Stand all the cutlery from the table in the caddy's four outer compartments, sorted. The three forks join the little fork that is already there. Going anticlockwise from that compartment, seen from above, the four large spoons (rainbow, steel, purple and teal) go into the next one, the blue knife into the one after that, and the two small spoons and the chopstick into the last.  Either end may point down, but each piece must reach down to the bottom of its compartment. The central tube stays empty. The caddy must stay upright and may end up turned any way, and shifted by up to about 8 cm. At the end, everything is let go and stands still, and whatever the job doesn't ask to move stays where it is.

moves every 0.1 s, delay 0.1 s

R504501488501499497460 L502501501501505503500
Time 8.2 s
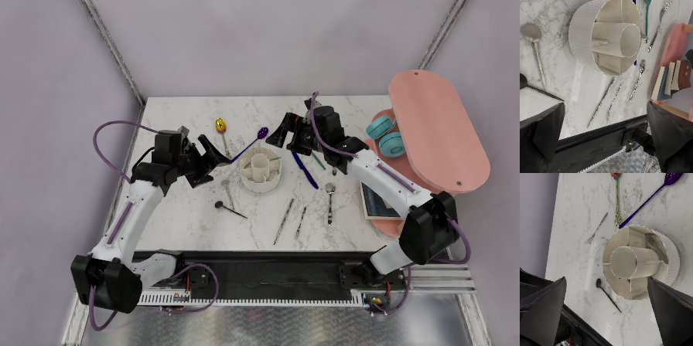C560 R512680383437547562571566522087 L467687364547566558569431522086

R509502475501499494460 L505501501502509505500
R513502463502497492460 L508501503504515508500
R515496455505496491487 L511497505506520510500
R514494454507494490492 L513492508508523511500
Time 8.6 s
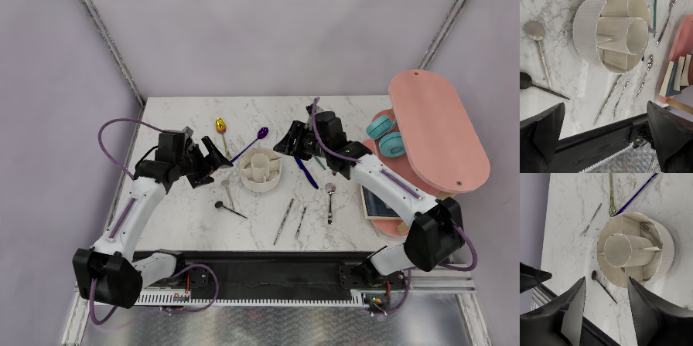C560 R514682377438551560574564521041 L468690364548569554573435518086

R515498454507493489500 L515491508509525511500
R516504456507492487500 L516493507508526511500
R517508456507491485500 L516495505508527510500
R516510456508489484500 L515495505508527510500
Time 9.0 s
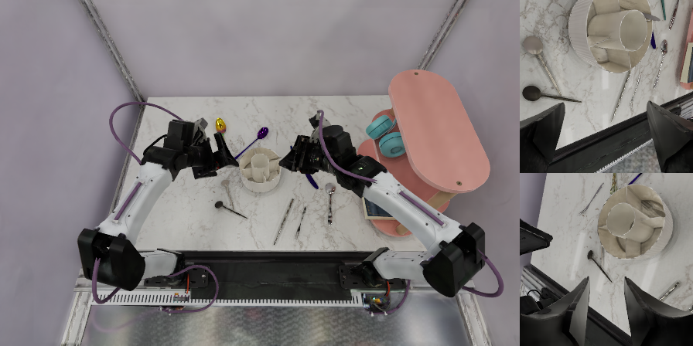C560 R517679362437551559576558530036 L472690366550572547582443499086

R516510455508487484500 L515495505508527509500
R517512457510484482500 L516494505507527509500
R517514459511482481500 L516494505507527509500
R514516465512479480500 L516495505507528509500
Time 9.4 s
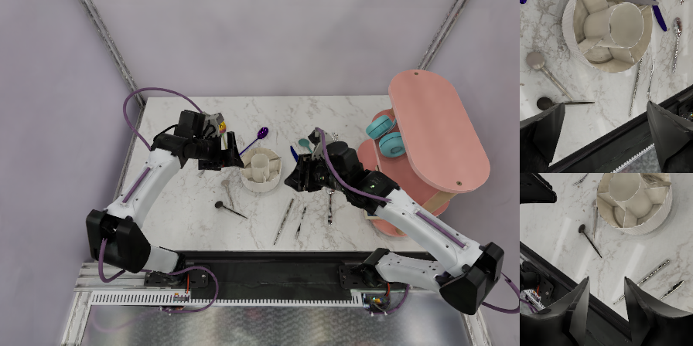C560 R521681349436555554577546544036 L476690369552576539585453477086

R513519469512478480500 L516496504507528508500
R511520475511477480500 L515497504507528508500
R509521478511477480500 L515498504506527508500
R507519481511476480500 L515498503506527508500
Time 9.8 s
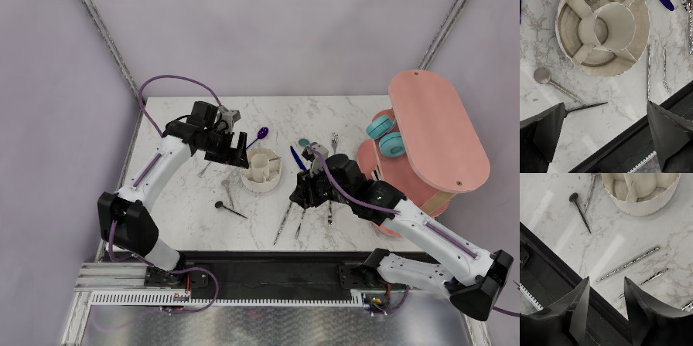C560 R523684339435560547572529562036 L480691371552579530581463455086

R505519482511475481500 L515497504506527508500
R505520484510474481500 L514498504506527508500
R504521487510474482500 L513499504506527508500
R503522488509473481500 L511500504506527509500
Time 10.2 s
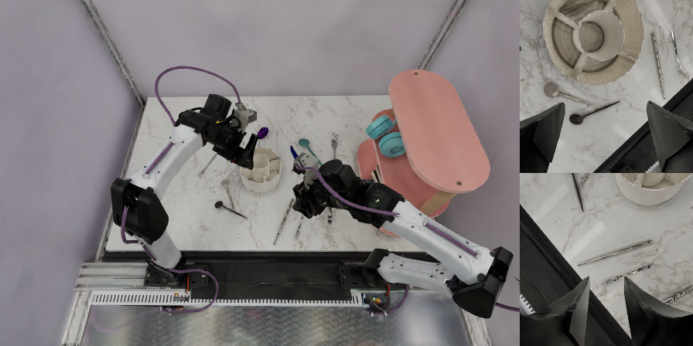C560 R525689335437567539561512578036 L485691374552583522571473435086

R502521488509473482500 L511501504506527509500
R501520488508472482500 L510501505506527509500
R501519489508472483500 L509502505506526509500
R501518490508472484500 L508502505506526509500
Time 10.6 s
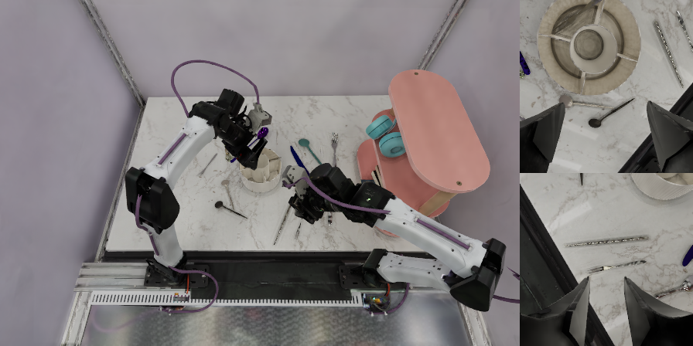C560 R526695333441575531543497590036 L490693376549586514555482418086

R501516491508472484500 L508503504506526510500
R500515491508472485500 L509504505506527509500
R500515492507471485500 L509505505506527509500
R500513493507471485500 L509507506506526509500
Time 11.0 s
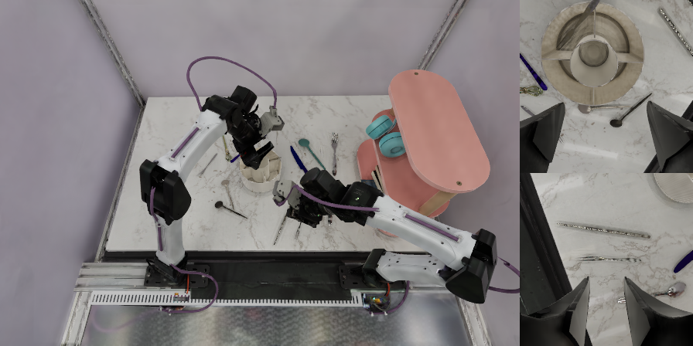C560 R526701331448582523520486597036 L493694378544589508535491407086

R500512494507471485500 L509508507506525509500
R499511494507471486500 L510511506505523508500
R500511494507471486500 L510514506504522507500
R501511495507472486500 L508519505503517506500
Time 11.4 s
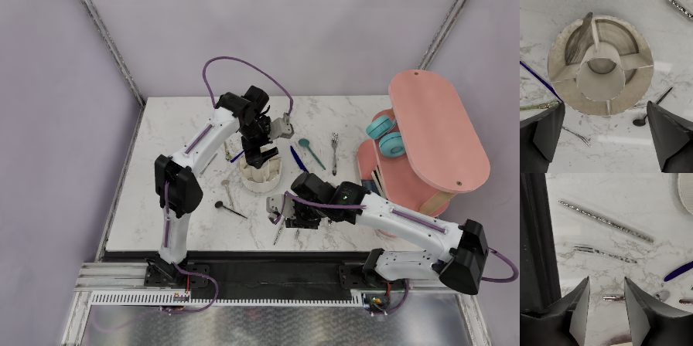C560 R527706329456588515494480598036 L497698381539592503513498401086

R501511496507472486500 L507523506503513504500
R502511498508472485500 L504523503502508502500
R502511499508472485500 L502524502501504500500
R503511499508472485500 L500526500500502500500
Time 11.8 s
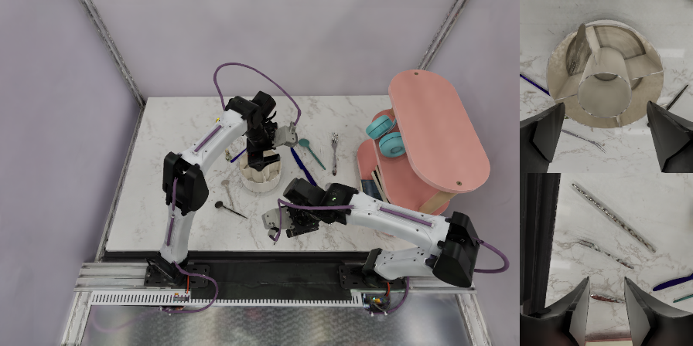C560 R527711328464593509468479592036 L499705382534594500502500400086

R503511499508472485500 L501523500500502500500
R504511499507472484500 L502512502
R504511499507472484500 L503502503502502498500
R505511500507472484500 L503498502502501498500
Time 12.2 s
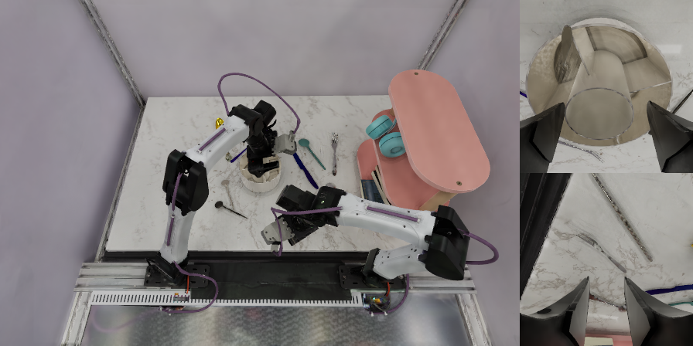C560 R527715327475597507444480581036 L498712381533594498502498400086

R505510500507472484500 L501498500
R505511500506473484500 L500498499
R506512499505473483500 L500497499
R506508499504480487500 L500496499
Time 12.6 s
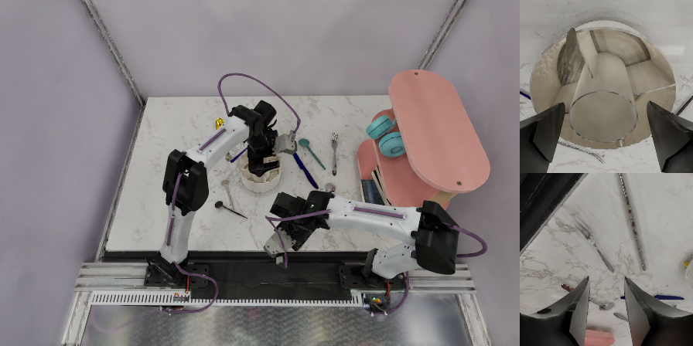C560 R527719327486599508425484564036 L499713382533594499501499400086

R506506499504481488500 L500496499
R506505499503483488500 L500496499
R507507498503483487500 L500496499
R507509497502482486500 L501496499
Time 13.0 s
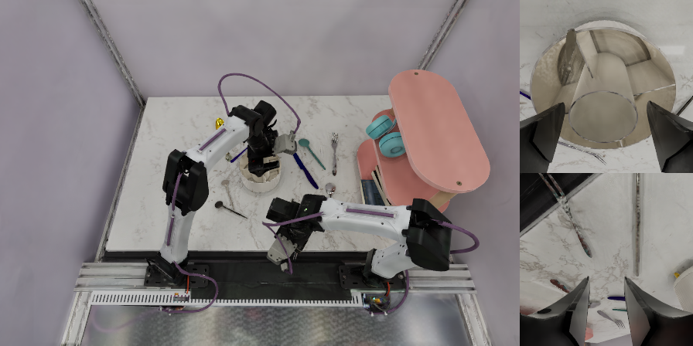C560 R527721327492599510415489551036 L499713382533594499501499400086

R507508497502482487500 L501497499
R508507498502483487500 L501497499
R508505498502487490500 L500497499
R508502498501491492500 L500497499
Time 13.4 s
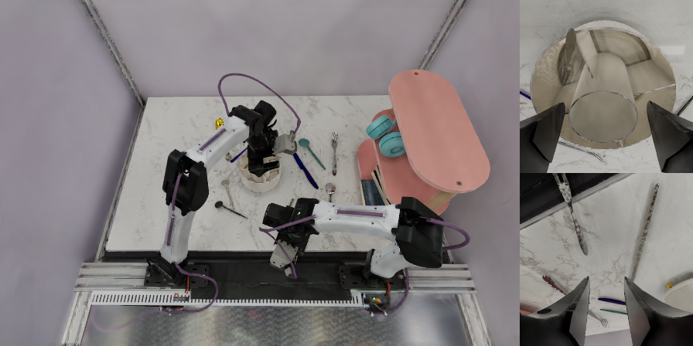C560 R527724327499599511408495539036 L499713382533594499501499400086

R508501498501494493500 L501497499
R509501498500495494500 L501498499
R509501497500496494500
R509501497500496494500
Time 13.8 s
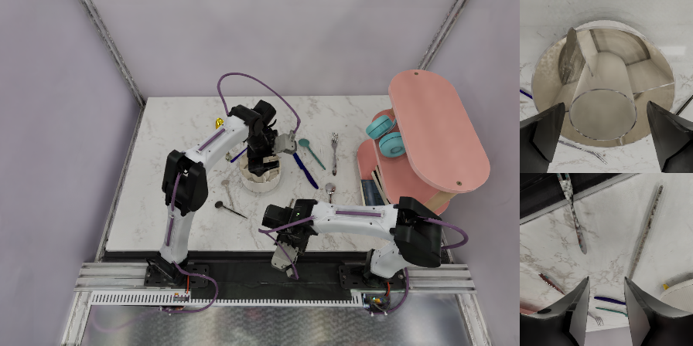C560 R527724327500599512407495536036 L499712382534594500501499400086

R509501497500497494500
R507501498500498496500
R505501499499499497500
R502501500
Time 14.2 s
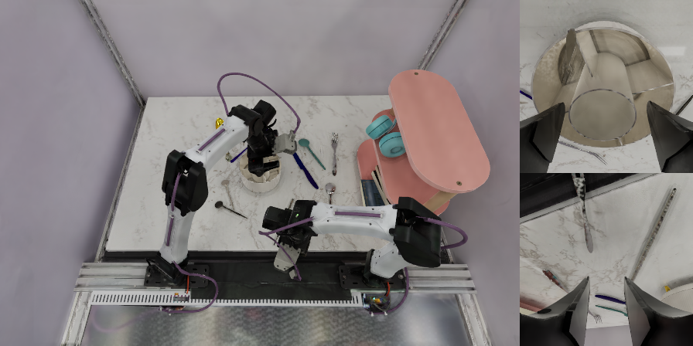C560 R528724327504599512406499533036 L499712382534594499501499400086

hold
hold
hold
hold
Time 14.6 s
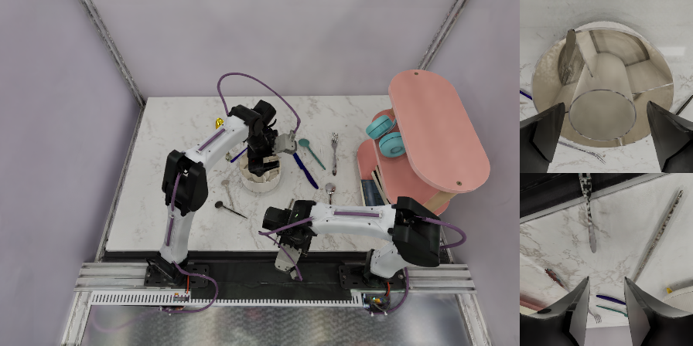C560 R529725326505599512405501532036 L499712382534594499501499400086

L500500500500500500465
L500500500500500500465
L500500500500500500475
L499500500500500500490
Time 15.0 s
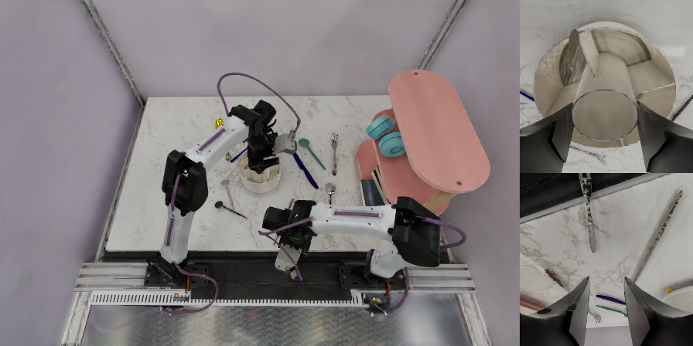C560 R529725326505599512405501532036 L499712382534594499501499400062

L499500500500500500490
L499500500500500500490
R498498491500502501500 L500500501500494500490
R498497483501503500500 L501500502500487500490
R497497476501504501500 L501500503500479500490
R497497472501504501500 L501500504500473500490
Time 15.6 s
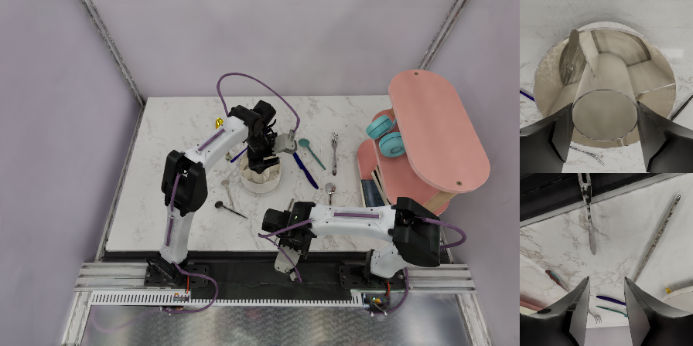C560 R528725324505599512405501532036 L499712382535594500505499400062

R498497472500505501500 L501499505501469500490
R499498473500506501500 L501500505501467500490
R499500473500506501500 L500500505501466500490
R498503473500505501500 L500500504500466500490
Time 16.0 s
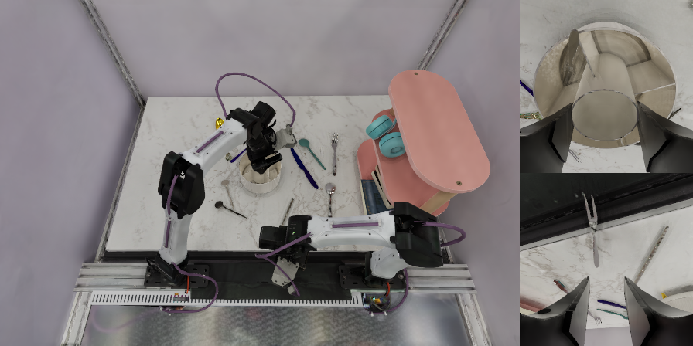C560 R526725316505599512405500532036 L499712382533594509529499404062

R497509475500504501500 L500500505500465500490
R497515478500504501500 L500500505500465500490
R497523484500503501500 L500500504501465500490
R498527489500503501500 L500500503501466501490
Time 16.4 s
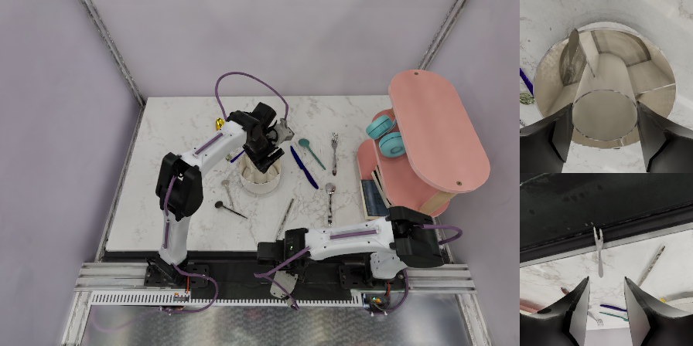C560 R525726309505599512405501532036 L498712382530594517555498417062

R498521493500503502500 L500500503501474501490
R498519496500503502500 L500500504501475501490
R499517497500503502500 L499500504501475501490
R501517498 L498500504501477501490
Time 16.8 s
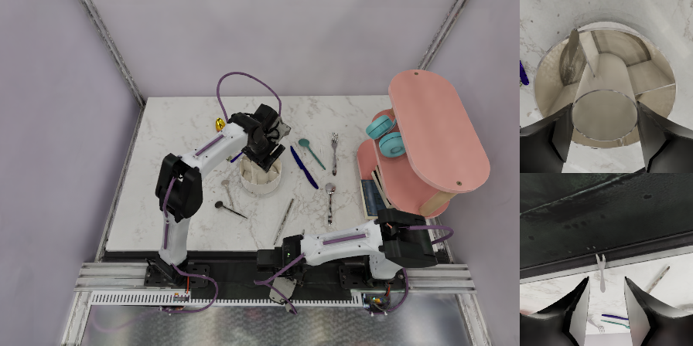C560 R525732307505599512405501533036 L499712382524594523573498431062

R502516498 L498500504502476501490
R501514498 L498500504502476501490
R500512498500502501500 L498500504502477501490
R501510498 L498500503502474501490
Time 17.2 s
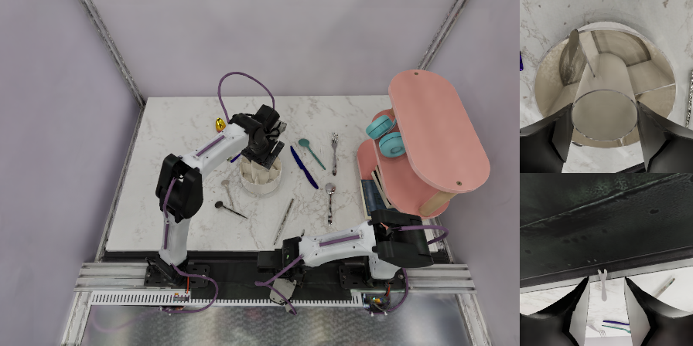C560 R526736307506599512406501533036 L499712382519594528584498446062

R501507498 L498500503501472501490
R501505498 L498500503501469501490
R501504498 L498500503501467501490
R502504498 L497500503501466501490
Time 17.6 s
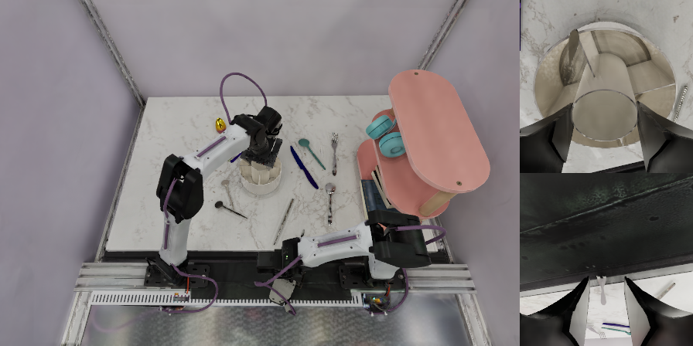C560 R525737307506599512406501533036 L498712382512594531594499466062

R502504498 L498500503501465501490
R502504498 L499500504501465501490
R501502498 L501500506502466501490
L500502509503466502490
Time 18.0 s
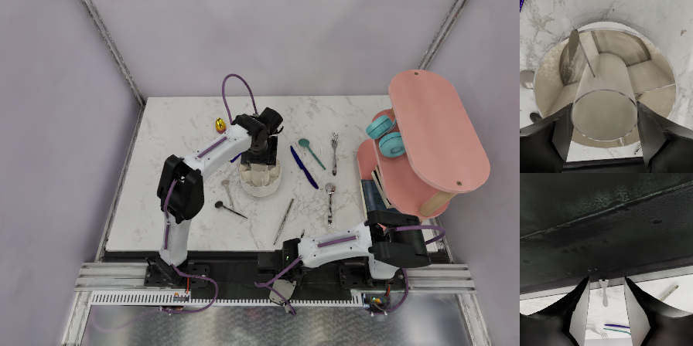C560 R526738307506599512406501534036 L498711380504595531600497494062

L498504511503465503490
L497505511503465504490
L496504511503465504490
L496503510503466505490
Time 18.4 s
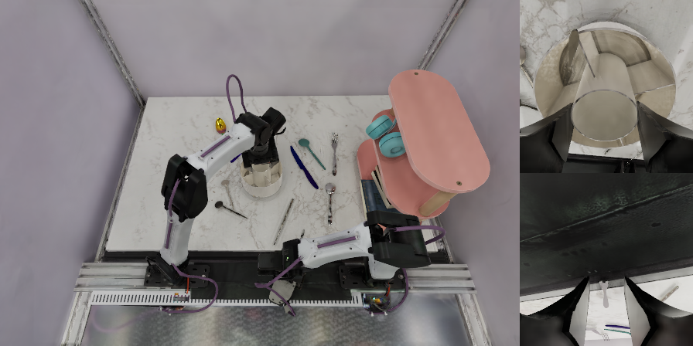C560 R526738306505599512406501535036 L498711380496595530597497523062

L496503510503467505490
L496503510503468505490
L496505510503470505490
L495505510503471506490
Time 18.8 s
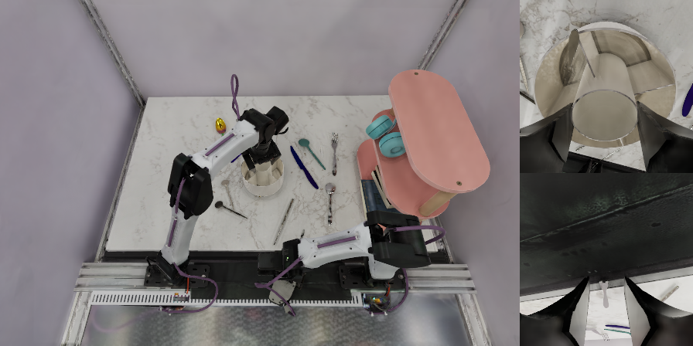C560 R526738306505599512406501535036 L499711380488596527587497549062

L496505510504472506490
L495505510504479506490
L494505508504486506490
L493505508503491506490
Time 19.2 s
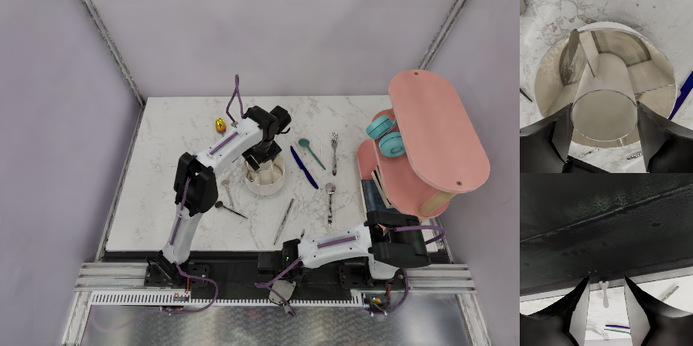C560 R526738306505599512406501535036 L499711381483596523575497566062

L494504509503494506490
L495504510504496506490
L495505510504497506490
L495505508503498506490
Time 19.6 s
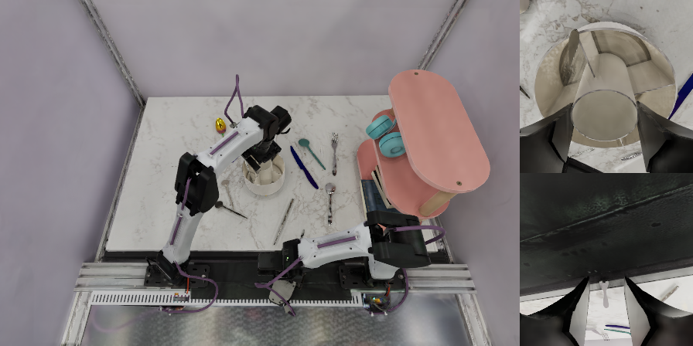C560 R526738306505599512406501535036 L499711382481595523572498570062

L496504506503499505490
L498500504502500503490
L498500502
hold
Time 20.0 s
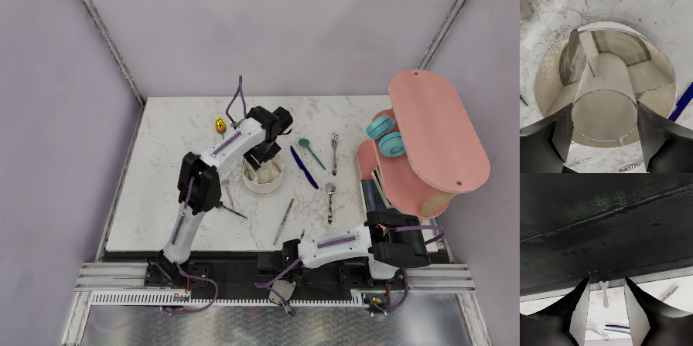C560 R526738306505599512406501535036 L498712383476594525571499571062

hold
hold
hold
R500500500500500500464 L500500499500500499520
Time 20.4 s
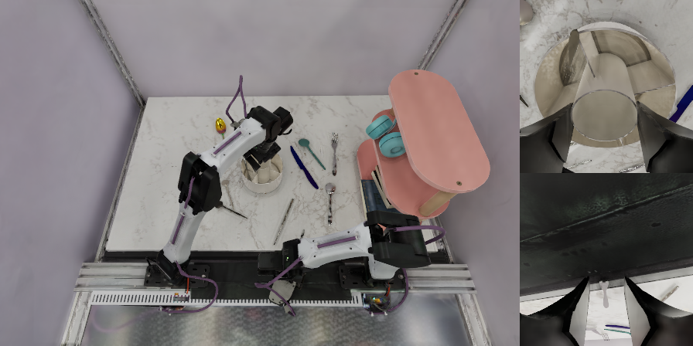C560 R526738306505599512406501535036 L498712384476594525571499571062

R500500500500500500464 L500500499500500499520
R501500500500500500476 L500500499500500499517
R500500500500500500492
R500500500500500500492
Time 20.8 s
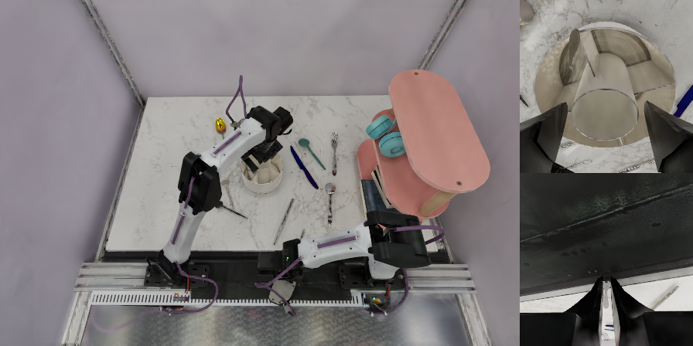C560 R526738306505599512406501535008 L498712384476594525571499571081

R500500500500500500492 L499500498
L499500498
L499488498
L499476498501501498500
L499464498504502496500
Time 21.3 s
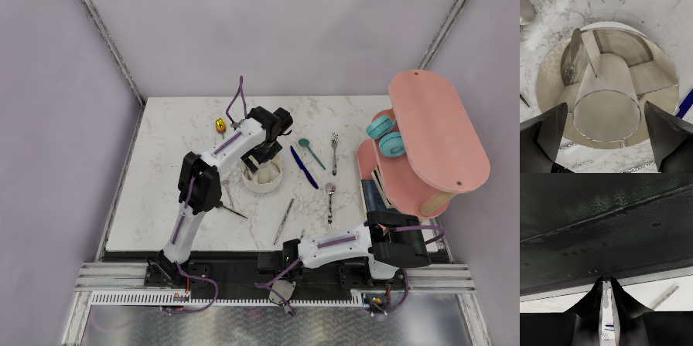C560 R526738306505599512406501535008 L498712383475594525571500571081

L498456498506502494500
L495457489507501494500
L493459483508500494500
L490474473506498497500
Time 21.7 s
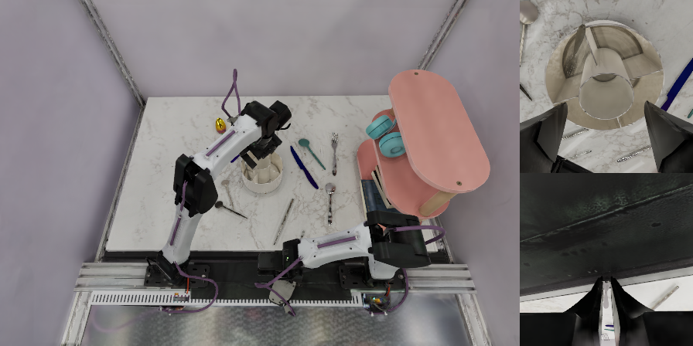C560 R526738306505599512406501535008 L497702382479593530571493570081

L488491468503495499500
L489504468502494501500
L489511470501493502500
L488512473502493501500
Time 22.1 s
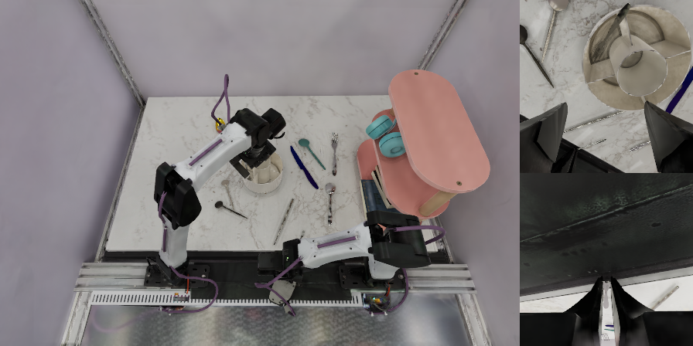C560 R526738306505599512406501535008 L492699371478593530570493572081

L487510473502493500500
R505487500500500498492 L486508473503493499500
R510474500500500496492 L486505473504493499500
R503462501498501499492 L485506473504493498500
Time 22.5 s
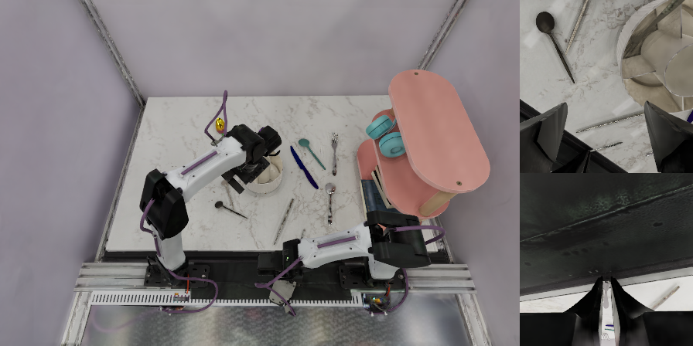C560 R527738306507599512406502535008 L487703360475593527566496575081

R492453503495503504492 L485506473503493497500
R481452506492506510492 L483508473502494496500
R480456510489509512492 L483509473501494496500
R479460514486511513492 L483513474499494494500
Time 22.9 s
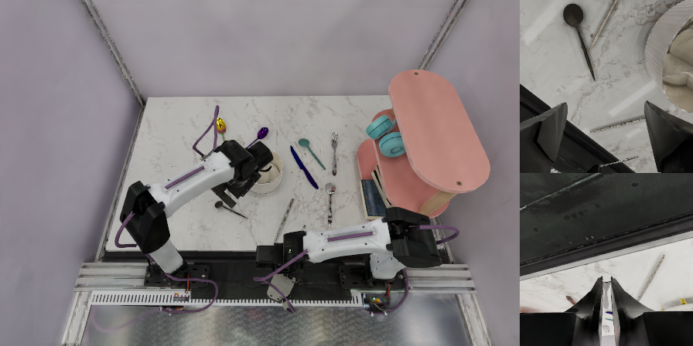C560 R524726307502600509408499538008 L480705350475593528563494578081

R476462515485511515492 L484515476497493492500
R472463516484511517492 L484520484493494488500
R469463516484511518492 L485522491489494484500
R468463517483511520492 L484523505486494482500
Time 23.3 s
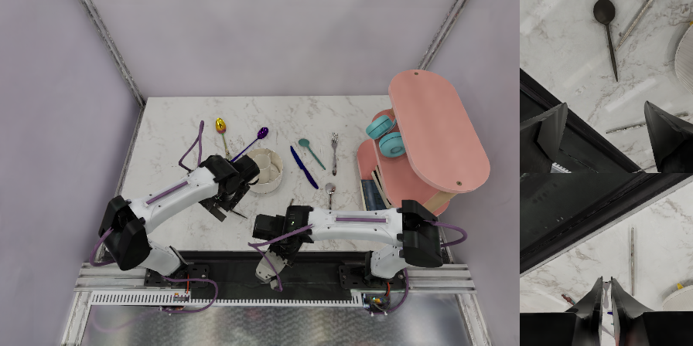C560 R518716314490599497415493552008 L473710342478595524558492581081

R467463518483511520492 L486523512485497481500
R467465519482511520492 L489523519485498481500
R467466520482511520492 L489523522486498481500
R466468521482511520492 L490524522486498483500
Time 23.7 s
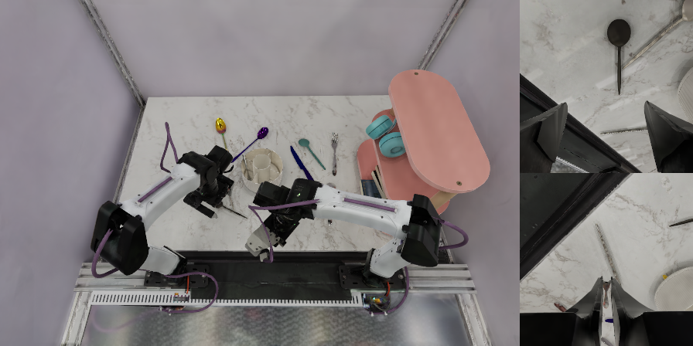C560 R510706321471595486425487565008 L464715347491599511547494588081

R466468521482512520492 L490524521487499484500
R466466522482512521492 L493520517489500485500
R465464524482513522492 L495516515491500486500
R465463526482512522492 L501509511495501489500
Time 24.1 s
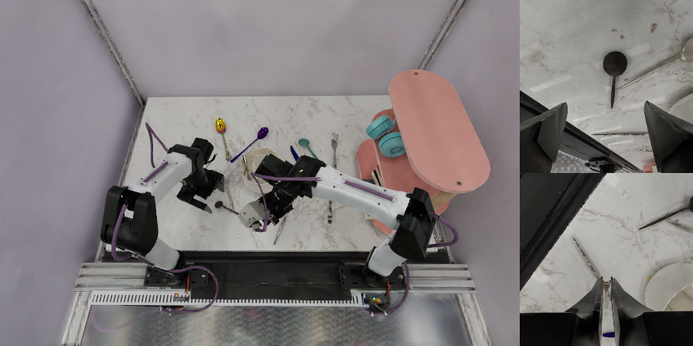C560 R504699329455586477437487576008 L458722352502600499541500591081

R463462528483512523492 L505503508497502492500
R463461530483511523492 L508500507499502494500
R464461531483511523492 L507499506499502495500
R466460533484510523492 L506500506499501496500
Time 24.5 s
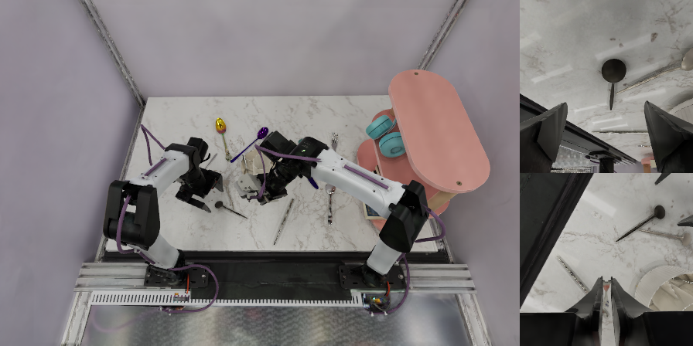C560 R497692337439574472450491586008 L457724353506600497542500591081

R467460535484510523492 L505500506499501496500
R469461537485509523492 L504500505499500497500
R470461538486508523492 L502500503
R472463540487507522492
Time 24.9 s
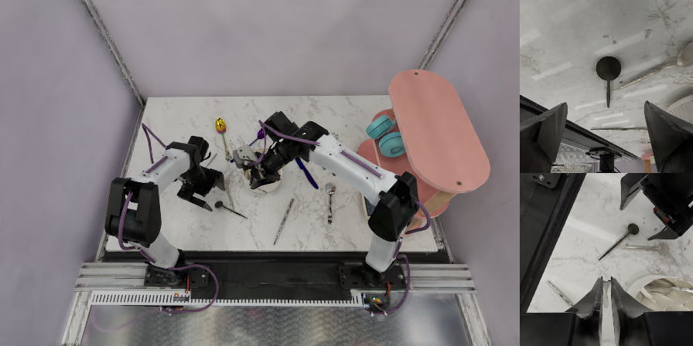C560 R490685347425560471462497592008 L458724355509599496543500590081

R473465542488506522492
R476467544489505521492
R479470546489504520492
R483474544491503518492
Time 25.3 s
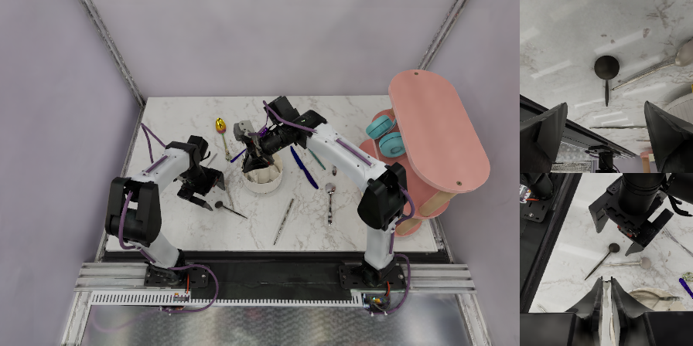C560 R484680359415545472470505595008 L459724355510599496542500591081

R486477540494502517492
R489480532496501515492
R491481522498500512492
R493482520500499511492
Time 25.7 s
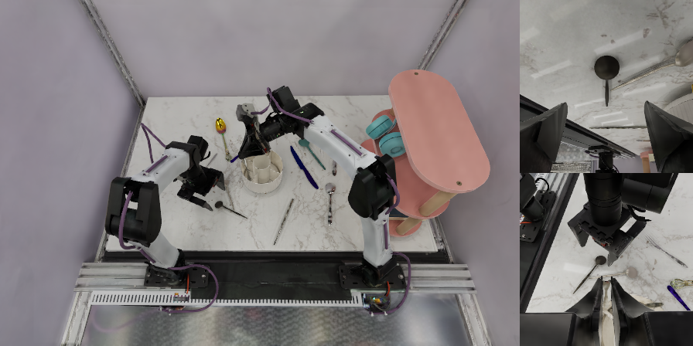C560 R481679370410535473475511596008 L459724355510599496542500591081

R495484518500499510492
R497487519501500509492
R499490519501500508492
R499490518501500508492
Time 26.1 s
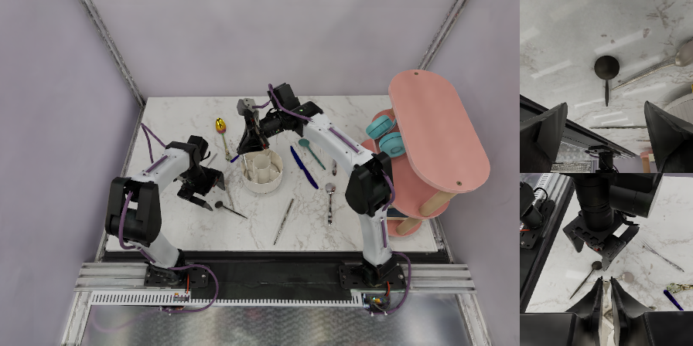C560 R481679374409531473476513596008 L459724355510599496542500591081

R498490516501500508492
R498489516502500507492
R498489515502499507492
R498489513502499507492
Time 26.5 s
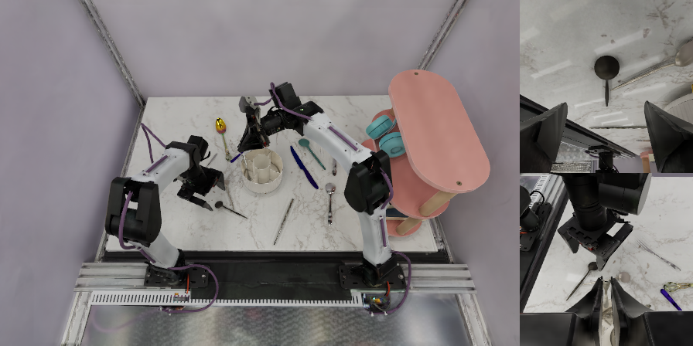C560 R481680377408529474477515596008 L459724355510599496542500591081

R498489511502499506492
R499488508503499506492
R499488507503499506492
R499487507503499506492
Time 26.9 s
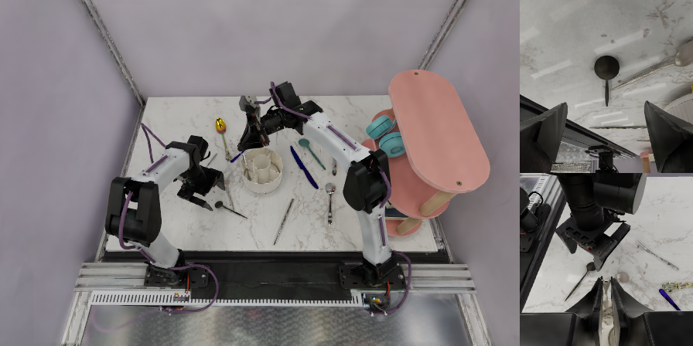C560 R481680378408528474477515596008 L459724355510599496542500591081

R499488507503499506492
R499489506503499505492
R499492505503499504492
R499495503502499502492
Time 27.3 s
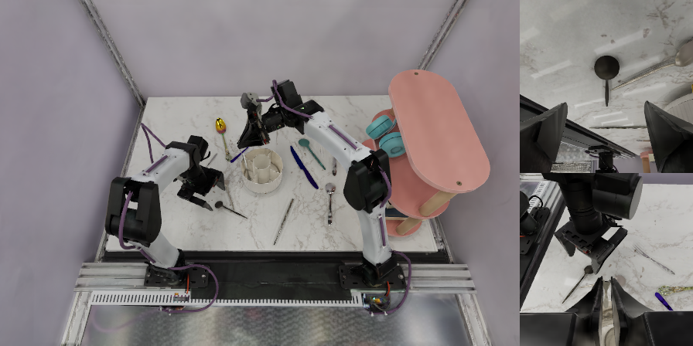C560 R481678379407525474476513596008 L459724355510599496542500591081

R499498501
hold
R500503499
R501503499
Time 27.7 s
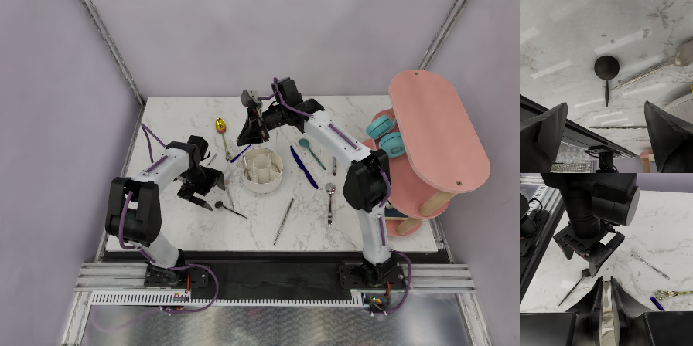C560 R480676380407524473475511596008 L459724355510599496542500591081

R501503499
R501503499
R501503499
R501503499
R500502499
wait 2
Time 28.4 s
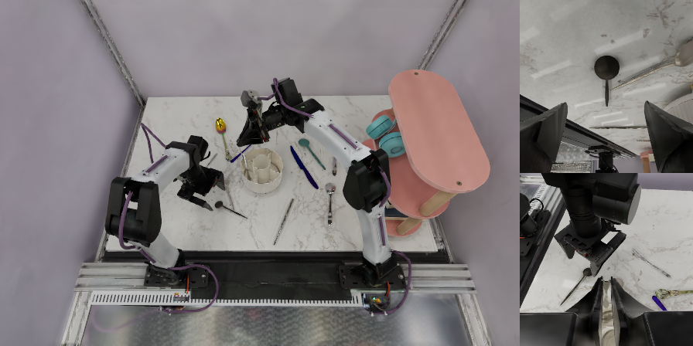C560 R480677379407524473475512596008 L459724355510599496542500591081

hold
hold
R502514500501500500492 L501507503501501499475
R504526499502500501492 L501514505502501499475
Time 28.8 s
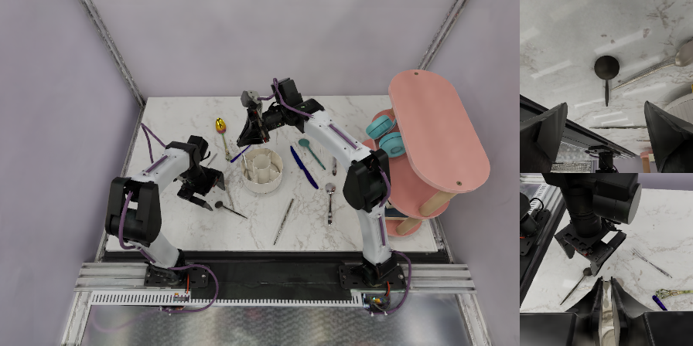C560 R480677379407524473475512596008 L459724355510599496542500591078

R506539498 L501520505502501499482
R507539497504500502492 L501525502
R505526500508500505492 L500526496
R504515502510500506492 L499524495499502500500
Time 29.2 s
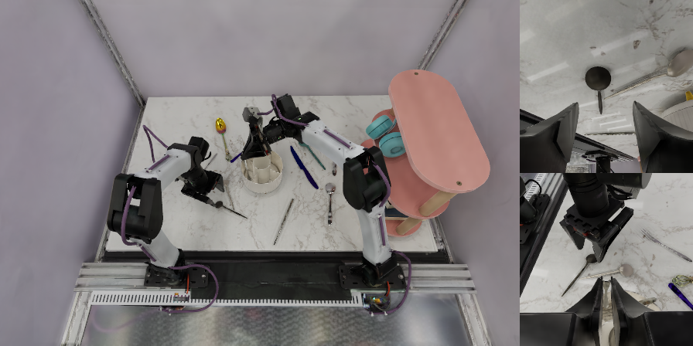C560 R482694377408527471476519595008 L459728357511599498542497591056

R502506503510500507492 L499520495
R501500503510500507492 L499516495
R501498503509500506492 L499514493
R502496502508500505492 L499513492498502501500
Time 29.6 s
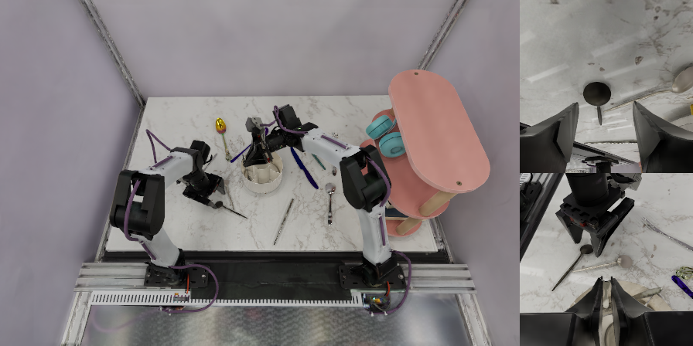C560 R483703377408526472475517596008 L459733358511599498542497591056

R502497502507500504492 L499512492498502501500
R503498502506500503492 L499511492497502501500
R502497502505500503492 L499510491498502500500
R502495501504500503492 L499511490497502500500
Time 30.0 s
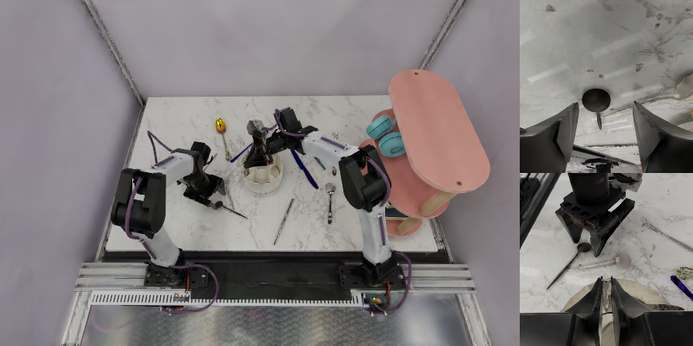C560 R484705377408526472475513596008 L459735358511599498542497591056

R501495501504501503492 L499513489497502500500
R501494501503500503492 L499513490497501501500
R501492501503500503492 L499511490
R501491501503500502492 L499508491
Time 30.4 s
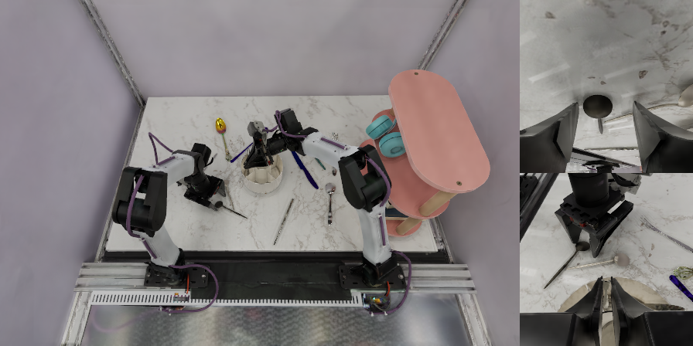C560 R484706377407525472475512596008 L459737357510599497543498590056

R501491501503501502492 L499506491
R501491500502500502492 L499506491
R501491500 L499506490
R501491500 L500504492
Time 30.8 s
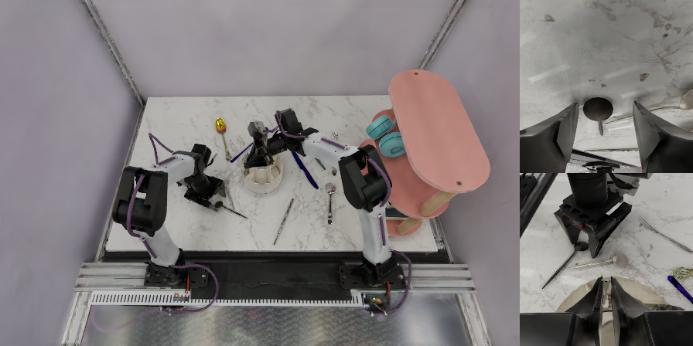C560 R484706377407525473475511596008 L459737357510599497543498590056

R501492499 L500504493
R500493499 L500504493
R500496498 L500504493
L500504493
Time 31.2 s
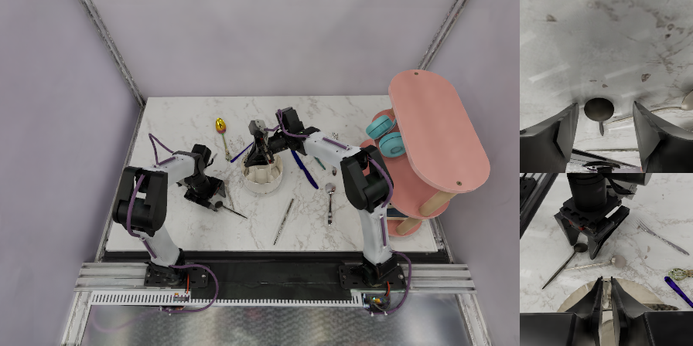C560 R484704377407524473475509596008 L459737357510599497543498590056

R499501498 L500504493
R500501499 L500504493
R499502499 L500504493
R499502499 L500504493
R500502499 L500504493
L500504493
L500504493
R500502500 L500504493
R500502500 L500504493
R500502500500500499537 L500504493498501500460
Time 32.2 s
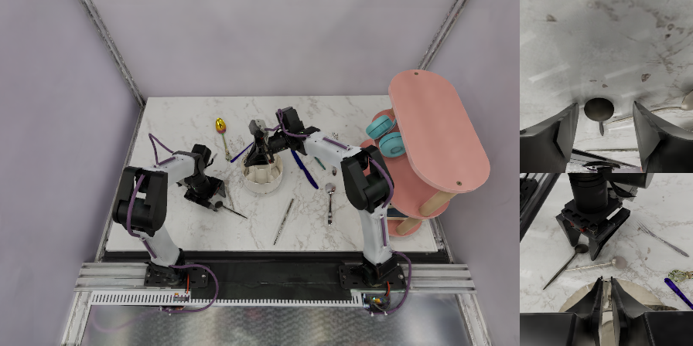C560 R484703377407524473474509596008 L459737357510599497543498590056

R500502500500501499537 L500504493498501500460
R500502500500500500533 L500503495499501500460
R500502500 L499503497500501501471
L499503497500501501471
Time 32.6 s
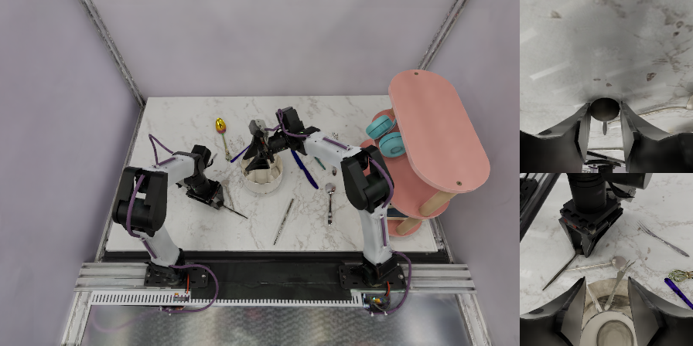C560 R484703377407524473474509596044 L459738356511599496543499590030

L499503497499501501471
L499503497
R513499501499500499500 L498492493497501501490
R525495502498500499500 L497481488495501501490
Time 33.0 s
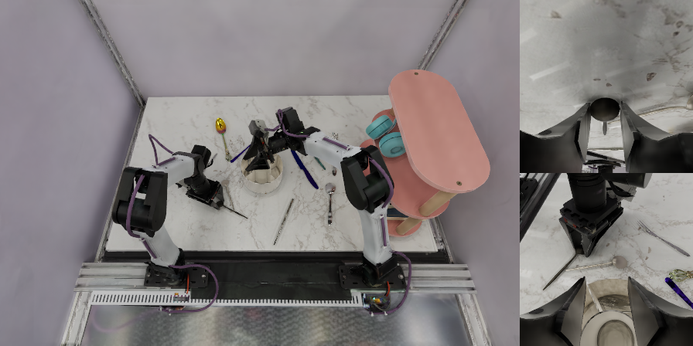C560 R484703377407524473474509596044 L459738356511599496543499590030

R536490507496502499500 L498470493498502502490
R542483511496504499500 L500459500502503502490
R542478515496508496500 L504449514510505502490
R539477517496510493500 L507446521515506503490
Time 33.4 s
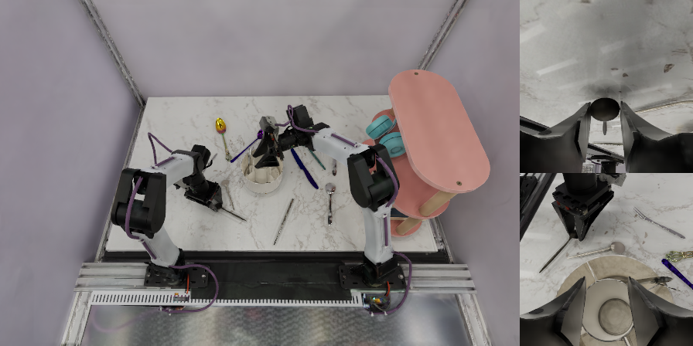C560 R494703381406525476479514597044 L458734353510599492543503590030

R535482519496513488500 L510448521517509504490
R533488522496516484500 L510451520517510506490
R532496520495519480500 L511453521518510506490
R531502518493520477500 L511452523520510507490
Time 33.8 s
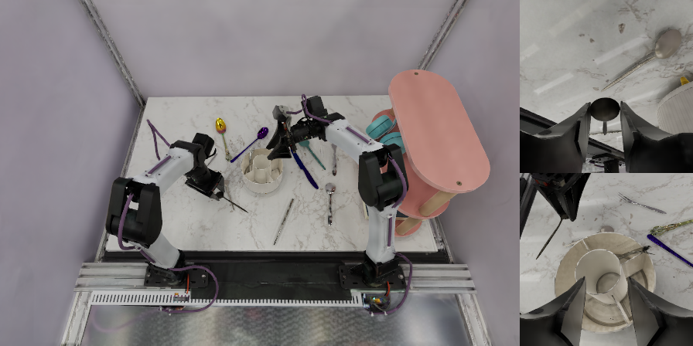C560 R504699387406531486492521598044 L461722359506600505550493586030

R529506517492521476500 L512452525521511507490
R528506517492522475500 L512451526523511507490
R529508515492522475500 L513450527524511507490
R530509515491523474500 L513449527524511507490
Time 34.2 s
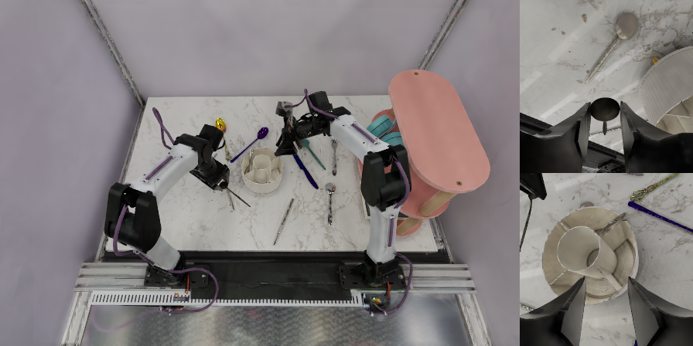C560 R511702392413549498513527595044 L466713364501598519560484579030

R530509514491523474500 L514447529525510507490
R530510514491523475500 L514446530526510507490
R530515512491522475500 L514445528527509507490
R530521510490522474500 L515443528527509508490
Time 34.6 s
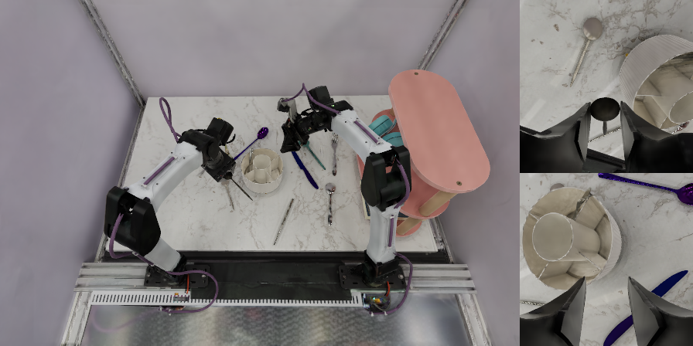C560 R518703395425565510537528589044 L470704369497594535570477568030

R530525510489522474500 L515440529528508508490
R530528510489523474500 L516438530529506508490
R528530506489523474500 L514439530530505509490
R526530504489522474500 L514440529530503510490
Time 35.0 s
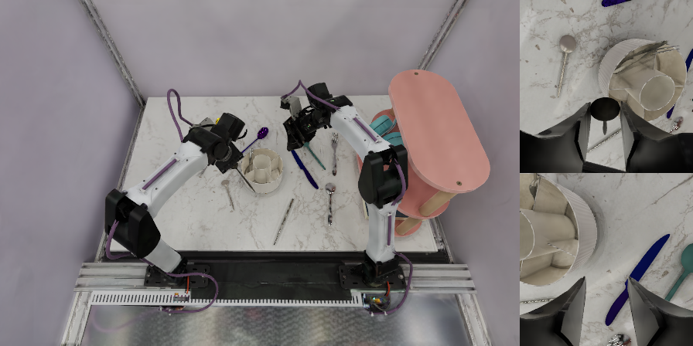C560 R525707399442579518558525577044 L476694374494585552578472556030

R522529502490521474500 L515442529529503510490
R519527502491519476500 L515445528527502508490
R517523500493515480500 L511455525522500506490
R516521499494514481500 L509463522519499505490
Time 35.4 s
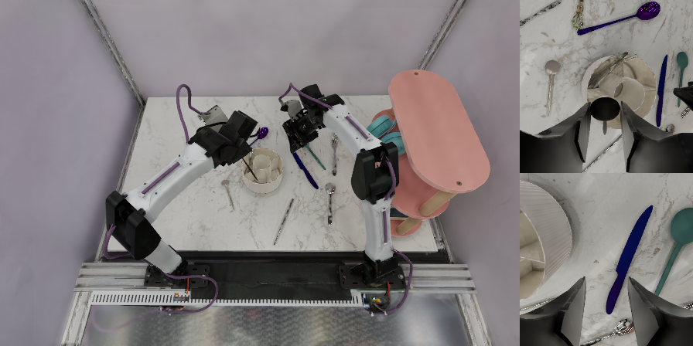C560 R529714400461590519575519564044 L481683379490572569584469545030

R516519500495513482500 L509467520517499505490
R513518501495512483500 L510468518516499504490
R511515500496509486500 L508469516514499501490
R511514499496508487500 L506470514512499500490
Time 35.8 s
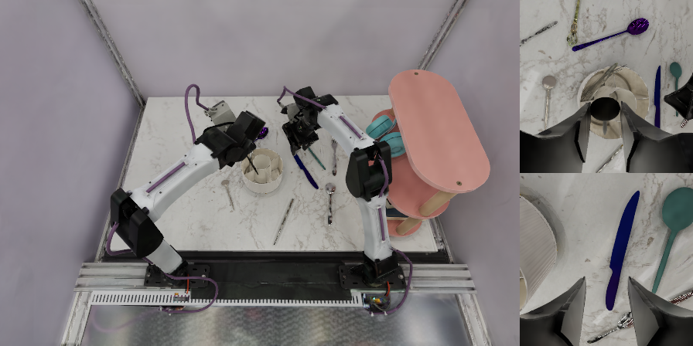C560 R531718401473595518583513555044 L483681382486565575586471541030

R511513498497507488500 L505471513511499500490
R510512499497507488500 L506471513511499500490
R509514499497507487500 L507472512511499500490
R509514499497507487500 L507473512511499499490
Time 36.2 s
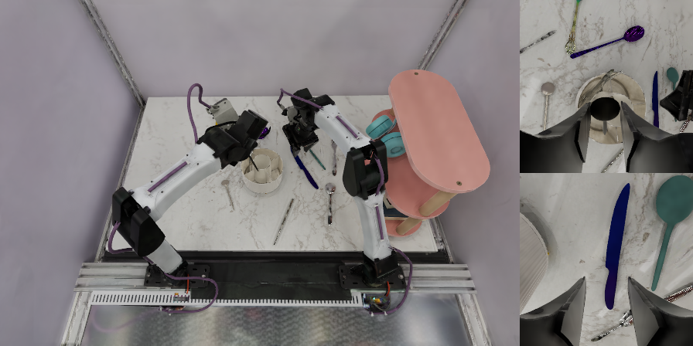C560 R533721401480597517587509549044 L484679383484562577587472540030

R509512498498505489500 L506474511510499499490
R509508497498504491500 L505474510510499498490
R508505498499502492500 L505476509509499498490
R507505498499502493500 L505476508508499497490
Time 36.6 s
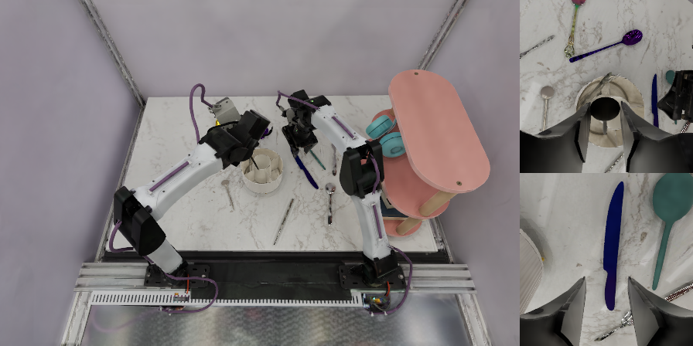C560 R533723401485598516589506545044 L484678384484560578588472539030

R507505498499501493500 L505477508508499497490
R506505499499501493500 L504477507508499497490
R505505499499501494500 L504479507507499497490
R503504499499500496500 L502486504505499498490
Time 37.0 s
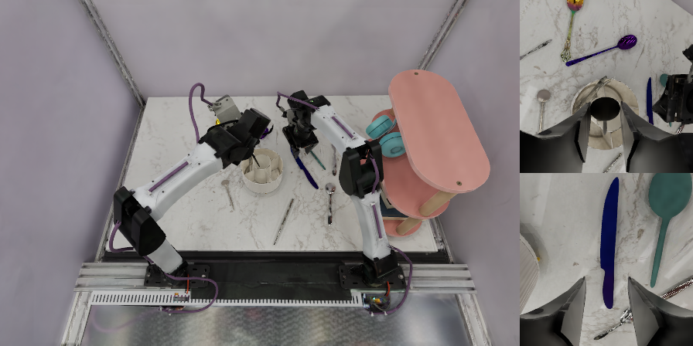C560 R534723401489598516589503545044 L485676385484557581587470539030

R502502498 L500492502
R502499499 L499497500
hold
hold
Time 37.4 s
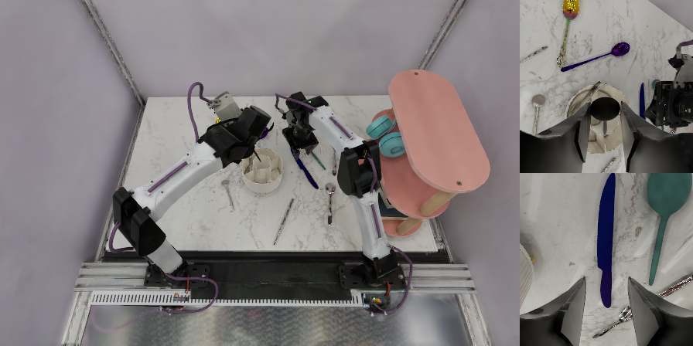C560 R535724400492599515590501544044 L485673386484554583587467538030

R499499501
hold
R499499501
R499499501
R499499501
R499499501
hold
R499504503 L501494505504499504490
R498509505500501500500 L503489511508498508490
R497515506 L508484518513496512490
R497520507499502500500 L512480526517494515490
R498523506 L518490529516493517490
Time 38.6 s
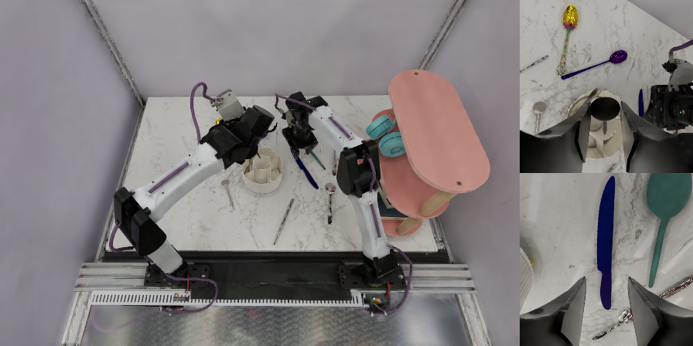C560 R535726401492599515590501544044 L487669388481547586588470536030

R498523507499502500500 L522498528513492518490
R497521508499502500500 L524511524509494516490
R498520508 L524520520505495514490
R498518508 L517528514503496509490
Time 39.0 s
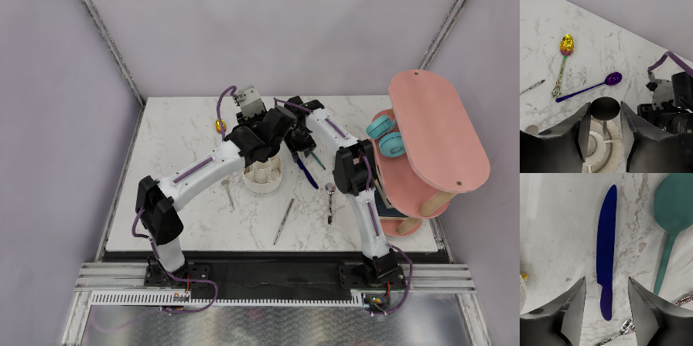C560 R534732402493599512590501544044 L495669394472533590591479536030

R499517505499502500500 L513529511503496505490
R499515505 L509530507503497502490
R499514505 L506535504502497501490
R499511504 L506545502500498502490
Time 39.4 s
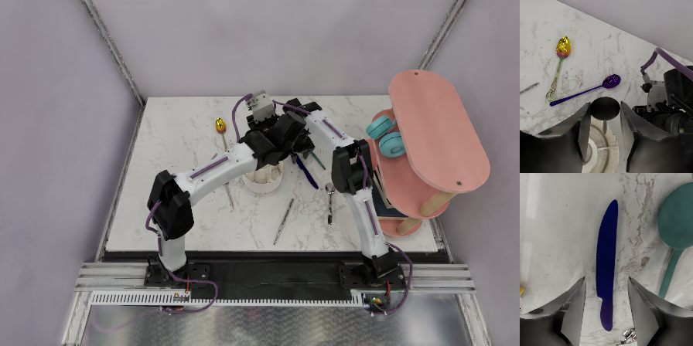C560 R534736402494599511590501544044 L499674397469529590591482537030

R499507504 L506550502499498502490
R499504504 L506550501499498502490
R500504504 L505547501
R500504504 L504540500499498502490
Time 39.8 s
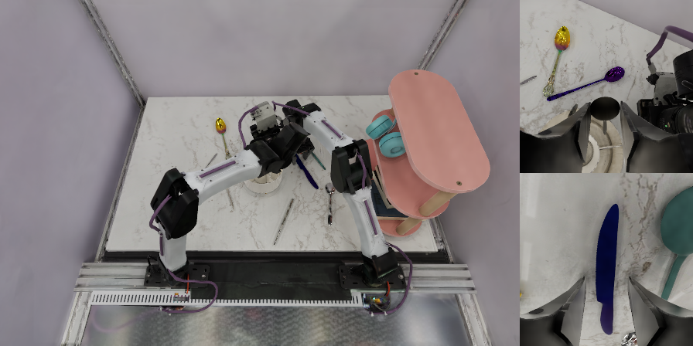C560 R534737402494599511590501544044 L500685396468530590591484538030

R500504504 L503533501
R500504503 L502529501
R500504502 L500528500
R499504502 L499528499
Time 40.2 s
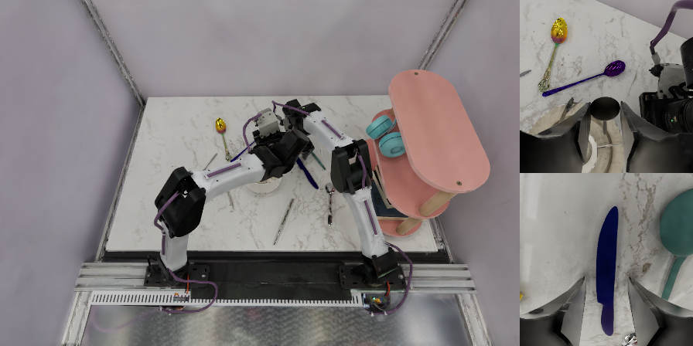C560 R533737403494599511590501543044 L502691396468530590591484537030

R499504501 L499528499
R499504501 L500528499
R500504500 L500528499499499502490
R500504500 L499527499499499503490
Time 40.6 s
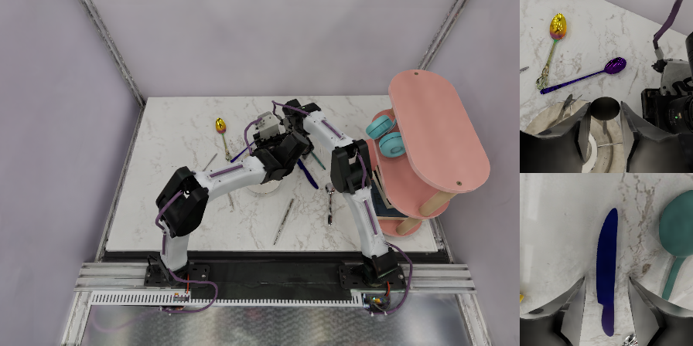C560 R533737403493599512590501543045 L502694396468529590591484537030

R500504500 L498524500498498503490
R500504500 L498520500498498503490
R500504500 L498518500498498503490
R499503500 L498516500499498502490
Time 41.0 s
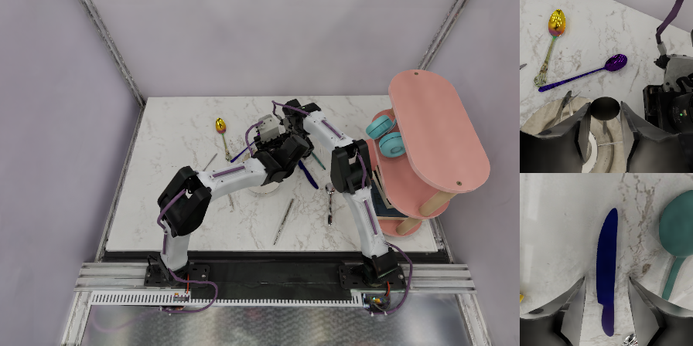C560 R533737403493599512590501543045 L502696396468530590591484537030

R499503500 L498515500
R500503500 L498515500
R500503501 L498514500
R500503500 L498510499
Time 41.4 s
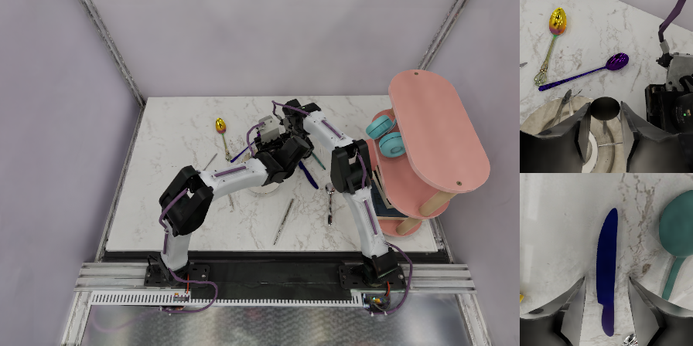C560 R533737403493599512590501543045 L502698396467530590591485538030

R500503500 L498505499
R500503500 L498502499
R500503500
R500503500
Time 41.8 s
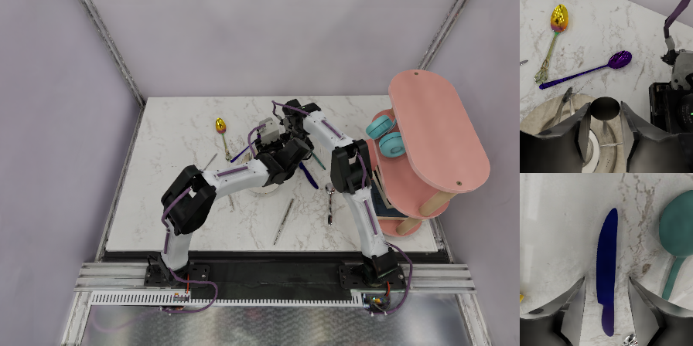C560 R533737403493599512590501543045 L502700396466530589591486539030

R500503500
R500503500
R500503500
R500503500500500499460 L500499500500501500527
R500503500500500499460 L500499500500501500527
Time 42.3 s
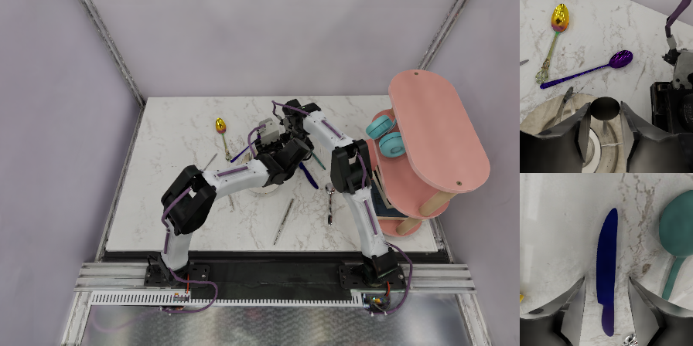C560 R533737403494599512591501542039 L502700396466530589591486539030

R499503499499500500467 L500499500500500500526
R500503497498499500481 L500497500
R500503498498499500481 L501496500
R500503497498500500481 L501496500
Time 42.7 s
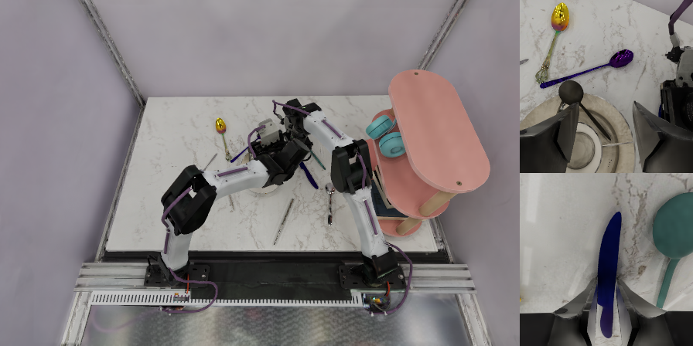C560 R534737404494599513591500542019 L501701396466530589591486539056

R500503497 L501497500
R501491496497499499490 L502494488499500501500
R502479494497500499490 L504491476499500502500
R499466495499499501490 L504483469500501502500
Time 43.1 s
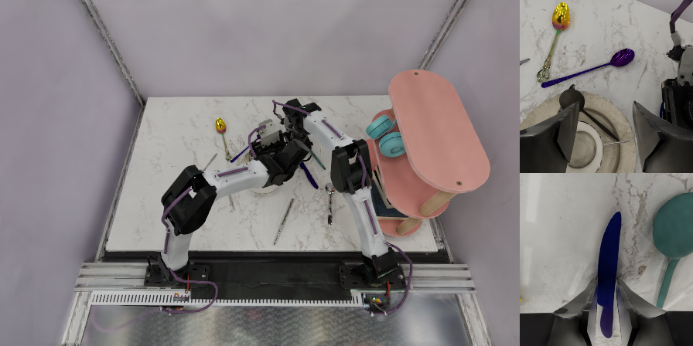C560 R534737405494599513591500542019 L502701395466530589591488539056

R498453494501499503490 L501474467501501501500
R495440494505499507490 L484467475500501502500
R492431495509499510490 L468464482499501504500
R489423496514499514490 L457470489494502504500
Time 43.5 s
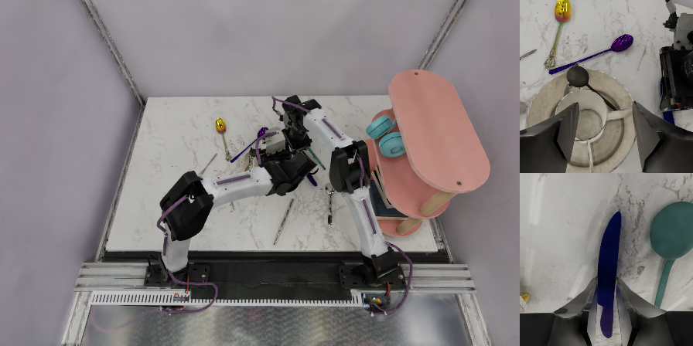C560 R532734406492599514591502542019 L504697385469531590593491535056

R491426498514499512490 L464484493493502505500
R487421503518499515490 L464493496488503505500
R489436504515500512490 L477503497489504504500
R489437500516499514490 L474508496482506503500
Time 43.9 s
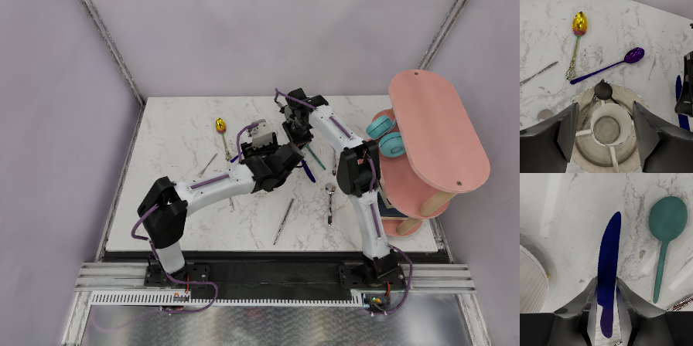C560 R530722406482596523590506543019 L494689384468532589593494535056

R487431499519499517490 L471506497477507500500
R486422497523499520490 L469504499471506498500
R487425500521499518490 L478500498477505497500
R486420503524499519490 L484498498476505495500
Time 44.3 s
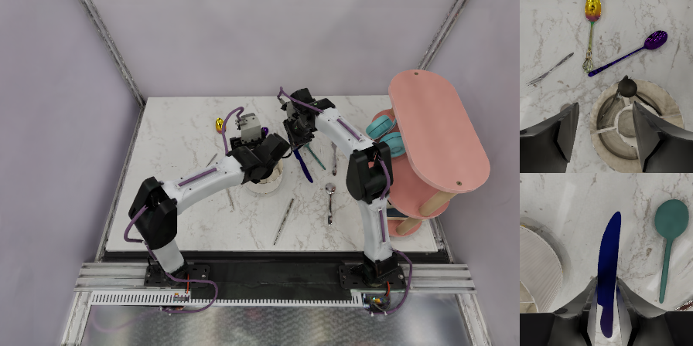C560 R528716404473591532589511544019 L486690385469548582594502534056

R486423503524499520490 L485505494474505494500
R487427496524499521490 L480507497470504492500
R487422494526498523490 L474513498469502491500
R488427499523498519490 L483520494475503495500
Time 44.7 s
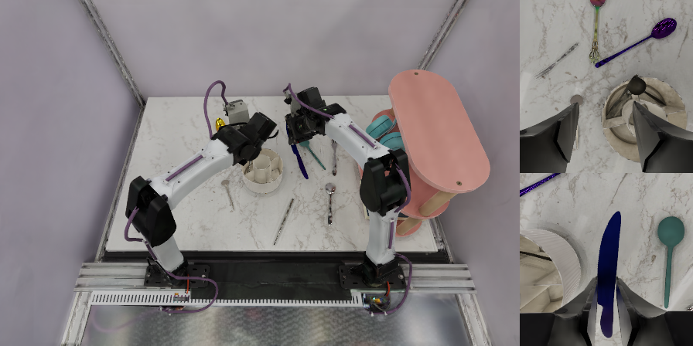C560 R525706403460580545587516547019 L480687386474564572594501533056

R488423500524498520490 L485525489474505494500
R488423499525498520490 L485524487474505492500
R489425492526498522490 L479522490472503489500
R490419489527497523490 L473525491472501488500
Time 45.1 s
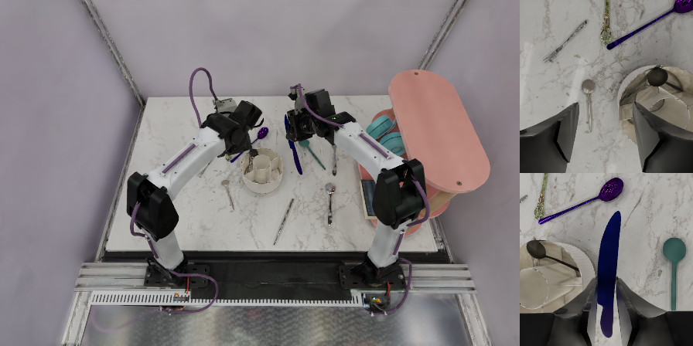C560 R522696402450565556584521550019 L473691385478579557595503532056

R491424495524498520490 L484521490478502491500
R490421496525497520490 L489524487478503490500
R491423494526497521490 L493528487477503488500
R493425488527497522490 L490534489475502486500
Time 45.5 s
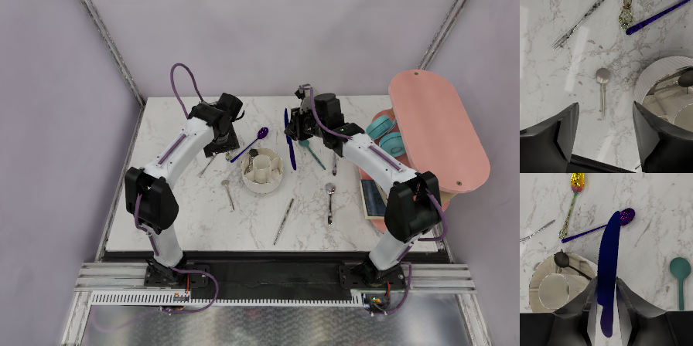C560 R520686401440547565580525555019 L465697384483590539594503534056

R494424485528497523490 L489541489474500486500
R495428489525498519490 L497531490480501488500
R495428489525497518490 L502532488480502488500
R496437492520498514490 L505521489486502490500
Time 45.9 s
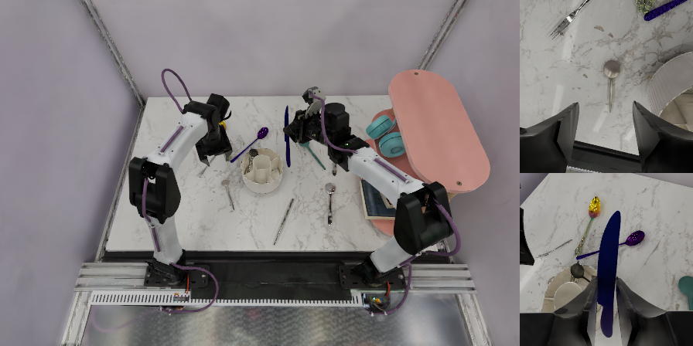C560 R519680398434529570575528559019 L460707383490597520593502536056

R497447489518498513490 L504526489484501491500
R497454488516498512490 L504528490484500491500
R497458487516498511490 L504529489483499491500
R496457488514498509490 L503523491486499492500
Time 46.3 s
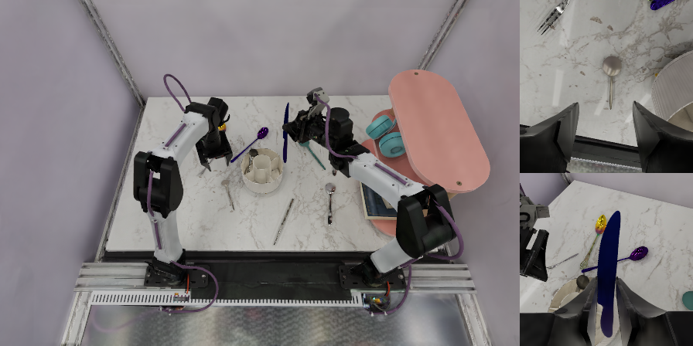C560 R518677398433518572573528562019 L461714381495599509594502535056

R495455489514498508490 L505517491489499493500
R494455489513498507490 L507512492491500493500
R496460489512498507490 L508512493491500493500
R497463490511499506490 L508514493490500493500
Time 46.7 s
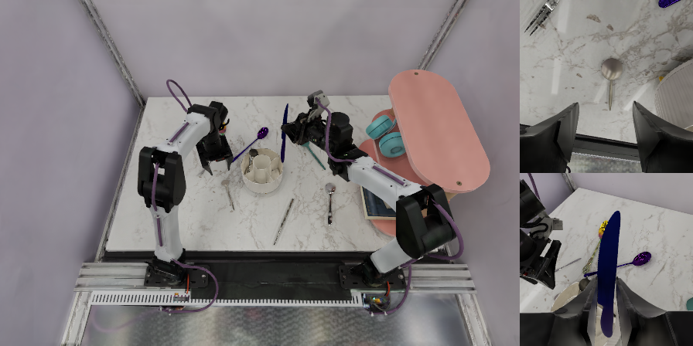C560 R517677397432513572572528564019 L461719381498600502593502535056

R497464491510499506490 L508514493491500494500
R497464491510499506490 L507511493491500494500
R497465491510499505490 L507509494492500494500
R498467492509499505490 L507508494492500494500
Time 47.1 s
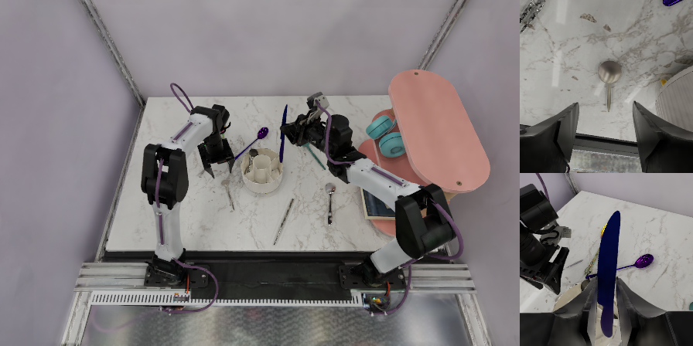C560 R516677396431510572571528565019 L462723380499600496594502535056

R498467493509499505490 L506506494493499494500
R499466493508500505490 L505503494494499495500
R499467493508500504490 L504501495495499495500
R499468493507500504490 L504500495495499495500
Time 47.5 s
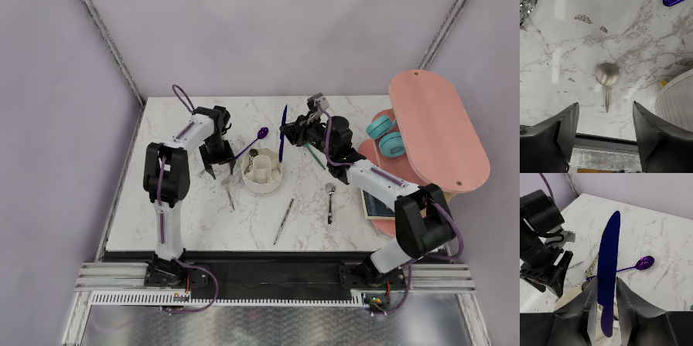C560 R516677396431509572571528565019 L463725380500600494594502535056

R499468493507499504490 L504500495496499495500
R500469493507499504490 L504500495496499495500
R501472495506500503490 L502501495496499496500
R500480498505500502490 L501501496497500497500
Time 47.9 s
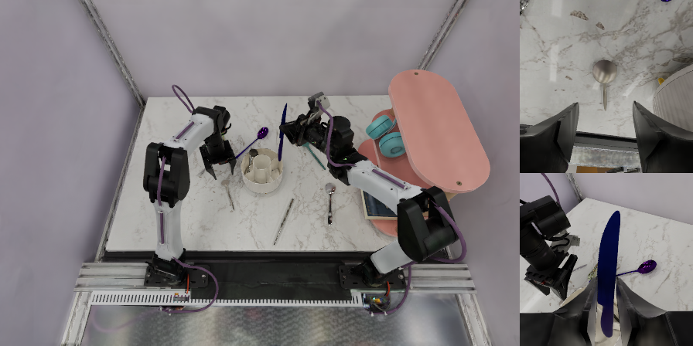C560 R516672395430505571570527566019 L464724379503600493594500535056

R499492500 L500501498
R499499502
R499501503
R499501503
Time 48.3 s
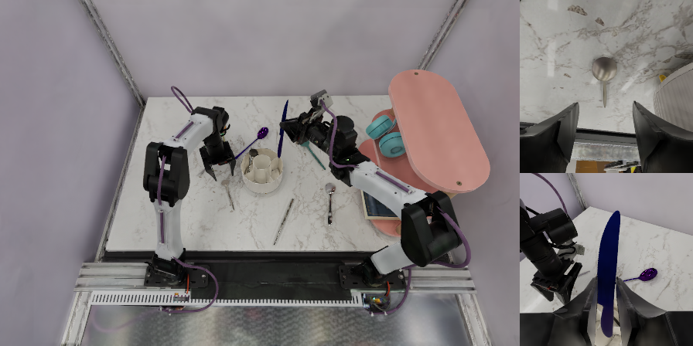C560 R516669394430501571569526568019 L464725378505599490593499536056

R500501503
R500504502
R500506502
R500506502
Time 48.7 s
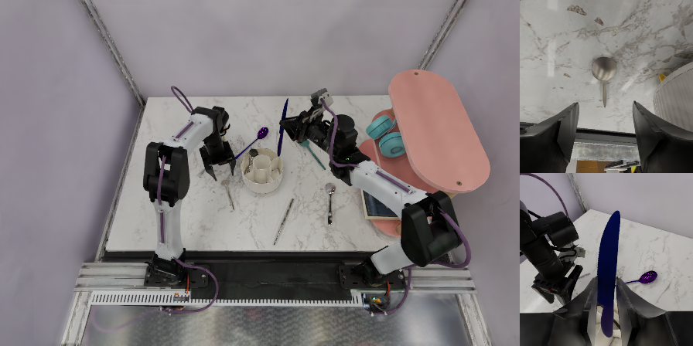C560 R516667394430500571569525568019 L464725378505599490594499535056

R500506501
R500504501
R500502500
R501502500
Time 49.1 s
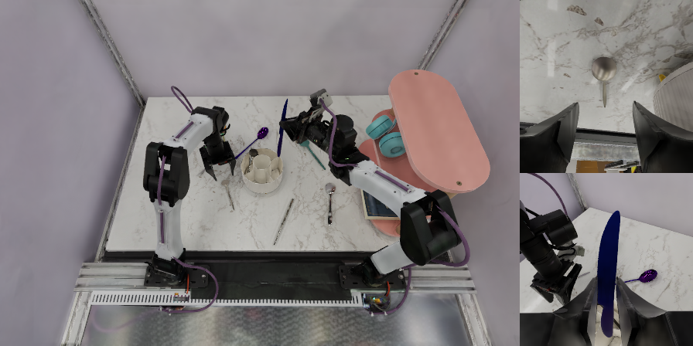C560 R516668394430501571569526568019 L464725378505599490594499535056

R500502500
R499515497 L500509500
R498527493 L500517500
R497541489 L500525500500501501500
R496549486 L500532498
R498535491 L499527498
R499524493502502501490 L500524498
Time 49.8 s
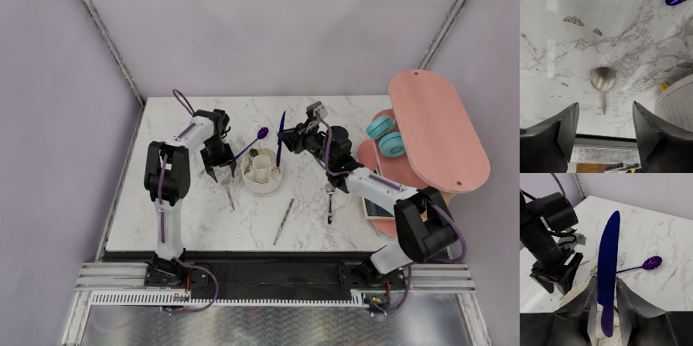C560 R514681391429505570569527568019 L464729378505599490594499535056

R500515495504502502490 L500519499
R500516493504502502490 L500518498500502500500
R500519493503501501490 L500517496
R501517494 L500516496
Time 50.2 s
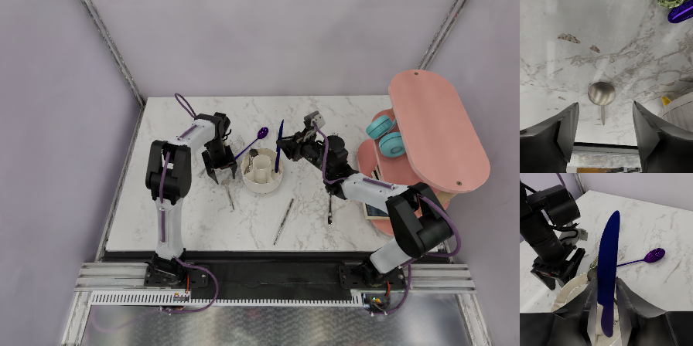C560 R513687389429504570569527568019 L464733379505599491594498535056

R501512495503501501490 L500514495
R501510496503502501490 L499513495
R501510495 L499512495
R501511495 L499512494
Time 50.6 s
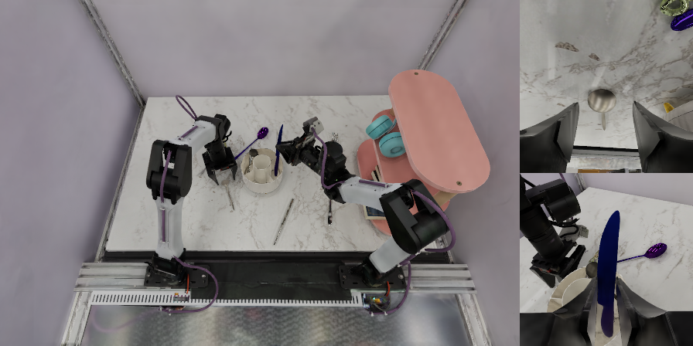C560 R513691388429503571569526568019 L464735379505599491594498534056

R502512495 L499512494
R502512495 L499512494
R503510496 L499511494
R503507496 L499510494
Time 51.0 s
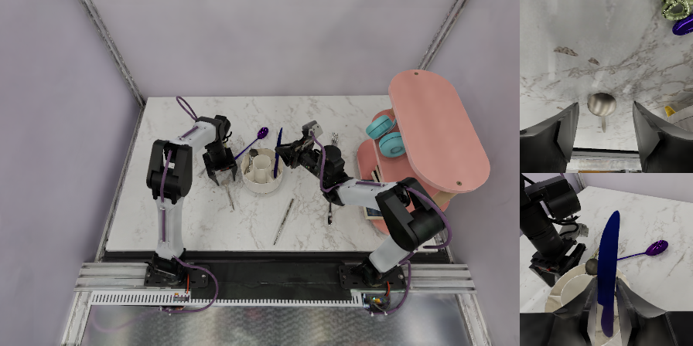C560 R513693388429503571569526568019 L464736379505599491594498534056

R503504497 L499509494
R503504497 L499508494
R503505497 L499508494
R503505497 L499507494
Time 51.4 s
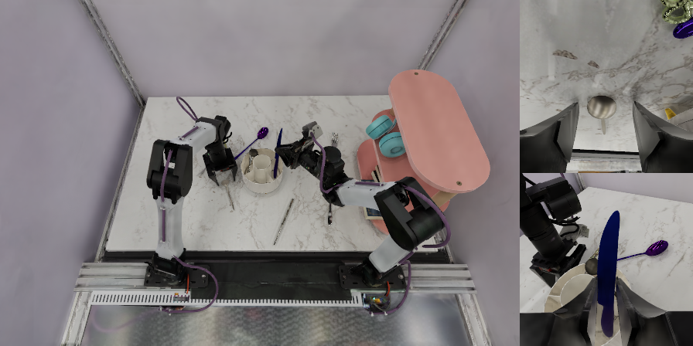C560 R513693388430502571569526568019 L464737379505599491594498534056

R502505497 L500504497
R501502498 L500503497
L500503497
L500503497
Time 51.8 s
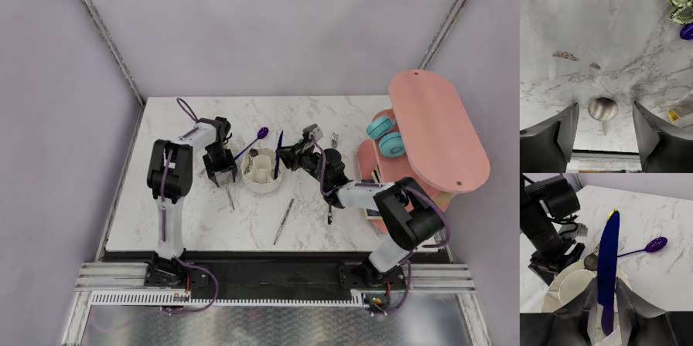C560 R513695387430502572569526567019 L464738379505599490594499534056

L500503497
L500503497
L500503497
L500503497
L500503497
L500503497
L500503497
R500500500500499500540 L500503497499500501460
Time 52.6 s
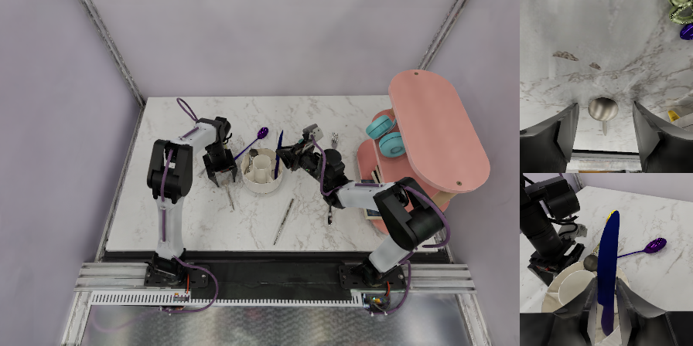C560 R513695387430502572570525567019 L464738379505599490594499534056

R500500500499499500540 L500503497499500501460
R500500500499499500540 L501503498499500500460
R500501500499499500508 L500500500500500501471
L500500500500500500471
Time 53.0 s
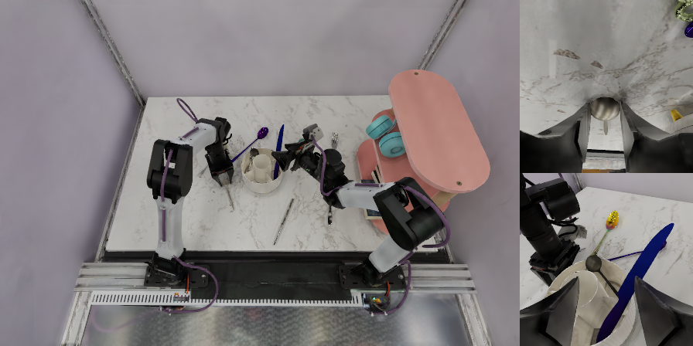C560 R513694387430501572570525567060 L464738378505599489594499534030

L500500500500500500471
hold
hold
hold
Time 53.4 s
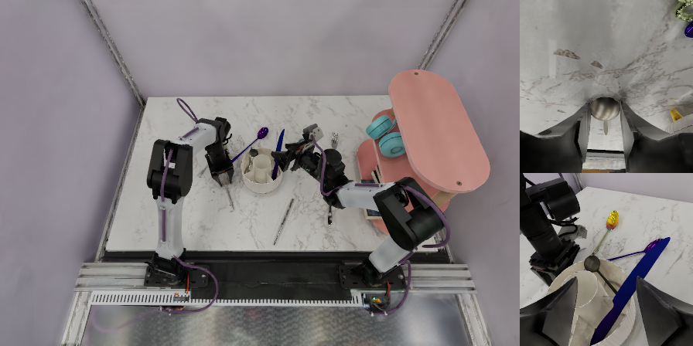C560 R513694387430501572569525567062 L464738378505599489594499534030

R507499490 L500488497498500501490
R515496481 L500476495
R526503475492501497500 L497465498500500500490
R533508473486503494500 L494454504504499499490
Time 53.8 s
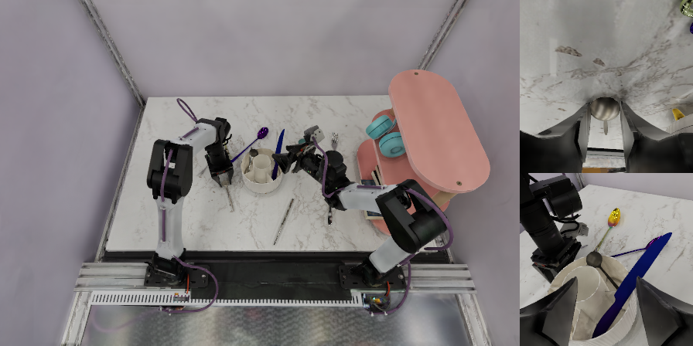C560 R515694384430502571569526568062 L464737377504599487594500534030

R533518480479505491500 L494445510510499499490
R531533483472506488500 L494437512514499498490
R528543487467506486500 L496431513519499499490
R527542490465507486500 L499429515522499499490
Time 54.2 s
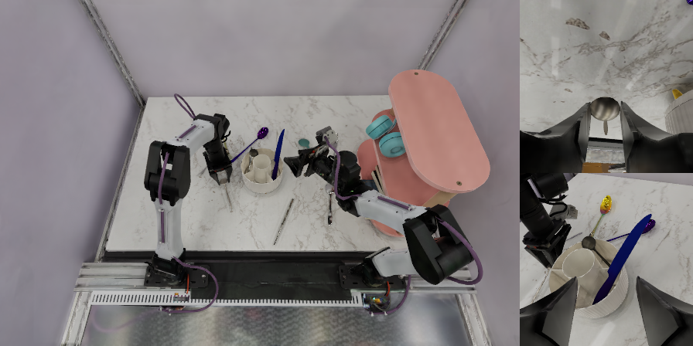C560 R524694379433515573574529561062 L463730377504599490594500533030

R525532492468508487500 L503432514523499500490
R525526490470509488500 L507435513524499501490
R526526489470509487500 L512437512525499501490
R527526489470510487500 L515436513526499501490
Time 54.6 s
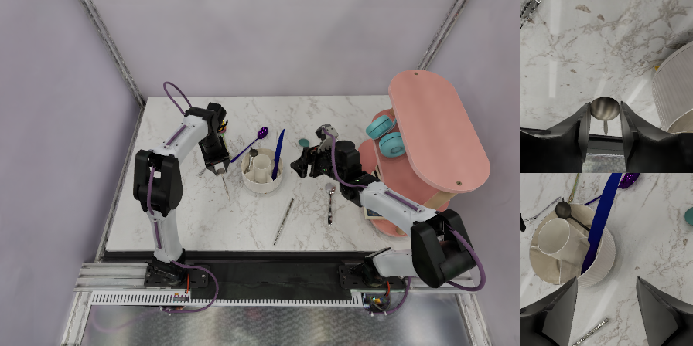C560 R530701378440542569580535549062 L463716379503600506595495531030

R529526490470510486500 L516435513527498500490
R529530489470511486500 L515435515529498500490
R530532487469511485500 L516434517531497499490
R531531486469511485500 L517432518532497499490
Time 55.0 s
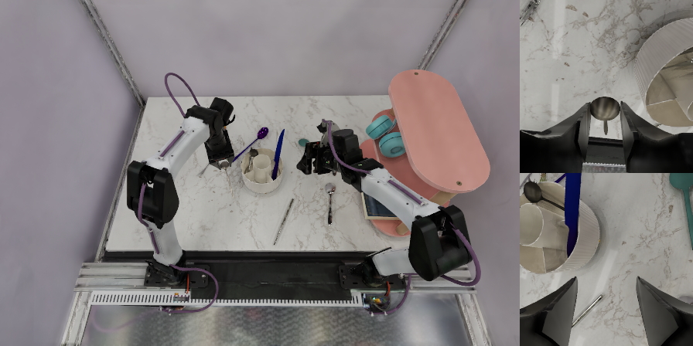C560 R536704377450562560587536535062 L468705379501597523596493527030

R531528486470511485500 L517432519533497498490
R531526486470511485500 L517432519533497498490
R531526484470510485500 L518431520535496498490
R531525483470510484500 L519429520536496497490
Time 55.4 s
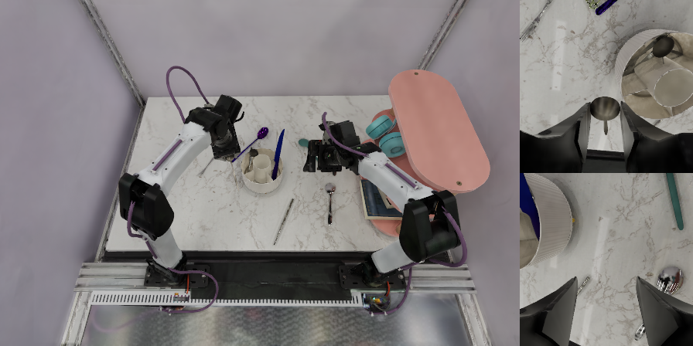C560 R543710377462580546593532520062 L474694381500590544597490522030

R531524482470510484500 L520428521537495496490
R532523481470510484500 L519429522537495495490
R526517482477508487500 L512441519530494495490
R526516482477508488500 L512446518528494495490
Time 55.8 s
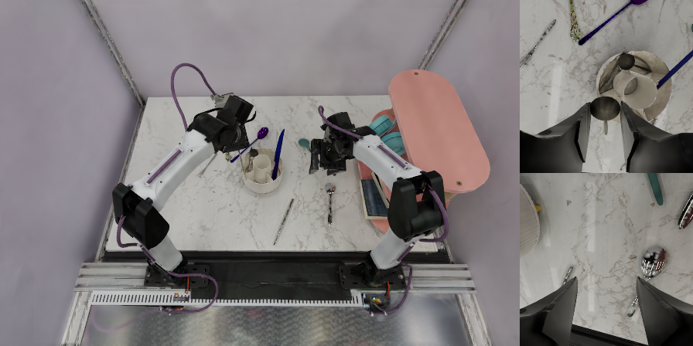C560 R549715376475593528597524507062 L481682384500576565598486517030

R524514482478508488500 L511451515526495495490
R521512486481507489500 L510454513524495495490
R522514487480507488500 L510455510522496495490
R522513485480507489500 L508455511521496494490
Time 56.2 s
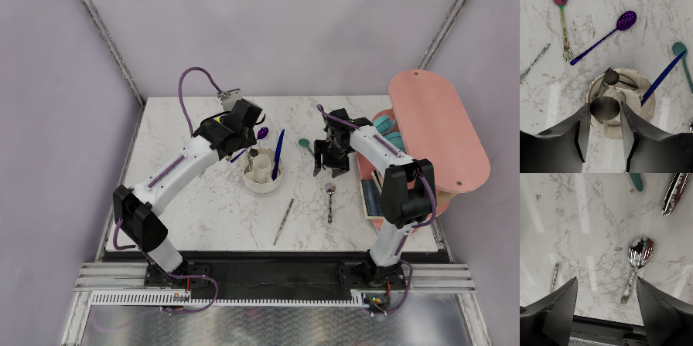C560 R553718375482597514598518499062 L486677387498565576598485515030

R521511488481507489500 L506458510520497495490
R519509487485506491500 L503462507517497495490
R517507485486505491500 L501463506515497495490
R516506486487504492500 L500461506514497495490
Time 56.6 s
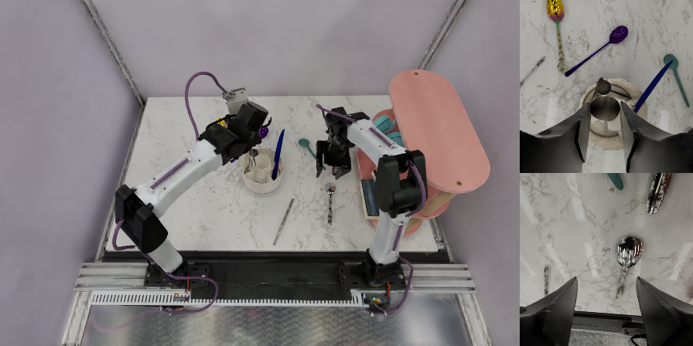C560 R556722376488599504599512493062 L489676388497558581598484514030

R516507488486504491500 L500462505514497495490
R517509489485504491500 L501464504513497495490
R517508487485505491500 L501466504513498495490
R515505486487504492500 L500467503512498495490
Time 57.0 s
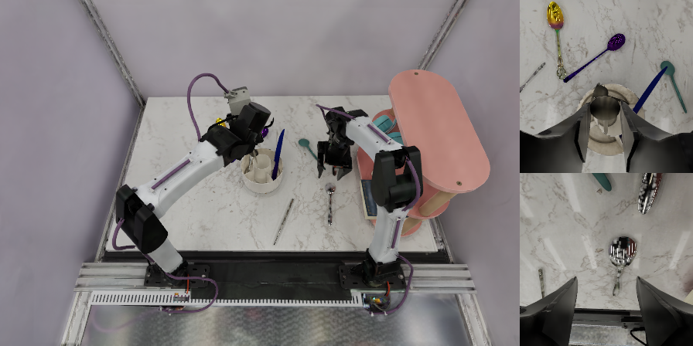C560 R558723376491600497599508490062 L490674389496554584598484514030

R513502485490503493500 L498468503511498495490
R511500486492502494500 L497467502510498494490
R509500487493502494500 L497466502509498494490
R509500488493502495500 L497467501509498494490
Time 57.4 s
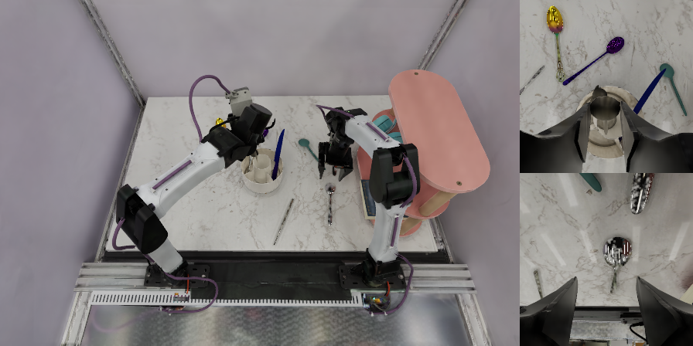C560 R559724376493600493599506489062 L490674390496552585598485514030

R509500488493502495500 L497469501508498494490
R508500489494502495500 L499475501507499495490
R506501491495501496500 L501484502504499497490
R504500494497501498500 L502493502
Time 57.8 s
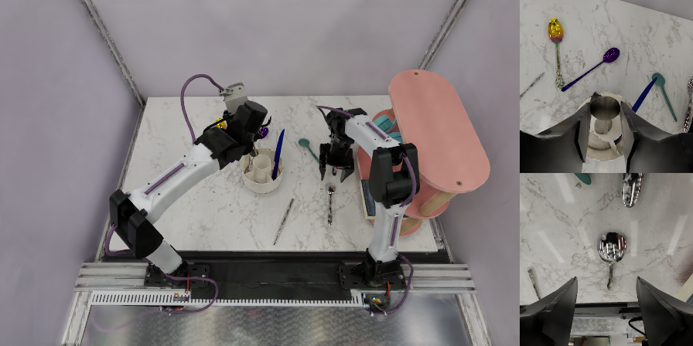C560 R561724374496599489599502487062 L489667389497547588597479514030

R501500497 L503499502
L502504501
L502507501
L502507501
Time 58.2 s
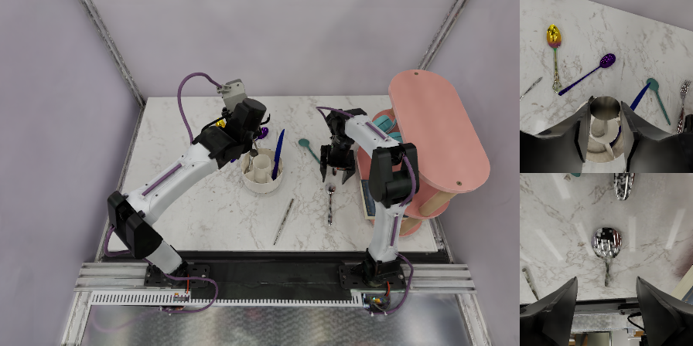C560 R562724372498599487599500486062 L489664390497544590596477514030

L502507501
L501507500
L500507500
L500505499
L500504499
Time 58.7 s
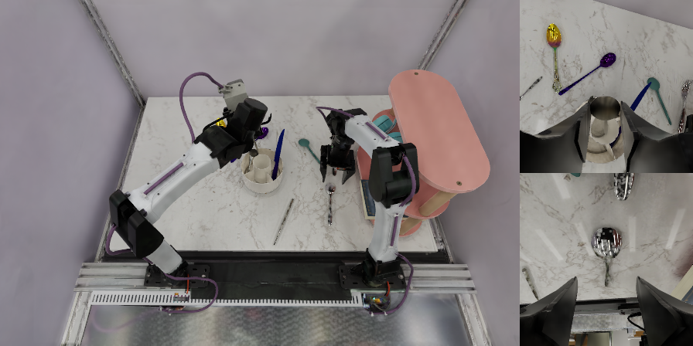C560 R562724372498599487599500486062 L490665390497545589597478514030

L500503499
L500502499
hold
hold
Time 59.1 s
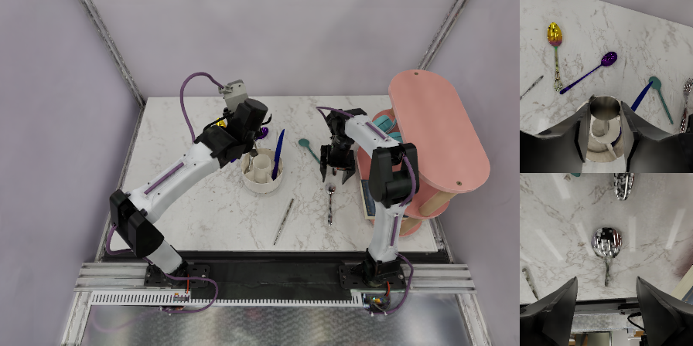C560 R562724372498599487599500486062 L489666390496546589597479515030

hold
R499506503 L501499505504494501490
R499512505502500501500 L501497511507488503490
R500517505 L505498517511482505490
R501522502 L507495522515477506490
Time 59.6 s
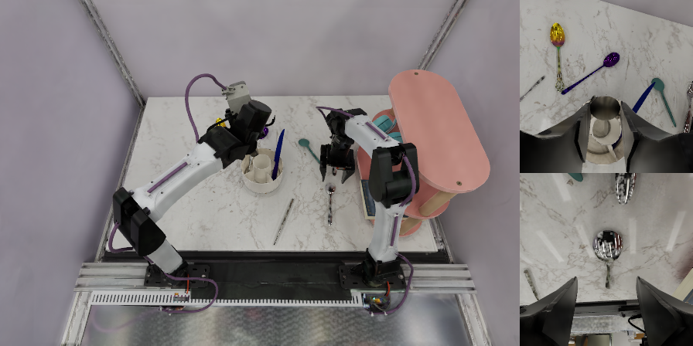C560 R561725373497599489599501486062 L490667391492544589597482518030

R502524500 L511500521515478505490
R502525500499501500500 L514504519515479504490
R501524499 L510513513511484503490
R501523499 L506518507507487503490
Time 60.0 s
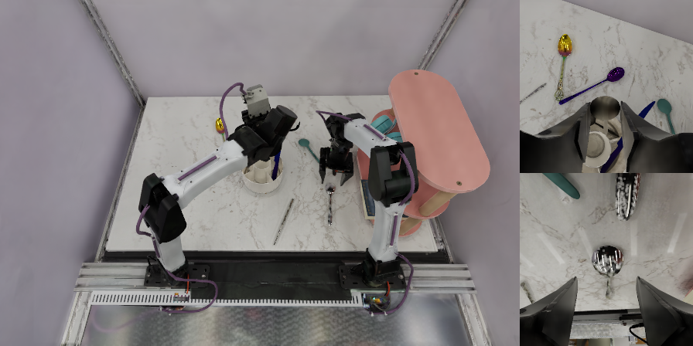C560 R562730374497599489599501486062 L497672396475535590594488531030

R501520498 L502520504506491500490
R501518498499500500500 L502519504507493497490
R501517498 L502525502506495497490
R501516498 L502532501504496498490
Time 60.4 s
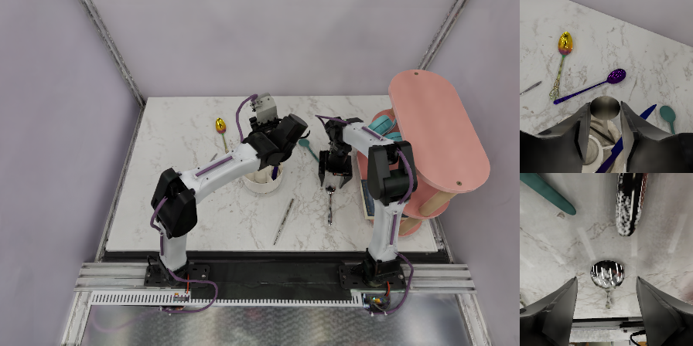C560 R562735373497599489599501485062 L500679397469532590592488536030

R501513497 L502536500503497499490
R502510497 L502534500503497500490
R502507497 L501529499503497500490
R502506497 L501520500503497499490
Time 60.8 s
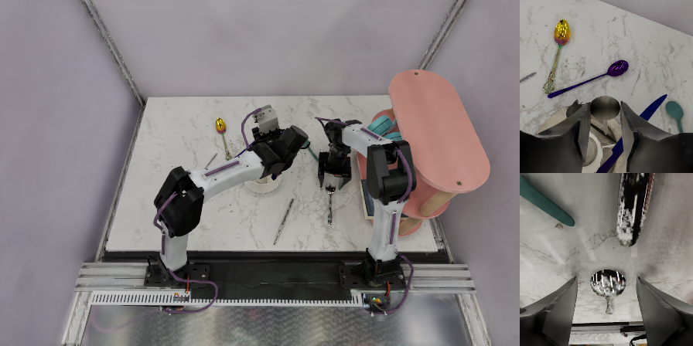C560 R562737374497599489599502485062 L501690397468532589592488537030

R502506496 L499515500503497499490
R501506496 L497513500503497500490
R501505496 L496514500502497501490
R501504497 L497514499502497501490
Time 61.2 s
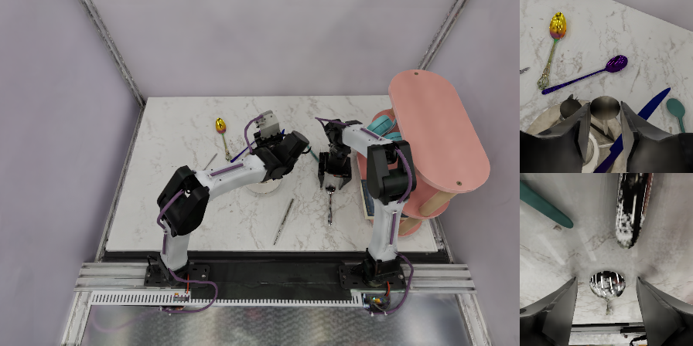C560 R562737374497599489599502485062 L502694397469531590592487537030

R501504497 L497514499501497501490
R501504497 L496513498501497501490
R501504497 L496513498501497502490
R501504497 L495511499501497502490
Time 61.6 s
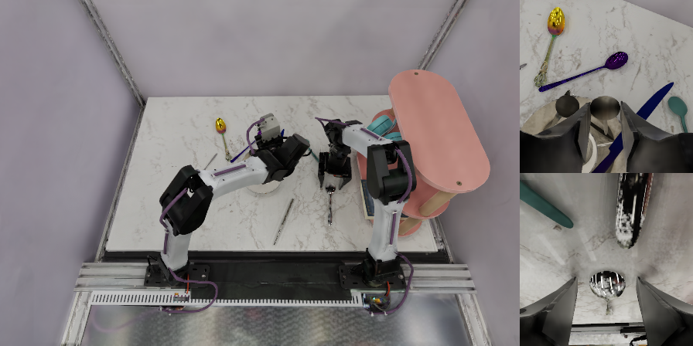C560 R562737374497599489599502485062 L503697397469531590592487537030

R501504497 L494509499501497502490
R501504497 L494507499502498502490
R501504497 L494505499502498501490
R501504497 L494504499502498502490
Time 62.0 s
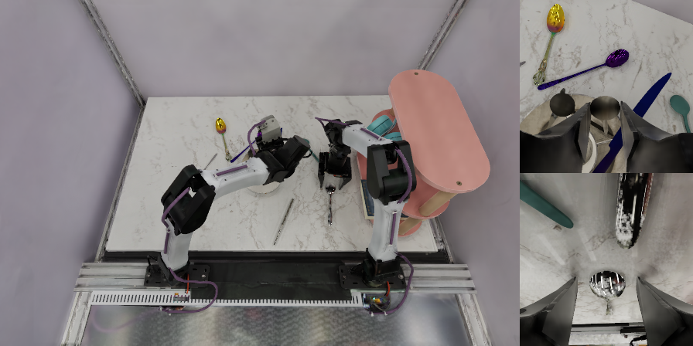C560 R562737374497599489599502485062 L503700397468531589592487537030

R501504497 L494501499502497502490
R501504497 L495500499501498501490
R501504497 L496500499
R501504497 L497501499
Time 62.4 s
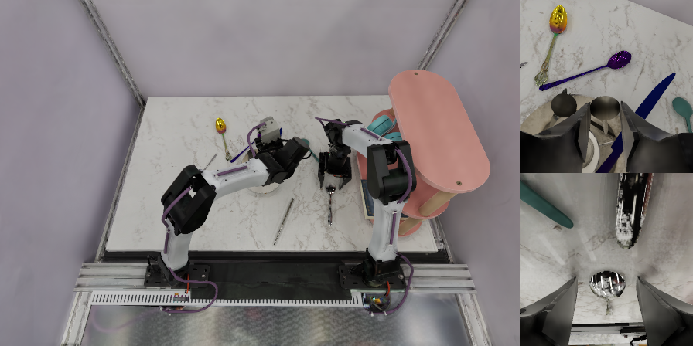C560 R562737374497599489599502485062 L502700397467530589591487538030

R501504497 L498500499
R501504497
R501504497
R501504497
R501504497
R501504497498500499460 L500499500500500500535
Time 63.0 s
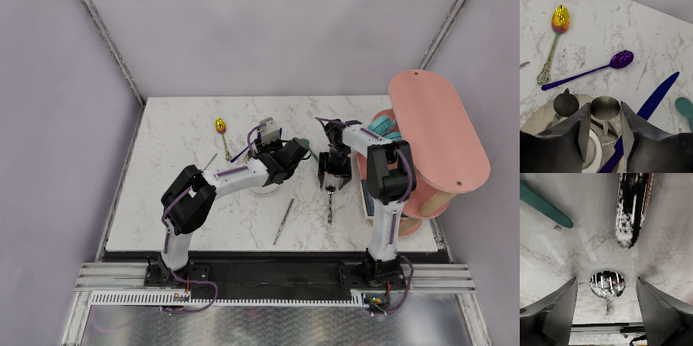C560 R562737374497599489599502485062 L501700396466530589591488539030

R501504497497500499460 L500499500500500500535
R500504497498500500460 L500499500500500500533
R499504498498500500464
R498504499499500500464
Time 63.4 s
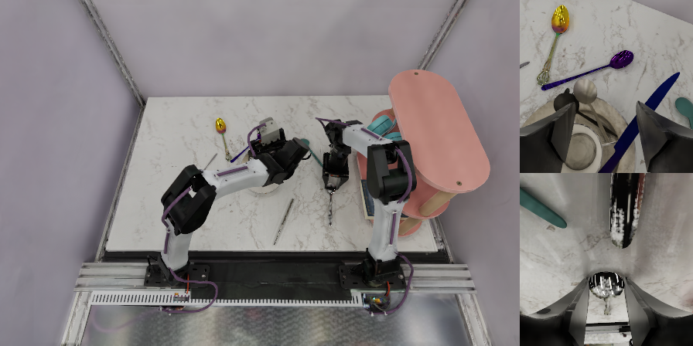C560 R563737373498599489599500485037 L501700396466530589591488539063

R498504499499500500464
R499504499
R499491497497500500490 L502497487499500501500
R500479495496500500490 L504495474499500502500
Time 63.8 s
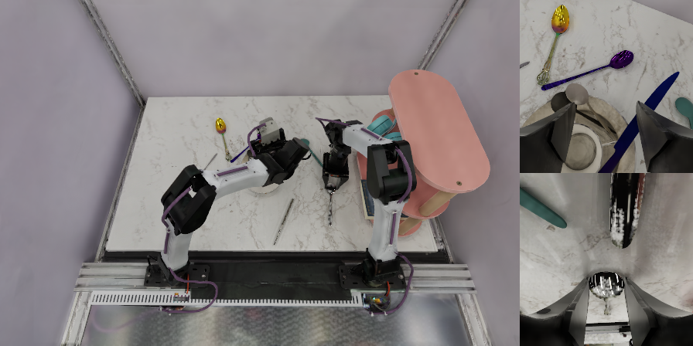C560 R563737373498599489599500485037 L501701396466530589591488539063

R497467497500501500490 L504484469498501500500
R493455500505501499490 L503471471499503496500
R488447503513502500490 L490462487496504493500
R483439507521504500490 L479458501493506491500
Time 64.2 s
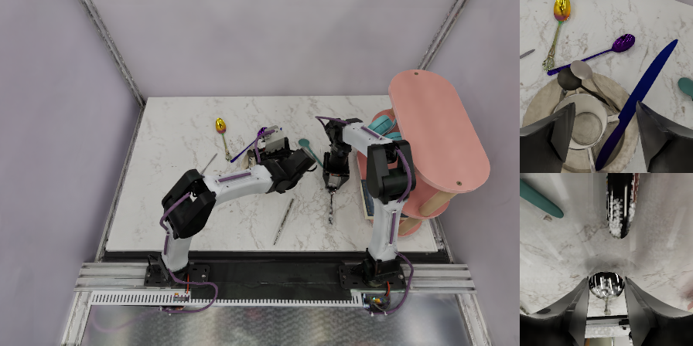C560 R563735372499599486599499484037 L504700387468532589593492536063

R478435509528504500490 L471463511491508491500
R477439508530504499490 L467471516489510493500
R479447508531505500490 L468479515489513495500
R480451510532506500490 L472483513489517496500
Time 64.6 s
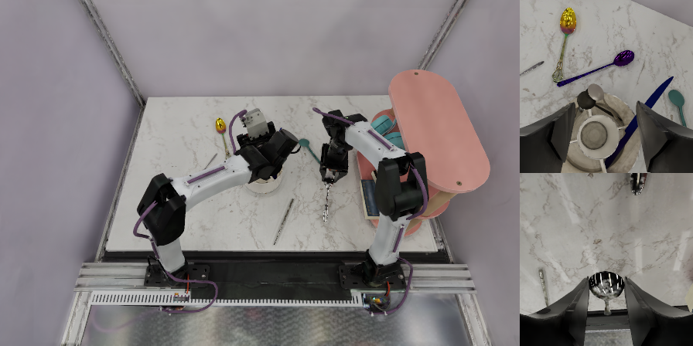C560 R556719372498600506598503483037 L494686391473539588592483535063

R481452510533506501490 L476484513488521496500
R480450512534506501490 L479481515489524495500
R480448513535507503490 L484484521489528496500
R481448513536507503490 L489488525490532498500
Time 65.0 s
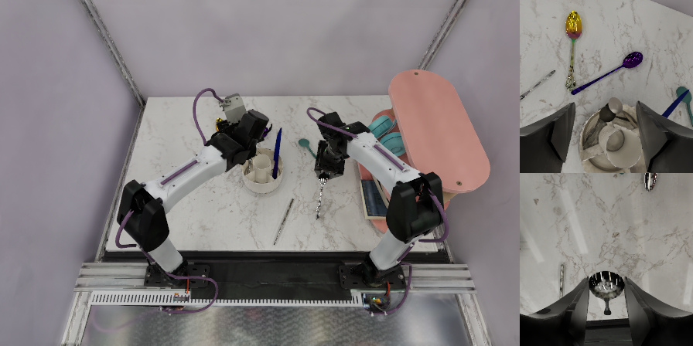C560 R550710371498595530598508483037 L482682395485549586595483527063

R482448513536508504490 L501497530491534501500
R482446513536508505490 L512504534493534502500
R482444513537508506490 L524517534494534504500
R483443513537508507490 L529530534494533506500
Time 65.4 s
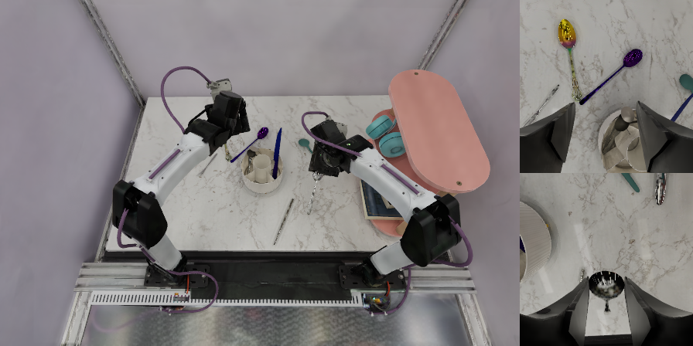C560 R545701370497584554598514483037 L477681404503557582599485507063

R484441511537509508490 L530532533495532506500
R484439511537509510490 L530525534498530504500
R484438511537510511490 L529519536501529502500
R484437509537510512490 L528519535502528502500
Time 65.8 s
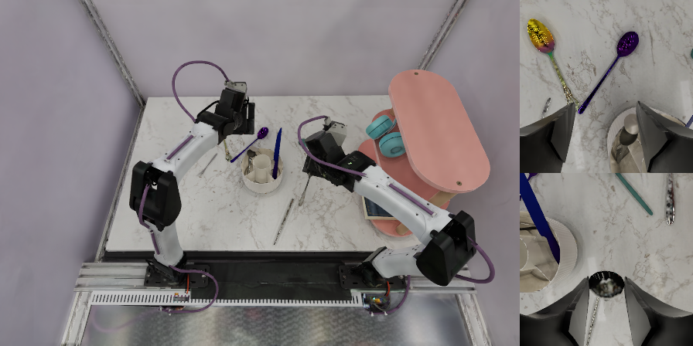C560 R539692370496568574597521486037 L483695411516567573598493484063

R484436508537511514490 L528521534502528502500
R485434506537512515490 L528524534503527502500
R485436504536511516490 L528525532503527501500
R484437501534511517490 L527527531503526501500
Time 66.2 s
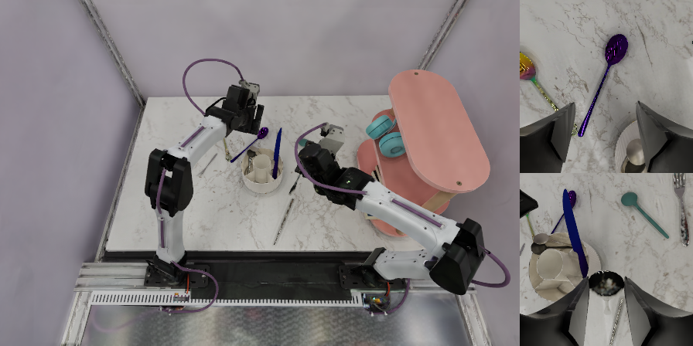C560 R532683369495546589595530490037 L489704419527570565593497464063

R485445500529510516490 L525524530504524500500
R488451500524509514490 L522520528504522500500
R492458500520508512490 L519516523504519499500
R497466501515507509490 L514507518504515498500
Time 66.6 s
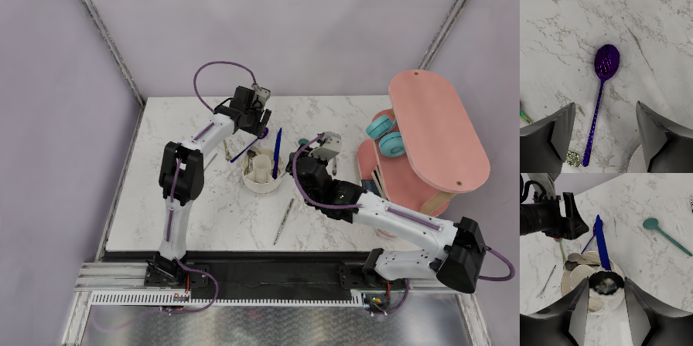C560 R526675368495526596591540494037 L494715425536573559585500448063

R497474501511506507490 L511505514503513497500
R498479501509506505490 L510505513503512497500
R497482501508505504490 L510505514503511497500
R497483500507504504490 L509508512502510497500
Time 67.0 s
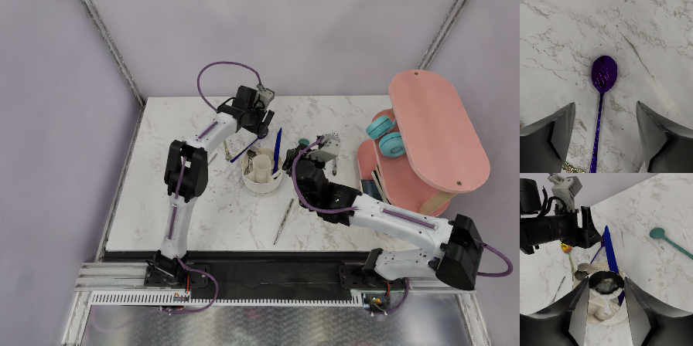C560 R524673368497519598590544494037 L496717428540572557581502441063

R498484499507503504490 L509508511501510497500
R498484499506503504490 L509507510501509497500
R498484499506503504490 L508505511502509497500
R497484499506503504490 L507506510502509497500
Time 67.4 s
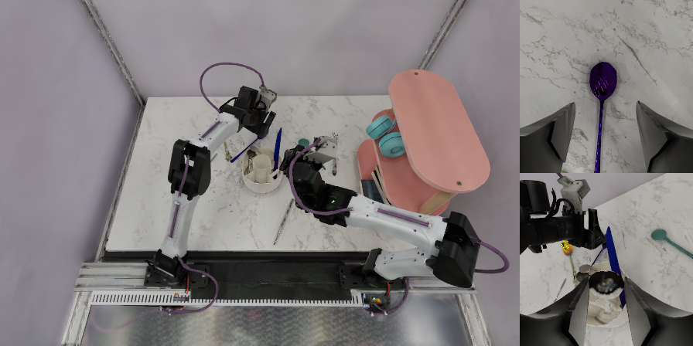C560 R522673369498517599590544494037 L498720430541573555578503438063

R499483499505503504490 L507504508502508497500
R500482498505503504490 L506501507501507496500
R502482498505502504490 L505499507501506496500
R502482498505502504490 L505497507502505496500
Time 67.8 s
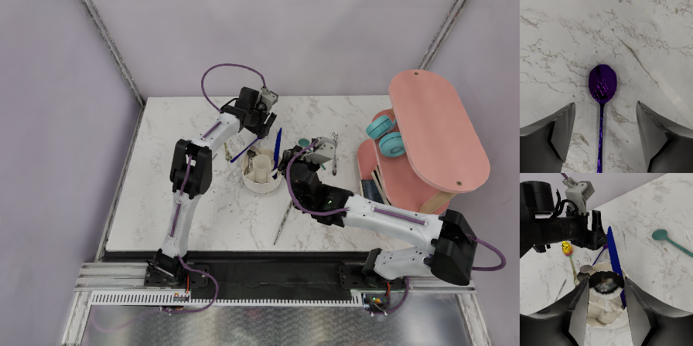C560 R522674369499516599590544494037 L498722430542573554576503436063

R502482499505502504490 L504498507502505496500
R502483498504502504490 L504500506501505496500
R502484498504502504490 L504500506501505496500
R502486499503501503490 L504499505501503497500
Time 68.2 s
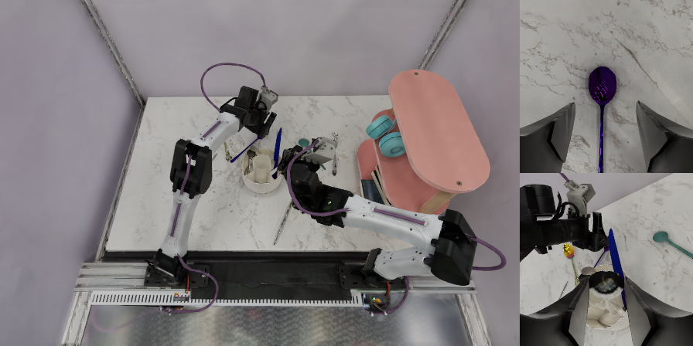C560 R521673369500515599589544493037 L499722431544572553575502434063

R502487499503501503490 L504498503502502498500
R502490500 L504496501
R501494500 L503496501
R499498500 L502497500
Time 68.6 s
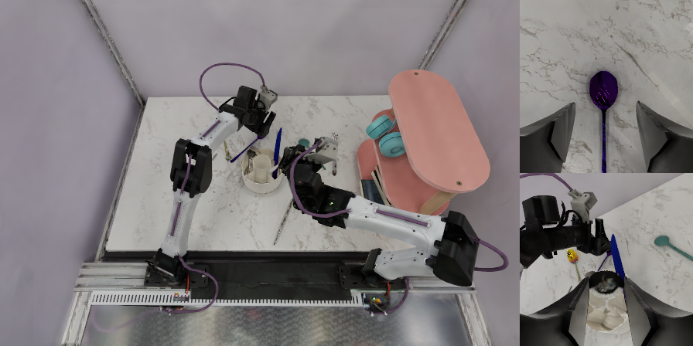C560 R522669368501512599588547494037 L499722432547571553574501432063

L501499498
L501500497
L500500497
L500500497
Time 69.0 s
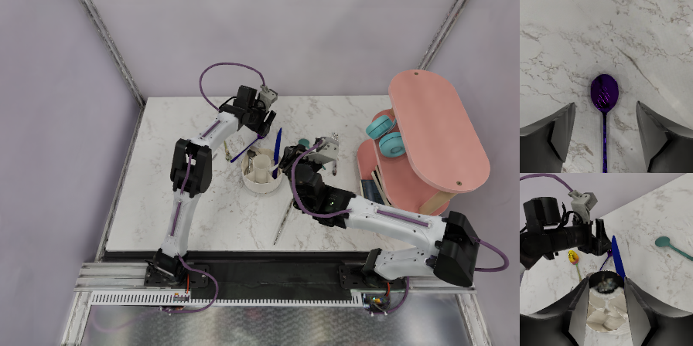C560 R522669368501512599588547494037 L499722433547570553574502432063

L500500497
L500498498
L500497499
L499496500
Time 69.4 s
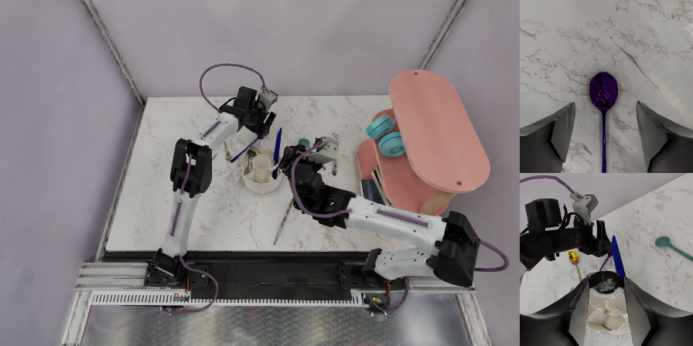C560 R522669368501512599588547494037 L499723432547571553574501432063

L499495501
L499495501
R499502500 L500495501
R499502500 L500495500
R494509502500500501490 L500501502500500500500
R488516503501500503490 L500508503
R483526504501500503490 L501515504499500500500
R482534504501500503490 L502521505498501501500
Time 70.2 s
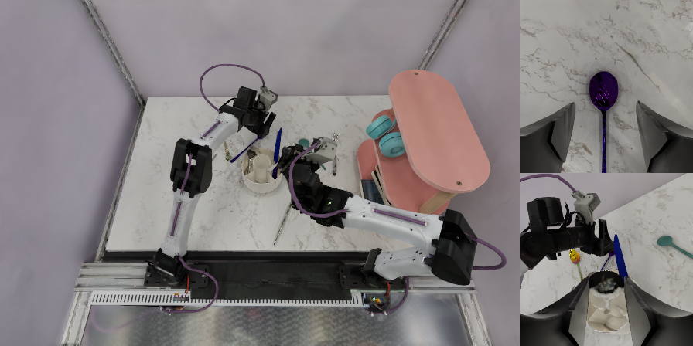C560 R520670369500511599588548494037 L499723432547571553574501432063

R485539504 L503527506497501501500
R486539504501502503490 L503534506496501501500
R492526503501502503490 L502534504496501502500
R494522503501502503490 L501534501496501502500
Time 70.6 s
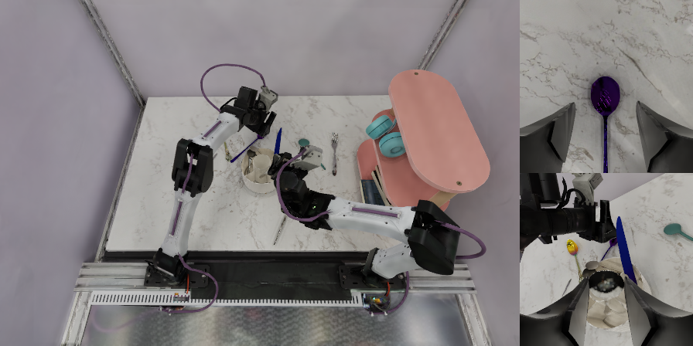C560 R514682370499513599589546495037 L500725434547571553574502432063

R497519502501502503490 L502529502497501501500
R497522502501503503490 L502526503497501501500
R498524501 L502526503497501501500
R499521501 L502527503497501501500
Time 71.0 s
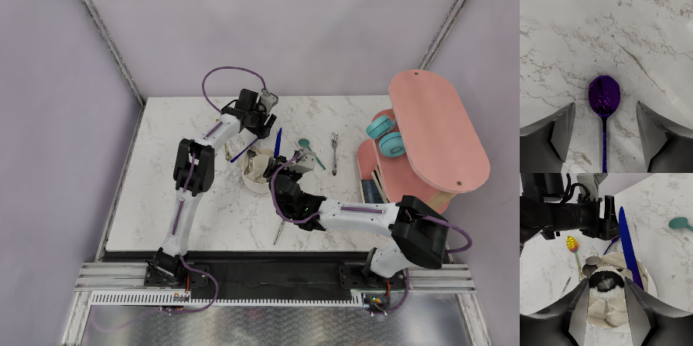C560 R511687371499512599589546496037 L500728434546572551574501432063

R501516501501502502490 L502525502497501501500
R502514501501502502490 L502523502
R502515500 L502522503
R502515500 L502522502
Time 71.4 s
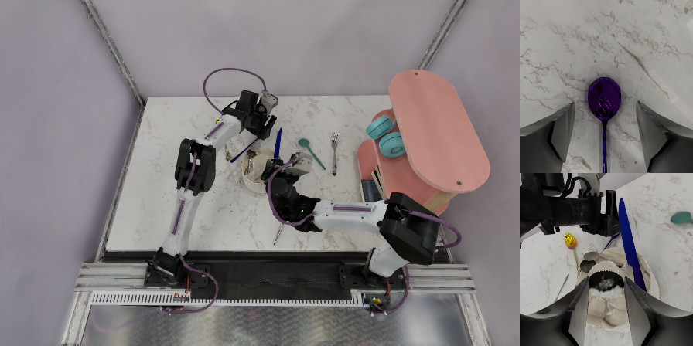C560 R509691371499512599588547496037 L500730434546573551574501432063

R502516500500502500490 L502523502
R503515500 L502523502
R504512499 L502522502
R505509499 L502522502
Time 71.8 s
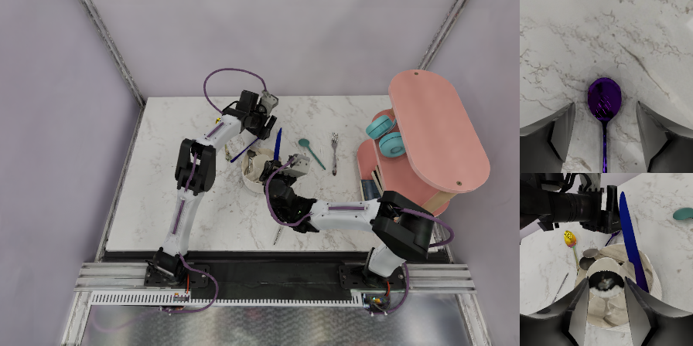C560 R508693371498512599588547496037 L500730434546573551574501432063

R506507499 L502521502
R507508499 L502520502
R507508499 L502519502
R506507499 L502518501
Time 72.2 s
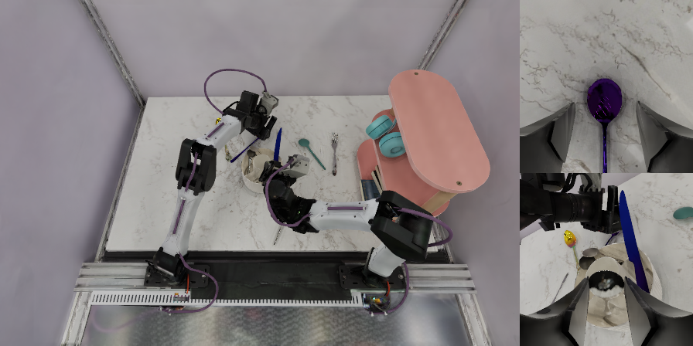C560 R508694371499512599588547496037 L500732434546573550574500432063

R504504500 L501511501
R502501500 L501502501
hold
hold
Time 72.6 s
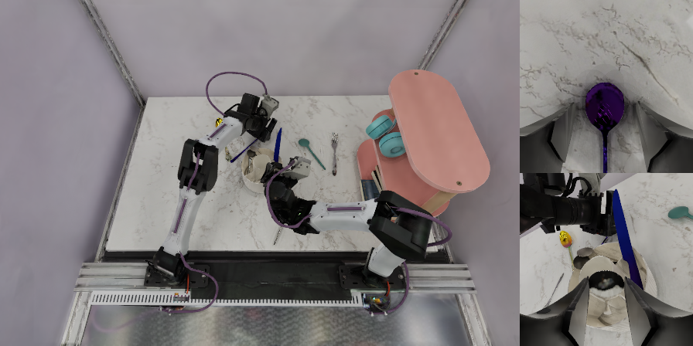C560 R509695371500512599588546494037 L500735435546574550573500432063

hold
hold
hold
hold
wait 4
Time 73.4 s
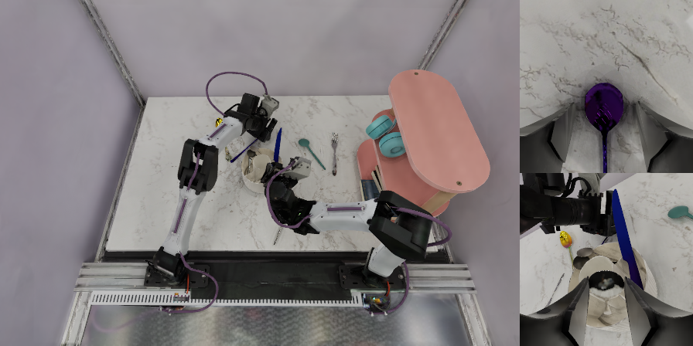C560 R509695371500512599588547494037 L500735435546574549573500432063

R500500500500500500531 L499501499499500500460
R500500500500500500531 L500501499499500500460
R500500500500500500530 L500501499499500500460
L499501500499500501463
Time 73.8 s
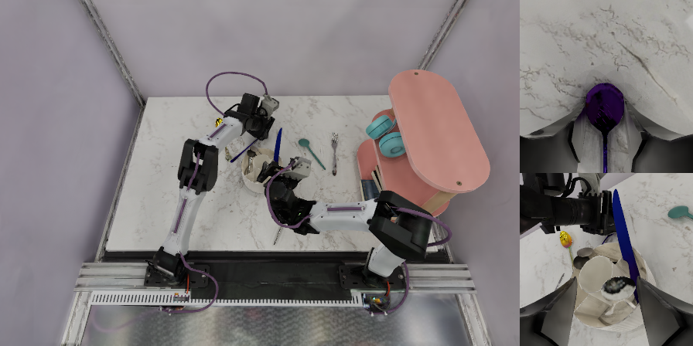C560 R509695371500512599588547494065 L500735435547574549573500431038

L499501500499500501463
L499501500500500501463
hold
R502498489500501499500 L499490498499499501490
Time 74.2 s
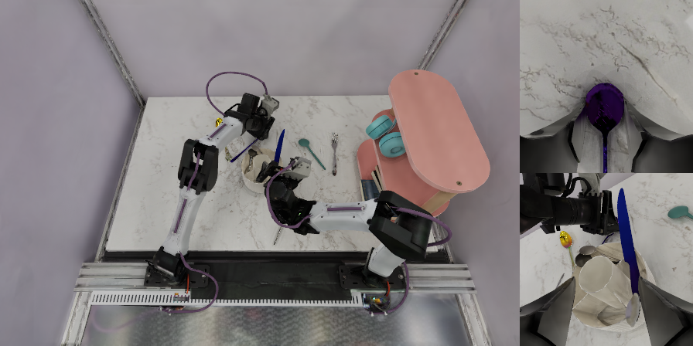C560 R509695371500512599588547494067 L500735435547574549573500431038

R505495477500502498500 L499480497498499501490
R510490468500504494500 L497467496499500500490
R517484464501506491500 L497454498502501497490
R529484476500509487500 L495449495504502495490
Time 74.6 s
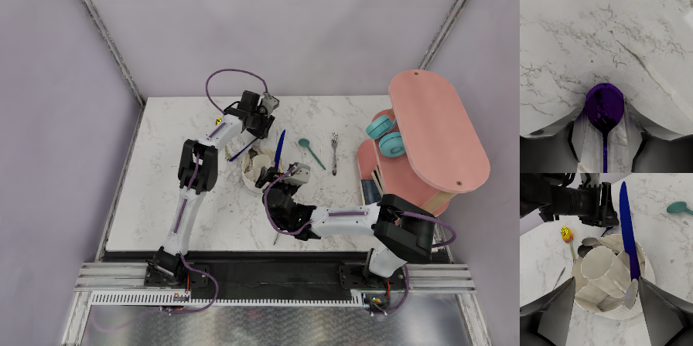C560 R509694364500512599589546495067 L500733434546575547573499431038

R537487487499512483500 L494439494506502494490
R545494501498513481500 L494426493510503492490
R547495508497514481500 L495417492513503491490
R547499514494511484500 L498418489514504490490
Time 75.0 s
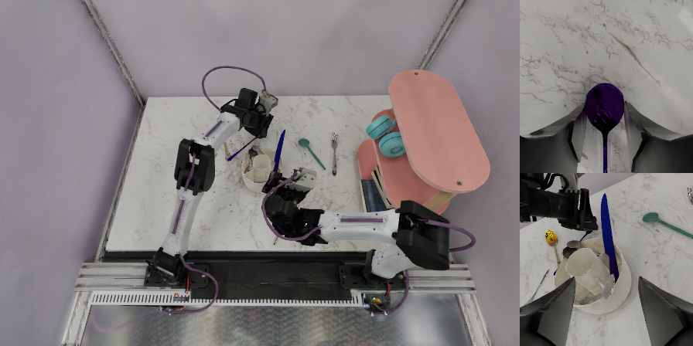C560 R517691360509511599593535488067 L499727430548575545571496430038

R547503518491509485500 L502422488515504490490
R543505519488505488500 L503428487515504490490
R537508518485501491500 L504432485515505490490
R532512519482497492500 L506432483516505489490
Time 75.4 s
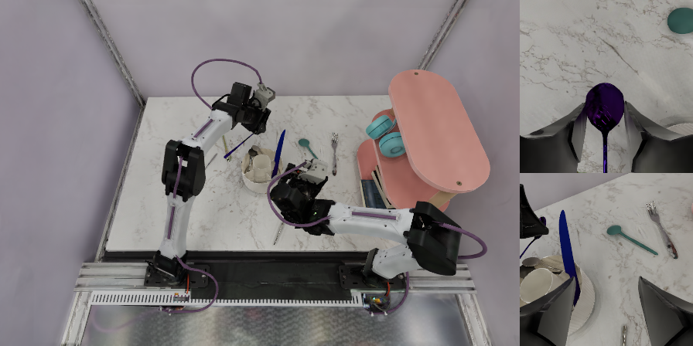C560 R531692366522516596594522475067 L498713425554569548569497427038

R528514520479493493500 L508431482516506488490
R522515524476489494500 L510430480516506488490
R517515527474486494500 L513430479516507487490
R509513530474483495500 L514432477516507487490
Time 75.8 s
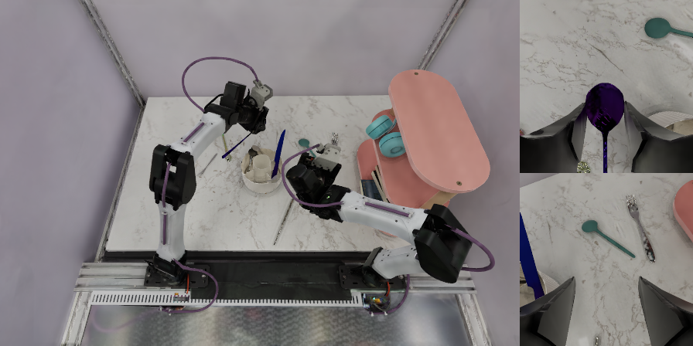C560 R543696374524532592595514471067 L499702419561561551565497424038

R503513532474479495500 L515434475515508486490
R499517533473476494500 L518435473515509486490
R497518533474475494500 L519436471514510485490
R494518532475473495500 L520437470513510484490
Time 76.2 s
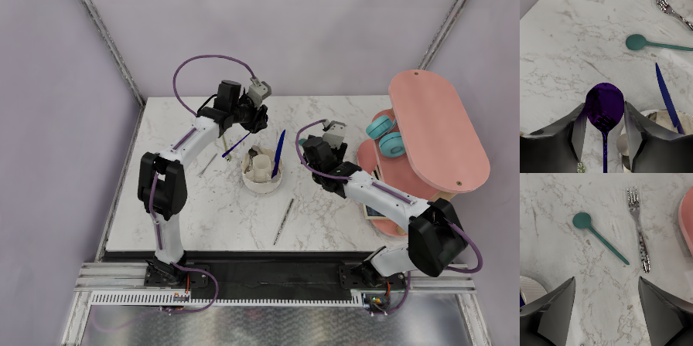C560 R548699385516551585597506478067 L501690413569551551560499420038

R491517531477473496500 L521438469512510484490
R488518530478472496500 L522439468512510484490
R485520529478472496500 L523441466512511483490
R482522527479472496500 L523442465511512483490
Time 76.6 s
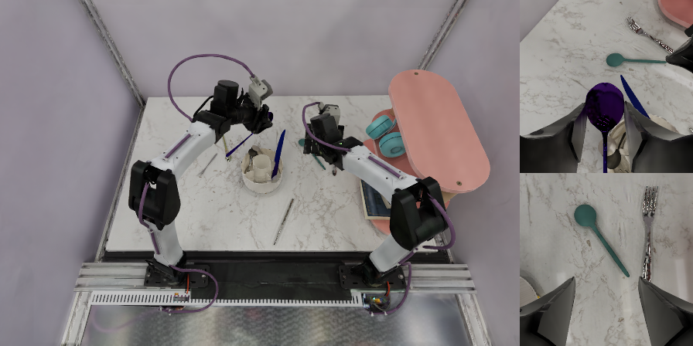C560 R548704397503567574600500496067 L506680406578540548553498415038

R480523525480472495500 L522443464511512483490
R481525523481472495500 L522445464511512484490
R482525523482472495500 L521448462510512485490
R488517513486479497500 L515456470509509487490
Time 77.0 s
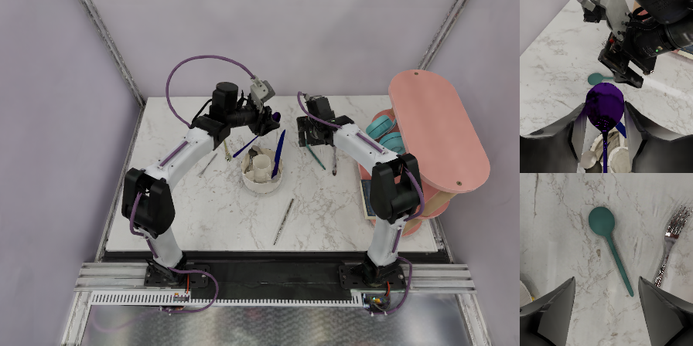C560 R543712408492579561598497518067 L512671397587529541543498410038

R492515511488481497500 L513460471508508488490
R495513509490482498500 L510464473508507490490
R495511514492483499500 L510466472507507490490
R497510511493486499500 L509467475507506491490
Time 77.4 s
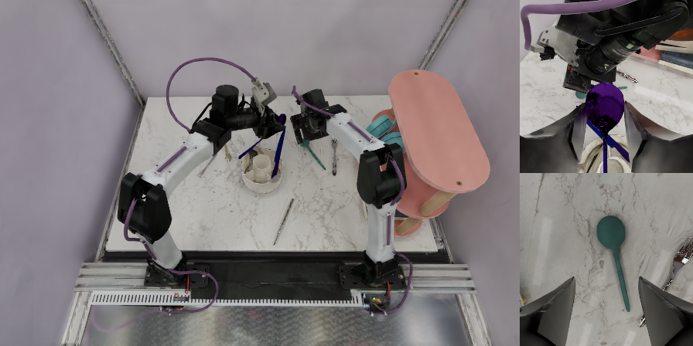C560 R540717414486585551594496533067 L516667391591521535537498407038

R499511506493487499500 L506469478507504492490
R499508504494488500500 L504471481506503493490
R499505506495489501500 L503473482506503493490
R500505506496490501500 L503474482505503493490
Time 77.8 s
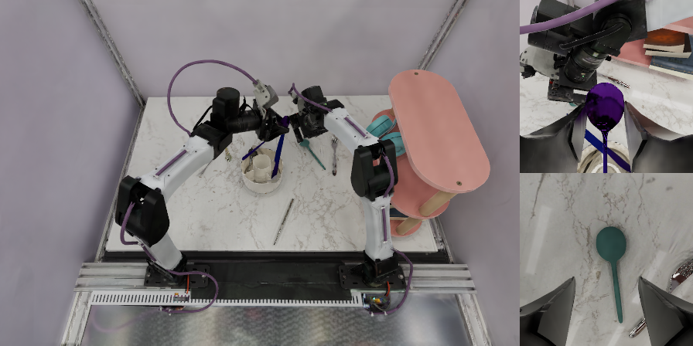C560 R540720418483588545591496541067 L518664388593518532533499406038

R500505505496491501500 L503475483505503493490
R500506504496491501500 L503475483505503494490
R499505504496491501500 L502474483505503494490
R499504504496492501500 L501475484505502494490
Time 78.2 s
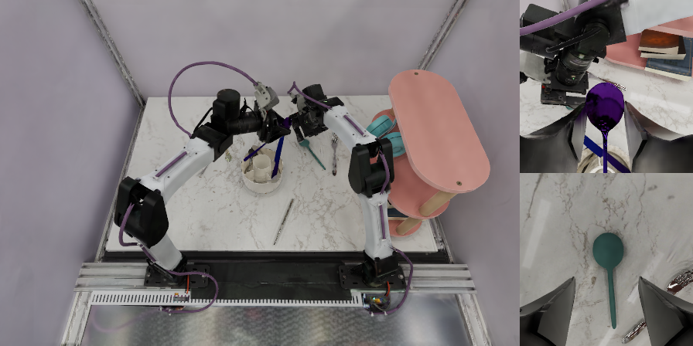C560 R540722420482589542589497546067 L519664386594516530531499405038

R499502502497493501500 L500475485505502494490
R499501499497495502500 L500477487505501495490
R499500497498495502500 L500477488505501495490
R499499498498496502500 L500478489504501495490
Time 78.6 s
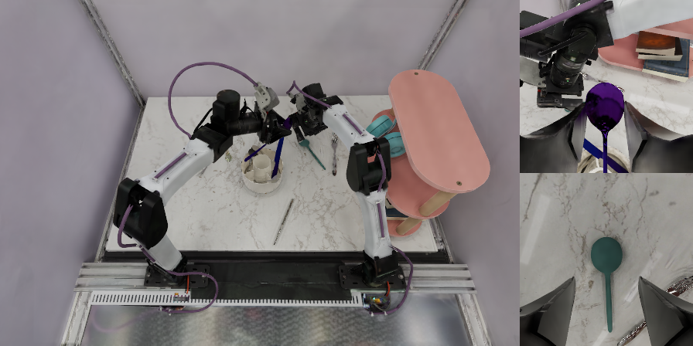C560 R540723421481589541588497548067 L519663385594515529530500405038

R499499498498496502500 L499478489504501495490
R499499498498497502500 L499479491504500495490
R499499499498497502500 L499485494503500497490
L500494498
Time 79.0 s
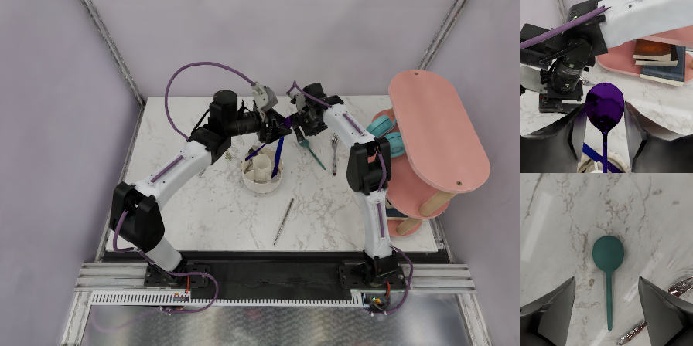C560 R540723421479590539587498550067 L519658382595510529529502404038

L501503501
L501507503
L501507503
L501507503
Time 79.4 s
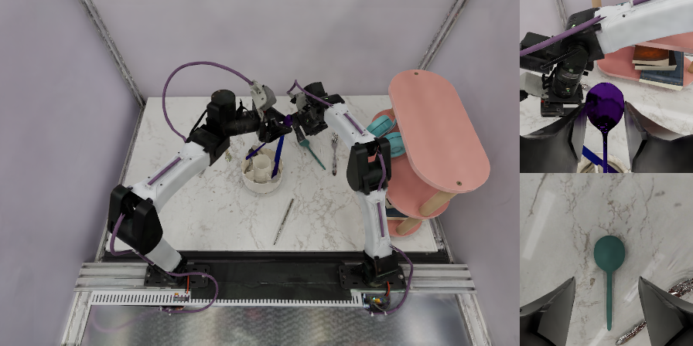C560 R540723421478590538586500551067 L519656381595508529529503404038

L501507503
L501507503
L501506503
L500506502
L500505502
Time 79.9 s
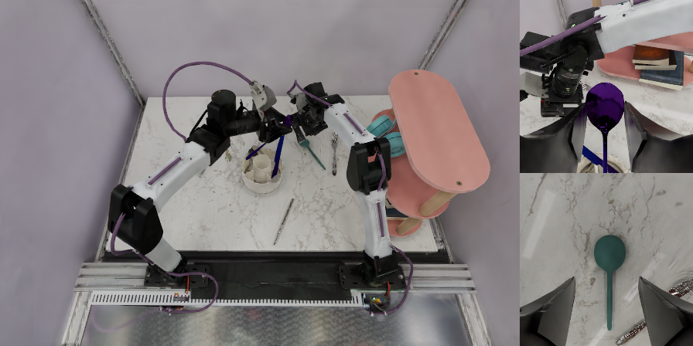C560 R540723421478590538586500552067 L519656382595509529529503404038

L500502501
hold
hold
hold
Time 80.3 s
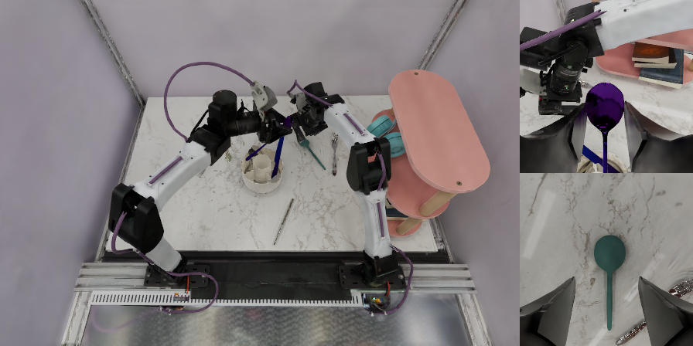C560 R540723421477590538586500552067 L519658382595510529529502404038

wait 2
R500505503 L506493493507503496490
R500510504 L512488485512505493490
R500515506500501499500 L518487473518509489490
R499518507499501499500 L521484464521511487490
R499519508 L520478458524511484490
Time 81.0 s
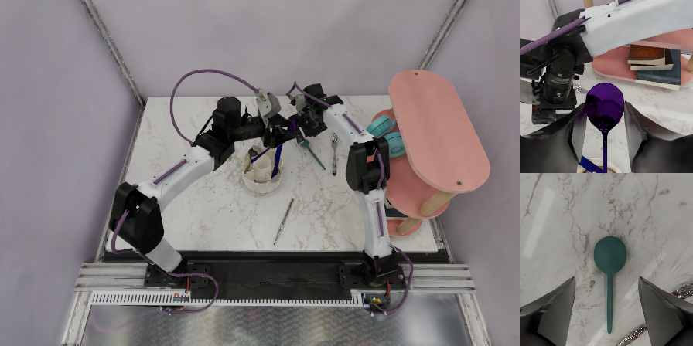C560 R540726421478591536586500552067 L524661378597506525525505403038

R499517509 L518470454526512482490
R499515507500501500500 L515472452526512482490
R499514508 L513477453524512483490
R499513508 L507492461519510486490
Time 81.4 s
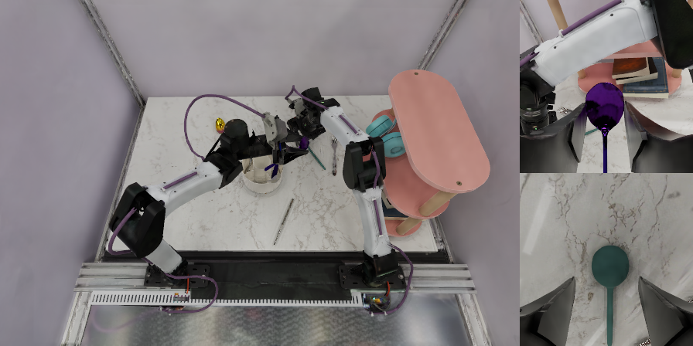C560 R540732422479592534586501551067 L531662366599493514515517403038

R499512507501501500500 L502504469514509489490
R499509507 L491509483510506492490
R499507508501501500500 L484513493508504494490
R499504507 L480518500506503496490
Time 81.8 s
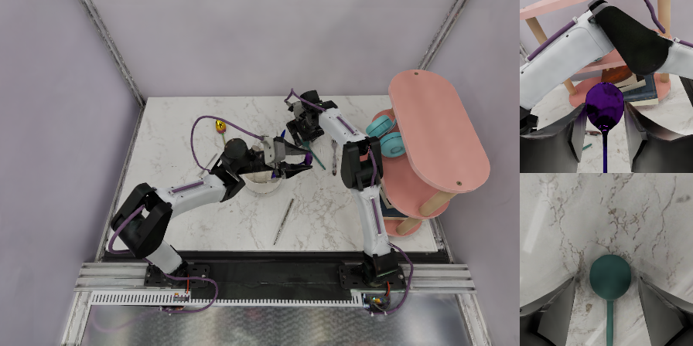C560 R540736422479592533586501551067 L533666357599485504508526404038

R500504505 L477521505505501497490
R501505501 L475525507504501497490
R502504500 L474528506503502498490
R502504500 L474529506502501498490
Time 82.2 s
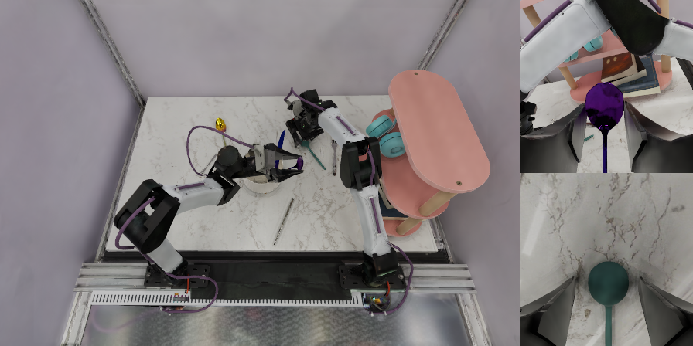C560 R539736424479592534586501551067 L527674359599483504508528404038

R502504500 L476525506
R502504500 L480520503501501498490
R501504499 L485513501
R501504500 L487511501
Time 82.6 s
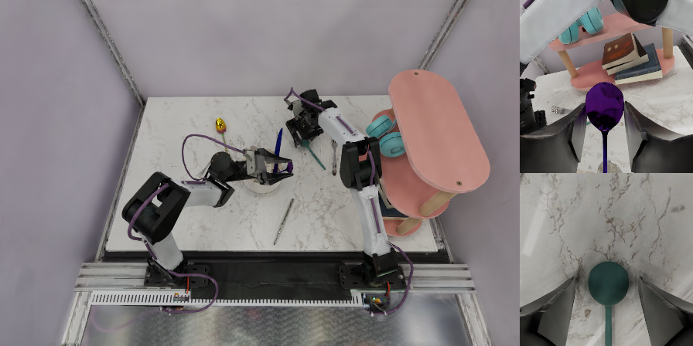C560 R539736424479592534586501551067 L521683361599483504509528404038

R501504500 L488509501500501499490
R501504499 L488510501
R501504500 L488510501
R501504499 L489510501
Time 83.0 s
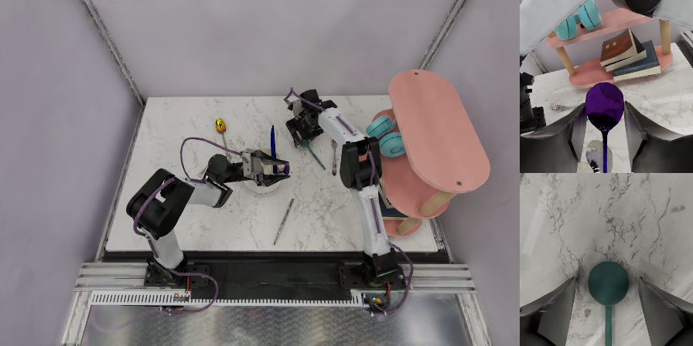C560 R539736424479592534586501551067 L519686361598483502507529404038

R501504499 L489510502499499501490
R501504499 L490510502
R501504498 L490509502
R501503498 L492507502
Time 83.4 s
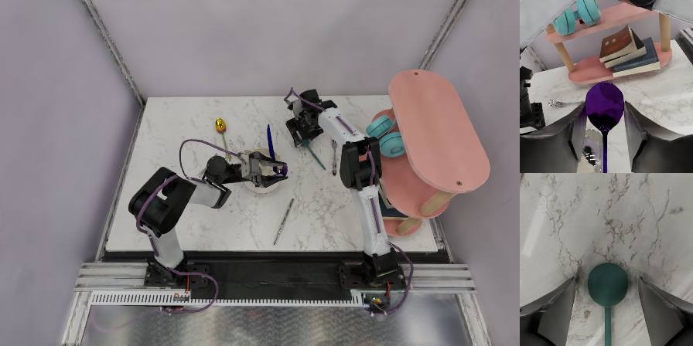C560 R539736425479591535586501551067 L518688362599483503507528404038

R501504498 L492506501
R501504498 L493504501
R501503498 L494504500
R501504497 L494504500
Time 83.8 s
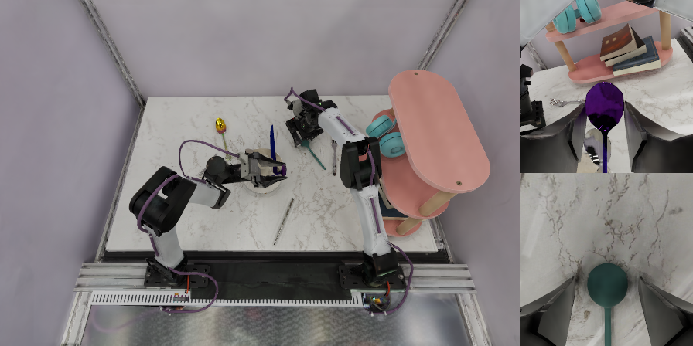C560 R539736425479591535586501551067 L517689362599483503508528404038

R501503497 L494504500
R501503498 L495503501
R501503498 L497502501
R501503497 L498501500
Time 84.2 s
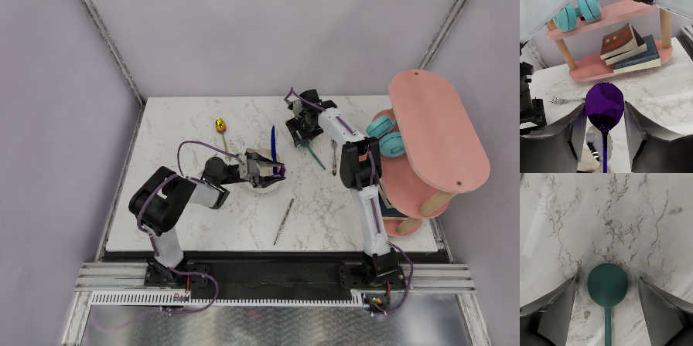C560 R539736425479591535586501551067 L516690362599483503508528404038

R501503498
R501503497
R501503497
R501504497
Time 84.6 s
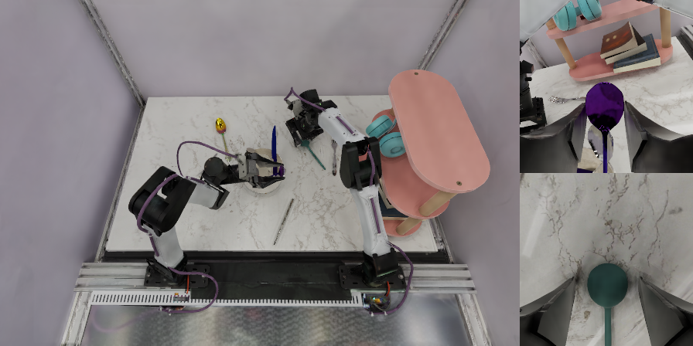C560 R539736425479591535586501551067 L516690362599483503508528404038

R501503497
R501503497499500499460 L500500500499500500520
R501503497499500499460 L500500500500500500520
R501503496498500499460 L500500500500500500519
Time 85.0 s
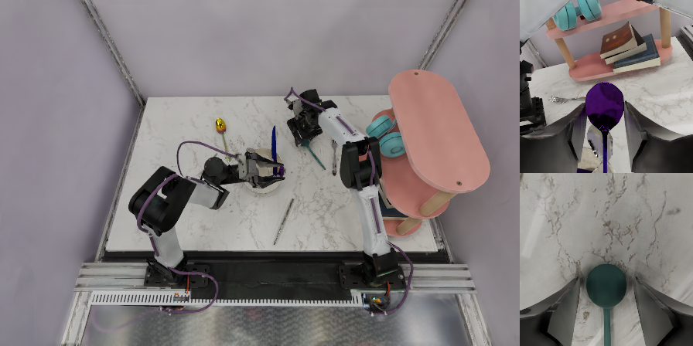C560 R539736425479591536586500551049 L516690362599483503508528404046

R500503495498499500460
R500503495498499500460
R500503495498499499460
R501503495
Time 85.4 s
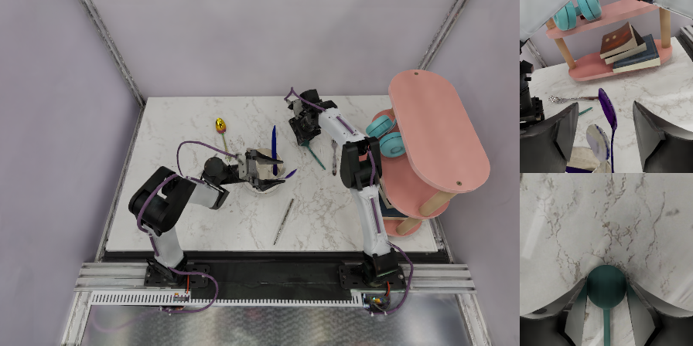C560 R539736425479591536586500551041 L516690362599483503508528404056

R502493494497500499490 L488496498500501500500
R502482492496499499490 L476492496500502500500
R500470493498500499490 L464493500497499502500
R497457494501500500490 L459489503496496502500
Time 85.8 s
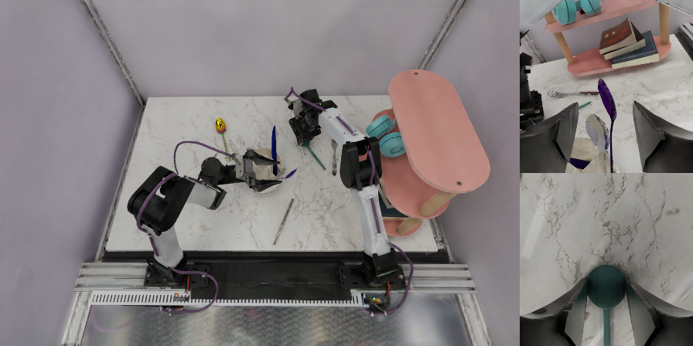C560 R539736425479591535586500551041 L512692363599485504508525404056

R492445497506501502490 L462494510491494505500
R487434502512501504490 L466505516484492509500
R488434506513501504490 L479511512484495508500
R483423507518501505490 L482513515482493510500
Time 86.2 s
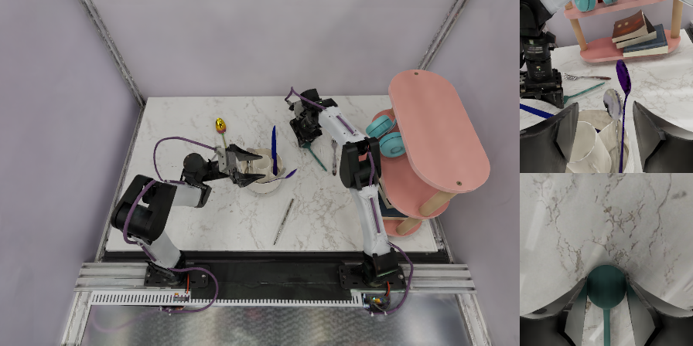C560 R540735422481593531587502549041 L499690367598489514516518403056

R483429509517500505490 L490507510489496507500
R479425508520500506490 L486503518488492509500
R475421508523500507490 L482497522489489509500
R479429508521500506490 L486496519492491508500
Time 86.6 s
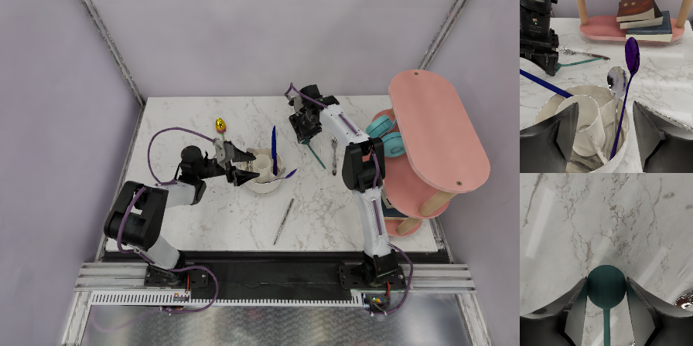C560 R538727421480591537588500548041 L495694370598500521521504402056

R476422509524501507490 L483496520491489509500
R480429513522500507490 L490499513494493507500
R480427508523501507490 L485498517491491509500
R477421506526501508490 L481495520491489511500
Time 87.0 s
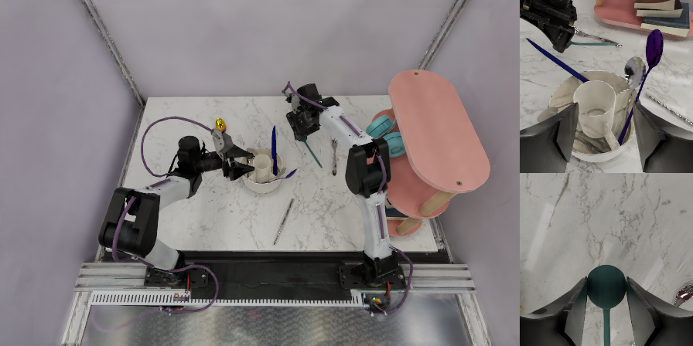C560 R535720421478587545588498547041 L490695376595509529530495405056

R479427506523501508490 L484493516493491509500
R481430509521500507490 L489492510497494507500
R479426510524501509490 L487497509494493509500
R479425505526502509490 L481496515492490512500
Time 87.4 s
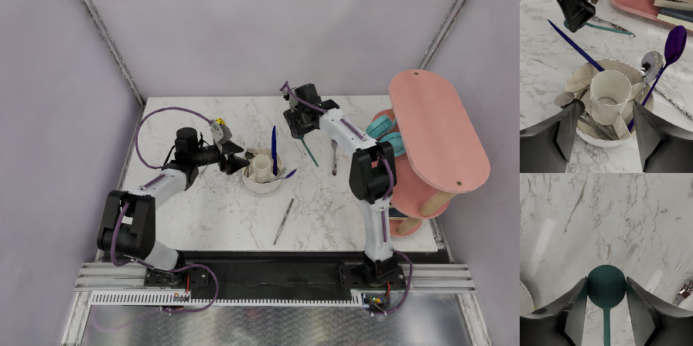C560 R531714420476581553588496547041 L486695380591519536538489408056

R481428502523501508490 L483491516495492510500
R481427506522500508490 L488492510498495508500
R479422508525501510490 L486499509494494510500
R480421502527502510490 L481500514491492513500
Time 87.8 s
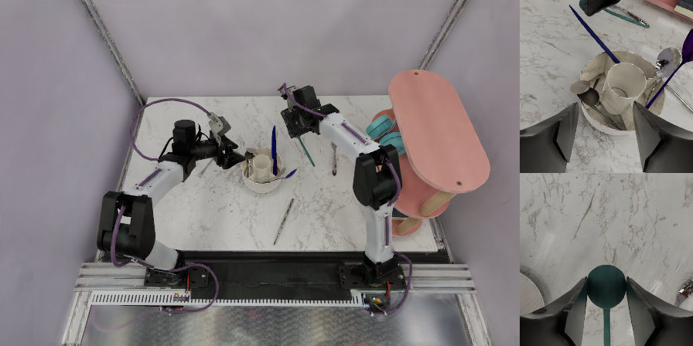C560 R528709418474575560589494546041 L482695384586529541546486412056

R482427500524501509490 L484494516494493511500
R482428503521500509490 L488499510496495508500
R481422505524501511490 L486510507491495511500
R481422499526502512490 L482513512488493515500
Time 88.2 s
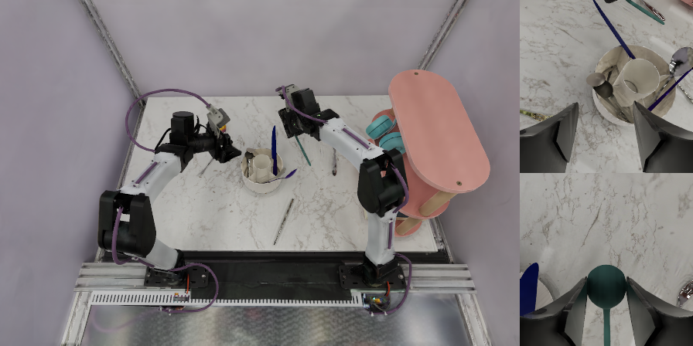C560 R525703416473568567589492544041 L478693388581539545553485417056

R483426497524502510490 L484507514491494513500
R483428500522500510490 L488504508495496509500
R481421501525501511490 L486510505492495511500
R482420496527502512490 L482513510489494515500
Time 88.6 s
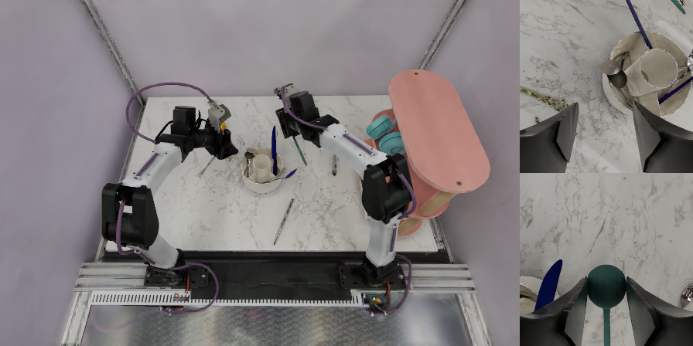C560 R522698414471561574590491543041 L474696391573551545560482422056

R484426494524502511490 L485509512492495513500
R485428497522501511490 L489506507495497509500
R485422498524502513490 L487511503492497511500
R485420493526503514490 L483513509489495515500
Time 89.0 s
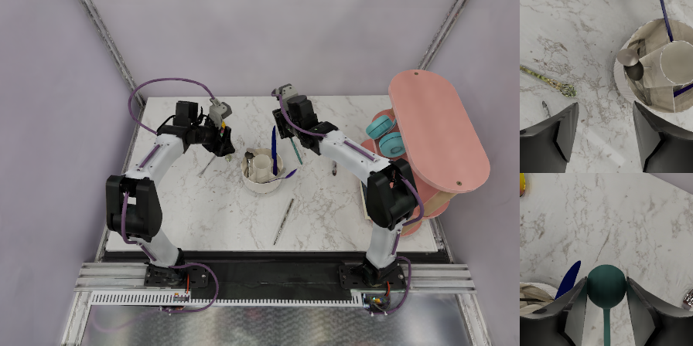C560 R518693412469552580590489542041 L471699394565562544566482427056

R485425491524502512490 L486510510491496513500
R486427494521501512490 L490507505494498510500
R486422494523501514490 L488511500492498512500
R487420489526502515490 L484512506489497515500
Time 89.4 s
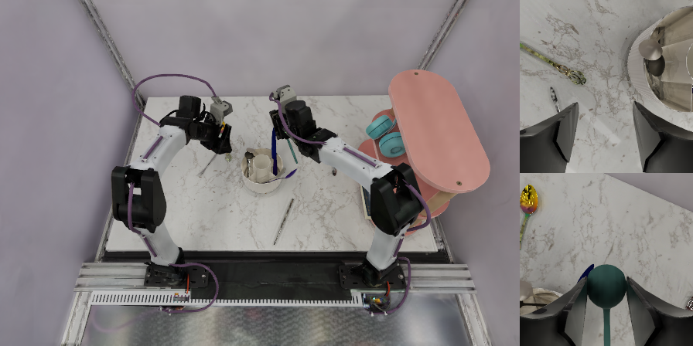C560 R515688410468542585591489540041 L467703396556572541572482433056

R488426488523502513490 L488510509492498513500
R489428490521501512490 L492508503494500510500
R489424489522501513490 L490512498491499512500
R489424483524502514490 L487513503489497515500
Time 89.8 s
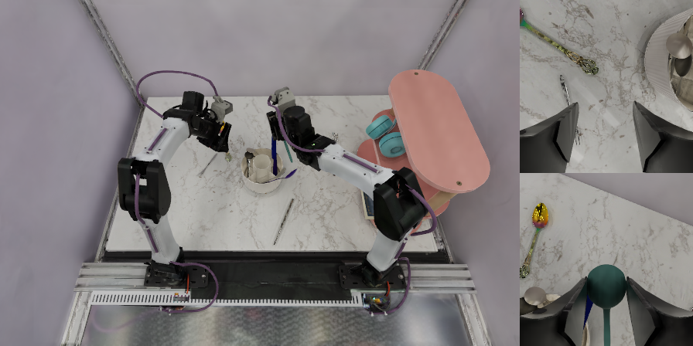C560 R512683407466532588592489539041 L463707399547581536577484438056

R489429482521501513490 L490510506491498513500
R485427479522500514490 L487517505488497515500
R486426479522500514490 L485519502486496516500
R489431479521501514490 L486518507486496517500
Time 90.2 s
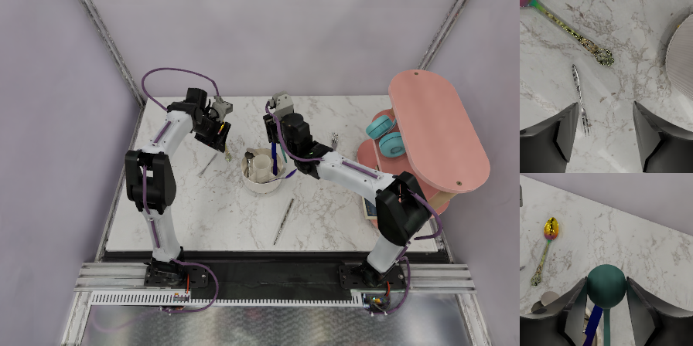C560 R508679403465523591592490538041 L459712402535589530581488443056

R489433479520500513490 L488519506486496517500
R493434483519501512490 L490518500487496515500
R499437489517501511490 L494509496491498511500
R502440492515501509490 L495505494492498509500
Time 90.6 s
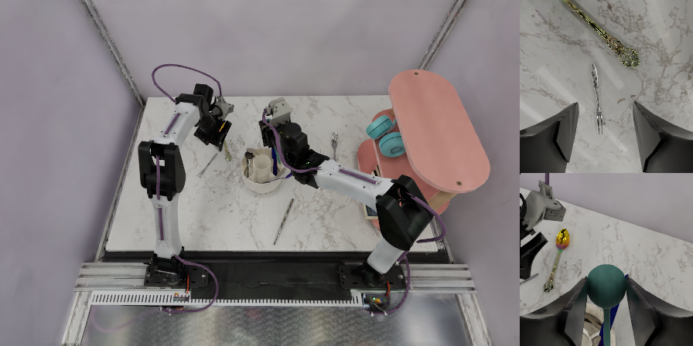C560 R504676398463514592592492538041 L455719407521595522585493448056

R503442493513501509490 L497502496494499507500
R502445493512501508490 L498503499495499507500
R502446492511500507490 L499506498494499506500
R502447492511500507490 L499507497494499506500
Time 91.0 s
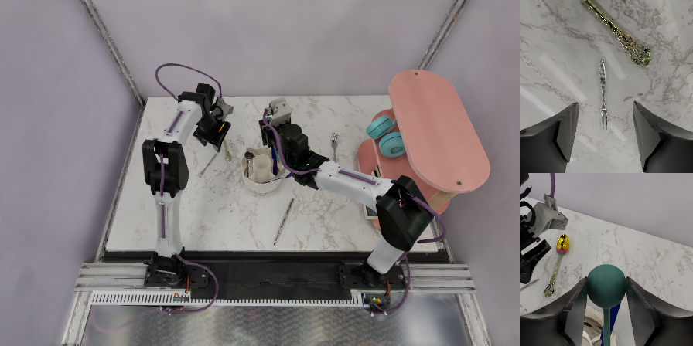C560 R504675398464511593593492537041 L452721408514597518587497450056

R501450493510500507490 L500505499495499506500
R501459496509500506490 L500504498495500506500
R500475499505500504490 L502501497496500505500
R499492501 L503499495497501503500
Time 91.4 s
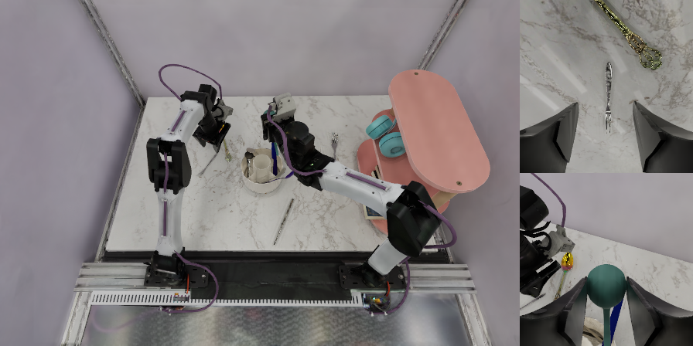C560 R505662396464500593593495536041 L451724409510598515588499452056

R498504501 L504497494497501502500
R499507501 L505497495498502502500
R499507501 L505496495498502502500
R499507501 L505497496
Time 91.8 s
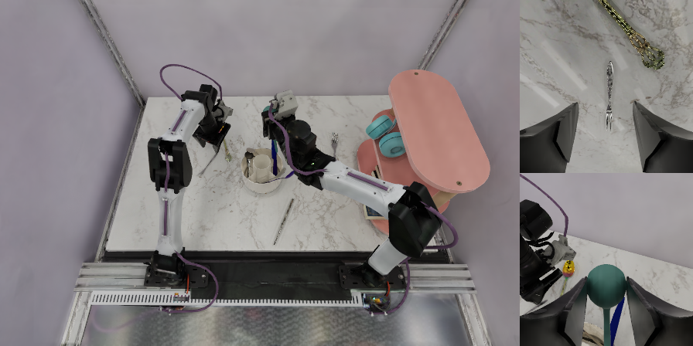C560 R505660396464498593593495536041 L450724408508599513588499453056

R499507501 L505497496
R499507501 L503499497
R499507501 L500501498
R499506501
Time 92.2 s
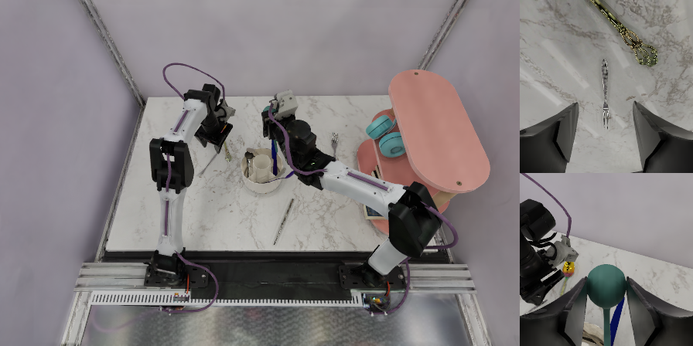C560 R505660396464498593593495536041 L452723407507599512587500451056

R499506501
R499505501
R499504501
R499503501
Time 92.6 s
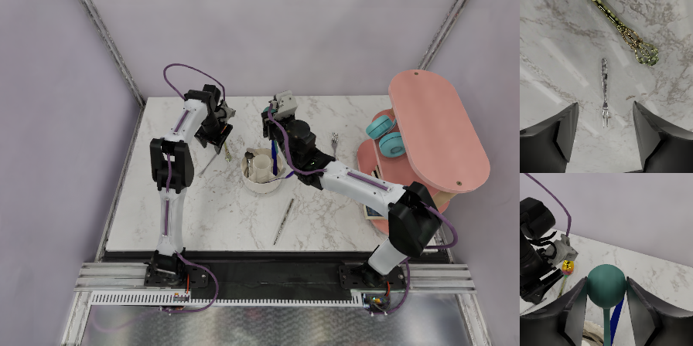C560 R505661396464500593593495536041 L452724407507599511587500451056

hold
hold
hold
hold
R498490494506502505490 L501505504502500499479
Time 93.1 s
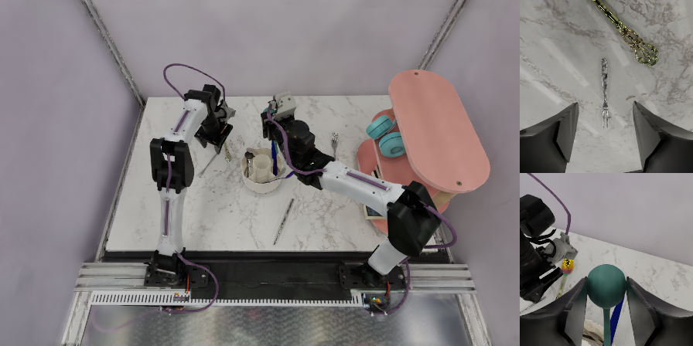C560 R505662397464500593593494536041 L452723407507599511587500451056

R495481487511504509490 L501510506503500499479
R490477477516504513490 L502516506503500499484
R487479468518505514490 L501521502
R485492466514504512490 L501522500
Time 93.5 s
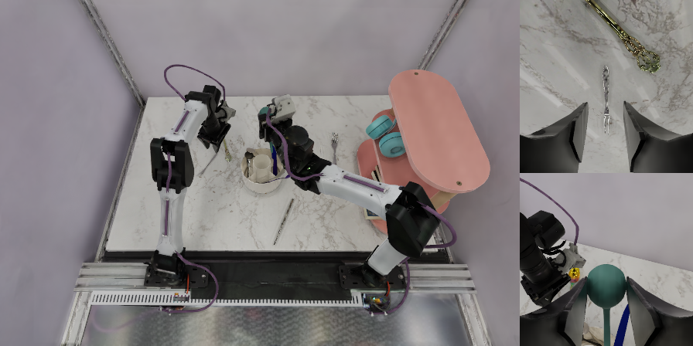C560 R501658393464491593593498536041 L452726408507599513587500451036

R484503468511504510490 L501521500500501500500
R492506479507504507490 L501515501
R493516485503503505490 L500515501
R494521488500503504490 L499519498
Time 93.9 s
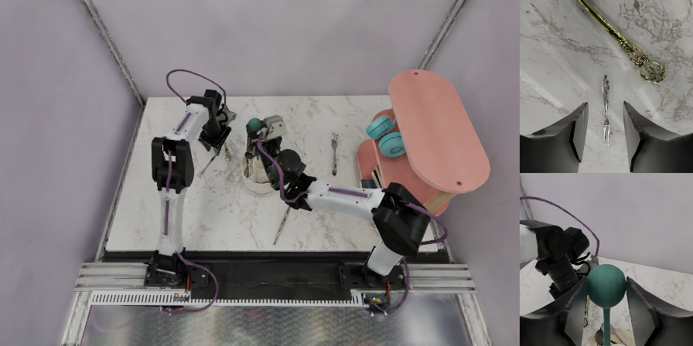C560 R494659384465480592593503536041 L452730409507599514587501451036

R496526489500502504490 L499522495
R497532489 L499522495497501500500
R502534491 L500519497
R505531493501502503490 L500517498
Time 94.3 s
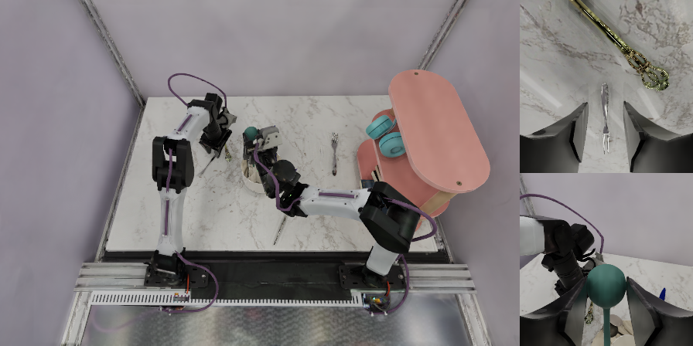C560 R491667381466479592593504535041 L452734408507599513587500451036

R504531491501501503490 L500514497
R503533490501501503490 L500511496
R503534490 L500509496
R504531491501501501490 L499508495
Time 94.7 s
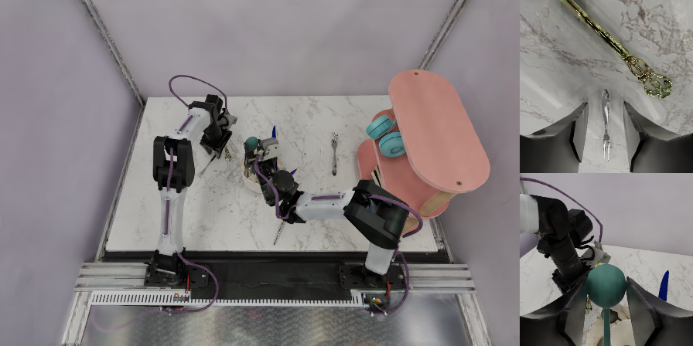C560 R492677380467480592594505535041 L452736409507599514587500451036

R504526491 L499508495
R505518492 L499507495
R504514492501500501490 L500503498
R505513493 L500503498
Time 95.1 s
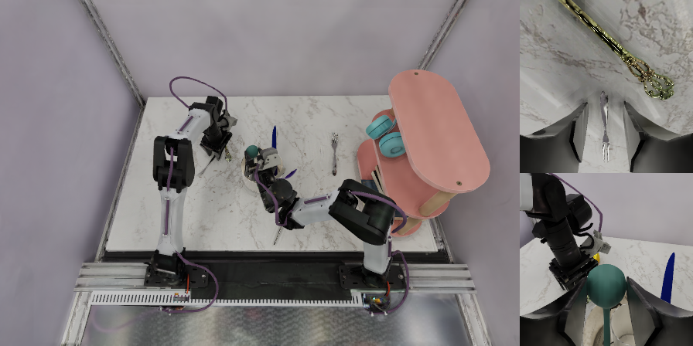C560 R491686379467480592594505535041 L452737408507599513587500451036

R505513494 L500503498
R504514494 L500503498
R503514494 L500503498
R503514493500501498490 L500503498
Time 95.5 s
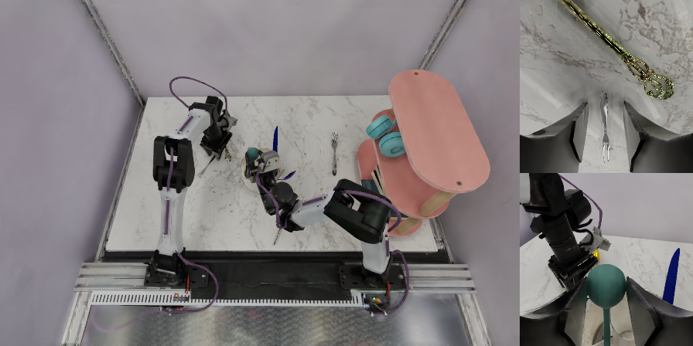C560 R492688378467480592594506535041 L452737408507599513587500451036

R503513493 L500503498
R504511493 L500503498
R505510494 L500503498
R505509495 L500503498
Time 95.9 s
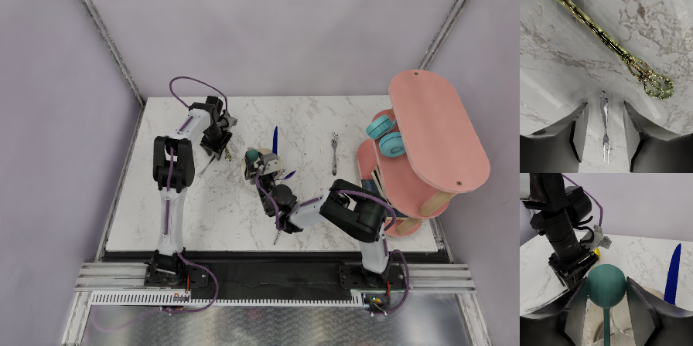C560 R491690378468479592594507534041 L452737408507599512587500450036

R504509495 L500503498
R504509495499500497490 L500503498
R504509495499500497490 L500503498
R503508496499500497490 L500503498
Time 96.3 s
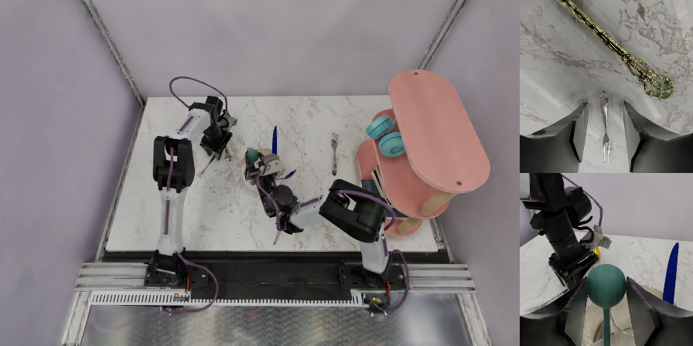C560 R492690377468479592594507534041 L452737408507599512587500450036

R502505497 L500503498
L500503498
L500503498
L500503498
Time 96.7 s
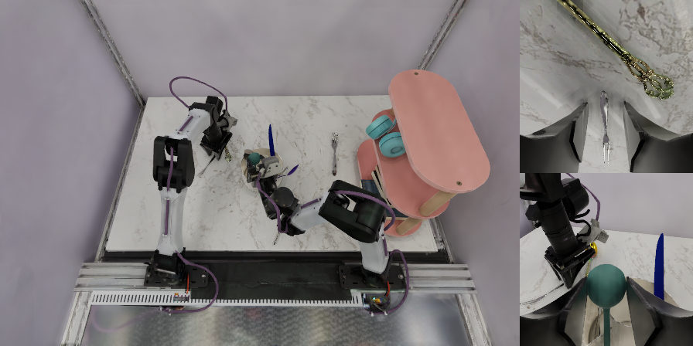C560 R493692377468480593594505534041 L452737408507599512587500450036

L500503498
L500503498
L500503498
R499499500500500500520 L500503498499500500464
R500499500500500500520 L500503498499500500464
R499499500500500500519 L499503499500500501477
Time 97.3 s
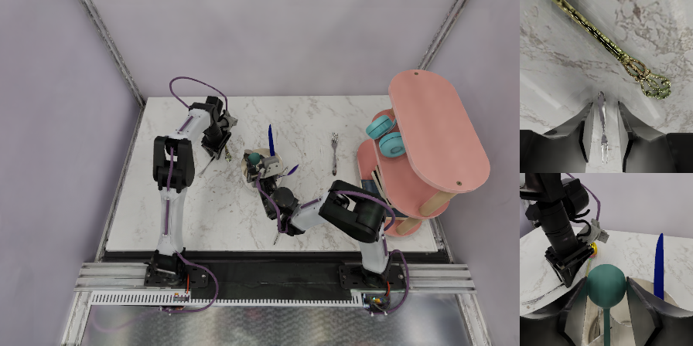C560 R493692377468480593594505534049 L453737408508599512587499450016

L498503499500500501494
L498503499500499501494
L498503499500499501494
L498503499
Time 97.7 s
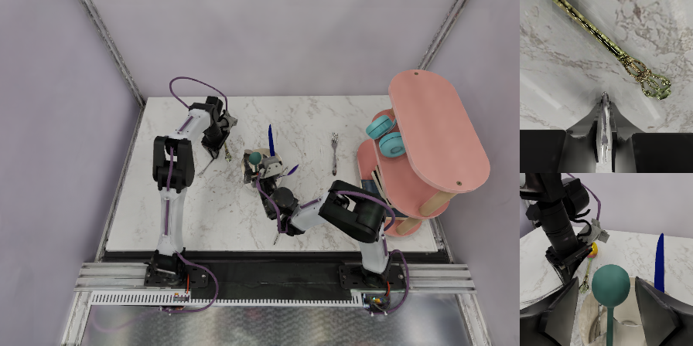C560 R493692377467480593594505534060 L453737408508599512587499450007

R505495490500501500500 L498491498499500501494
R510491480500502500500 L498479496498500501494
R518490470500503499500 L500467497500499500494
R525486467500504499500 L502455499503498499494
R533486472500506497500 L507447504510496497494
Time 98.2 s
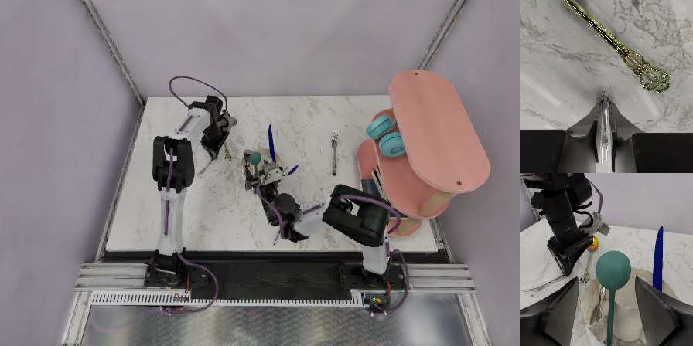C560 R494693370466483592594502535060 L452735407508599511587499450007

R539488477500508495500 L511439505515495496494
R540487487499509492500 L516429507522493493494
R539487494498509489500 L521424510527492492494
R534488509495509487500 L524426510531491490494
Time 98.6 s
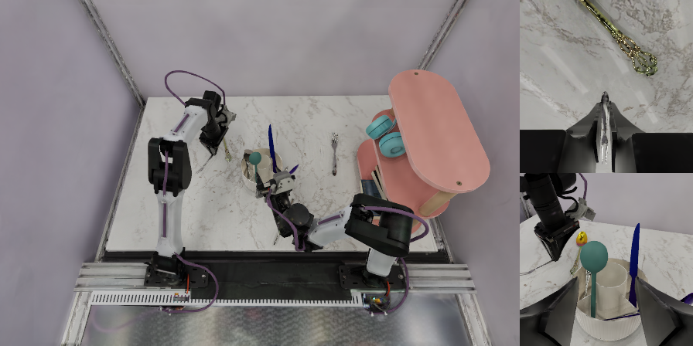C560 R504688362470484594595498530060 L454726406509598518588500453007

R531492520492509486500 L525430511532491489494
R527502532487509486500 L524436508532490488494
R522507539484509488500 L523436509533490488494
R517511540482507492500 L522436509534490487494
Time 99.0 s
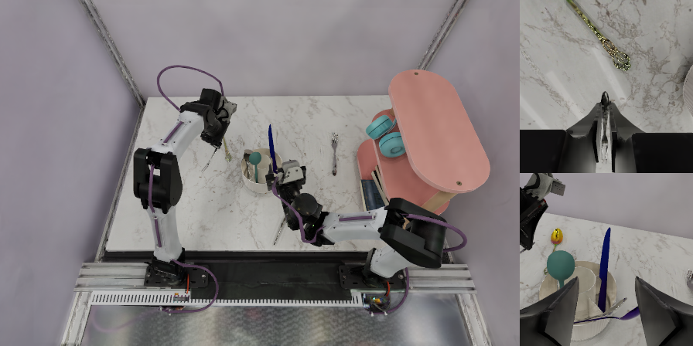C560 R514683367479492597597490520060 L460713404515590540590504458007

R514515538480505494500 L522435509534491487494
R515520536478504495500 L521434508535491486494
R516521535476504497500 L520434507535491486494
R518522532474504498500 L519434505534491485494
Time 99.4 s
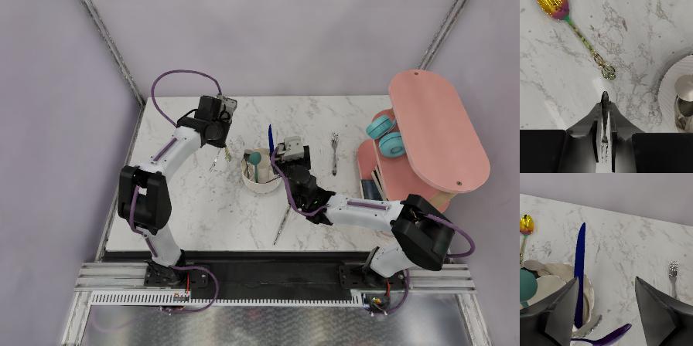C560 R520684380488509599598486513060 L465703401519577561593506463007

R520526530472504499500 L518433505534491484494
R522534526470504499500 L517432504535491484494
R524539522469504499500 L516432502535491483494
R525541518468505500500 L515432500535491482494
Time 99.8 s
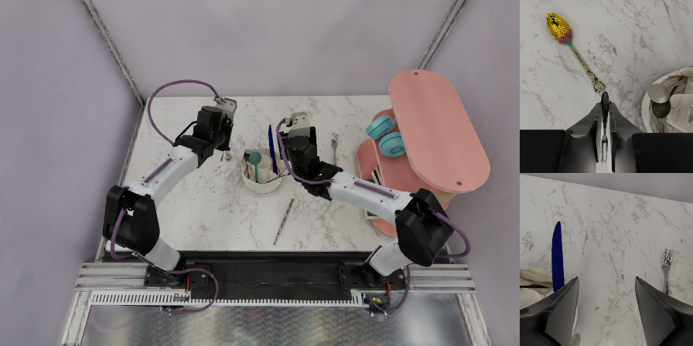C560 R526687391494530595599487511060 L470694398522559578595506469007

R526539516468505500500 L514430499535491481494
R526537514468506501500 L513430497535491480494
R527537512469506502500 L512430495534491479494
R529538509469506503500 L513434493533492479494
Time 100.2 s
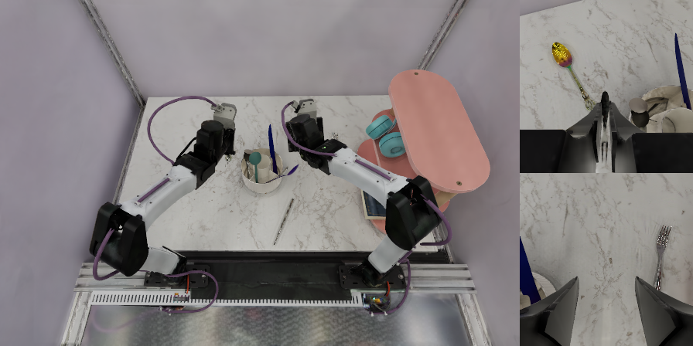C560 R535695399500555583599488508060 L475686394523536590596503474007

R530538507469507503500 L512438490531493478494
R530537506469507504500 L512450490527494480494
R529534506470507504500 L512460489523496481494
R530534504471507505500 L510468494519496483494
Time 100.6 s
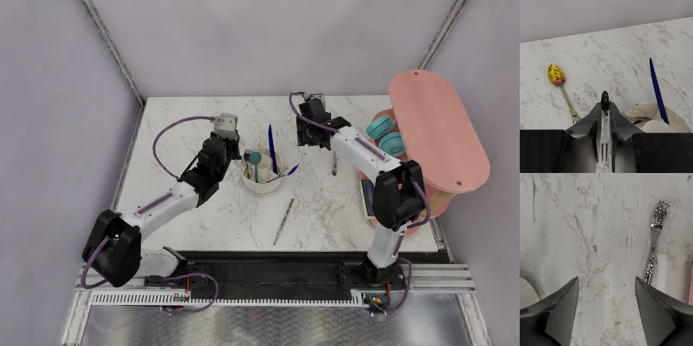C560 R544704404505575566599491504060 L480681390524515596597498476007

R531533502472507505500 L509474497515497484494
R532533501473507505500 L505473501512497486494
R533531501474507505500 L503475503509498488494
R532528501477506506500 L502476502507498490494
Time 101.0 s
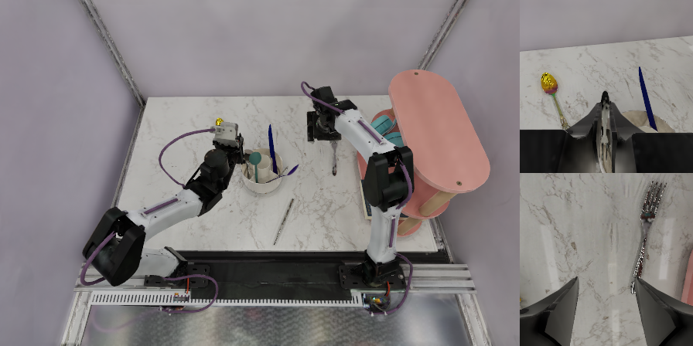C560 R554712408506589545600494499060 L483680388523504597597493477007

R529525499480506505500 L502477502506499492494
R525520497484504505500 L502480501505499493494
R515513495488502503500 L502481501505499493494
R513511495490501503500 L502483501504499494494
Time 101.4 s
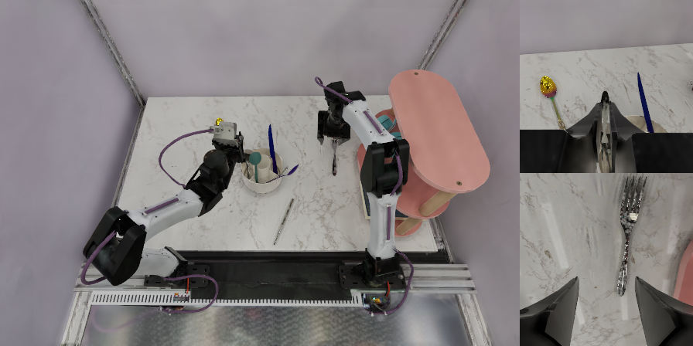C560 R563719411504595530600498492060 L483678389522501597597490478007

R511509496492501503500 L501485501504499495494
R513510498493501503500 L501489501503500497494
R514511498493501503500 L501491501
R515510499494502502500 L501493501
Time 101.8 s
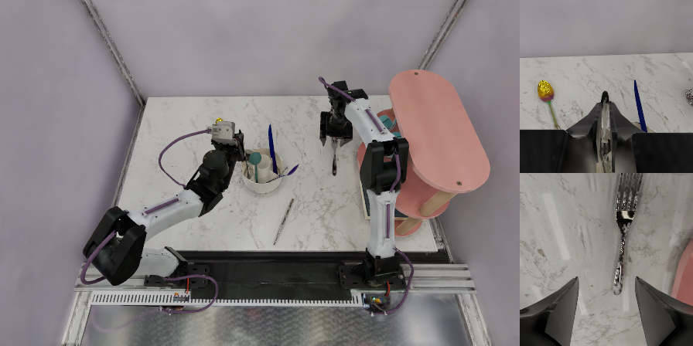C560 R565721410502597525600500492060 L483676389522498598597487478007

R513509500494502502500 L501495501
R511509499494501502500 L500496500
R510509499494501502500 L500497500
R509508497495501502500
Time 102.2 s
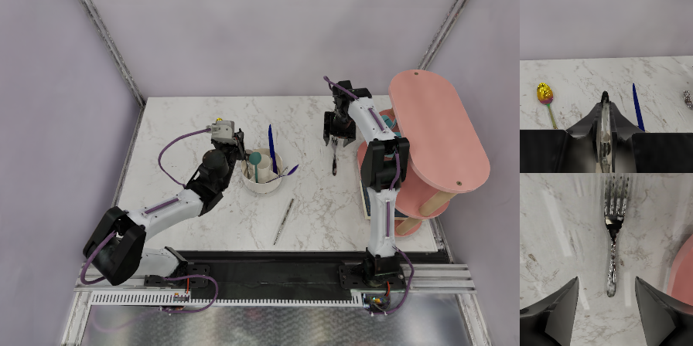C560 R568722411502598522600500491060 L483675389522496598597486478007

R507506497496501502500
R505504497497501501500
R504504497497500501500
R504504498497500501500
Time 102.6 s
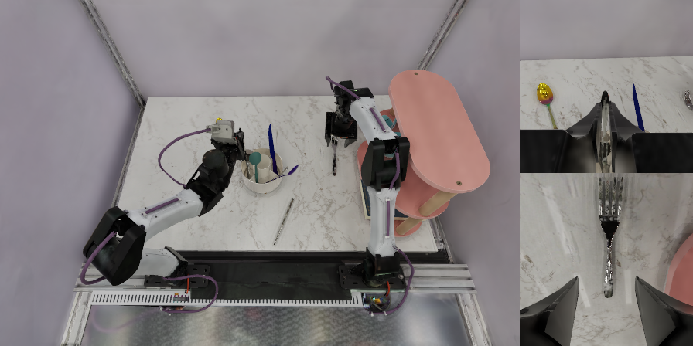C560 R569723411501598520600501490060 L483675389522496598597486478007

R504504498497500501500
R504504498
R503504498
R501502498
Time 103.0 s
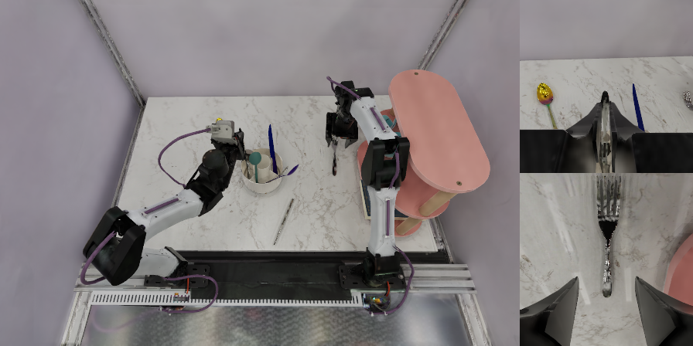C560 R570724411501598519599501490060 L483675389522496598597486478007

hold
hold
hold
hold
R500507503500500500473 L500507501501500498494
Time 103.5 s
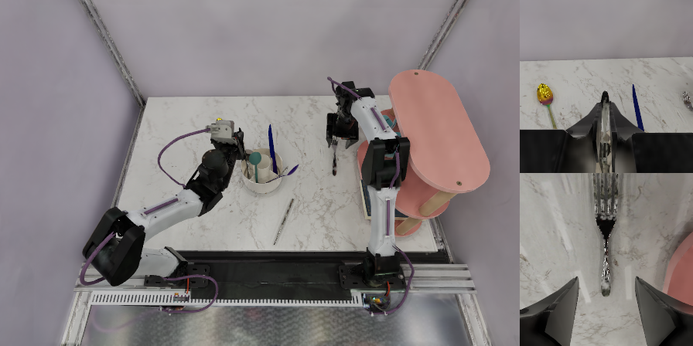C560 R570724410501598518599501490060 L483674389522496598597486478007

R501513505500501500473 L500512502502500496494
R501519507499501500480 L500523501502501495494
R500522508 L501538498501501496494
R500522510500501500500 L501550495
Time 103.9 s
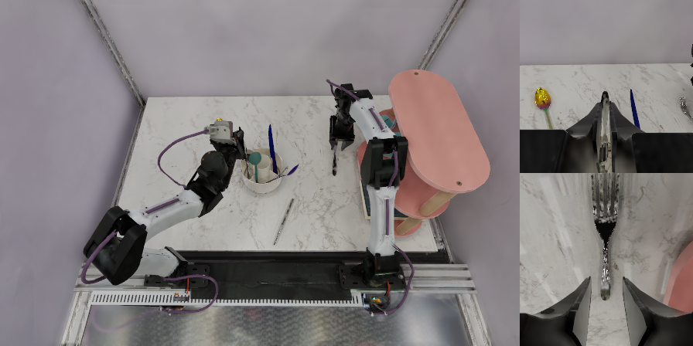C560 R570728410501599515599501490033 L483675389521492597596484478007

R501519511 L501549492499500499494
R501512510 L501532493
R501509510502501500500 L501526492500500498494
R501506509 L501524493
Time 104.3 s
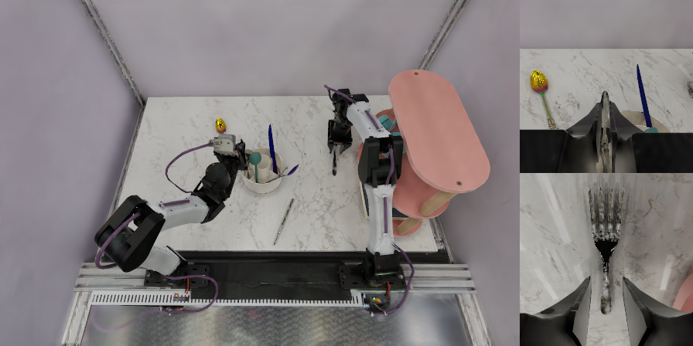C560 R570734411501599512599500490033 L483687388522495597596485477007

R501507509 L499529492
R501506507 L499533493497499500494
R501505507 L498529493
R501503508 L498523494
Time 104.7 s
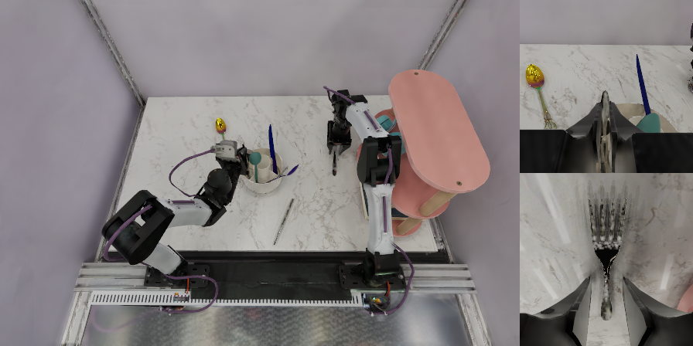C560 R570736411501599511599500490033 L484692386523494597596484476007

R501503508 L497523494498499500494
R501504507502501500500 L497523494
R501504507 L497524494497499501494
R501504507 L497523493497499501494
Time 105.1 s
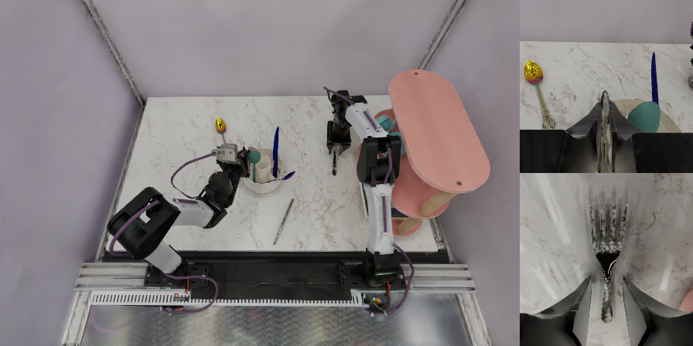C560 R570737412501599512599500490033 L485695385523494597596484477007

R501504505 L497522494497500501494
R501504504 L496519494497499501494
R501504504 L496516496
R501504504 L496515496
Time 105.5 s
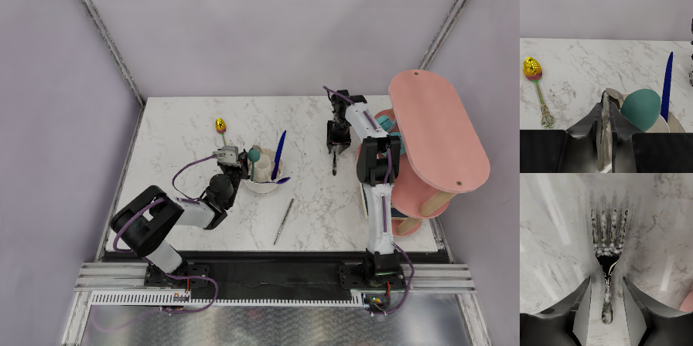C560 R570737413501599512599500490033 L485697385523494597596484477007

R501504504 L496516496
R501504504 L497516496
R501504504 L497514496
R500504504 L498509497
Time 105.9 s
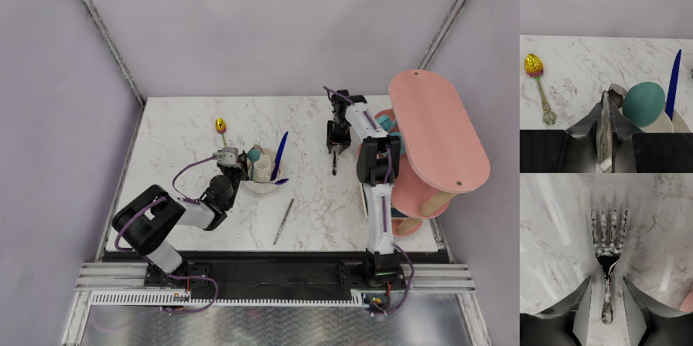C560 R570737413501599512599500490033 L484699384522496597596484477007

R500504504 L499503499
R500504504 L499502500
R500504504 L499502500
R500504504
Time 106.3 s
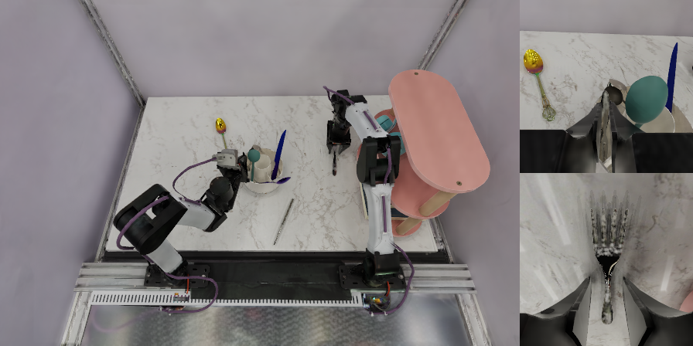C560 R570737413501599512599500490033 L484700384522496597596484478007

R500504504
R500504504
R500504504
R500504504
R500504504
R500504504
R500504504501501500467 L500501500500500501540
R500504504501501500467 L500500500500501501540
R500504503500500500478 L500500500500501501540
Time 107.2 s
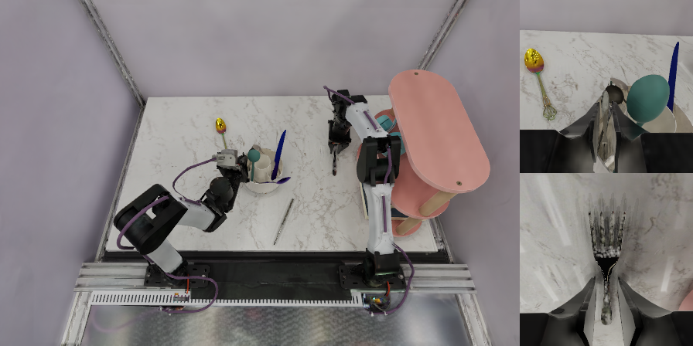C560 R571737413501599513599500489016 L484700384522497598596484478027

R497504500499500500492 L501499500500501500525
R497504500499500500492 L501499500500501500521
R498504498499500500492 L501499500500500500512
R499504498
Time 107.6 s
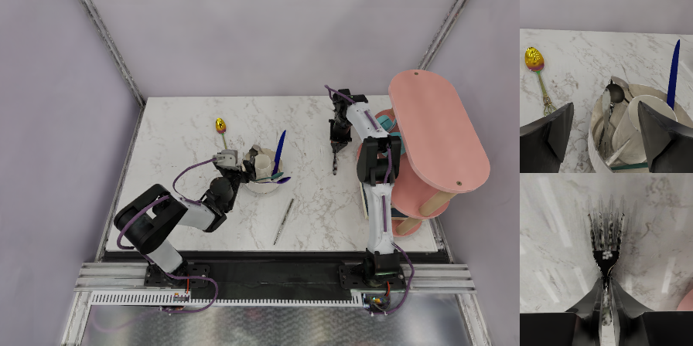C560 R571737414501599514599500489008 L484701384522497598596484478067

R499504498 L501498500
R499504498 L500498501
R500491495498500500492 L497495491
R501478492496500500492 L494493480500499501500
R496466494499501499492 L489490470500500499500
R491453494502501497492 L485485466
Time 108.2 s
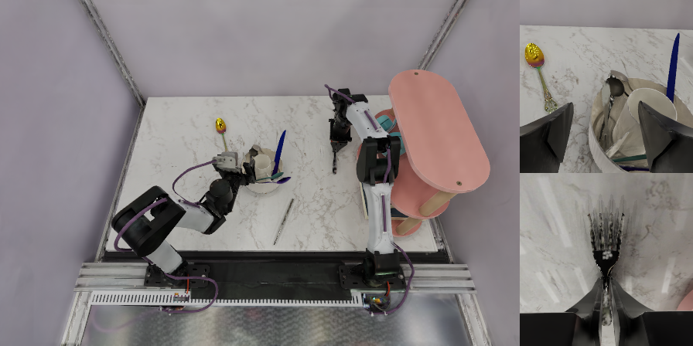C560 R571737415501599514599500489008 L483701380523499597596485477068

R484444488504501495492 L478494474500501496500
R477439486506500492492 L474507480497502496500
R470435485510500490492 L471521489494502497500
R468427487514500490492 L469527495492502497500
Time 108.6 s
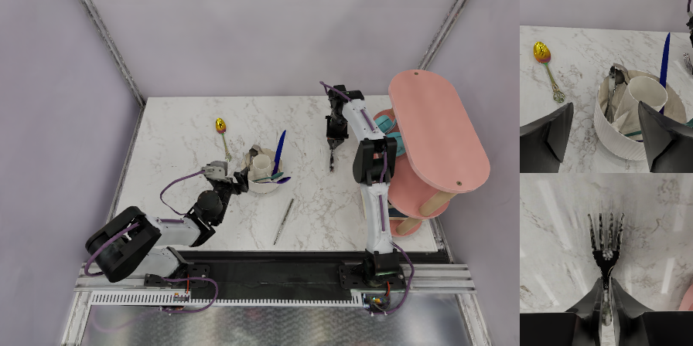C560 R566733415504599515599498489008 L477699372524498597596483476068

R481432490513501492492 L481517498494502496500
R483436490515502492492 L485517501493503496500
R484443489515502491492 L486517504492503496500
R479446487516502490492 L478522511490500497500
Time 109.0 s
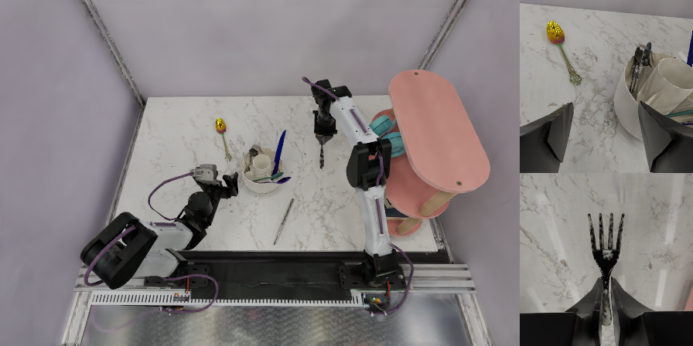C560 R556722414509596525599493492008 L468706372522505597596480479068

R471441488519501490492 L476527515488499497500
R466437488522500490492 L481529519486500498500
R468436487523500491492 L484529523485500498500
R472437486524501491492 L488521530486500497500
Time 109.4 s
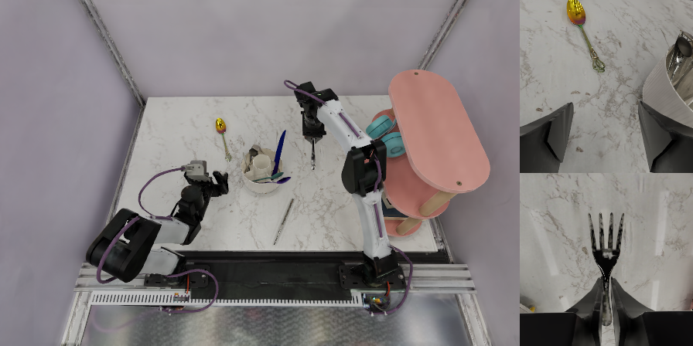C560 R544716410515592536599486494008 L459715376517517597597478487068

R475438487525502491492 L489516534486499496500
R476438487526502491492 L490515536485499497500
R476438486526502492492 L491515536483499497500
R477437485526501492492 L494514535482499498500
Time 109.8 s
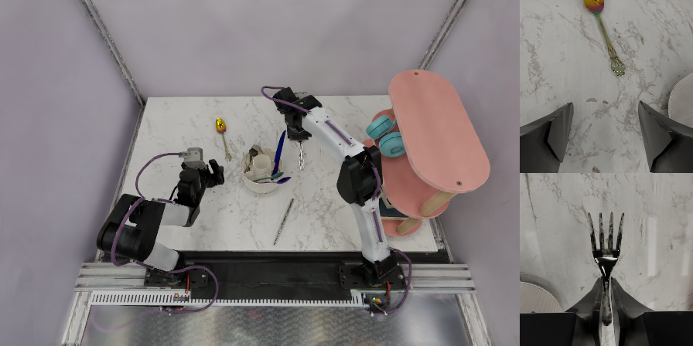C560 R532708406520584551598480495008 L454720386514530594597476494068

R478436484527501493492 L494514535481498498500
R480433484528501494492 L495513534480498498500
R480432484528501495492 L495512534479497498500
R482428485528500495492 L495511533479497499500
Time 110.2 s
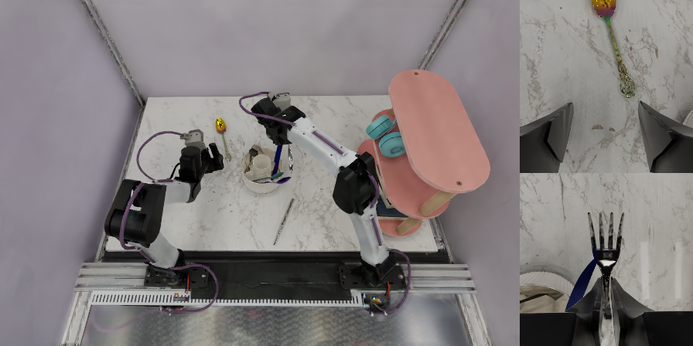C560 R521701402522572566596474496008 L452722399512544589597475500068

R484426485527500496492 L495510532479497499500
R487423487527499496492 L495510530479497499500
R488420488527498497492 L494509530478496499500
R497429491522499497492 L495509517483497499500
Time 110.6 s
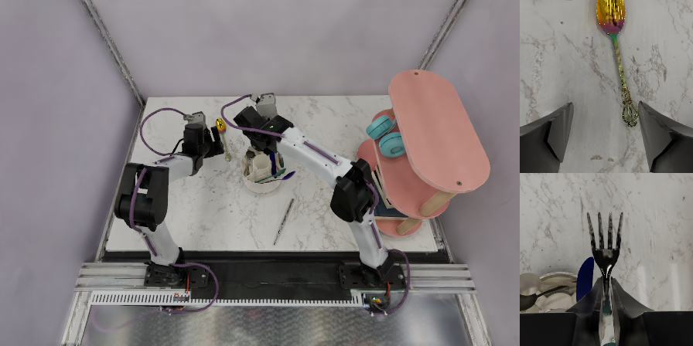C560 R510691399521558579596471495008 L452722412509558581597476506068

R500427495522500498492 L495508516483496499500
R501425499523500499493 L495508516482495499500
R504432499520500499493 L495505518486495499500
R498426499522499501493 L495502522487495500500
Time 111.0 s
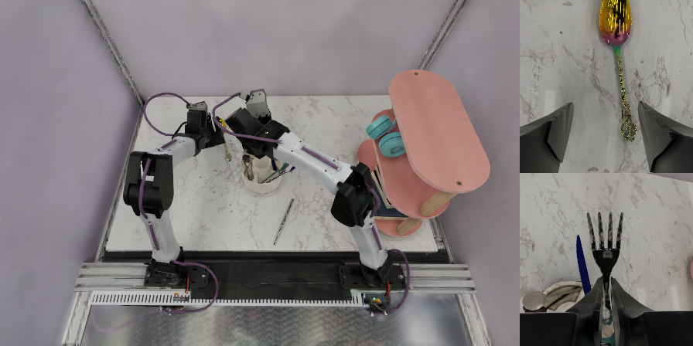C560 R505682399518545587595471495008 L452723420507569572597478512068

R496422500523499503493 L495504518486494501500
R500430499520500503493 L495502517488494501500
R495431501522501509493 L496501520490494501500
R490432502524501513493 L497501518490493502500
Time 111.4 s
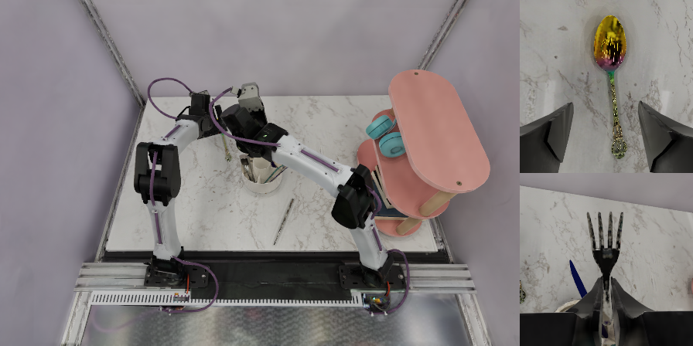C560 R499673402514532594596473495008 L453722428506575566596479516068

R494439500520502512493 L497500516493494502500
R489453496518501513493 L500500516494495502500
R485468494515500512493 L503501511494495502500
R481487488512500512493 L505499514495495502500
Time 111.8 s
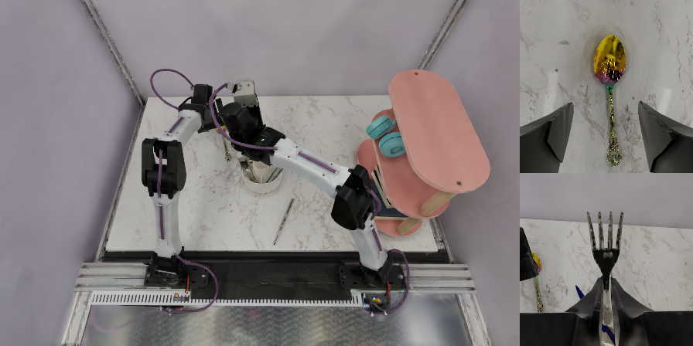C560 R493667405509519598598483494008 L453721434502578562596481520068

R479498482509500511493 L506500513496496502500
R486496484507501509493 L505503504496497502500
R490500481504502506493 L502503500497497501500
R495500480503503505493 L499503498497497501500
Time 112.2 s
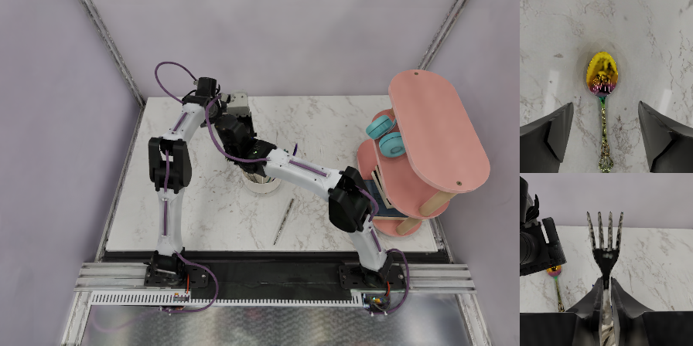C560 R485671402505514599599490496008 L455720439500580560596483523068

R498500479502503505493 L498501500
R500496481502503504493
R502494482502503503493 L499501502
R505490484502504503493 L499501502
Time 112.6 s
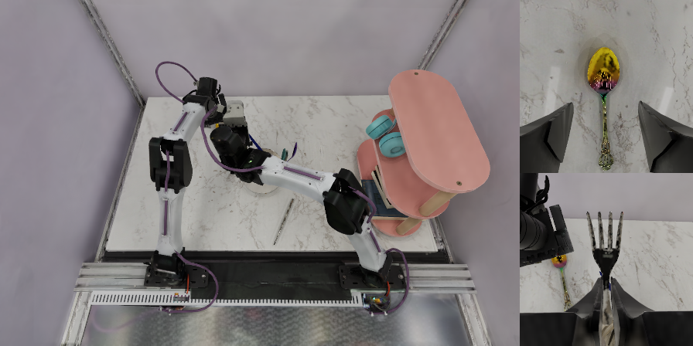C560 R482676398504514599600491497008 L455721438499581559596484524068

R506491484502504503493
R506490483502504502493
R506489484502503502493
R506487484502503503493
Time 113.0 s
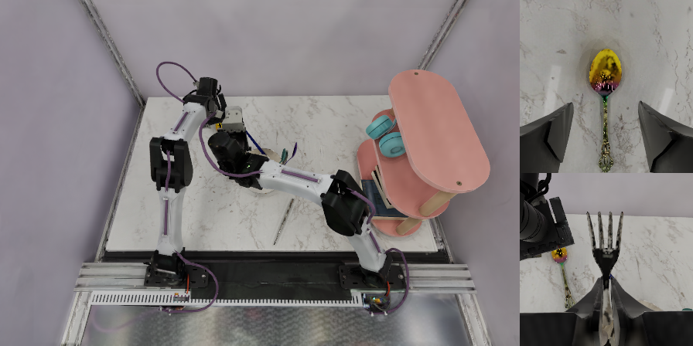C560 R482679395505514599600491496008 L454721438498581558595484526068

R506486485502503503493
R507484485502504503493
R508482487503503503493
R508481489503503503493
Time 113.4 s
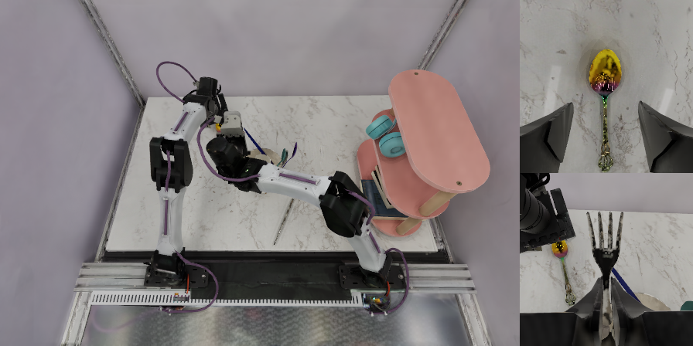C560 R481681393505515599599490496008 L454721438498581558595484526068

R509480491502503503493
R509476492503503503493
R509475493503503503493
R509475493503503503493
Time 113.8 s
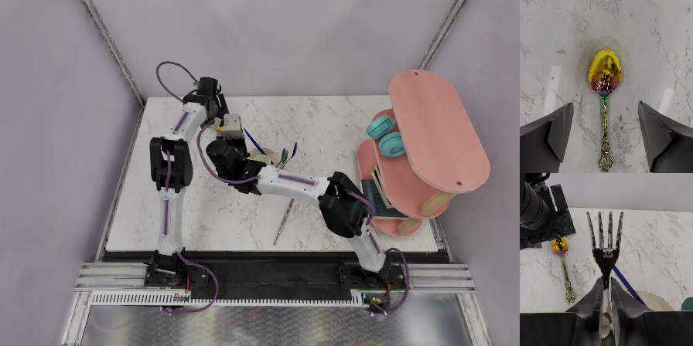C560 R481683392505515599599490496008 L454721438498581558595484526068

R509476493502503503493
R507477494502502503493
R506482495
R504490498
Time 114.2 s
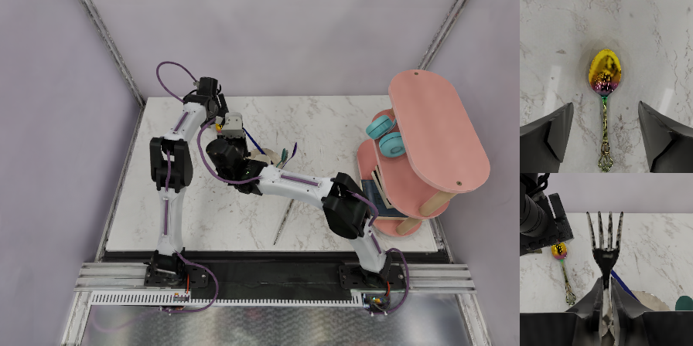C560 R482678391507513599600493494008 L454721438498581558595484526068

hold
R499507501
R498507501
R498506501
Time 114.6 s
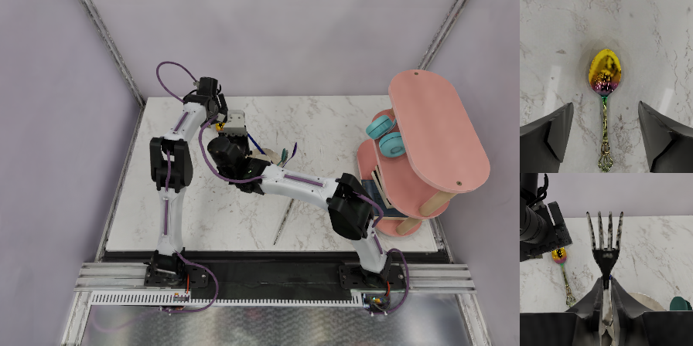C560 R484675390508512599600494493008 L454721438498581558595484526068

R498505501
R497504502
R497504502
R497504502
R497504502
R497504501
R498496492499498499493 L501505502
R499488483499496499493 L501510503
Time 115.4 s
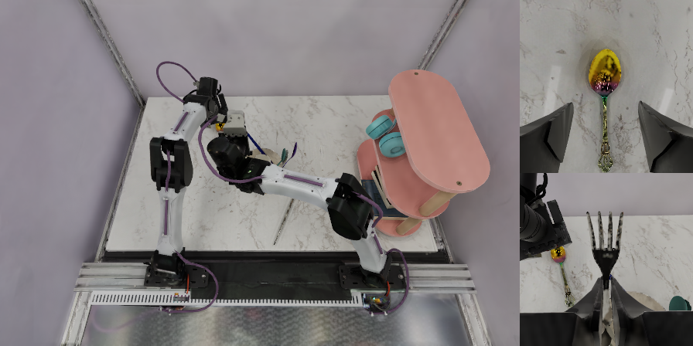C560 R484676390508513599600493493008 L454721438498581558595484526068

R500477472500494499493 L501516505499501500500
R501466464501492501493 L501521506
R505462460503487502493 L501524506498501500500
R507463461506483503493 L501523505
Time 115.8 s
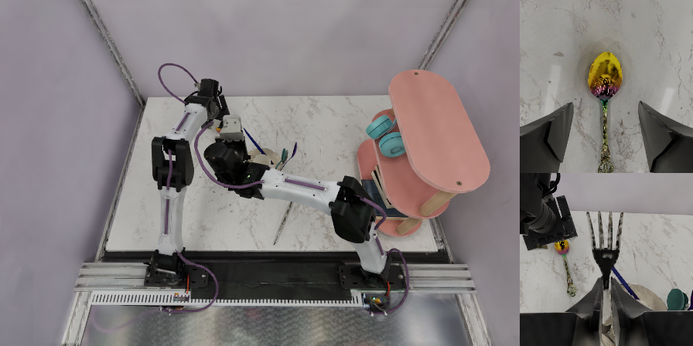C560 R482674384503514599600491498008 L454725439498582557595485526068

R512487473506484501493 L501519506499501500500
R512507486506487500493 L501516507
R510520496505491499493 L500515507499501500500
R508524501504495499493 L500515506
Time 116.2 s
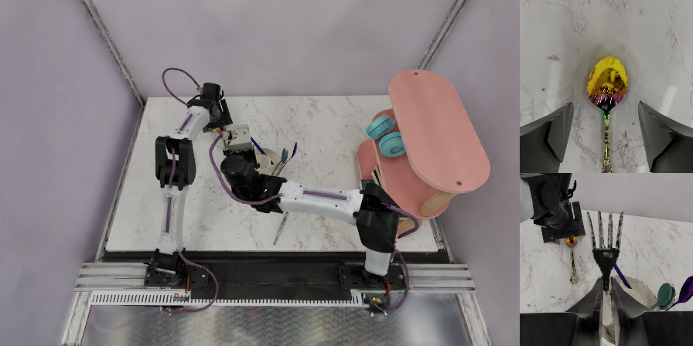C560 R486673375490511599599490511008 L455731440497583556595485526068

R506519500504497502493 L500513504
R505515500504498504493 L500512502
R506521500504499504493 L500508501
R506527499503499503493 L500506501
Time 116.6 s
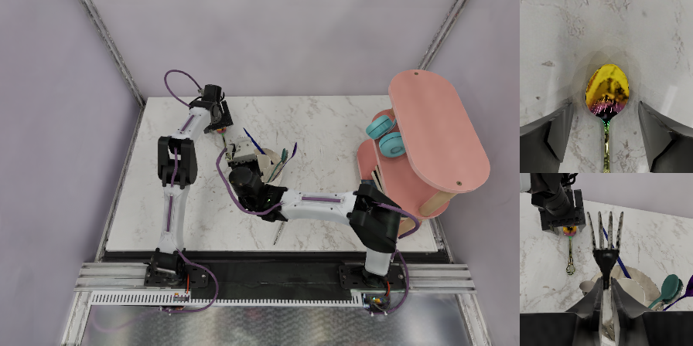C560 R487683374487511599598488514008 L455734441497583555595486526068

R506531499502499501493 L499505501
R505532499 L499506500
R505528499 L499506500
R503519499 L499506500
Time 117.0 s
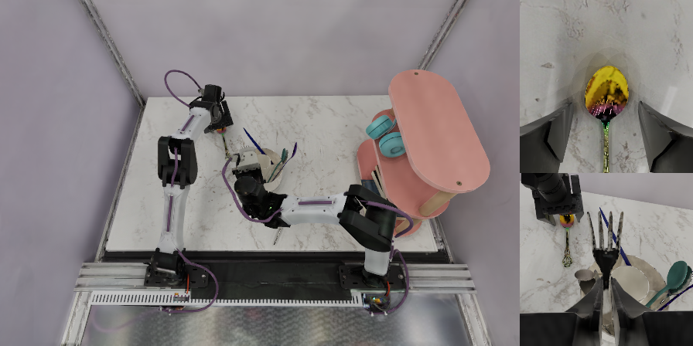C560 R489692373487510599598488514008 L455734442497583556595485526068

R503515500 L499506499
R503511500502499500493 L500505499
R504512500 L500505498
R504513499 L500505497
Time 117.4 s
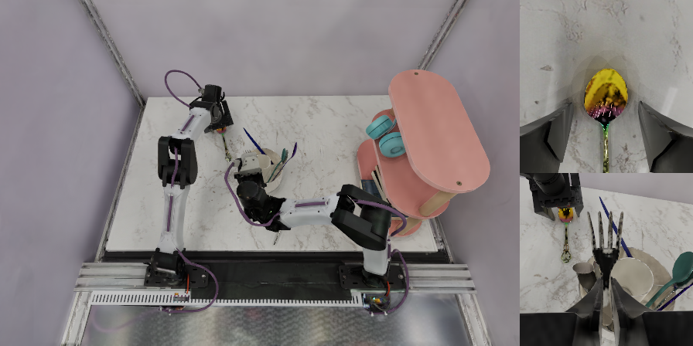C560 R489697373487510599599489514008 L455734442498583556596485525068

R504512499 L500505497
R505512499500499498493 L500505497
R505512500 L500505497
R505511500 L500505497
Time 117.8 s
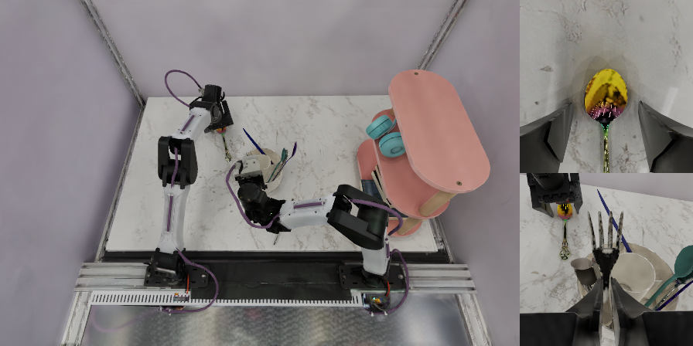C560 R490700373487509599598489514008 L455734442498582557596486525068

R504509500 L500505497
R504507499 L500505497
R503505499 L500504497
R503504499 L500505497
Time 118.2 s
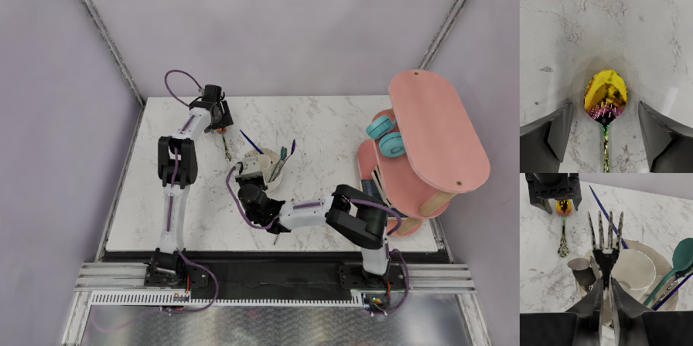C560 R490701373487510599598488514008 L455734442498582557596486525068

R503504500 L500505497
R503503500 L500504497
L500504497
L500505497
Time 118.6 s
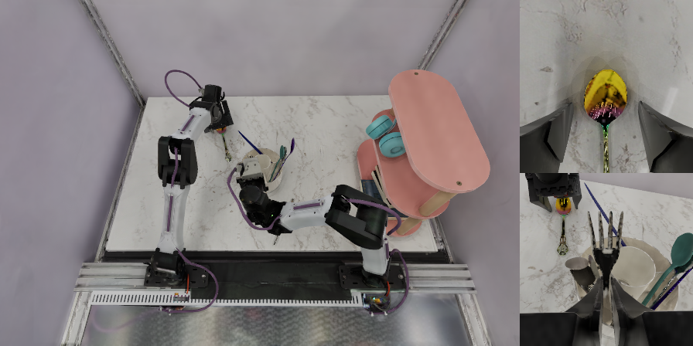C560 R491702372487510599598488515008 L455734442498582557596486525068

L500504497
L500504497
L500504497
L500505497
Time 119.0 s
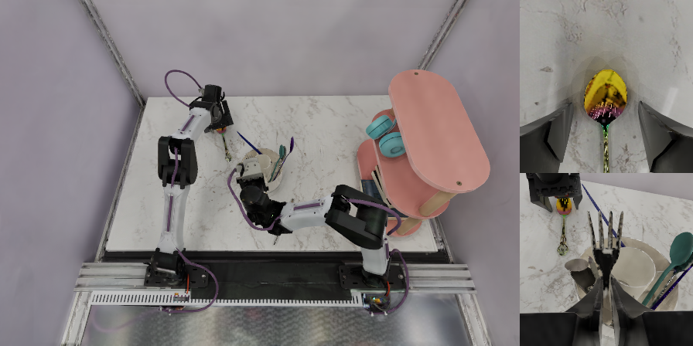C560 R491702372486510599598488515008 L455734442498582557596486525068

L500504497
R500501500500500500520 L500504497498500500460
R500501500500500500520 L500504497498500500460
R500500500500500500518 L501504497498500500460
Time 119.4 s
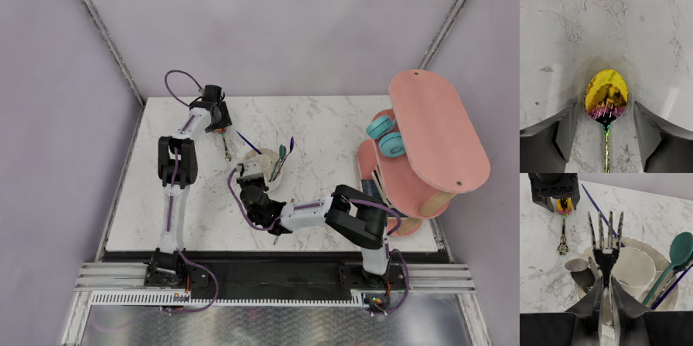C560 R491702372486509599598488515017 L455735442497583556596486525049

L501502498498500499460
L501502498498500499460
L500502498498500500460
L501502498
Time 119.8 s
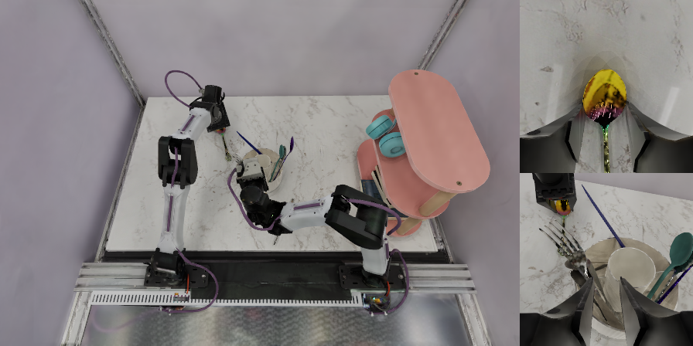C560 R491702372486509599598488515027 L455735442497583556596486525041

R504498490500501499500 L501490496
R507495479500502498500 L500478494497499500490
R506493469500502498500 L501463495499501501490
R503488462 L501449499504502502490
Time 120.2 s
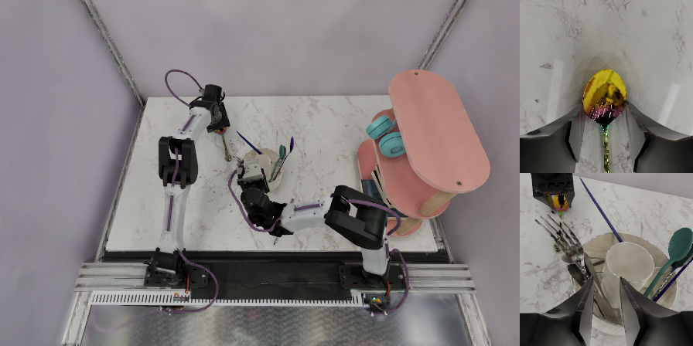C560 R492704370486510599598485515027 L455735441498585553596487525041

R502484471502503501500 L500448504507501502490
R500496478501504499500 L502437508513503504490
R498509482501504497500 L504421510517505505490
R499510487501504497500 L504422513518505505490
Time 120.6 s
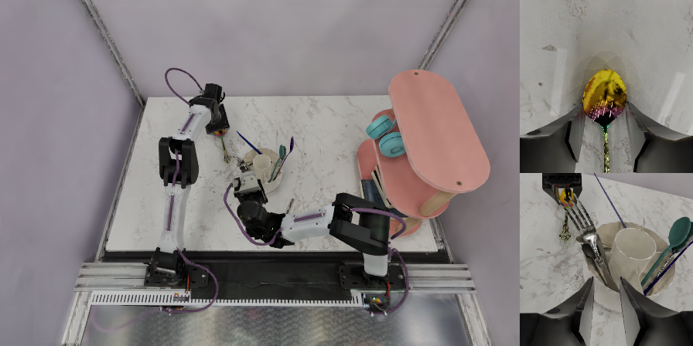C560 R490703362485510598597484516027 L455734437498588547596490524041

R498509490500503497500 L503424513518504503490
R499513489500502497500 L501416514521504505490
R501507492501503499500 L498425513519503504490
R499517486500502497500 L500416512522504506490
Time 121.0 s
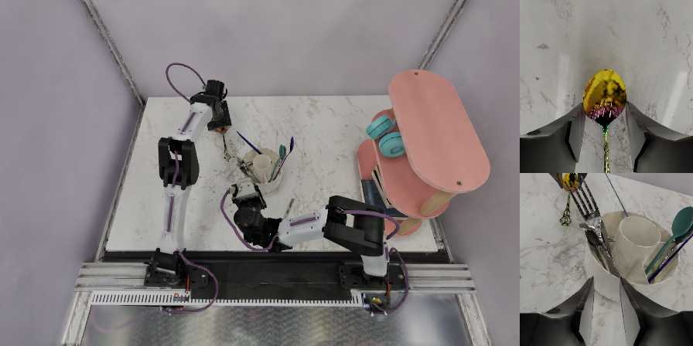C560 R489707359485510598597480516027 L457728437499586550598490518041

R499514488500502497500 L500422514521503505490
R501510491 L499428514520502504490
R503503495 L498435516519500503490
R508509489500502500500 L499427514521502504490
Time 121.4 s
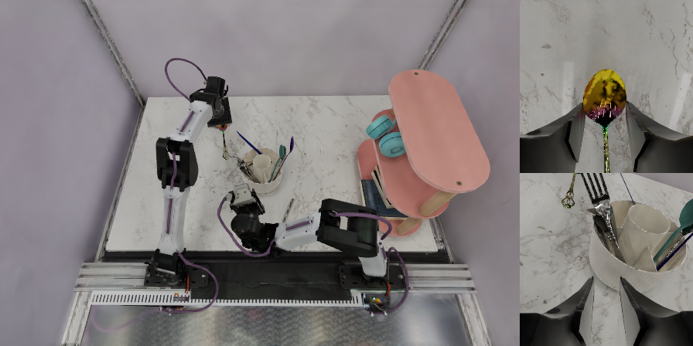C560 R488710356485511598596477518027 L459722436499584554599492514041

R508509489 L498429513521502504490
R507508490 L499429513520501504490
R503501494501502502500 L498430516520500502490
R506506489500502502500 L500421515523502504490
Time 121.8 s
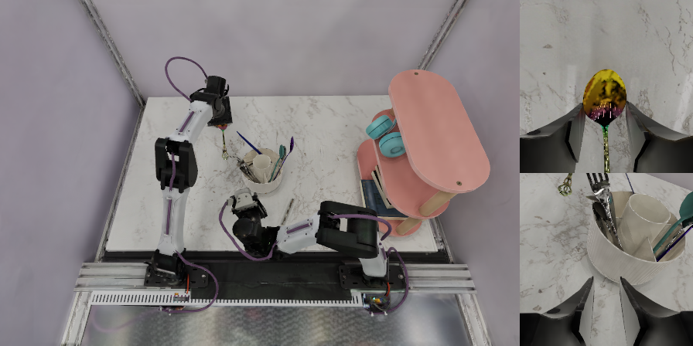C560 R489713354484512598595474519027 L459720436499583555599494511041

R506507489 L499423515522502504490
R505507490 L499424514522501503490
R503502495 L498429515521500502490
R511507491499501501500 L500422511523502503490
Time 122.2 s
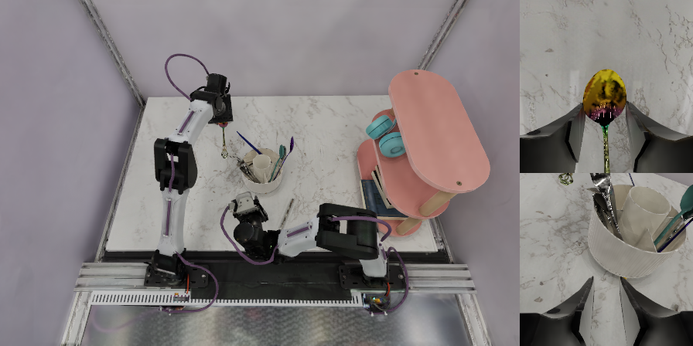C560 R490715351484512598595475519027 L461716436499581558600495508041

R511507492 L499427511522501504490
R510506492 L499428510521501503490
R503496496500501503500 L498430514521500502490
R509500491500500503500 L500422511523502503490
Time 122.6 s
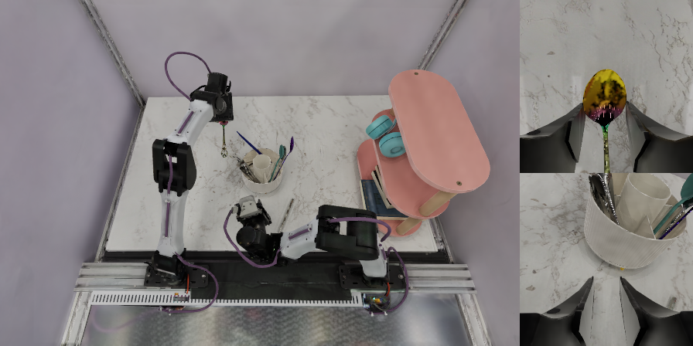C560 R493718349483514598594473520027 L462712435500579561600496505041

R509500491 L498426510522501503490
R508498492 L498428509521500503490
R510495490500499505500 L502416508525502503490
R508492492500500506500 L500421508524501503490
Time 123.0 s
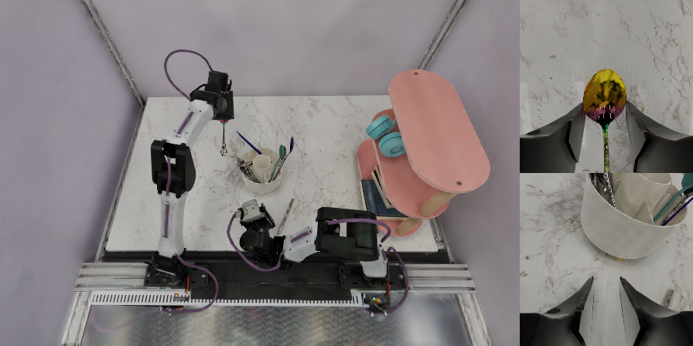C560 R495721347482515597593470522027 L463709435500577564600498502041

R507492493500500506500 L499427508522500502490
R509494490499499506500 L502416508525502503490
R508493492499500506500 L500423509523501503490
R507493493499500506500 L498427507522500502490
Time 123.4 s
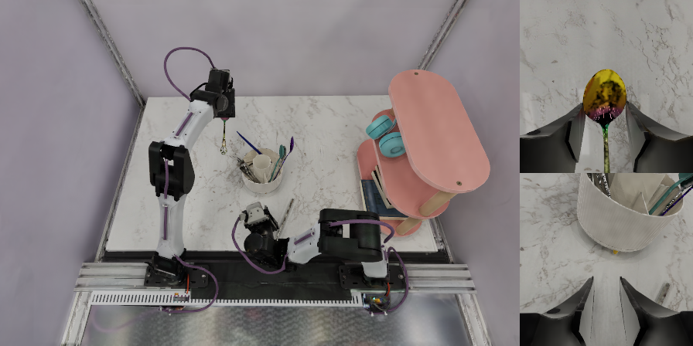C560 R499723345481516597593471523027 L464704434501573568600500498041

R510494492499498506500 L502418504525501502490
R510495493499499504500 L500423505524500502490
R508495494499499504500 L499426505522500502490
R509495492498497505500 L503416505526501502490
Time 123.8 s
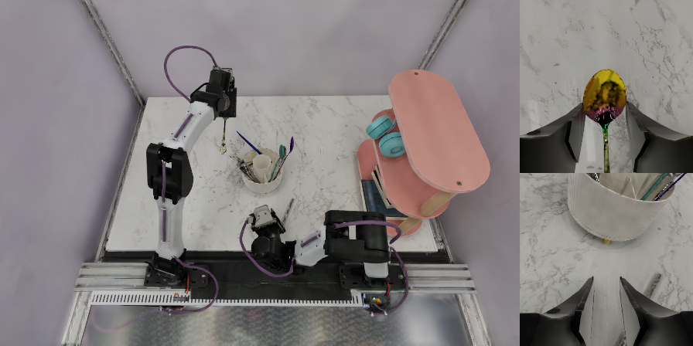C560 R503724344480517597593471524027 L466700433502570571600503495041

R507495493498497505500 L500423505524500501490
R506496493498498504500 L498426505522499501490
R497493496499498505500 L497429507521498500490
R506495493497496505500 L501422503524500500490
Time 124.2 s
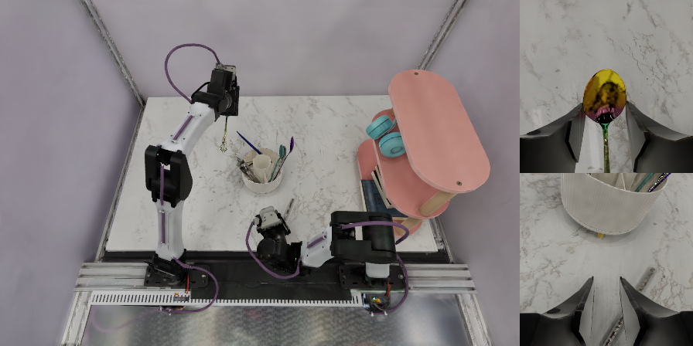C560 R507724342479518596593472525027 L468696433503567575600505492041

R507495494498497504500 L501424502523500500490
R505495494498497504500 L501425502522499499490
R497494496499498504500 L498427505521498499490
R507498493497496504500 L501422501524499499490
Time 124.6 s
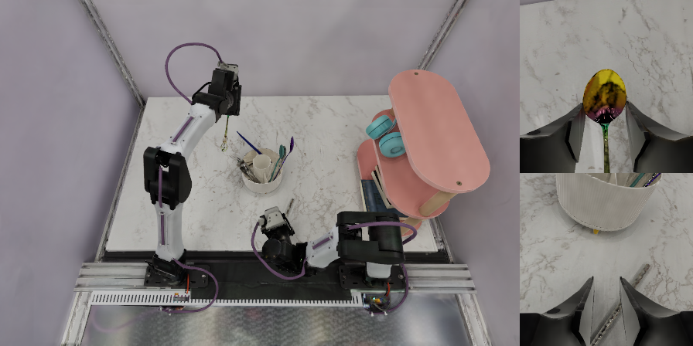C560 R509724342478518596593473527027 L470693432505564577599506489041

R508497494497496503500 L500425501523499499490
R506497495497497504500 L500426501523499499490
R497494497498498504500 L498427504521498498490
R508497495497497503500 L504424500524498498490
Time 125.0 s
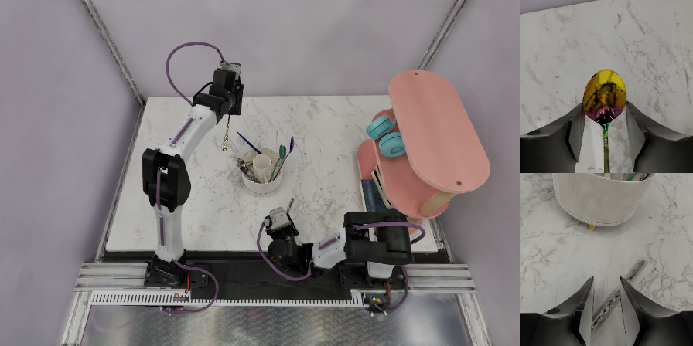C560 R512724341476519595592475529027 L472690431506561579599507487041

R521498494495495502500 L511419494526499499490
R521498495496495502500 L511420494525500498490
R511497497497496502500 L506420497524499497490
R500500498498498501500 L496426503522497497490
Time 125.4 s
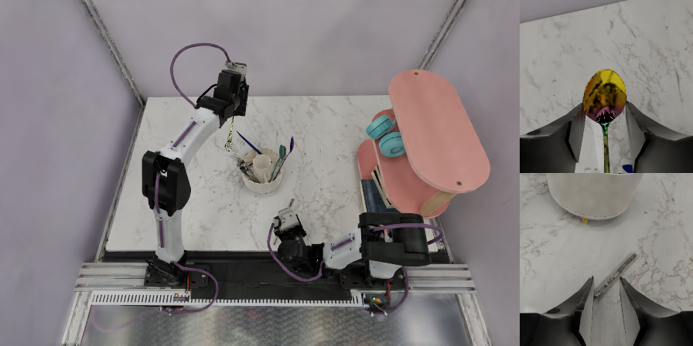C560 R518723339472521594592477533027 L477686428508557582598509484041

R510500499496496501500 L500427499523496497490
R524498500494495501500 L510424493525497497490
R523498500494496501500 L509425493524497497490
R512497500496497501500 L506425495523498496490
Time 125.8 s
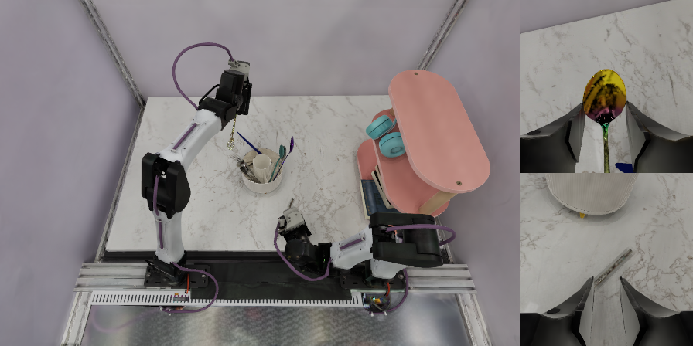C560 R522723339469523592591479536027 L480683427508553584598511484041

R500503498497497499500 L496428500521496495490
R511505500495495497500 L500427497523496495490
R523501503493494497500 L510424490525496495490
R522499503494495498500 L509425490524497495490
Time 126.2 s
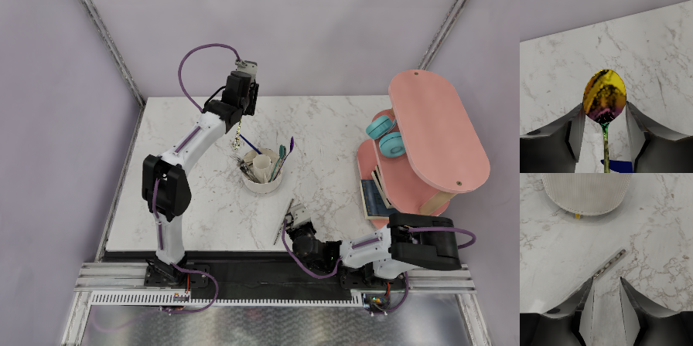C560 R525722340466525591590482539027 L484681426510549587598512482041

R513499501496496498500 L506426493523497494490
R512503500495493495500 L507423492524497493490
R520503503493491493500 L510423489525496493490
R519499504494493495500 L507427489524496494490
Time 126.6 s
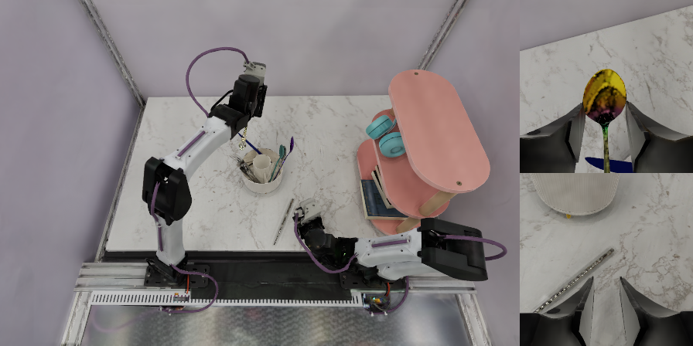C560 R530719341463528589590487541027 L491677423512544589597513481041

R511500501496494496500 L505428491522496493490
R509504499494492494500 L507426489523496492490
R514501502493491494500 L510425486525496492490
R514497503494493497500 L507427487524496492490
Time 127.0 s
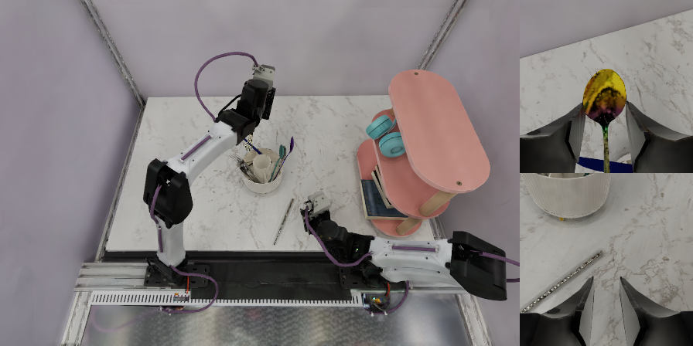C560 R535716344461530587589489544027 L497675420514538591597514479041

R506495500496494498500 L503429489522496492490
R504495498495492497500 L505427488524496490490
R509488502494491498500 L509426484526496489490
R508482505496494501500 L506429485524496490490
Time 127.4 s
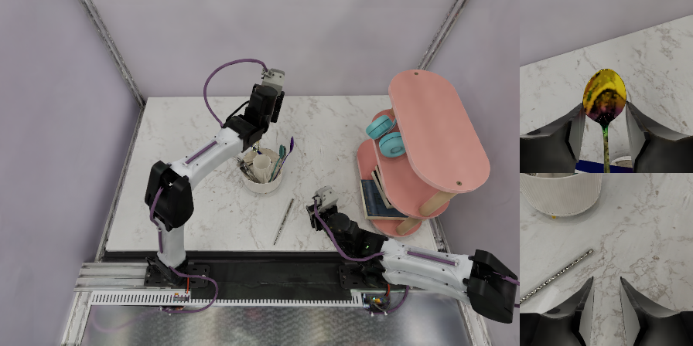C560 R540715345459534585588491547027 L504674417516532593596516478041

R501481503499494502500 L503428487522496490490
R492493495498492499500 L492428494519495489490
R500490497497493499500 L494430491521494488490
R510474504498495502500 L505432482524496488490
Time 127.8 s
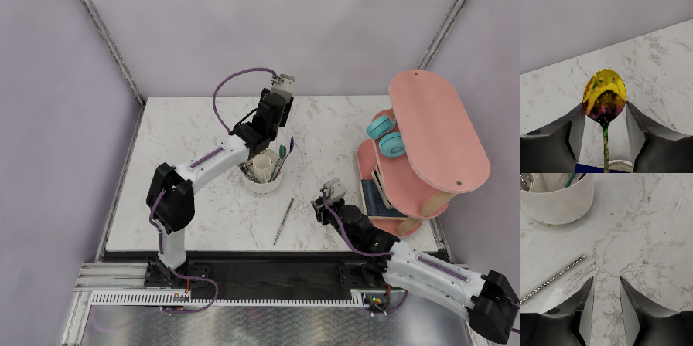C560 R542711347456533584588495548027 L510672414519526595596517476041

R510471506500496503500 L504434482523496488490
R512463507502497505500 L512435475524498488490
R511467503501495503500 L513433474525499487490
R508477501499495501500 L503434480523497487490
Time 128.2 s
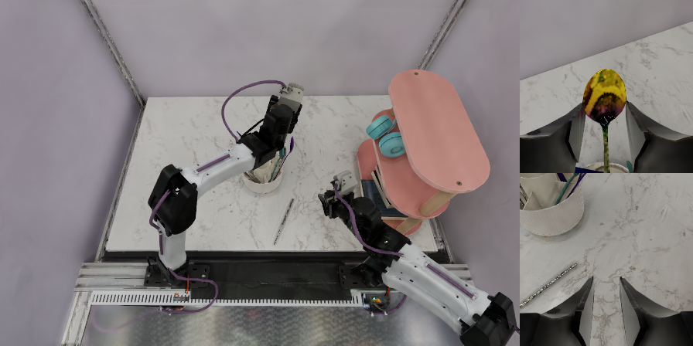C560 R548703351457530585589498546027 L517673409522518596595519475041

R509477501500497501500 L503438479522497487490
R504480497500495501500 L503438479522497486490
R504481496500495501500 L503442478521497487490
R504482498501496501500 L498443483518497487490
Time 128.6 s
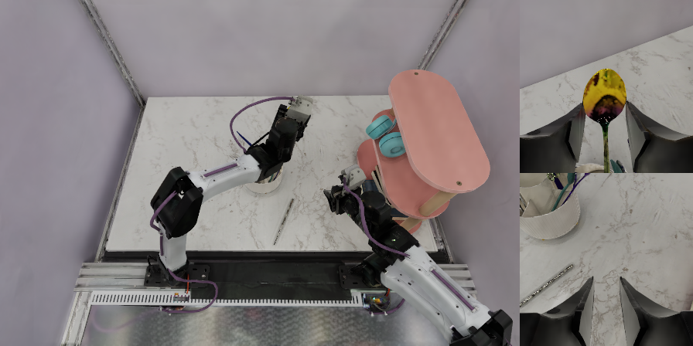C560 R552698352457531585589500545027 L524673403525510596594522473041

R499486498501496501500 L494446487517496488490
R495490497501495500500 L490452491515496489490
R495490497501496500500 L488459492514495490490
R496490498502497500500 L489461493512496490490
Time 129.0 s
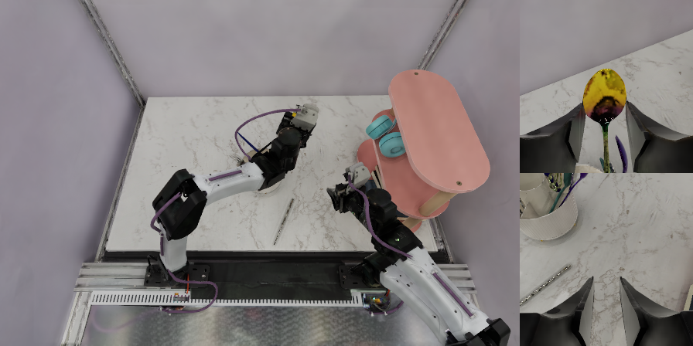C560 R553697352457531585589501545027 L527673400527504596593523472041

R497489498502497500500 L492460493512496490490
R497489499502497501500 L493461493512496490490
R497492499 L493463493511496490490
R499496499 L493468494510496491490
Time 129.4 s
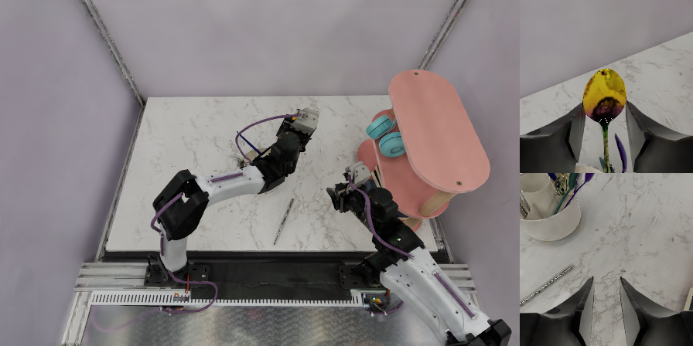C560 R552695352454530584588500548027 L527673398528500596593524473041

L493469495509496492490
L492468496509496492490
L491467497508496491490
L490466497508496491490
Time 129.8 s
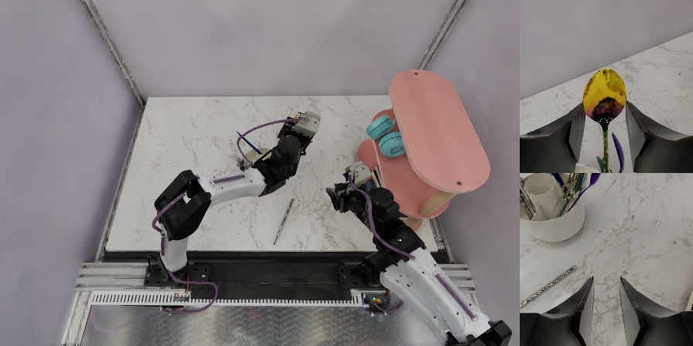C560 R552694351453529583587501549027 L528674398528499596593525473041

L490465498508496491490
L490466498508496491490
L491467498507496491490
L492470497506497492490
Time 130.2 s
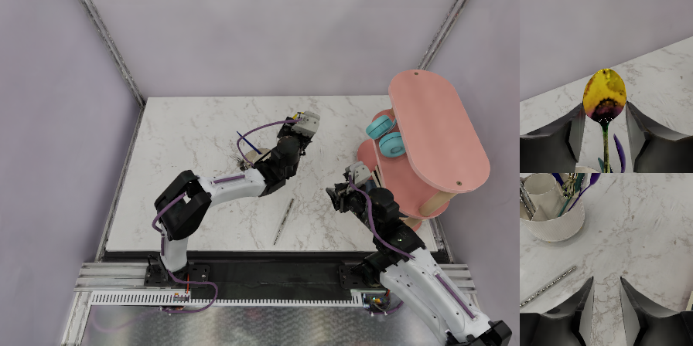C560 R552694351453529583587501549027 L527673398527496596594524475041

L494474497505499493490
L495478497504500495490
L496484498502500496490
L499493499
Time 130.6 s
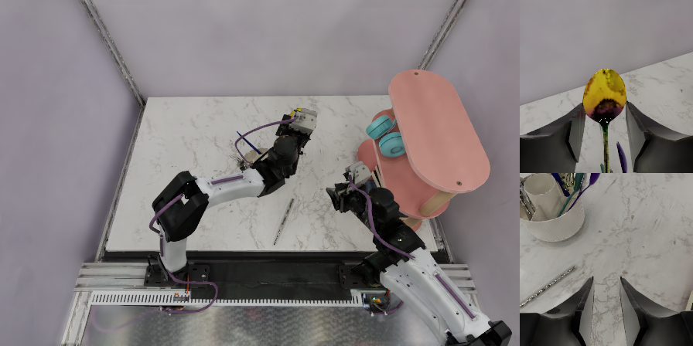C560 R552694351453529583587501549027 L526666397524490597596520478041

L501502500
L502506501
L502507501
L502506501
L502506501
L502506501
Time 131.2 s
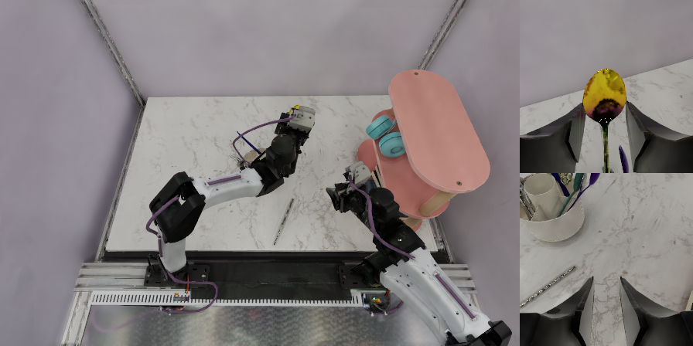C560 R552694351453529583587501549027 L525664397523489597596518479041

L502505501
L502504501
L502503501
L502502501
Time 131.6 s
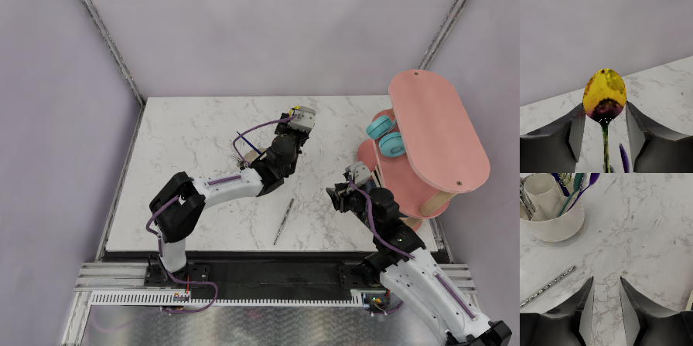C560 R552694351453529583587501549027 L525665397523490597596519479041

L502502501
L498508497501500499490
L495514493503500498490
L491525488503500497490
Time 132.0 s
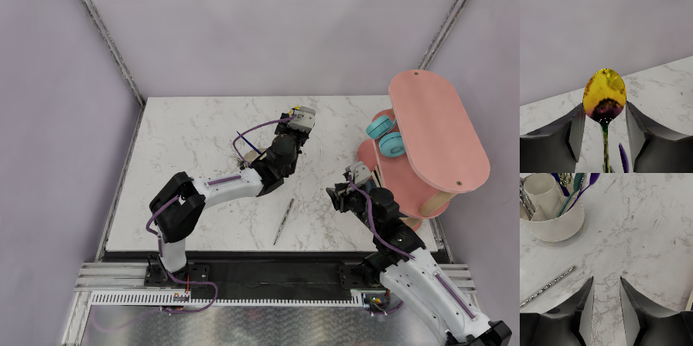C560 R552694351453529583587501549027 L525666397523490597596519479041

L489530485503500498490
L489529484503499497490
L489526484503499497490
L491515488503499497490
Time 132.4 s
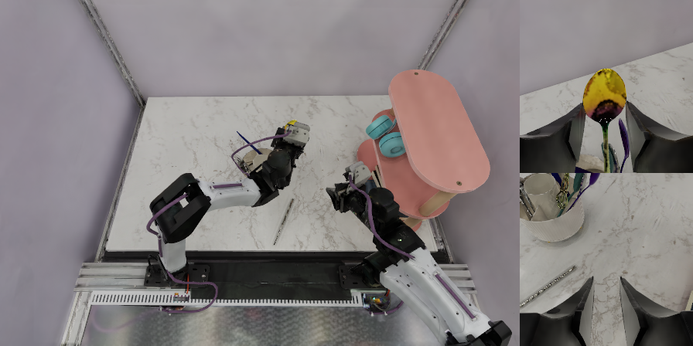C560 R552694351453529583587501549027 L522677393524491597596520478041

L492516490502499498490
L493516492502498499490
L492520491
L493521492
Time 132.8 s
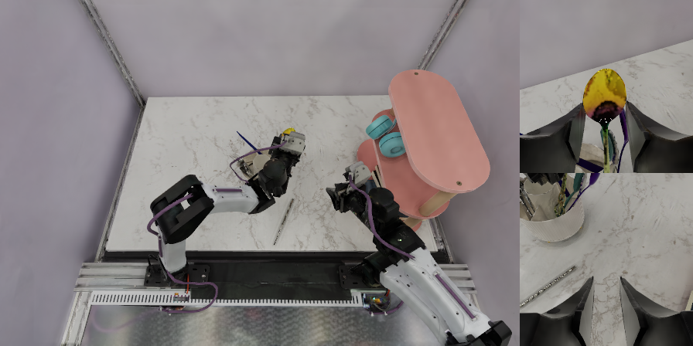C560 R552694351453529583587501549027 L521682389524490596596518478041

L493519493
L493516495500498501490
L494514495
L494513495
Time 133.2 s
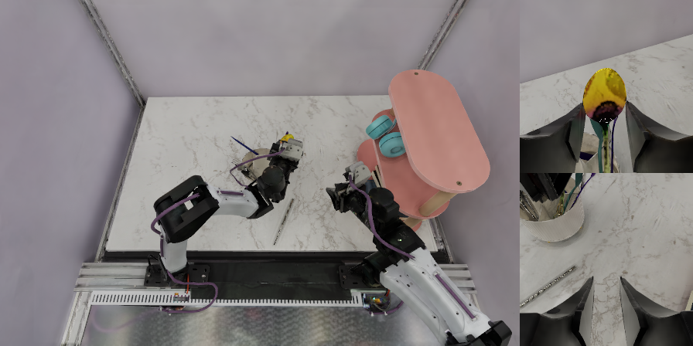C560 R552694351453529583587501549027 L519687388524490597596518478041

L495514495
L495515495
L495514496
L495512497
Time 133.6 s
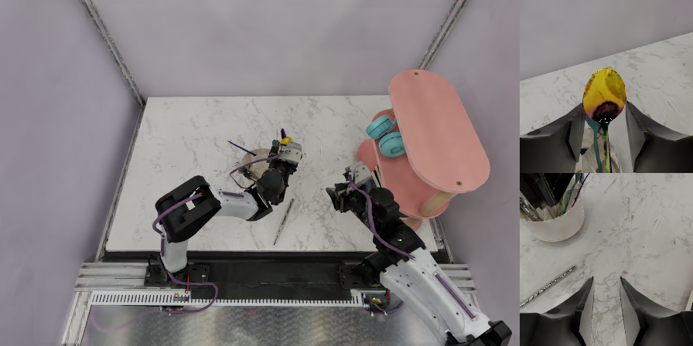C560 R552694351453529583587501549027 L519689387524490597596518478041

L495509497
L496508498
L496508498
L496508498500499503490
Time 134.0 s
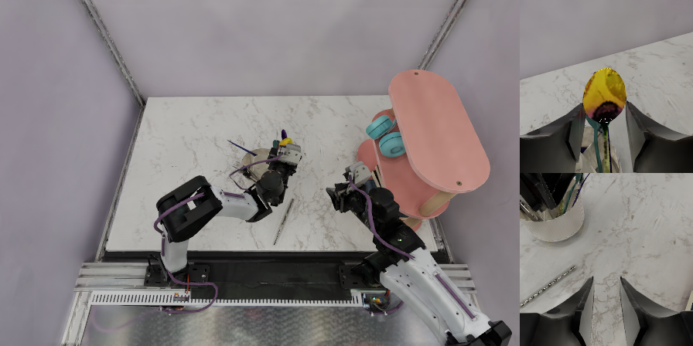C560 R552694351453529583587501549027 L519689386524489596596517478041

L496508498500499503490
L497508499500499503490
L498506499
L498504500
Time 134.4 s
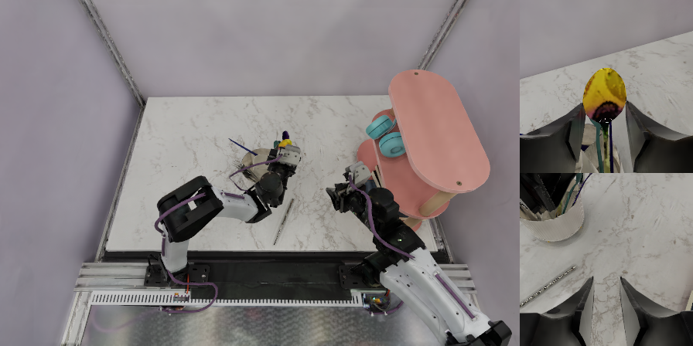C560 R552694351453529583587501549027 L518690386524489596596518478041

L498504500
L499504500
L499503501
hold
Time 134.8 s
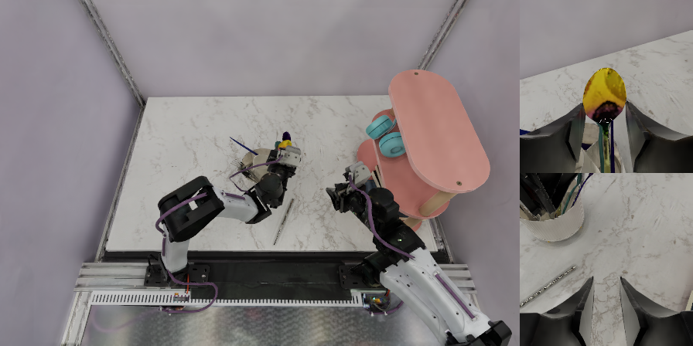C560 R552694351453529583587501549027 L518691386524489597596519479041

hold
hold
R500500501500500500506 L501500500499500500520
R500500500500500500506 L501500500499500500520
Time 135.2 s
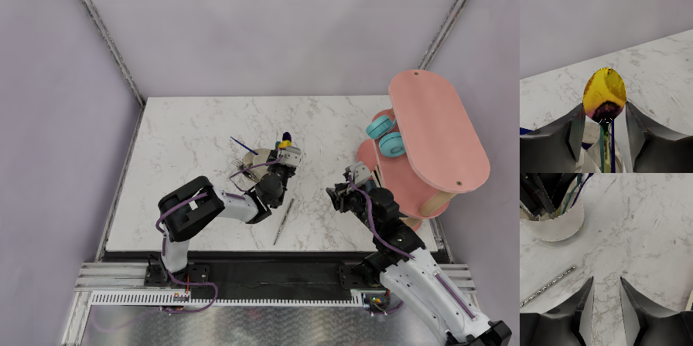C560 R552694351453529583587501549028 L518691386523489597596519479041

L501500500499500500519
hold
L500497500
L500496500
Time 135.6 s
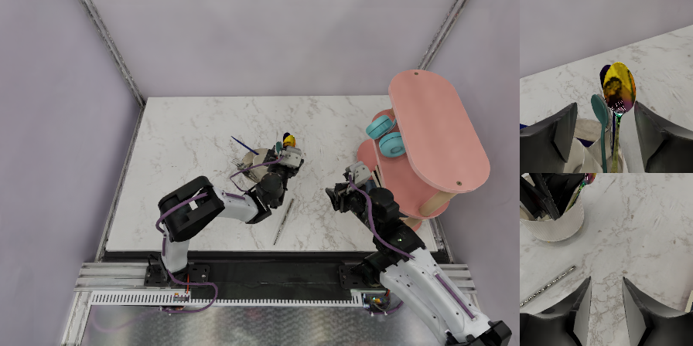C560 R552694351453529583587501549033 L518693386523491597595521479060

L501496500
R500505500494503500500 L497493491
R500509500489505501500 L494489481501499498500
R498514500481508501500 L490487471
R498514500477511501500 L488481465501501497500
R495511499475512502500 L481480468502502496500
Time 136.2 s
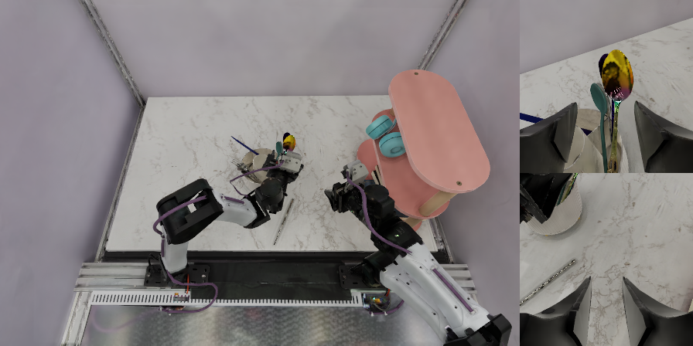C560 R552698351456539581589506545033 L517694380524493597595522478060

R495511499474514502500 L473485473502502496500
R496512497473515501500 L467493478501501497500
R495513496473515500500 L466496479500501497500
R494513495473515500500 L467495479497501497500
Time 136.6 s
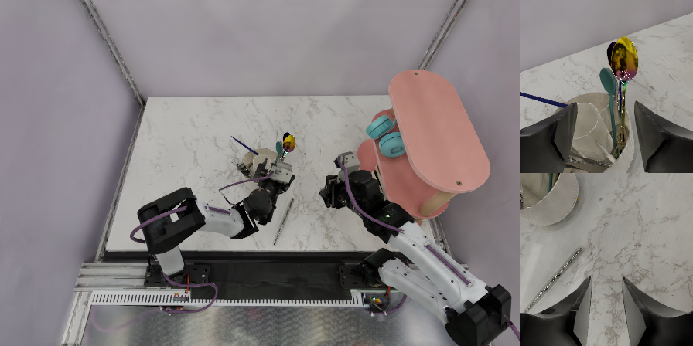C560 R549702352463558572593517533033 L510693372526493596594523476060

R494514493473516499500 L467495479495501496500
R494512493474516498500 L467500478491500497500
R493511493475516498500 L467509477487499499500
R492512492474517497500 L468516476485499500500
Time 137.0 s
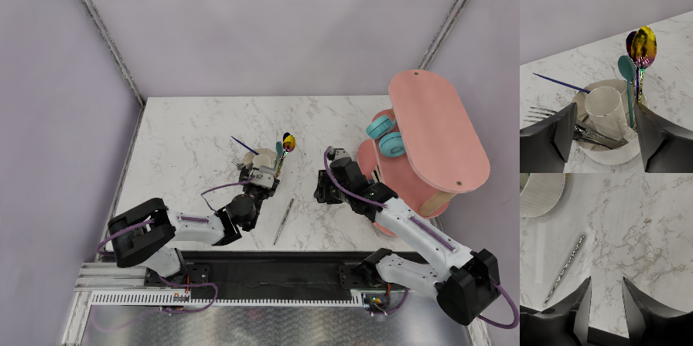C560 R545707352472576558596523516033 L499690366527496596595518475060

R492513490474517496500 L467520476484499501500
R490513488474517496500 L466522477483498502500
R490513487474516495500 L466522477483498502500
R489512486473516495500 L467522477483497502500
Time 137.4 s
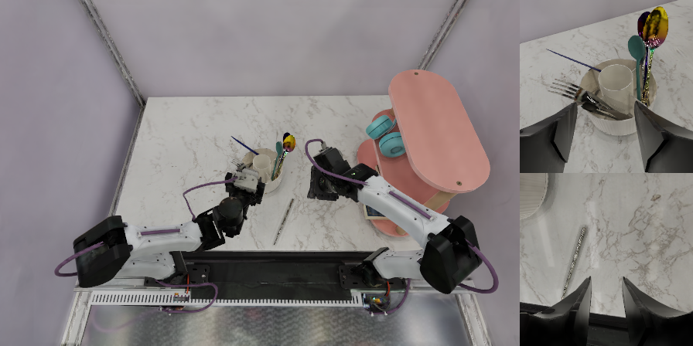C560 R541712352481589542597523497033 L490690359526507596596512473060

R487512485472516496500 L467523477484498502500
R485512484472515496500 L468522478485498502500
R483512482472515496500 L469519479486498501500
R481512483473513495500 L474516481488498501500
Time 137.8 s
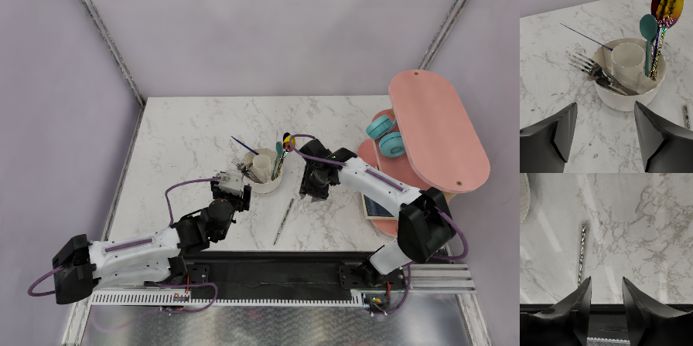C560 R536717352488597522596517478033 L481691353525517595596505474060

R481511484476511495500 L479513484490499500500
R485508484479509496500 L486510487492500500500
R489505484483507496500 L491506491494500500500
R491502485485505497500 L495503493495500500500
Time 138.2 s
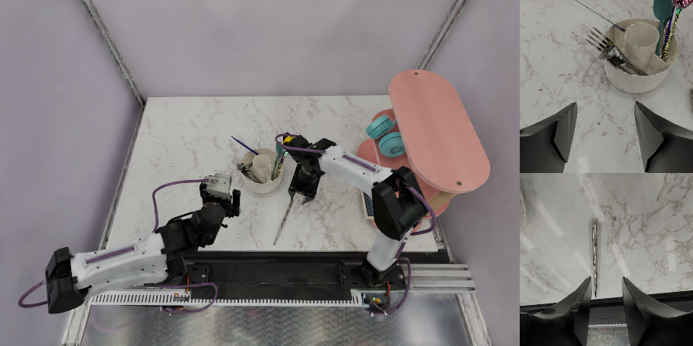C560 R529722352491599505593510466033 L474693349523525594597503476060

R492501487488504497500 L497501495496501499500
R493501487489503497500 L499497496497501498500
R495501487489502496500 L500494497499501497500
R495500487490502496500 L501493497499501497500
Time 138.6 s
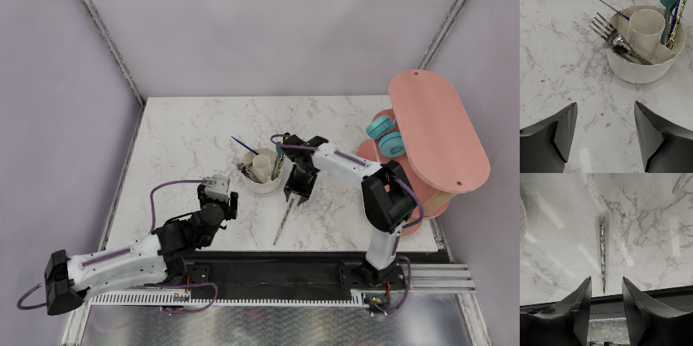C560 R525724352491600498592507461033 L472696347522529593597503476060

R495500488490501496500 L501493497499501497500
R498499487491501496500 L500493498499500497500
R500498487492501496500 L501493499500500497500
R503497487493500496500 L502493500500500497500
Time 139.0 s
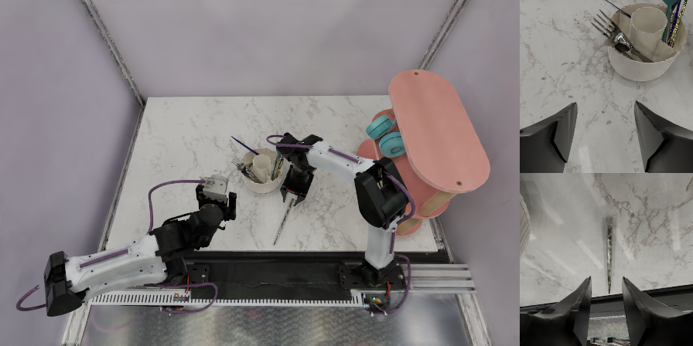C560 R523725352492599495591506460033 L472696347522530593597503476060

R503496487494500496500 L503493500500501497500
R503496488494500496500 L503493500
R503496488494500496500 L503493500
R504496489494500497500 L503493500
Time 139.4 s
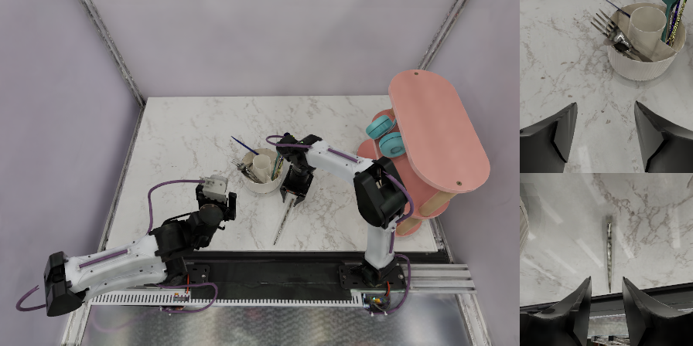C560 R523725352492599493591504460033 L472695346523530593597502475060

R505498490495500497500 L502495500
R505499493496500498500 L501498500
R503499496
hold
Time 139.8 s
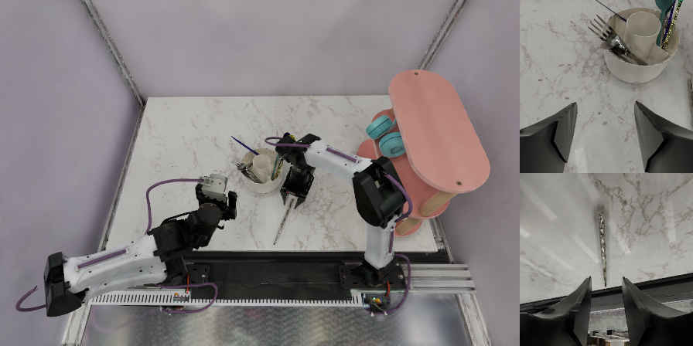C560 R524724349495599489591500460033 L473694346524529593597500475060

hold
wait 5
R499512503
R498521505
R497522505501499500500
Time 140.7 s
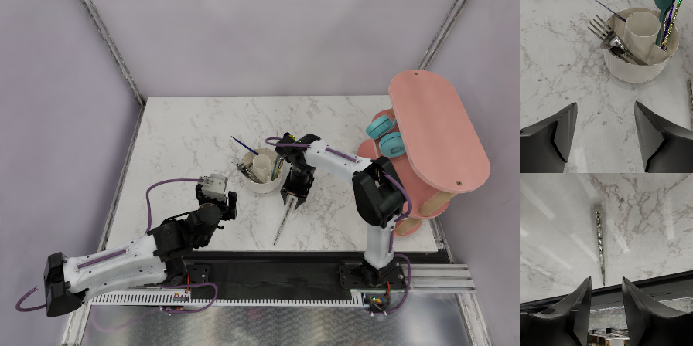C560 R524725349495599488591500460033 L473694346524529592597500474060

R499525504
R500523503
R500522502
R500521502
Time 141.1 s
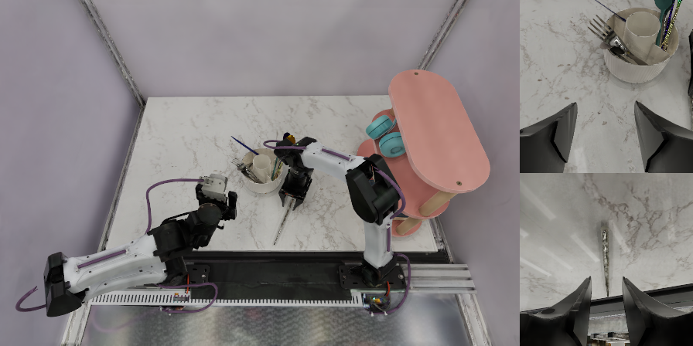C560 R523730350495599488591500459033 L473694346524529592597500474060

R500517502
R500515501
R501514500
R502515499
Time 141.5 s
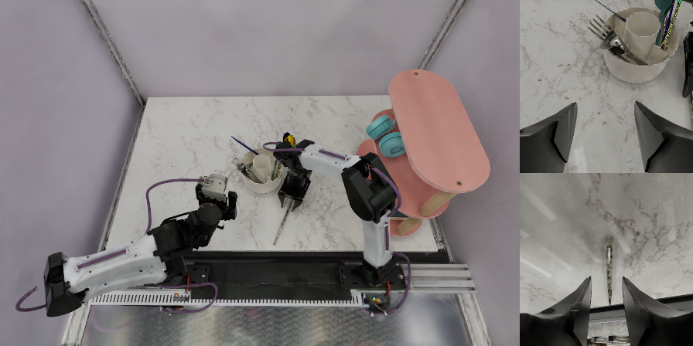C560 R522734351494599488591500459033 L473694346524529592597500474060

R503516498
R503515498
R503512499
R502509499
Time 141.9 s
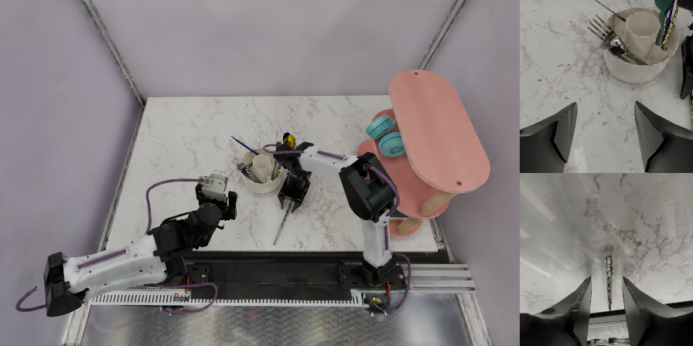C560 R522737351494599488591500459033 L473694346524529592597500474060

R502507499
R503506499
R503506498
R503506498
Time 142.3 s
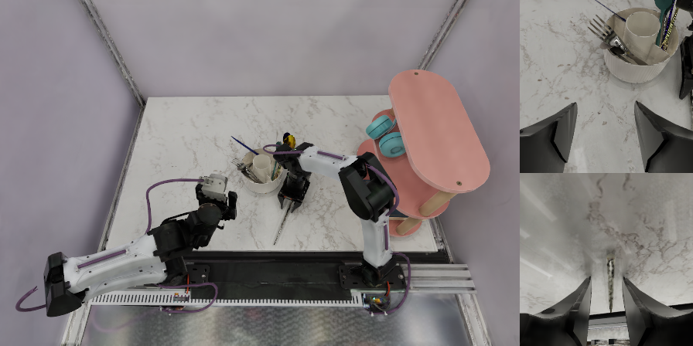C560 R522737351494599488591501459033 L473694346524529592597500474060

R503505498
R503504499
R503504498
R503504498
R503504498
R503504498
R503504498
R503504498
R503504498
R503504498
R503504498500498499467
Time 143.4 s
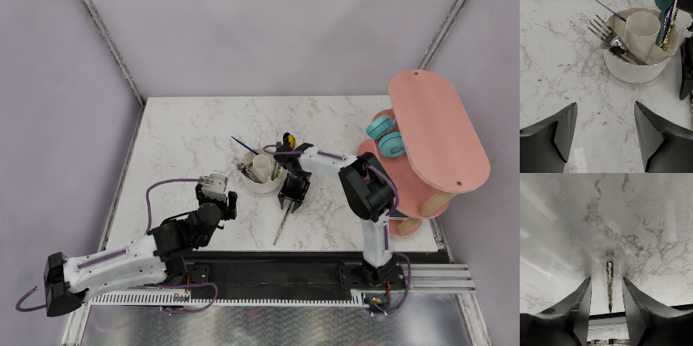C560 R522737351494599488591501459033 L473694346524529592597500474060

R503504498500498499467
R502504499500499500478
R500502502502499500495
R500502502502499500495
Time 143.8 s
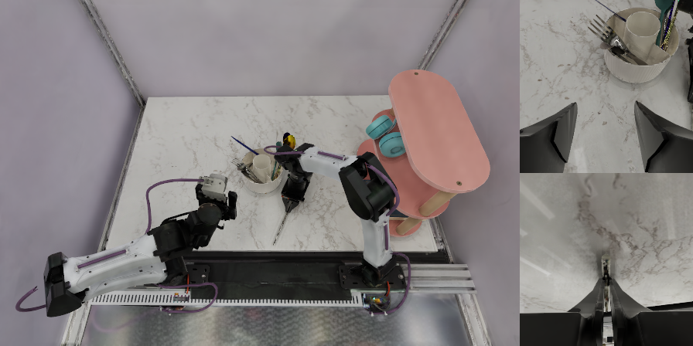C560 R523737350494599486592500460006 L473694346524529592597500474060

R501502502502499500495
R501489501501499499495
R501477501
R504465498504500500495
R507453497507500502495
R507444499515499505495
R506440500521498507495
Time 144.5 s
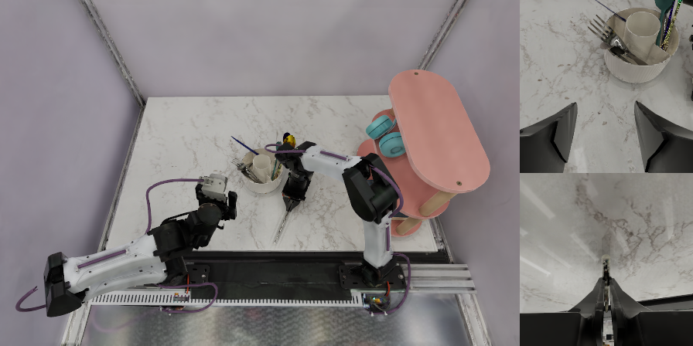C560 R523732350493599488592502460006 L473694346524529592597500474060

R501445505525495507495
R492451512527492507495
R483456520528490507495
R479458526529489507495
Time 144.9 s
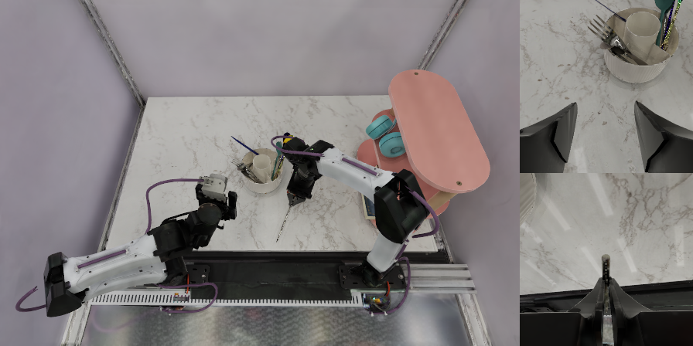C560 R524718349486599507593516466006 L473694346524529592597500474060

R475456530530488508495
R472451533531488509495
R469446535532487511495
R466441536533487512495
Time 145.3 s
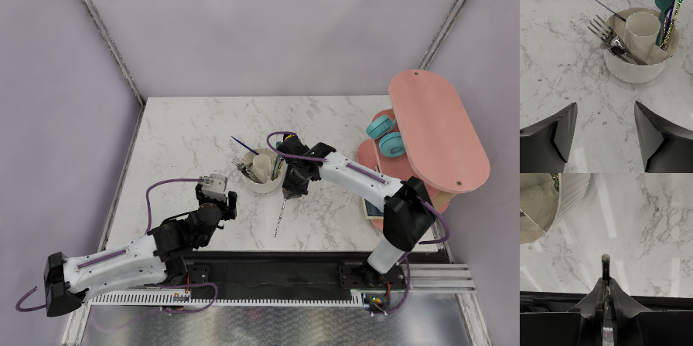C560 R518712353480595524595525481006 L473694346524529592597500474060

R468441533532488512495
R469441531531489511495
R472443527528491511495
R475445526526493510495
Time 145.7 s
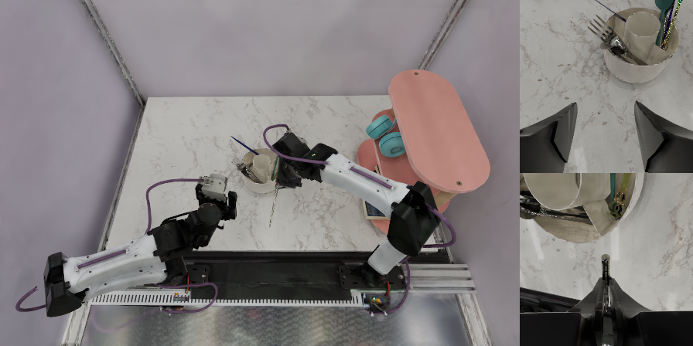C560 R511704359469586540594534499006 L473694346524529592597500474060

R481451521521495509495
R486457518517498508495
R490462514514499507495
R491464512512500507495
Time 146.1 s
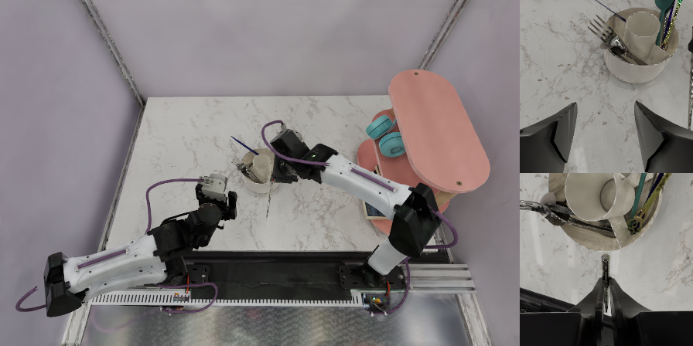C560 R508700362465581547593536508006 L473694346524529592597500474060

R492465511511500507495
R492465511511500507495
R492468510510500507495
R494477507507500505495
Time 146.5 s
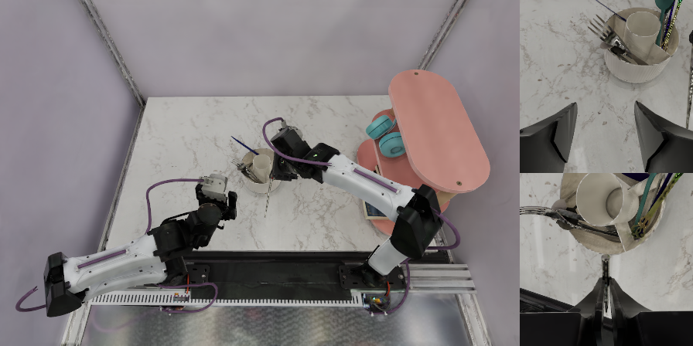C560 R507695363462577551592538510006 L473694346524529592597500474060

R497491503503500502495
R500503501
R501507499
R501507499
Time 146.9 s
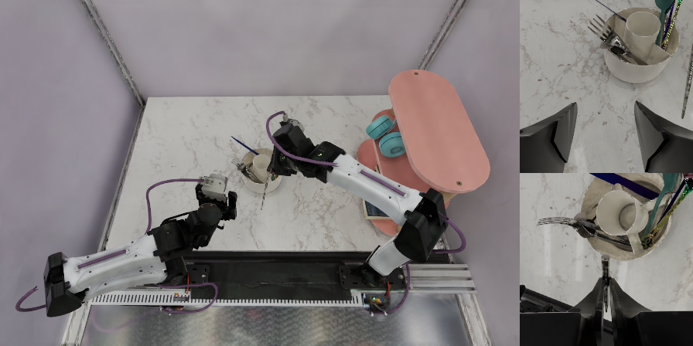C560 R505689365459572556590541513006 L473694346524529592597500474060

R501507499
R501507499
R501507499
R501507499
R501506499
R501506499
R501505499
R501504499
R501503498
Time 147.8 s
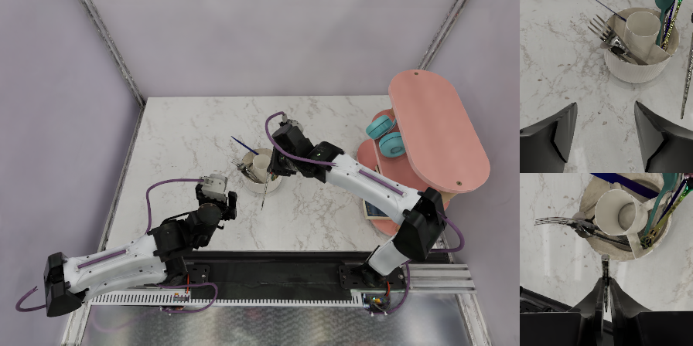C560 R505690365460573555590541513006 L473694346524529592597500474060

R501502498
R501502499
R501502499
R501502499
R501502499
R501502499
R501502499
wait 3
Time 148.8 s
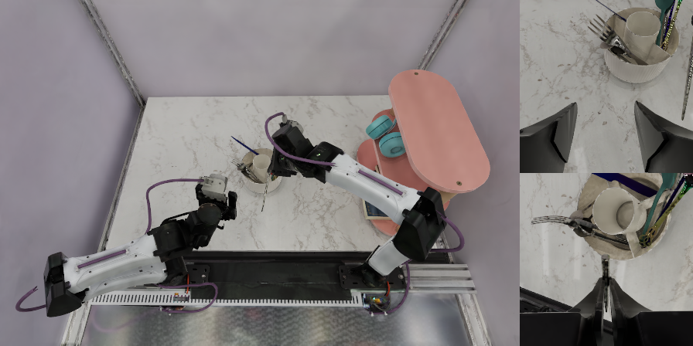C560 R505691365460574555591540512006 L473694346524529592597500475060

hold
R495491503505498502495
R492483507511496502495
R486471510518493504495
R481459514524491506495
R477447515529490508495
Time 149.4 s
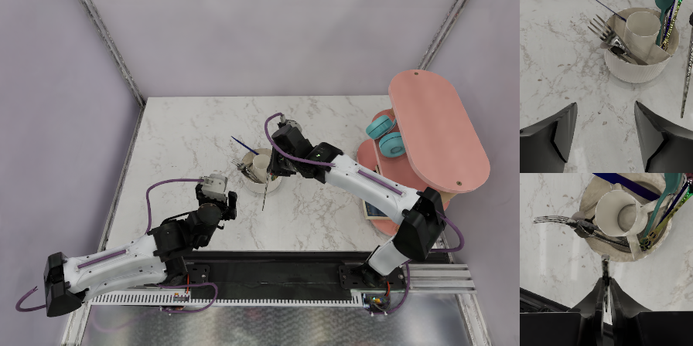C560 R504690365458572556590539518006 L473694346524529592597500475060

R477438516532489509495
R478432516534490510495
R479431516535490510495
R479432515535491510495
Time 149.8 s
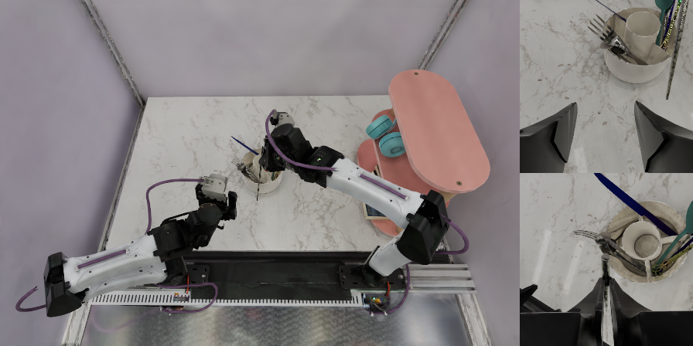C560 R498681368448556564585537537006 L473694346524529592597500475060

R479432514535491509495
R480432513535491509495
R480432512535490508495
R481436512534490507495
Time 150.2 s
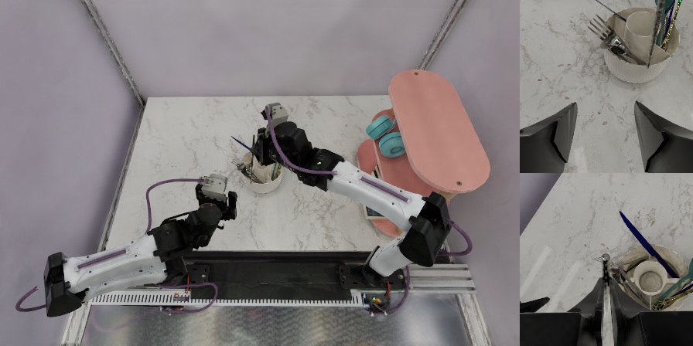C560 R492670372439537570579528555006 L473694346524529592597500475060

R480440511534488505495
R480450511533486503495
R479461512532485500495
R481483515528483497495
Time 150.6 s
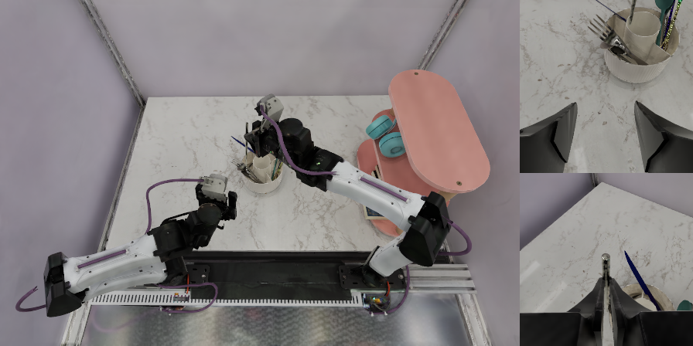C560 R488659375431518570572512568006 L473694346524529592597500475060

R483501516525482494495
R490514517520484494495
R494519516517487495495
R496516510513490498495
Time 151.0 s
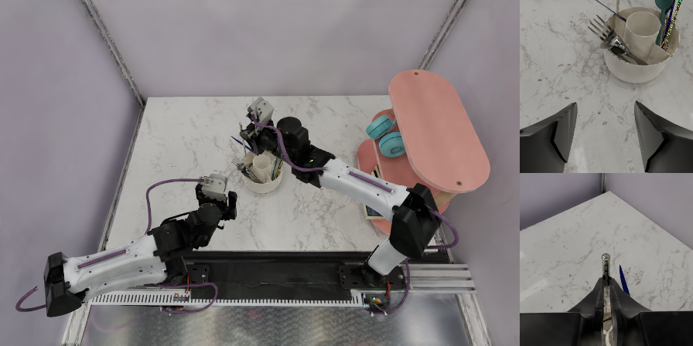C560 R484666380423515562562494579006 L473694346524529592597500475060

R497511508511492501495
R496507506510495504495
R496506506509496506495
R497510507508498506495
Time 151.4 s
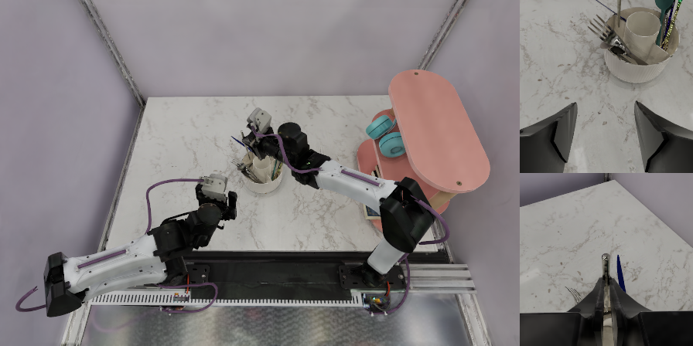C560 R485677382420517557556487582006 L473694346524529592597500475060

R498513508508498506495
R499513509507499506495
R499510508507499506495
R498505507506499506495
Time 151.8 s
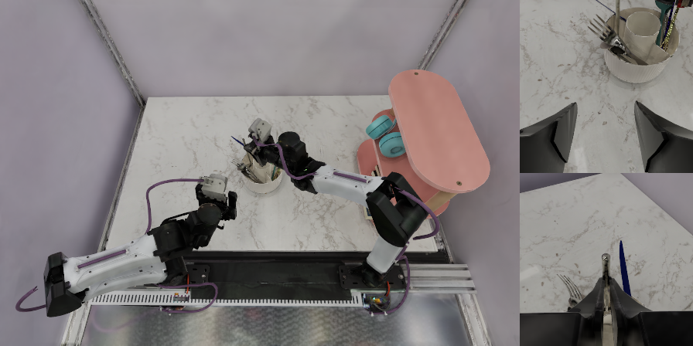C560 R485688384419517557555487582006 L473694346524529592597500475060

R497496506507499506495
R497493505507499506495
R498492505506499506495
R498493505506499505495
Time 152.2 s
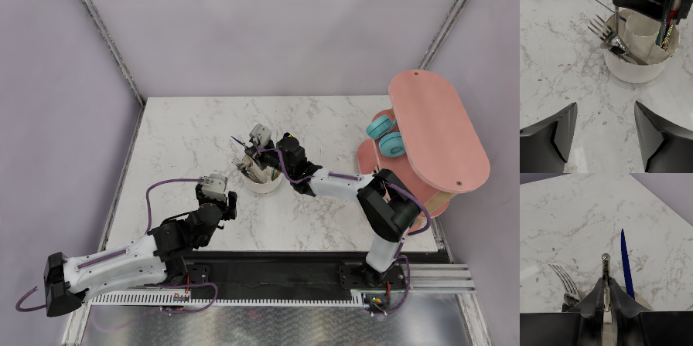C560 R486694385419517557555486582006 L473694346524529592597500475060

R498494505505499505495
R498493504505499504495
R498493504505499504495
R498493503505499504495
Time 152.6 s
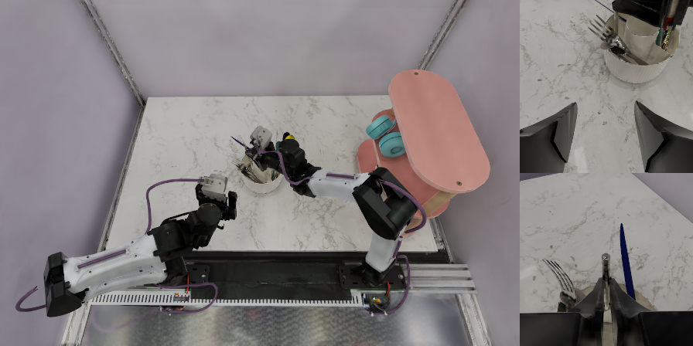C560 R486697385419516557555486582006 L473694346524529592597500475060

R498494503504499504495
R498494503504499504495
R498494502503499503495
R499494502503499503495
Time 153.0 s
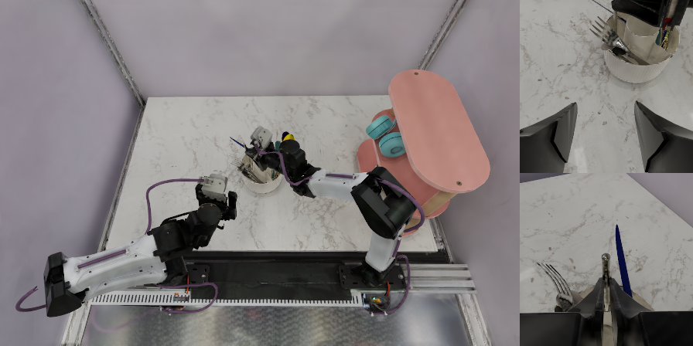C560 R486697386419515557555485582006 L473694346524529592597500475060

R499494501502499503495
R499494501502500503495
R499494501502500503495
R499494501502500503495
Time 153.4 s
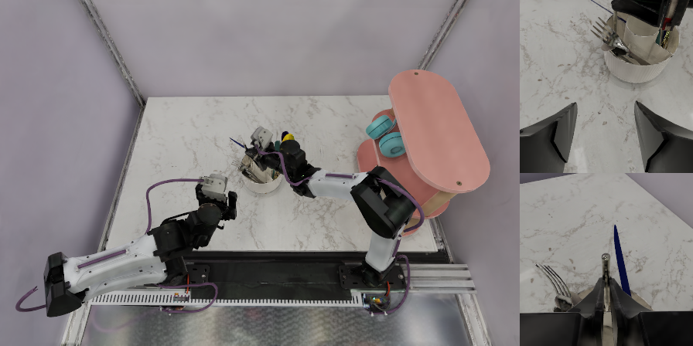C560 R486697386419514557555485582006 L473694346524529592597500475060

R499494501
R499494501
R499494501
R499496501
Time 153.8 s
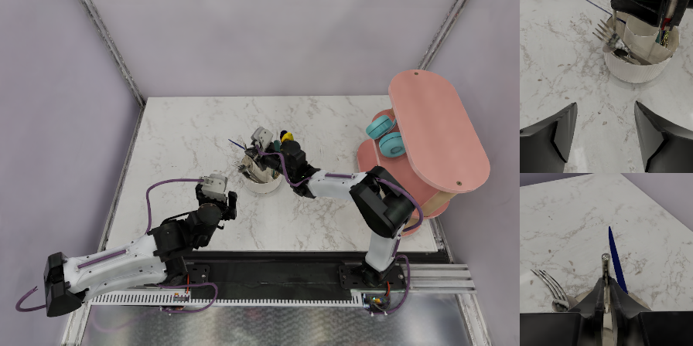C560 R485696386419512557555485582006 L473694346524529592597500475060

R500497501
R500498500
hold
hold
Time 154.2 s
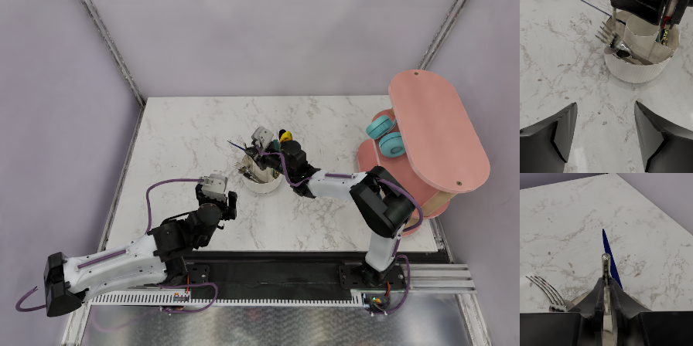C560 R485695386418511557555485582006 L473694346524529592597500475060

hold
hold
R500499500500500500520
R500499500500500500520
R500499500500500500518
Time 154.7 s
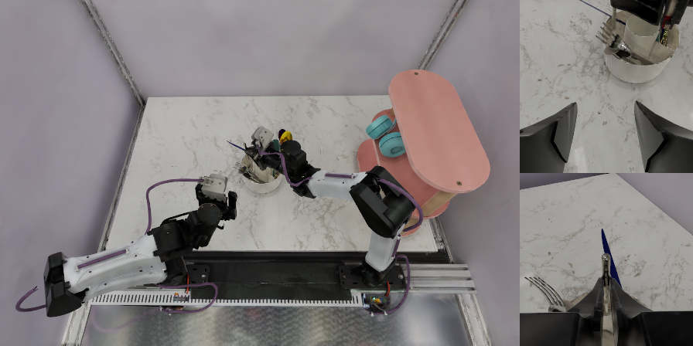C560 R485695386418511557555485582015 L473694346524529592597500475060

hold
hold
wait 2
R509495493
R519491486499499499500
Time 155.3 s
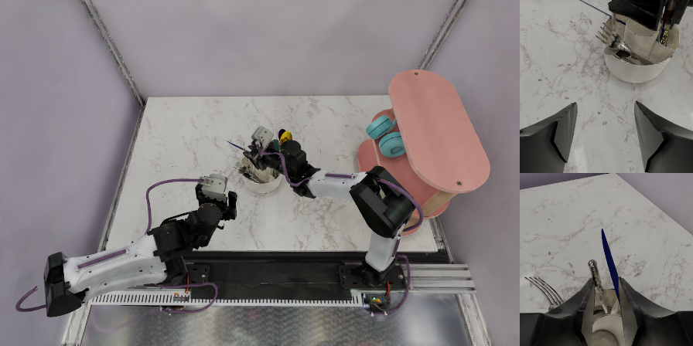C560 R485695386418511557555485582025 L473694346524529592597500475060

R529486478498499499500
R534477474498498499500
R535478471497496498500
R534489467494494496500
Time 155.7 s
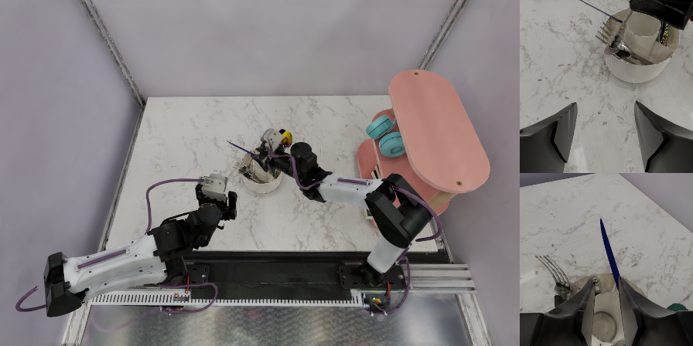C560 R493691381418511556555485582025 L473694346524529592597500475060

R535503465491493494500
R535513463489492493500
R534519461488492492500
R534520460487491492500
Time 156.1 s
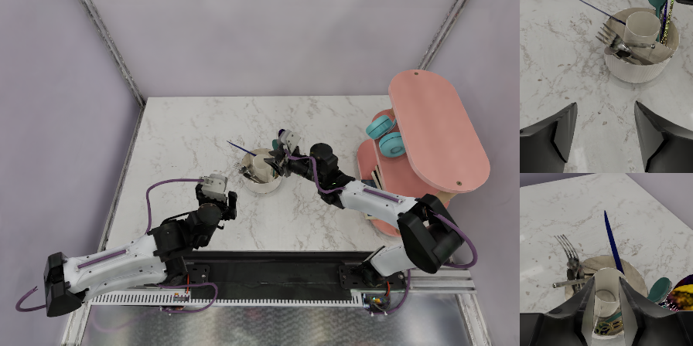C560 R504686373416514552551487585025 L473694346524529592597500475060

R533521460488491493500
R533521461488491493500
R523520470490493494500
R520520472491493494500
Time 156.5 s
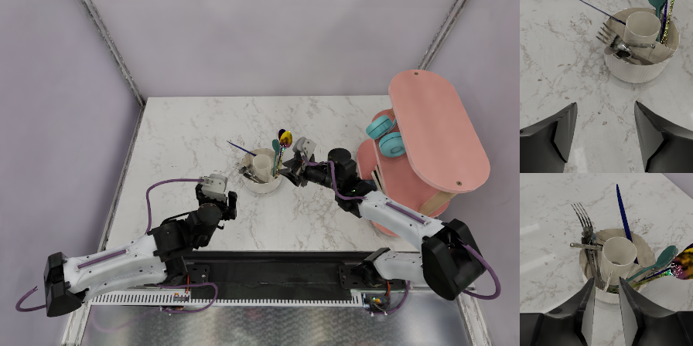C560 R515688364414521546546493588025 L473694346524529592597500475060

R518520475493494495500
R520521475493495495500
R516516481495496495500
R512513483496495496500
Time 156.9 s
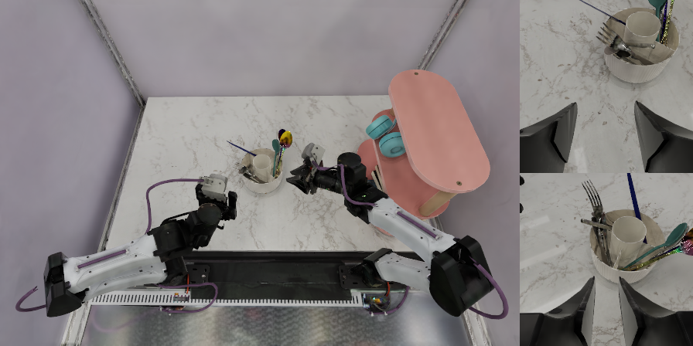C560 R520691358413525543543498590025 L473694346524529592597500475060

R510513484496495496500
R511514485496496496500
R510513485497496496500
R509512486498497496500
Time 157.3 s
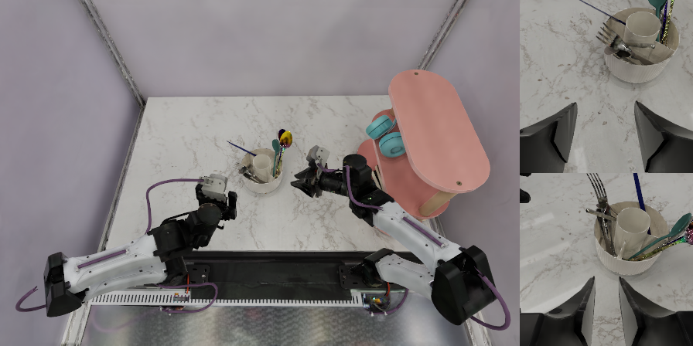C560 R523691355412526540542499591025 L473694346524529592597500475060

R509514487497497496500
R509514487497497496500
R508513488497497496500
R506512490498497496500
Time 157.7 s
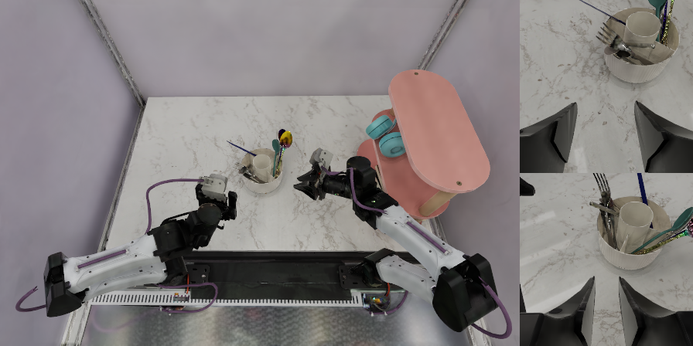C560 R525692353412527540541500591025 L473694346524529592597500475060

R504511491498497497500
R503511493498497497500
R502511494498498497500
R502510494498498497500
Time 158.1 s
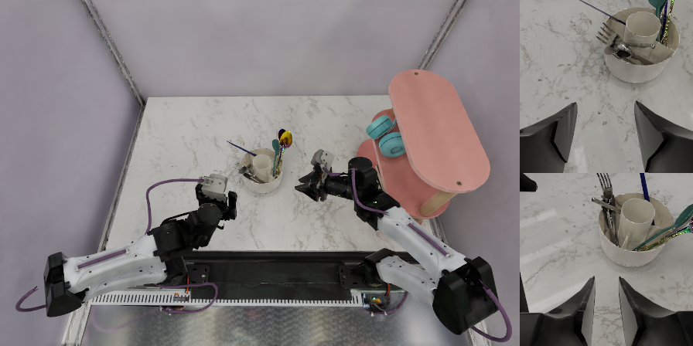C560 R526692352412528539540500591025 L473694346524529592597500475060

R502510494498498497500
R502509495499498497500
R501507496
R500503498
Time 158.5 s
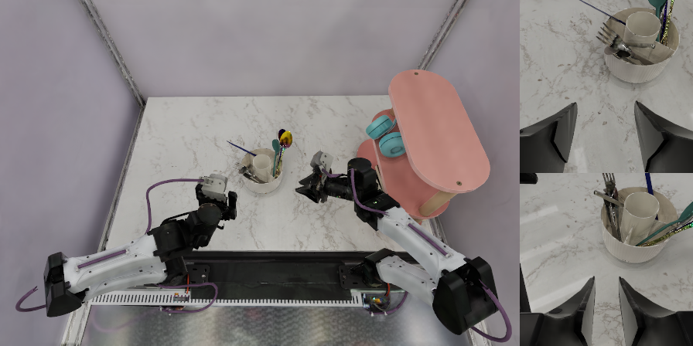C560 R527694351412530537539501592025 L473694346524529592597500475060

hold
hold
hold
hold
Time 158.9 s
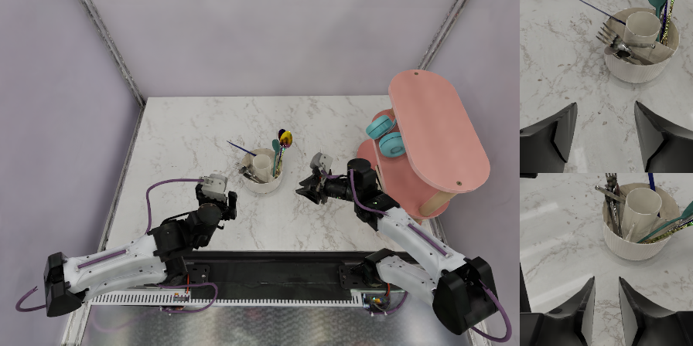C560 R527695351412531537539500592025 L473694346524529592597500475060

hold
hold
hold
hold
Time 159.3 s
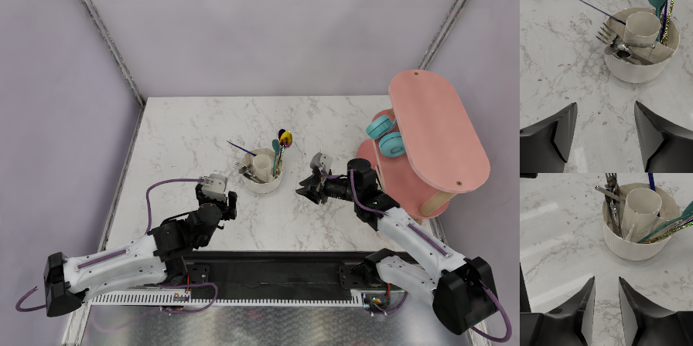C560 R527695351412531537539500592025 L473694346524529592597500475060

hold
hold
hold
hold
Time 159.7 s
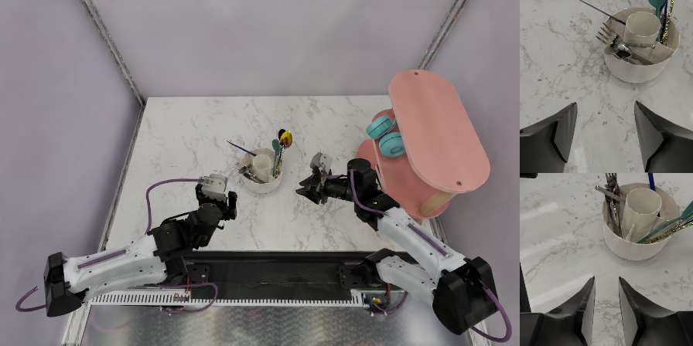C560 R527695351412531537539500592025 L473694346524529592597500475060

hold
hold
hold
hold
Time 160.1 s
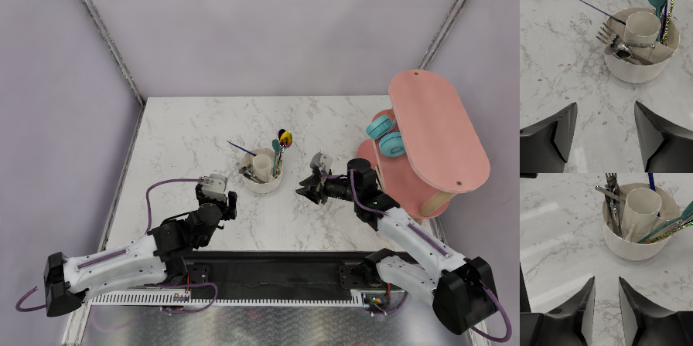C560 R527695351412531537539500592025 L473694346524529592597500475060

done
